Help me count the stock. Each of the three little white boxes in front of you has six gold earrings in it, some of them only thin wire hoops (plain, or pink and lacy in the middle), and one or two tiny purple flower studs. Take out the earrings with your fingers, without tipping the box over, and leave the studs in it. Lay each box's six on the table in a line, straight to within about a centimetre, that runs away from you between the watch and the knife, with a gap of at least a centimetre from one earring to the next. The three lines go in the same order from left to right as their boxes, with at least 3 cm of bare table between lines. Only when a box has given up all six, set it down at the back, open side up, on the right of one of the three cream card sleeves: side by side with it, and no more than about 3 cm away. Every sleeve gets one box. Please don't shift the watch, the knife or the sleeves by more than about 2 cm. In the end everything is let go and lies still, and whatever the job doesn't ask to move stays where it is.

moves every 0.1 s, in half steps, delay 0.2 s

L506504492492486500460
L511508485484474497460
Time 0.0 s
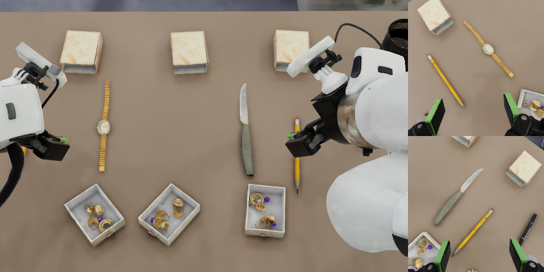C558 R552685374479585549576483562081e605577253 L443688369517586549586512450081e400578245

L521510477482470499460
L523512473482470499467
L530520464482470499477
L534520460482470499486
L536522458482472499500
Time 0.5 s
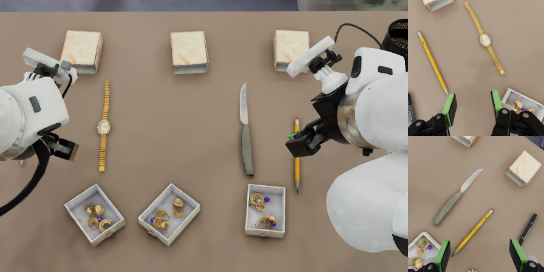C558 R552685374479585549576483562081e605577253 L447692363509592539595503470045e405578244

L536522458482470499500
L538522458480470499500
L538522458480472499500
L523512477490484497500
L519510481492486498500
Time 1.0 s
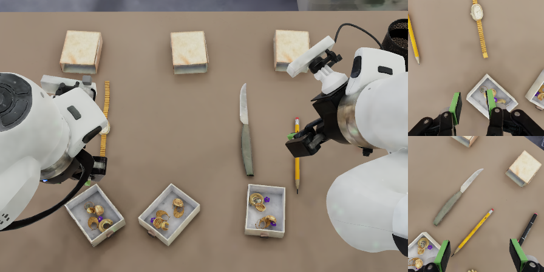C558 R552685374479585549576483562081e605577253 L457698351501597523600499498035e408578245

L519514475490480497500
L526514471488482499500
L517506487492490500500
L509504490492488500500
L511506489490484499500
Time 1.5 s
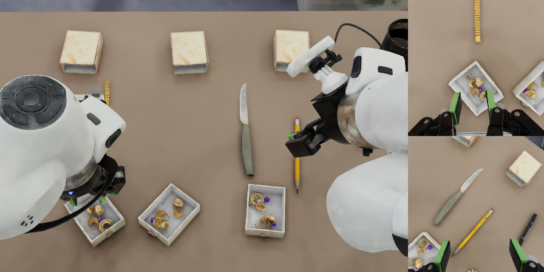C558 R552685374479585549576483562081e605577253 L463701345500599515599498513035e410578248

L515506487490486499500
L513504489492488498500
L506502492496492498500
L506504492494490500500
L509504490490484499500
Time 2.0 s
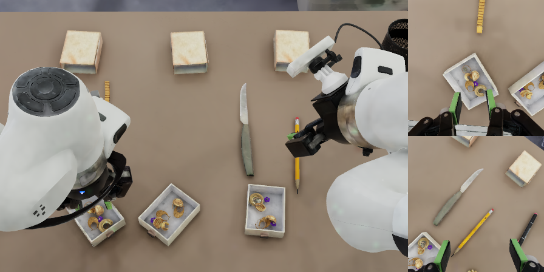C558 R552685374479585549576483562081e605577253 L465703342499600507597499525035e410578251

L513506491486480497500
L508502496492488498500
hold
hold
hold
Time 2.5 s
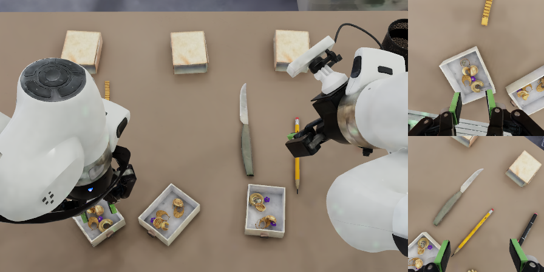C558 R552685374479585549576483562081e605577253 L466704340500600500593500536035e411579254

L489504511500488500487
L481510523500478500487
L483510521500484500490
L489508519500488500500
L491506516500486502500
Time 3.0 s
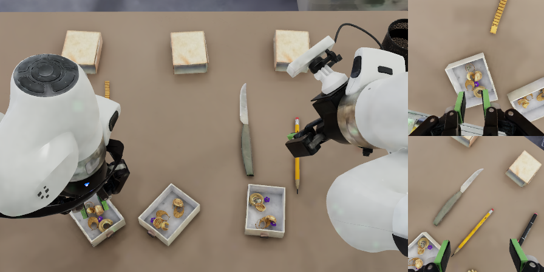C558 R552685374479585549576483562081e605577253 L464705343500600500589500545023e411579255

L487508519500486502500
L491508516500490500500
L493504512502494500500
L491504510500490500500
L491506510500484500500
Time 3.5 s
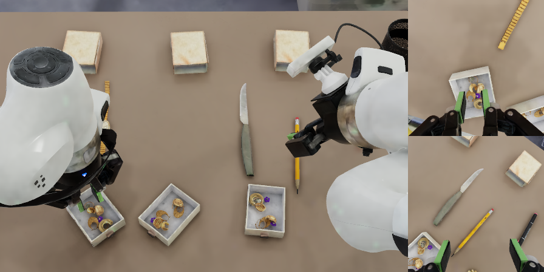C558 R552685374479585549576483562081e605577253 L461707346500600500584500554023e411579259

L491506514500482500500
L495504512500488500500
L498502506
hold
hold
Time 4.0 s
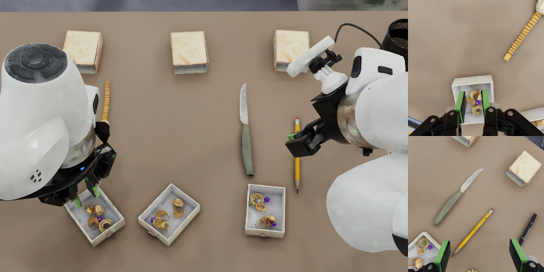C558 R552685374479585549576483562081e605577253 L460708349500600500577500563023e410579261

hold
L500506500
L500512500
L500514502
L502514502
L500514502
L500512502
L500512502
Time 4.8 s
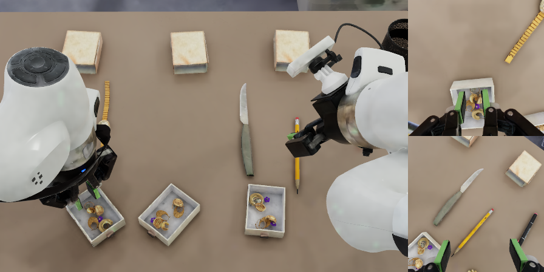C558 R552685374479585549576483562081e605577253 L459710349500600499577501563023e411580263

L500512502
L500512502
L500514502
L500514502
L500514500
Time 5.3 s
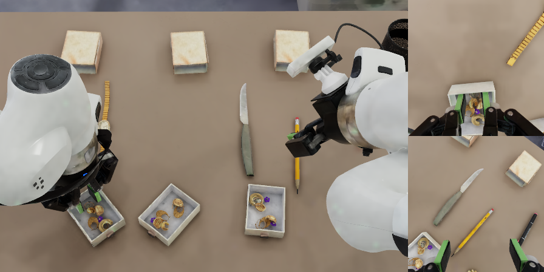C558 R552685374479585549576483562081e605577253 L460713349500600499577501563023e411580265

L500514502
L498512502
L500508502
L500500500
hold
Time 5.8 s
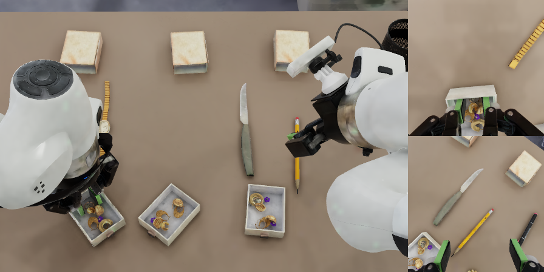C558 R552685374479585549576483562081e605577253 L460716349500600499577501563023e411581267

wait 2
L500500500500500500477
L500502500500500500477
L500502500500500500480
L500502500500500500483
L500486500500500500483
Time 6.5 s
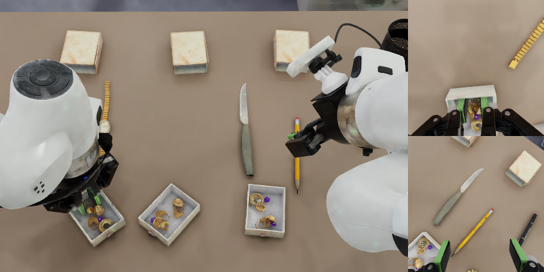C558 R552685374479585549576483562081e605577253 L460716349500600499577500564017e411581266

L500470500500500500483
L500444498
L500432498
L500458498
L500488498
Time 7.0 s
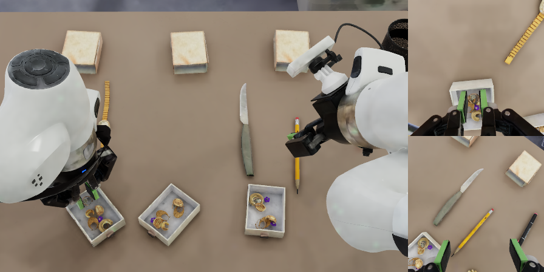C558 R552685374479585549576483562081e605577253 L460708349500600500577500564017e410580262

L502506500
hold
L502496502
hold
hold
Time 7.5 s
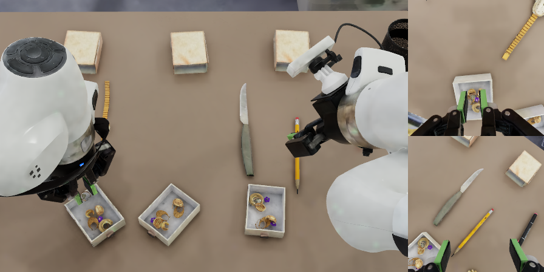C558 R552685374479585549576483562081e605577253 L460705349500600500577500564017e410579259

hold
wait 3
L507500524500512500490
L513502553500526500490
L518504573500526500490
L516508575498520500490
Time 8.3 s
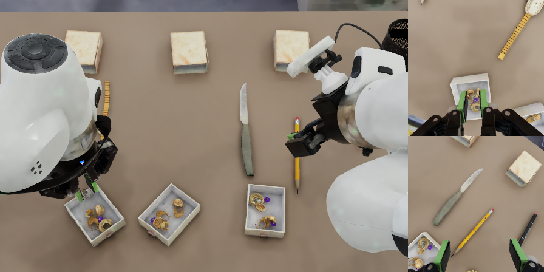C558 R552685374479585549576483562081e605577253 L461705351500600500581500558017e410580261

L516502569500520502490
L516502569500520502490
L518502571500520500490
L516504571500520500490
L516504571500518502490
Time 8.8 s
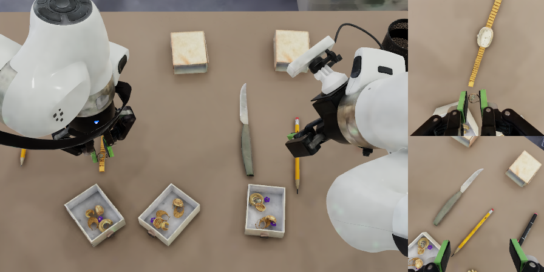C558 R552685374479585549576483562081e605577253 L465705370500600500592500540017e411585278

L518504569500518502490
L518504573500520500490
L516502573500520500490
L516502573500520502490
L520502571500520502490
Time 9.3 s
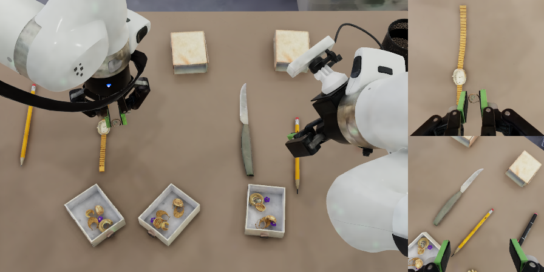C558 R552685374479585549576483562081e605577253 L469706388500600500597500523017e413594293

L520504571500520500490
L516504573500518500490
L512502567500516500490
L510502545500510502490
L508514528500512502490
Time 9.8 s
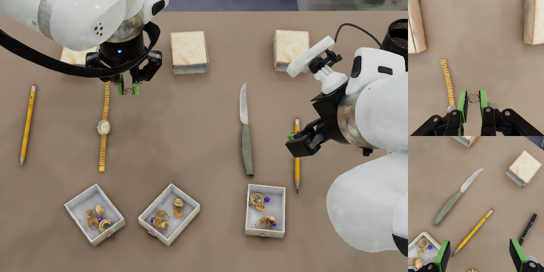C558 R552685374479585549576483562081e605577253 L474707406500600500600500504017e416605306

L507522524500516502490
L505526526500514500490
L501520524500512500490
L501510514500506500490
L502510506500504500490
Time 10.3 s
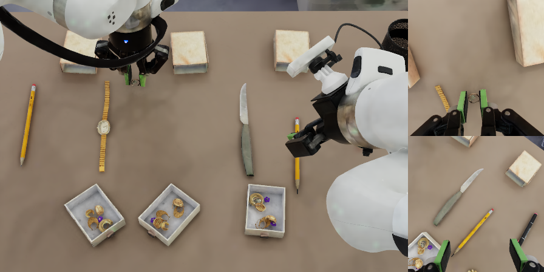C558 R552685374479585549576483562081e605577253 L476711413500600499600500492017e419614312

L500514504
L498518504502504500490
L498516504
L500514502
L498512504
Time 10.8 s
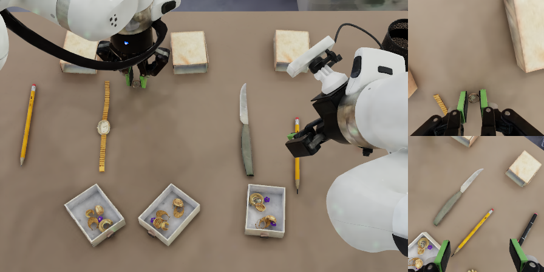C558 R552685374479585549576483562081e605577253 L476714414500600499599500487017e419616314

L498510504
L500506504
L500502504500500500514
L500500504500500500507
L500502504500500500507
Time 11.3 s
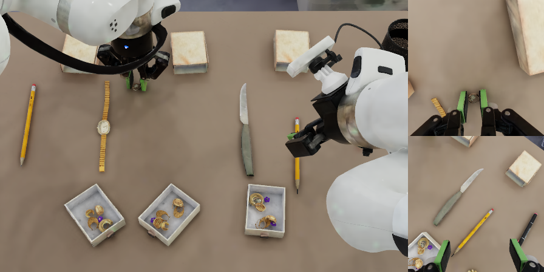C558 R552685374479585549576483562081e605577253 L476716414500600499599500487017e419617314

L500502502
hold
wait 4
L500480500500502500500
L500462500500506500500
L492448472500520500500
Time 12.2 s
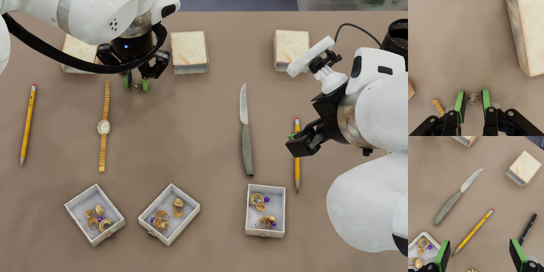C558 R552685374479585549576483562081e605577253 L476716414500600499599500487023e419616313

L485450443500534500500
L480476423500532500505
L482494425500526498505
L485508435498524498500
L483504435500524498500
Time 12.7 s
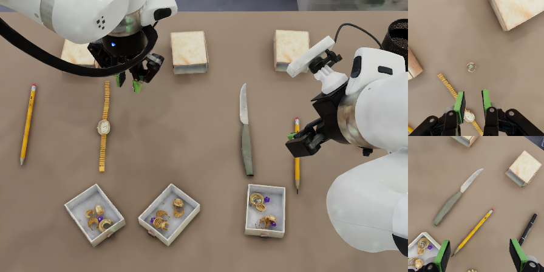C558 R552685374479585549576483562081e605577253 L474706404499600500594501465026e415605306

L482498433500526500500
L484500431500524500500
L484500433500522498500
L484500433500524498500
L482500433500524498500
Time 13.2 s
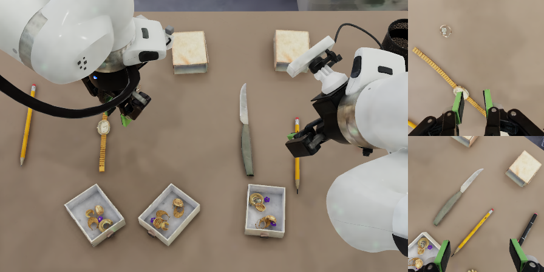C558 R552685374479585549576483562081e605577253 L470706387499600500583501444028e411594294

L484500433500524500500
L482500431500524500500
L483500435500522498500
L483498435500524498500
L482500433498526498500
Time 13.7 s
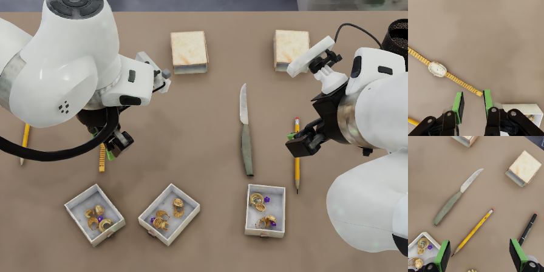C558 R552685374479585549576483562081e605577253 L466706370499600500568501427028e410586281

L484502433498522498500
L485500443500520498500
L486500453500518500500
L488500461500516500500
L492500470500512498500
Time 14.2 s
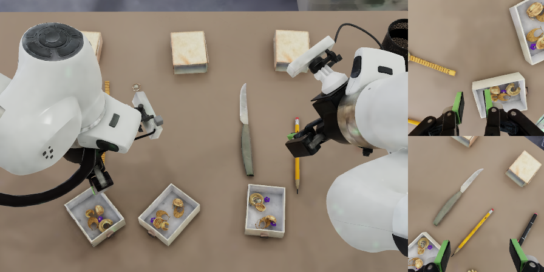C558 R552685374479585549576483562081e605577253 L462707355499600500550500414028e411581267

L493500476500510498500
L495500486
L497498488500508500500
L497500486500512498500
L495500482500512498500
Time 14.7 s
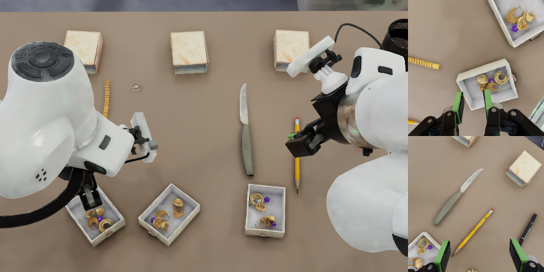C558 R552685374479585549576483562081e605577253 L461707348499600500541500409028e411579260

L495498484500512498500
L495498486500512500500
L497500488500510500500
L496500492
hold
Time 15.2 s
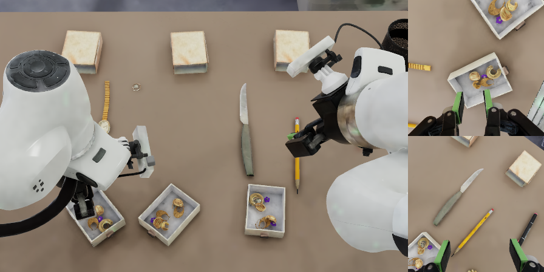C558 R552685374479585549576483562081e605577253 L460707345499600500530500405028e412579256

hold
hold
hold
L504500502500484498493
L510504505500472498493
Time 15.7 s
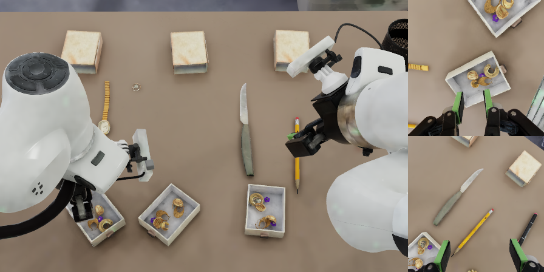C558 R552685374479585549576483562081e605577253 L460707344499600500529500404028e412579256

L510504505500478500495
L512506507500476502500
L510504509500470502500
L510504507500478500500
L508504506500478500500
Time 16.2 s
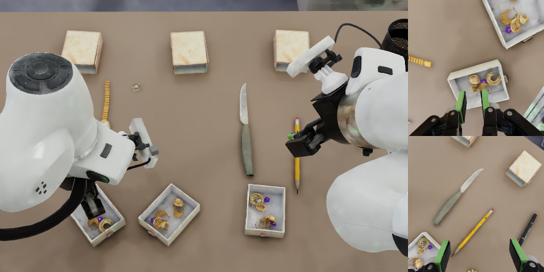C558 R552685374479585549576483562081e605577253 L462707345500600500550500413021e412579257

L510504509500470500500
L510504507500476502500
L508508506500484502500
L506510504500484500500
L506510504500488500500
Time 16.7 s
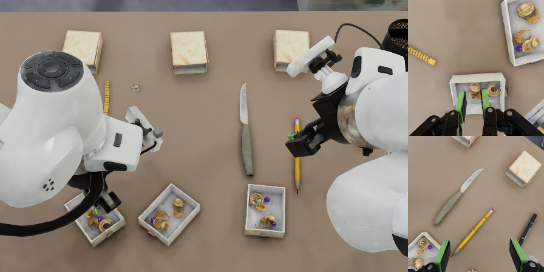C558 R552685374479585549576483562081e605577253 L465708346500600500567500426021e412580260

L502510504
L500512504
L500512504
L500516502
L500514502
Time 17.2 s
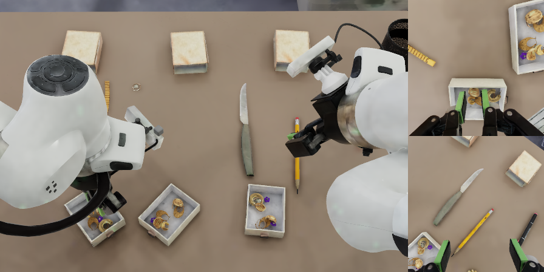C558 R552685374479585549576483562081e605577253 L465711347500600500572500430021e412580263

L500514502
L500514502
L500514502
L500510502
L498504502
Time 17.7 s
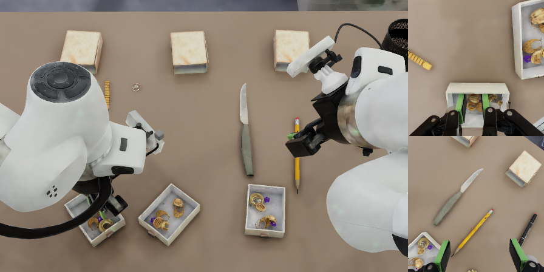C558 R552685374479585549576483562081e605577253 L465714347500600500572500430021e412581266

hold
hold
hold
hold
L500500502500500500478
L500500500500500500478
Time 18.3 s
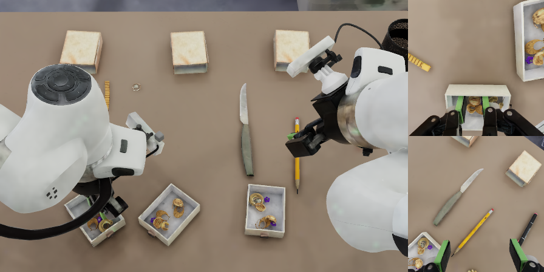C558 R552685374479585549576483562081e605577253 L465715347500600500572500431021e411581267

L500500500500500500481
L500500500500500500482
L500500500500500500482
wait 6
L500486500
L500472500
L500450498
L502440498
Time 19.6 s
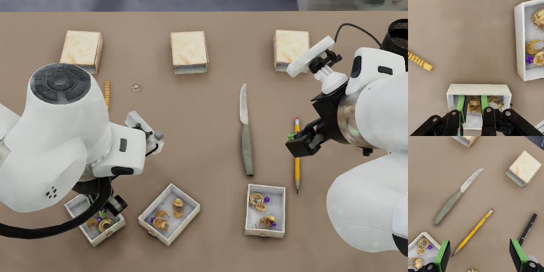C558 R552685374479585549576483562081e605577253 L465713347500600500572500431018e412581266

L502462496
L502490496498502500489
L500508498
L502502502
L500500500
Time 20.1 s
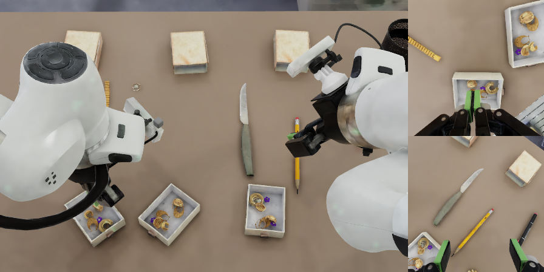C558 R552685374479585549576483562081e605577253 L465705347499600500572500430000e412579259

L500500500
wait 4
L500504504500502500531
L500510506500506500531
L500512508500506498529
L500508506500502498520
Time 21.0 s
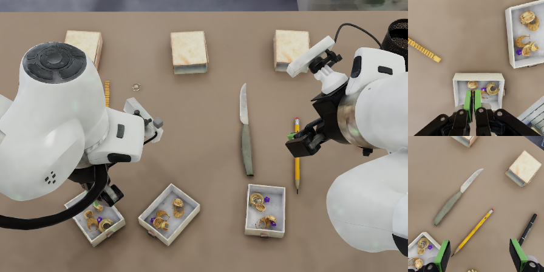C558 R552685374479585549576483562081e605577253 L465705347500600500571500429007e412579259

L500502502500500500511
hold
hold
hold
hold
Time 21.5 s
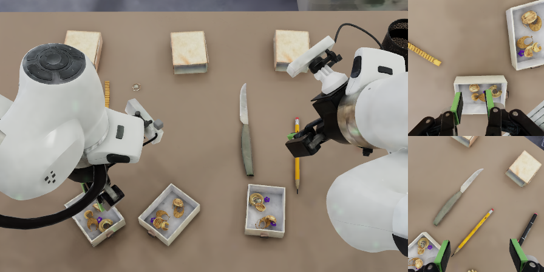C558 R552685374479585549576483562081e605577253 L465707348500600500569500428032e412580261

L498506498500488500491
L496510496500476500491
L494512496500478500493
L496512500500488500500
L498514502500492500500
L500514502
L500514500
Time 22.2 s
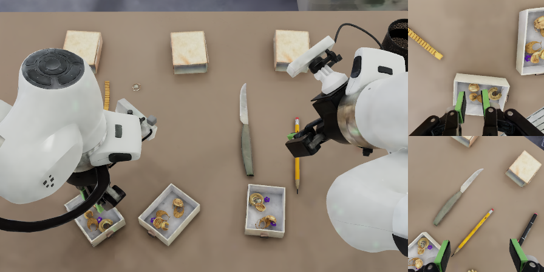C558 R552685374479585549576483562081e605577253 L464709347500600499579500439022e412580262

L500514500
L500512500
L500514502
L500514502
L500514500
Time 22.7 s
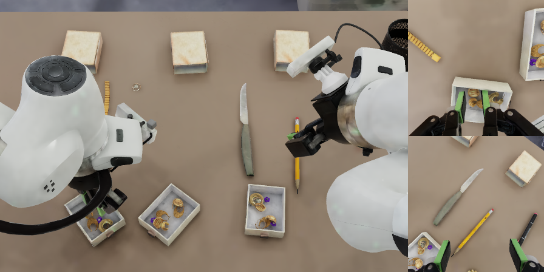C558 R552685374479585549576483562081e605577253 L464712347500600499580500440022e411580265

L500514500
L498512502
L500510502
L500504502
hold
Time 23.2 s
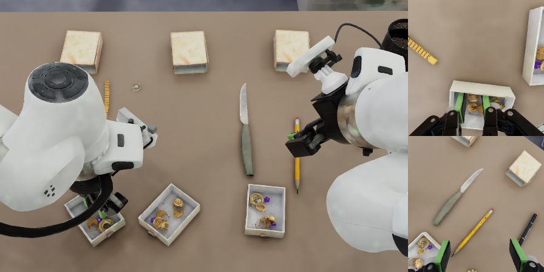C558 R552685374479585549576483562081e605577253 L464715347500600499580500440022e411581267

hold
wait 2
L498500500502500500477
L498500500500500500477
L500500500500500500480
L500500500500500500482
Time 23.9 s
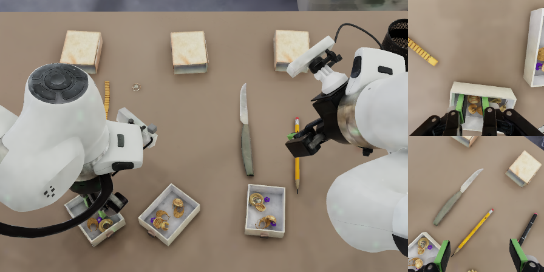C558 R552685374479585549576483562081e605577253 L464715348500600500580500440019e411581267

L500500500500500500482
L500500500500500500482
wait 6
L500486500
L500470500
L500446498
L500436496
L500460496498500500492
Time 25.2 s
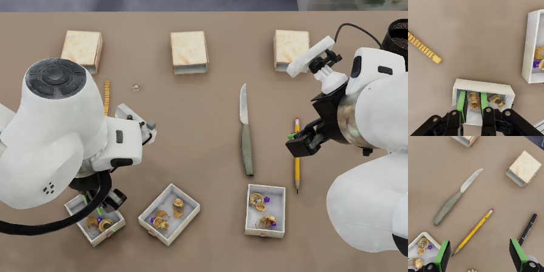C558 R552685374479585549576483562081e605577253 L464711348500600500580500440013e411580265

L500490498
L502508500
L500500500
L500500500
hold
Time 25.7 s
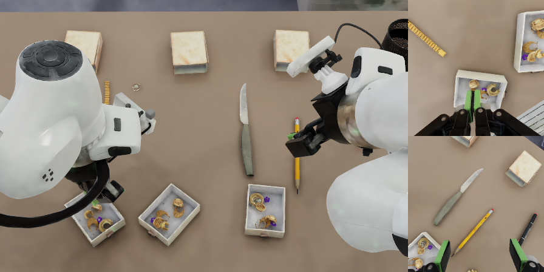C558 R552685374479585549576483562081e605577253 L464705347500600499580500440000e412579259

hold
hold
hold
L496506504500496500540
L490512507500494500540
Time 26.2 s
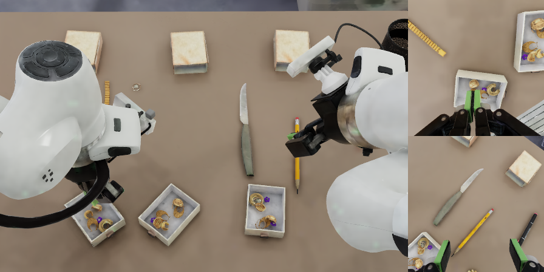C558 R552685374479585549576483562081e605577253 L464705347500600499580500440000e412579259

L488514507500494500540
L492512506500494500540
L494508506502494500532
L492510508502492500523
L488512507500492500514
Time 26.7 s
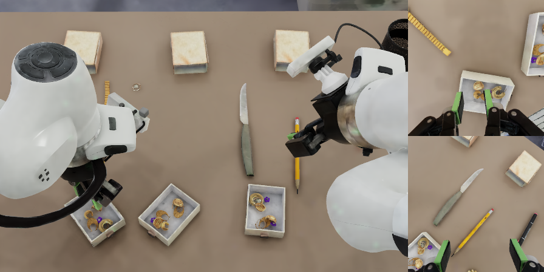C558 R552685374479585549576483562081e605577253 L462707348500600499583500444034e411580261

L494508504500496500505
hold
hold
hold
hold
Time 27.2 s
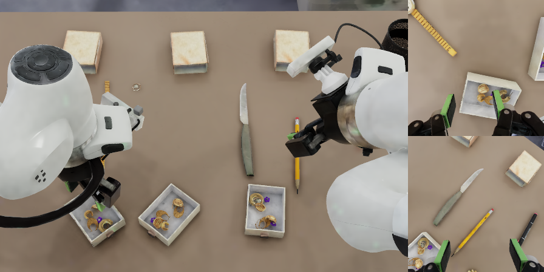C558 R552685374479585549576483562081e605577253 L461709350500600500585500448053e411580263

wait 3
L498504500
L498510500
L500512500
L502514502
L502516502
L502514502
L502514502
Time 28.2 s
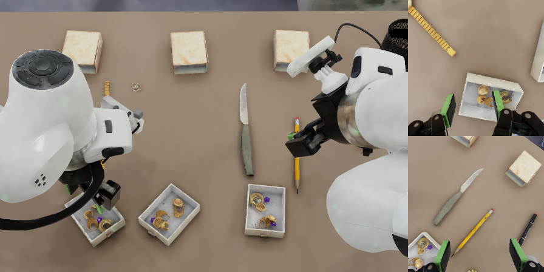C558 R552685374479585549576483562081e605577253 L460711349500600500585500448053e411580264

L500512502
L500512502
L500514502
L502514502
L500512502
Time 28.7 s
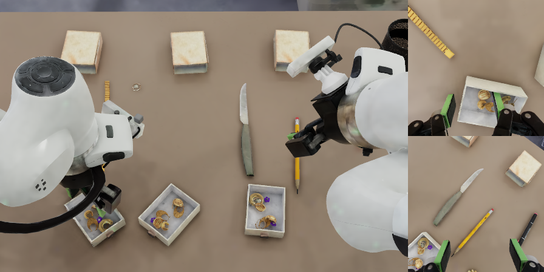C558 R552685374479585549576483562081e605577253 L460714349500600500585500448053e411581266

L496508506
L489504509
L492502508
L492502508
L492502508
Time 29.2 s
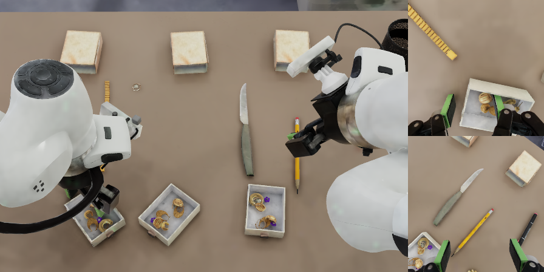C558 R552685374479585549576483562081e605577253 L459716350500600500585500448053e410581268

L492502508
L494502508
L494502506
L496502506
L498502504
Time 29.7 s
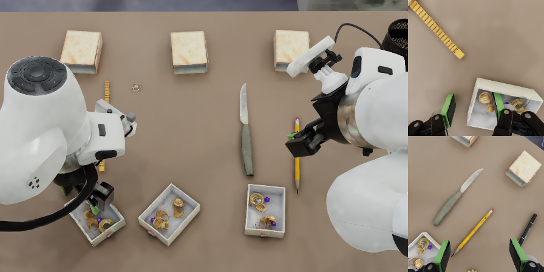C558 R552685374479585549576483562081e605577253 L457716351500600500585500448053e410581268

hold
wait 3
L502478502
L502456500
L502452494498486500500
L505466488498472500500
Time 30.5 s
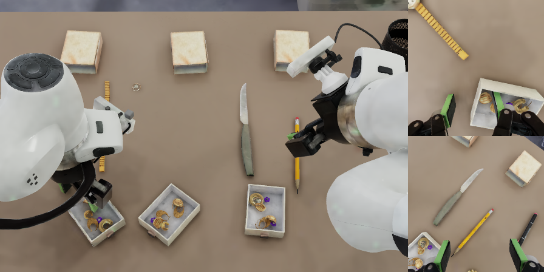C558 R552685374479585549576483562081e605577253 L457714352500600500585500448053e410581267

L507488486500466500500
L509494484500466500500
L509496480500464500500
L507496482500464500500
L505496484500464500500
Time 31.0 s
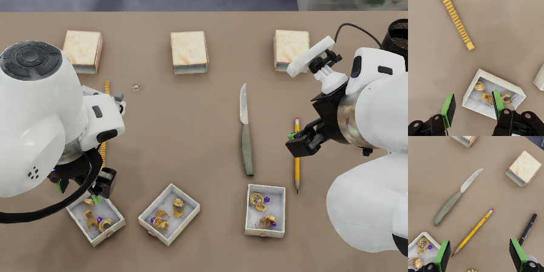C558 R552685374479585549576483562081e605577253 L458708350500600500596500473053e411579261

L507496484500464500500
L507496486500464500500
L505498488500464500500
L505498488498464500500
L505498490498464500500
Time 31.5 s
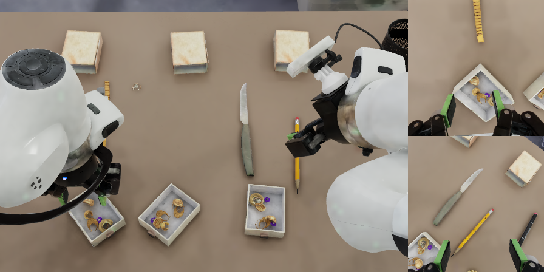C558 R552685374479585549576483562081e605577253 L460707347500600500600500507053e412579257

L505496490500464500500
L502496492500464500500
L501498490500464500500
L500498492500464500500
L502498494500480502500
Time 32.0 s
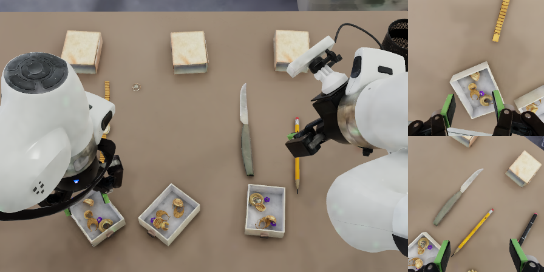C558 R552685374479585549576483562081e605577253 L461707345501600500592499540053e412579256

hold
hold
hold
hold
hold
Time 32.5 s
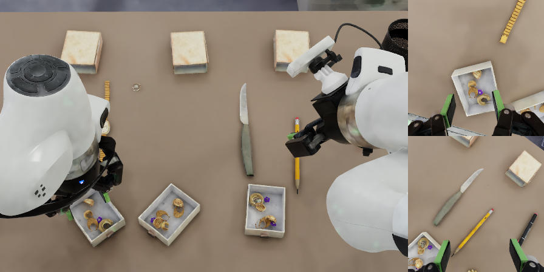C558 R552685374479585549576483562081e605577253 L461707344500600500586500551053e412579255

hold
L498506500500488500466
L496510498500474500466
L498510498500482500468
L500504500502496500478
L500500502500500500488
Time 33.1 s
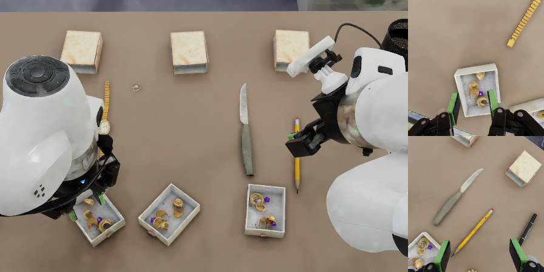C558 R552685374479585549576483562081e605577253 L461708343500600499580501559036e412579255

hold
hold
hold
hold
L500506500
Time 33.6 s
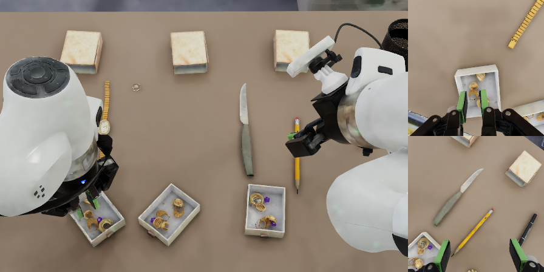C558 R552685374479585549576483562081e605577253 L460708344500600499580501560018e412579256

L500512498
L502514500
L500514500
L500512500
L500512500
L500512502
L500514502
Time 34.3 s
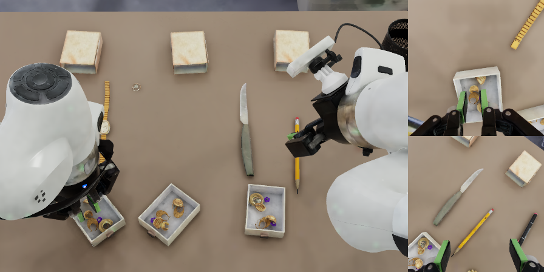C558 R552685374479585549576483562081e605577253 L461711343500600499580501560018e412579258

L500512500
L500512500
L500512500
L500510502
L498506502
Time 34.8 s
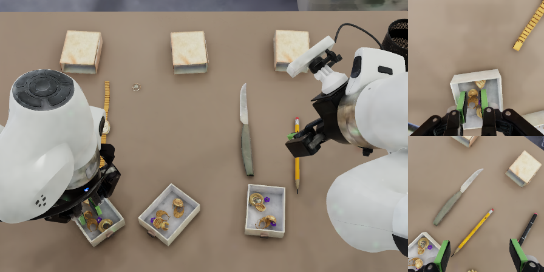C558 R552685374479585549576483562081e605577253 L461714343500600499580501560018e412580261

hold
hold
hold
L500500500502500498481
L500500500502500498481
L500500498500500500484
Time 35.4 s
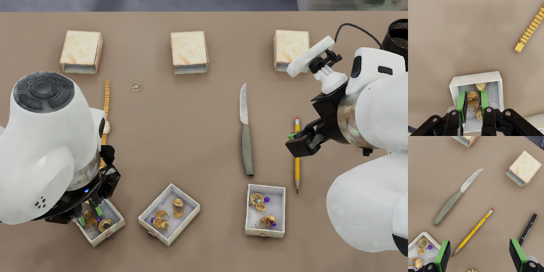C558 R552685374479585549576483562081e605577253 L461715344500600500580500560017e412580262

L500500498500500500486
L500500500500500500486
L500500502500500500486
hold
hold
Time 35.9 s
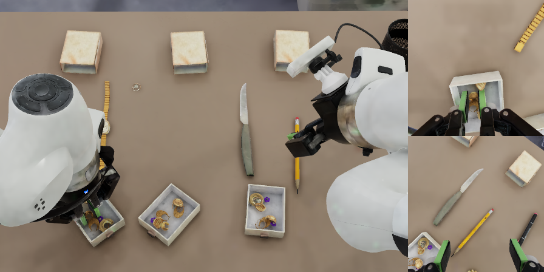C558 R552685374479585549576483562081e605577253 L461715344500600500580500560014e412580261

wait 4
L500484500
L500470500
L500448498
L500440496
L500462496
L500490496
L500508498
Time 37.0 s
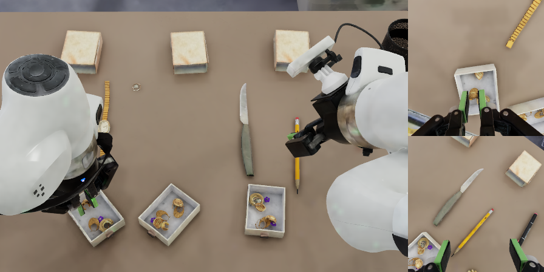C558 R552685374479585549576483562081e605577253 L461705344500600500580500560014e412579254

hold
hold
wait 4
L508500528500508500490
L515502557500516500490
L520504577500516500490
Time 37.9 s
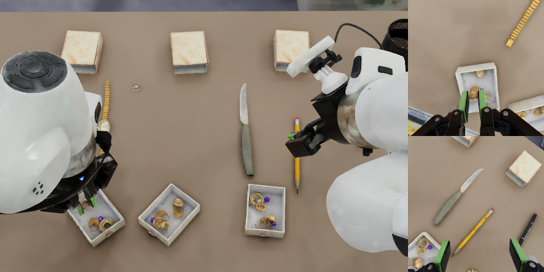C558 R552685374479585549576483562081e605577253 L461705344500600500581500559014e412579255

L516506575498514500490
L518502569500512502490
L512500545500508502490
L512502547500508500490
L513502557500510500490
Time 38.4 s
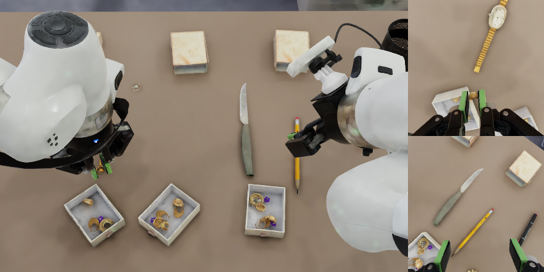C558 R552685374479585549576483562081e605577253 L465706361500600500588500548014e410582272

L520502575500510502490
L513506551498508502490
L514502547500508502490
L513498557500510500490
L518502577500512500490
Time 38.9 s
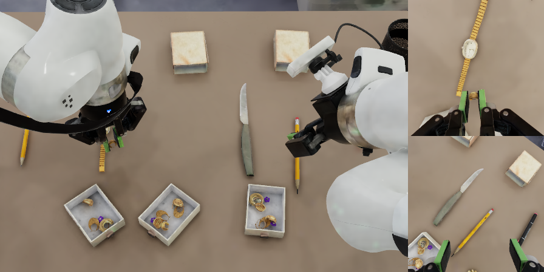C558 R552685374479585549576483562081e605577253 L469707374500600500591500540014e409588286

L511506553498508500490
L512502547500508502490
L515496555500510502490
L518502575500510502490
L511508553498508502490
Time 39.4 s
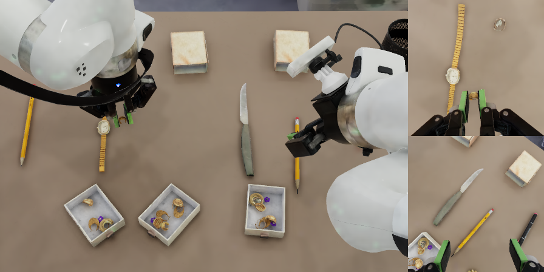C558 R552685374479585549576483562081e605577253 L473706388501600500595499532014e410595296

L508512538500508502490
L506512532500510500490
L508518538500508500490
L506518532500506500490
L505508520
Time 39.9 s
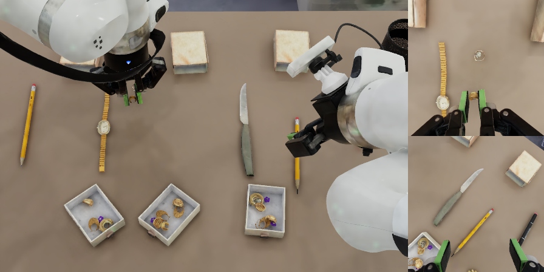C558 R552685374479585549576483562081e605577253 L476709400501600500597500523014e412604305

L500508508500504502490
L496514506
L498518506500502500490
L500516506500502500490
L500510504
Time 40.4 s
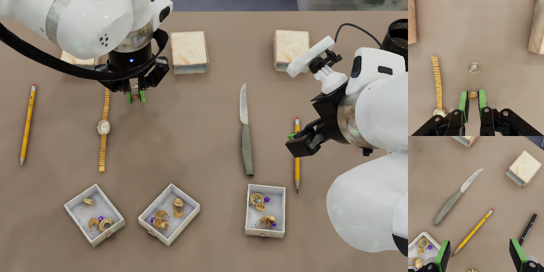C558 R552685374479585549576483562081e605577253 L477713403500600499598500519014e414608309

L500510504
L500512504
L498510504
L498504504
L498500504502500500514
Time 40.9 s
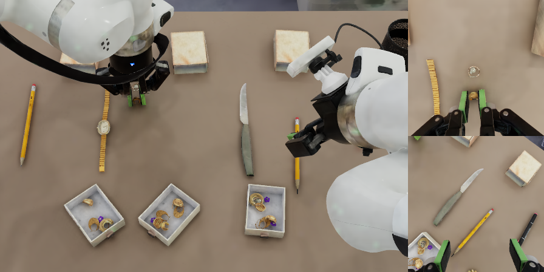C558 R552685374479585549576483562081e605577253 L477715403500600499598500518014e414609310

L498500504502500500507
L498502502502500500507
hold
hold
hold
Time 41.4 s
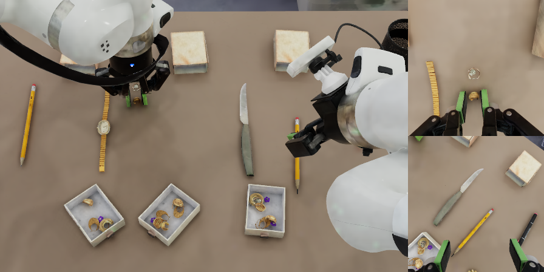C558 R552685374479585549576483562081e605577253 L477716404500600500598500518020e414609310

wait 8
L500478500500498500500
L500458500500496500500
L492452472498486500500
L485464445498476500500
L485482443498480500500
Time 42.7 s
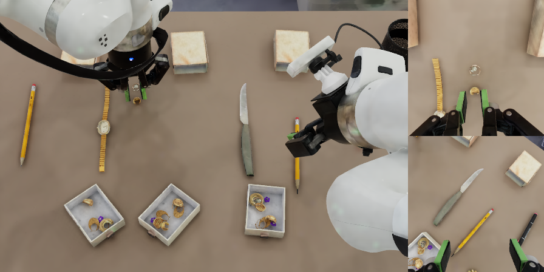C558 R552685374479585549576483562081e605577253 L476710404500600501598500521020e413606307

L487492445500482498505
L485500441500480498505
L480504429500478500500
L488498455500488500500
L490498459500488498500
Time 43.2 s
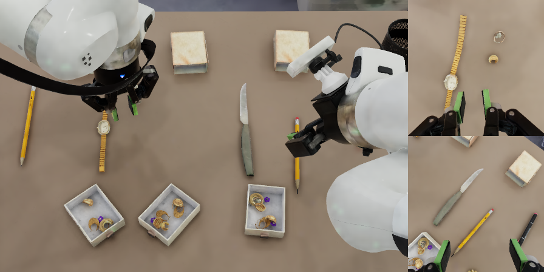C558 R552685374479585549576483562081e605577253 L472707388500600500591500540025e411595296

L487504449500480498500
L478502427500478500500
L490496455500488500500
L490498459500488498500
L487504451500482498500
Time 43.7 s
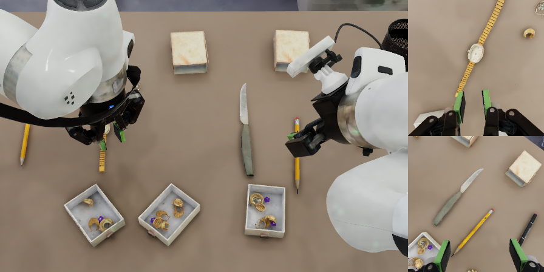C558 R552685374479585549576483562081e605577253 L468706374499600500584501554025e410587284

L480500427500478498500
L490494455500488498500
L492498466500490498500
L492504468500484500500
L488502455500484500500
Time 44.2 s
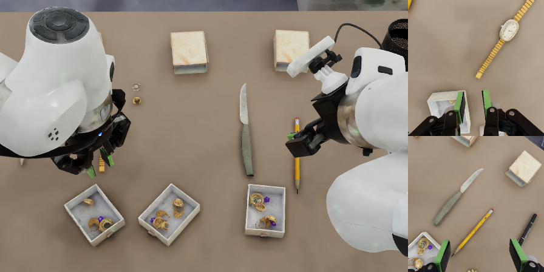C558 R552685374479585549576483562081e605577253 L464706362500600500576500565025e410582272

L494494464500490498500
L497496474500492498500
L499500488
L501500488500492500500
L501498488500488498500
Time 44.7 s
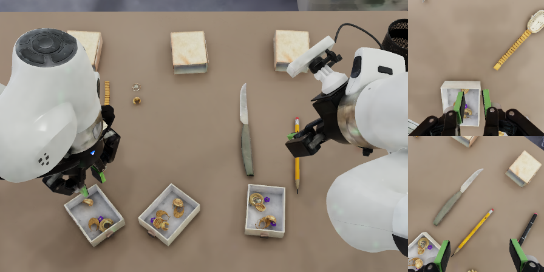C558 R552685374479585549576483562081e605577253 L462707353500600500569500573025e411580265

L497498484500488498500
L499496484500490498500
L501498486500490500500
L501498488500490500500
L500498492
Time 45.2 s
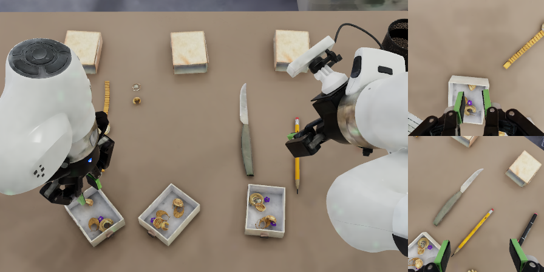C558 R552685374479585549576483562081e605577253 L460707350500600500561500579025e411580261

hold
L504498500
L504500500
hold
hold
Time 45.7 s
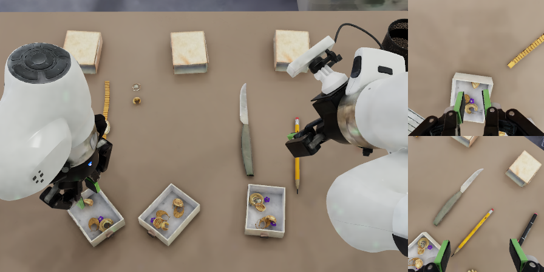C558 R552685374479585549576483562081e605577253 L460707348499600500558500581025e411579260

hold
L502506502498504498493
L502512502498508498493
L502512502500508500495
L500510502
L498512500
L498512500
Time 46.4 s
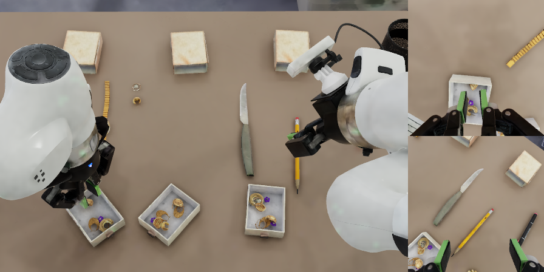C558 R552685374479585549576483562081e605577253 L461709349501600500562500578018e411580262

L498514502
L498512502
L498512502
L498512502
L498512502
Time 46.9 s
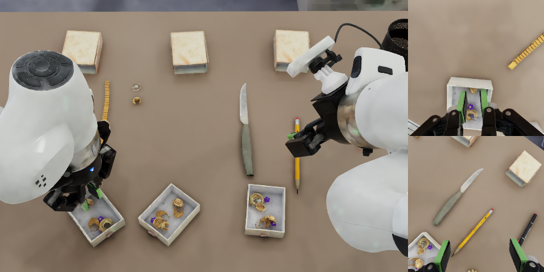C558 R552685374479585549576483562081e605577253 L461712349500600500562500578019e411580264

L498512500
L498512500
L498512502
L498508502
L498504502
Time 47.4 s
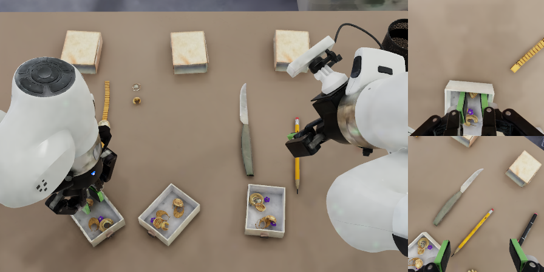C558 R552685374479585549576483562081e605577253 L461714349500600500562500578019e411581266

hold
hold
L498498500500500500481
L498500500500500500481
L498500498500500500483
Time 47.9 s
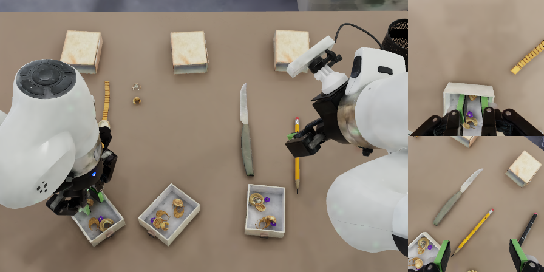C558 R552685374479585549576483562081e605577253 L461715349500600500562500578017e411581267

L498500498500500500487
L500500498500500500487
L500500500500500500487
hold
hold
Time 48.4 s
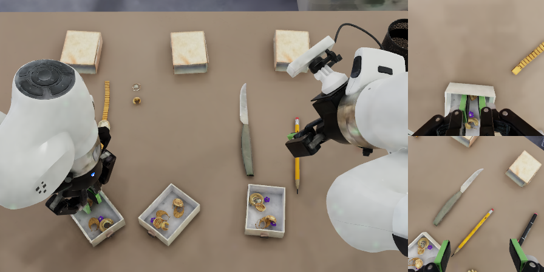C558 R552685374479585549576483562081e605577253 L461715349500600500562500578012e411581266

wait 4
L500486500
L500472500
L500450498
L500438498
L500462498
L500490498
L500508498
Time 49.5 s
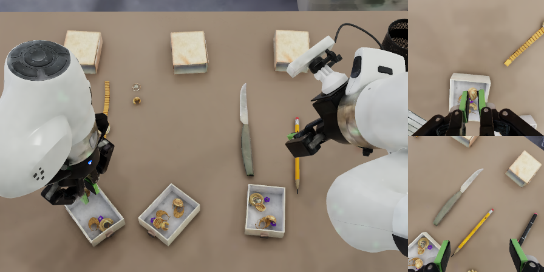C558 R552685374479585549576483562081e605577253 L461705349500600500562500578012e411579260

hold
hold
hold
hold
hold
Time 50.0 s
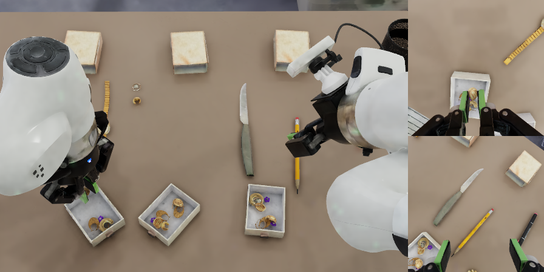C558 R552685374479585549576483562081e605577253 L461705349500600500562500578012e411579259

L507502520500516500490
L516502543500532500490
L523504565500532500490
L522506571498528500490
L519504557500522500490
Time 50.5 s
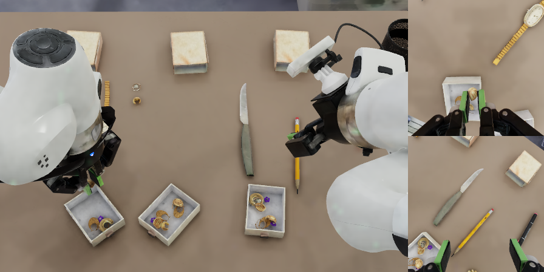C558 R552685374479585549576483562081e605577253 L463705354500600500573499568012e411580264

L519502557500522500490
L521502561500526502490
L523502563498522502490
L523506563498522500490
L523504563500526500490
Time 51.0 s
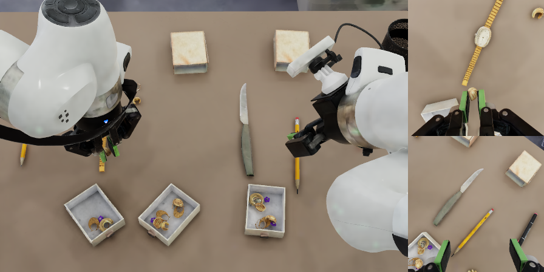C558 R552685374479585549576483562081e605577253 L468706370500600500587500549012e411586280

L519502559500522500490
L521504561500522502490
L521504561500524500490
L521504557500522500490
L512502537500512500490
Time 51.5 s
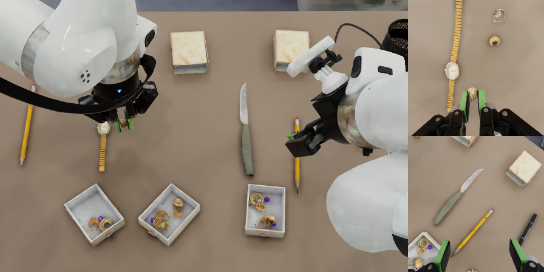C558 R552685374479585549576483562081e605577253 L473707385500600500596500528012e412593293

L507512522500514502490
L505520516500520502490
L507526520500518500490
L505520518500514498490
L503514510500508500490
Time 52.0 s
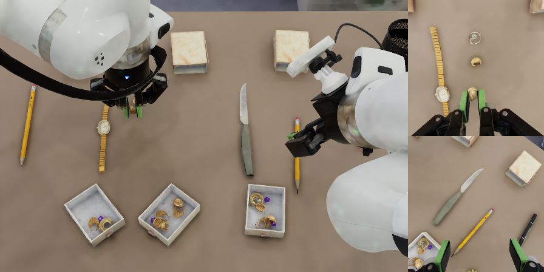C558 R552685374479585549576483562081e605577253 L476710393500600500599500512012e414600301

L502514504500506500490
L502516502
L500512504500504500490
L500512504
L500512504
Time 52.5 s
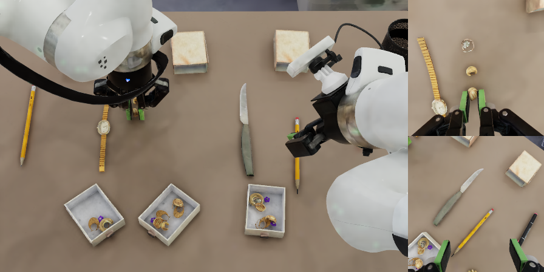C558 R552685374479585549576483562081e605577253 L477714395500600499600500505012e414602304

L502508504
L500504504
L500500502502500500514
L500500502502498500507
L500500502502498498507
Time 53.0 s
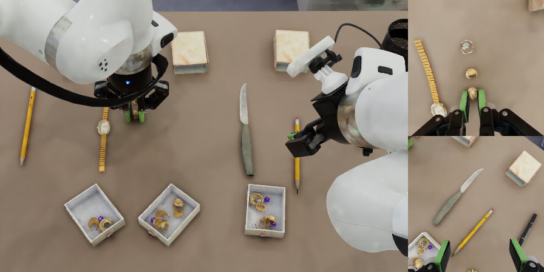C558 R552685374479585549576483562081e605577253 L477716395500600499600500503012e414603304

hold
hold
hold
hold
hold
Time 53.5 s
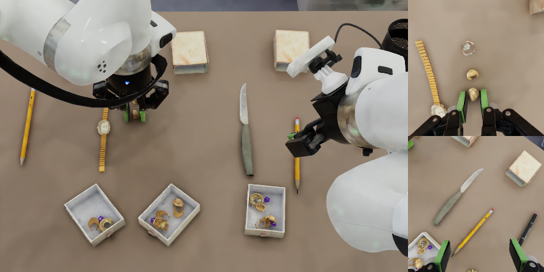C558 R552685374479585549576483562081e605577253 L477716395500600500600500504018e414602304

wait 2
L500482500500504500500
L500462500500506500500
L493450474498520502500
L487454447498532502500
L482478429500532500519
L478496431500528498519
L481506441500522498516
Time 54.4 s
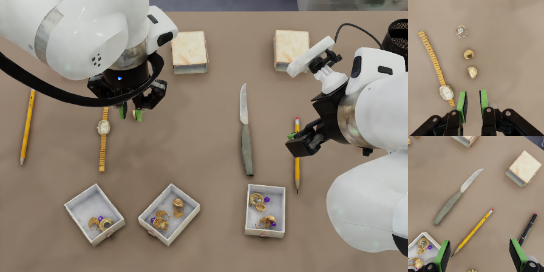C558 R552685374479585549576483562081e605577253 L475706388499600500599500487020e412597297

L485504443500524500507
L483498437500528500500
L485500439500522500500
L481500443500522498500
L483502439500526498500
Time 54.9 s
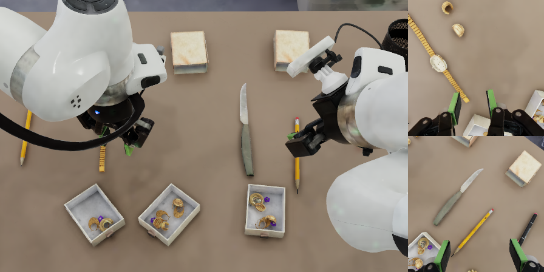C558 R552685374479585549576483562081e605577253 L471707372499600499593500463037e410588284

L483500441500524498500
L483498441502524500500
L485498439500526500500
L485500441500522500500
L487500451500520498500
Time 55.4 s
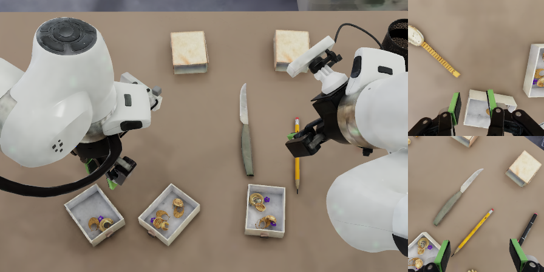C558 R552685374479585549576483562081e605577253 L466707356500600499582500442037e411582270

L492500462500520498500
L494500468500516498500
L493498474500512500500
L495498480500510500500
L499500490500506500500
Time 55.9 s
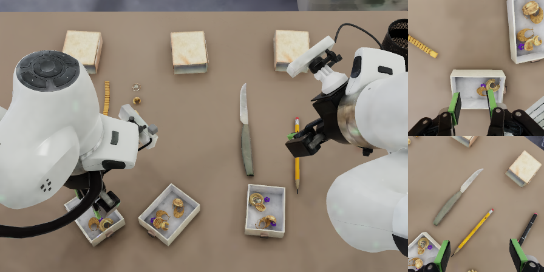C558 R552685374479585549576483562081e605577253 L463707345500600500571500429037e412579258

L501498490500508498500
L499498490500514498500
L497498486500514500500
L497498486500514500500
L499500486500514500500
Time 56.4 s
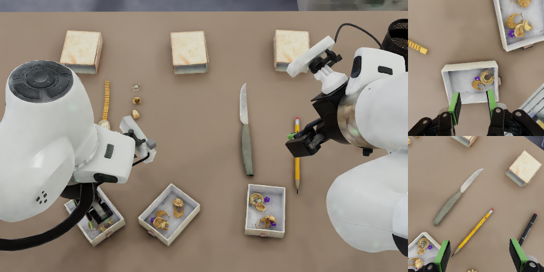C558 R552685374479585549576483562081e605577253 L462707341500600500563500423037e412579253

L498498492500508500500
hold
L504498500
hold
hold
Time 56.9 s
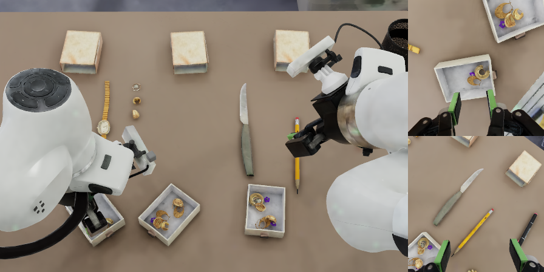C558 R552685374479585549576483562081e605577253 L461707339499600500557500418037e412579251

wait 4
L500506500500500498493
L500512500500500498493
L500514500500500500494
L502514500
L502514502
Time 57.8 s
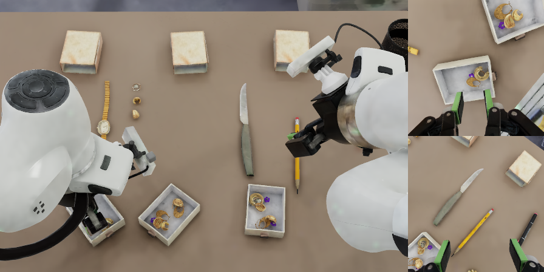C558 R552685374479585549576483562081e605577253 L462708339500600499557499418030e412579252

L500512502
L498514502
L498514502
L498514502
L498514502
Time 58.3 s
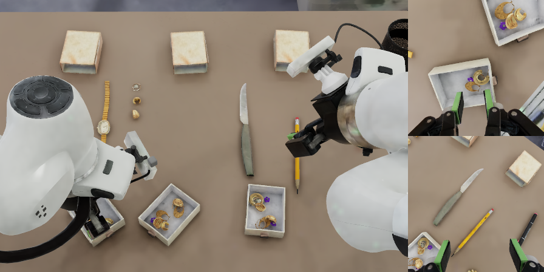C558 R552685374479585549576483562081e605577253 L462711339500600499557499418030e412579255

L498514502
L500514502
L500514502
L498512502
L498510502
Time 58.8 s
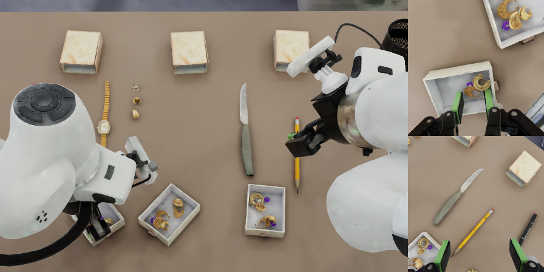C558 R552685374479585549576483562081e605577253 L462715339500600499557499418030e412579258

L498504502
hold
hold
hold
hold
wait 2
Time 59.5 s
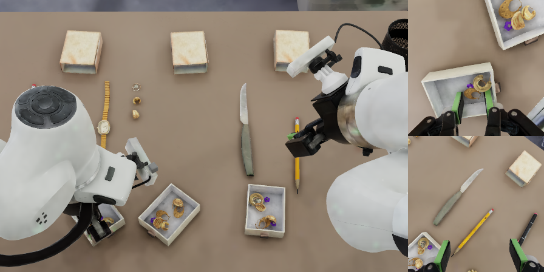C558 R552685374479585549576483562081e605577253 L462716339500600499557499418030e412579259

hold
L500502500500500500470
L500502500500500500470
L500504498500500500472
L500504496500500500479
L500504496500500500479
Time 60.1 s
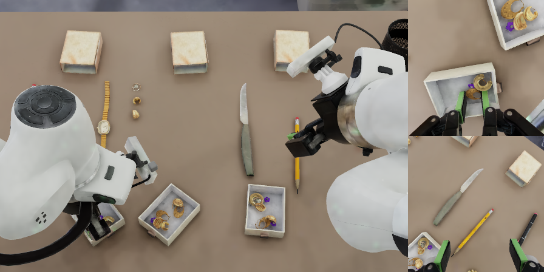C558 R552685374479585549576483562081e605577253 L462716339500600500557500418021e412579258

L500504496500500500479
L500504496
L500504496
L500504496
L500504496
L500504496
L500504496
L500488496
L500472496
L500444496
L502428496
L502454496
L502486496
L502506498
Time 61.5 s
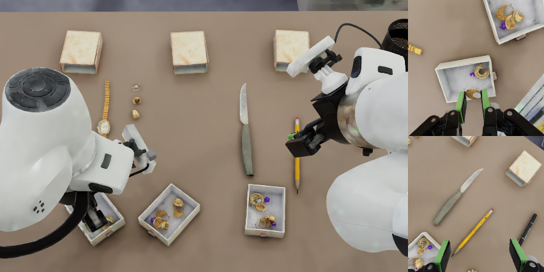C558 R552685374479585549576483562081e605577253 L462705339500600501557501418021e412579251

hold
L502496498
L502496498
hold
hold
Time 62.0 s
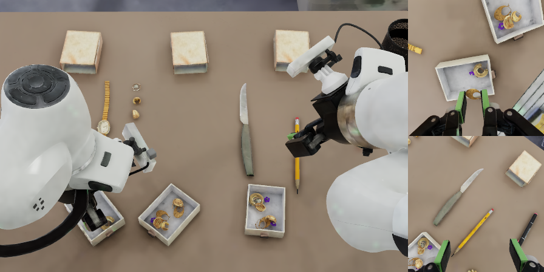C558 R552685374479585549576483562081e605577253 L462705339500600500557500418021e412579250

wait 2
L507500522500486500490
L514502543500470500490
L521504565500468500490
L524508569498472502490
L521504559500478502490
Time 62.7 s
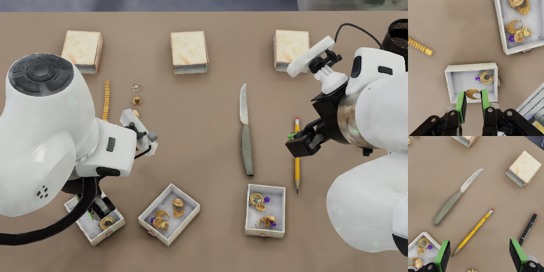C558 R552685374479585549576483562081e605577253 L464705344501600500568500427021e412579255

L521502559500478502490
L521502561500476500490
L519504561500478502490
L519506563500478502490
L523504563500476502490
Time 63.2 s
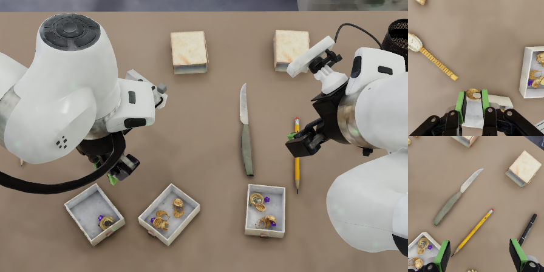C558 R552685374479585549576483562081e605577253 L469706360501600500583499444021e411583273

L523502559500478500490
L521506563500478500490
L519506559502476502490
L519504555500478502490
L512504533500488502490
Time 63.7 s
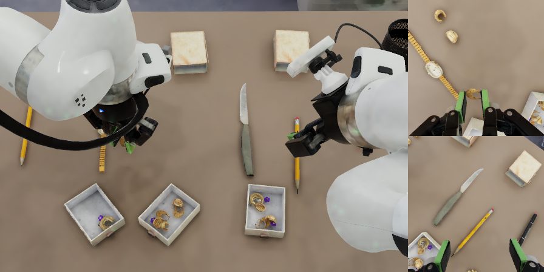C558 R552685374479585549576483562081e605577253 L474707376501600500593499463021e411589287

L505516520500486500490
L503524514502480500490
L507528516502482500490
L507522516500486500490
L503508510500492500490
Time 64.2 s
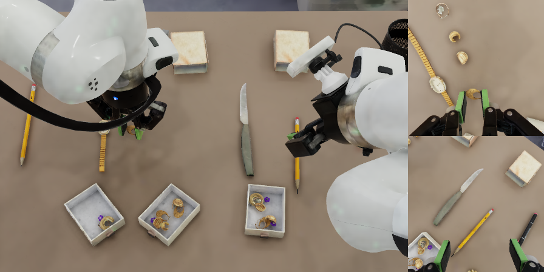C558 R552685374479585549576483562081e605577253 L476710383500600499598499479021e413594294

L500508506
L500512500502496502490
L502518502502494502490
L502516504
L500512504
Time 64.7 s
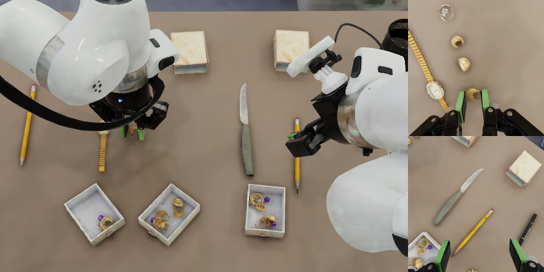C558 R552685374479585549576483562081e605577253 L477714384500600499599500485021e414596297

L500510504
L502508502
L502506502
L500502504500498500514
L500500504500500500507
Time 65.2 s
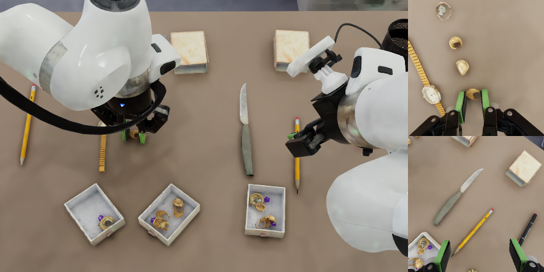C558 R552685374479585549576483562081e605577253 L477716384500600499599500486021e414597298

L500500502500500500507
hold
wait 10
L500482500500498500500
L500464500500496500500
L495448478500482500500
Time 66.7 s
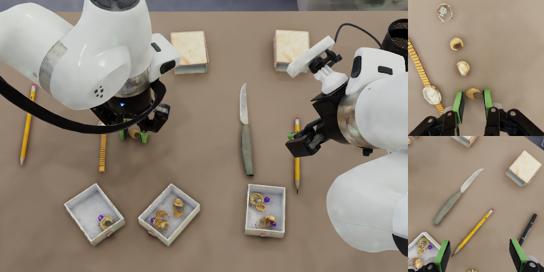C558 R552685374479585549576483562081e605577253 L477716384500600500599500487028e414596297

L492448456500468498500
L488474433500468498472
L488494427500472498472
L491508441500478500475
L491502443502478500484
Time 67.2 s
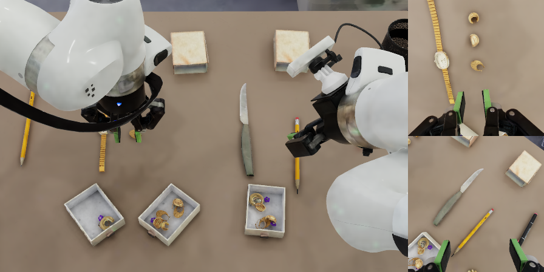C558 R552685374479585549576483562081e605577253 L475706375500600499600500508021e413589287

L489498437500474498494
L487498439500478498500
L489500441502478498500
L491500441502476500500
L491502439500478500500
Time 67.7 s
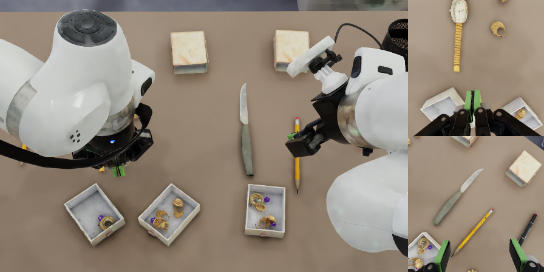C558 R552685374479585549576483562081e605577253 L472706360500600499596500530000e412583274

L491498449500480498500
L494498464500482498500
L494500468502484498500
L497500472502488498500
L497500478500490498500
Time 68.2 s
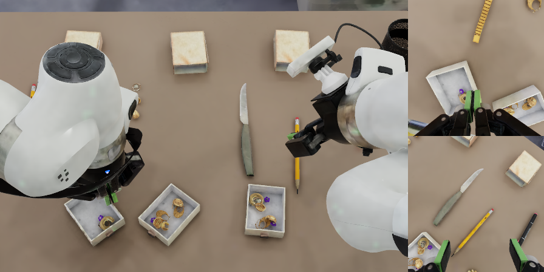C558 R552685374479585549576483562081e605577253 L470707347500600499588501547000e412580264

L499500488500494500500
L500498492500492500500
L499498488500486500500
L495498484500484498500
L497498482502486498500
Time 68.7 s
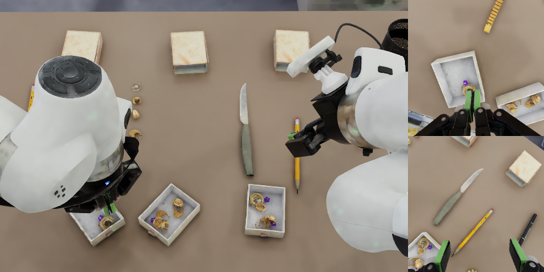C558 R552685374479585549576483562081e605577253 L469707343500600499583501555000e412579259

L499500484502486498500
L500500492500492500500
hold
hold
hold
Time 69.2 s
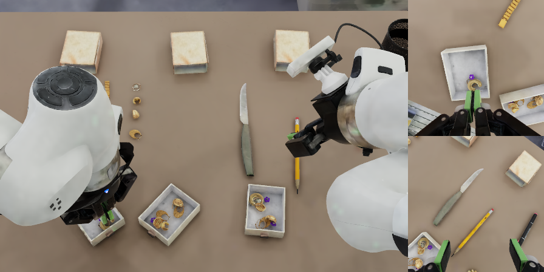C558 R552685374479585549576483562081e605577253 L469707340500600500577500563000e412579256

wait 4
L498502500501500512500
L496506500503500524500
L498504502504500532500
L498504504504500532500
L492502504504498532500
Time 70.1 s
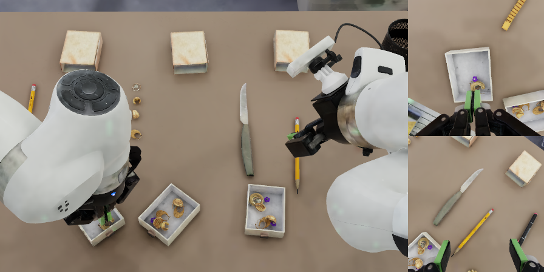C558 R552685374479585549576483562081e605577253 L468707339489599501577508563000e413580259

L496502502504498530500
L496502502502500530500
L496502504502500532500
L500500504503500518500
L502498504
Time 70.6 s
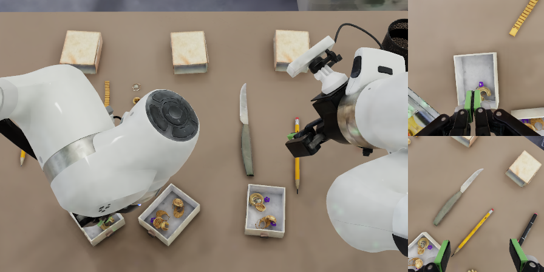C558 R552685374479585549576483562081e605577253 L466708339461592503572528563000e416582269

L496496502
L496498498
L502500498
hold
hold
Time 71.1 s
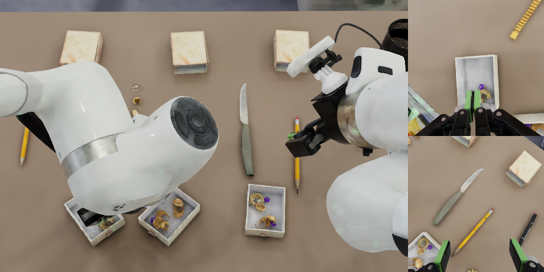C558 R552685374479585549576483562081e605577253 L466708340457590505571531564000e417584272

hold
L500504500
L500510500
L500512500
L500514502
L498512504
L498510502
L498512502
L500512502
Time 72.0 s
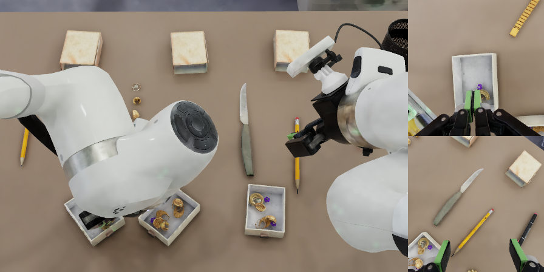C558 R552685374479585549576483562081e605577253 L466711340457590504571531563000e418584274

L500510502
L500508502
L500500500
hold
hold
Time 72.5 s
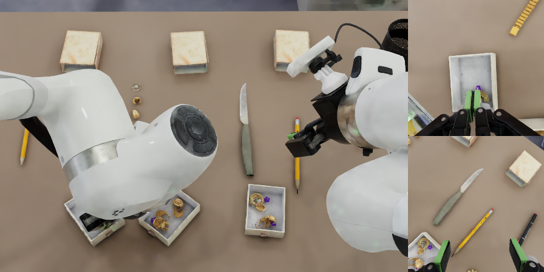C558 R552685374479585549576483562081e605577253 L466713340457590504571531564000e418584275

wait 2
L496500498
L492502496
L490502493
L490504493
L490504493
L492504494
L496504494
L498504498
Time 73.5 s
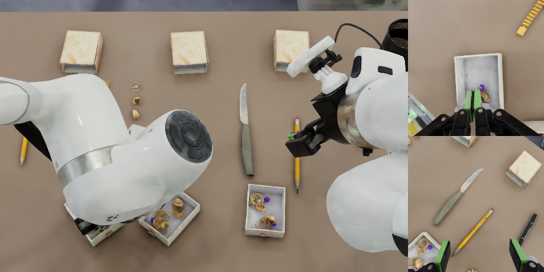C558 R552685374479585549576483562081e605577253 L464713338456590505571531564000e417584273

hold
L498504500
L500500500
hold
hold
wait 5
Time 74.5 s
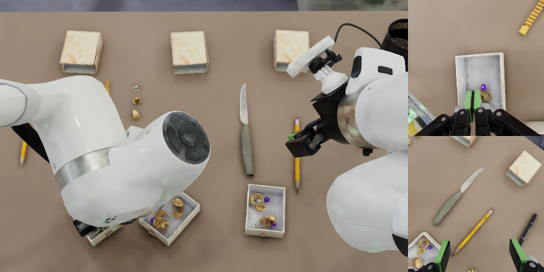C558 R552685374479585549576483562081e605577253 L464713338457590505571531564000e417583271

L500484500500500494500
L502466500499500488500
L502466500499500476500
L506482498498500468500
L506500500496500464537
L506498502496500464537
L510494501496500464535
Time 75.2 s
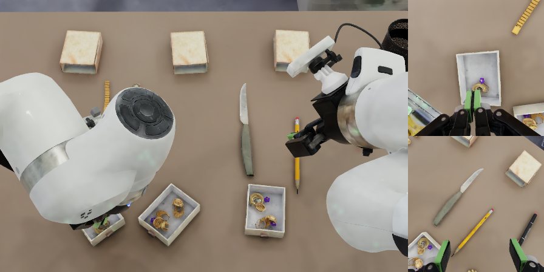C558 R552685374479585549576483562081e605577253 L465708338475597503575518564001e414580262

L510496499496500466526
L506498498497500480517
L502500498498500494507
L504498496
hold
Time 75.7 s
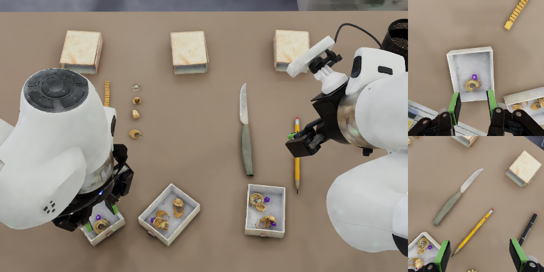C558 R552685374479585549576483562081e605577253 L467707339500600500577500564038e411579255

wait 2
L498504500500500500491
L494510500502500500491
L494512500502500500494
L496514502
L500514502
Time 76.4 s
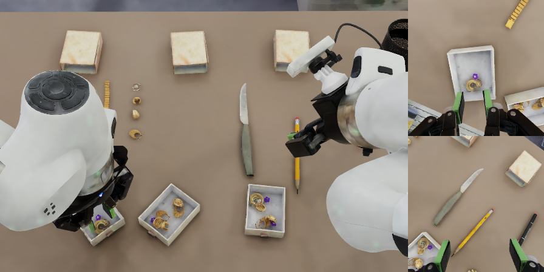C558 R552685374479585549576483562081e605577253 L467708338500600500577500564028e411579255

L500514502
L500514502
L500514502
L500512502
L500514502
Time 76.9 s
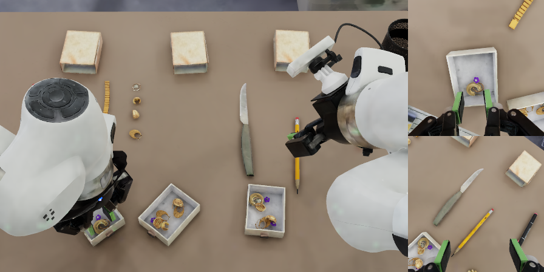C558 R552685374479585549576483562081e605577253 L466711338500600500577500564028e411579257

L500514502
L500514502
L500514502
L500514502
L500510502
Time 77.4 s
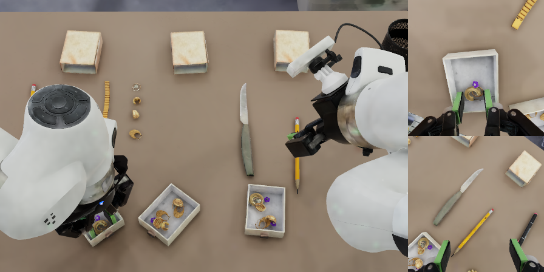C558 R552685374479585549576483562081e605577253 L466714338500600500577500564028e412579259

L500506502
hold
hold
hold
L500500502500500500471
L500500500500500500471
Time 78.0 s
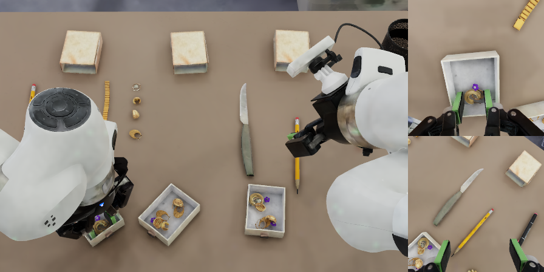C558 R552685374479585549576483562081e605577253 L466715338500600500577500564028e412580260

L500500500500500500474
L500500500500500500476
L500486500500500500476
L500470500500500500476
L500448498
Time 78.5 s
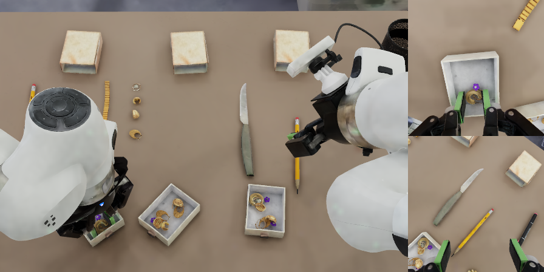C558 R552685374479585549576483562081e605577253 L466715339500600500577500564024e412579259

L502440496
L502464496
L500490496
L500506498
hold
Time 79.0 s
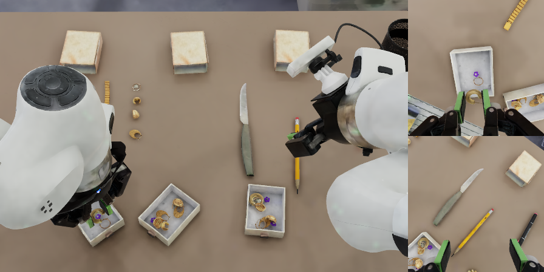C558 R552685374479585549576483562081e605577253 L466704339499600501577500564024e411578252

hold
hold
hold
hold
hold
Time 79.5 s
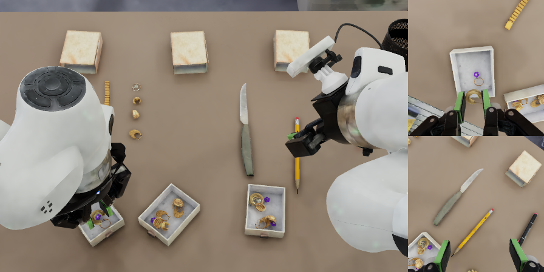C558 R552685374479585549576483562081e605577253 L466705339500600500577500564024e411579253

L507502522500514500490
L514502545500530500490
L520506567498530502490
L520508571498526502490
L517504559500520502490
L515502557500520500490
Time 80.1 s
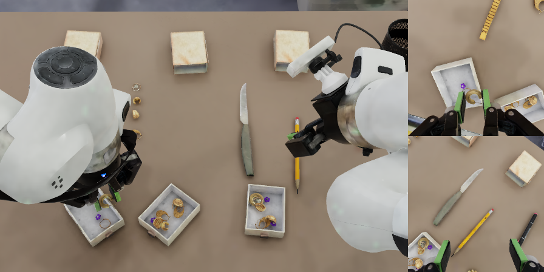C558 R552685374479585549576483562081e605577253 L469706348500600500588500548024e412580262

L517502561500524500490
L519504563500522500490
L517508563500522502490
L517506555500522502490
L515504553500518502490
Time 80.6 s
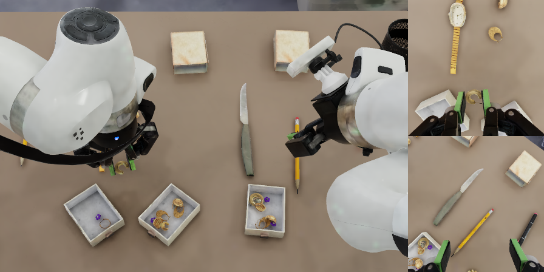C558 R552685374479585549576483562081e605577253 L474707364501600500596499529024e413585277

L510504535500510502490
L505514520500514502490
L503520512500518500490
L503526514500516500490
L503520514500514500490
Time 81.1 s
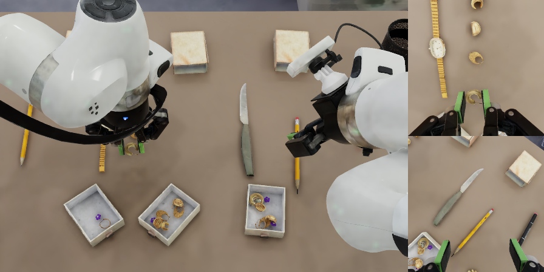C558 R552685374479585549576483562081e605577253 L477709373500600500599500514024e415589286

L502508508500508500490
L500508504
L498512502
L500516502500504500490
L500512502
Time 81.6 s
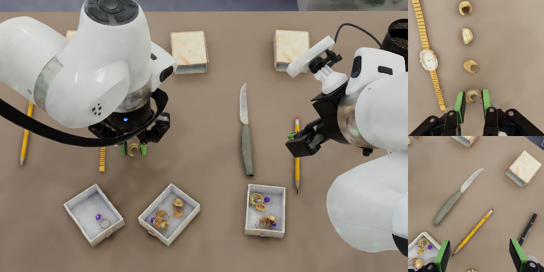C558 R552685374479585549576483562081e605577253 L478713375500600500600500506024e415591289

L500508502
L500508502
L500508502
L500506502
L500500502502498500514
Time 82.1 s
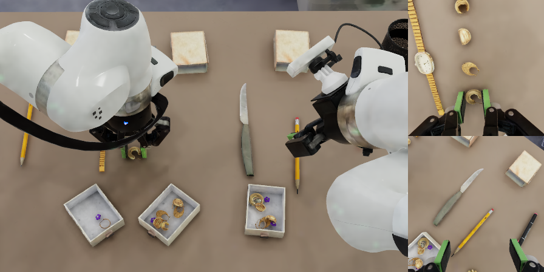C558 R552685374479585549576483562081e605577253 L478715375500600499600500504024e415592291

L500500502502498500507
L498500500500500502507
hold
hold
hold
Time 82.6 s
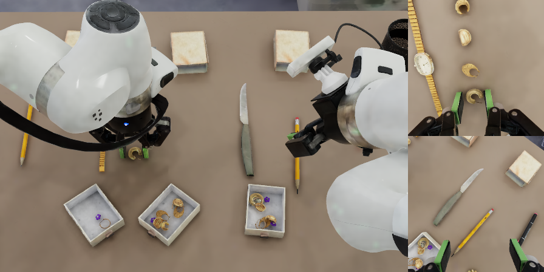C558 R552685374479585549576483562081e605577253 L478715375500600500600500504030e415592291

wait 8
L500484500
L500466500500498500500
L495450478500484498500
L488450453500470498500
L482474433500470500500
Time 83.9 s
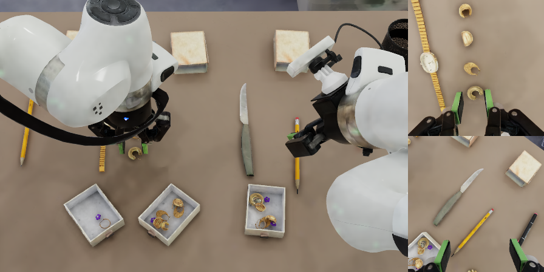C558 R552685374479585549576483562081e605577253 L477711375499600500600501507030e415591289

L480494427500474500500
L485506441500480498500
L483504443502480498500
L483500439500476498500
L485500439500480500500
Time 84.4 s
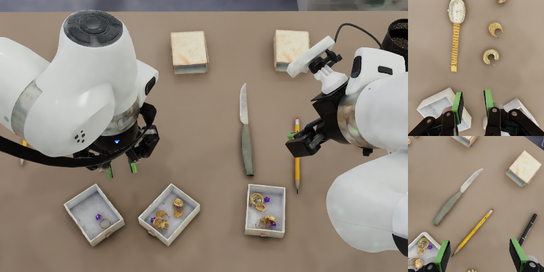C558 R552685374479585549576483562081e605577253 L473706360499600500595501531030e413584274

L487500449502482500500
L490500461502482498500
L492502466500486498500
L492500472500488498500
L495500480500490500500
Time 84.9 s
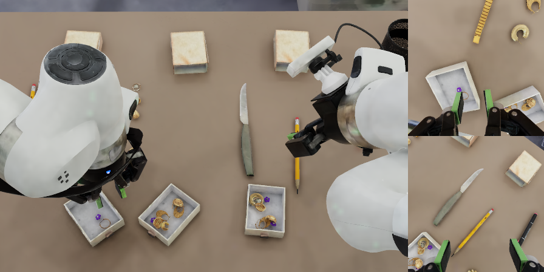C558 R552685374479585549576483562081e605577253 L470706347499600500588501548030e412580263

L497500486
L499502488500492498500
L497500488500488498500
L495500484500488500500
L495500484502486500500
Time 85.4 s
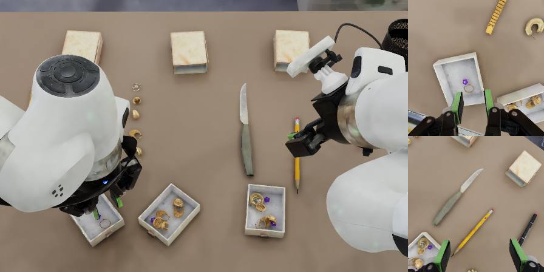C558 R552685374479585549576483562081e605577253 L469707343500600500583501555030e411579259

L497500484500486500500
L497500490500494498500
L498500496
hold
hold
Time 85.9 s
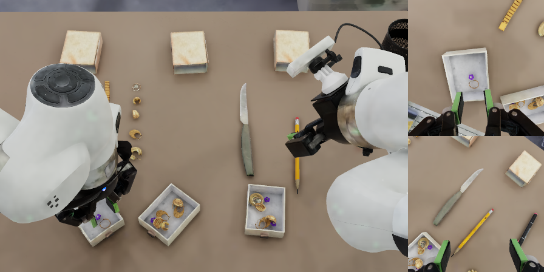C558 R552685374479585549576483562081e605577253 L468706340499600500578501563030e411579256

hold
hold
hold
hold
hold
hold
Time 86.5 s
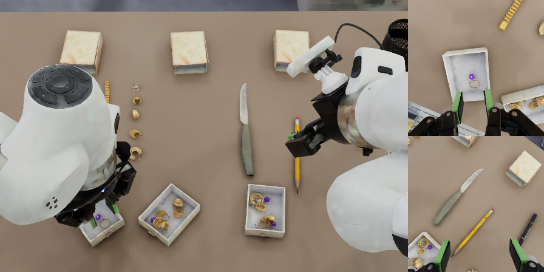C558 R552685374479585549576483562081e605577253 L468707340500600500578500562030e411579256

L500506500500500500491
L500512500500498500491
L502514500500498500492
L502514500
L502514502
L500514502
L500516502
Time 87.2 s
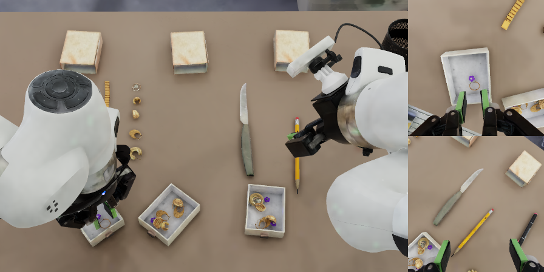C558 R552685374479585549576483562081e605577253 L468709340500600500578500563021e411579258

L500514502
L500514502
L500514502
L500516500
L502514500
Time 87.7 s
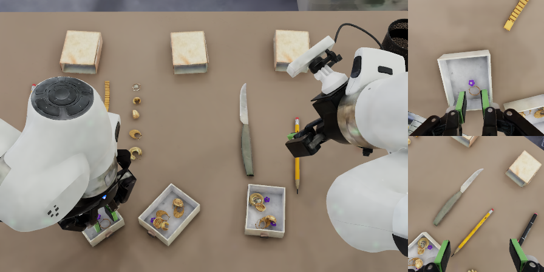C558 R552685374479585549576483562081e605577253 L468712340500600500578500563021e412579260

L502514502
L500514502
L500510502
L500506502
L500504502
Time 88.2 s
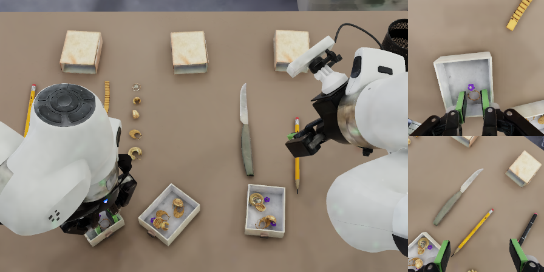C558 R552685374479585549576483562081e605577253 L468715340500600500578500563021e412580262

L500504502
hold
hold
hold
hold
hold
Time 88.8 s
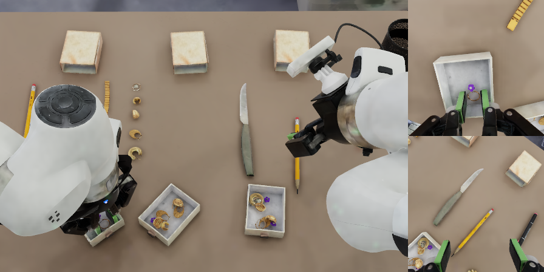C558 R552685374479585549576483562081e605577253 L468716340500600500578500563021e412580263

L500504502500500500479
L500504502500500500479
L500504500500500500481
L500504500500502502482
L500504500500502502482
L500504500500500500482
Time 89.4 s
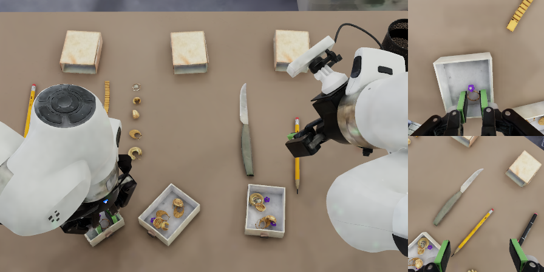C558 R552685374479585549576483562081e605577253 L468716340500600500578500563018e412580263

hold
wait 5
L500488500
L500472500
L500444500
L500428496
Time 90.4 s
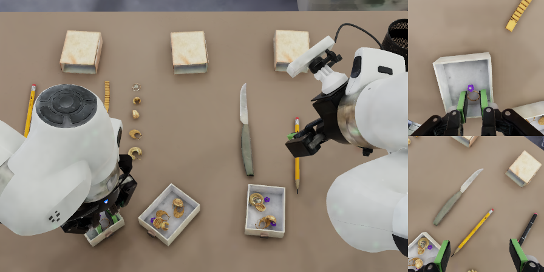C558 R552685374479585549576483562081e605577253 L468715340500600500578500563018e412580262

L502454496
L500488496
L500508498
hold
L502496498
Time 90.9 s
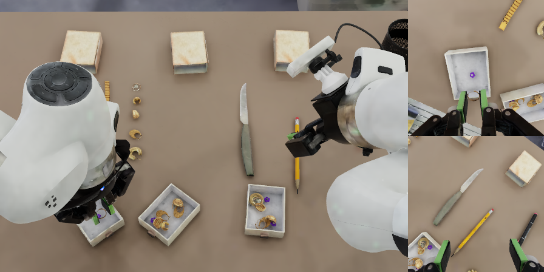C558 R552685374479585549576483562081e605577253 L468705340500600500578500563018e411579255

L502496498
hold
hold
hold
hold
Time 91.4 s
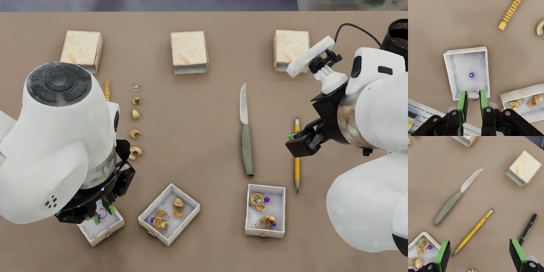C558 R552685374479585549576483562081e605577253 L468705340500600500578500563018e411579256

hold
L507502520500516500490
L516504539500534500490
L525508561500536500490
L526508568498532502490
L519504553500522502490
L519504553500522502490
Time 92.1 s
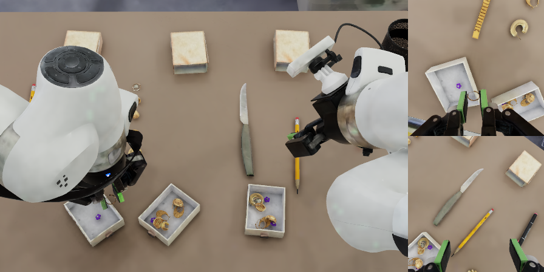C558 R552685374479585549576483562081e605577253 L471706348500600500590500544018e412580263

L519506551500526500490
L523508555500524500490
L510506533500512500490
L505514516500514500490
L503520512500522502490
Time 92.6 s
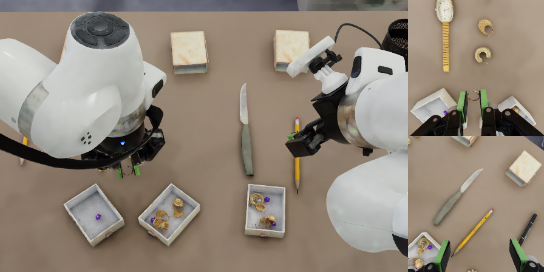C558 R552685374479585549576483562081e605577253 L477707361500600500597500524018e414585277

L507526518500520500490
L507520518502514500490
L501514510502510500490
L500514504502508500490
L502518502500508500490
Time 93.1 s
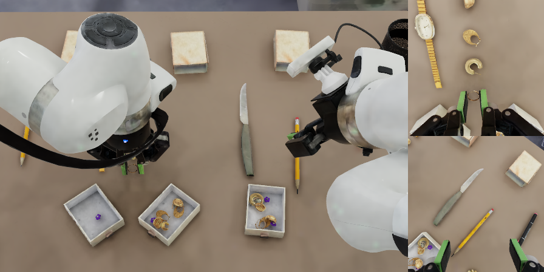C558 R552685374479585549576483562081e605577253 L478712365500600500600500509018e415587282

L500518502500506500490
L500514504
L500512504
L500510504
L502504502
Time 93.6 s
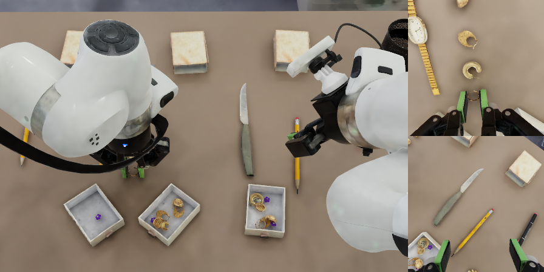C558 R552685374479585549576483562081e605577253 L478715365500600499600500505018e416588284

L502502502502500500514
L500500502502500500507
L500500502502500500507
hold
hold
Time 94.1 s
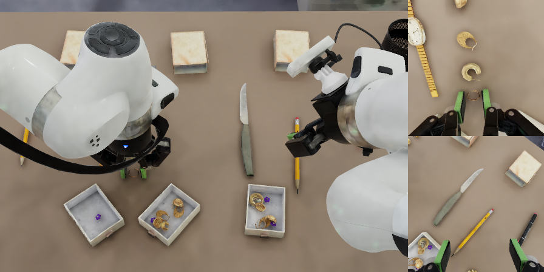C558 R552685374479585549576483562081e605577253 L478716365500600500600500504024e416589285

hold
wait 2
L500484500
L500468500
L487450483498484500500
L478446469498470500500
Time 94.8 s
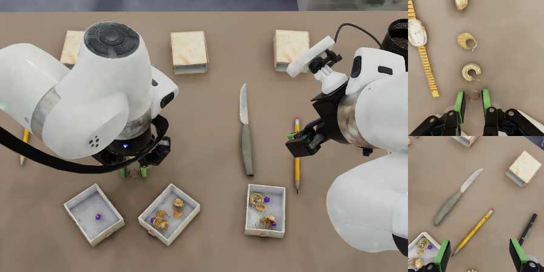C558 R552685374479585549576483562081e605577253 L478714365500600501600500505024e415588283

L463470452500470500490
L459494444500474500490
L467508452498480498492
L466502458500480498500
L466498454500476498500
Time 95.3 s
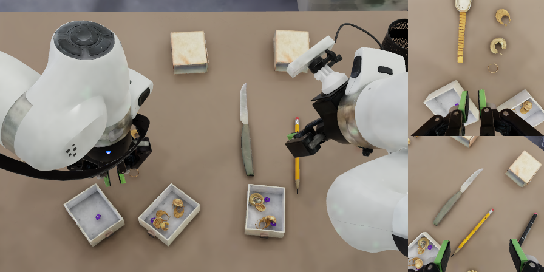C558 R552685374479585549576483562081e605577253 L470706355499600500596501527014e412582269

L464500454500478500500
L474500463500482498500
L479500473500484498500
L483502477500486498500
L485500479500488500500
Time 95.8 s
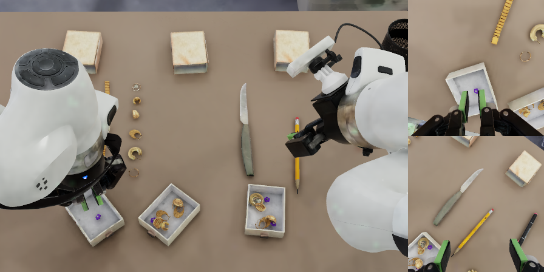C558 R552685374479585549576483562081e605577253 L462706345499600500589500545014e410579258

L491498485500490500500
L496498492
L496500492498492498500
L497500490498488498500
L491500487500486500500
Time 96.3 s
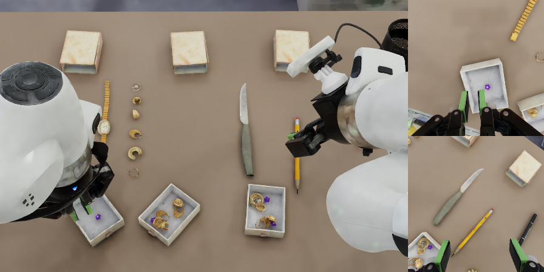C558 R552685374479585549576483562081e605577253 L459706341499600500584500554014e409578253

L493498488500486500500
L495500490500488500500
L498500494
hold
hold
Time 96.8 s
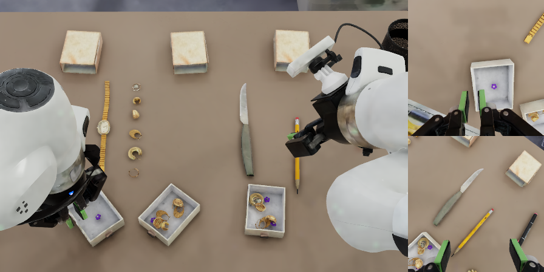C558 R552685374479585549576483562081e605577253 L457707339499600500578501563014e409578250

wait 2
L502516500
L502534500
L500538502
L500528504
L500508504500502500486
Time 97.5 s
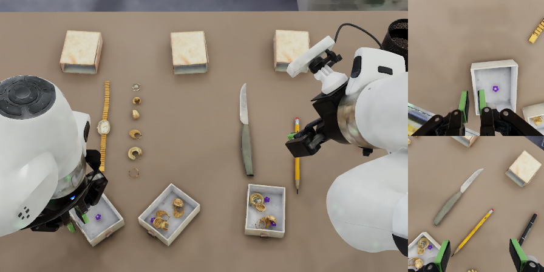C558 R552685374479585549576483562081e605577253 L457711338500600500578501563014e409578252

L500502500500502500486
L500500502500500500488
hold
hold
hold
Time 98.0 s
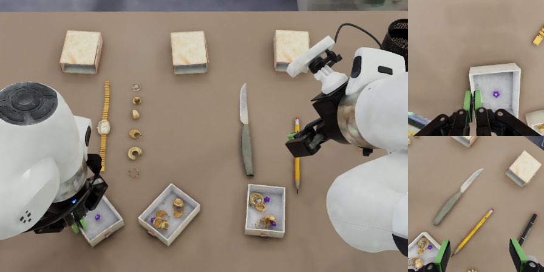C558 R552685374479585549576483562081e605577253 L457713338500600500578500563003e410578254

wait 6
L500488500
L500474498
L500454496
L500444496
L500466496
L500492496
L500508496
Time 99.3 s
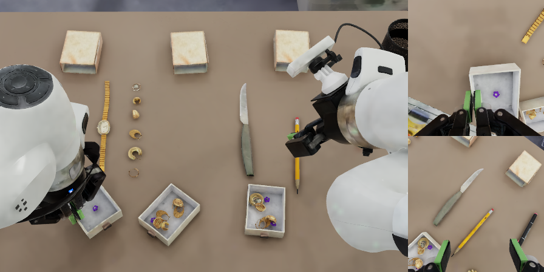C558 R552685374479585549576483562081e605577253 L457704339499600500578500563002e409578249

hold
hold
hold
hold
hold
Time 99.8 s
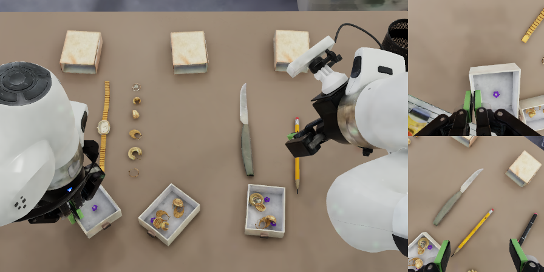C558 R552685374479585549576483562081e605577253 L457704339500600500578501563002e408578249

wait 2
L503500528500510500497
L503500558500518500497
L504502580500518500497
L502504578500514500497
L504500570500512500497
L502500544500508502497
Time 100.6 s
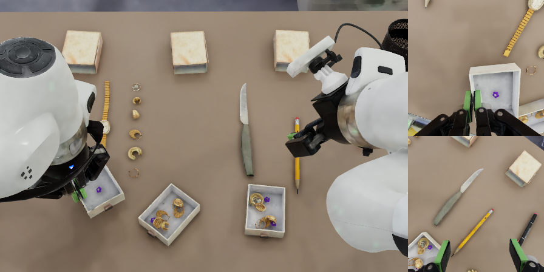C558 R552685374479585549576483562081e605577253 L458704350500600500584500554002e409579258

L502502546498508502497
L503502558500512502497
L502500578500514500497
L499504552498508502497
L502502546498508502497
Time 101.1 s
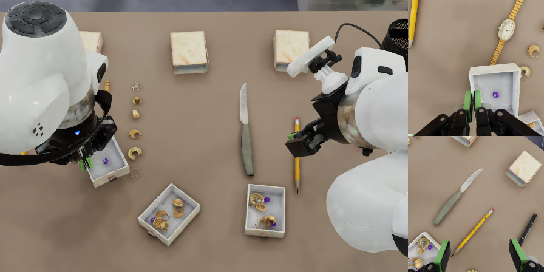C558 R552685374479585549576483562081e605577253 L459704365500600500589499545002e410582270

L503498556500512502497
L504500578500514500497
L499506550500508500497
L502502546500508500497
L503498556500512502497
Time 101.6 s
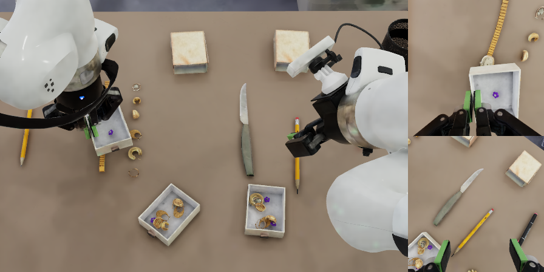C558 R552685374479585549576483562081e605577253 L459705380501600500593500536002e411587283

L504500578500512502497
L501506552498508502497
L502502546500508500497
L501498558500512502497
L502502578500514502497
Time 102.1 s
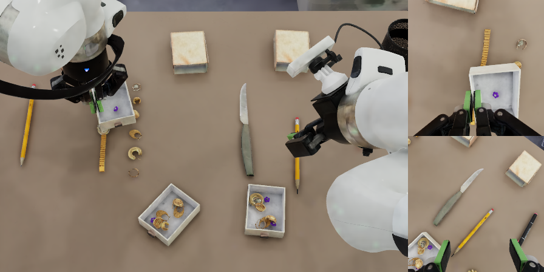C558 R552685374479585549576483562081e605577253 L460705393501600500596499527002e412594294

L501506550498508502497
L502500546500508500497
L501496558500512502497
L502502578500512502497
L501508552498506502497
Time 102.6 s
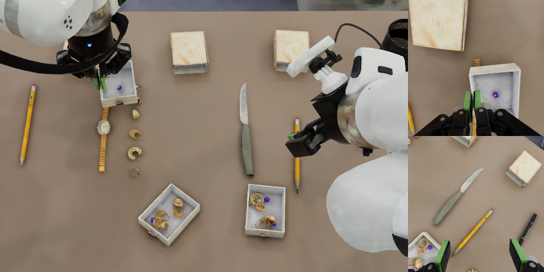C558 R552685374479585549576483562081e605577253 L461704407501600500599499517002e413601302

L502502542500508500497
L500496544500510500497
L499502552500508502497
L500506542498506502497
L500500530500506502497
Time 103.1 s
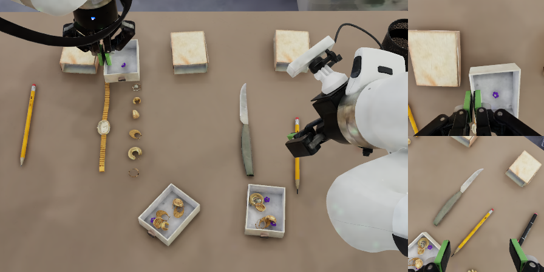C558 R552685374479585549576483562081e605577253 L461705421501600500600499508002e415612311

L497498518
L495502516500504500497
L499504518500506500497
L499502520500506500497
L499502518500506502497
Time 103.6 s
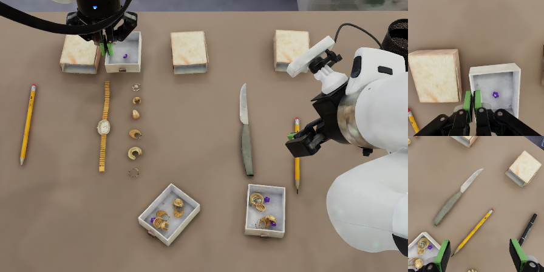C558 R552685374479585549576483562081e605577253 L462705427501600500600499502002e417620316

L497502516500506502497
L497500516500506502497
L495502512
L496502508
L496502504
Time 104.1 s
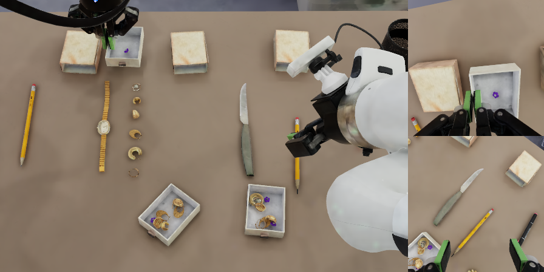C558 R552685374479585549576483562081e605577253 L462705430500600500600500497002e419625319

L496502502
L496502502
L496502502
hold
hold
hold
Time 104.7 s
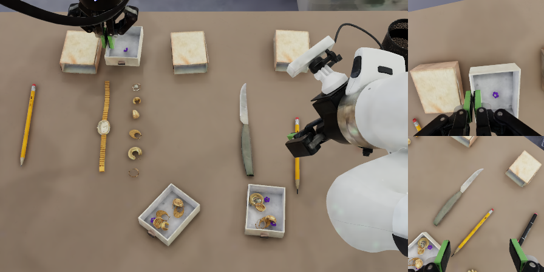C558 R552685374479585549576483562081e605577253 L462705431500600500600500496002e419627319

hold
L500512500
L500524502
L500528502
L498516502
L498508500
L498510500
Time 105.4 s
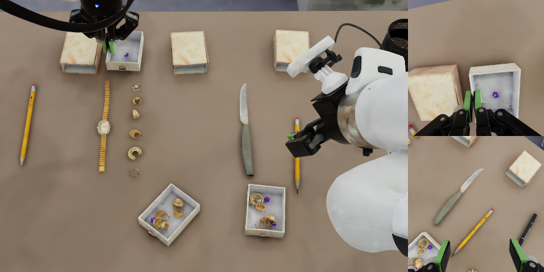C558 R552685374479585549576483562081e605577253 L462710431500600500600500497002e419628320

L498516500
L500512502
L500508502
L500508502
L500508502
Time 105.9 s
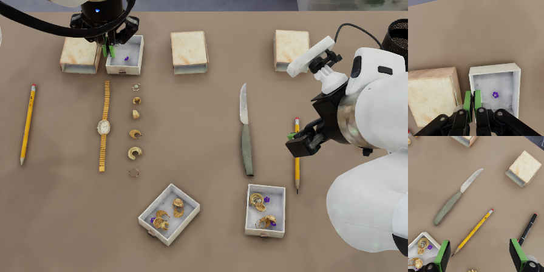C558 R552685374479585549576483562081e605577253 L462712431500600500600500497002e419629320

L500504502
L498500500500498500514
L498500500500498500505
hold
L500500500500500500495
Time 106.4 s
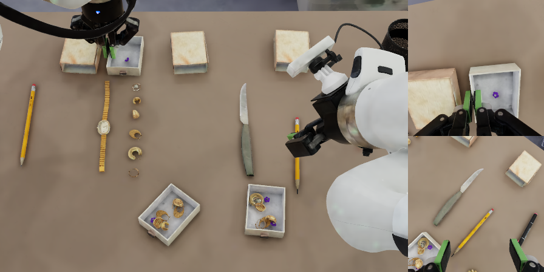C558 R552685374479585549576483562081e605577253 L462713431500600500600500497008e419629320

hold
hold
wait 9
R484506491492514502460 L500478500
R467512482484530501460 L500454500
R449514475482530499460 L495434490
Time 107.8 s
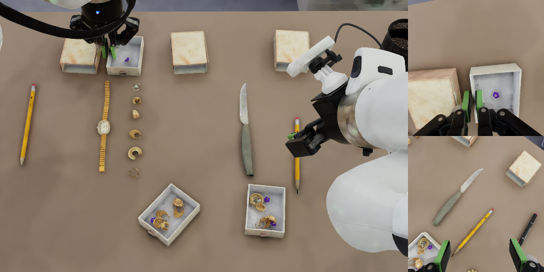C558 R552686374479585548578485561080e604577253 L462713431500600500600500497007e419628320

R445514475486526499467 L489432483
R451516475488522501476 L487440479
R449518475488520501485 L474462465500498498540
R447518475488522501494 L465482446500498498540
R445518475488522499500 L455492436500498500540
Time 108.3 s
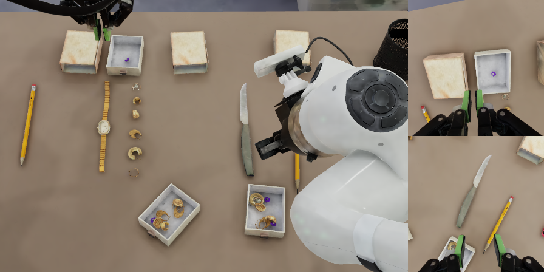C558 R539690367489591540590493542039e597577253 L459697428500600500600500498008e418620316

R467510484492512500500 L476492461500498500540
R467510486492514500500 L480492463500498500540
R459514480490520501500 L472496454500498500540
R438518469486520501500 L457490438500498500535
R465510486492512500500 L472490458500500498526
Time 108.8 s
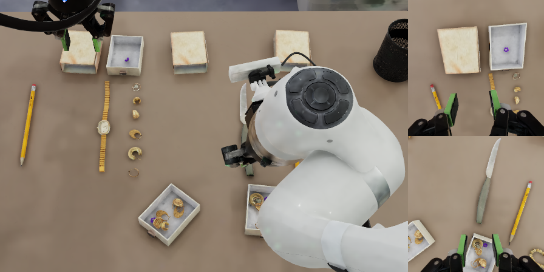C558 R528693361494594532596497527036e594577257 L451694417500600500600500500050e412604306

R469510486492514500500 L478496461500500498517
R457516478490520501500 L472498454500498500508
R440518469488520501500 L459488436
R465510486492514500500 L474488459
R467512486492514500500 L478496463
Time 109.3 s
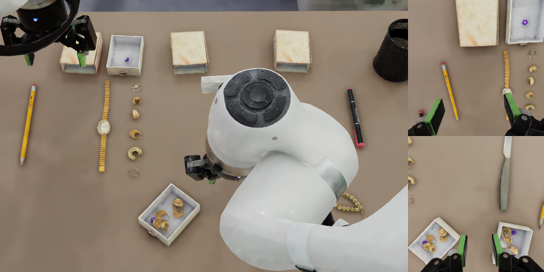C558 R516697354497597524599500511036e591578265 L442691404500600499600500501081e407594294

R451514475488520501500 L470500456500498500500
R436518467486522501500 L459490440
R447514477488520499500 L471488452
R461512484490518499500 L487498473500498498500
R467510484492514500500 L493504488
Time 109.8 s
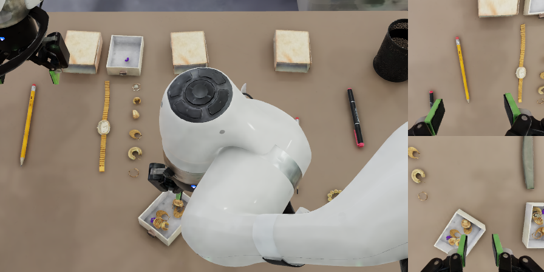C558 R504701347499599514600502493036e588581275 L433688392500600500600500503081e405586282

R473508487494512500500 L491500487
R479506489496510500500 L493496486
R488504495496506500500 L498498492
R490504497496508500500
R488504495494510500500
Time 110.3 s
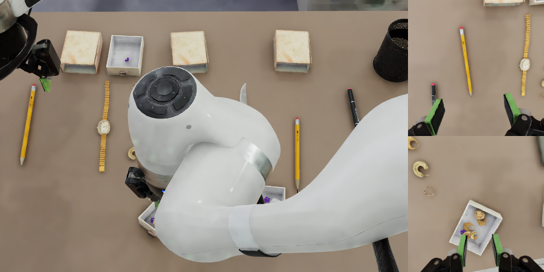C558 R496703343500600507598501482036e586583282 L431688388501600500600499504081e405584277

R484506491492512502500
R486504493492512502500
R488504495492512502500
R488504493494510500500
R494502498
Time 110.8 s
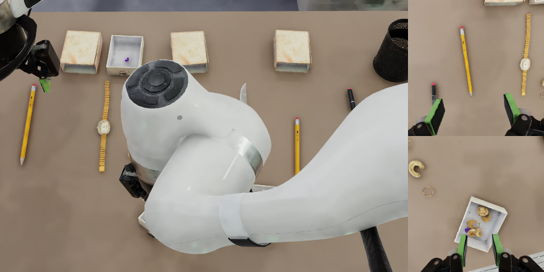C558 R494704342500600502596500472036e585585285 L431688388501600500600499504081e405584277

hold
hold
hold
R500500498500484500500
R500500496500468500500
R502502494500464500500
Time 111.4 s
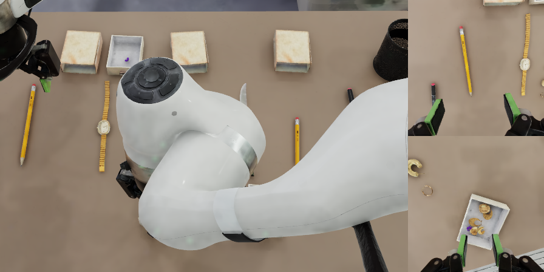C558 R493704341500600500596500471036e584586286 L431688388501600500600499504081e405584277

R504502496500466500500
R504502496500466500500
R504500496500464500500
R504502494500464500500
R504502496500466502500
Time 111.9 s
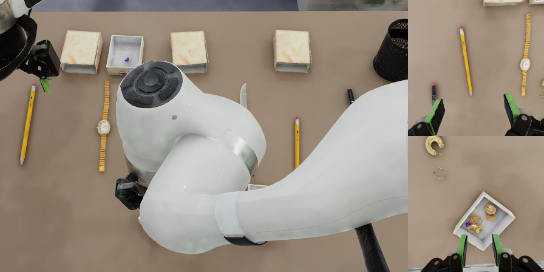C558 R493705340501600500600499504036e585585286 L431688388501600500600499504081e405584277

R504500496500466502500
R504500496500464500500
R502500494500464500500
R504500496500466500500
R504502498500466500500
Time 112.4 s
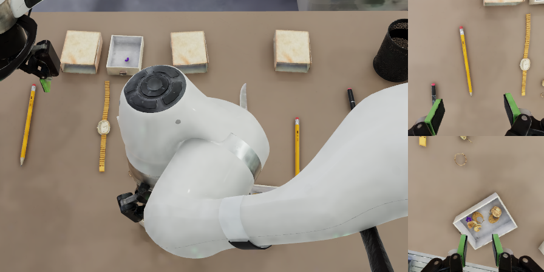C558 R494705339500600500593500538036e585585286 L431688388501600500600499504081e405584277

R504500498500464500500
R502502496500464500500
R504502498500466502500
R502502498500466502500
R502500496500464500500
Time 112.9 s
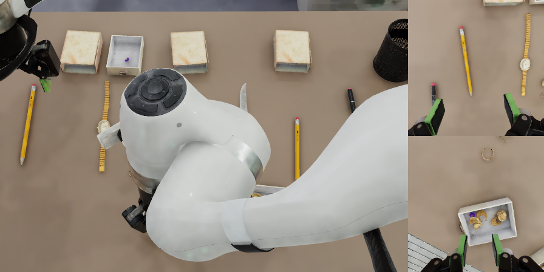C558 R494706339500600500575500566036e586585286 L431688388501600500600499504081e405584277

R502498496500480500500
hold
hold
hold
hold
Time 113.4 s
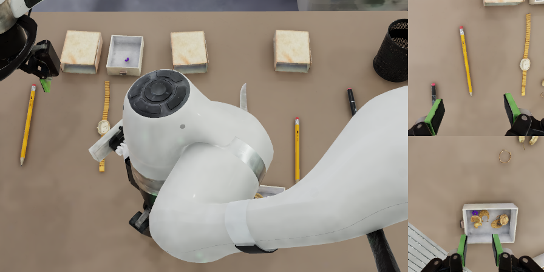C558 R494706339500600500561500579036e586585286 L431688388501600500600499504081e405584277

hold
hold
hold
hold
R500506500500500500482
R498512500500500500482
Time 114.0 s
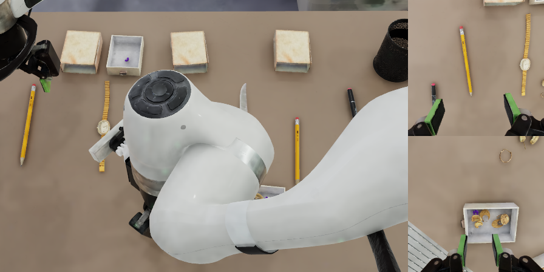C558 R494706338500600500562500579036e587585286 L431688388501600500600499504081e405584277

R498514502500500500485
R498514504500500500494
R498514504
R498512502
R498514502
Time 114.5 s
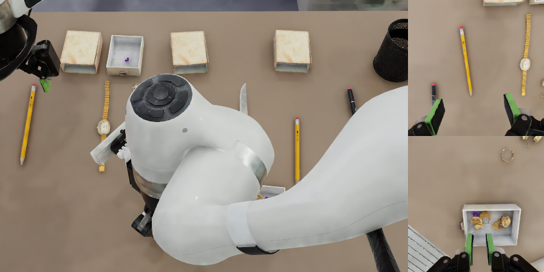C558 R495708338500600500561500579018e586585287 L431688388501600500600499504081e405584277

R498516502
R498514502
R498514502
R500514502
R498514500
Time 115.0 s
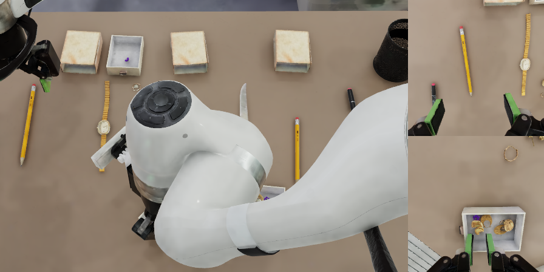C558 R495711338500600500561500579018e586586289 L431688388501600500600499504081e405584277

R498514502
R498514504
R498514502
R498514502
R498514502
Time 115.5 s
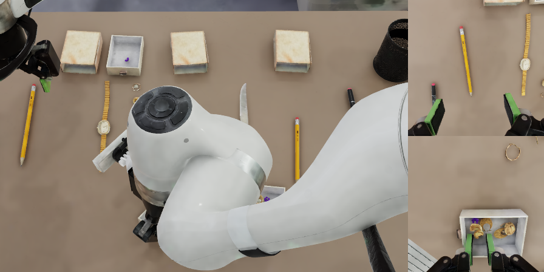C558 R495714338500600500561500579018e585587291 L431688388501600500600499504081e405584277

R498510502
R500500500
hold
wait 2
R500502500500500500483
R500502500500500500483
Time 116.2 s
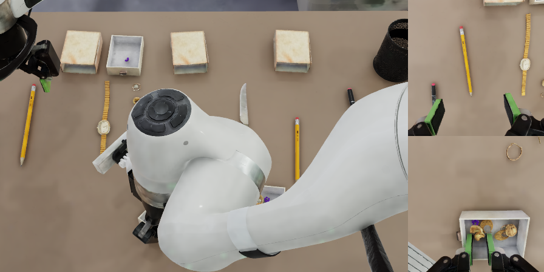C558 R495714338500600500561500579018e585588291 L431688388501600500600499504081e405584277

R502502500500500500486
R502502500500500500487
R502486500500500500487
R502472500500500500487
R500446500
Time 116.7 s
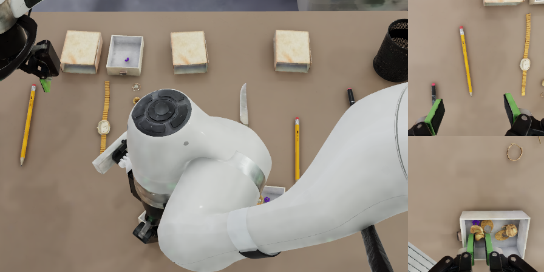C558 R495714338500600500561500579013e585587290 L431688388501600500600499504081e405584277

R496432498
R498456498
R498488498
R498508498
R496500502
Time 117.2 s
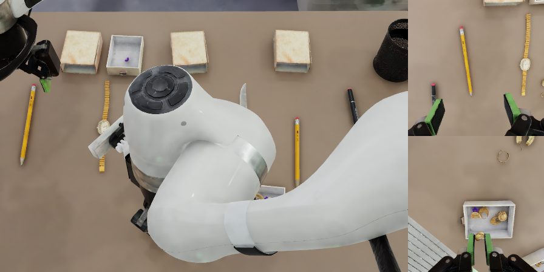C558 R495703338500600500561500579013e587584283 L431688388501600500600499504081e405584277

R498496502
R498496502
hold
hold
hold
hold
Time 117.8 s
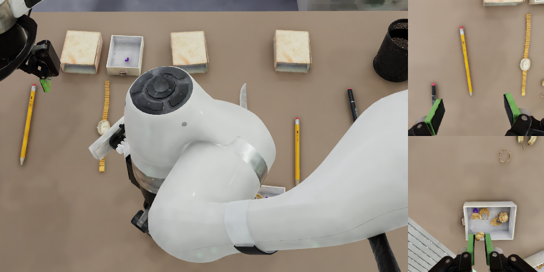C558 R495704338499600500561500579013e587584285 L431688388501600500600499504081e405584277

hold
R501502526500512500490
R499502552500522500490
R498504572498522500490
R496506570498518498490
R497502564500516498490
R495502564500516500490
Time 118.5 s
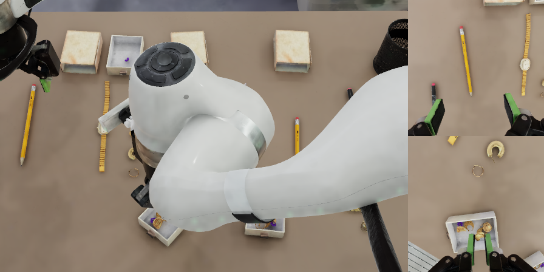C558 R495704349499600500572500569013e586587291 L431688388501600500600499504081e405584277

R496502568500516500490
R498504570500516500490
R496504568500516498490
R496502568500516498490
R496502568500516500490
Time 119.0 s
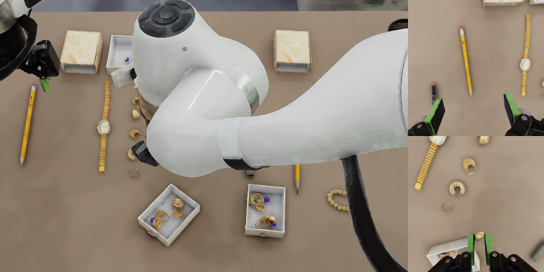C558 R495705367500600500582500557013e584594301 L431688388501600500600499504081e405584277

R496502568500516500490
R498504568500518500490
R494504568500516500490
R496504570498516500490
R498502570498518498490
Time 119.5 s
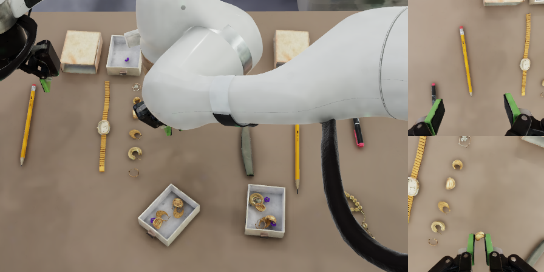C558 R495705385500600500590500543013e581602309 L431688388501600500600499504081e405584277

R496502568500516498490
R494502568500516498490
R494504566500516500490
R497504562500514500490
R496504540500508500490
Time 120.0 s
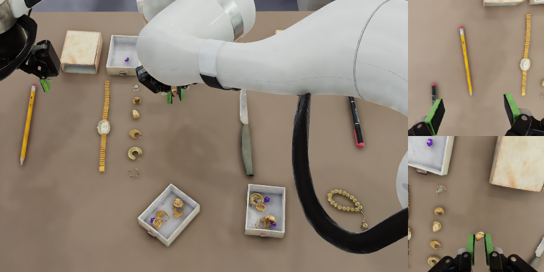C558 R495706402500600500596500528013e576613317 L431688388501600500600499504081e405584277

R495512524500510500490
R495520518500512500490
R497526518498512500490
R495522514498510500490
R496510508
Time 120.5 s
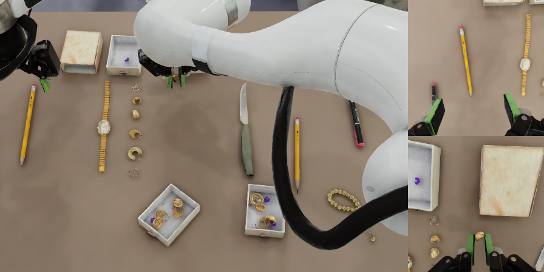C558 R495709412500600500599500517013e572623321 L431688388501600500600499504081e405584277

R496508502500504500490
R498510500
R498516500
R496516500500502502490
R496512500
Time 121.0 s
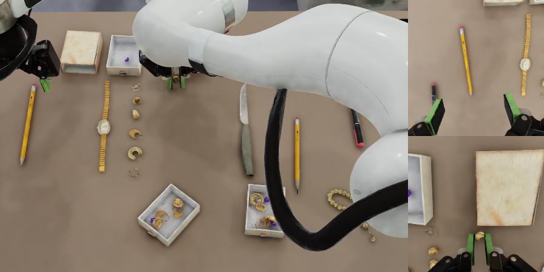C558 R495713413501600499599499512013e571626322 L431688388501600500600499504081e405584277

R496510498
R496508498
R498504500
R498502500502500500514
R498502500500500500507
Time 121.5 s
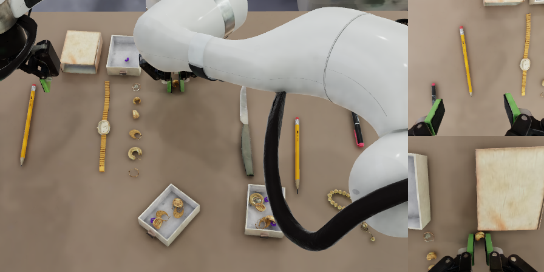C558 R495715413500600499599500511013e571627322 L431688388501600500600499504081e405584277

R498502498500500500507
hold
hold
hold
hold
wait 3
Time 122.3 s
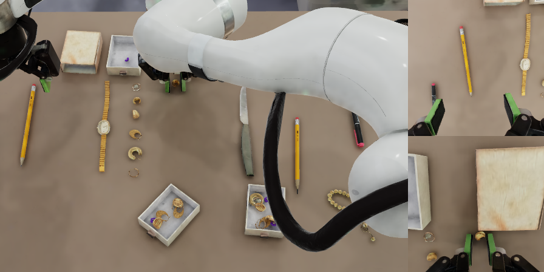C558 R495715413500600500599500511020e571626322 L431688388501600500600499504081e405584277

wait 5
R500480500500496500500
R500458500500494500500
R499448472500488500500
R499456444500480500500
R499474436500482500500
R501486440500484500481
R499496438500482500480
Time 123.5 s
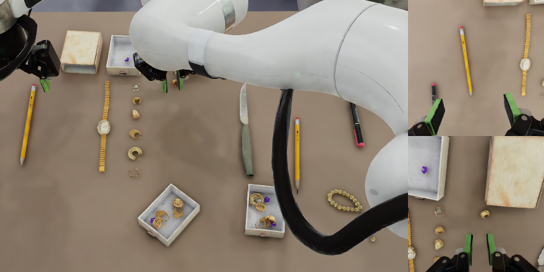C558 R494707406500600500598500522020e572618318 L431688388501600500600499504081e405584277

R498500428500482500483
R501496452500488500493
R502494454500488500500
R497498446500484502500
R496498424502482500500
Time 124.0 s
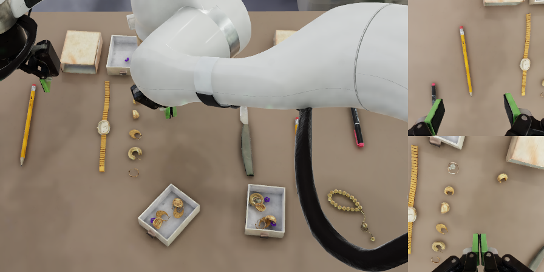C558 R493706391501600499593499536000e577606311 L431688388501600500600499504081e405584277

R501492450502488500500
R500494454500488500500
R497498446500484502500
R496498426500482500500
R501494448502488500500
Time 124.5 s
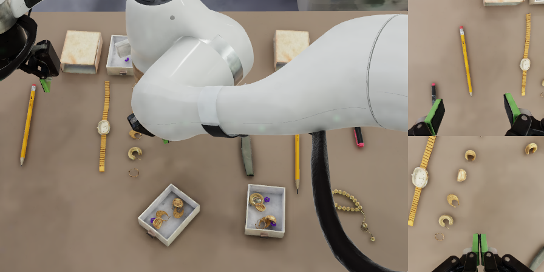C558 R492706377500600500587500549000e579599305 L431688388501600500600499504081e405584277

R500494456500488500500
R497498446500484500500
R496496424500482500500
R499494450502488500500
R500496460500490500500
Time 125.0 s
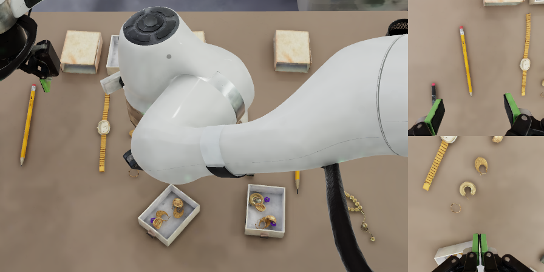C558 R491706360501600500580500561000e581593298 L431688388501600500600499504081e405584277

R496500460500486500500
R497498450500486502500
R500494460502490500500
R501494472500492500500
R497496484
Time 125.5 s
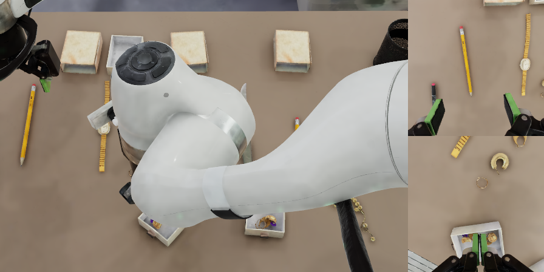C558 R490706348500600500572500569000e582589291 L431688388501600500600499504081e405584277

R499496488500494500500
R501496486500490500500
R499496482500490500500
R499496484502490500500
R499496486502490500500
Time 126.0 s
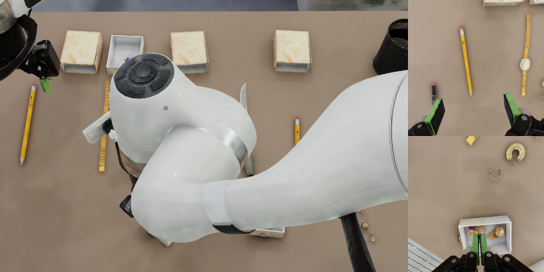C558 R490706343500600499567500574000e582587289 L431688388501600500600499504081e405584277

R501498486500492500500
R501496490500494500500
R500494496
R500496500
hold
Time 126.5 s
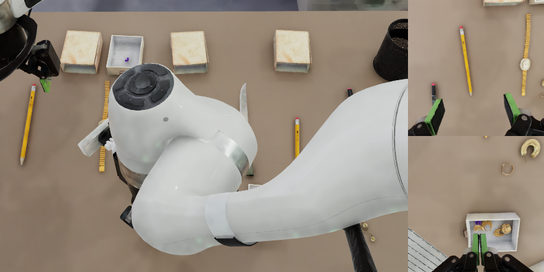C558 R490706340500600500562500578000e582586287 L431688388501600500600499504081e405584277

hold
R498496500
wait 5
R500502500497500488500
R498504500493500476500
R490506503492500470500
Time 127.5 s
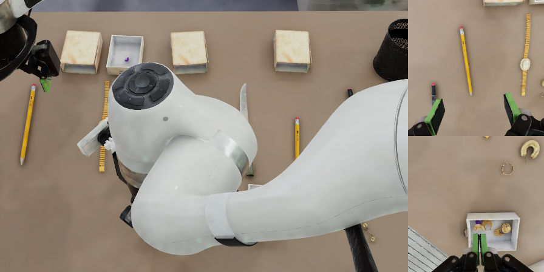C558 R490706340502600500562499578000e582587288 L431688388501600500600499504081e405584277

R490508507492500470500
R496506506492500470500
R492502504492500470500
R494504504492502470500
R494504504492502472500
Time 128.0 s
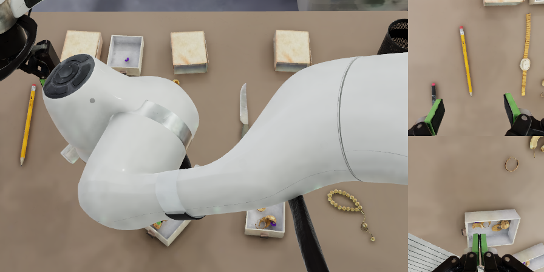C558 R490707340528596492560489579000e572597297 L431688388501600500600499504081e405584277

R494504504495500484500
R494500504
hold
hold
R500504498
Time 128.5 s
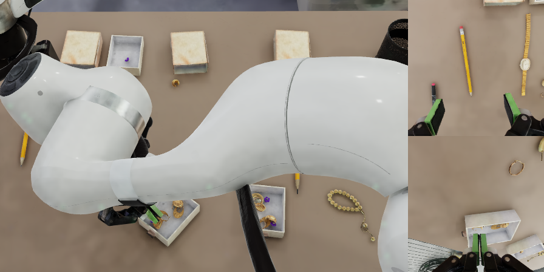C558 R489707341542590488558483580000e563606302 L431688388501600500600499504081e405584277

hold
hold
hold
hold
R500506500
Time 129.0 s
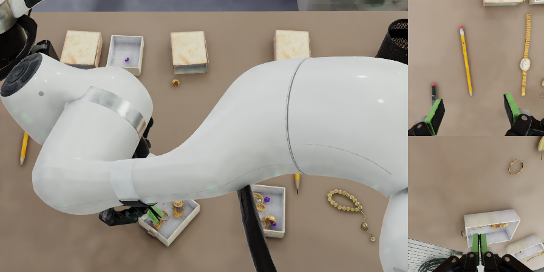C558 R489707341542590488558483580000e563606302 L431688388501600500600499504081e405584277

R500512500
R500512500
R498512500
R498512500
R500510500
R500512500
R500512502
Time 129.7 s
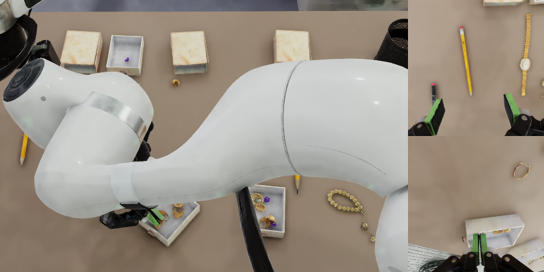C558 R489710340542590487558484580000e563607303 L431688388501600500600499504081e405584277

R500510502
R500510502
R500508500
R500508500
R500508500
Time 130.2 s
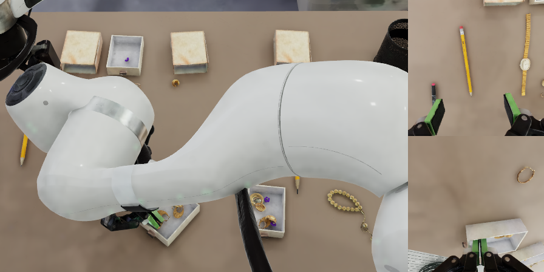C558 R489712340542590488558484580000e563607303 L431688388501600500600499504081e405584277

R500508500
R500500500
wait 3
R500502500
R500504500
R506504500
R510504499
R516504499
R518504497
R516504497
R516506497
R516506497
R516506497
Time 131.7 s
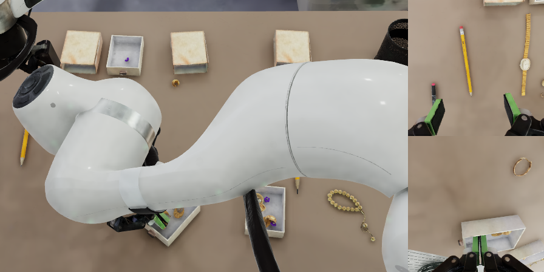C558 R492712340542590488558483580000e564605302 L431688388501600500600499504081e405584277

R512506497
R506506498
R504488498500500506500
R502470498501500512500
R504466498507500524500
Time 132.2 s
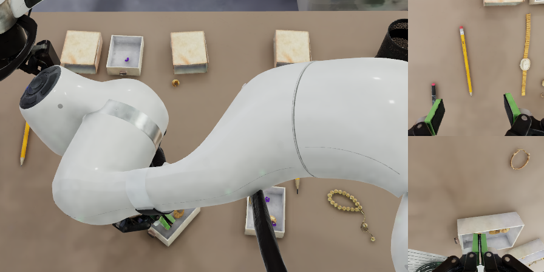C558 R494712340542590488558483580000e567603301 L431688388501600500600499504081e405584277

R502478494508500532500
R508496492510500535529
R508498492510500535529
R504494492510500537526
R507494490510500537518
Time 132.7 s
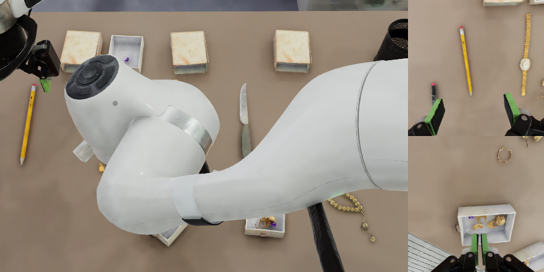C558 R494707340519598495561492579007e577591292 L431688388501600500600499504081e405584277

R506498494505500520509
R502500496
R494498500
hold
hold
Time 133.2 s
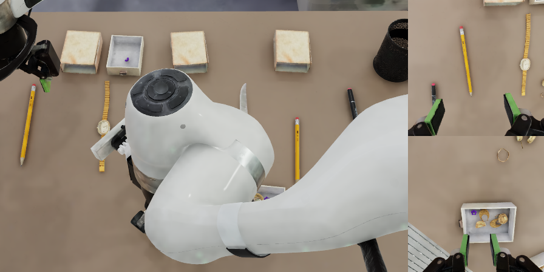C558 R495705339500600500562500578030e584584282 L431688388501600500600499504081e405584277

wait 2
R498504504500486500495
R498510506500472500495
R498510506500480500500
R498512506500488500500
R496512504500486500500
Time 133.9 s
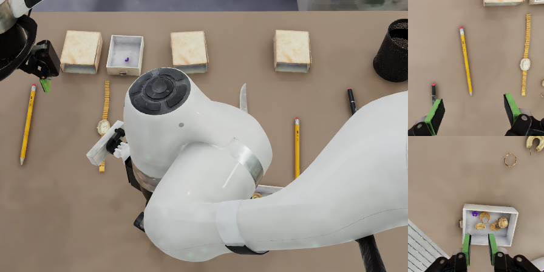C558 R495706339500600500553500585025e584585284 L431688388501600500600499504081e405584277

R496512502500490500500
R498512504
R500512502
R498512502
R498516502
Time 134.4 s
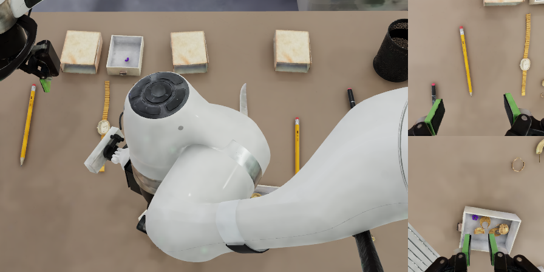C558 R494709340500600500546500589025e583586286 L431688388501600500600499504081e405584277

R498514502
R498512500
R500514500
R500514502
R500512502
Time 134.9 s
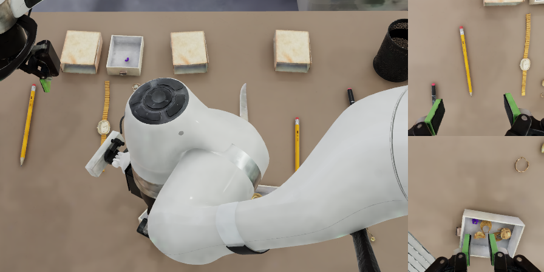C558 R494712340500600500546500589025e583587288 L431688388501600500600499504081e405584277

R498506502
hold
hold
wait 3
R498500500500500500476
R500500500500500500476
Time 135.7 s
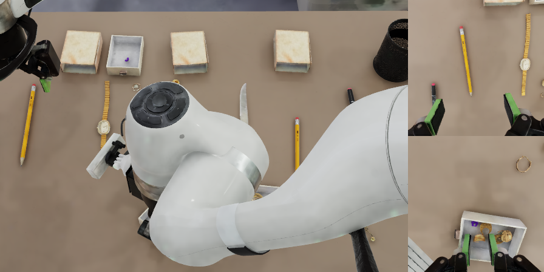C558 R494713340500600500546500589025e583587288 L431688388501600500600499504081e405584277

R500500500500500500479
R500500500500500500482
R500500500500500500482
R500500500500500500482
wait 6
R500486500
R500472500
R502450498
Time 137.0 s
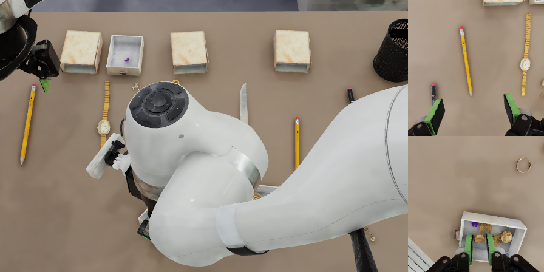C558 R494713340500600500546500589018e583587288 L431688388501600500600499504081e405584277

R502440496
R502462496
R502490496
R502508498
hold
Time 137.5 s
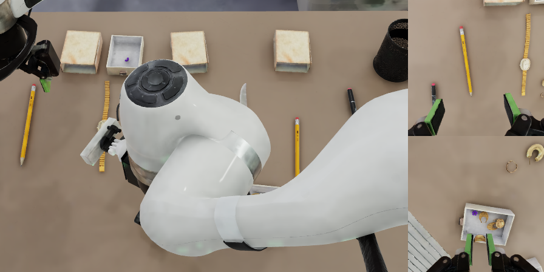C558 R494703340501600501546499589018e584584283 L431688388501600500600499504081e405584277

hold
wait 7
R501500526500506500490
R501502552500514500490
R500504572500514500490
R496508574500512500490
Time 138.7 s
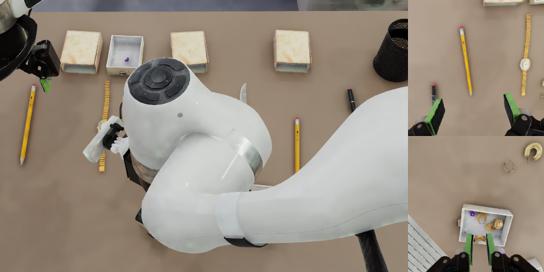C558 R495704343500600500549500587018e584585284 L431688388501600500600499504081e405584277

R496504566500510500490
R498502568500510498490
R498504570500510498490
R496506570500510500490
R496506570500510500490
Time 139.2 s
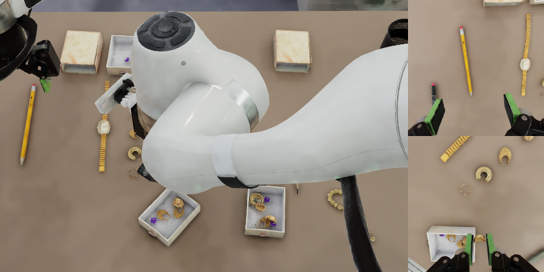C558 R495704361500600500558500581018e583590295 L431688388501600500600499504081e405584277

R498504570500510498490
R498504570500510498490
R496506570500510498490
R498506572502510498490
R496504570502510498490
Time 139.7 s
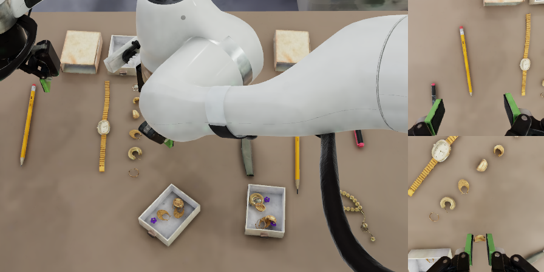C558 R495705379499600499566501575018e580598304 L431688388501600500600499504081e405584277

R498506572500512498490
R498506570500510498490
R499506564500508498490
R498504540
R499512528500508498490
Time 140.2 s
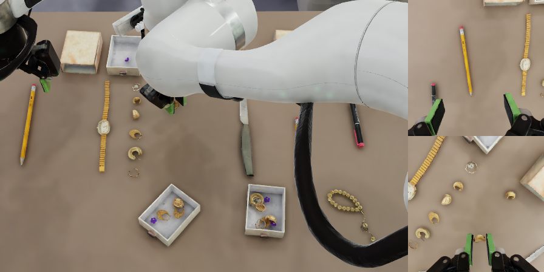C558 R495706397500600500573500569018e576608313 L431688388501600500600499504081e405584277

R499522526502510500490
R499526526502508500490
R499520522500506500490
R497510514
R498512506
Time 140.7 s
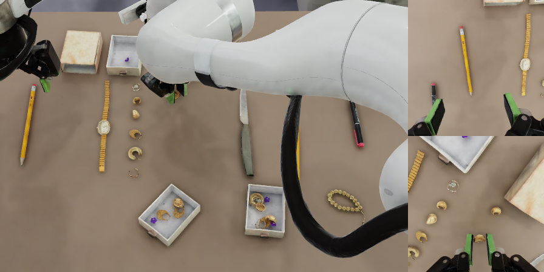C558 R495709404499600500577501564018e574614317 L431688388501600500600499504081e405584277

R498516502502502498490
R500518502
R500518504
R500516504
R500516504
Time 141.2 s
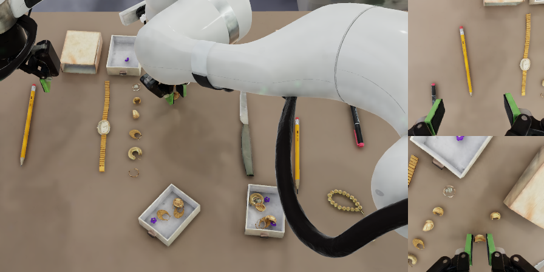C558 R495712405500600500578500563018e573616318 L431688388501600500600499504081e405584277

R500510504
R500506502
R500504502500502498514
R500504502500502498507
R500504504500500500507
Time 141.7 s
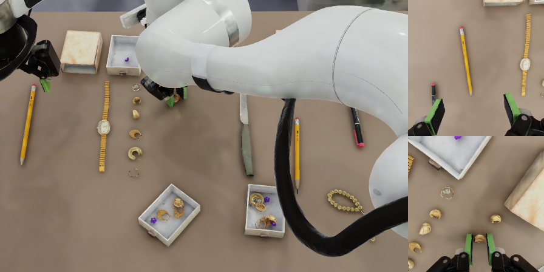C558 R495713405500600500578500562018e573617318 L431688388501600500600499504081e405584277

R500504504
hold
hold
hold
hold
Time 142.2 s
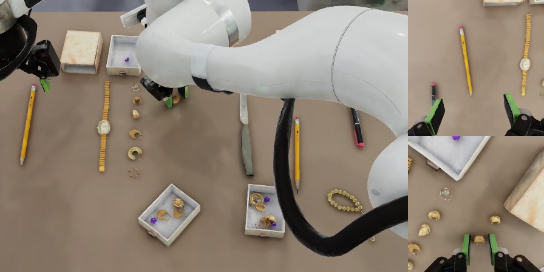C558 R495714405500600500578500562025e573617318 L431688388501600500600499504081e405584277

R500480498500498500500
R500458498500494500500
R500454468500486498500
R497468438500478500500
R500486430500478500500
R503492436500480502505
R503496436500480502505
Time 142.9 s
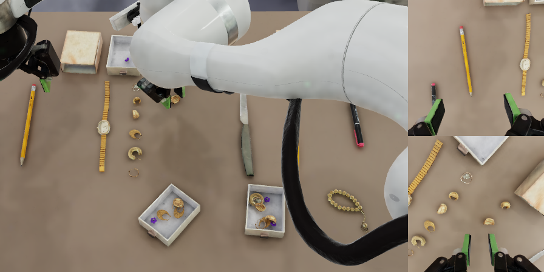C558 R494706398501600500570499571025e574610314 L431688388501600500600499504081e405584277

R498502426500480502500
R501500448500488500500
R503498452500488500500
R501502444500482500500
R500502422500478502500
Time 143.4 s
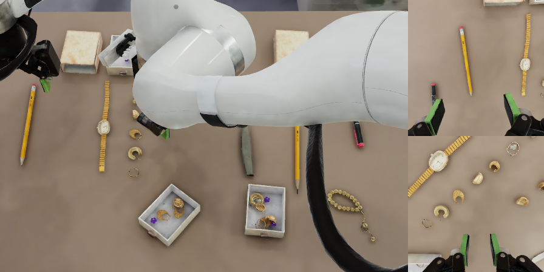C558 R494705383500600500557500582030e578600306 L431688388501600500600499504081e405584277

R501498448500488502500
R504498454500488500500
R501502444498482500500
R498500422500478500500
R503496450500488502500
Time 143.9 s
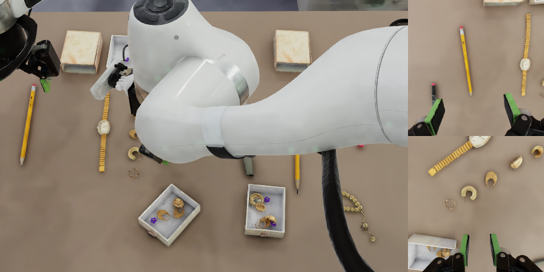C558 R493706368500600500544500590030e580594300 L431688388501600500600499504081e405584277

R504500458500488502500
R502504458500484500500
R501502448500486500500
R500496458500490500500
R503498472500492502500
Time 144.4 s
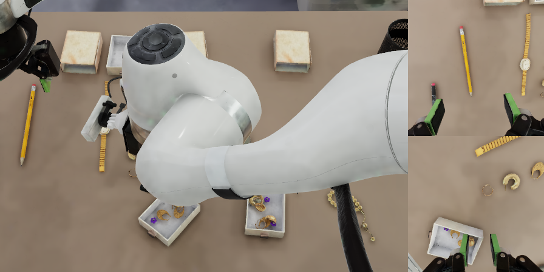C558 R492706354500600500529500596030e582590293 L431688388501600500600499504081e405584277

R503502482
R503500482500492500500
R503500484500488500500
R501500482500490500500
R503500484500492500500
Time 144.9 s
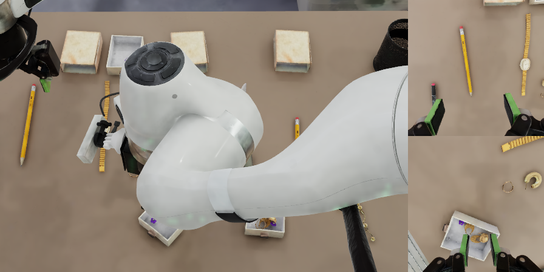C558 R492706348500600500521500598030e582587289 L431688388501600500600499504081e405584277

R503498484498490500500
R503498484498490500500
R505498488500494500500
R502500492
R502500496
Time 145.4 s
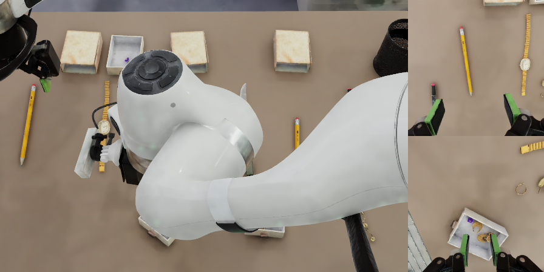C558 R492706345500600500513500599030e583587288 L431688388501600500600499504081e405584277

hold
hold
hold
hold
hold
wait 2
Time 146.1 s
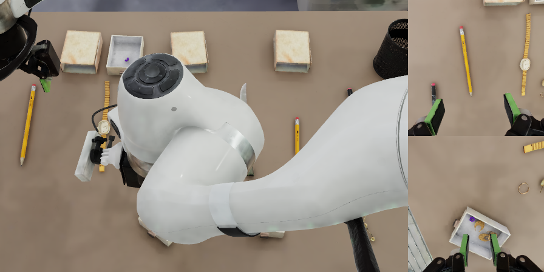C558 R492706344500600500512500599030e583586287 L431688388501600500600499504081e405584277

hold
R502506500500500500493
R502512500500500500493
R500514502500500500495
R498516504
R498516504
R498514502
R498514502
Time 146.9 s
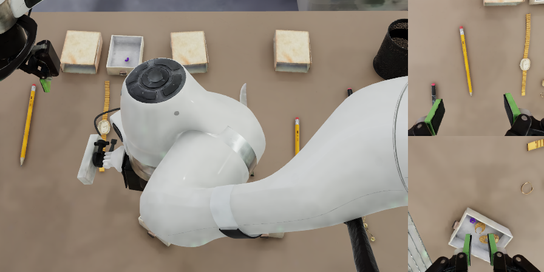C558 R493708344500600500512500599023e583587288 L431688388501600500600499504081e405584277

R500516502
R498516504
R498516504
R498514502
R498514502
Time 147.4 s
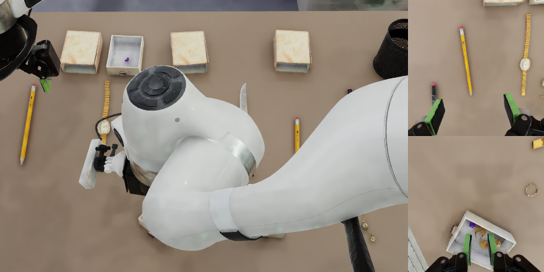C558 R493711344500600500512500599023e582588290 L431688388501600500600499504081e405584277

R498516502
R500516504
R500512502
R498506502
R500504502
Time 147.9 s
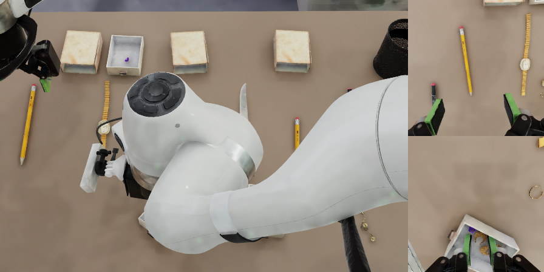C558 R493714344500600500512500599023e581589291 L431688388501600500600499504081e405584277

R500504502
R500504502
R500504502
hold
R500500500
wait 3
R500500500500500500477
R500500500500500500477
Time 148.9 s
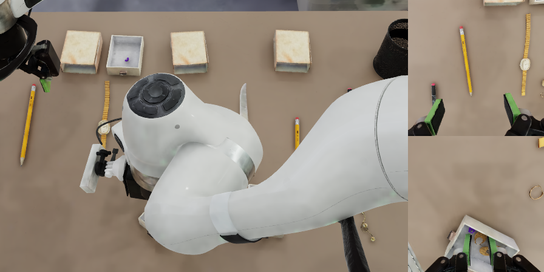C558 R493715344500600500512500599023e581589291 L431688388501600500600499504081e405584277

R500502500500500500480
R502502500500500500483
R502486500500500500483
R502470500500500500483
R500444500
R498430498
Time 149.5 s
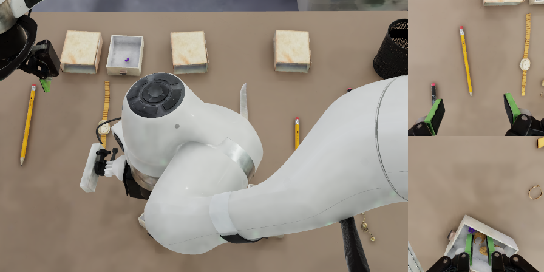C558 R493713344500600500512500599018e581588290 L431688388501600500600499504081e405584277

R500456496
R502488496
R500506498
hold
R498496502
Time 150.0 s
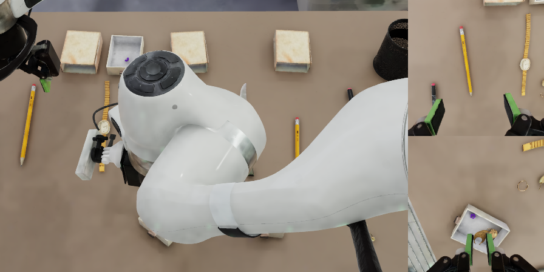C558 R493704344500600500513500599018e583586285 L431688388501600500600499504081e405584277

hold
hold
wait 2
R501500524500514500490
R501502550500528500490
R502504570500530500490
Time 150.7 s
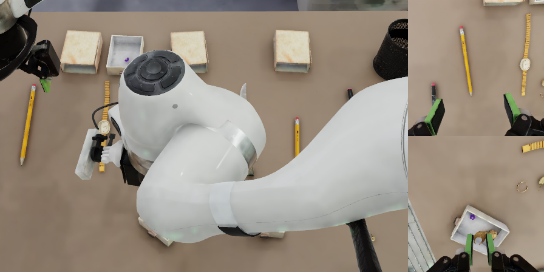C558 R493704345500600500514500599018e583586287 L431688388501600500600499504081e405584277

R500506572500526500490
R499504562500520498490
R501502564500520498490
R500504568500522498490
R502504568500522500490
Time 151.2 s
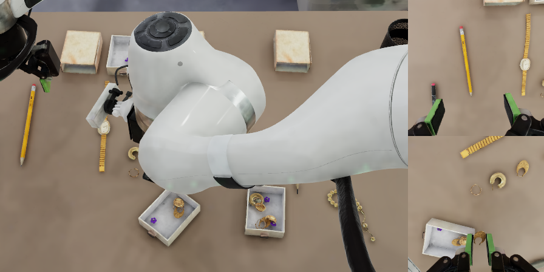C558 R494705361500600500537500593018e581591294 L431688388501600500600499504081e405584277

R498504566500522500490
R498504568500522498490
R500504568500522498490
R500504568500522498490
R501504564500522500490
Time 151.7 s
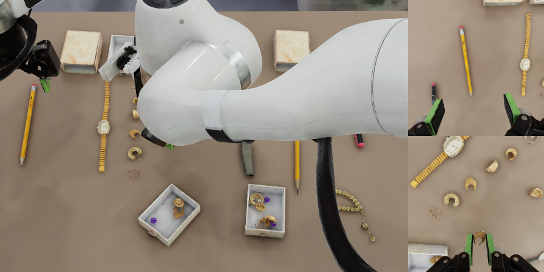C558 R495705379500600500556500583018e579597303 L431688388501600500600499504081e405584277

R499504558500518498490
R498504538500512500490
R497516522500514500490
R499522516500518500490
R497528516500516500490
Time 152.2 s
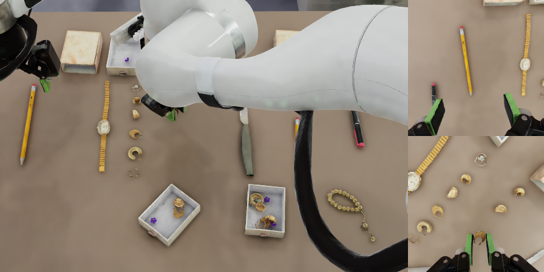C558 R495707392500600500569500572018e576605310 L431688388501600500600499504081e405584277

R497522514500514500490
R498510508500508500490
R498508504
R496512502500504500490
R496518502
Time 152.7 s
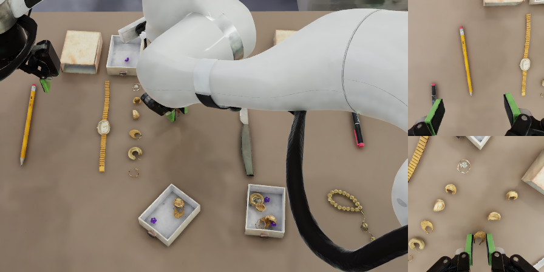C558 R496711395500600500577500564018e574608312 L431688388501600500600499504081e405584277

R498514502
R498510502
R498510502
R498508500
R500506502
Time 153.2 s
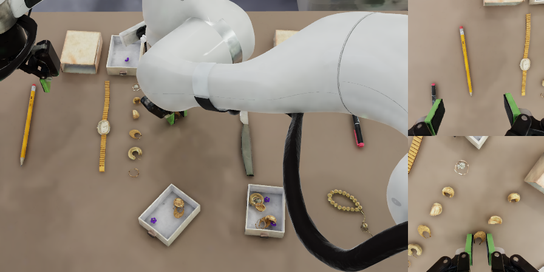C558 R495714395500600499578501563018e574609313 L431688388501600500600499504081e405584277

R500500502502502498514
R500500500502502498507
R500500500500500500507
hold
hold
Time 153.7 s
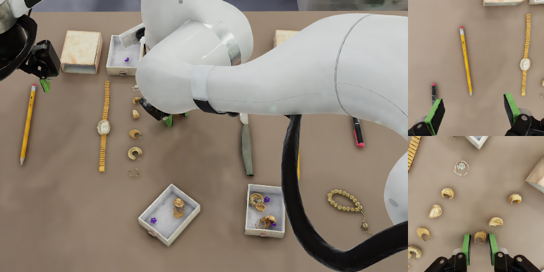C558 R495715395500600500578500562025e573610313 L431688388501600500600499504081e405584277

hold
hold
hold
hold
hold
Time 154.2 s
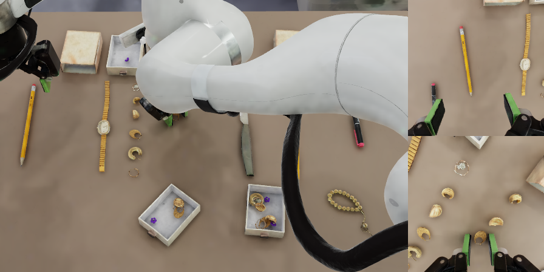C558 R495715395500600500578500562024e574609312 L431688388501600500600499504081e405584277

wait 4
R500480500
R500460500
R501452472500494498500
R503460446500490498500
R503478444500492500500
R507490446500494502476
R507502440500494500476
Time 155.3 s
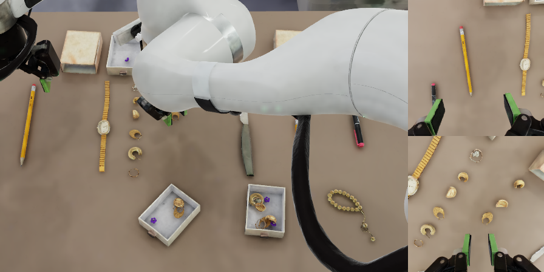C558 R495706389501600500575500566024e575603308 L431688388501600500600499504081e405584277

R506506428500492500479
R502500454502496500488
R506498458500496500500
R505502448500494500500
R504502426500492500500
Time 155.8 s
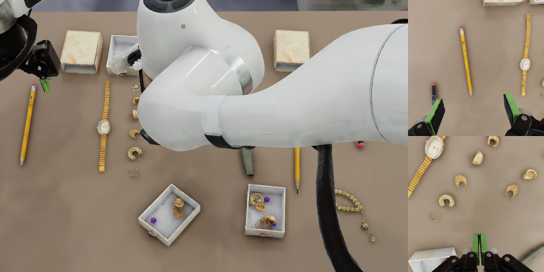C558 R496705374500600500571500570000e579594299 L431688388501600500600499504081e405584277

R504498454
R506500464500498502500
R502502464500496502500
R503502452500494500500
R502498462
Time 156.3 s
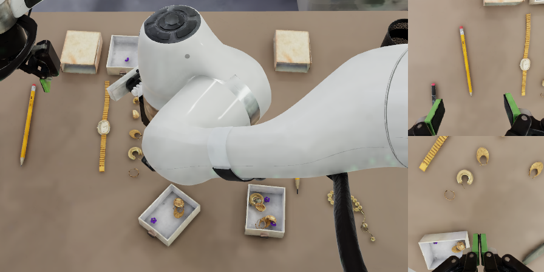C558 R497705362500600500568500573000e581590292 L431688388501600500600499504081e405584277

R501500476500498500500
R501502486
R501500486500496500500
R501500486
R501500484500496500500
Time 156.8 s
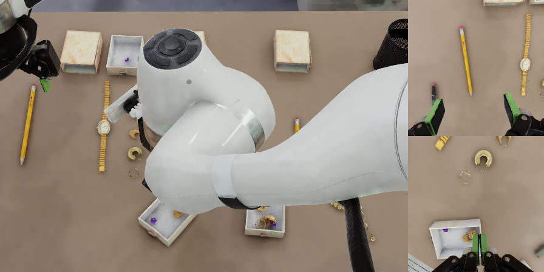C558 R498706354500600500565500576000e582587288 L431688388501600500600499504081e405584277

R501500484
R501498486500496500500
R501500486
R498500492500498502500
hold
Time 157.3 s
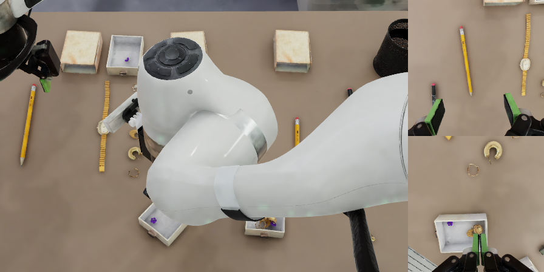C558 R498706350501600500563500578000e583586286 L431688388501600500600499504081e405584277

hold
hold
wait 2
R500502500493500510500
R498504502487500521500
R502506504484500529500
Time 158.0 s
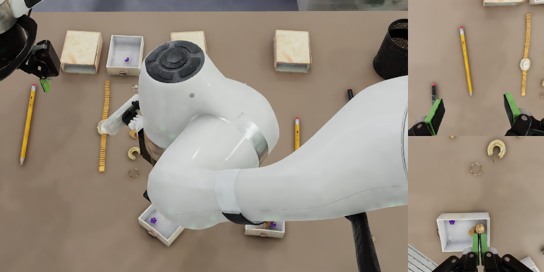C558 R498706349499600499562502578000e583585285 L431688388501600500600499504081e405584277

R500506500487498527500
R496504496487498527500
R496502498485500527500
R500502502485500527500
R498504500485500527500
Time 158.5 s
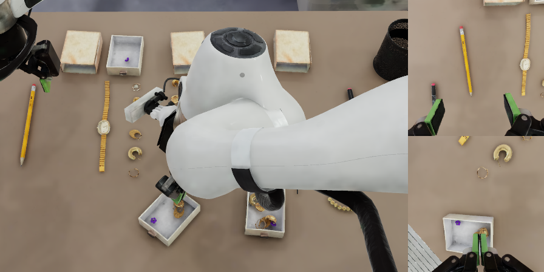C558 R497707350475596486559526577000e586585286 L431688388501600500600499504081e405584277

R496504498491500518500
hold
R494500498
hold
hold
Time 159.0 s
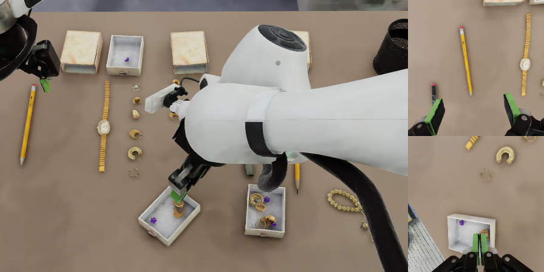C558 R497707350461590478554541574000e589585289 L431688388501600500600499504081e405584277

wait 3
R500506500
R500512500
R500514500
R500514500
R500512500
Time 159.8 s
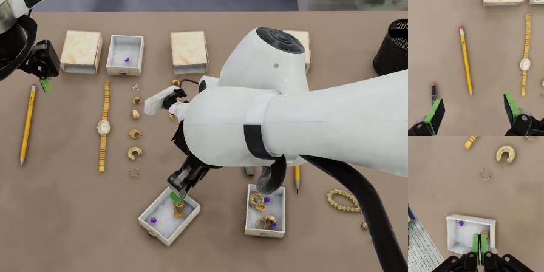C558 R497708350461590479554541574000e588586289 L431688388501600500600499504081e405584277

R500512502
R498512502
R500512502
R500508502
R500500500
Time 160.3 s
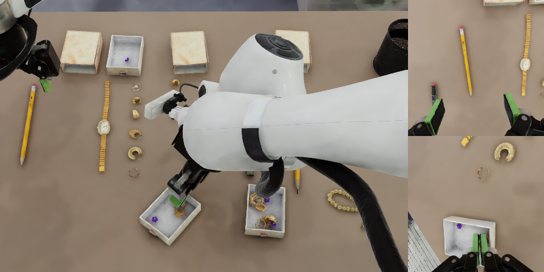C558 R497711350461590479554541574000e588586291 L431688388501600500600499504081e405584277

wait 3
R496500498
R492502494
R488504491
R488508493
R486508493
R486508493
R484508493
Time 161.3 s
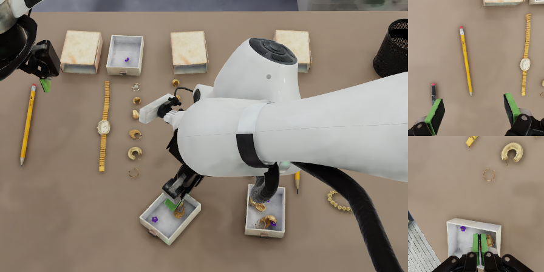C558 R495712348462590478554541574000e587587291 L431688388501600500600499504081e405584277

R486508495
R486508495
R486506493
R484506493
R484510491
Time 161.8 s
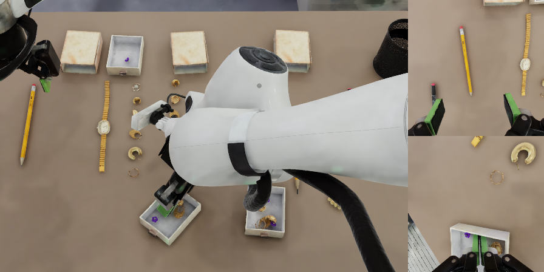C558 R492714346462590479554541574000e586588292 L431688388501600500600499504081e405584277

R490510493
R496508496
R498506498
R498506498
R500500500
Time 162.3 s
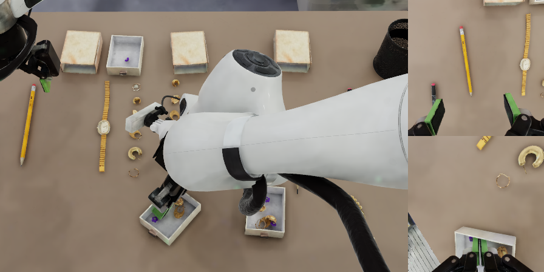C558 R490714345461590479554541574000e585588292 L431688388501600500600499504081e405584277

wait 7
R500482500504500494500
R500462500507500488500
R504458500513500479500
R508470500516500471500
R512490505518502467530
R512490507518500467530
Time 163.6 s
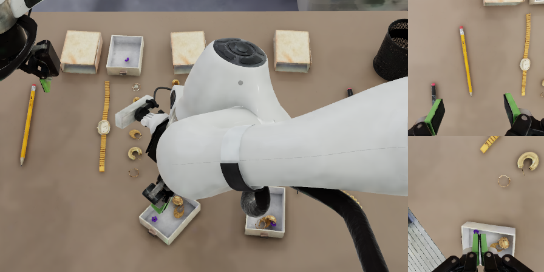C558 R490708345472595484557530576000e585586287 L431688388501600500600499504081e405584277

R514488509518500469527
R512490505518502469518
R504494504511502483510
R498498502504500494500
R502500506
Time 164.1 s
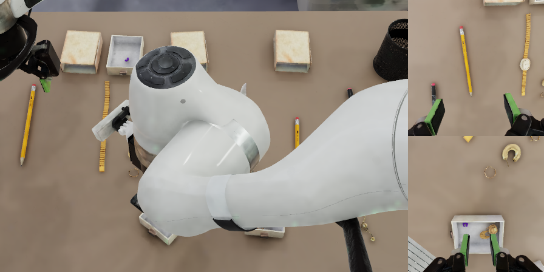C558 R493706346499600499562501578030e581586285 L431688388501600500600499504081e405584277

hold
hold
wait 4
R504498498500516500500
R508498498500530500500
R512500499500534500500
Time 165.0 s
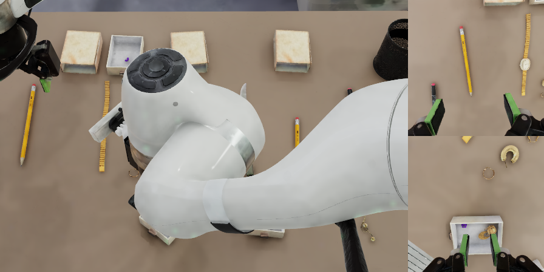C558 R494706347500600500564500577030e581586285 L431688388501600500600499504081e405584277

R510500497500534500500
R510500499500534500500
R510500499500534500500
R510500499500534500500
R508500498500534500500
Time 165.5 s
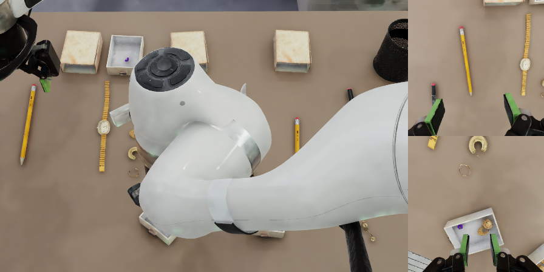C558 R496706347500600500585500553030e581585283 L431688388501600500600499504081e405584277

R506500498500534500500
R506500498500534500500
R508500498502534500500
R506500498502534500500
R504500498500520500500
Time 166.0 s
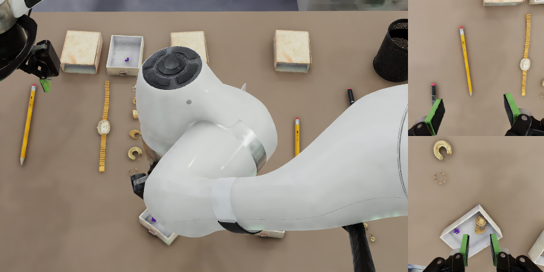C558 R498706347500600500597500523030e582585282 L431688388501600500600499504081e405584277

hold
hold
hold
hold
R500506498500496500493
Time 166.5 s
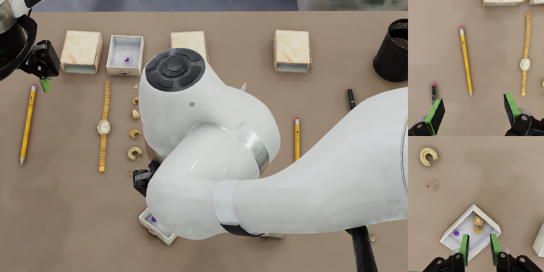C558 R499706347500600500599500512030e582584282 L431688388501600500600499504081e405584277

R498512498500494500493
R498514498500494500494
R498514500
R500514502
R500514502
R500516502
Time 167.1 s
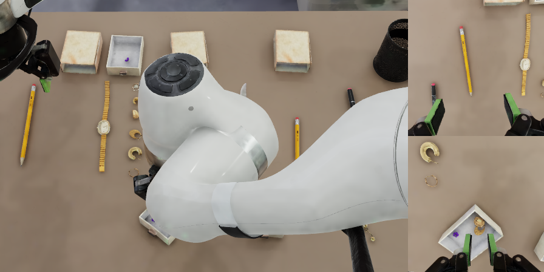C558 R498708346500600500599500515023e581585283 L431688388501600500600499504081e405584277

R500514502
R502514500
R500514502
R500514502
R500514502
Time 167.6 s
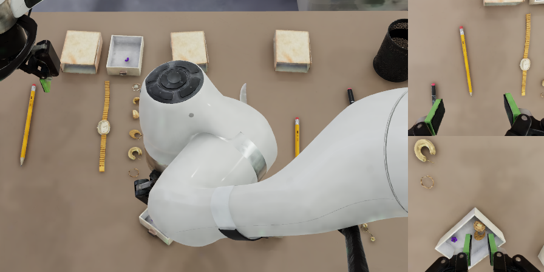C558 R498711346500600500599500516022e580586284 L431688388501600500600499504081e405584277

R500514502
R500514500
R500510500
R500506502
R500500500
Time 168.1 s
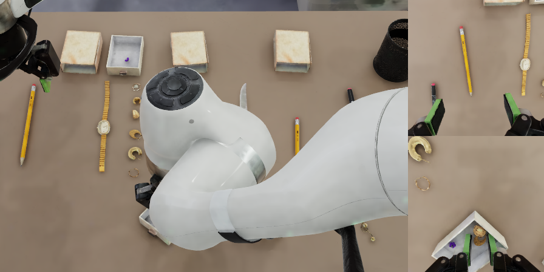C558 R498714346500600500599500516022e580587286 L431688388501600500600499504081e405584277

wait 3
R500500500500500500478
R500502500500500500478
R502502500500500500481
R502502500500500500482
R500502494500500500482
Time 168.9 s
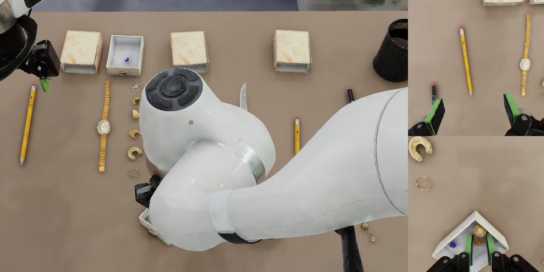C558 R498714346500600500599500516018e579587285 L431688388501600500600499504081e405584277

R497500490500500500482
R495492488
R495484488
R498470494
R500462496
R498456498
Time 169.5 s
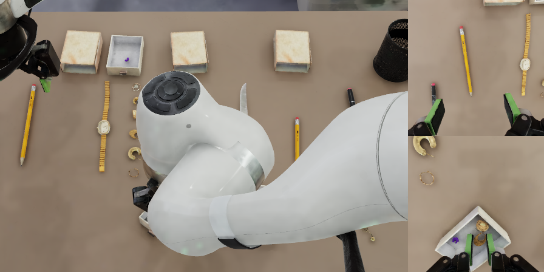C558 R498713344500600500599500515018e580586284 L431688388501600500600499504081e405584277

R498454498
R498470500
R498490498
R498504498
hold
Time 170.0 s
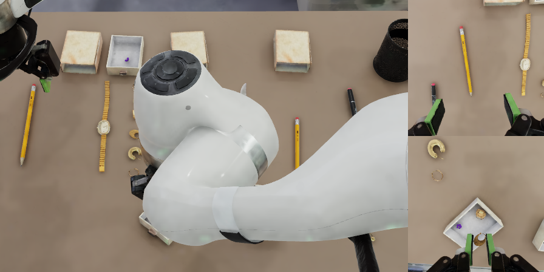C558 R498704344500600500599500515018e583584280 L431688388501600500600499504081e405584277

R496498500
hold
hold
hold
hold
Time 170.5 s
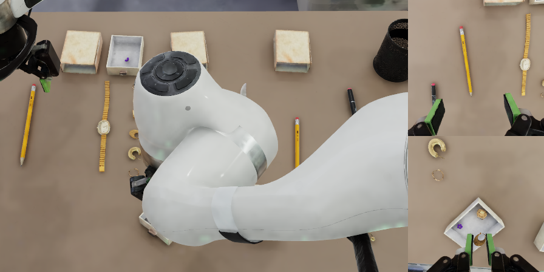C558 R497704344500600500599500515018e582584281 L431688388501600500600499504081e405584277

R499500526500502500490
R497502552500504500490
R498504572500506498490
R496506572
R495502564500504500490
R496502566
R498504568500504498490
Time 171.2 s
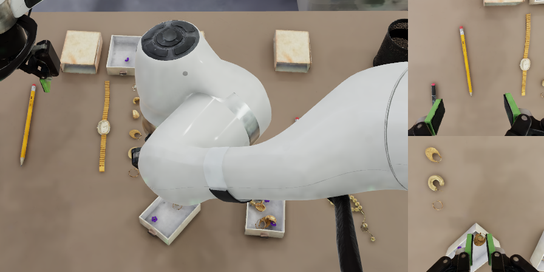C558 R497705358500600500599500512018e579588288 L431688388501600500600499504081e405584277

R496504568
R494504568500504498490
R496504566
R497504562502504500490
R498502540
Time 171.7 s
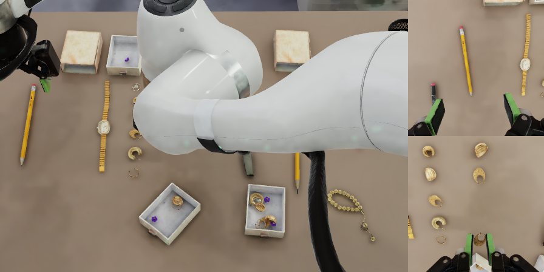C558 R496706375500600499600500508018e576595298 L431688388501600500600499504081e405584277

R499512522
R499522516500502498490
R499528520
R497522518
R498508508502502498490
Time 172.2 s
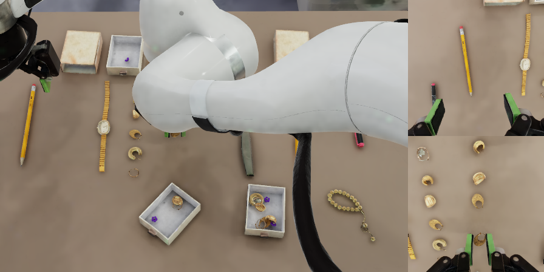C558 R496709383500600499600500506018e574600303 L431688388501600500600499504081e405584277

R500506504
R502512502
R502516502
R500512502
R500510502
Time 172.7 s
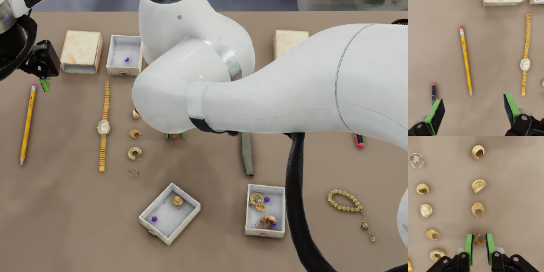C558 R496713385500600499600500505018e572602305 L431688388501600500600499504081e405584277

R500510502
R500508502
hold
R500500502502502500514
R502500502502502500507
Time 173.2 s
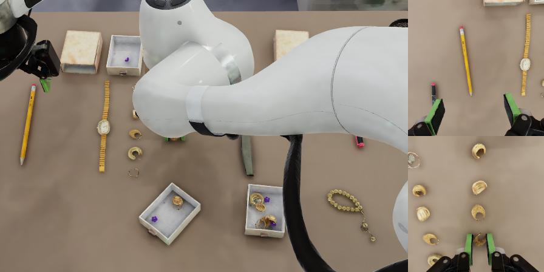C558 R495715385500600499600500505018e572603306 L431688388501600500600499504081e405584277

R502500500500500500507
hold
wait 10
R500482500
R500466500500502500500
R501450480500518500500
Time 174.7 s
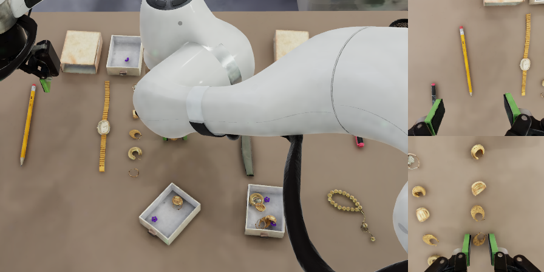C558 R496715385500600499600500504025e572602305 L431688388501600500600499504081e405584277

R502450458500530500500
R505474436502530498508
R508496430502528498508
R505510444502522500505
R505506446500522502500
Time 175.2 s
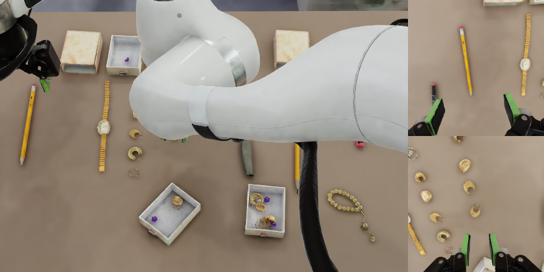C558 R496704376501600499599499484030e575595297 L431688388501600500600499504081e405584277

R505500442500524502500
R505502440502520500500
R503502450502518500500
R504502464500518500500
R503502472500516500500
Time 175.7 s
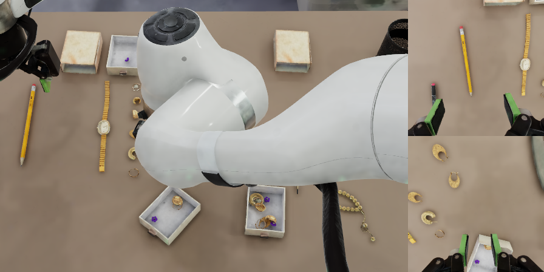C558 R497705361500600500594500465032e578589289 L431688388501600500600499504081e405584277

R503502474502512500500
R501502478502510500500
R503502488
R500502492500508500500
R501502490500512500500
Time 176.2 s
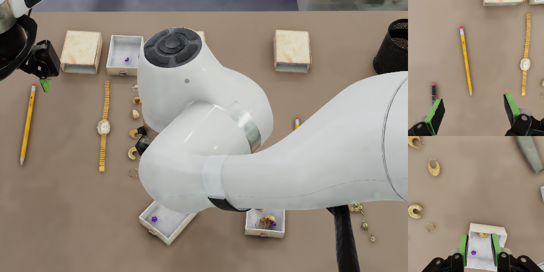C558 R498705354500600500589499454032e579587285 L431688388501600500600499504081e405584277

R501500484500514500500
R501500484502514500500
R501500488502512500500
R500502494502506500500
hold
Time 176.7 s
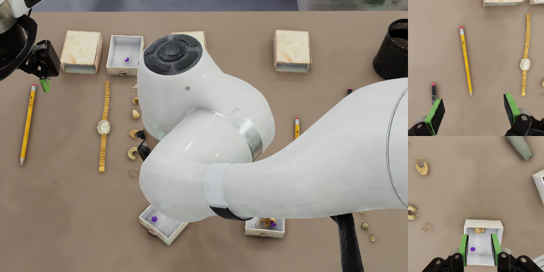C558 R498705351501600499583499444032e580586283 L431688388501600500600499504081e405584277

hold
hold
hold
R500506500500502500492
R500512502500504500492
R500514502500502500495
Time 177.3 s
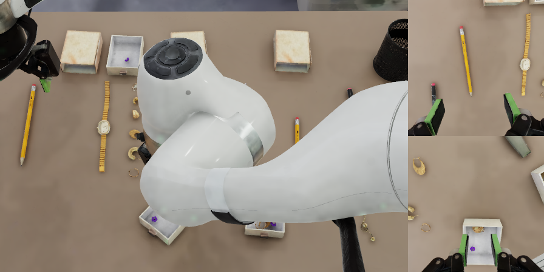C558 R498706350500600500582499443031e580586283 L431688388501600500600499504081e405584277

R498516502
R498514502
R498512502
R498514502
R498514502
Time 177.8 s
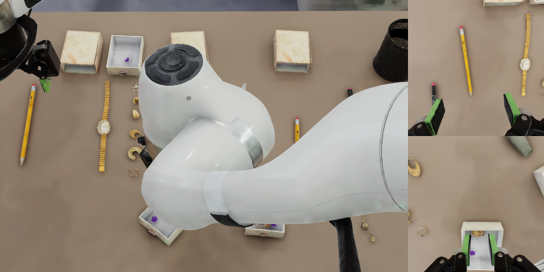C558 R498709350500600500581499442025e579586284 L431688388501600500600499504081e405584277

R500514502
R500514502
R498514502
R498514502
R498514502
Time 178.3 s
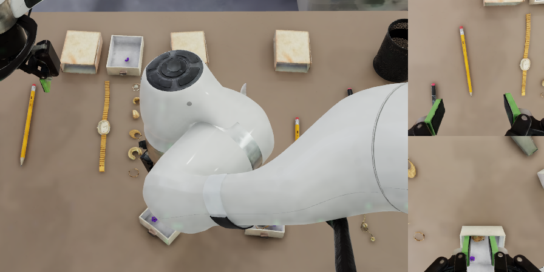C558 R499712350500600500581499442025e578587285 L431688388501600500600499504081e405584277

R498514502
R498510500
R500506502
hold
hold
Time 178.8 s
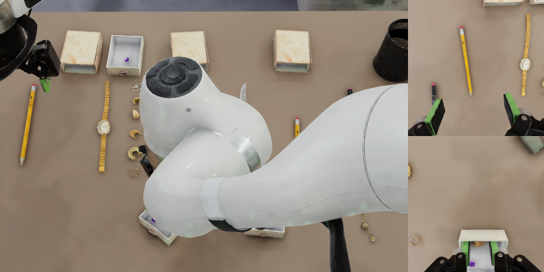C558 R498714350500600500581499442025e577588286 L431688388501600500600499504081e405584277

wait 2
R498500500500502500475
R498500500500502500475
R498500500500500500479
R500502500500500500482
R500502500500500500482
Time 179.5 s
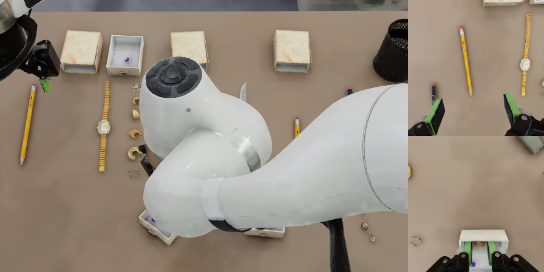C558 R498714350500600500581500441019e577588286 L431688388501600500600499504081e405584277

R500500500500500500482
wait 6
R498500494
R495500488
R493500484
R495500482
R499500488
R499500488
R497500484
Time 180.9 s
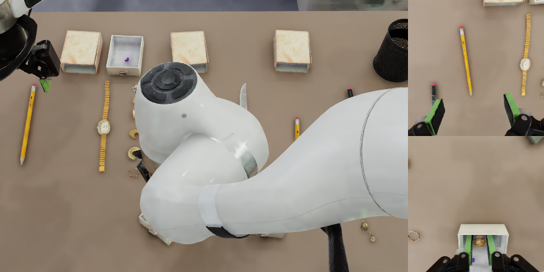C558 R497714348500600500581500441019e577588285 L431688388501600500600499504081e405584277

R497500484
R499500486
R499500488
R499500490
R500500492
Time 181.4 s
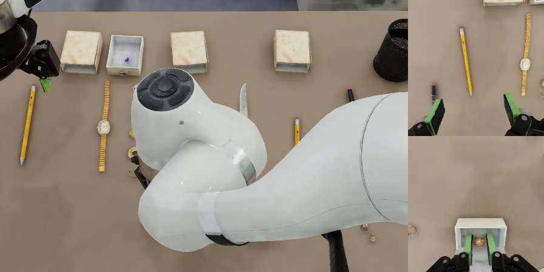C558 R496714346500600500581500441019e577587284 L431688388501600500600499504081e405584277

hold
hold
hold
hold
hold
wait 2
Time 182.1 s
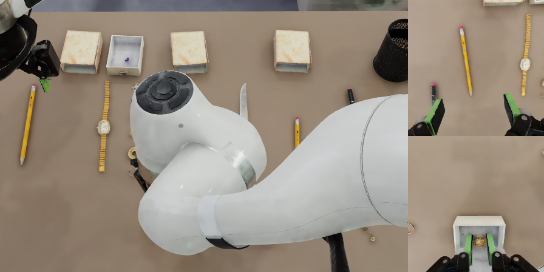C558 R496714345500600500581500441019e577587284 L431688388501600500600499504081e405584277

hold
R500500500500500500514
R500500500500500500509
R500500500500500500509
hold
hold
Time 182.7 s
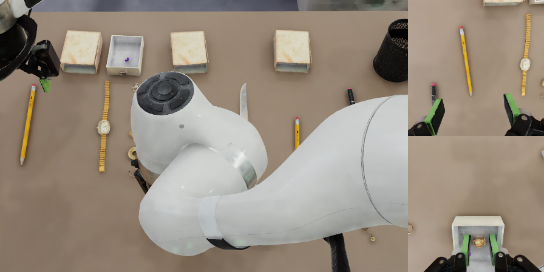C558 R496715344501600500581499441027e577587284 L431688388501600500600499504081e405584277

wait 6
R498480500
R498458500
R500458498500488500500
R502476496498474500500
R502500498498466500500
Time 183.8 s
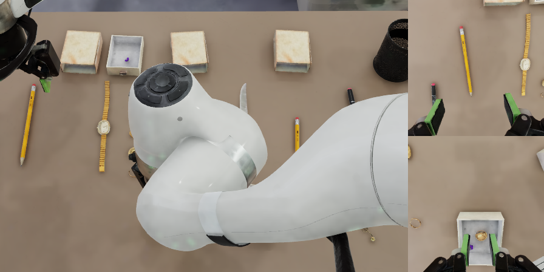C558 R496709345501600501582500443028e578586282 L431688388501600500600499504081e405584277

R502500500498464500500
R498498500500462502500
R500498500500462500500
R502498500500462500500
R502498500500462500500
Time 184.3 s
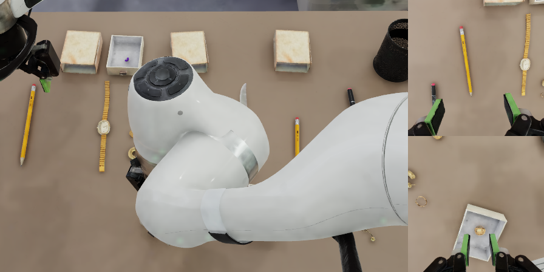C558 R496707345500600500596500472028e579585281 L431688388501600500600499504081e405584277

R500496500500462500500
R502496500500462500500
R502496498498462500500
R502498500498462500500
R500498500500462500500
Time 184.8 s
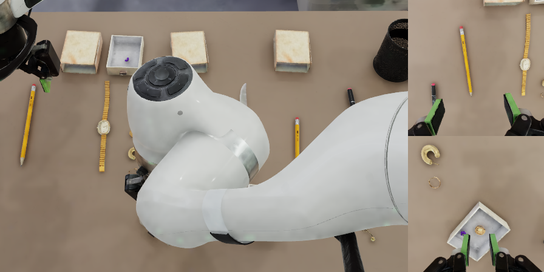C558 R496707345501600500600499509028e580585282 L431688388501600500600499504081e405584277

R498498498500462500500
R500498498500462500500
R502498500500462502500
R502498500500462500500
R502498500500462500500
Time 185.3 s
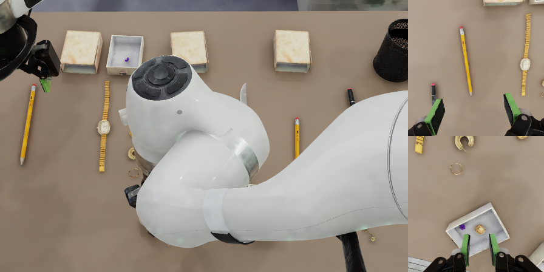C558 R495706344501600500590499544028e580585282 L431688388501600500600499504081e405584277

R500498498498462500500
R502498500498464500500
R502498500498464500500
R500498498500462502500
R500498500500478500500
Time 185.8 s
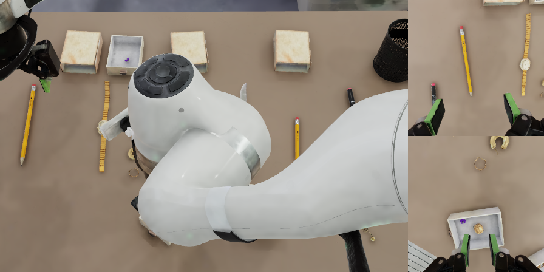C558 R496706344501600500569500573028e581585282 L431688388501600500600499504081e405584277

hold
hold
hold
hold
R500506500500486500495
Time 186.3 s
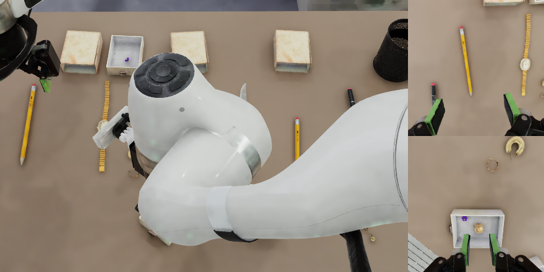C558 R496706344500600500559500581028e581585282 L431688388501600500600499504081e405584277

R502512500500472500495
R500512500500482502500
R500512502500490502500
R500512500500490500500
R500512500500492500500
R500512502
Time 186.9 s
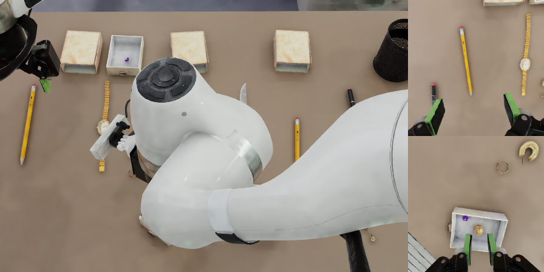C558 R496708344500600500546500589022e581585282 L431688388501600500600499504081e405584277

R500512500
R500512500
R498514502
R498514502
R500510502
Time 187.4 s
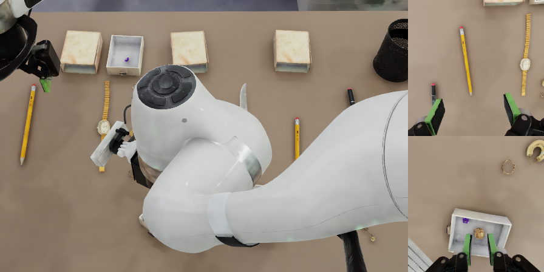C558 R496711344500600500544500590022e580586284 L431688388501600500600499504081e405584277

R500510502
R500512502
R500510500
R500506502
hold
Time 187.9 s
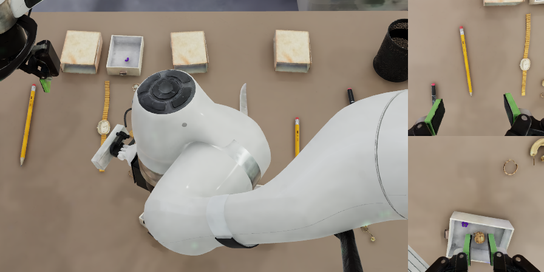C558 R496713344500600500544500590022e579587285 L431688388501600500600499504081e405584277

hold
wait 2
R500500500500500500478
R500500500500500500478
R500500500500500500481
R500500500500500500486
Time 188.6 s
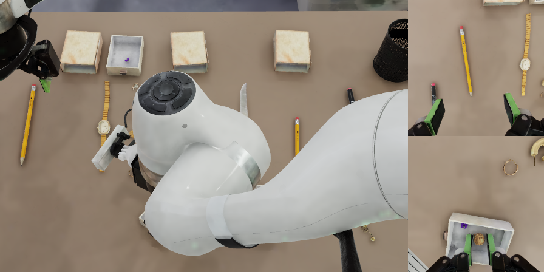C558 R496714344500600500544500590017e579587285 L431688388501600500600499504081e405584277

R500500500500500500486
R500500500500500500486
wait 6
R500486500
R500472500
R500452498
R500442496
R500464496
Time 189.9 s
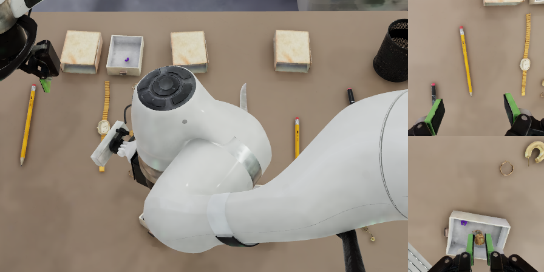C558 R496710345500600501544499590015e580586284 L431688388501600500600499504081e405584277

R502492498
R500510498
R498504500
hold
hold
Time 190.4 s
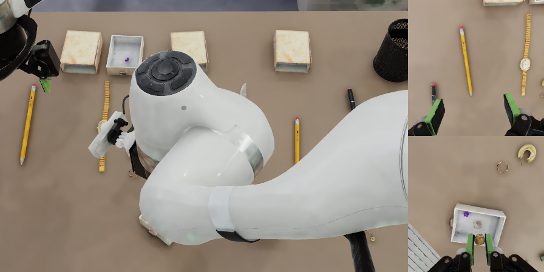C558 R496704344500600500544499590015e582584281 L431688388501600500600499504081e405584277

hold
hold
hold
R499502516498518500490
R500502534500534500490
R499506560500538500490
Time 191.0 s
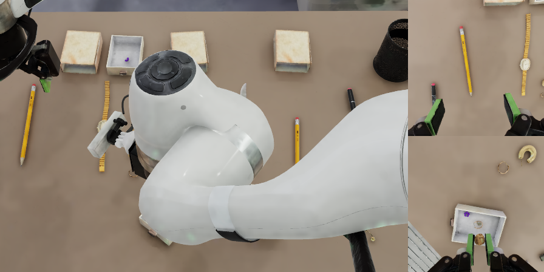C558 R496704345500600500546500589015e582585282 L431688388501600500600499504081e405584277

R496508568500538500490
R498508574500538498490
R498506574500536498490
R497506548500522498490
R498508544500520500490
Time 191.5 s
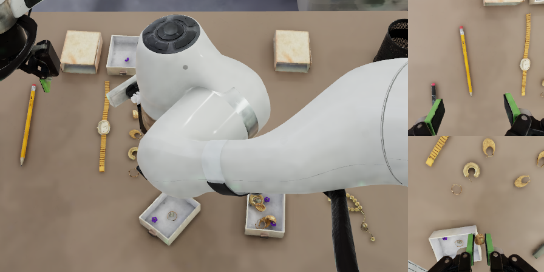C558 R496705360500600500574501567015e579589289 L431688388501600500600499504081e405584277

R498508544502526500490
R497508550502524500490
R496518534500524498490
R497522518500526498490
R497524514500522498490
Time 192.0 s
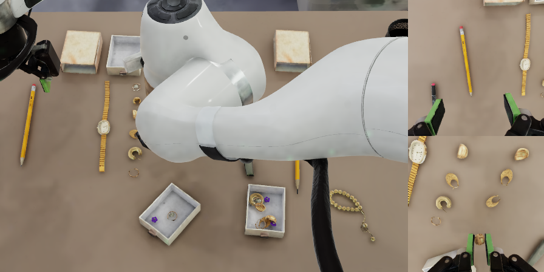C558 R496707372499600500587501549015e576593295 L431688388501600500600499504081e405584277

R497516512502514500490
R498514508502508500490
R500514502500508500490
R500518502500508500490
R498516504500506500490
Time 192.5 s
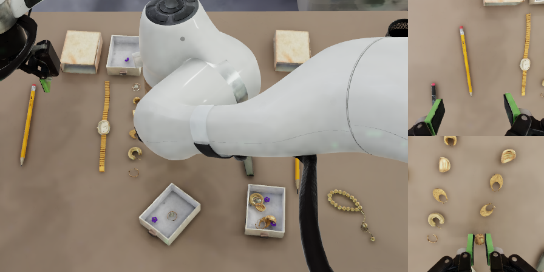C558 R496711374500600500594500535015e574596298 L431688388501600500600499504081e405584277

R498514502
R498514502
R498510502
R498506502
R498502502502502500514
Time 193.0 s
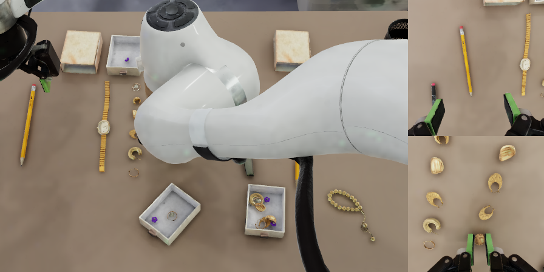C558 R496714374500600499595500532015e573597299 L431688388501600500600499504081e405584277

R498502502502502500507
R500502502502500498507
hold
hold
hold
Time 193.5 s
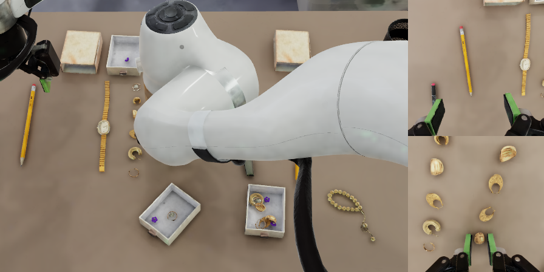C558 R496714375500600500595500532021e573597299 L431688388501600500600499504081e405584277

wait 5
R500482500500502500500
R500464500
R502450470500518500500
R501452442498532502500
R502478422500530502509
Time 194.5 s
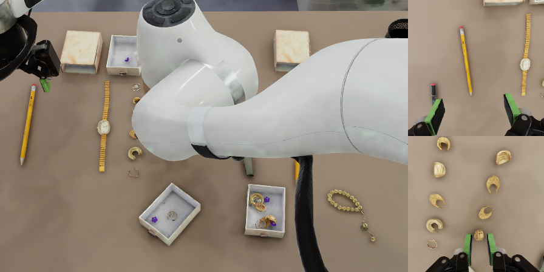C558 R496710375501600500596499528021e573596297 L431688388501600500600499504081e405584277

R504496426500526500509
R503508438500522500507
R501502448500520502500
R502496456500518502500
R504500460500514500500
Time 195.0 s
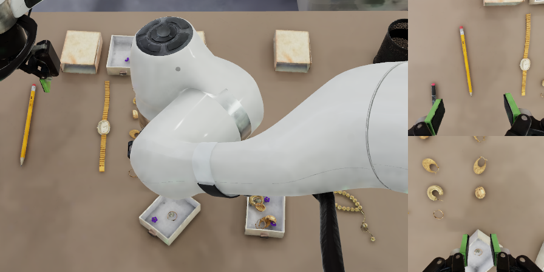C558 R496706358501600500600499503030e577589287 L431688388501600500600499504081e405584277

R502500468500512500500
R501500476502510502500
R503498486502506502500
R501500486500508502500
R501500486498512500500
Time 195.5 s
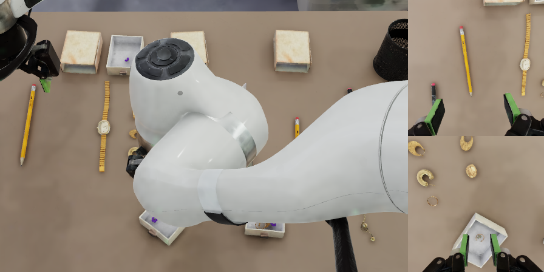C558 R496706350500600500600500492030e579586283 L431688388501600500600499504081e405584277

R501500484500512500500
R501498482500512500500
R503498484500514502500
R503500488500510502500
R502500492
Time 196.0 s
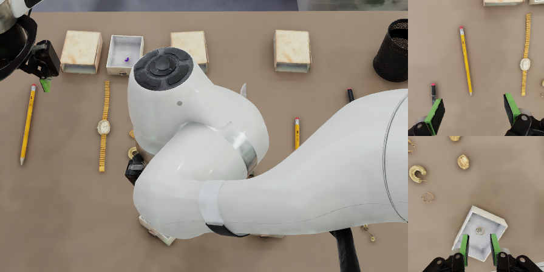C558 R496706346501600500598499481030e579585281 L431688388501600500600499504081e405584277

hold
hold
hold
hold
R500506498500500500493
R500512500500498500493
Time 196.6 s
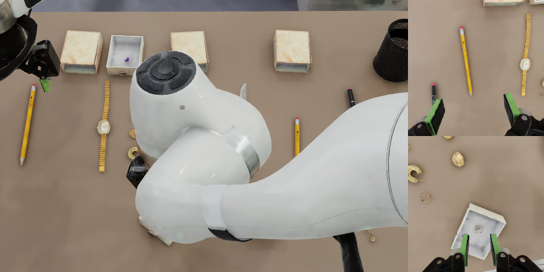C558 R496706345500600500598500478030e580585280 L431688388501600500600499504081e405584277

R498514500500498500495
R498514502
R498514502
R500514502
R500516502
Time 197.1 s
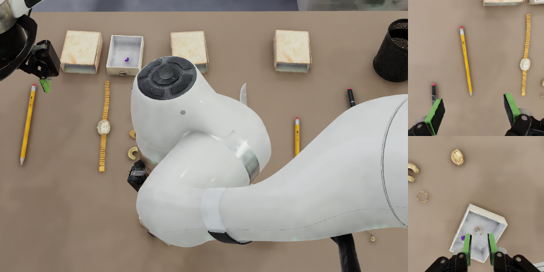C558 R496708345500600500598500479023e579585281 L431688388501600500600499504081e405584277

R500516502
R498514502
R498514502
R500514502
R500514502
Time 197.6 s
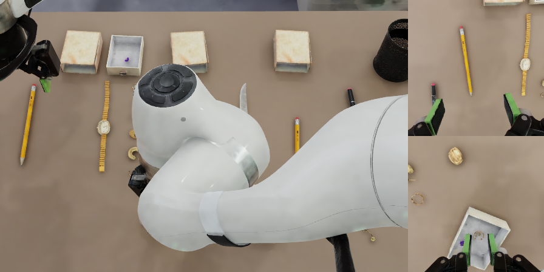C558 R496712345500600499598500479023e578586282 L431688388501600500600499504081e405584277

R500514502
R498514502
R500510502
R500506502
R500504502
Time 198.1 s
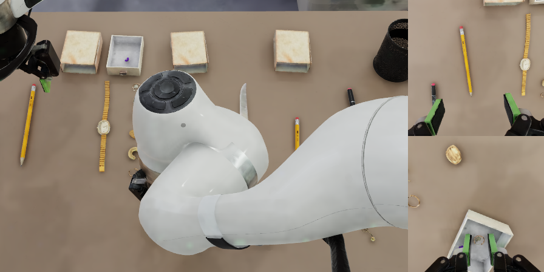C558 R496714345500600499598500479023e577587283 L431688388501600500600499504081e405584277

R500504502
R500504502
R500504502
R500504502
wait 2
R500504502500500500477
R500504502500500500477
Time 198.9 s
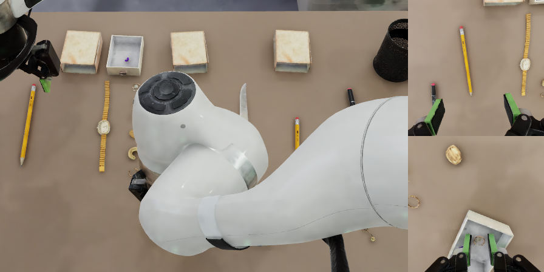C558 R496715345500600500598500479023e577587283 L431688388501600500600499504081e405584277

R502504500500500498480
R504504500500500498484
R504504500500500498484
R504504500498500500484
R504504500
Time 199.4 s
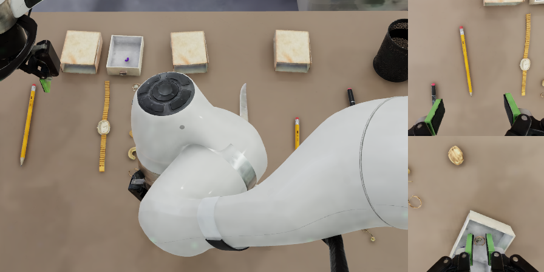C558 R496715345500600500598500479017e577587283 L431688388501600500600499504081e405584277

R504504500
R504504500
R504504500
R504504500
R504504500
R504488500
R504472500
R502444498
R500428496
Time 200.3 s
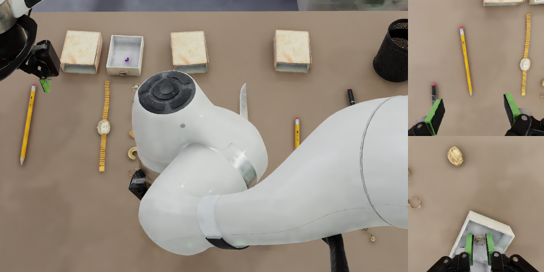C558 R496714345500600500598500479017e577587283 L431688388501600500600499504081e405584277

R500454494
R500488496
R500508496
hold
R500494498
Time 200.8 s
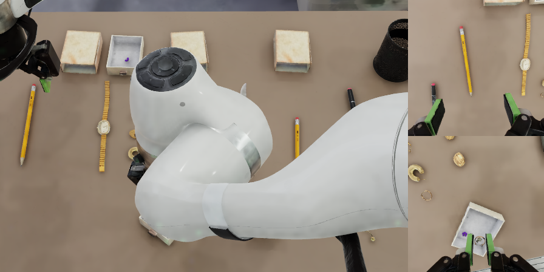C558 R496704345500600500598500479017e580584280 L431688388501600500600499504081e405584277

R500496498
hold
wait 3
R501502526500492500490
R501504554500482500490
R502510576500482498490
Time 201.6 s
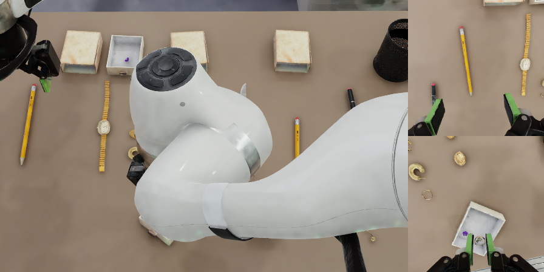C558 R496704345500600500598500480017e580585280 L431688388501600500600499504081e405584277

R500510574500486498490
R497506562502488498490
R500502538502492500490
R501516524500492500490
R499526520500488500490
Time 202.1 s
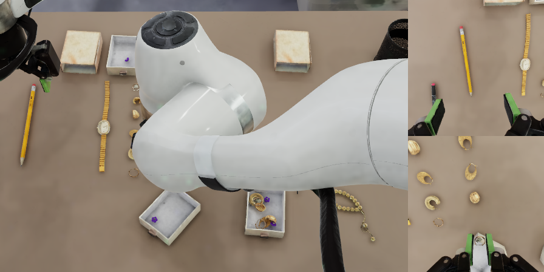C558 R496705362500600500600500493017e576589288 L431688388501600500600499504081e405584277

R497528526500490500490
R499522522502492500490
R499510512
R500512504502496498490
R500516502
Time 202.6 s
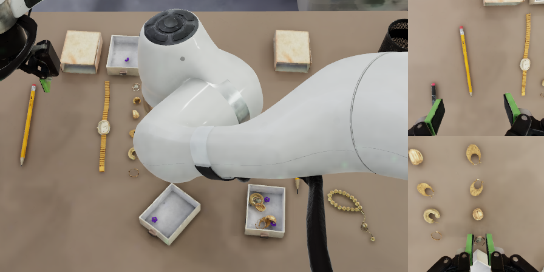C558 R496710366500600500600500501017e574592293 L431688388501600500600499504081e405584277

R500518502
R500514504500498500490
R500512504
R500512504
R498508502
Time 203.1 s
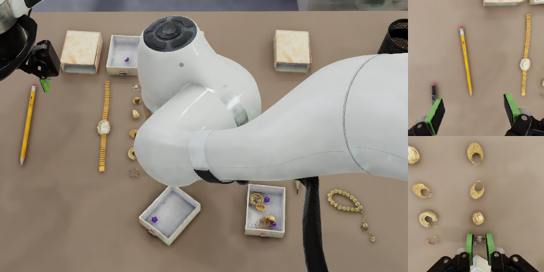C558 R496714366500600499600500504017e574593294 L431688388501600500600499504081e405584277

R500504502
R500500502502500500514
R500500502502500500507
R500502500502500500507
hold
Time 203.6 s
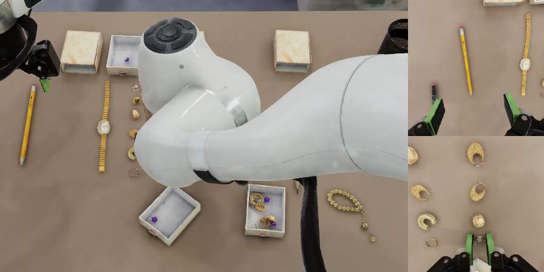C558 R496715367500600499600500504020e573594294 L431688388501600500600499504081e405584277

hold
hold
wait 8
R500482500
R500464500500504500500
R498452492498520500500
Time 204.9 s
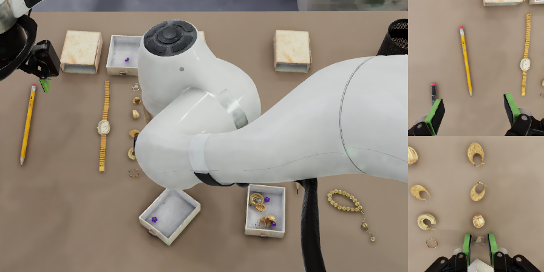C558 R496715367500600500600500504024e573594294 L431688388501600500600499504081e405584277

R493456484498532500500
R484476463498534500491
R479490451500534500491
R488500463500520500493
R491500476500518500500
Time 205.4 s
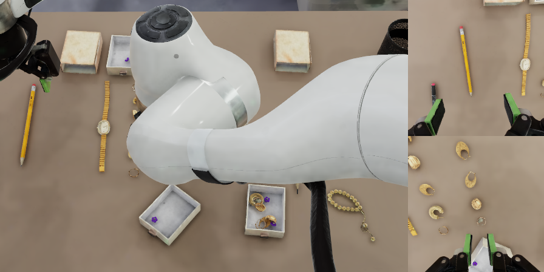C558 R494705362500600500598500481018e575590289 L431688388501600500600499504081e405584277

R491500477500524500500
R486502467498520500500
R491500477500510500500
R497500490500514500500
R495500488500518500500
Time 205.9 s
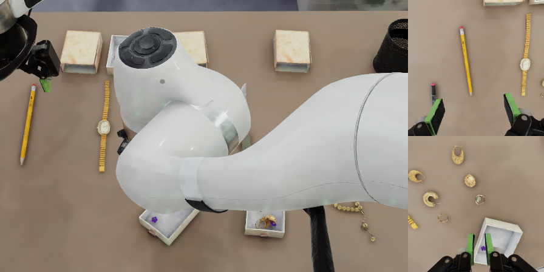C558 R491705354501600500593499463014e575589286 L431688388501600500600499504081e405584277

R491500479500516500500
R495500486500516502500
R497500490500520502500
R495502486498524500500
R493500484498524500500
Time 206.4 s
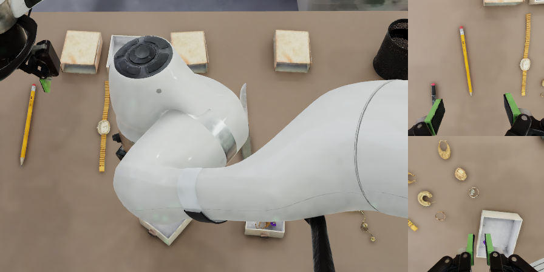C558 R490705351500600501586500449014e575588284 L431688388501600500600499504081e405584277

R496500492498512500500
hold
hold
hold
hold
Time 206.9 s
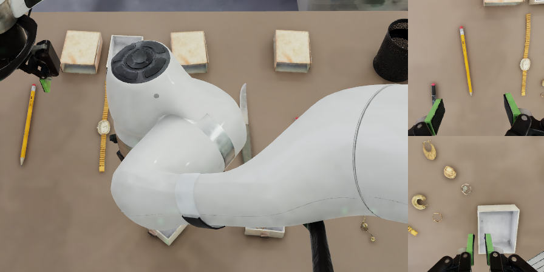C558 R489706349501600500579500439014e574588283 L431688388501600500600499504081e405584277

hold
hold
hold
R498516500
R498534500
R496538502
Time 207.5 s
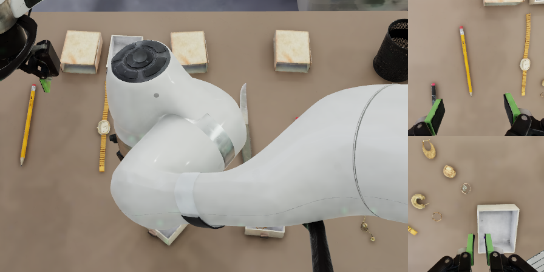C558 R489706349501600500579499439014e574588284 L431688388501600500600499504081e405584277

R498528502
R500508502502500500486
R502502502502500500486
R502500502502500500489
R502500500
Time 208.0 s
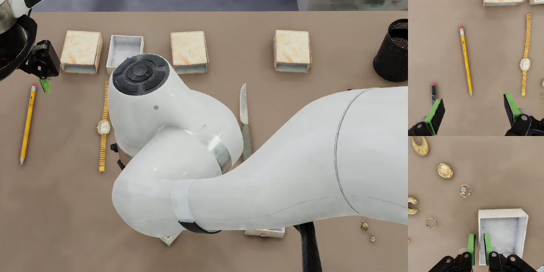C558 R489712348500600499579499439007e572590285 L431688388501600500600499504081e405584277

hold
hold
hold
hold
hold
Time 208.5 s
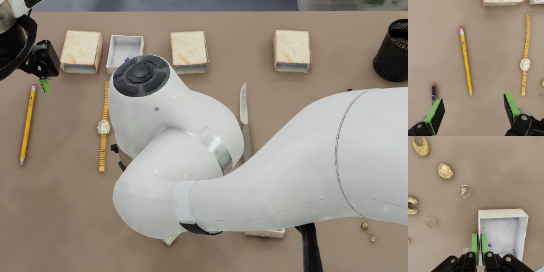C558 R489712349500600500579500439002e572590285 L431688388501600500600499504081e405584277

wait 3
R500488500
R500474500
R500454500
R498444500
R498466498
R498492498
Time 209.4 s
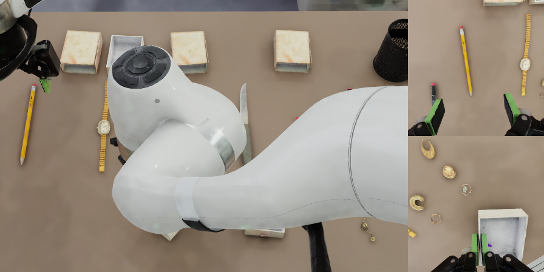C558 R489706349500600501579500439002e574588284 L431688388501600500600499504081e405584277

R498508498
R496502500
R496498500
R496498500
hold
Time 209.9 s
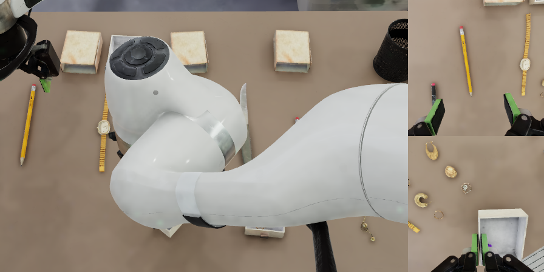C558 R489703349501600500579500439002e575587283 L431688388501600500600499504081e405584277

hold
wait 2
R507500526500490500498
R515500551500482500498
R522500571500482500498
R520500567500484500498
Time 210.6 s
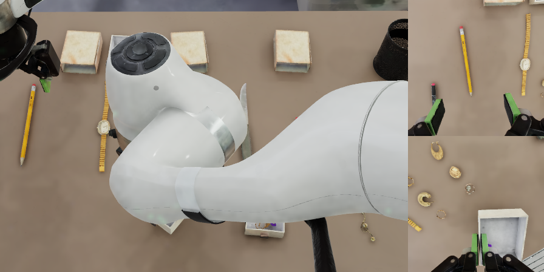C558 R490703352500600500582500443002e575588284 L431688388501600500600499504081e405584277

R517498561500486500498
R519498563500486500498
R519498565500486500498
R519500565500486500498
R519500565498486500498
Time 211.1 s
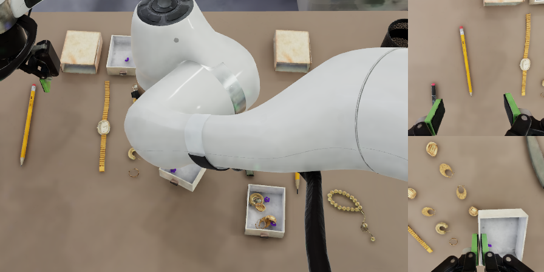C558 R495703369500600500590500456002e574592291 L431688388501600500600499504081e405584277

R518500567498486500498
R518498567500486500498
R519498565500486498498
R519498563500484498498
R518498567500486498498
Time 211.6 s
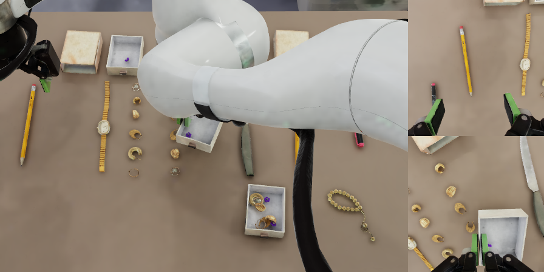C558 R501703387500600500595500468002e573598300 L431688388501600500600499504081e405584277

R520500569500486500498
R520498567500484500498
R520498567500486500498
R519498565500486500498
R516498567500486498498
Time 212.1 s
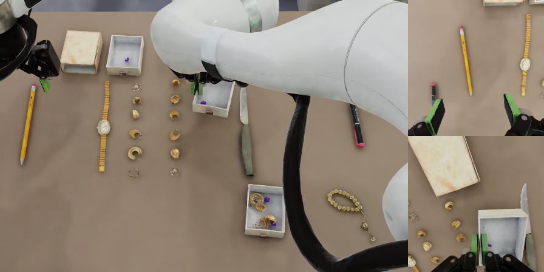C558 R506703404500600500598500482002e572606309 L431688388501600500600499504081e405584277

R518498567500486498498
R518498569500486498498
R520498569502486500498
R518498567502486500498
R510498539500492498498
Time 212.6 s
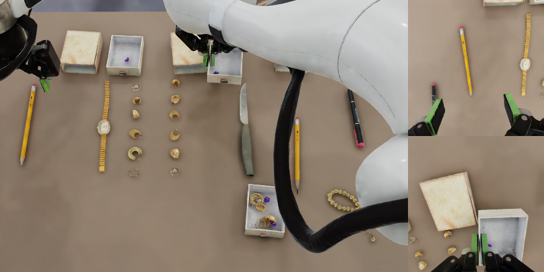C558 R512703422500600500600500495002e572619318 L431688388501600500600499504081e405584277

R505510526500492498498
R505518526500488498498
R510522533500488500498
R508518528500492500498
R499504512
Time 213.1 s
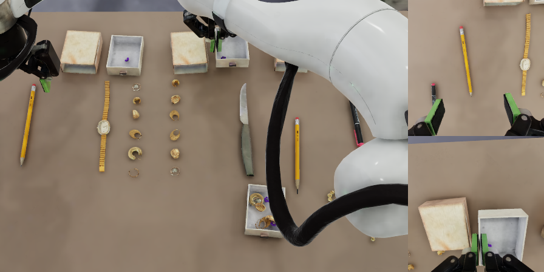C558 R515706432500600499600500505002e571633325 L431688388501600500600499504081e405584277

R496504502e496504500
R498510500
R500516500e502482496
R500516500e502482498
R500508500502498498498
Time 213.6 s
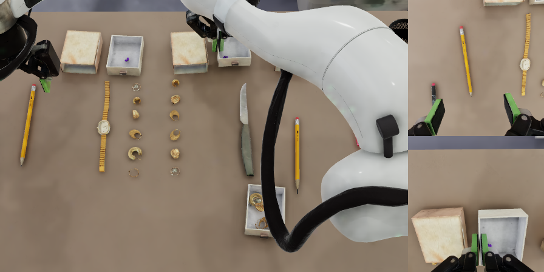C558 R515709434500600499600500507002e570644328 L431688388501600500600499504081e405584277

R500508500
R498512500
R500508500
hold
R500502502500500500514
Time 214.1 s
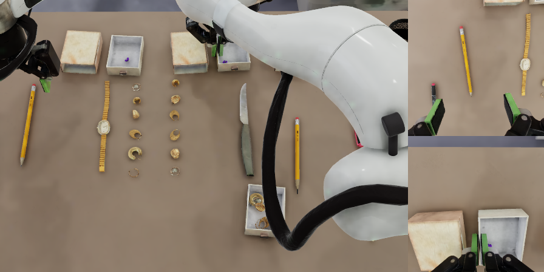C558 R515712434500600499600500508002e570642327 L431688388501600500600499504081e405584277

R500500502500500500505
Re500498500
R500498500502500500495
hold
Re500496500
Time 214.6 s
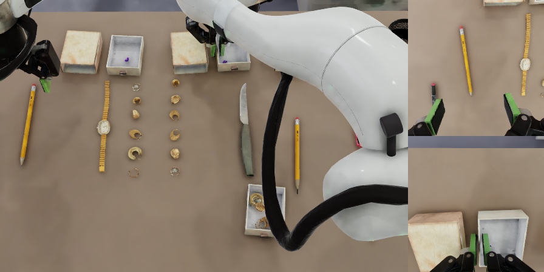C558 R515712434500600500600500508007e570643328 L431688388501600500600499504081e405584277

Re498512502
Re498512502
Re498510502
Re498508502
Re498508502
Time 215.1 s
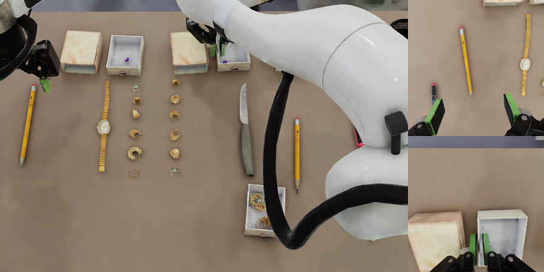C558 R516712434500600500600500508007e570641327 L431688388501600500600499504081e405584277

Re498508502
Re498508502
Re498510502
Re498510502
Re498512502
R500476500e498512502
R500452500e496518502
R503430480e505448486
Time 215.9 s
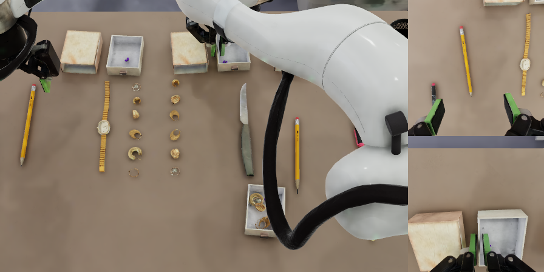C558 R515712434500600500600500508007e570639327 L431688388501600500600499504081e405584277

R505454476e507436482
R510450460498502498500e516402469
R513472449
R516488433
R518508425500502500500
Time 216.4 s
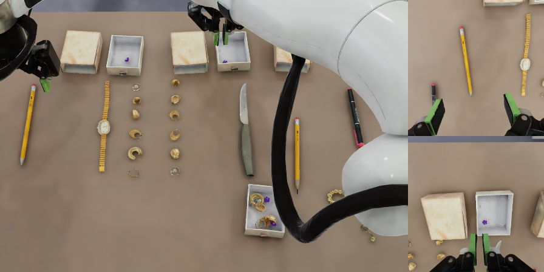C558 R517698429500600500600500508007e572626322 L431688388501600500600499504081e405584277

R513510453
R508504454502502500529
R511506445500502500529
R514508425500502500526
R509504450502502500517
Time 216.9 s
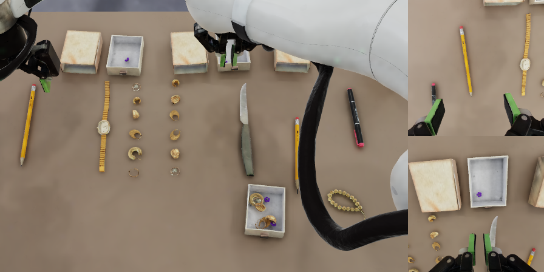C558 R520698414500600499600500506015e577606311 L431688388501600500600499504081e405584277

R508504454502502502509
R511508445
R516506427500502500500
R509500450
R506504454
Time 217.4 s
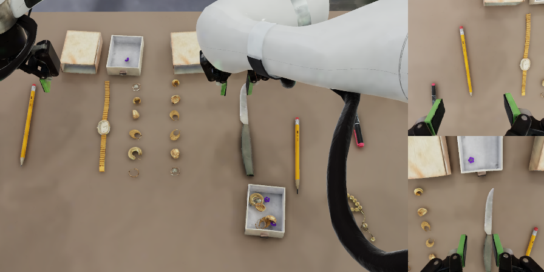C558 R524699398500600499600500504036e581595301 L431688388501600500600499504081e405584277

R511510447500502500500
R514508427
R509500450
R506502454
R509508446500502500500
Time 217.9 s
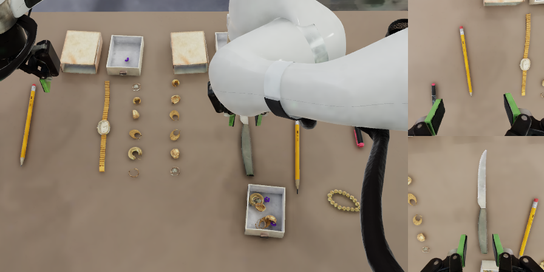C558 R527700383500600500600500503036e586587290 L431688388501600500600499504081e405584277

R512506427
R509500450
R508502454502502500500
R509508446
R512506427500502500500
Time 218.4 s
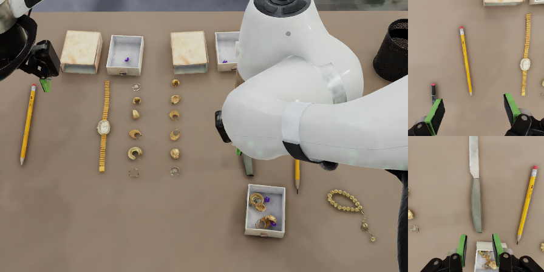C558 R530701369500600500600500501036e590582280 L431688388501600500600499504081e405584277

R507500450
R508500462
R506506460500502500500
R507504450
R504500460
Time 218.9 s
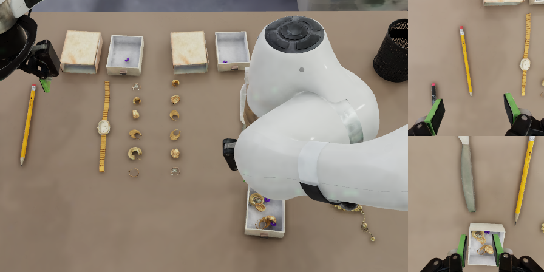C558 R533703356501600499600499500036e594579272 L431688388501600500600499504081e405584277

R503500472
R501502486
R499500488
R499500486502502500500
R501500484
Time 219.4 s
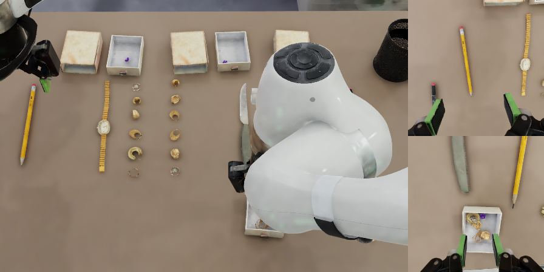C558 R535704348500600499600500499036e596578266 L431688388501600500600499504081e405584277

R501500484
R501500488
R499500486
R499498488
R496498494
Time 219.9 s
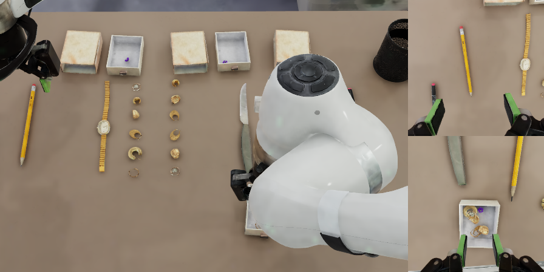C558 R536704344500600500600500498036e598577264 L431688388501600500600499504081e405584277

R496498500
R496500502
R496500502
R496500502
hold
hold
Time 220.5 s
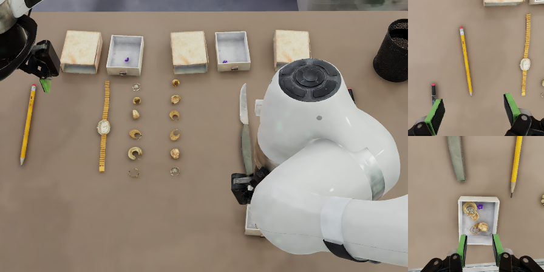C558 R536704343500600500600500498036e598577262 L431688388501600500600499504081e405584277

hold
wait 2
R500500504500486500500
R497502510500470500500
R497504514498464500500
R497506514498466500500
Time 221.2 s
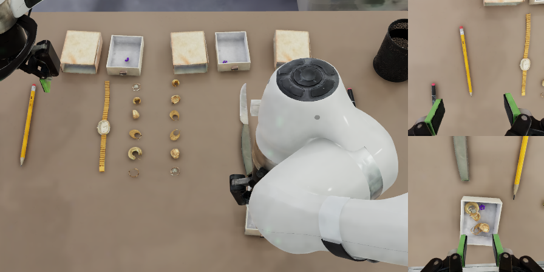C558 R535704343500600500600500506036e598577263 L431688388501600500600499504081e405584277

R497504512500466500500
R497502510500464500500
R499502510500464500500
R499502512500466500500
R499502510500466500500
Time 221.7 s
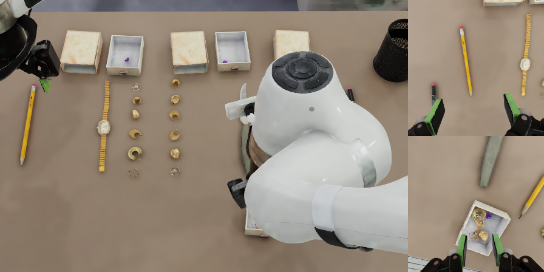C558 R534705346500600500592500538036e596578266 L431688388501600500600499504081e405584277

R498502508500464502500
R498502508500464502500
R498502508500464500500
R498500504500480500500
hold
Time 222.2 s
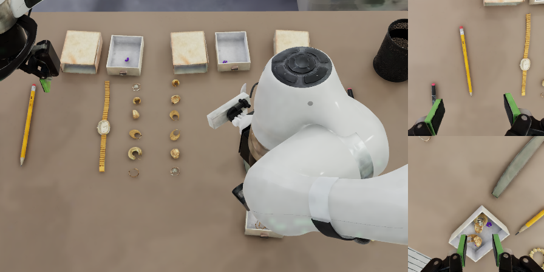C558 R534706349500600500574500567036e596578268 L431688388501600500600499504081e405584277

hold
hold
hold
R502506500500500500485
R502512500500500500485
R502512500500500500488
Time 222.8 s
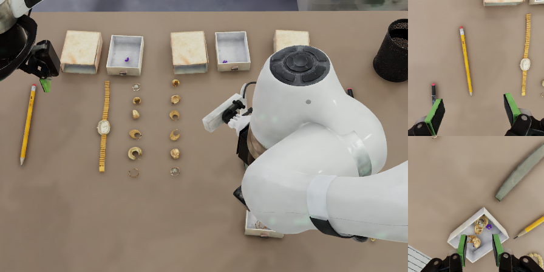C558 R534706349500600500571500571035e595578269 L431688388501600500600499504081e405584277

R500512500
R500512502
R500512502
R500512502
R502512500
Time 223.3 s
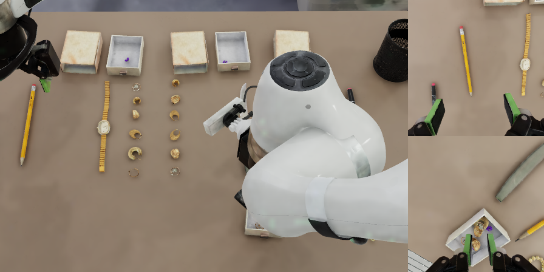C558 R534708349500600500571500570021e595578270 L431688388501600500600499504081e405584277

R502510500
R500514502
R500514502
R500512502
R500510502
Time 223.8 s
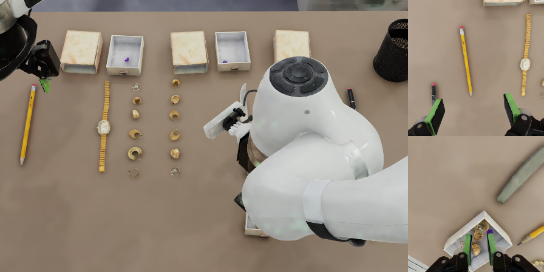C558 R534711349500600500571500570021e594579271 L431688388501600500600499504081e405584277

R500510502
R500508502
R500506502
R500500500
hold
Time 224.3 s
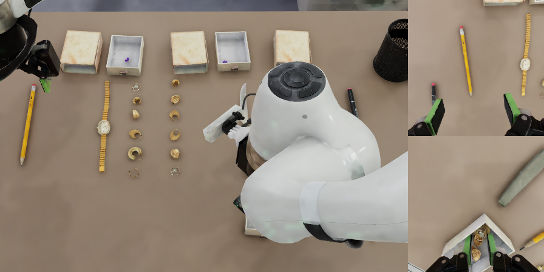C558 R534713349500600500571500571021e593579273 L431688388501600500600499504081e405584277

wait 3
R502502500500502500479
R502502500500502500479
R502502500500500500482
R500502500500500500483
R500500500500500500483
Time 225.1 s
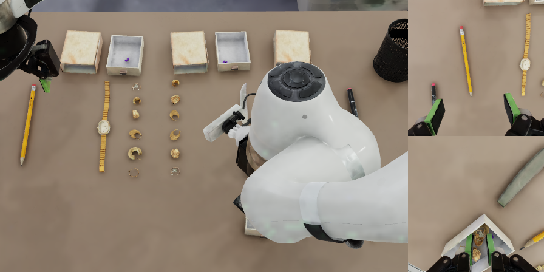C558 R534713349500600500571500570018e593579272 L431688388501600500600499504081e405584277

R500500500500500500483
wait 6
R500488500
R500474500
R500452500
R500438500
R498460498
R498488498
R498506500
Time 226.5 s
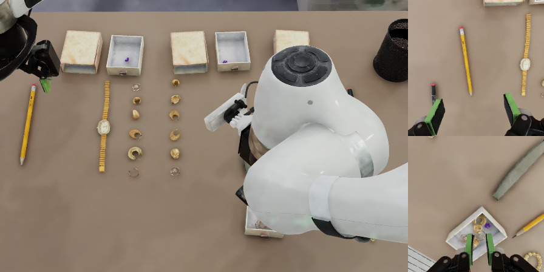C558 R534705349500600500571499570018e596578268 L431688388501600500600499504081e405584277

R496500502
R496494502
R496496500
hold
hold
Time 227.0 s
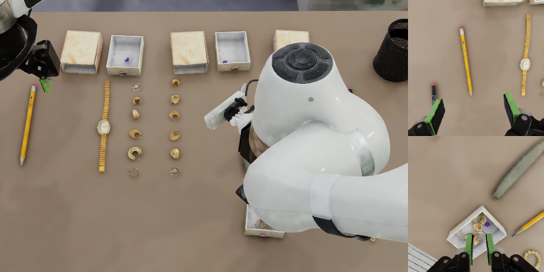C558 R534704349500600500571500570018e596578268 L431688388501600500600499504081e405584277

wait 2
R491500526500512500490
R483500551500522500490
R476504573500522500490
R476508573500520498490
R478504569500518498490
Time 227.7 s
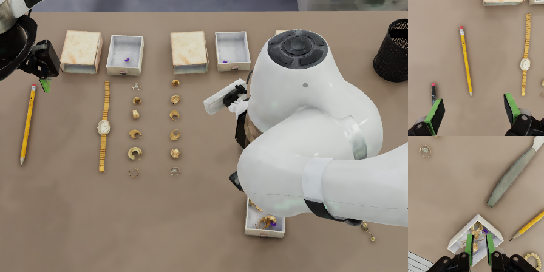C558 R532704356499600500578500562018e594579272 L431688388501600500600499504081e405584277

R478502567500518498490
R478502571500518498490
R476504571500518498490
R476504571500518498490
R478504571500518500490
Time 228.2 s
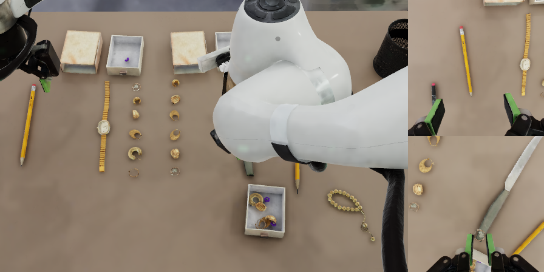C558 R526705373500600500588500548018e586585285 L431688388501600500600499504081e405584277

R478504571500516500490
R476504571498518498490
R476506571498518498490
R474504571500518500490
R476504569500518500490
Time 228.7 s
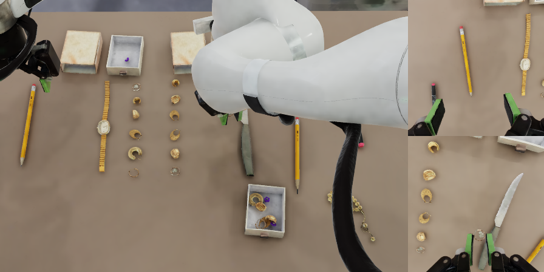C558 R520705391500600500595500533018e580593298 L431688388501600500600499504081e405584277

R478504569500518498490
R479504565500516498490
R486504543500510500490
R491514528498512500490
R493522524500514500490
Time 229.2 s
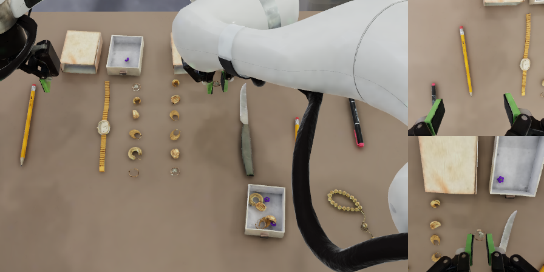C558 R514706407500600500598500518018e574605308 L431688388501600500600499504081e405584277

R493528526500514498490
R493522522500512498490
R495510514500506500490
R498510508500504500490
R502516502
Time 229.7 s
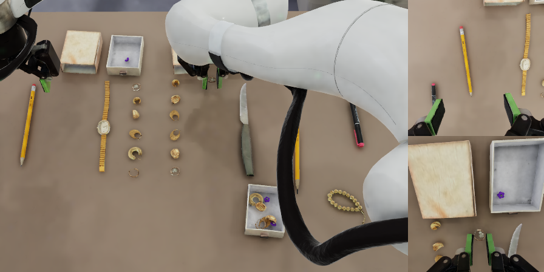C558 R512710412500600500600500507018e571611313 L431688388501600500600499504081e405584277

R500520502502504500490
R500518504502506500490
R502516502
R502514504
R500510504
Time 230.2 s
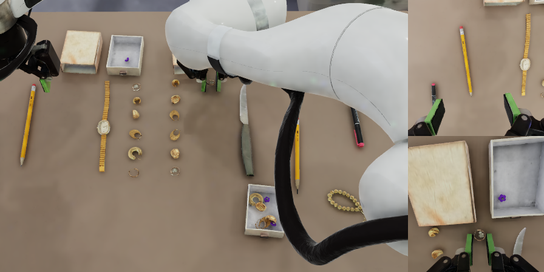C558 R512714413500600500600500504018e571612314 L431688388501600500600499504081e405584277

R500506504
R500502502500500500514
R500502502500500500507
R500502502500500500507
hold
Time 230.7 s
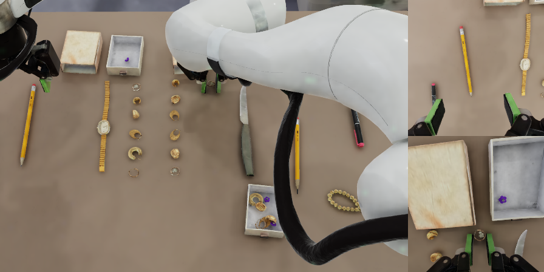C558 R512715413500600500600500504021e570613314 L431688388501600500600499504081e405584277

hold
hold
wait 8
R502480500
R502460500500496500500
R509450472500490500500
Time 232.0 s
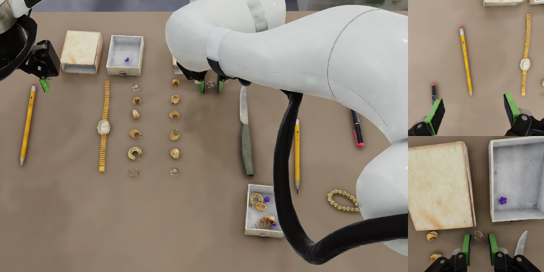C558 R512715413500600500600500504024e571612313 L431688388501600500600499504081e405584277

R519458447500486498500
R519476445500488498500
R519490447502490500505
R523502441500488500505
R528504427502486500500
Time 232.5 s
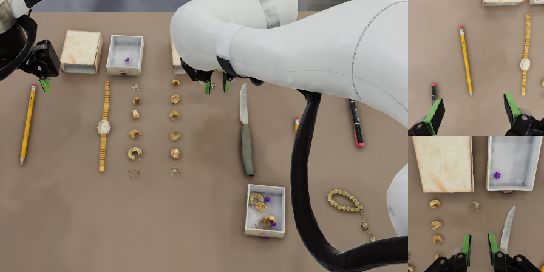C558 R515705405500600499599500513025e574603307 L431688388501600500600499504081e405584277

R516498455502492500500
R516498457502492500500
R521504447500490500500
R526502427500488500500
R519496453502492500500
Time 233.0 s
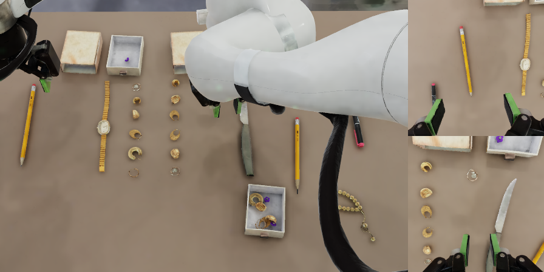C558 R520706391500600499597500522029e579594298 L431688388501600500600499504081e405584277

R516498459502492500500
R521504447502488500500
R526502425502486500500
R517496451502492500500
R516498457500492500500
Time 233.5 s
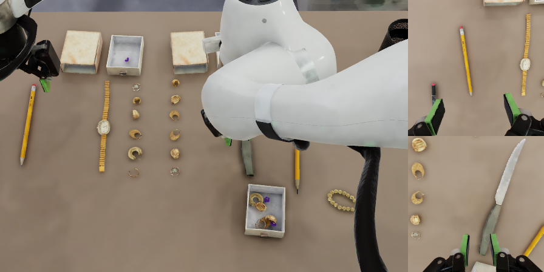C558 R525706377500600499595500532029e584587289 L431688388501600500600499504081e405584277

R519502449500490500500
R528502425500488500500
R517496451502492502500
R514500463502492502500
R512504463500490500500
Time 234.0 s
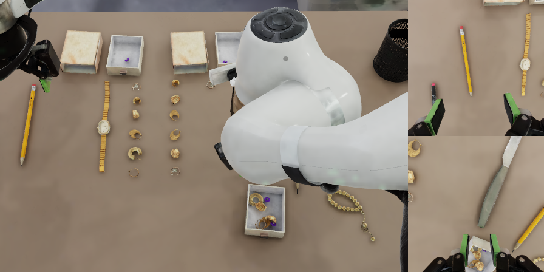C558 R530705362500600499592500540029e590581279 L431688388501600500600499504081e405584277

R517502453500492500500
R512496461502492500500
R511498473502494500500
R507502482
R505500486502496500500
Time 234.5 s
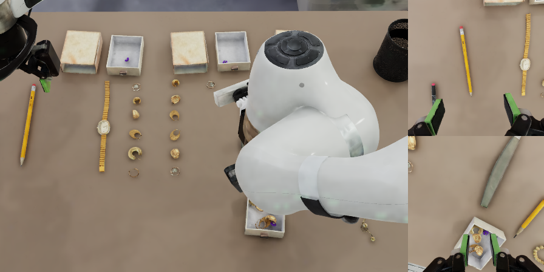C558 R533705353500600499589500546029e594579272 L431688388501600500600499504081e405584277

R505500484500492500500
R507500482500492500500
R507500482500494500500
R505500484502494500500
R505500482502494500500
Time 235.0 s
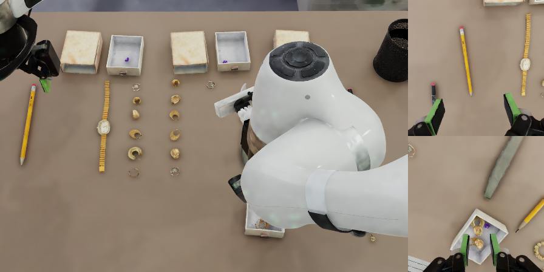C558 R534706350500600499586500550029e595578269 L431688388501600500600499504081e405584277

R505500488
R504500494
hold
hold
hold
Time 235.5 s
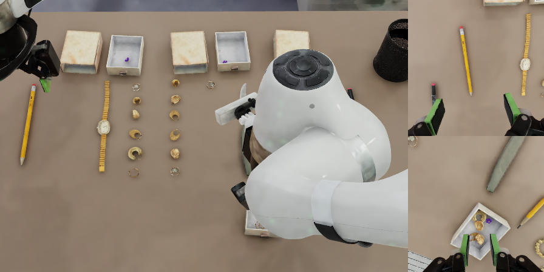C558 R535706348500600500585500553029e596578267 L431688388501600500600499504081e405584277

hold
hold
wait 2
R500506500500506500490
R500512500500514500490
R498512500500512500493
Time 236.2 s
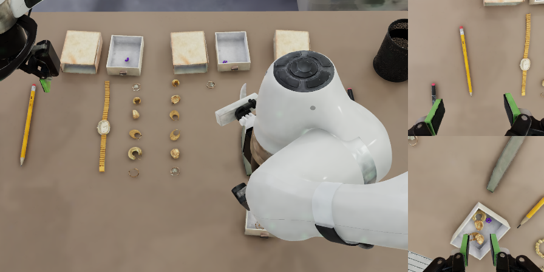C558 R535706347500600500585500552028e596578267 L431688388501600500600499504081e405584277

R496514502500506500500
R498514502
R500512502500502500500
R498514502
R498514502
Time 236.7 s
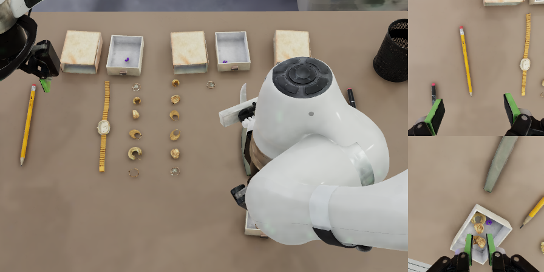C558 R535709347500600500589500546019e595578268 L431688388501600500600499504081e405584277

R498514500
R500514502
R500512502
R498512502
R498514502
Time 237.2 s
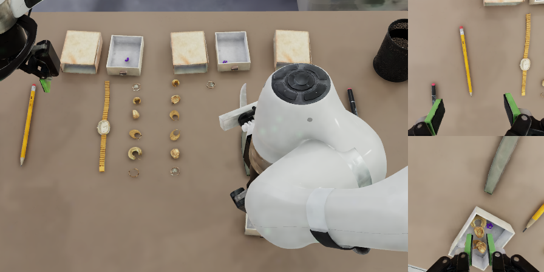C558 R535711347500600500589500546019e594579270 L431688388501600500600499504081e405584277

R498514500
R500510500
R498504502
hold
hold
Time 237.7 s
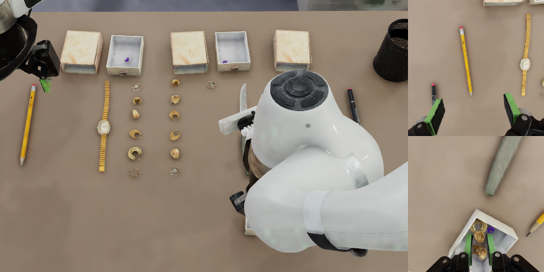C558 R535714347500600500589500546019e593579272 L431688388501600500600499504081e405584277

hold
hold
R500502500498500500481
R500502500498500500481
R500500500500500500484
R500500500500500500486
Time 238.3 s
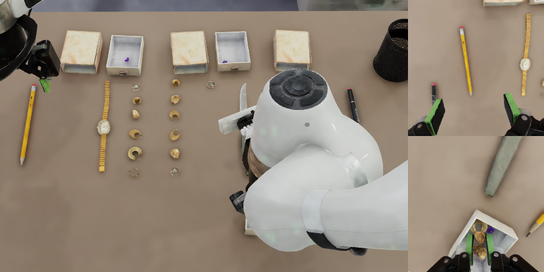C558 R535714347500600500589500546016e593579272 L431688388501600500600499504081e405584277

R500500500500500500486
R500500500500500500486
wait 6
R500486500
R500472500
R500448498
R500438498
R502460498
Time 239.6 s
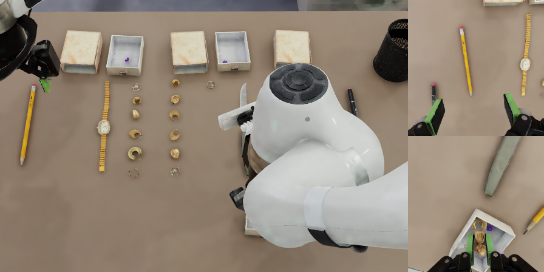C558 R535711348500600500589500546015e594579270 L431688388501600500600499504081e405584277

R502490498
R500508498
hold
hold
hold
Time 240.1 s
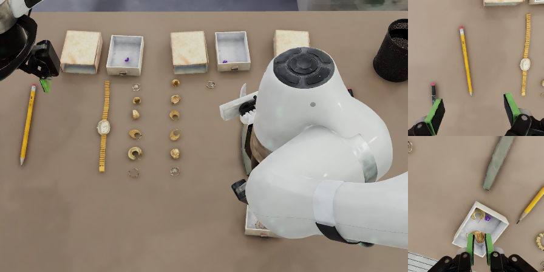C558 R535704347501600500589500546015e596578267 L431688388501600500600499504081e405584277

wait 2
R491500528500508500490
R479500555500516500490
R472504573500516500490
R474508571500512500490
R476504567500510498490
R486502543500506498490
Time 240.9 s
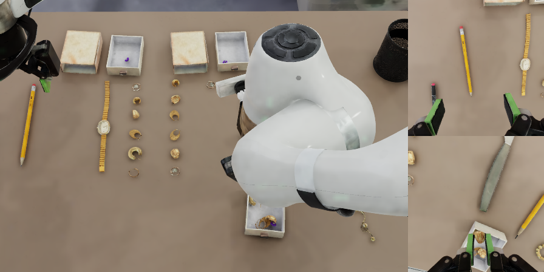C558 R530704358499600500593501537015e592580274 L431688388501600500600499504081e405584277

R483502547500508498490
R481502555500510500490
R474504573500512498490
R483508549498508498490
R482504543500506498490
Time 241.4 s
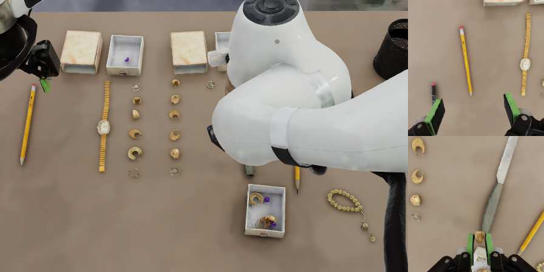C558 R525704372499600500596500529015e587584284 L431688388501600500600499504081e405584277

R481498553500510500490
R474504573500512500490
R483508549500508498490
R482504545500508498490
R479498553500510498490
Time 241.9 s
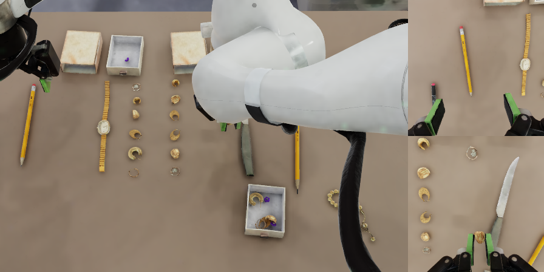C558 R520706386500600500598500520015e581591295 L431688388501600500600499504081e405584277

R476504571500510500490
R483510549500506500490
R486512533500508500490
R488512529500510498490
R488520535500508498490
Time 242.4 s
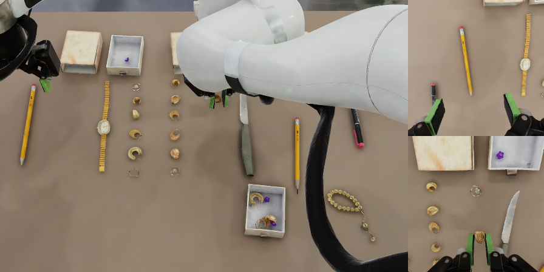C558 R515706399500600500599500513015e576599304 L431688388501600500600499504081e405584277

R490520530500506500490
R493510518500506500490
R498510508
R500516504500504498490
R500518502
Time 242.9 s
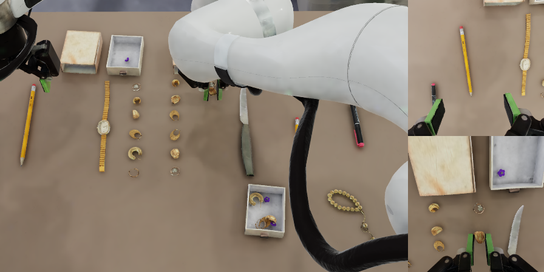C558 R513710405500600500600500506015e573605308 L431688388501600500600499504081e405584277

R498516504500502500490
R500512504
R500512504
R500514504
R500510502
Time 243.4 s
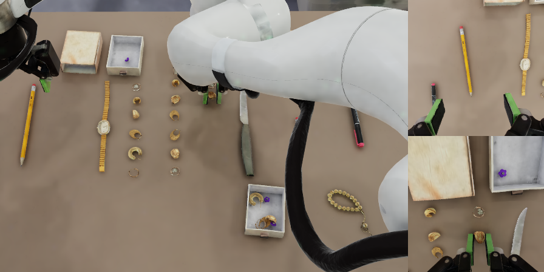C558 R513713405500600499600500504015e573606309 L431688388501600500600499504081e405584277

R500506502
R500502502502502500514
R500502502502502500507
R500502500500500500507
hold
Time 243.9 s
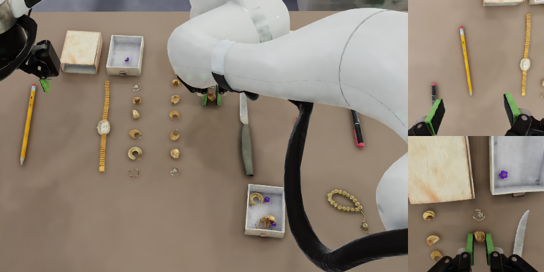C558 R513714405500600500600500504018e572607310 L431688388501600500600499504081e405584277

hold
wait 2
R500480500500498500500
R500460500500496500500
R511452473500488500500
R521464447500480500500
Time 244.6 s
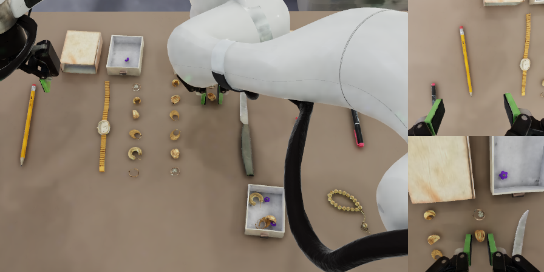C558 R513712405500600500600500505021e573606309 L431688388501600500600499504081e405584277

R523482443500482500500
R523492447502484500479
R525502443500482500479
R528506431500480500482
R516500459502488500491
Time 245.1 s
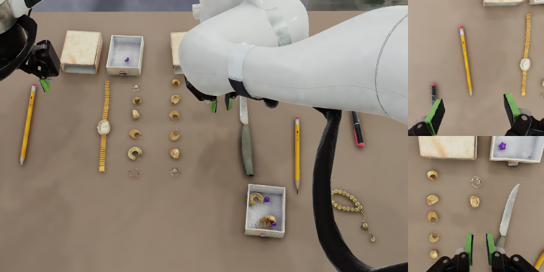C558 R517705393500600499598500520014e578596300 L431688388501600500600499504081e405584277

R516498461502490500500
R521502449500484500500
R530502429500480500500
R518498457502490502500
R516500461502490500500
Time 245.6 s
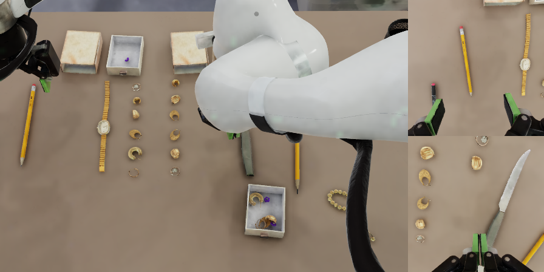C558 R523706379501600499594500534000e583588291 L431688388501600500600499504081e405584277

R519504449500484500500
R528502429500480500500
R518496457502488502500
R514500467502490502500
R512504465500488500500
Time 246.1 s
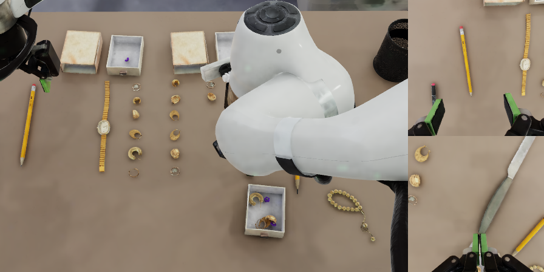C558 R528705366501600500589500546000e589583281 L431688388501600500600499504081e405584277

R516502455500488500500
R512496465500490502500
R509498474500492502500
R505502484
R505500486502492500500
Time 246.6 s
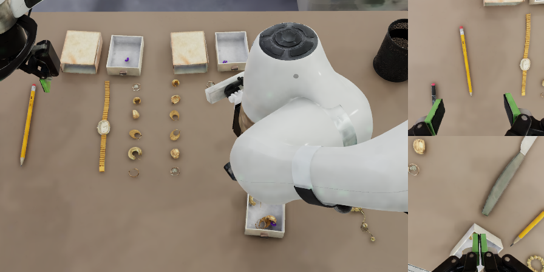C558 R531705357500600499584500555000e592580274 L431688388501600500600499504081e405584277

R505500486500490500500
R505500484500490500500
R505500486500490500500
R505500486500492500500
R505500486502492500500
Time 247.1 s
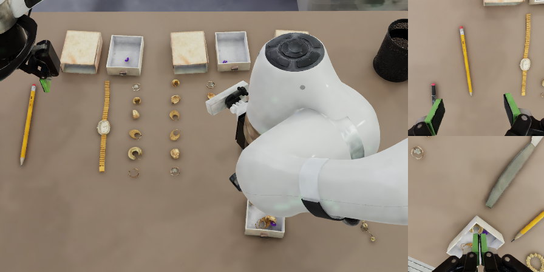C558 R533706353500600499579500561000e594579272 L431688388501600500600499504081e405584277

R503500490502494500500
R500500494
hold
hold
hold
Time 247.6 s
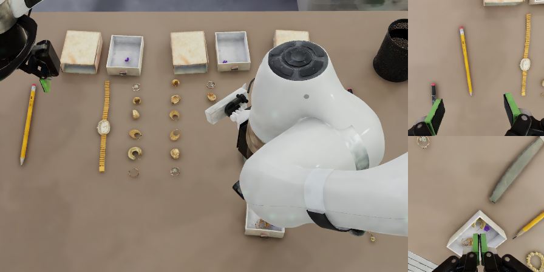C558 R534706351500600500576500564000e594579270 L431688388501600500600499504081e405584277

R500502502501490490500
R500504504501482480500
R498504504503480474500
R500504506503480474500
R502504504503480474500
R500504504503480476500
R498504504503480476500
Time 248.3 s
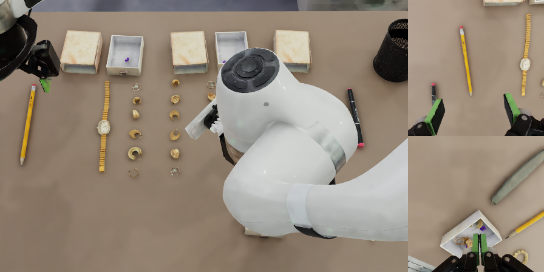C558 R534706351518598504563485576000e591580273 L431688388501600500600499504081e405584277

R502504504503480474500
R500502506503480474500
R498504504503480476500
R500502502503490486500
hold
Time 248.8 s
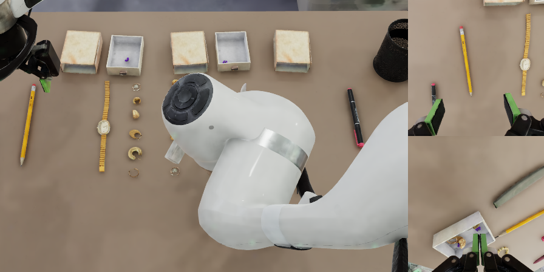C558 R534707352538592512541471586000e586582277 L431688388501600500600499504081e405584277

hold
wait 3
R500506500
R500512500
R500514500
R500514502
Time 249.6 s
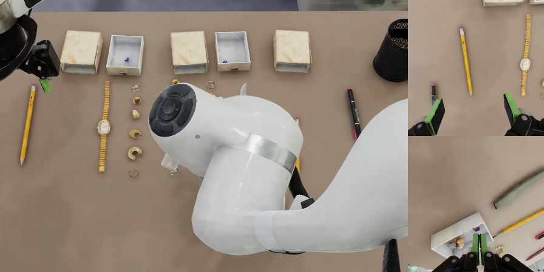C558 R534708352542590514538469587000e584583279 L431688388501600500600499504081e405584277

R500514502
R500514502
R500514502
R500514502
R500512500
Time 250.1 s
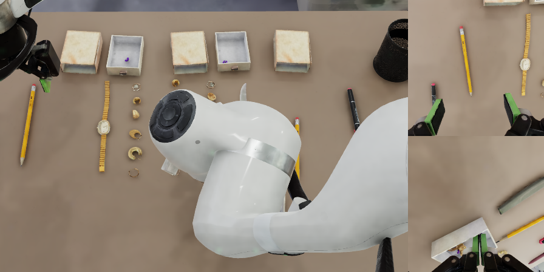C558 R534711352542590514538469587000e583584280 L431688388501600500600499504081e405584277

R500514500
R500512502
R500512502
R500500500
hold
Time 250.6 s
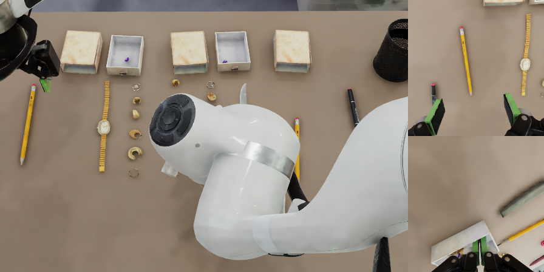C558 R534713352542590514538469587000e583584281 L431688388501600500600499504081e405584277

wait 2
R500502500
R500504500
R500504496
R501504490
R501504486
R501504484
R501504484
R499504484
R499504484
R499504484
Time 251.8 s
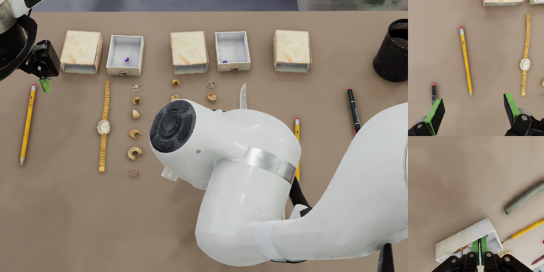C558 R534713350542590514538468587000e583583280 L431688388501600500600499504081e405584277

R499504488
R498504492
R498488496496496504500
R498470496494492508500
R500468498491486518500
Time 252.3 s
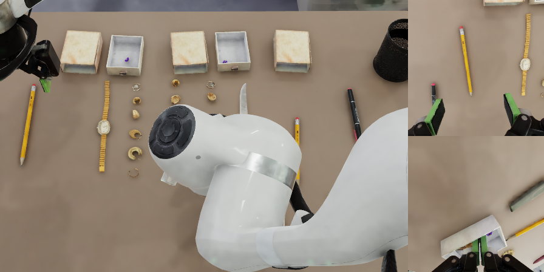C558 R534712348541590514538469587000e584583278 L431688388501600500600499504081e405584277

R500478500489480523500
R500494500487476525536
R496494504487476523536
R492492504485478525533
R494492504485478525524
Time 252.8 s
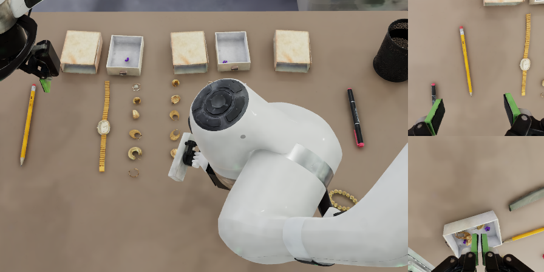C558 R533707348523597510526483595007e590580272 L431688388501600500600499504081e405584277

R496494504487478525516
R494496500487478523507
R496498500491486514500
R500498502498496504500
hold
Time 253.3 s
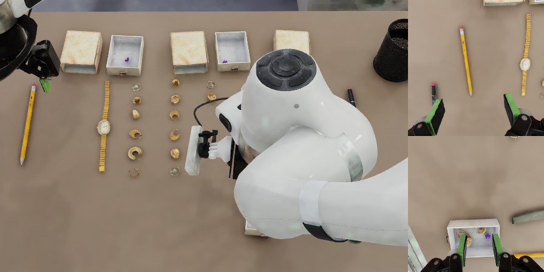C558 R532706349501600500509500600036e594579269 L431688388501600500600499504081e405584277

hold
hold
hold
R500504502500500500493
R500510502500500500493
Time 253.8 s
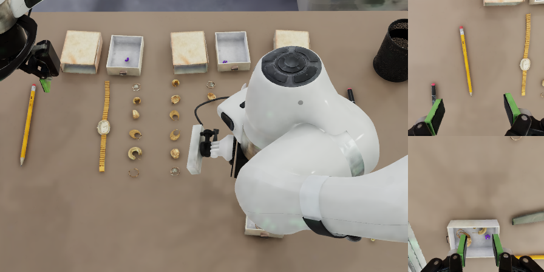C558 R531706349500600500508500600036e594579270 L431688388501600500600499504081e405584277

R500514502500500500495
R500516502
R500514502
R500512502
R500514502
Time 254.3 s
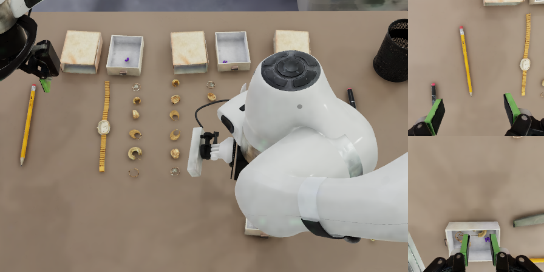C558 R531709349500600500509500600029e593579271 L431688388501600500600499504081e405584277

R500516502
R500514502
R498514502
R498514502
R500514500
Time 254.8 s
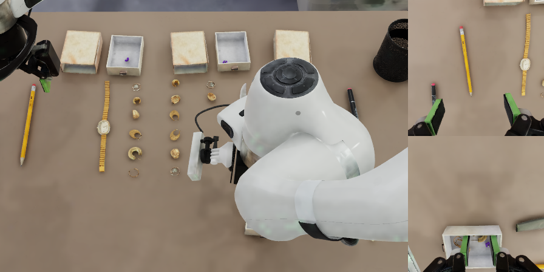C558 R532712349500600500509500600029e592579273 L431688388501600500600499504081e405584277

R500514500
R500514500
R498512502
R498506502
R498504502
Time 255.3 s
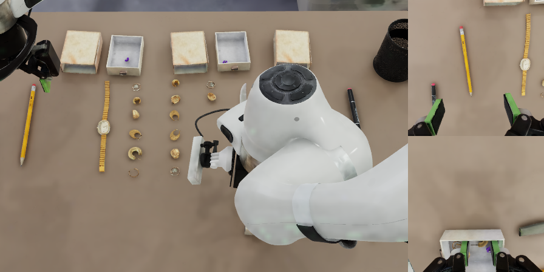C558 R532715349500600500509500600029e591580274 L431688388501600500600499504081e405584277

R498504502
R498504502
R498504502
R498504502
R498504502
R498504502
R500500500
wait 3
R500500500500500500471
R500500500500500500471
R500502500500500500474
R500502500500500500476
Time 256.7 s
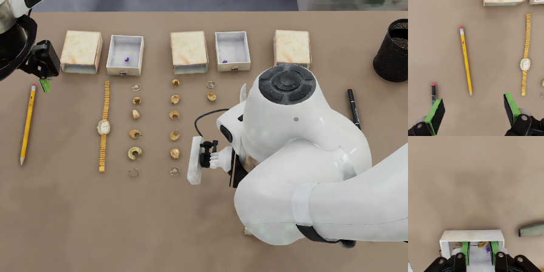C558 R531715349500600500508500600025e591580274 L431688388501600500600499504081e405584277

R500488500500500500476
R500472500500500500476
R500444500
R502430498
R500456496
R500488496
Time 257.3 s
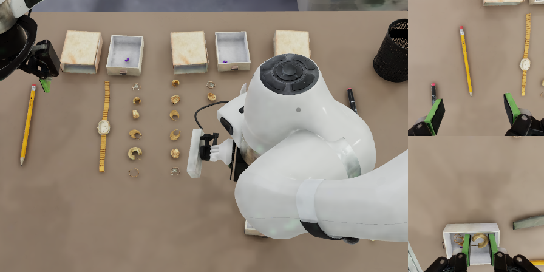C558 R531708350500600501509499600024e593579271 L431688388501600500600499504081e405584277

R498506498
hold
R498496500
hold
hold
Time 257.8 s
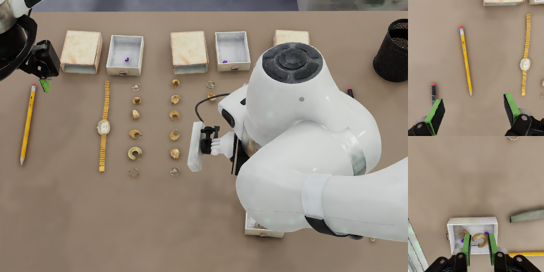C558 R532705350500600500509500600024e595578269 L431688388501600500600499504081e405584277

hold
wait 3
R491500522500514500490
R482502545500530500490
R474506567500530500490
R474508571500524498490
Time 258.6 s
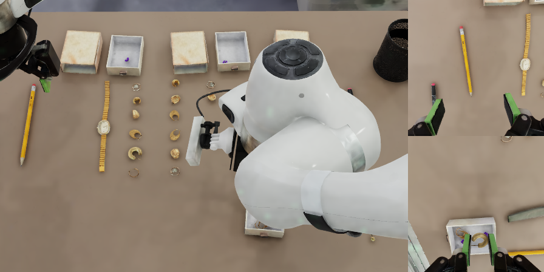C558 R530704352500600500516500599024e594579270 L431688388501600500600499504081e405584277

R477504563500520498490
R477502561500522498490
R477504565500524498490
R477506565500522498490
R475506565500522498490
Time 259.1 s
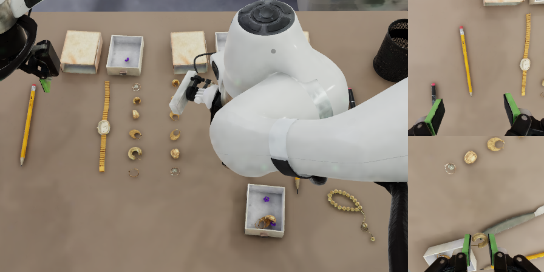C558 R524705368500600500539500592024e587584283 L431688388501600500600499504081e405584277

R476504567500522500490
R477504565500520500490
R477506565500522498490
R475508561500522498490
R477506557500520498490
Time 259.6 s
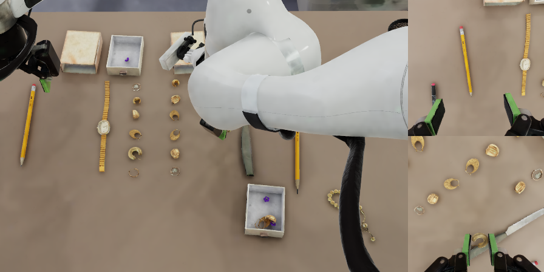C558 R517706385499600500557500582024e581591295 L431688388501600500600499504081e405584277

R486504537500512498490
R493516522500514500490
R495524514500518500490
R497530518500516500490
R495522516500514500490
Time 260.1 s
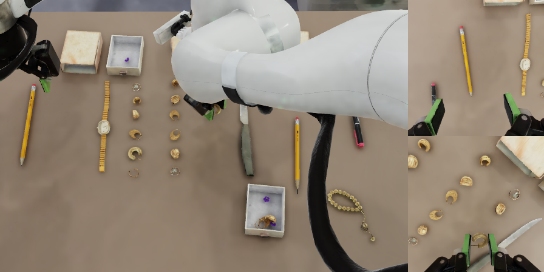C558 R513708394500600500569500572024e576598302 L431688388501600500600499504081e405584277

R495512510500508500490
R498510504502504498490
R500514504502504498490
R502518504
R502516504500502500490
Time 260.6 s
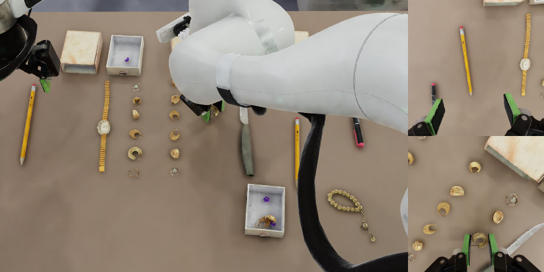C558 R512712396500600500575500566024e575600304 L431688388501600500600499504081e405584277

R502512504
R500512502
R500510502
R500506502
R500502502502502500514
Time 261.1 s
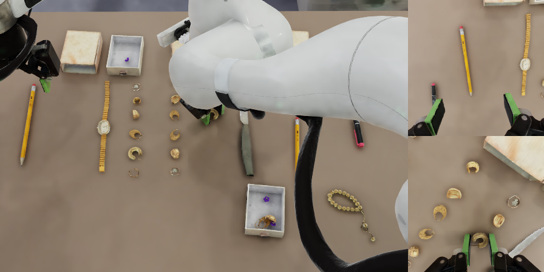C558 R513715396500600499576500565024e574601305 L431688388501600500600499504081e405584277

R500502502502502500507
R502502500500500500507
hold
hold
hold
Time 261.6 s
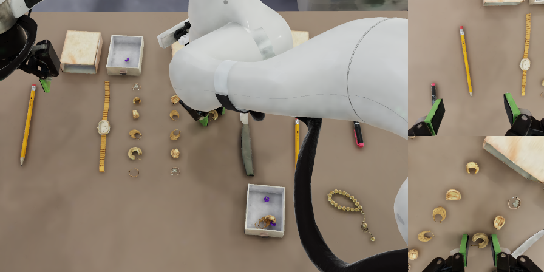C558 R513715397500600500576500565031e574601305 L431688388501600500600499504081e405584277

hold
R500480500
R500458500500496500500
R509450474500488500500
R521462449500482500500
R523480445500486500500
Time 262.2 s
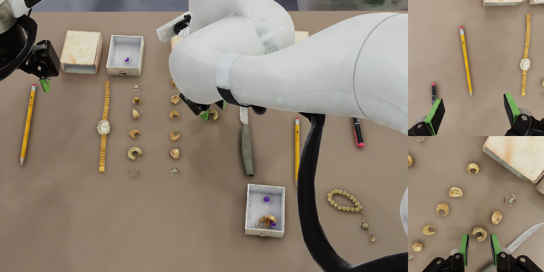C558 R513709396500600500574500567031e575599303 L431688388501600500600499504081e405584277

R521492445502488500469
R523502441500486500469
R526506431500484500472
R518500457502490502481
R516500459502490502490
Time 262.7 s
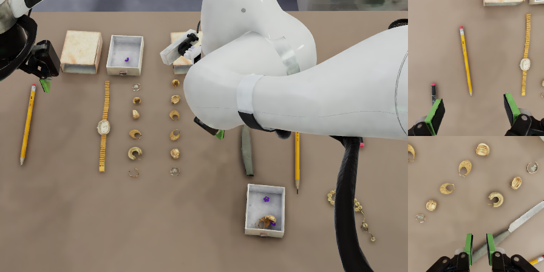C558 R518706381501600499564500577015e581590293 L431688388501600500600499504081e405584277

R521504447500486500500
R528502429500486500500
R518496457502492502500
R518500459500490502500
R519506449498486502500
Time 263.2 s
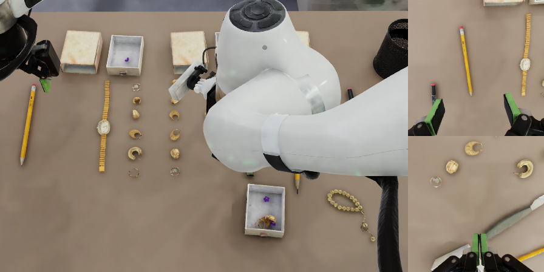C558 R524705367501600500555500583000e587584283 L431688388501600500600499504081e405584277

R524502429500486502500
R516496455502492502500
R514500461500492500500
R514504463500490500500
R517502453500490502500
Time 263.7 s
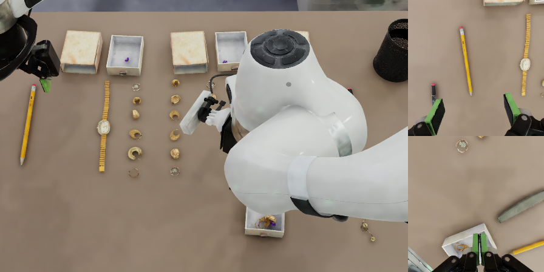C558 R529705355500600500546500589000e592580273 L431688388501600500600499504081e405584277

R512496463500492502500
R509500474500494502500
R503504486
R503502484500494502500
R503500486500492500500
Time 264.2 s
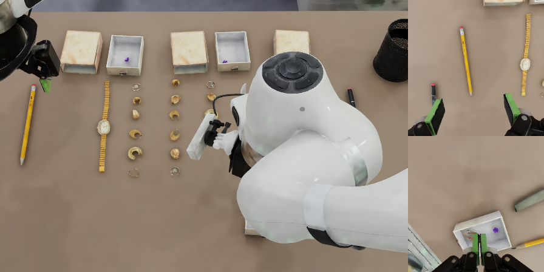C558 R532706346500600500539500592000e595578267 L431688388501600500600499504081e405584277

R505500484500492500500
R505498484500494500500
R507498486500494500500
R505500486500492502500
R503502490
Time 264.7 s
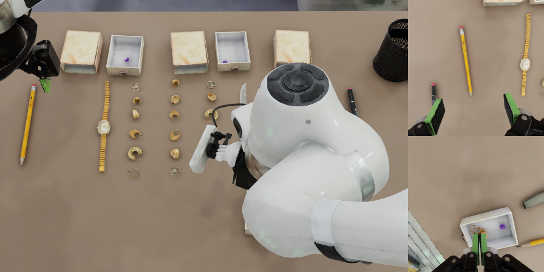C558 R533706342501600500533500594000e597577264 L431688388501600500600499504081e405584277

R500500496
hold
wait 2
R498502498491494512500
R496504496485488521500
R498504498483486527500
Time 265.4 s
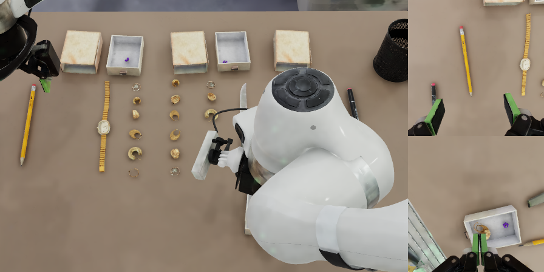C558 R533706341499600499529501596000e598577263 L431688388501600500600499504081e405584277

R496504498483484525500
R494506496483484527500
R494504500481486527500
R496504500483486525500
R494502500483484525500
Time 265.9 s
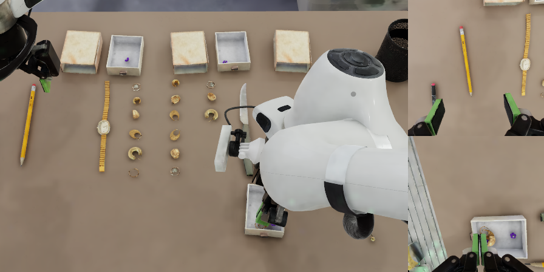C558 R533706340477596482514521597000e599577266 L431688388501600500600499504081e405584277

R496504500489492515500
R500504502496498506500
hold
hold
hold
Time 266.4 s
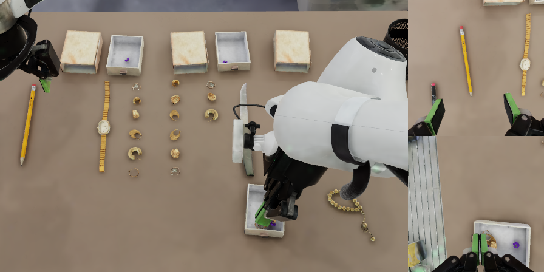C558 R532707339466590471502532595000e597578271 L431688388501600500600499504081e405584277

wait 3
R500506500
R500512500
R500512500
R498512502
R496512502
R496512502
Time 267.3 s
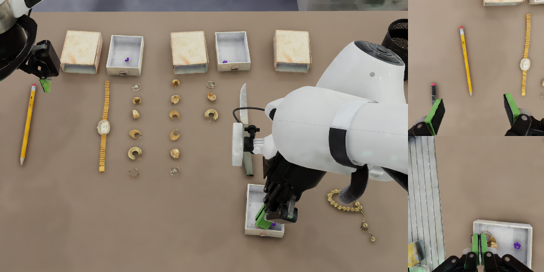C558 R533709339467590471502531595000e597579272 L431688388501600500600499504081e405584277

R496514500
R496514500
R498512500
R498514502
R498514502
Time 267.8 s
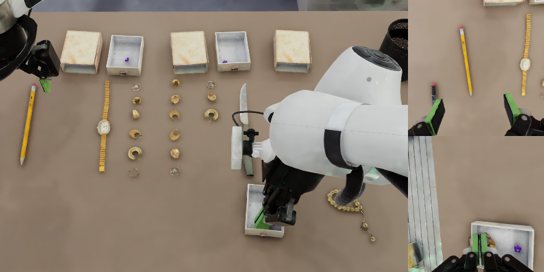C558 R533711339467590471502531595000e596579273 L431688388501600500600499504081e405584277

R498512502
R498514502
R498518502
R500500500
R500500500
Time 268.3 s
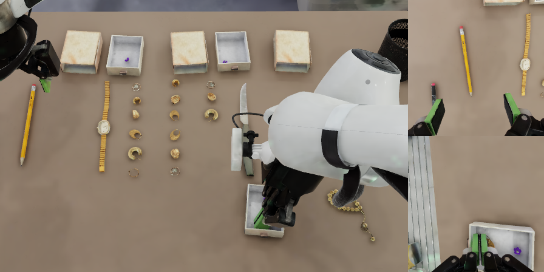C558 R533712339466590471502531595000e595579274 L431688388501600500600499504081e405584277

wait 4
R500504500
R500504506
R497502510
R497502516
R497502516
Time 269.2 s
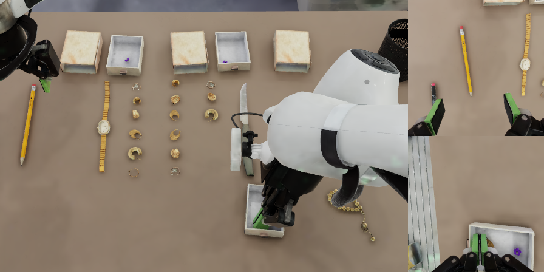C558 R532713340466590471502531595000e595579274 L431688388501600500600499504081e405584277

R499502516
R499502514
R497502514
R497502514
R497500516
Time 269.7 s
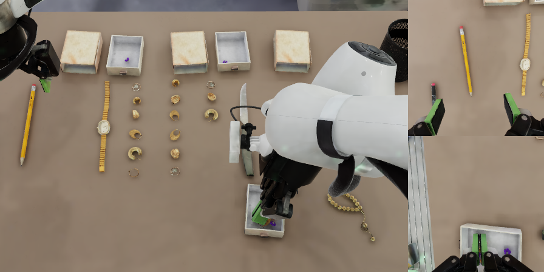C558 R532713343466590471503531595000e594580277 L431688388501600500600499504081e405584277

R499500516
R497502514
R497502514
R497502510
R500500504
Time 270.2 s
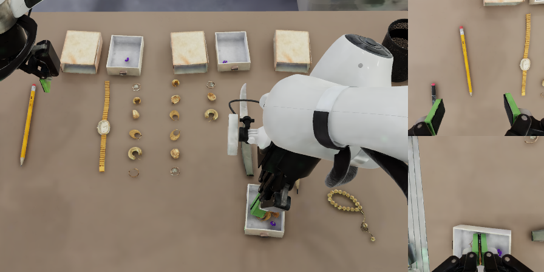C558 R531713346466590471503531595000e593581278 L431688388501600500600499504081e405584277

R500482500502502498500
R502462500504506494500
R508462494511512485500
R515480487513516477500
R515500487515518475531
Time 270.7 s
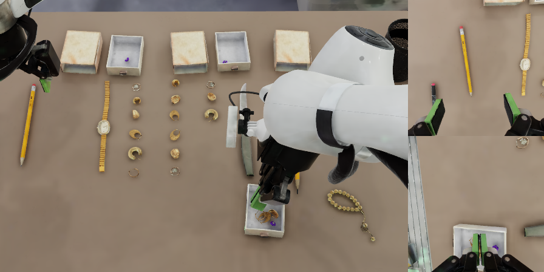C558 R532708348468591475507529595000e594580276 L431688388501600500600499504081e405584277

R513500491513518479531
R510496495509512486528
R510496495511512483520
R510498497513518479511
R510498493515518475500
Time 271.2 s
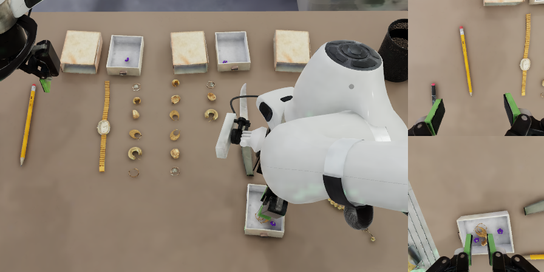C558 R535706345483598488525516596025e598578267 L431688388501600500600499504081e405584277

R510498493515518475500
R508498500511512485500
R500500500502502496500
hold
hold
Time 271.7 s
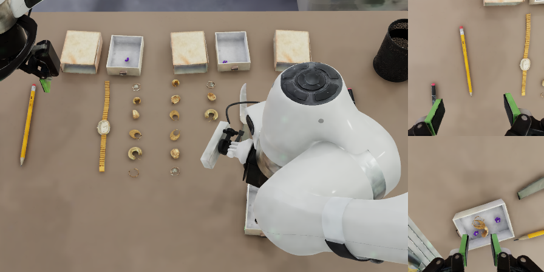C558 R537706344500600500539500592032e598577264 L431688388501600500600499504081e405584277

hold
hold
hold
hold
hold
hold
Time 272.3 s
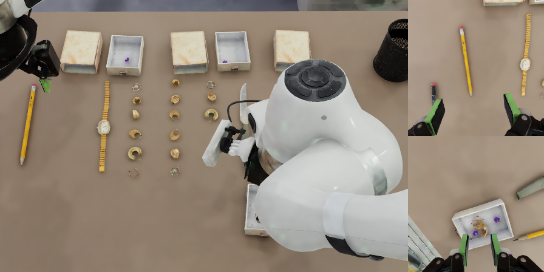C558 R537706344499600500538501592032e598577264 L431688388501600500600499504081e405584277

hold
R504502502500484500492
R508506504500468500492
R512508509500464500494
R512508509502466500500
R508510506502478500500
R506514502502488500500
R504512504500494500500
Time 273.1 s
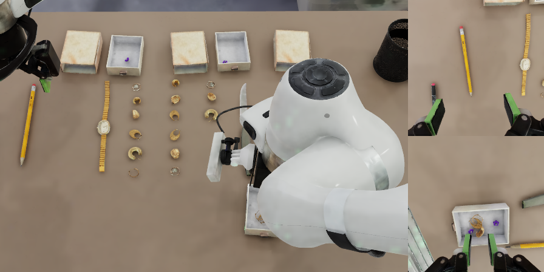C558 R539707345499600499512501599024e598577265 L431688388501600500600499504081e405584277

R504512502
R502512502
R500512500
R500512502
R500512502
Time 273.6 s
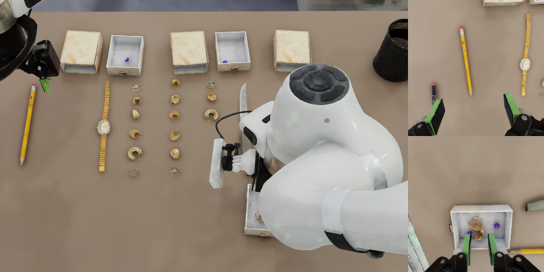C558 R539711345500600499508501600024e597578267 L431688388501600500600499504081e405584277

R500508500
R502504500
hold
hold
R502498506
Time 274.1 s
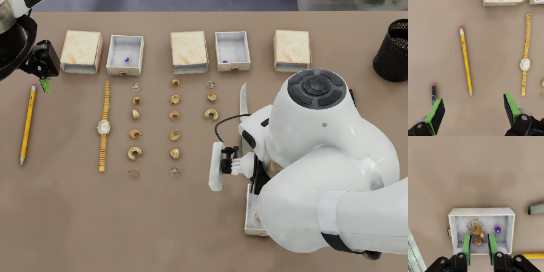C558 R539713345500600499508501600024e596578269 L431688388501600500600499504081e405584277

R501498510
R503500514
R503502514
R503502514
R503502514
R502502508
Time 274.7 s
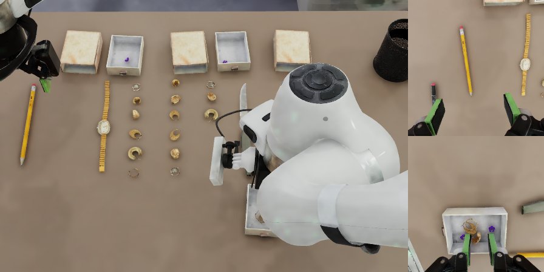C558 R539712348499600499508501600024e596578269 L431688388501600500600499504081e405584277

R502502504
hold
hold
hold
R500504500
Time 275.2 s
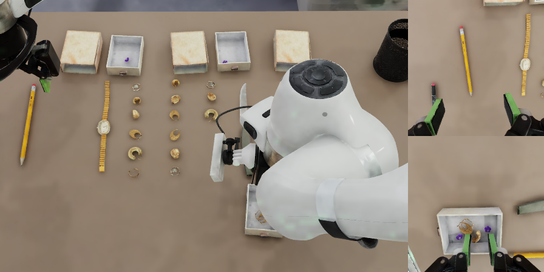C558 R540712349499600499508501600024e595579270 L431688388501600500600499504081e405584277

R500506498
R498508498
R498508498
R498504498
hold
hold
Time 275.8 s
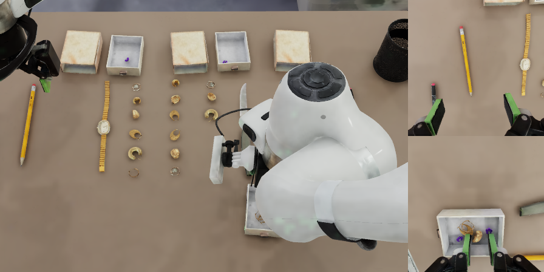C558 R539714349499600499508501600024e595579271 L431688388501600500600499504081e405584277

hold
R500500500502500500477
R500500500502500500477
R500500498500500500480
R500500498500500500488
R500500498500500500489
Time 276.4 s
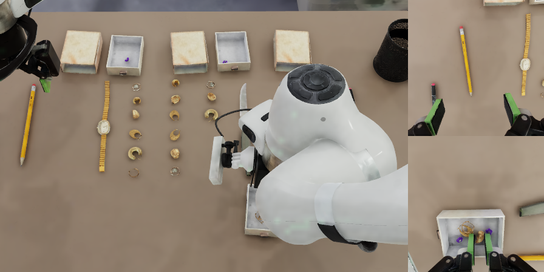C558 R539714349499600500508500600012e595579271 L431688388501600500600499504081e405584277

R500500498500500500489
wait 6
R500486500
R500472500
R500452502
R500442502
R500464502
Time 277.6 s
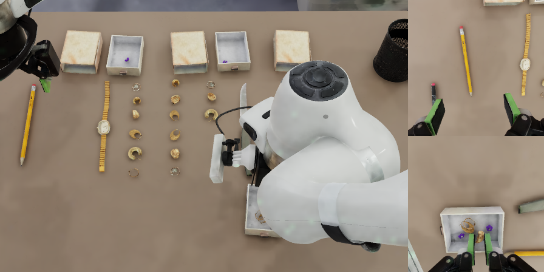C558 R539710348499600500508500600012e596578269 L431688388501600500600499504081e405584277

R500488500
R500506502
R498502504
R498500504
R498500504
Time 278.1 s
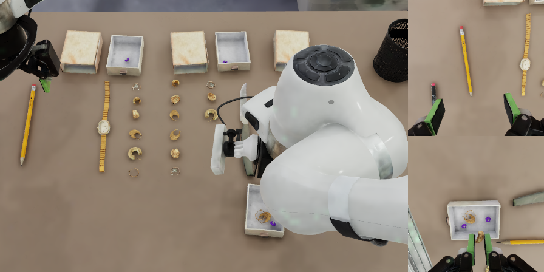C558 R540704348500600500508500600012e599577265 L431688388501600500600499504081e405584277

hold
hold
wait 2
R485500521500516500490
R472502543500534500490
R459504560498534498490
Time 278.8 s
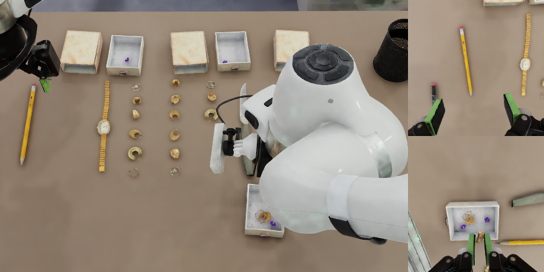C558 R539704349499600500511500599012e598578267 L431688388501600500600499504081e405584277

R459506558498528498490
R461500554500524498490
R465500552500524498490
R463502556500524498490
R461502558500524498490
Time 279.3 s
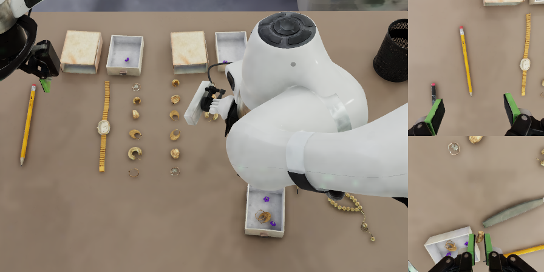C558 R529705363499600500538500592012e590582278 L431688388501600500600499504081e405584277

R463504558500524498490
R463500556500526498490
R463500554500524498490
R478500531500512498490
R487508523500514498490
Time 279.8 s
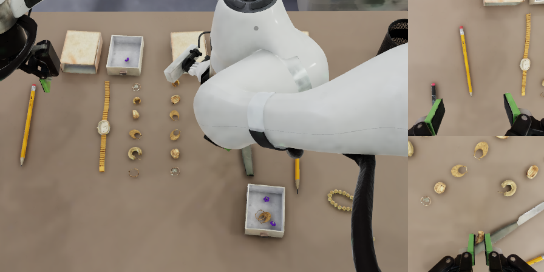C558 R519706378499600500559500581012e582588290 L431688388501600500600499504081e405584277

R489514519500520500490
R483518525500520500490
R483516521500516500490
R491504512500508500490
R496504504500506500490
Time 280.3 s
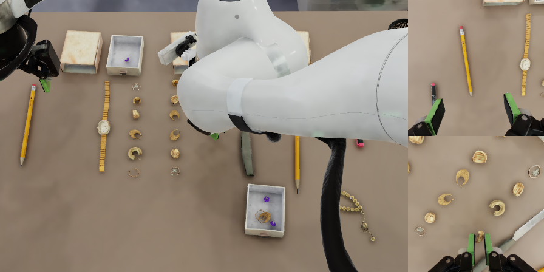C558 R515710385500600500571500570012e577593296 L431688388501600500600499504081e405584277

R500510500500506498490
R500516500500506498490
R500516502500506500490
R500506502
R500506500
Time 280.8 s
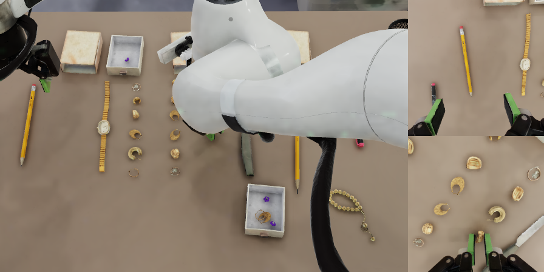C558 R514712386500600500575500566012e576595297 L431688388501600500600499504081e405584277

R500508500
R500508500
hold
R500500498500500500514
R500500498500500500507
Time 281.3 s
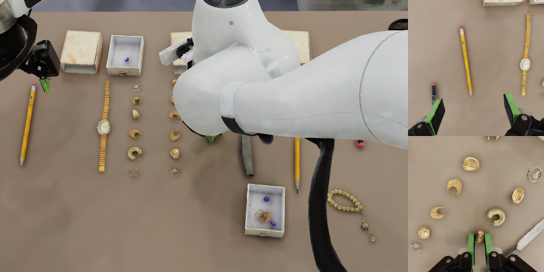C558 R514714386500600500576500565012e575595298 L431688388501600500600499504081e405584277

R500500500500500500507
hold
hold
hold
hold
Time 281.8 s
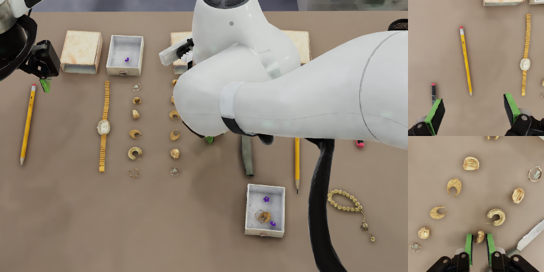C558 R514714386500600500576500565018e576595298 L431688388501600500600499504081e405584277

R500480498
R500460498
R513454473500498500500
R529466447
R531482444500496500500
R529490447502496500520
R529498445502496500520
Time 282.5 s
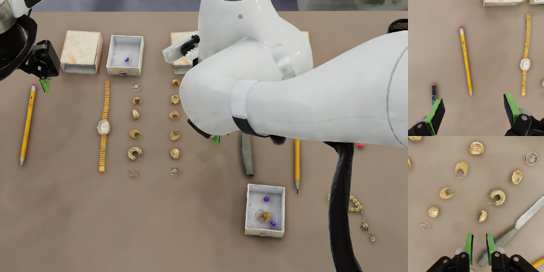C558 R517706380500600499575501566018e580590292 L431688388501600500600499504081e405584277

R535504436502496500517
R524500459502498500508
R522498463502498500500
R527502453500496498500
R538502432
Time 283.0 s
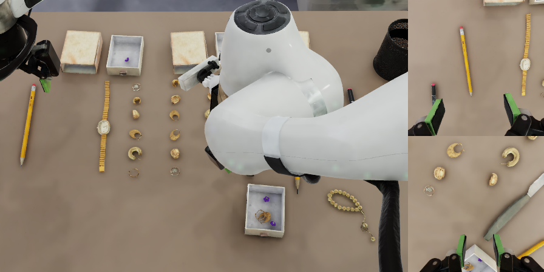C558 R523705367499600500573501568039e587583282 L431688388501600500600499504081e405584277

R524498459
R520500467502498500500
R518504467
R524502457502496500500
R520496467
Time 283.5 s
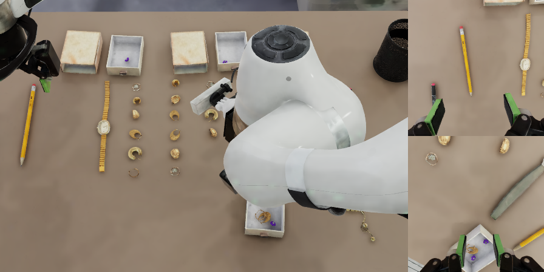C558 R529706355500600499572500570038e592580274 L431688388501600500600499504081e405584277

R515498477
R509500486
R507500488
R507500486500498500500
R509500484
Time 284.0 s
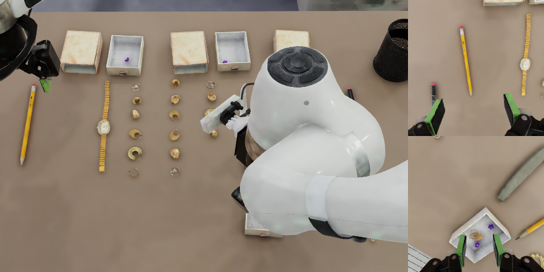C558 R533706349500600500571500571038e596578269 L431688388501600500600499504081e405584277

R509500484
R507498486502498500500
R507500486
R505500490
R504500496
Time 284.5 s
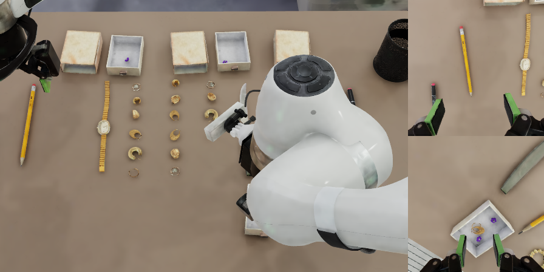C558 R535706345500600500570500572038e597578266 L431688388501600500600499504081e405584277

hold
hold
hold
R502506500500498500493
R502512500500498500493
R500514500500500500495
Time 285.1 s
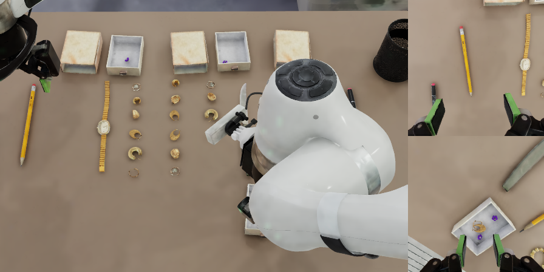C558 R535706344500600500569500572037e598578266 L431688388501600500600499504081e405584277

R498514502
R500514502
R500514500
R500516500
R500516502
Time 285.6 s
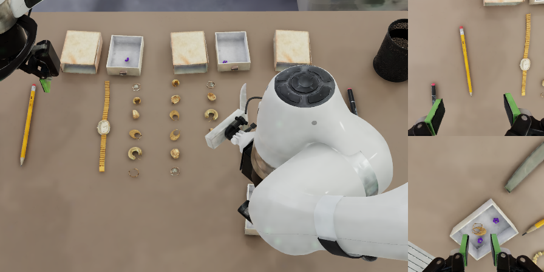C558 R535709344500600500569500572031e597578267 L431688388501600500600499504081e405584277

R500514502
R500514502
R500514502
R500514502
R500516502
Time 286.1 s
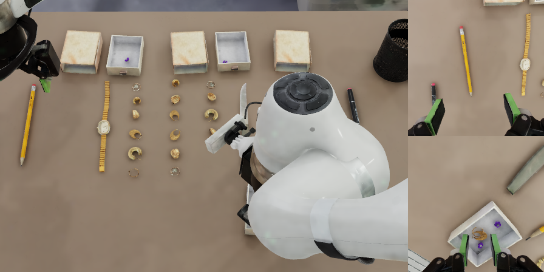C558 R535712344500600500569500572031e595578269 L431688388501600500600499504081e405584277

R500514502
R500512500
R500506502
R500504502
hold
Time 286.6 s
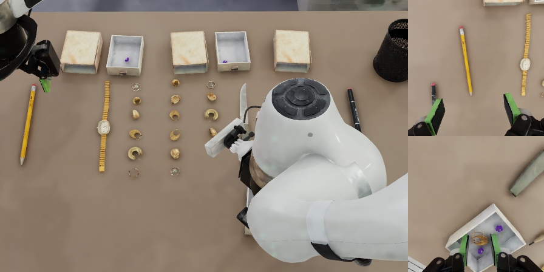C558 R535715344500600500569500572031e594579270 L431688388501600500600499504081e405584277

hold
hold
hold
R500500500
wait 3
R500500500500500500469
R500500500500500500469
R502502500500500500472
R504504500500500500479
R506502496500500500479
R510500493500500500479
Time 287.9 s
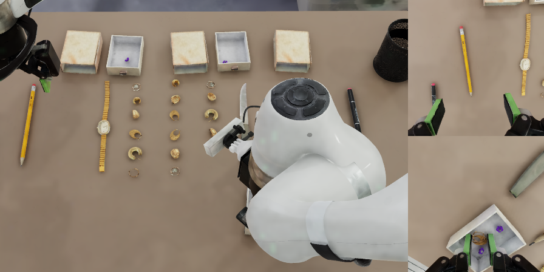C558 R535715344500600500569500572022e594579270 L431688388501600500600499504081e405584277

R512490493
R510482493
R502468496
R500462498
R500456498
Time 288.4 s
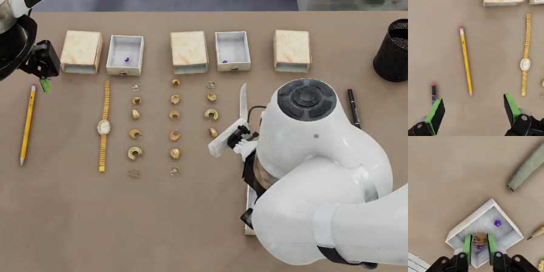C558 R537713343500600500569500572021e596578268 L431688388501600500600499504081e405584277

R500452498
R500468496
R500488496
R498502498
R496500500
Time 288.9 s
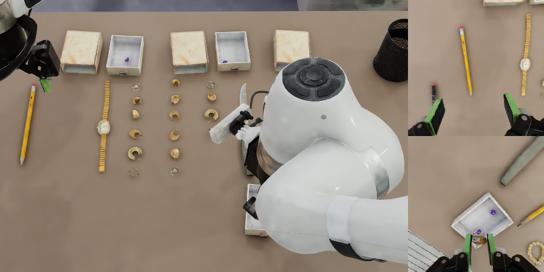C558 R537704343500600501569499572021e600577263 L431688388501600500600499504081e405584277

R498498500
hold
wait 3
R498504502500510500490
R498510504500522500490
R498510506500516500490
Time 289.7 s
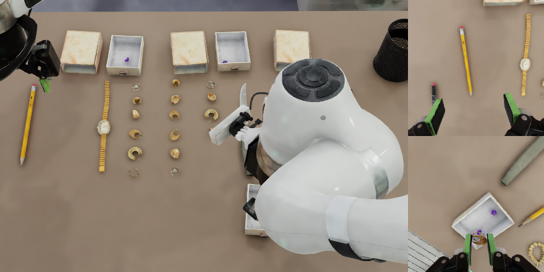C558 R537704343500600500570500571021e599577263 L431688388501600500600499504081e405584277

R498510508500514500490
R498510508500522500490
R498510506500516500490
R496512506500516500490
R498510508500522500490
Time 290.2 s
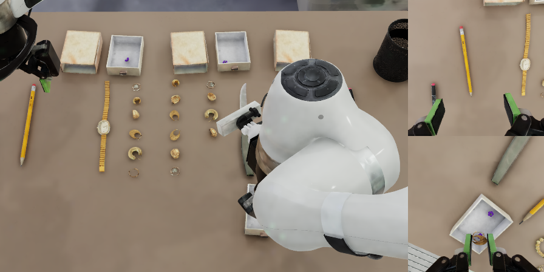C558 R536706344500600500581500558021e598577265 L431688388501600500600499504081e405584277

R498510508502516498490
R498512508502516500490
R498512508502522500490
R500510506500516500490
R498510504500516500490
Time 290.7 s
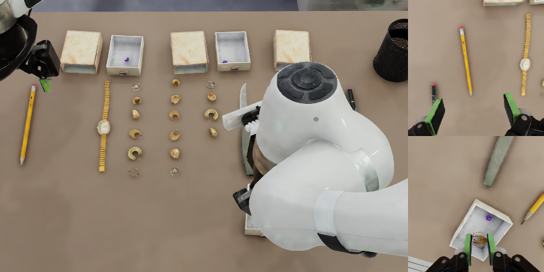C558 R536709346500600500590500543021e596578267 L431688388501600500600499504081e405584277

R496510508500522500490
R498510506500514500490
R496510504488504495490
R498508502476500491490
R496508508468500490490
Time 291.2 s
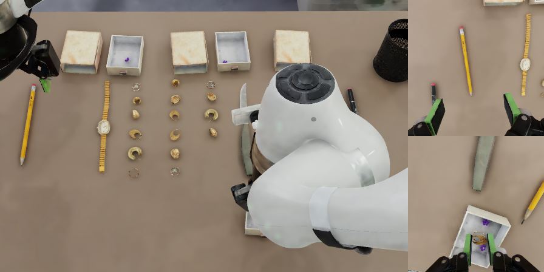C558 R536711346500600498595500530021e594579271 L431688388501600500600499504081e405584277

R495510510468500490490
R498508504470500490490
R496506504470500490490
R498504504482500495490
R500504504
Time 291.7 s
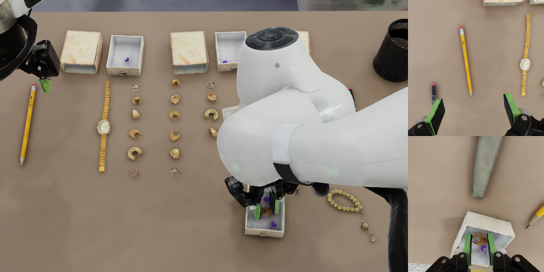C558 R536714347509596472595500530021e587583282 L431688388501600500600499504081e405584277

R500506498
R502504492
R505504490
R505504488
R500500500
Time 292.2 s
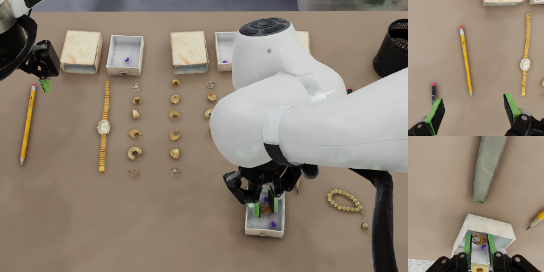C558 R535713347510594467595500530021e586585285 L431688388501600500600499504081e405584277

R500500500
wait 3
R500500500508512500490
R500500500516526501490
R502500496522530501490
R502500492520528501490
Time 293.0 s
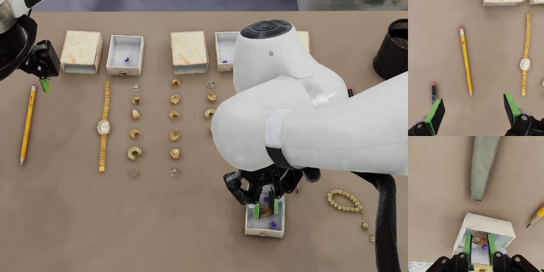C558 R535714347508595470597499524021e586584284 L431688388501600500600499504081e405584277

R500500498520528501490
R502502500520530501490
R504500500520530499490
R502500498520528499490
R502498498520528499490
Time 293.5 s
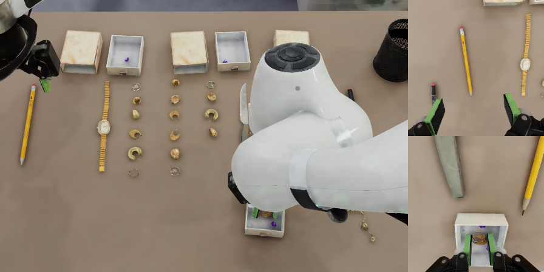C558 R536714346501599486600498495021e591580276 L431688388501600500600499504081e405584277

R502500498520528501490
R502500498512516501490
R502504498
hold
R500504504
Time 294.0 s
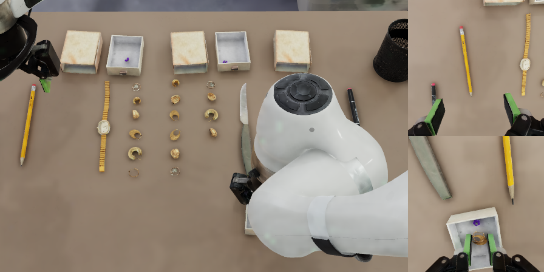C558 R536714345500600500597500475021e594579270 L431688388501600500600499504081e405584277

R500502504
hold
R500500502500500500514
R500500502500500500507
R500500502500500500507
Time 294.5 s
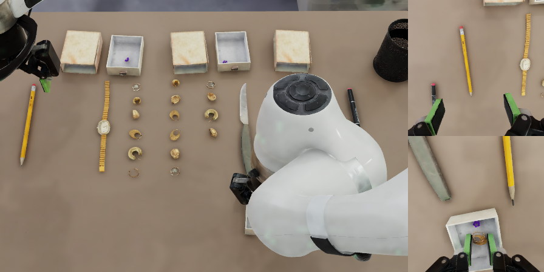C558 R536714346500600500597500475021e594579271 L431688388501600500600499504081e405584277

hold
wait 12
R500500504500486500500
R500500508500470500500
R499500512500466500500
R501502512500468500500
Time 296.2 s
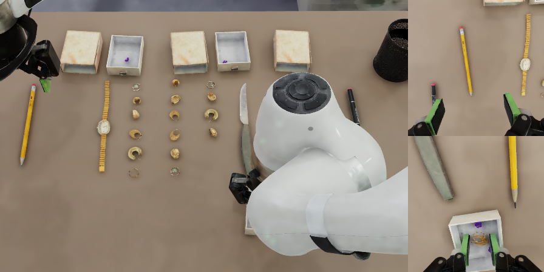C558 R536714346500600500598500483028e594579271 L431688388501600500600499504081e405584277

R501502510500468500500
R499500510500466500500
R500500506500480500500
hold
hold
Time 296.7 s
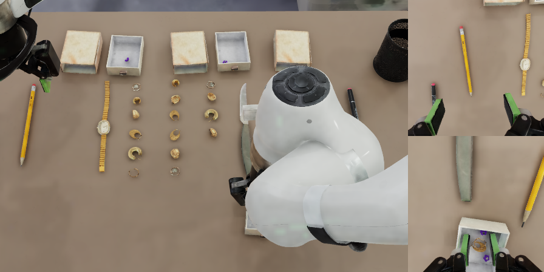C558 R536715349500600500599500513028e593579273 L431688388501600500600499504081e405584277

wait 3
R498500496
R498500496
R498500496
hold
R500500498500502500472
R500500498500500500472
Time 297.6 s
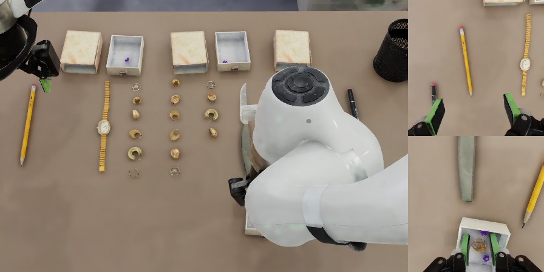C558 R536715349500600500599500514028e593579273 L431688388501600500600499504081e405584277

R500500498500500500475
R502502500500500500483
R502502500500500500483
R502502500500500500483
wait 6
R502498500
R502494500
R502490500
R498486502
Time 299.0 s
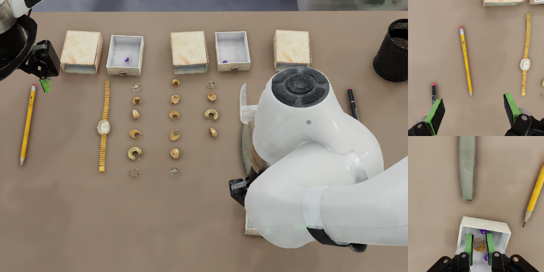C558 R536715349500600500599500513018e593579272 L431688388501600500600499504081e405584277

R498488502
R498494502
R498496502
R498498502
R498498502
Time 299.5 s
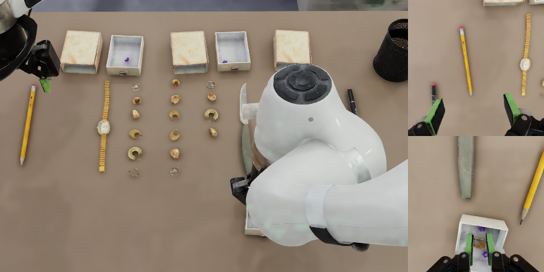C558 R536713349500600500599500513018e594579271 L431688388501600500600499504081e405584277

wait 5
R498486500
R498474500
R500456498
R502448496
R500468498
R500490498
R500508500
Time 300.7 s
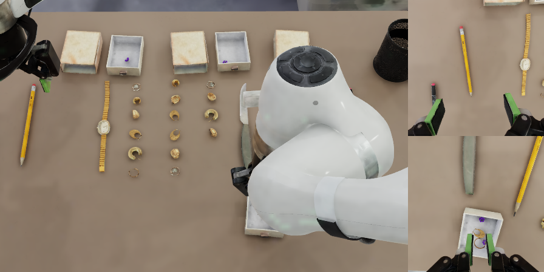C558 R536704349500600501599500513018e597578267 L431688388501600500600499504081e405584277

R498504502
hold
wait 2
R483502523500502500490
R465504546500506500490
R455506562
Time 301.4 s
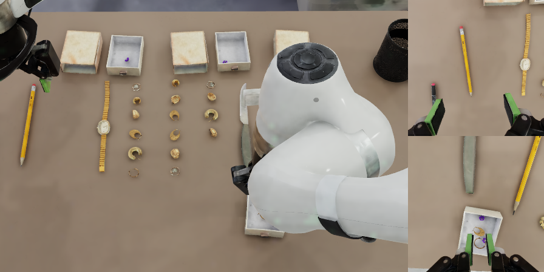C558 R535704349500600501599500513018e596578268 L431688388501600500600499504081e405584277

R459506560498504498490
R461502558
R476500537
R476502537500504500490
R469500546
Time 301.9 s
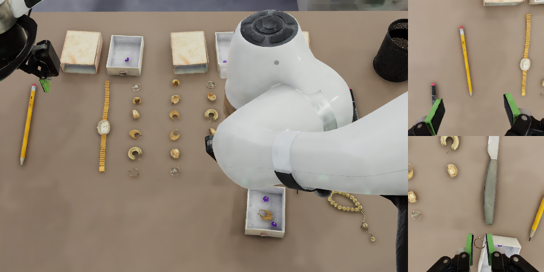C558 R525705363500600500600500510018e588582280 L431688388501600500600499504081e405584277

R459502560500504500490
R472506541
R483512527
R487514521500502498490
R483522527
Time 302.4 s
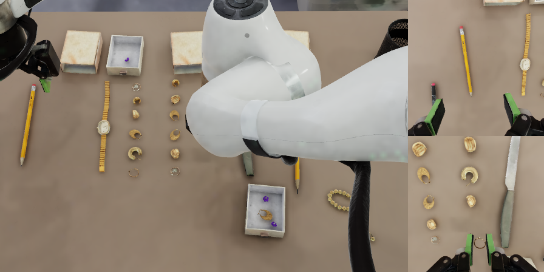C558 R517707374499600500600501507018e581588289 L431688388501600500600499504081e405584277

R485520523500504498490
R491508514
R500506506
R502510502
R502516502
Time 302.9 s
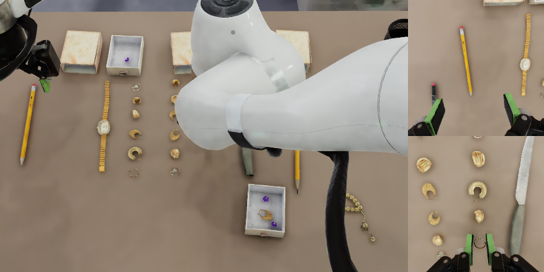C558 R514711379500600500600500505018e578591294 L431688388501600500600499504081e405584277

R502516502
R502510502
R502508502
R502508502
R502506502
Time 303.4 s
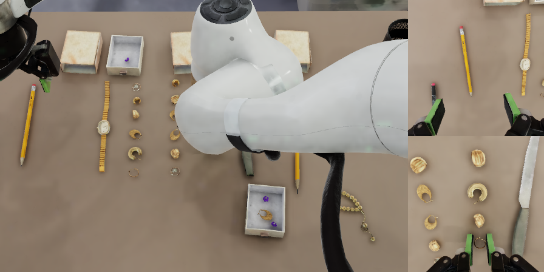C558 R514714379500600499600500505018e577592295 L431688388501600500600499504081e405584277

hold
R502500502502502500514
R502500502500502500507
R502500500500500500507
hold
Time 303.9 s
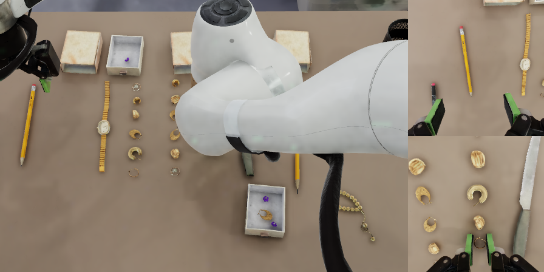C558 R514715379500600500600500504021e577593295 L431688388501600500600499504081e405584277

hold
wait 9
R500482500
R500464500500498500500
R515450477500482498500
R528450455500468498500
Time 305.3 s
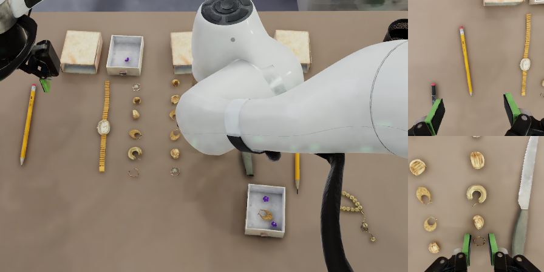C558 R514713379500600500600500504024e578592294 L431688388501600500600499504081e405584277

R539474440500470500508
R541494440500474500508
R537510448500478500505
R533504446500478502500
R537498444500476502500
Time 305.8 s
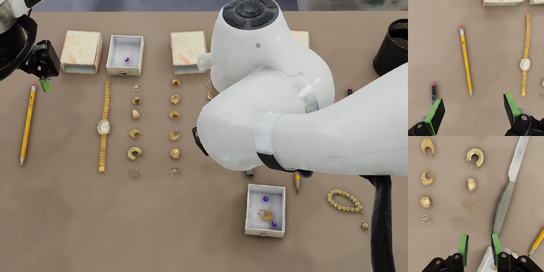C558 R522705367501600500596499528033e586584283 L431688388501600500600499504081e405584277

R537498444500478500500
R531502452500480500500
R524502463500482500500
R520500469500486500500
R515500475500488500500
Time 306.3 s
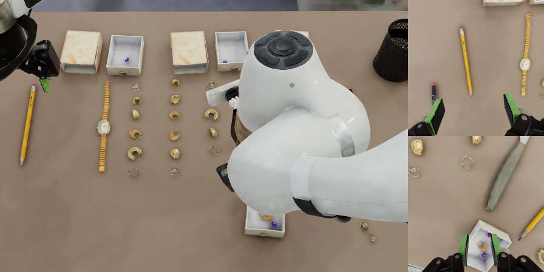C558 R530706354500600500588500547032e593579273 L431688388501600500600499504081e405584277

R511500481500490502500
R507500488
R507500490500492500500
R507500490500488500500
R509500488500488500500
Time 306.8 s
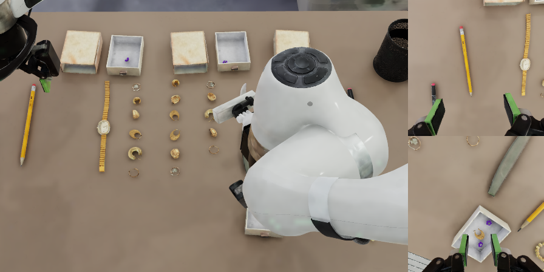C558 R534706348500600500584500555032e596578268 L431688388501600500600499504081e405584277

R509498488500488500500
R507498488500486500500
R505500490500490500500
R502500494
hold
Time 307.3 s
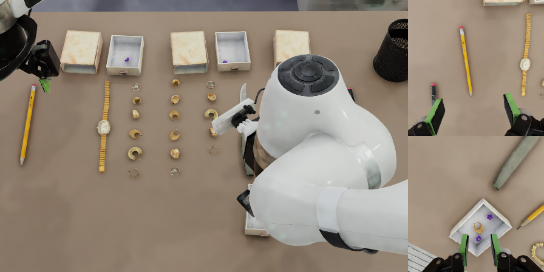C558 R536706346500600500577500564032e597578265 L431688388501600500600499504081e405584277

hold
hold
R498506500500500500493
R498512502500500500493
R500514502500500500495
R500516502
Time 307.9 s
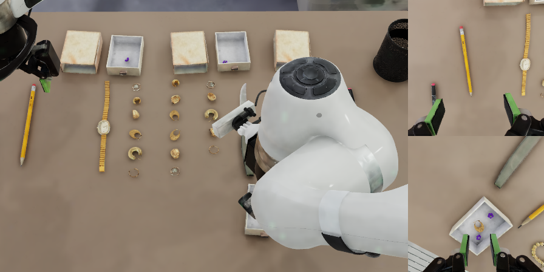C558 R536706345500600500576500565027e598577265 L431688388501600500600499504081e405584277

R500514500
R498514500
R498514502
R500514502
R500514502
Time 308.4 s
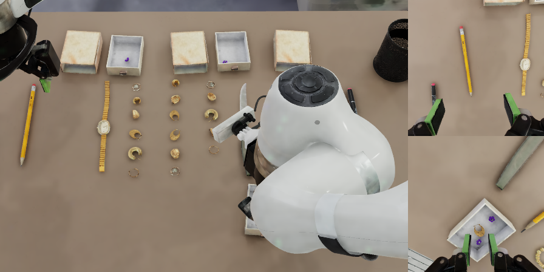C558 R536710345500600500576500565025e596578267 L431688388501600500600499504081e405584277

R500514502
R500516502
R500514502
R500514502
R500514502
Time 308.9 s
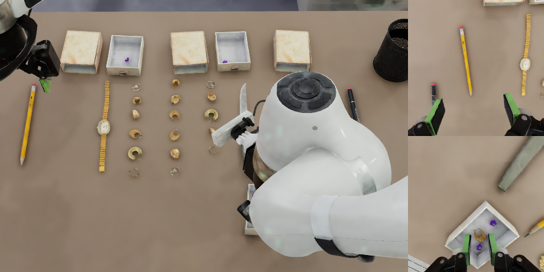C558 R536713345500600500576500565025e595578269 L431688388501600500600499504081e405584277

R500512502
R500506502
R500504502
R500504502
R500504502
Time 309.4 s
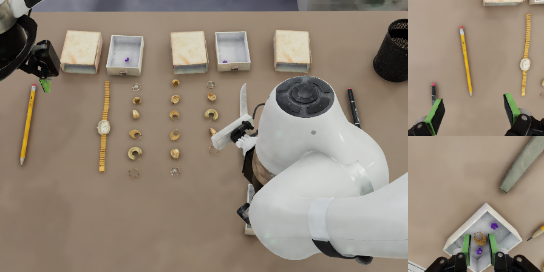C558 R536715345500600500576500565025e594579270 L431688388501600500600499504081e405584277

R500504502
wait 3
R500502502500500500476
R500502502500500500476
R502504502500500500479
R502504500500500500483
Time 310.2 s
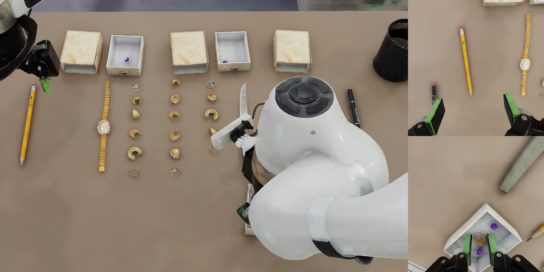C558 R536715345500600500576500565020e594579270 L431688388501600500600499504081e405584277

R502488500500500500483
R502472500500500500483
R502444500
R502428498
R502454496
R500488496
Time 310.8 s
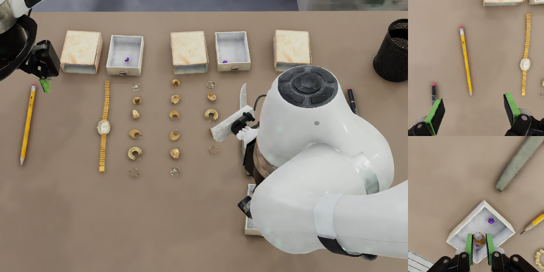C558 R536707346500600501576500565017e596578267 L431688388501600500600499504081e405584277

R500508498
hold
hold
hold
hold
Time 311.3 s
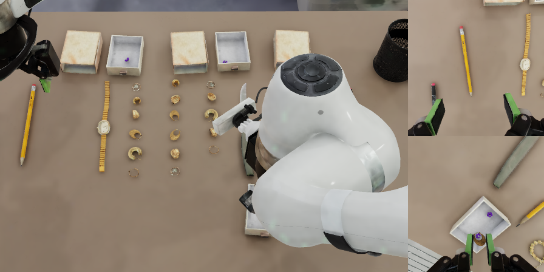C558 R536704345500600501576500565017e598577264 L431688388501600500600499504081e405584277

hold
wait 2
R485502513500514500490
R472502529500530500490
R455506546498532498490
R451510551498530498490
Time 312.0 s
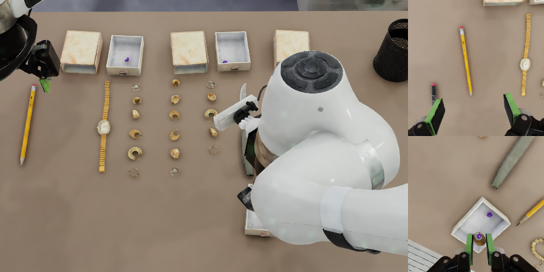C558 R535704347499600500581500559017e598578265 L431688388501600500600499504081e405584277

R464506536500520498490
R466504534500520498490
R460502540500526498490
R460506542500520498490
R464514538500520498490
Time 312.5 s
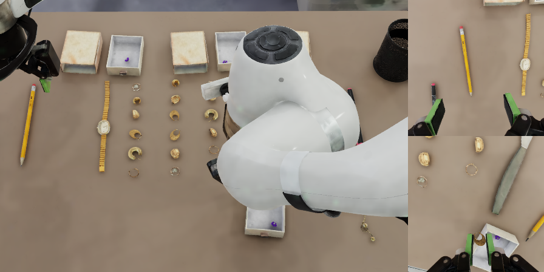C558 R525704357500600500593501537017e590581276 L431688388501600500600499504081e405584277

R468512532502522500490
R466510536502520500490
R479510521500512498490
R491516512500514498490
R494520506500518498490
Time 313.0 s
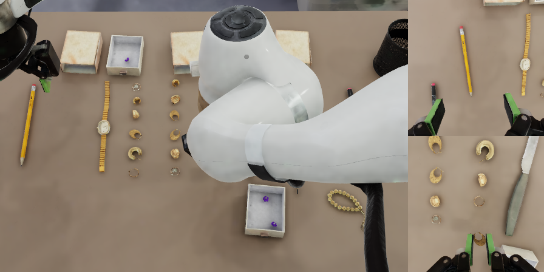C558 R516707366499600500598501519017e584585285 L431688388501600500600499504081e405584277

R494528508500518500490
R494522508502514500490
R496514504502508500490
R498514500
R500518502
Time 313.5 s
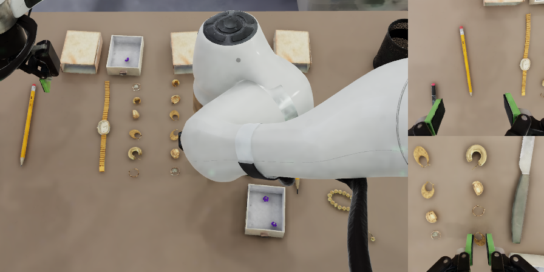C558 R514711367500600499600500506017e581587288 L431688388501600500600499504081e405584277

R500514504500502500490
R498510502
R498510500
R498510500
R498506502
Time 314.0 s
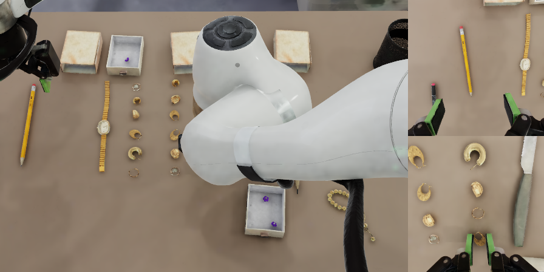C558 R515714367500600499600500505017e580588289 L431688388501600500600499504081e405584277

R498502502502500500514
R498502500502500500507
R500502500502500498507
hold
hold
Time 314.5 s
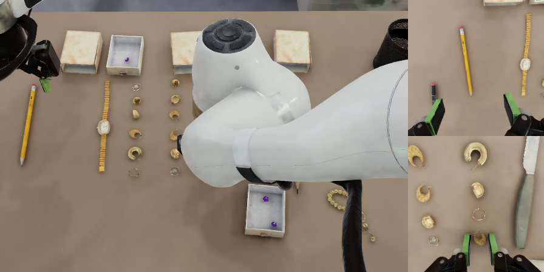C558 R514715367500600500600500505024e580588289 L431688388501600500600499504081e405584277

hold
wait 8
R500480500500502500500
R500458500
R515450475498504500500
R531462452498508502500
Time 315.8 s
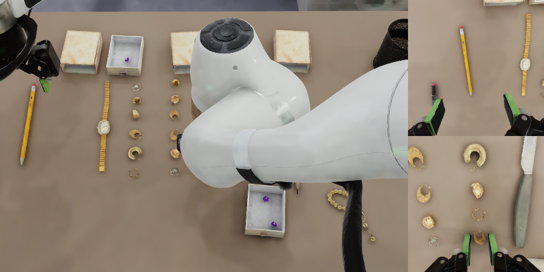C558 R514713368501600500600499504024e581588288 L431688388501600500600499504081e405584277

R533478448500506502500
R531490452502504502490
R526498455500506500490
R526504459500506502493
R520500469
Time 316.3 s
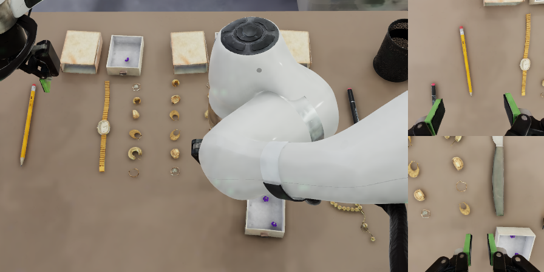C558 R521705358501600500600499499018e588582278 L431688388501600500600499504081e405584277

R515500475
R509502482
R505500486500504500500
R507498486
R509498484500504500500
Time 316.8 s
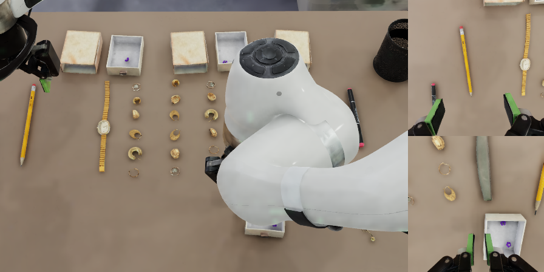C558 R526706351500600500600500496014e592580273 L431688388501600500600499504081e405584277

R511500485
R509500486
R507500486500502502500
R505500488
R502500494
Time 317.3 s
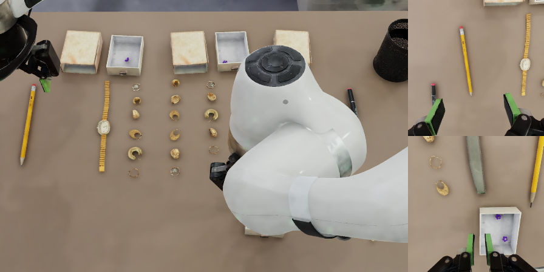C558 R528706348501600500600499493014e593579271 L431688388501600500600499504081e405584277

hold
hold
hold
R498516498
R498534498
R498538500
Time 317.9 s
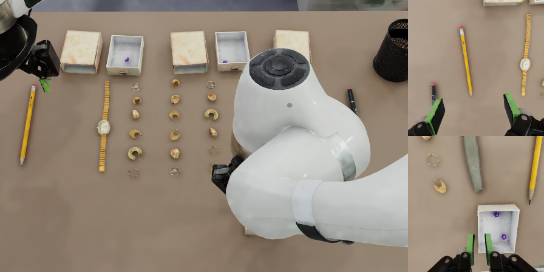C558 R528706347500600500600500493014e593579270 L431688388501600500600499504081e405584277

R498528502
R498508502502502500486
R500502500502500500486
R500502500500500500489
hold
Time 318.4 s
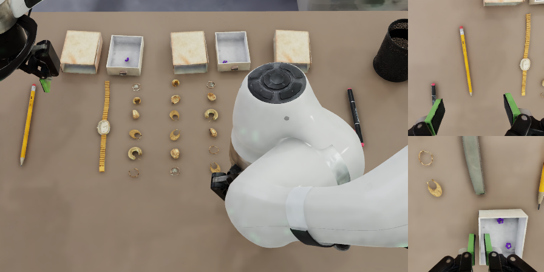C558 R528712347500600500600500492007e591580273 L431688388501600500600499504081e405584277

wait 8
R500488500
R500476500
R500454500
R500440498
R500460498
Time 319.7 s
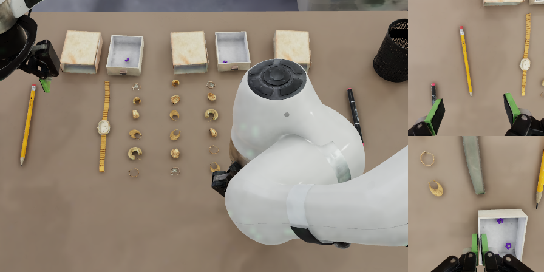C558 R528709347500600499600500492002e592579272 L431688388501600500600499504081e405584277

R500488498
R500504500
hold
R498494500
R500496500
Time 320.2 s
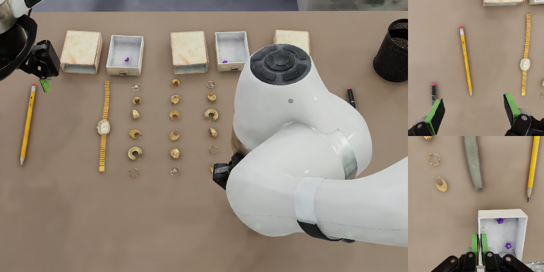C558 R528704347500600499600500492002e594578269 L431688388501600500600499504081e405584277

hold
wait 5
R511500523
R522500547
R528502568
R526504568500498498498
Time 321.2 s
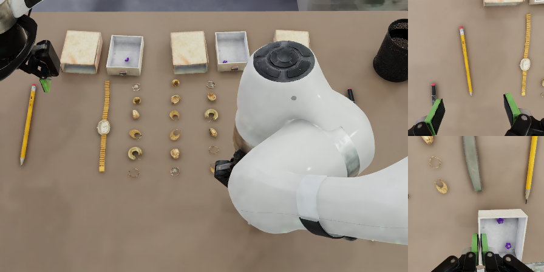C558 R529703350499600500600501492002e594578269 L431688388501600500600499504081e405584277

R525502563
R527500564
R529502566
R527504564
R525504563500498500498
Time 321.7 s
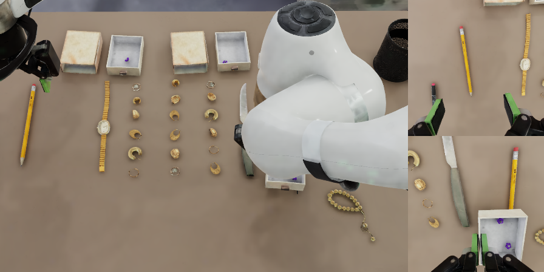C558 R537703366500600500600500492002e592581277 L431688388501600500600499504081e405584277

R525502565
R525502565
R527502566498498500498
R525502563
R525502563
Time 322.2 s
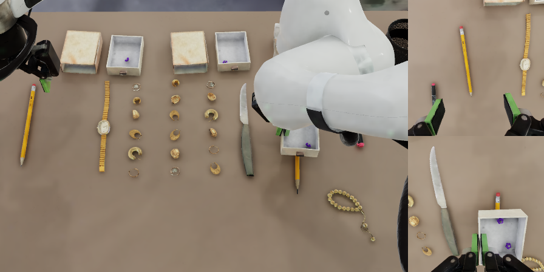C558 R545703383500600500600500493002e590584286 L431688388501600500600499504081e405584277

R525504565
R527504566
R527502566
R525502563500498500498
R525502565
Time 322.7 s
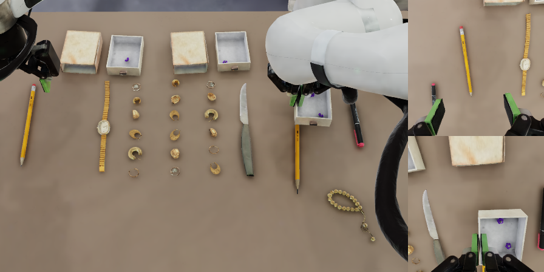C558 R552704400500600500600500494002e589589296 L431688388501600500600499504081e405584277

R527504566
R527504566
R525502565
R525502565498498500498
R525502559
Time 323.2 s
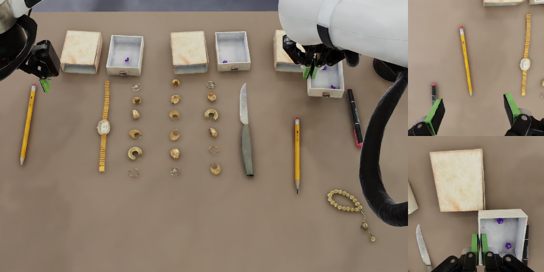C558 R560704416500600501600500494002e589597306 L431688388501600500600499504081e405584277

R519504549
R512502539
R510502531
R511502527
R505504516
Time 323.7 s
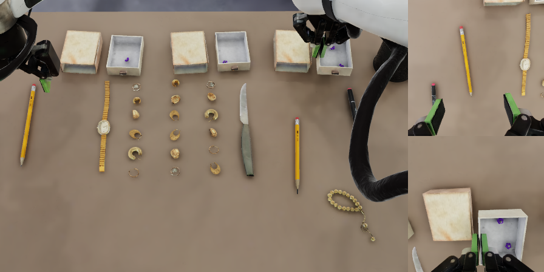C558 R565704429500600500600500495002e589605315 L431688388501600500600499504081e405584277

R503502514
R503502512
R507502516
R505504516500498500498
R503504516
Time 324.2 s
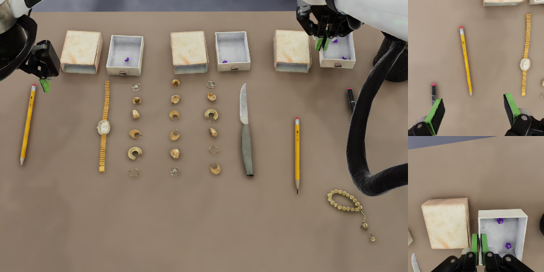C558 R567704433500600500600500495002e589608318 L431688388501600500600499504081e405584277

R503502512
R504502508
R502502504
R500504502
R500504502
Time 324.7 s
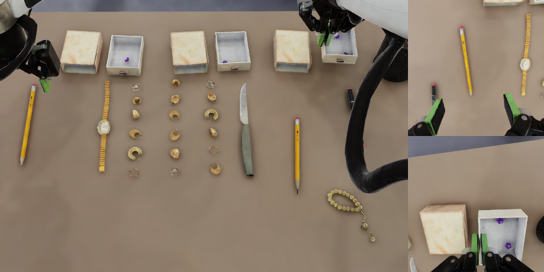C558 R568704435500600500600500496002e589610320 L431688388501600500600499504081e405584277

R500504502
hold
hold
hold
hold
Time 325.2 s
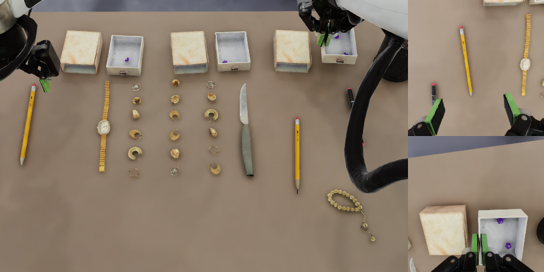C558 R568704436500600500600500496002e589611320 L431688388501600500600499504081e405584277

R500512500500498500498
R498522500
R498528500500498500498
R498518500
R500510500
R500510500
R500516500
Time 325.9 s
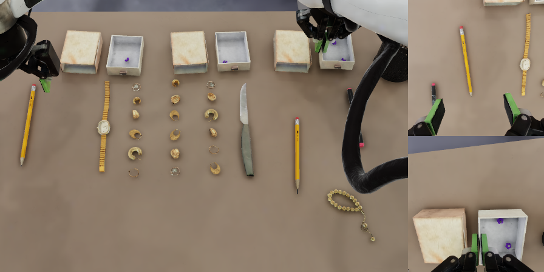C558 R568709435500600499600500498002e589612321 L431688388501600500600499504081e405584277

R500512500
R500508500
R500508500
R500508500
R498504500
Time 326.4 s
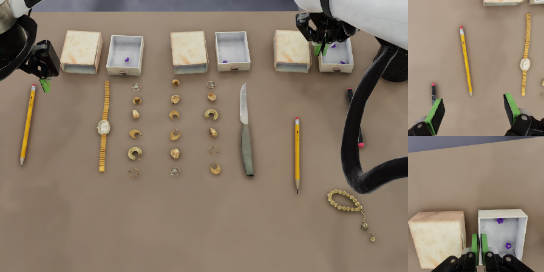C558 R568711435500600499600500498002e589613322 L431688388501600500600499504081e405584277

R498502500500498500514
R498502500500498500505
hold
R500500502500500500495
hold
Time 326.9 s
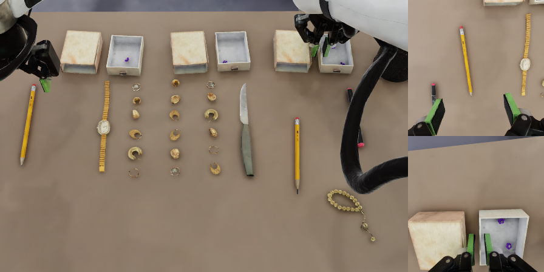C558 R568712435500600499600500498010e589613322 L431688388501600500600499504081e405584277

hold
hold
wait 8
R500480500
R500460500
R500428494
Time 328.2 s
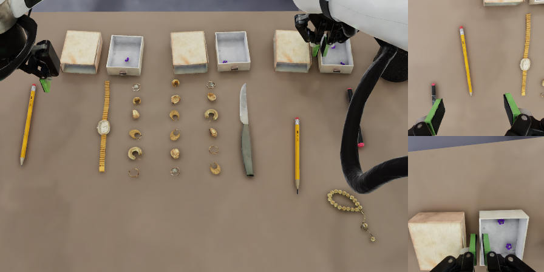C558 R568712436500600499600500498007e589613321 L431688388501600500600499504081e405584277

R501410490
R502424462500500500523
R501446436500500500523
R501480442500500500520
R502492470502500500511
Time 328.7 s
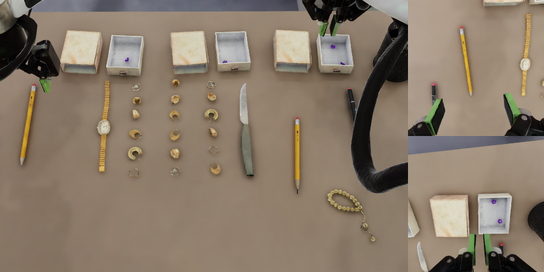C558 R568694431500600499600500498015e590606317 L431688388501600500600499504081e405584277

R505502490
R503500490
R501492486
R501492486
R501500490
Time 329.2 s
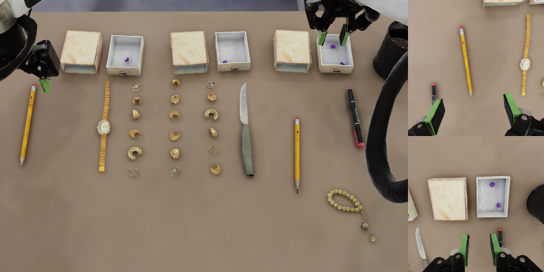C558 R568691425500600500600500498030e591599310 L431688388501600500600499504081e405584277

hold
hold
hold
hold
hold
hold
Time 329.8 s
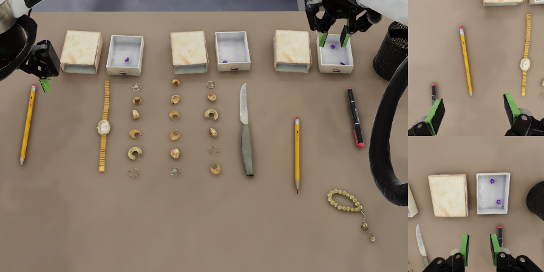C558 R568691423500600500600500498030e592597308 L431688388501600500600499504081e405584277

hold
hold
hold
hold
hold
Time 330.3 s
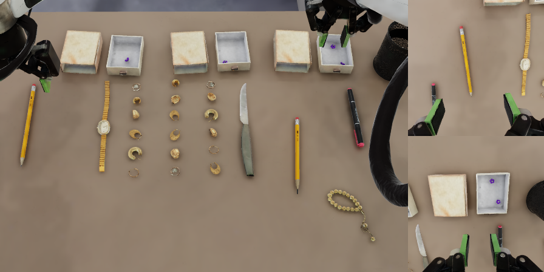C558 R568691423500600500600500498030e591597308 L431688388501600500600499504081e405584277

hold
hold
hold
hold
hold
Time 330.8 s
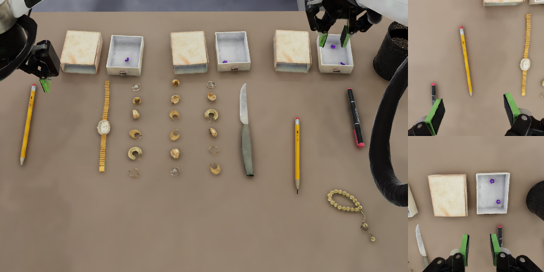C558 R568691423500600500600500498030e591597308 L431688388501600500600499504081e405584277

done
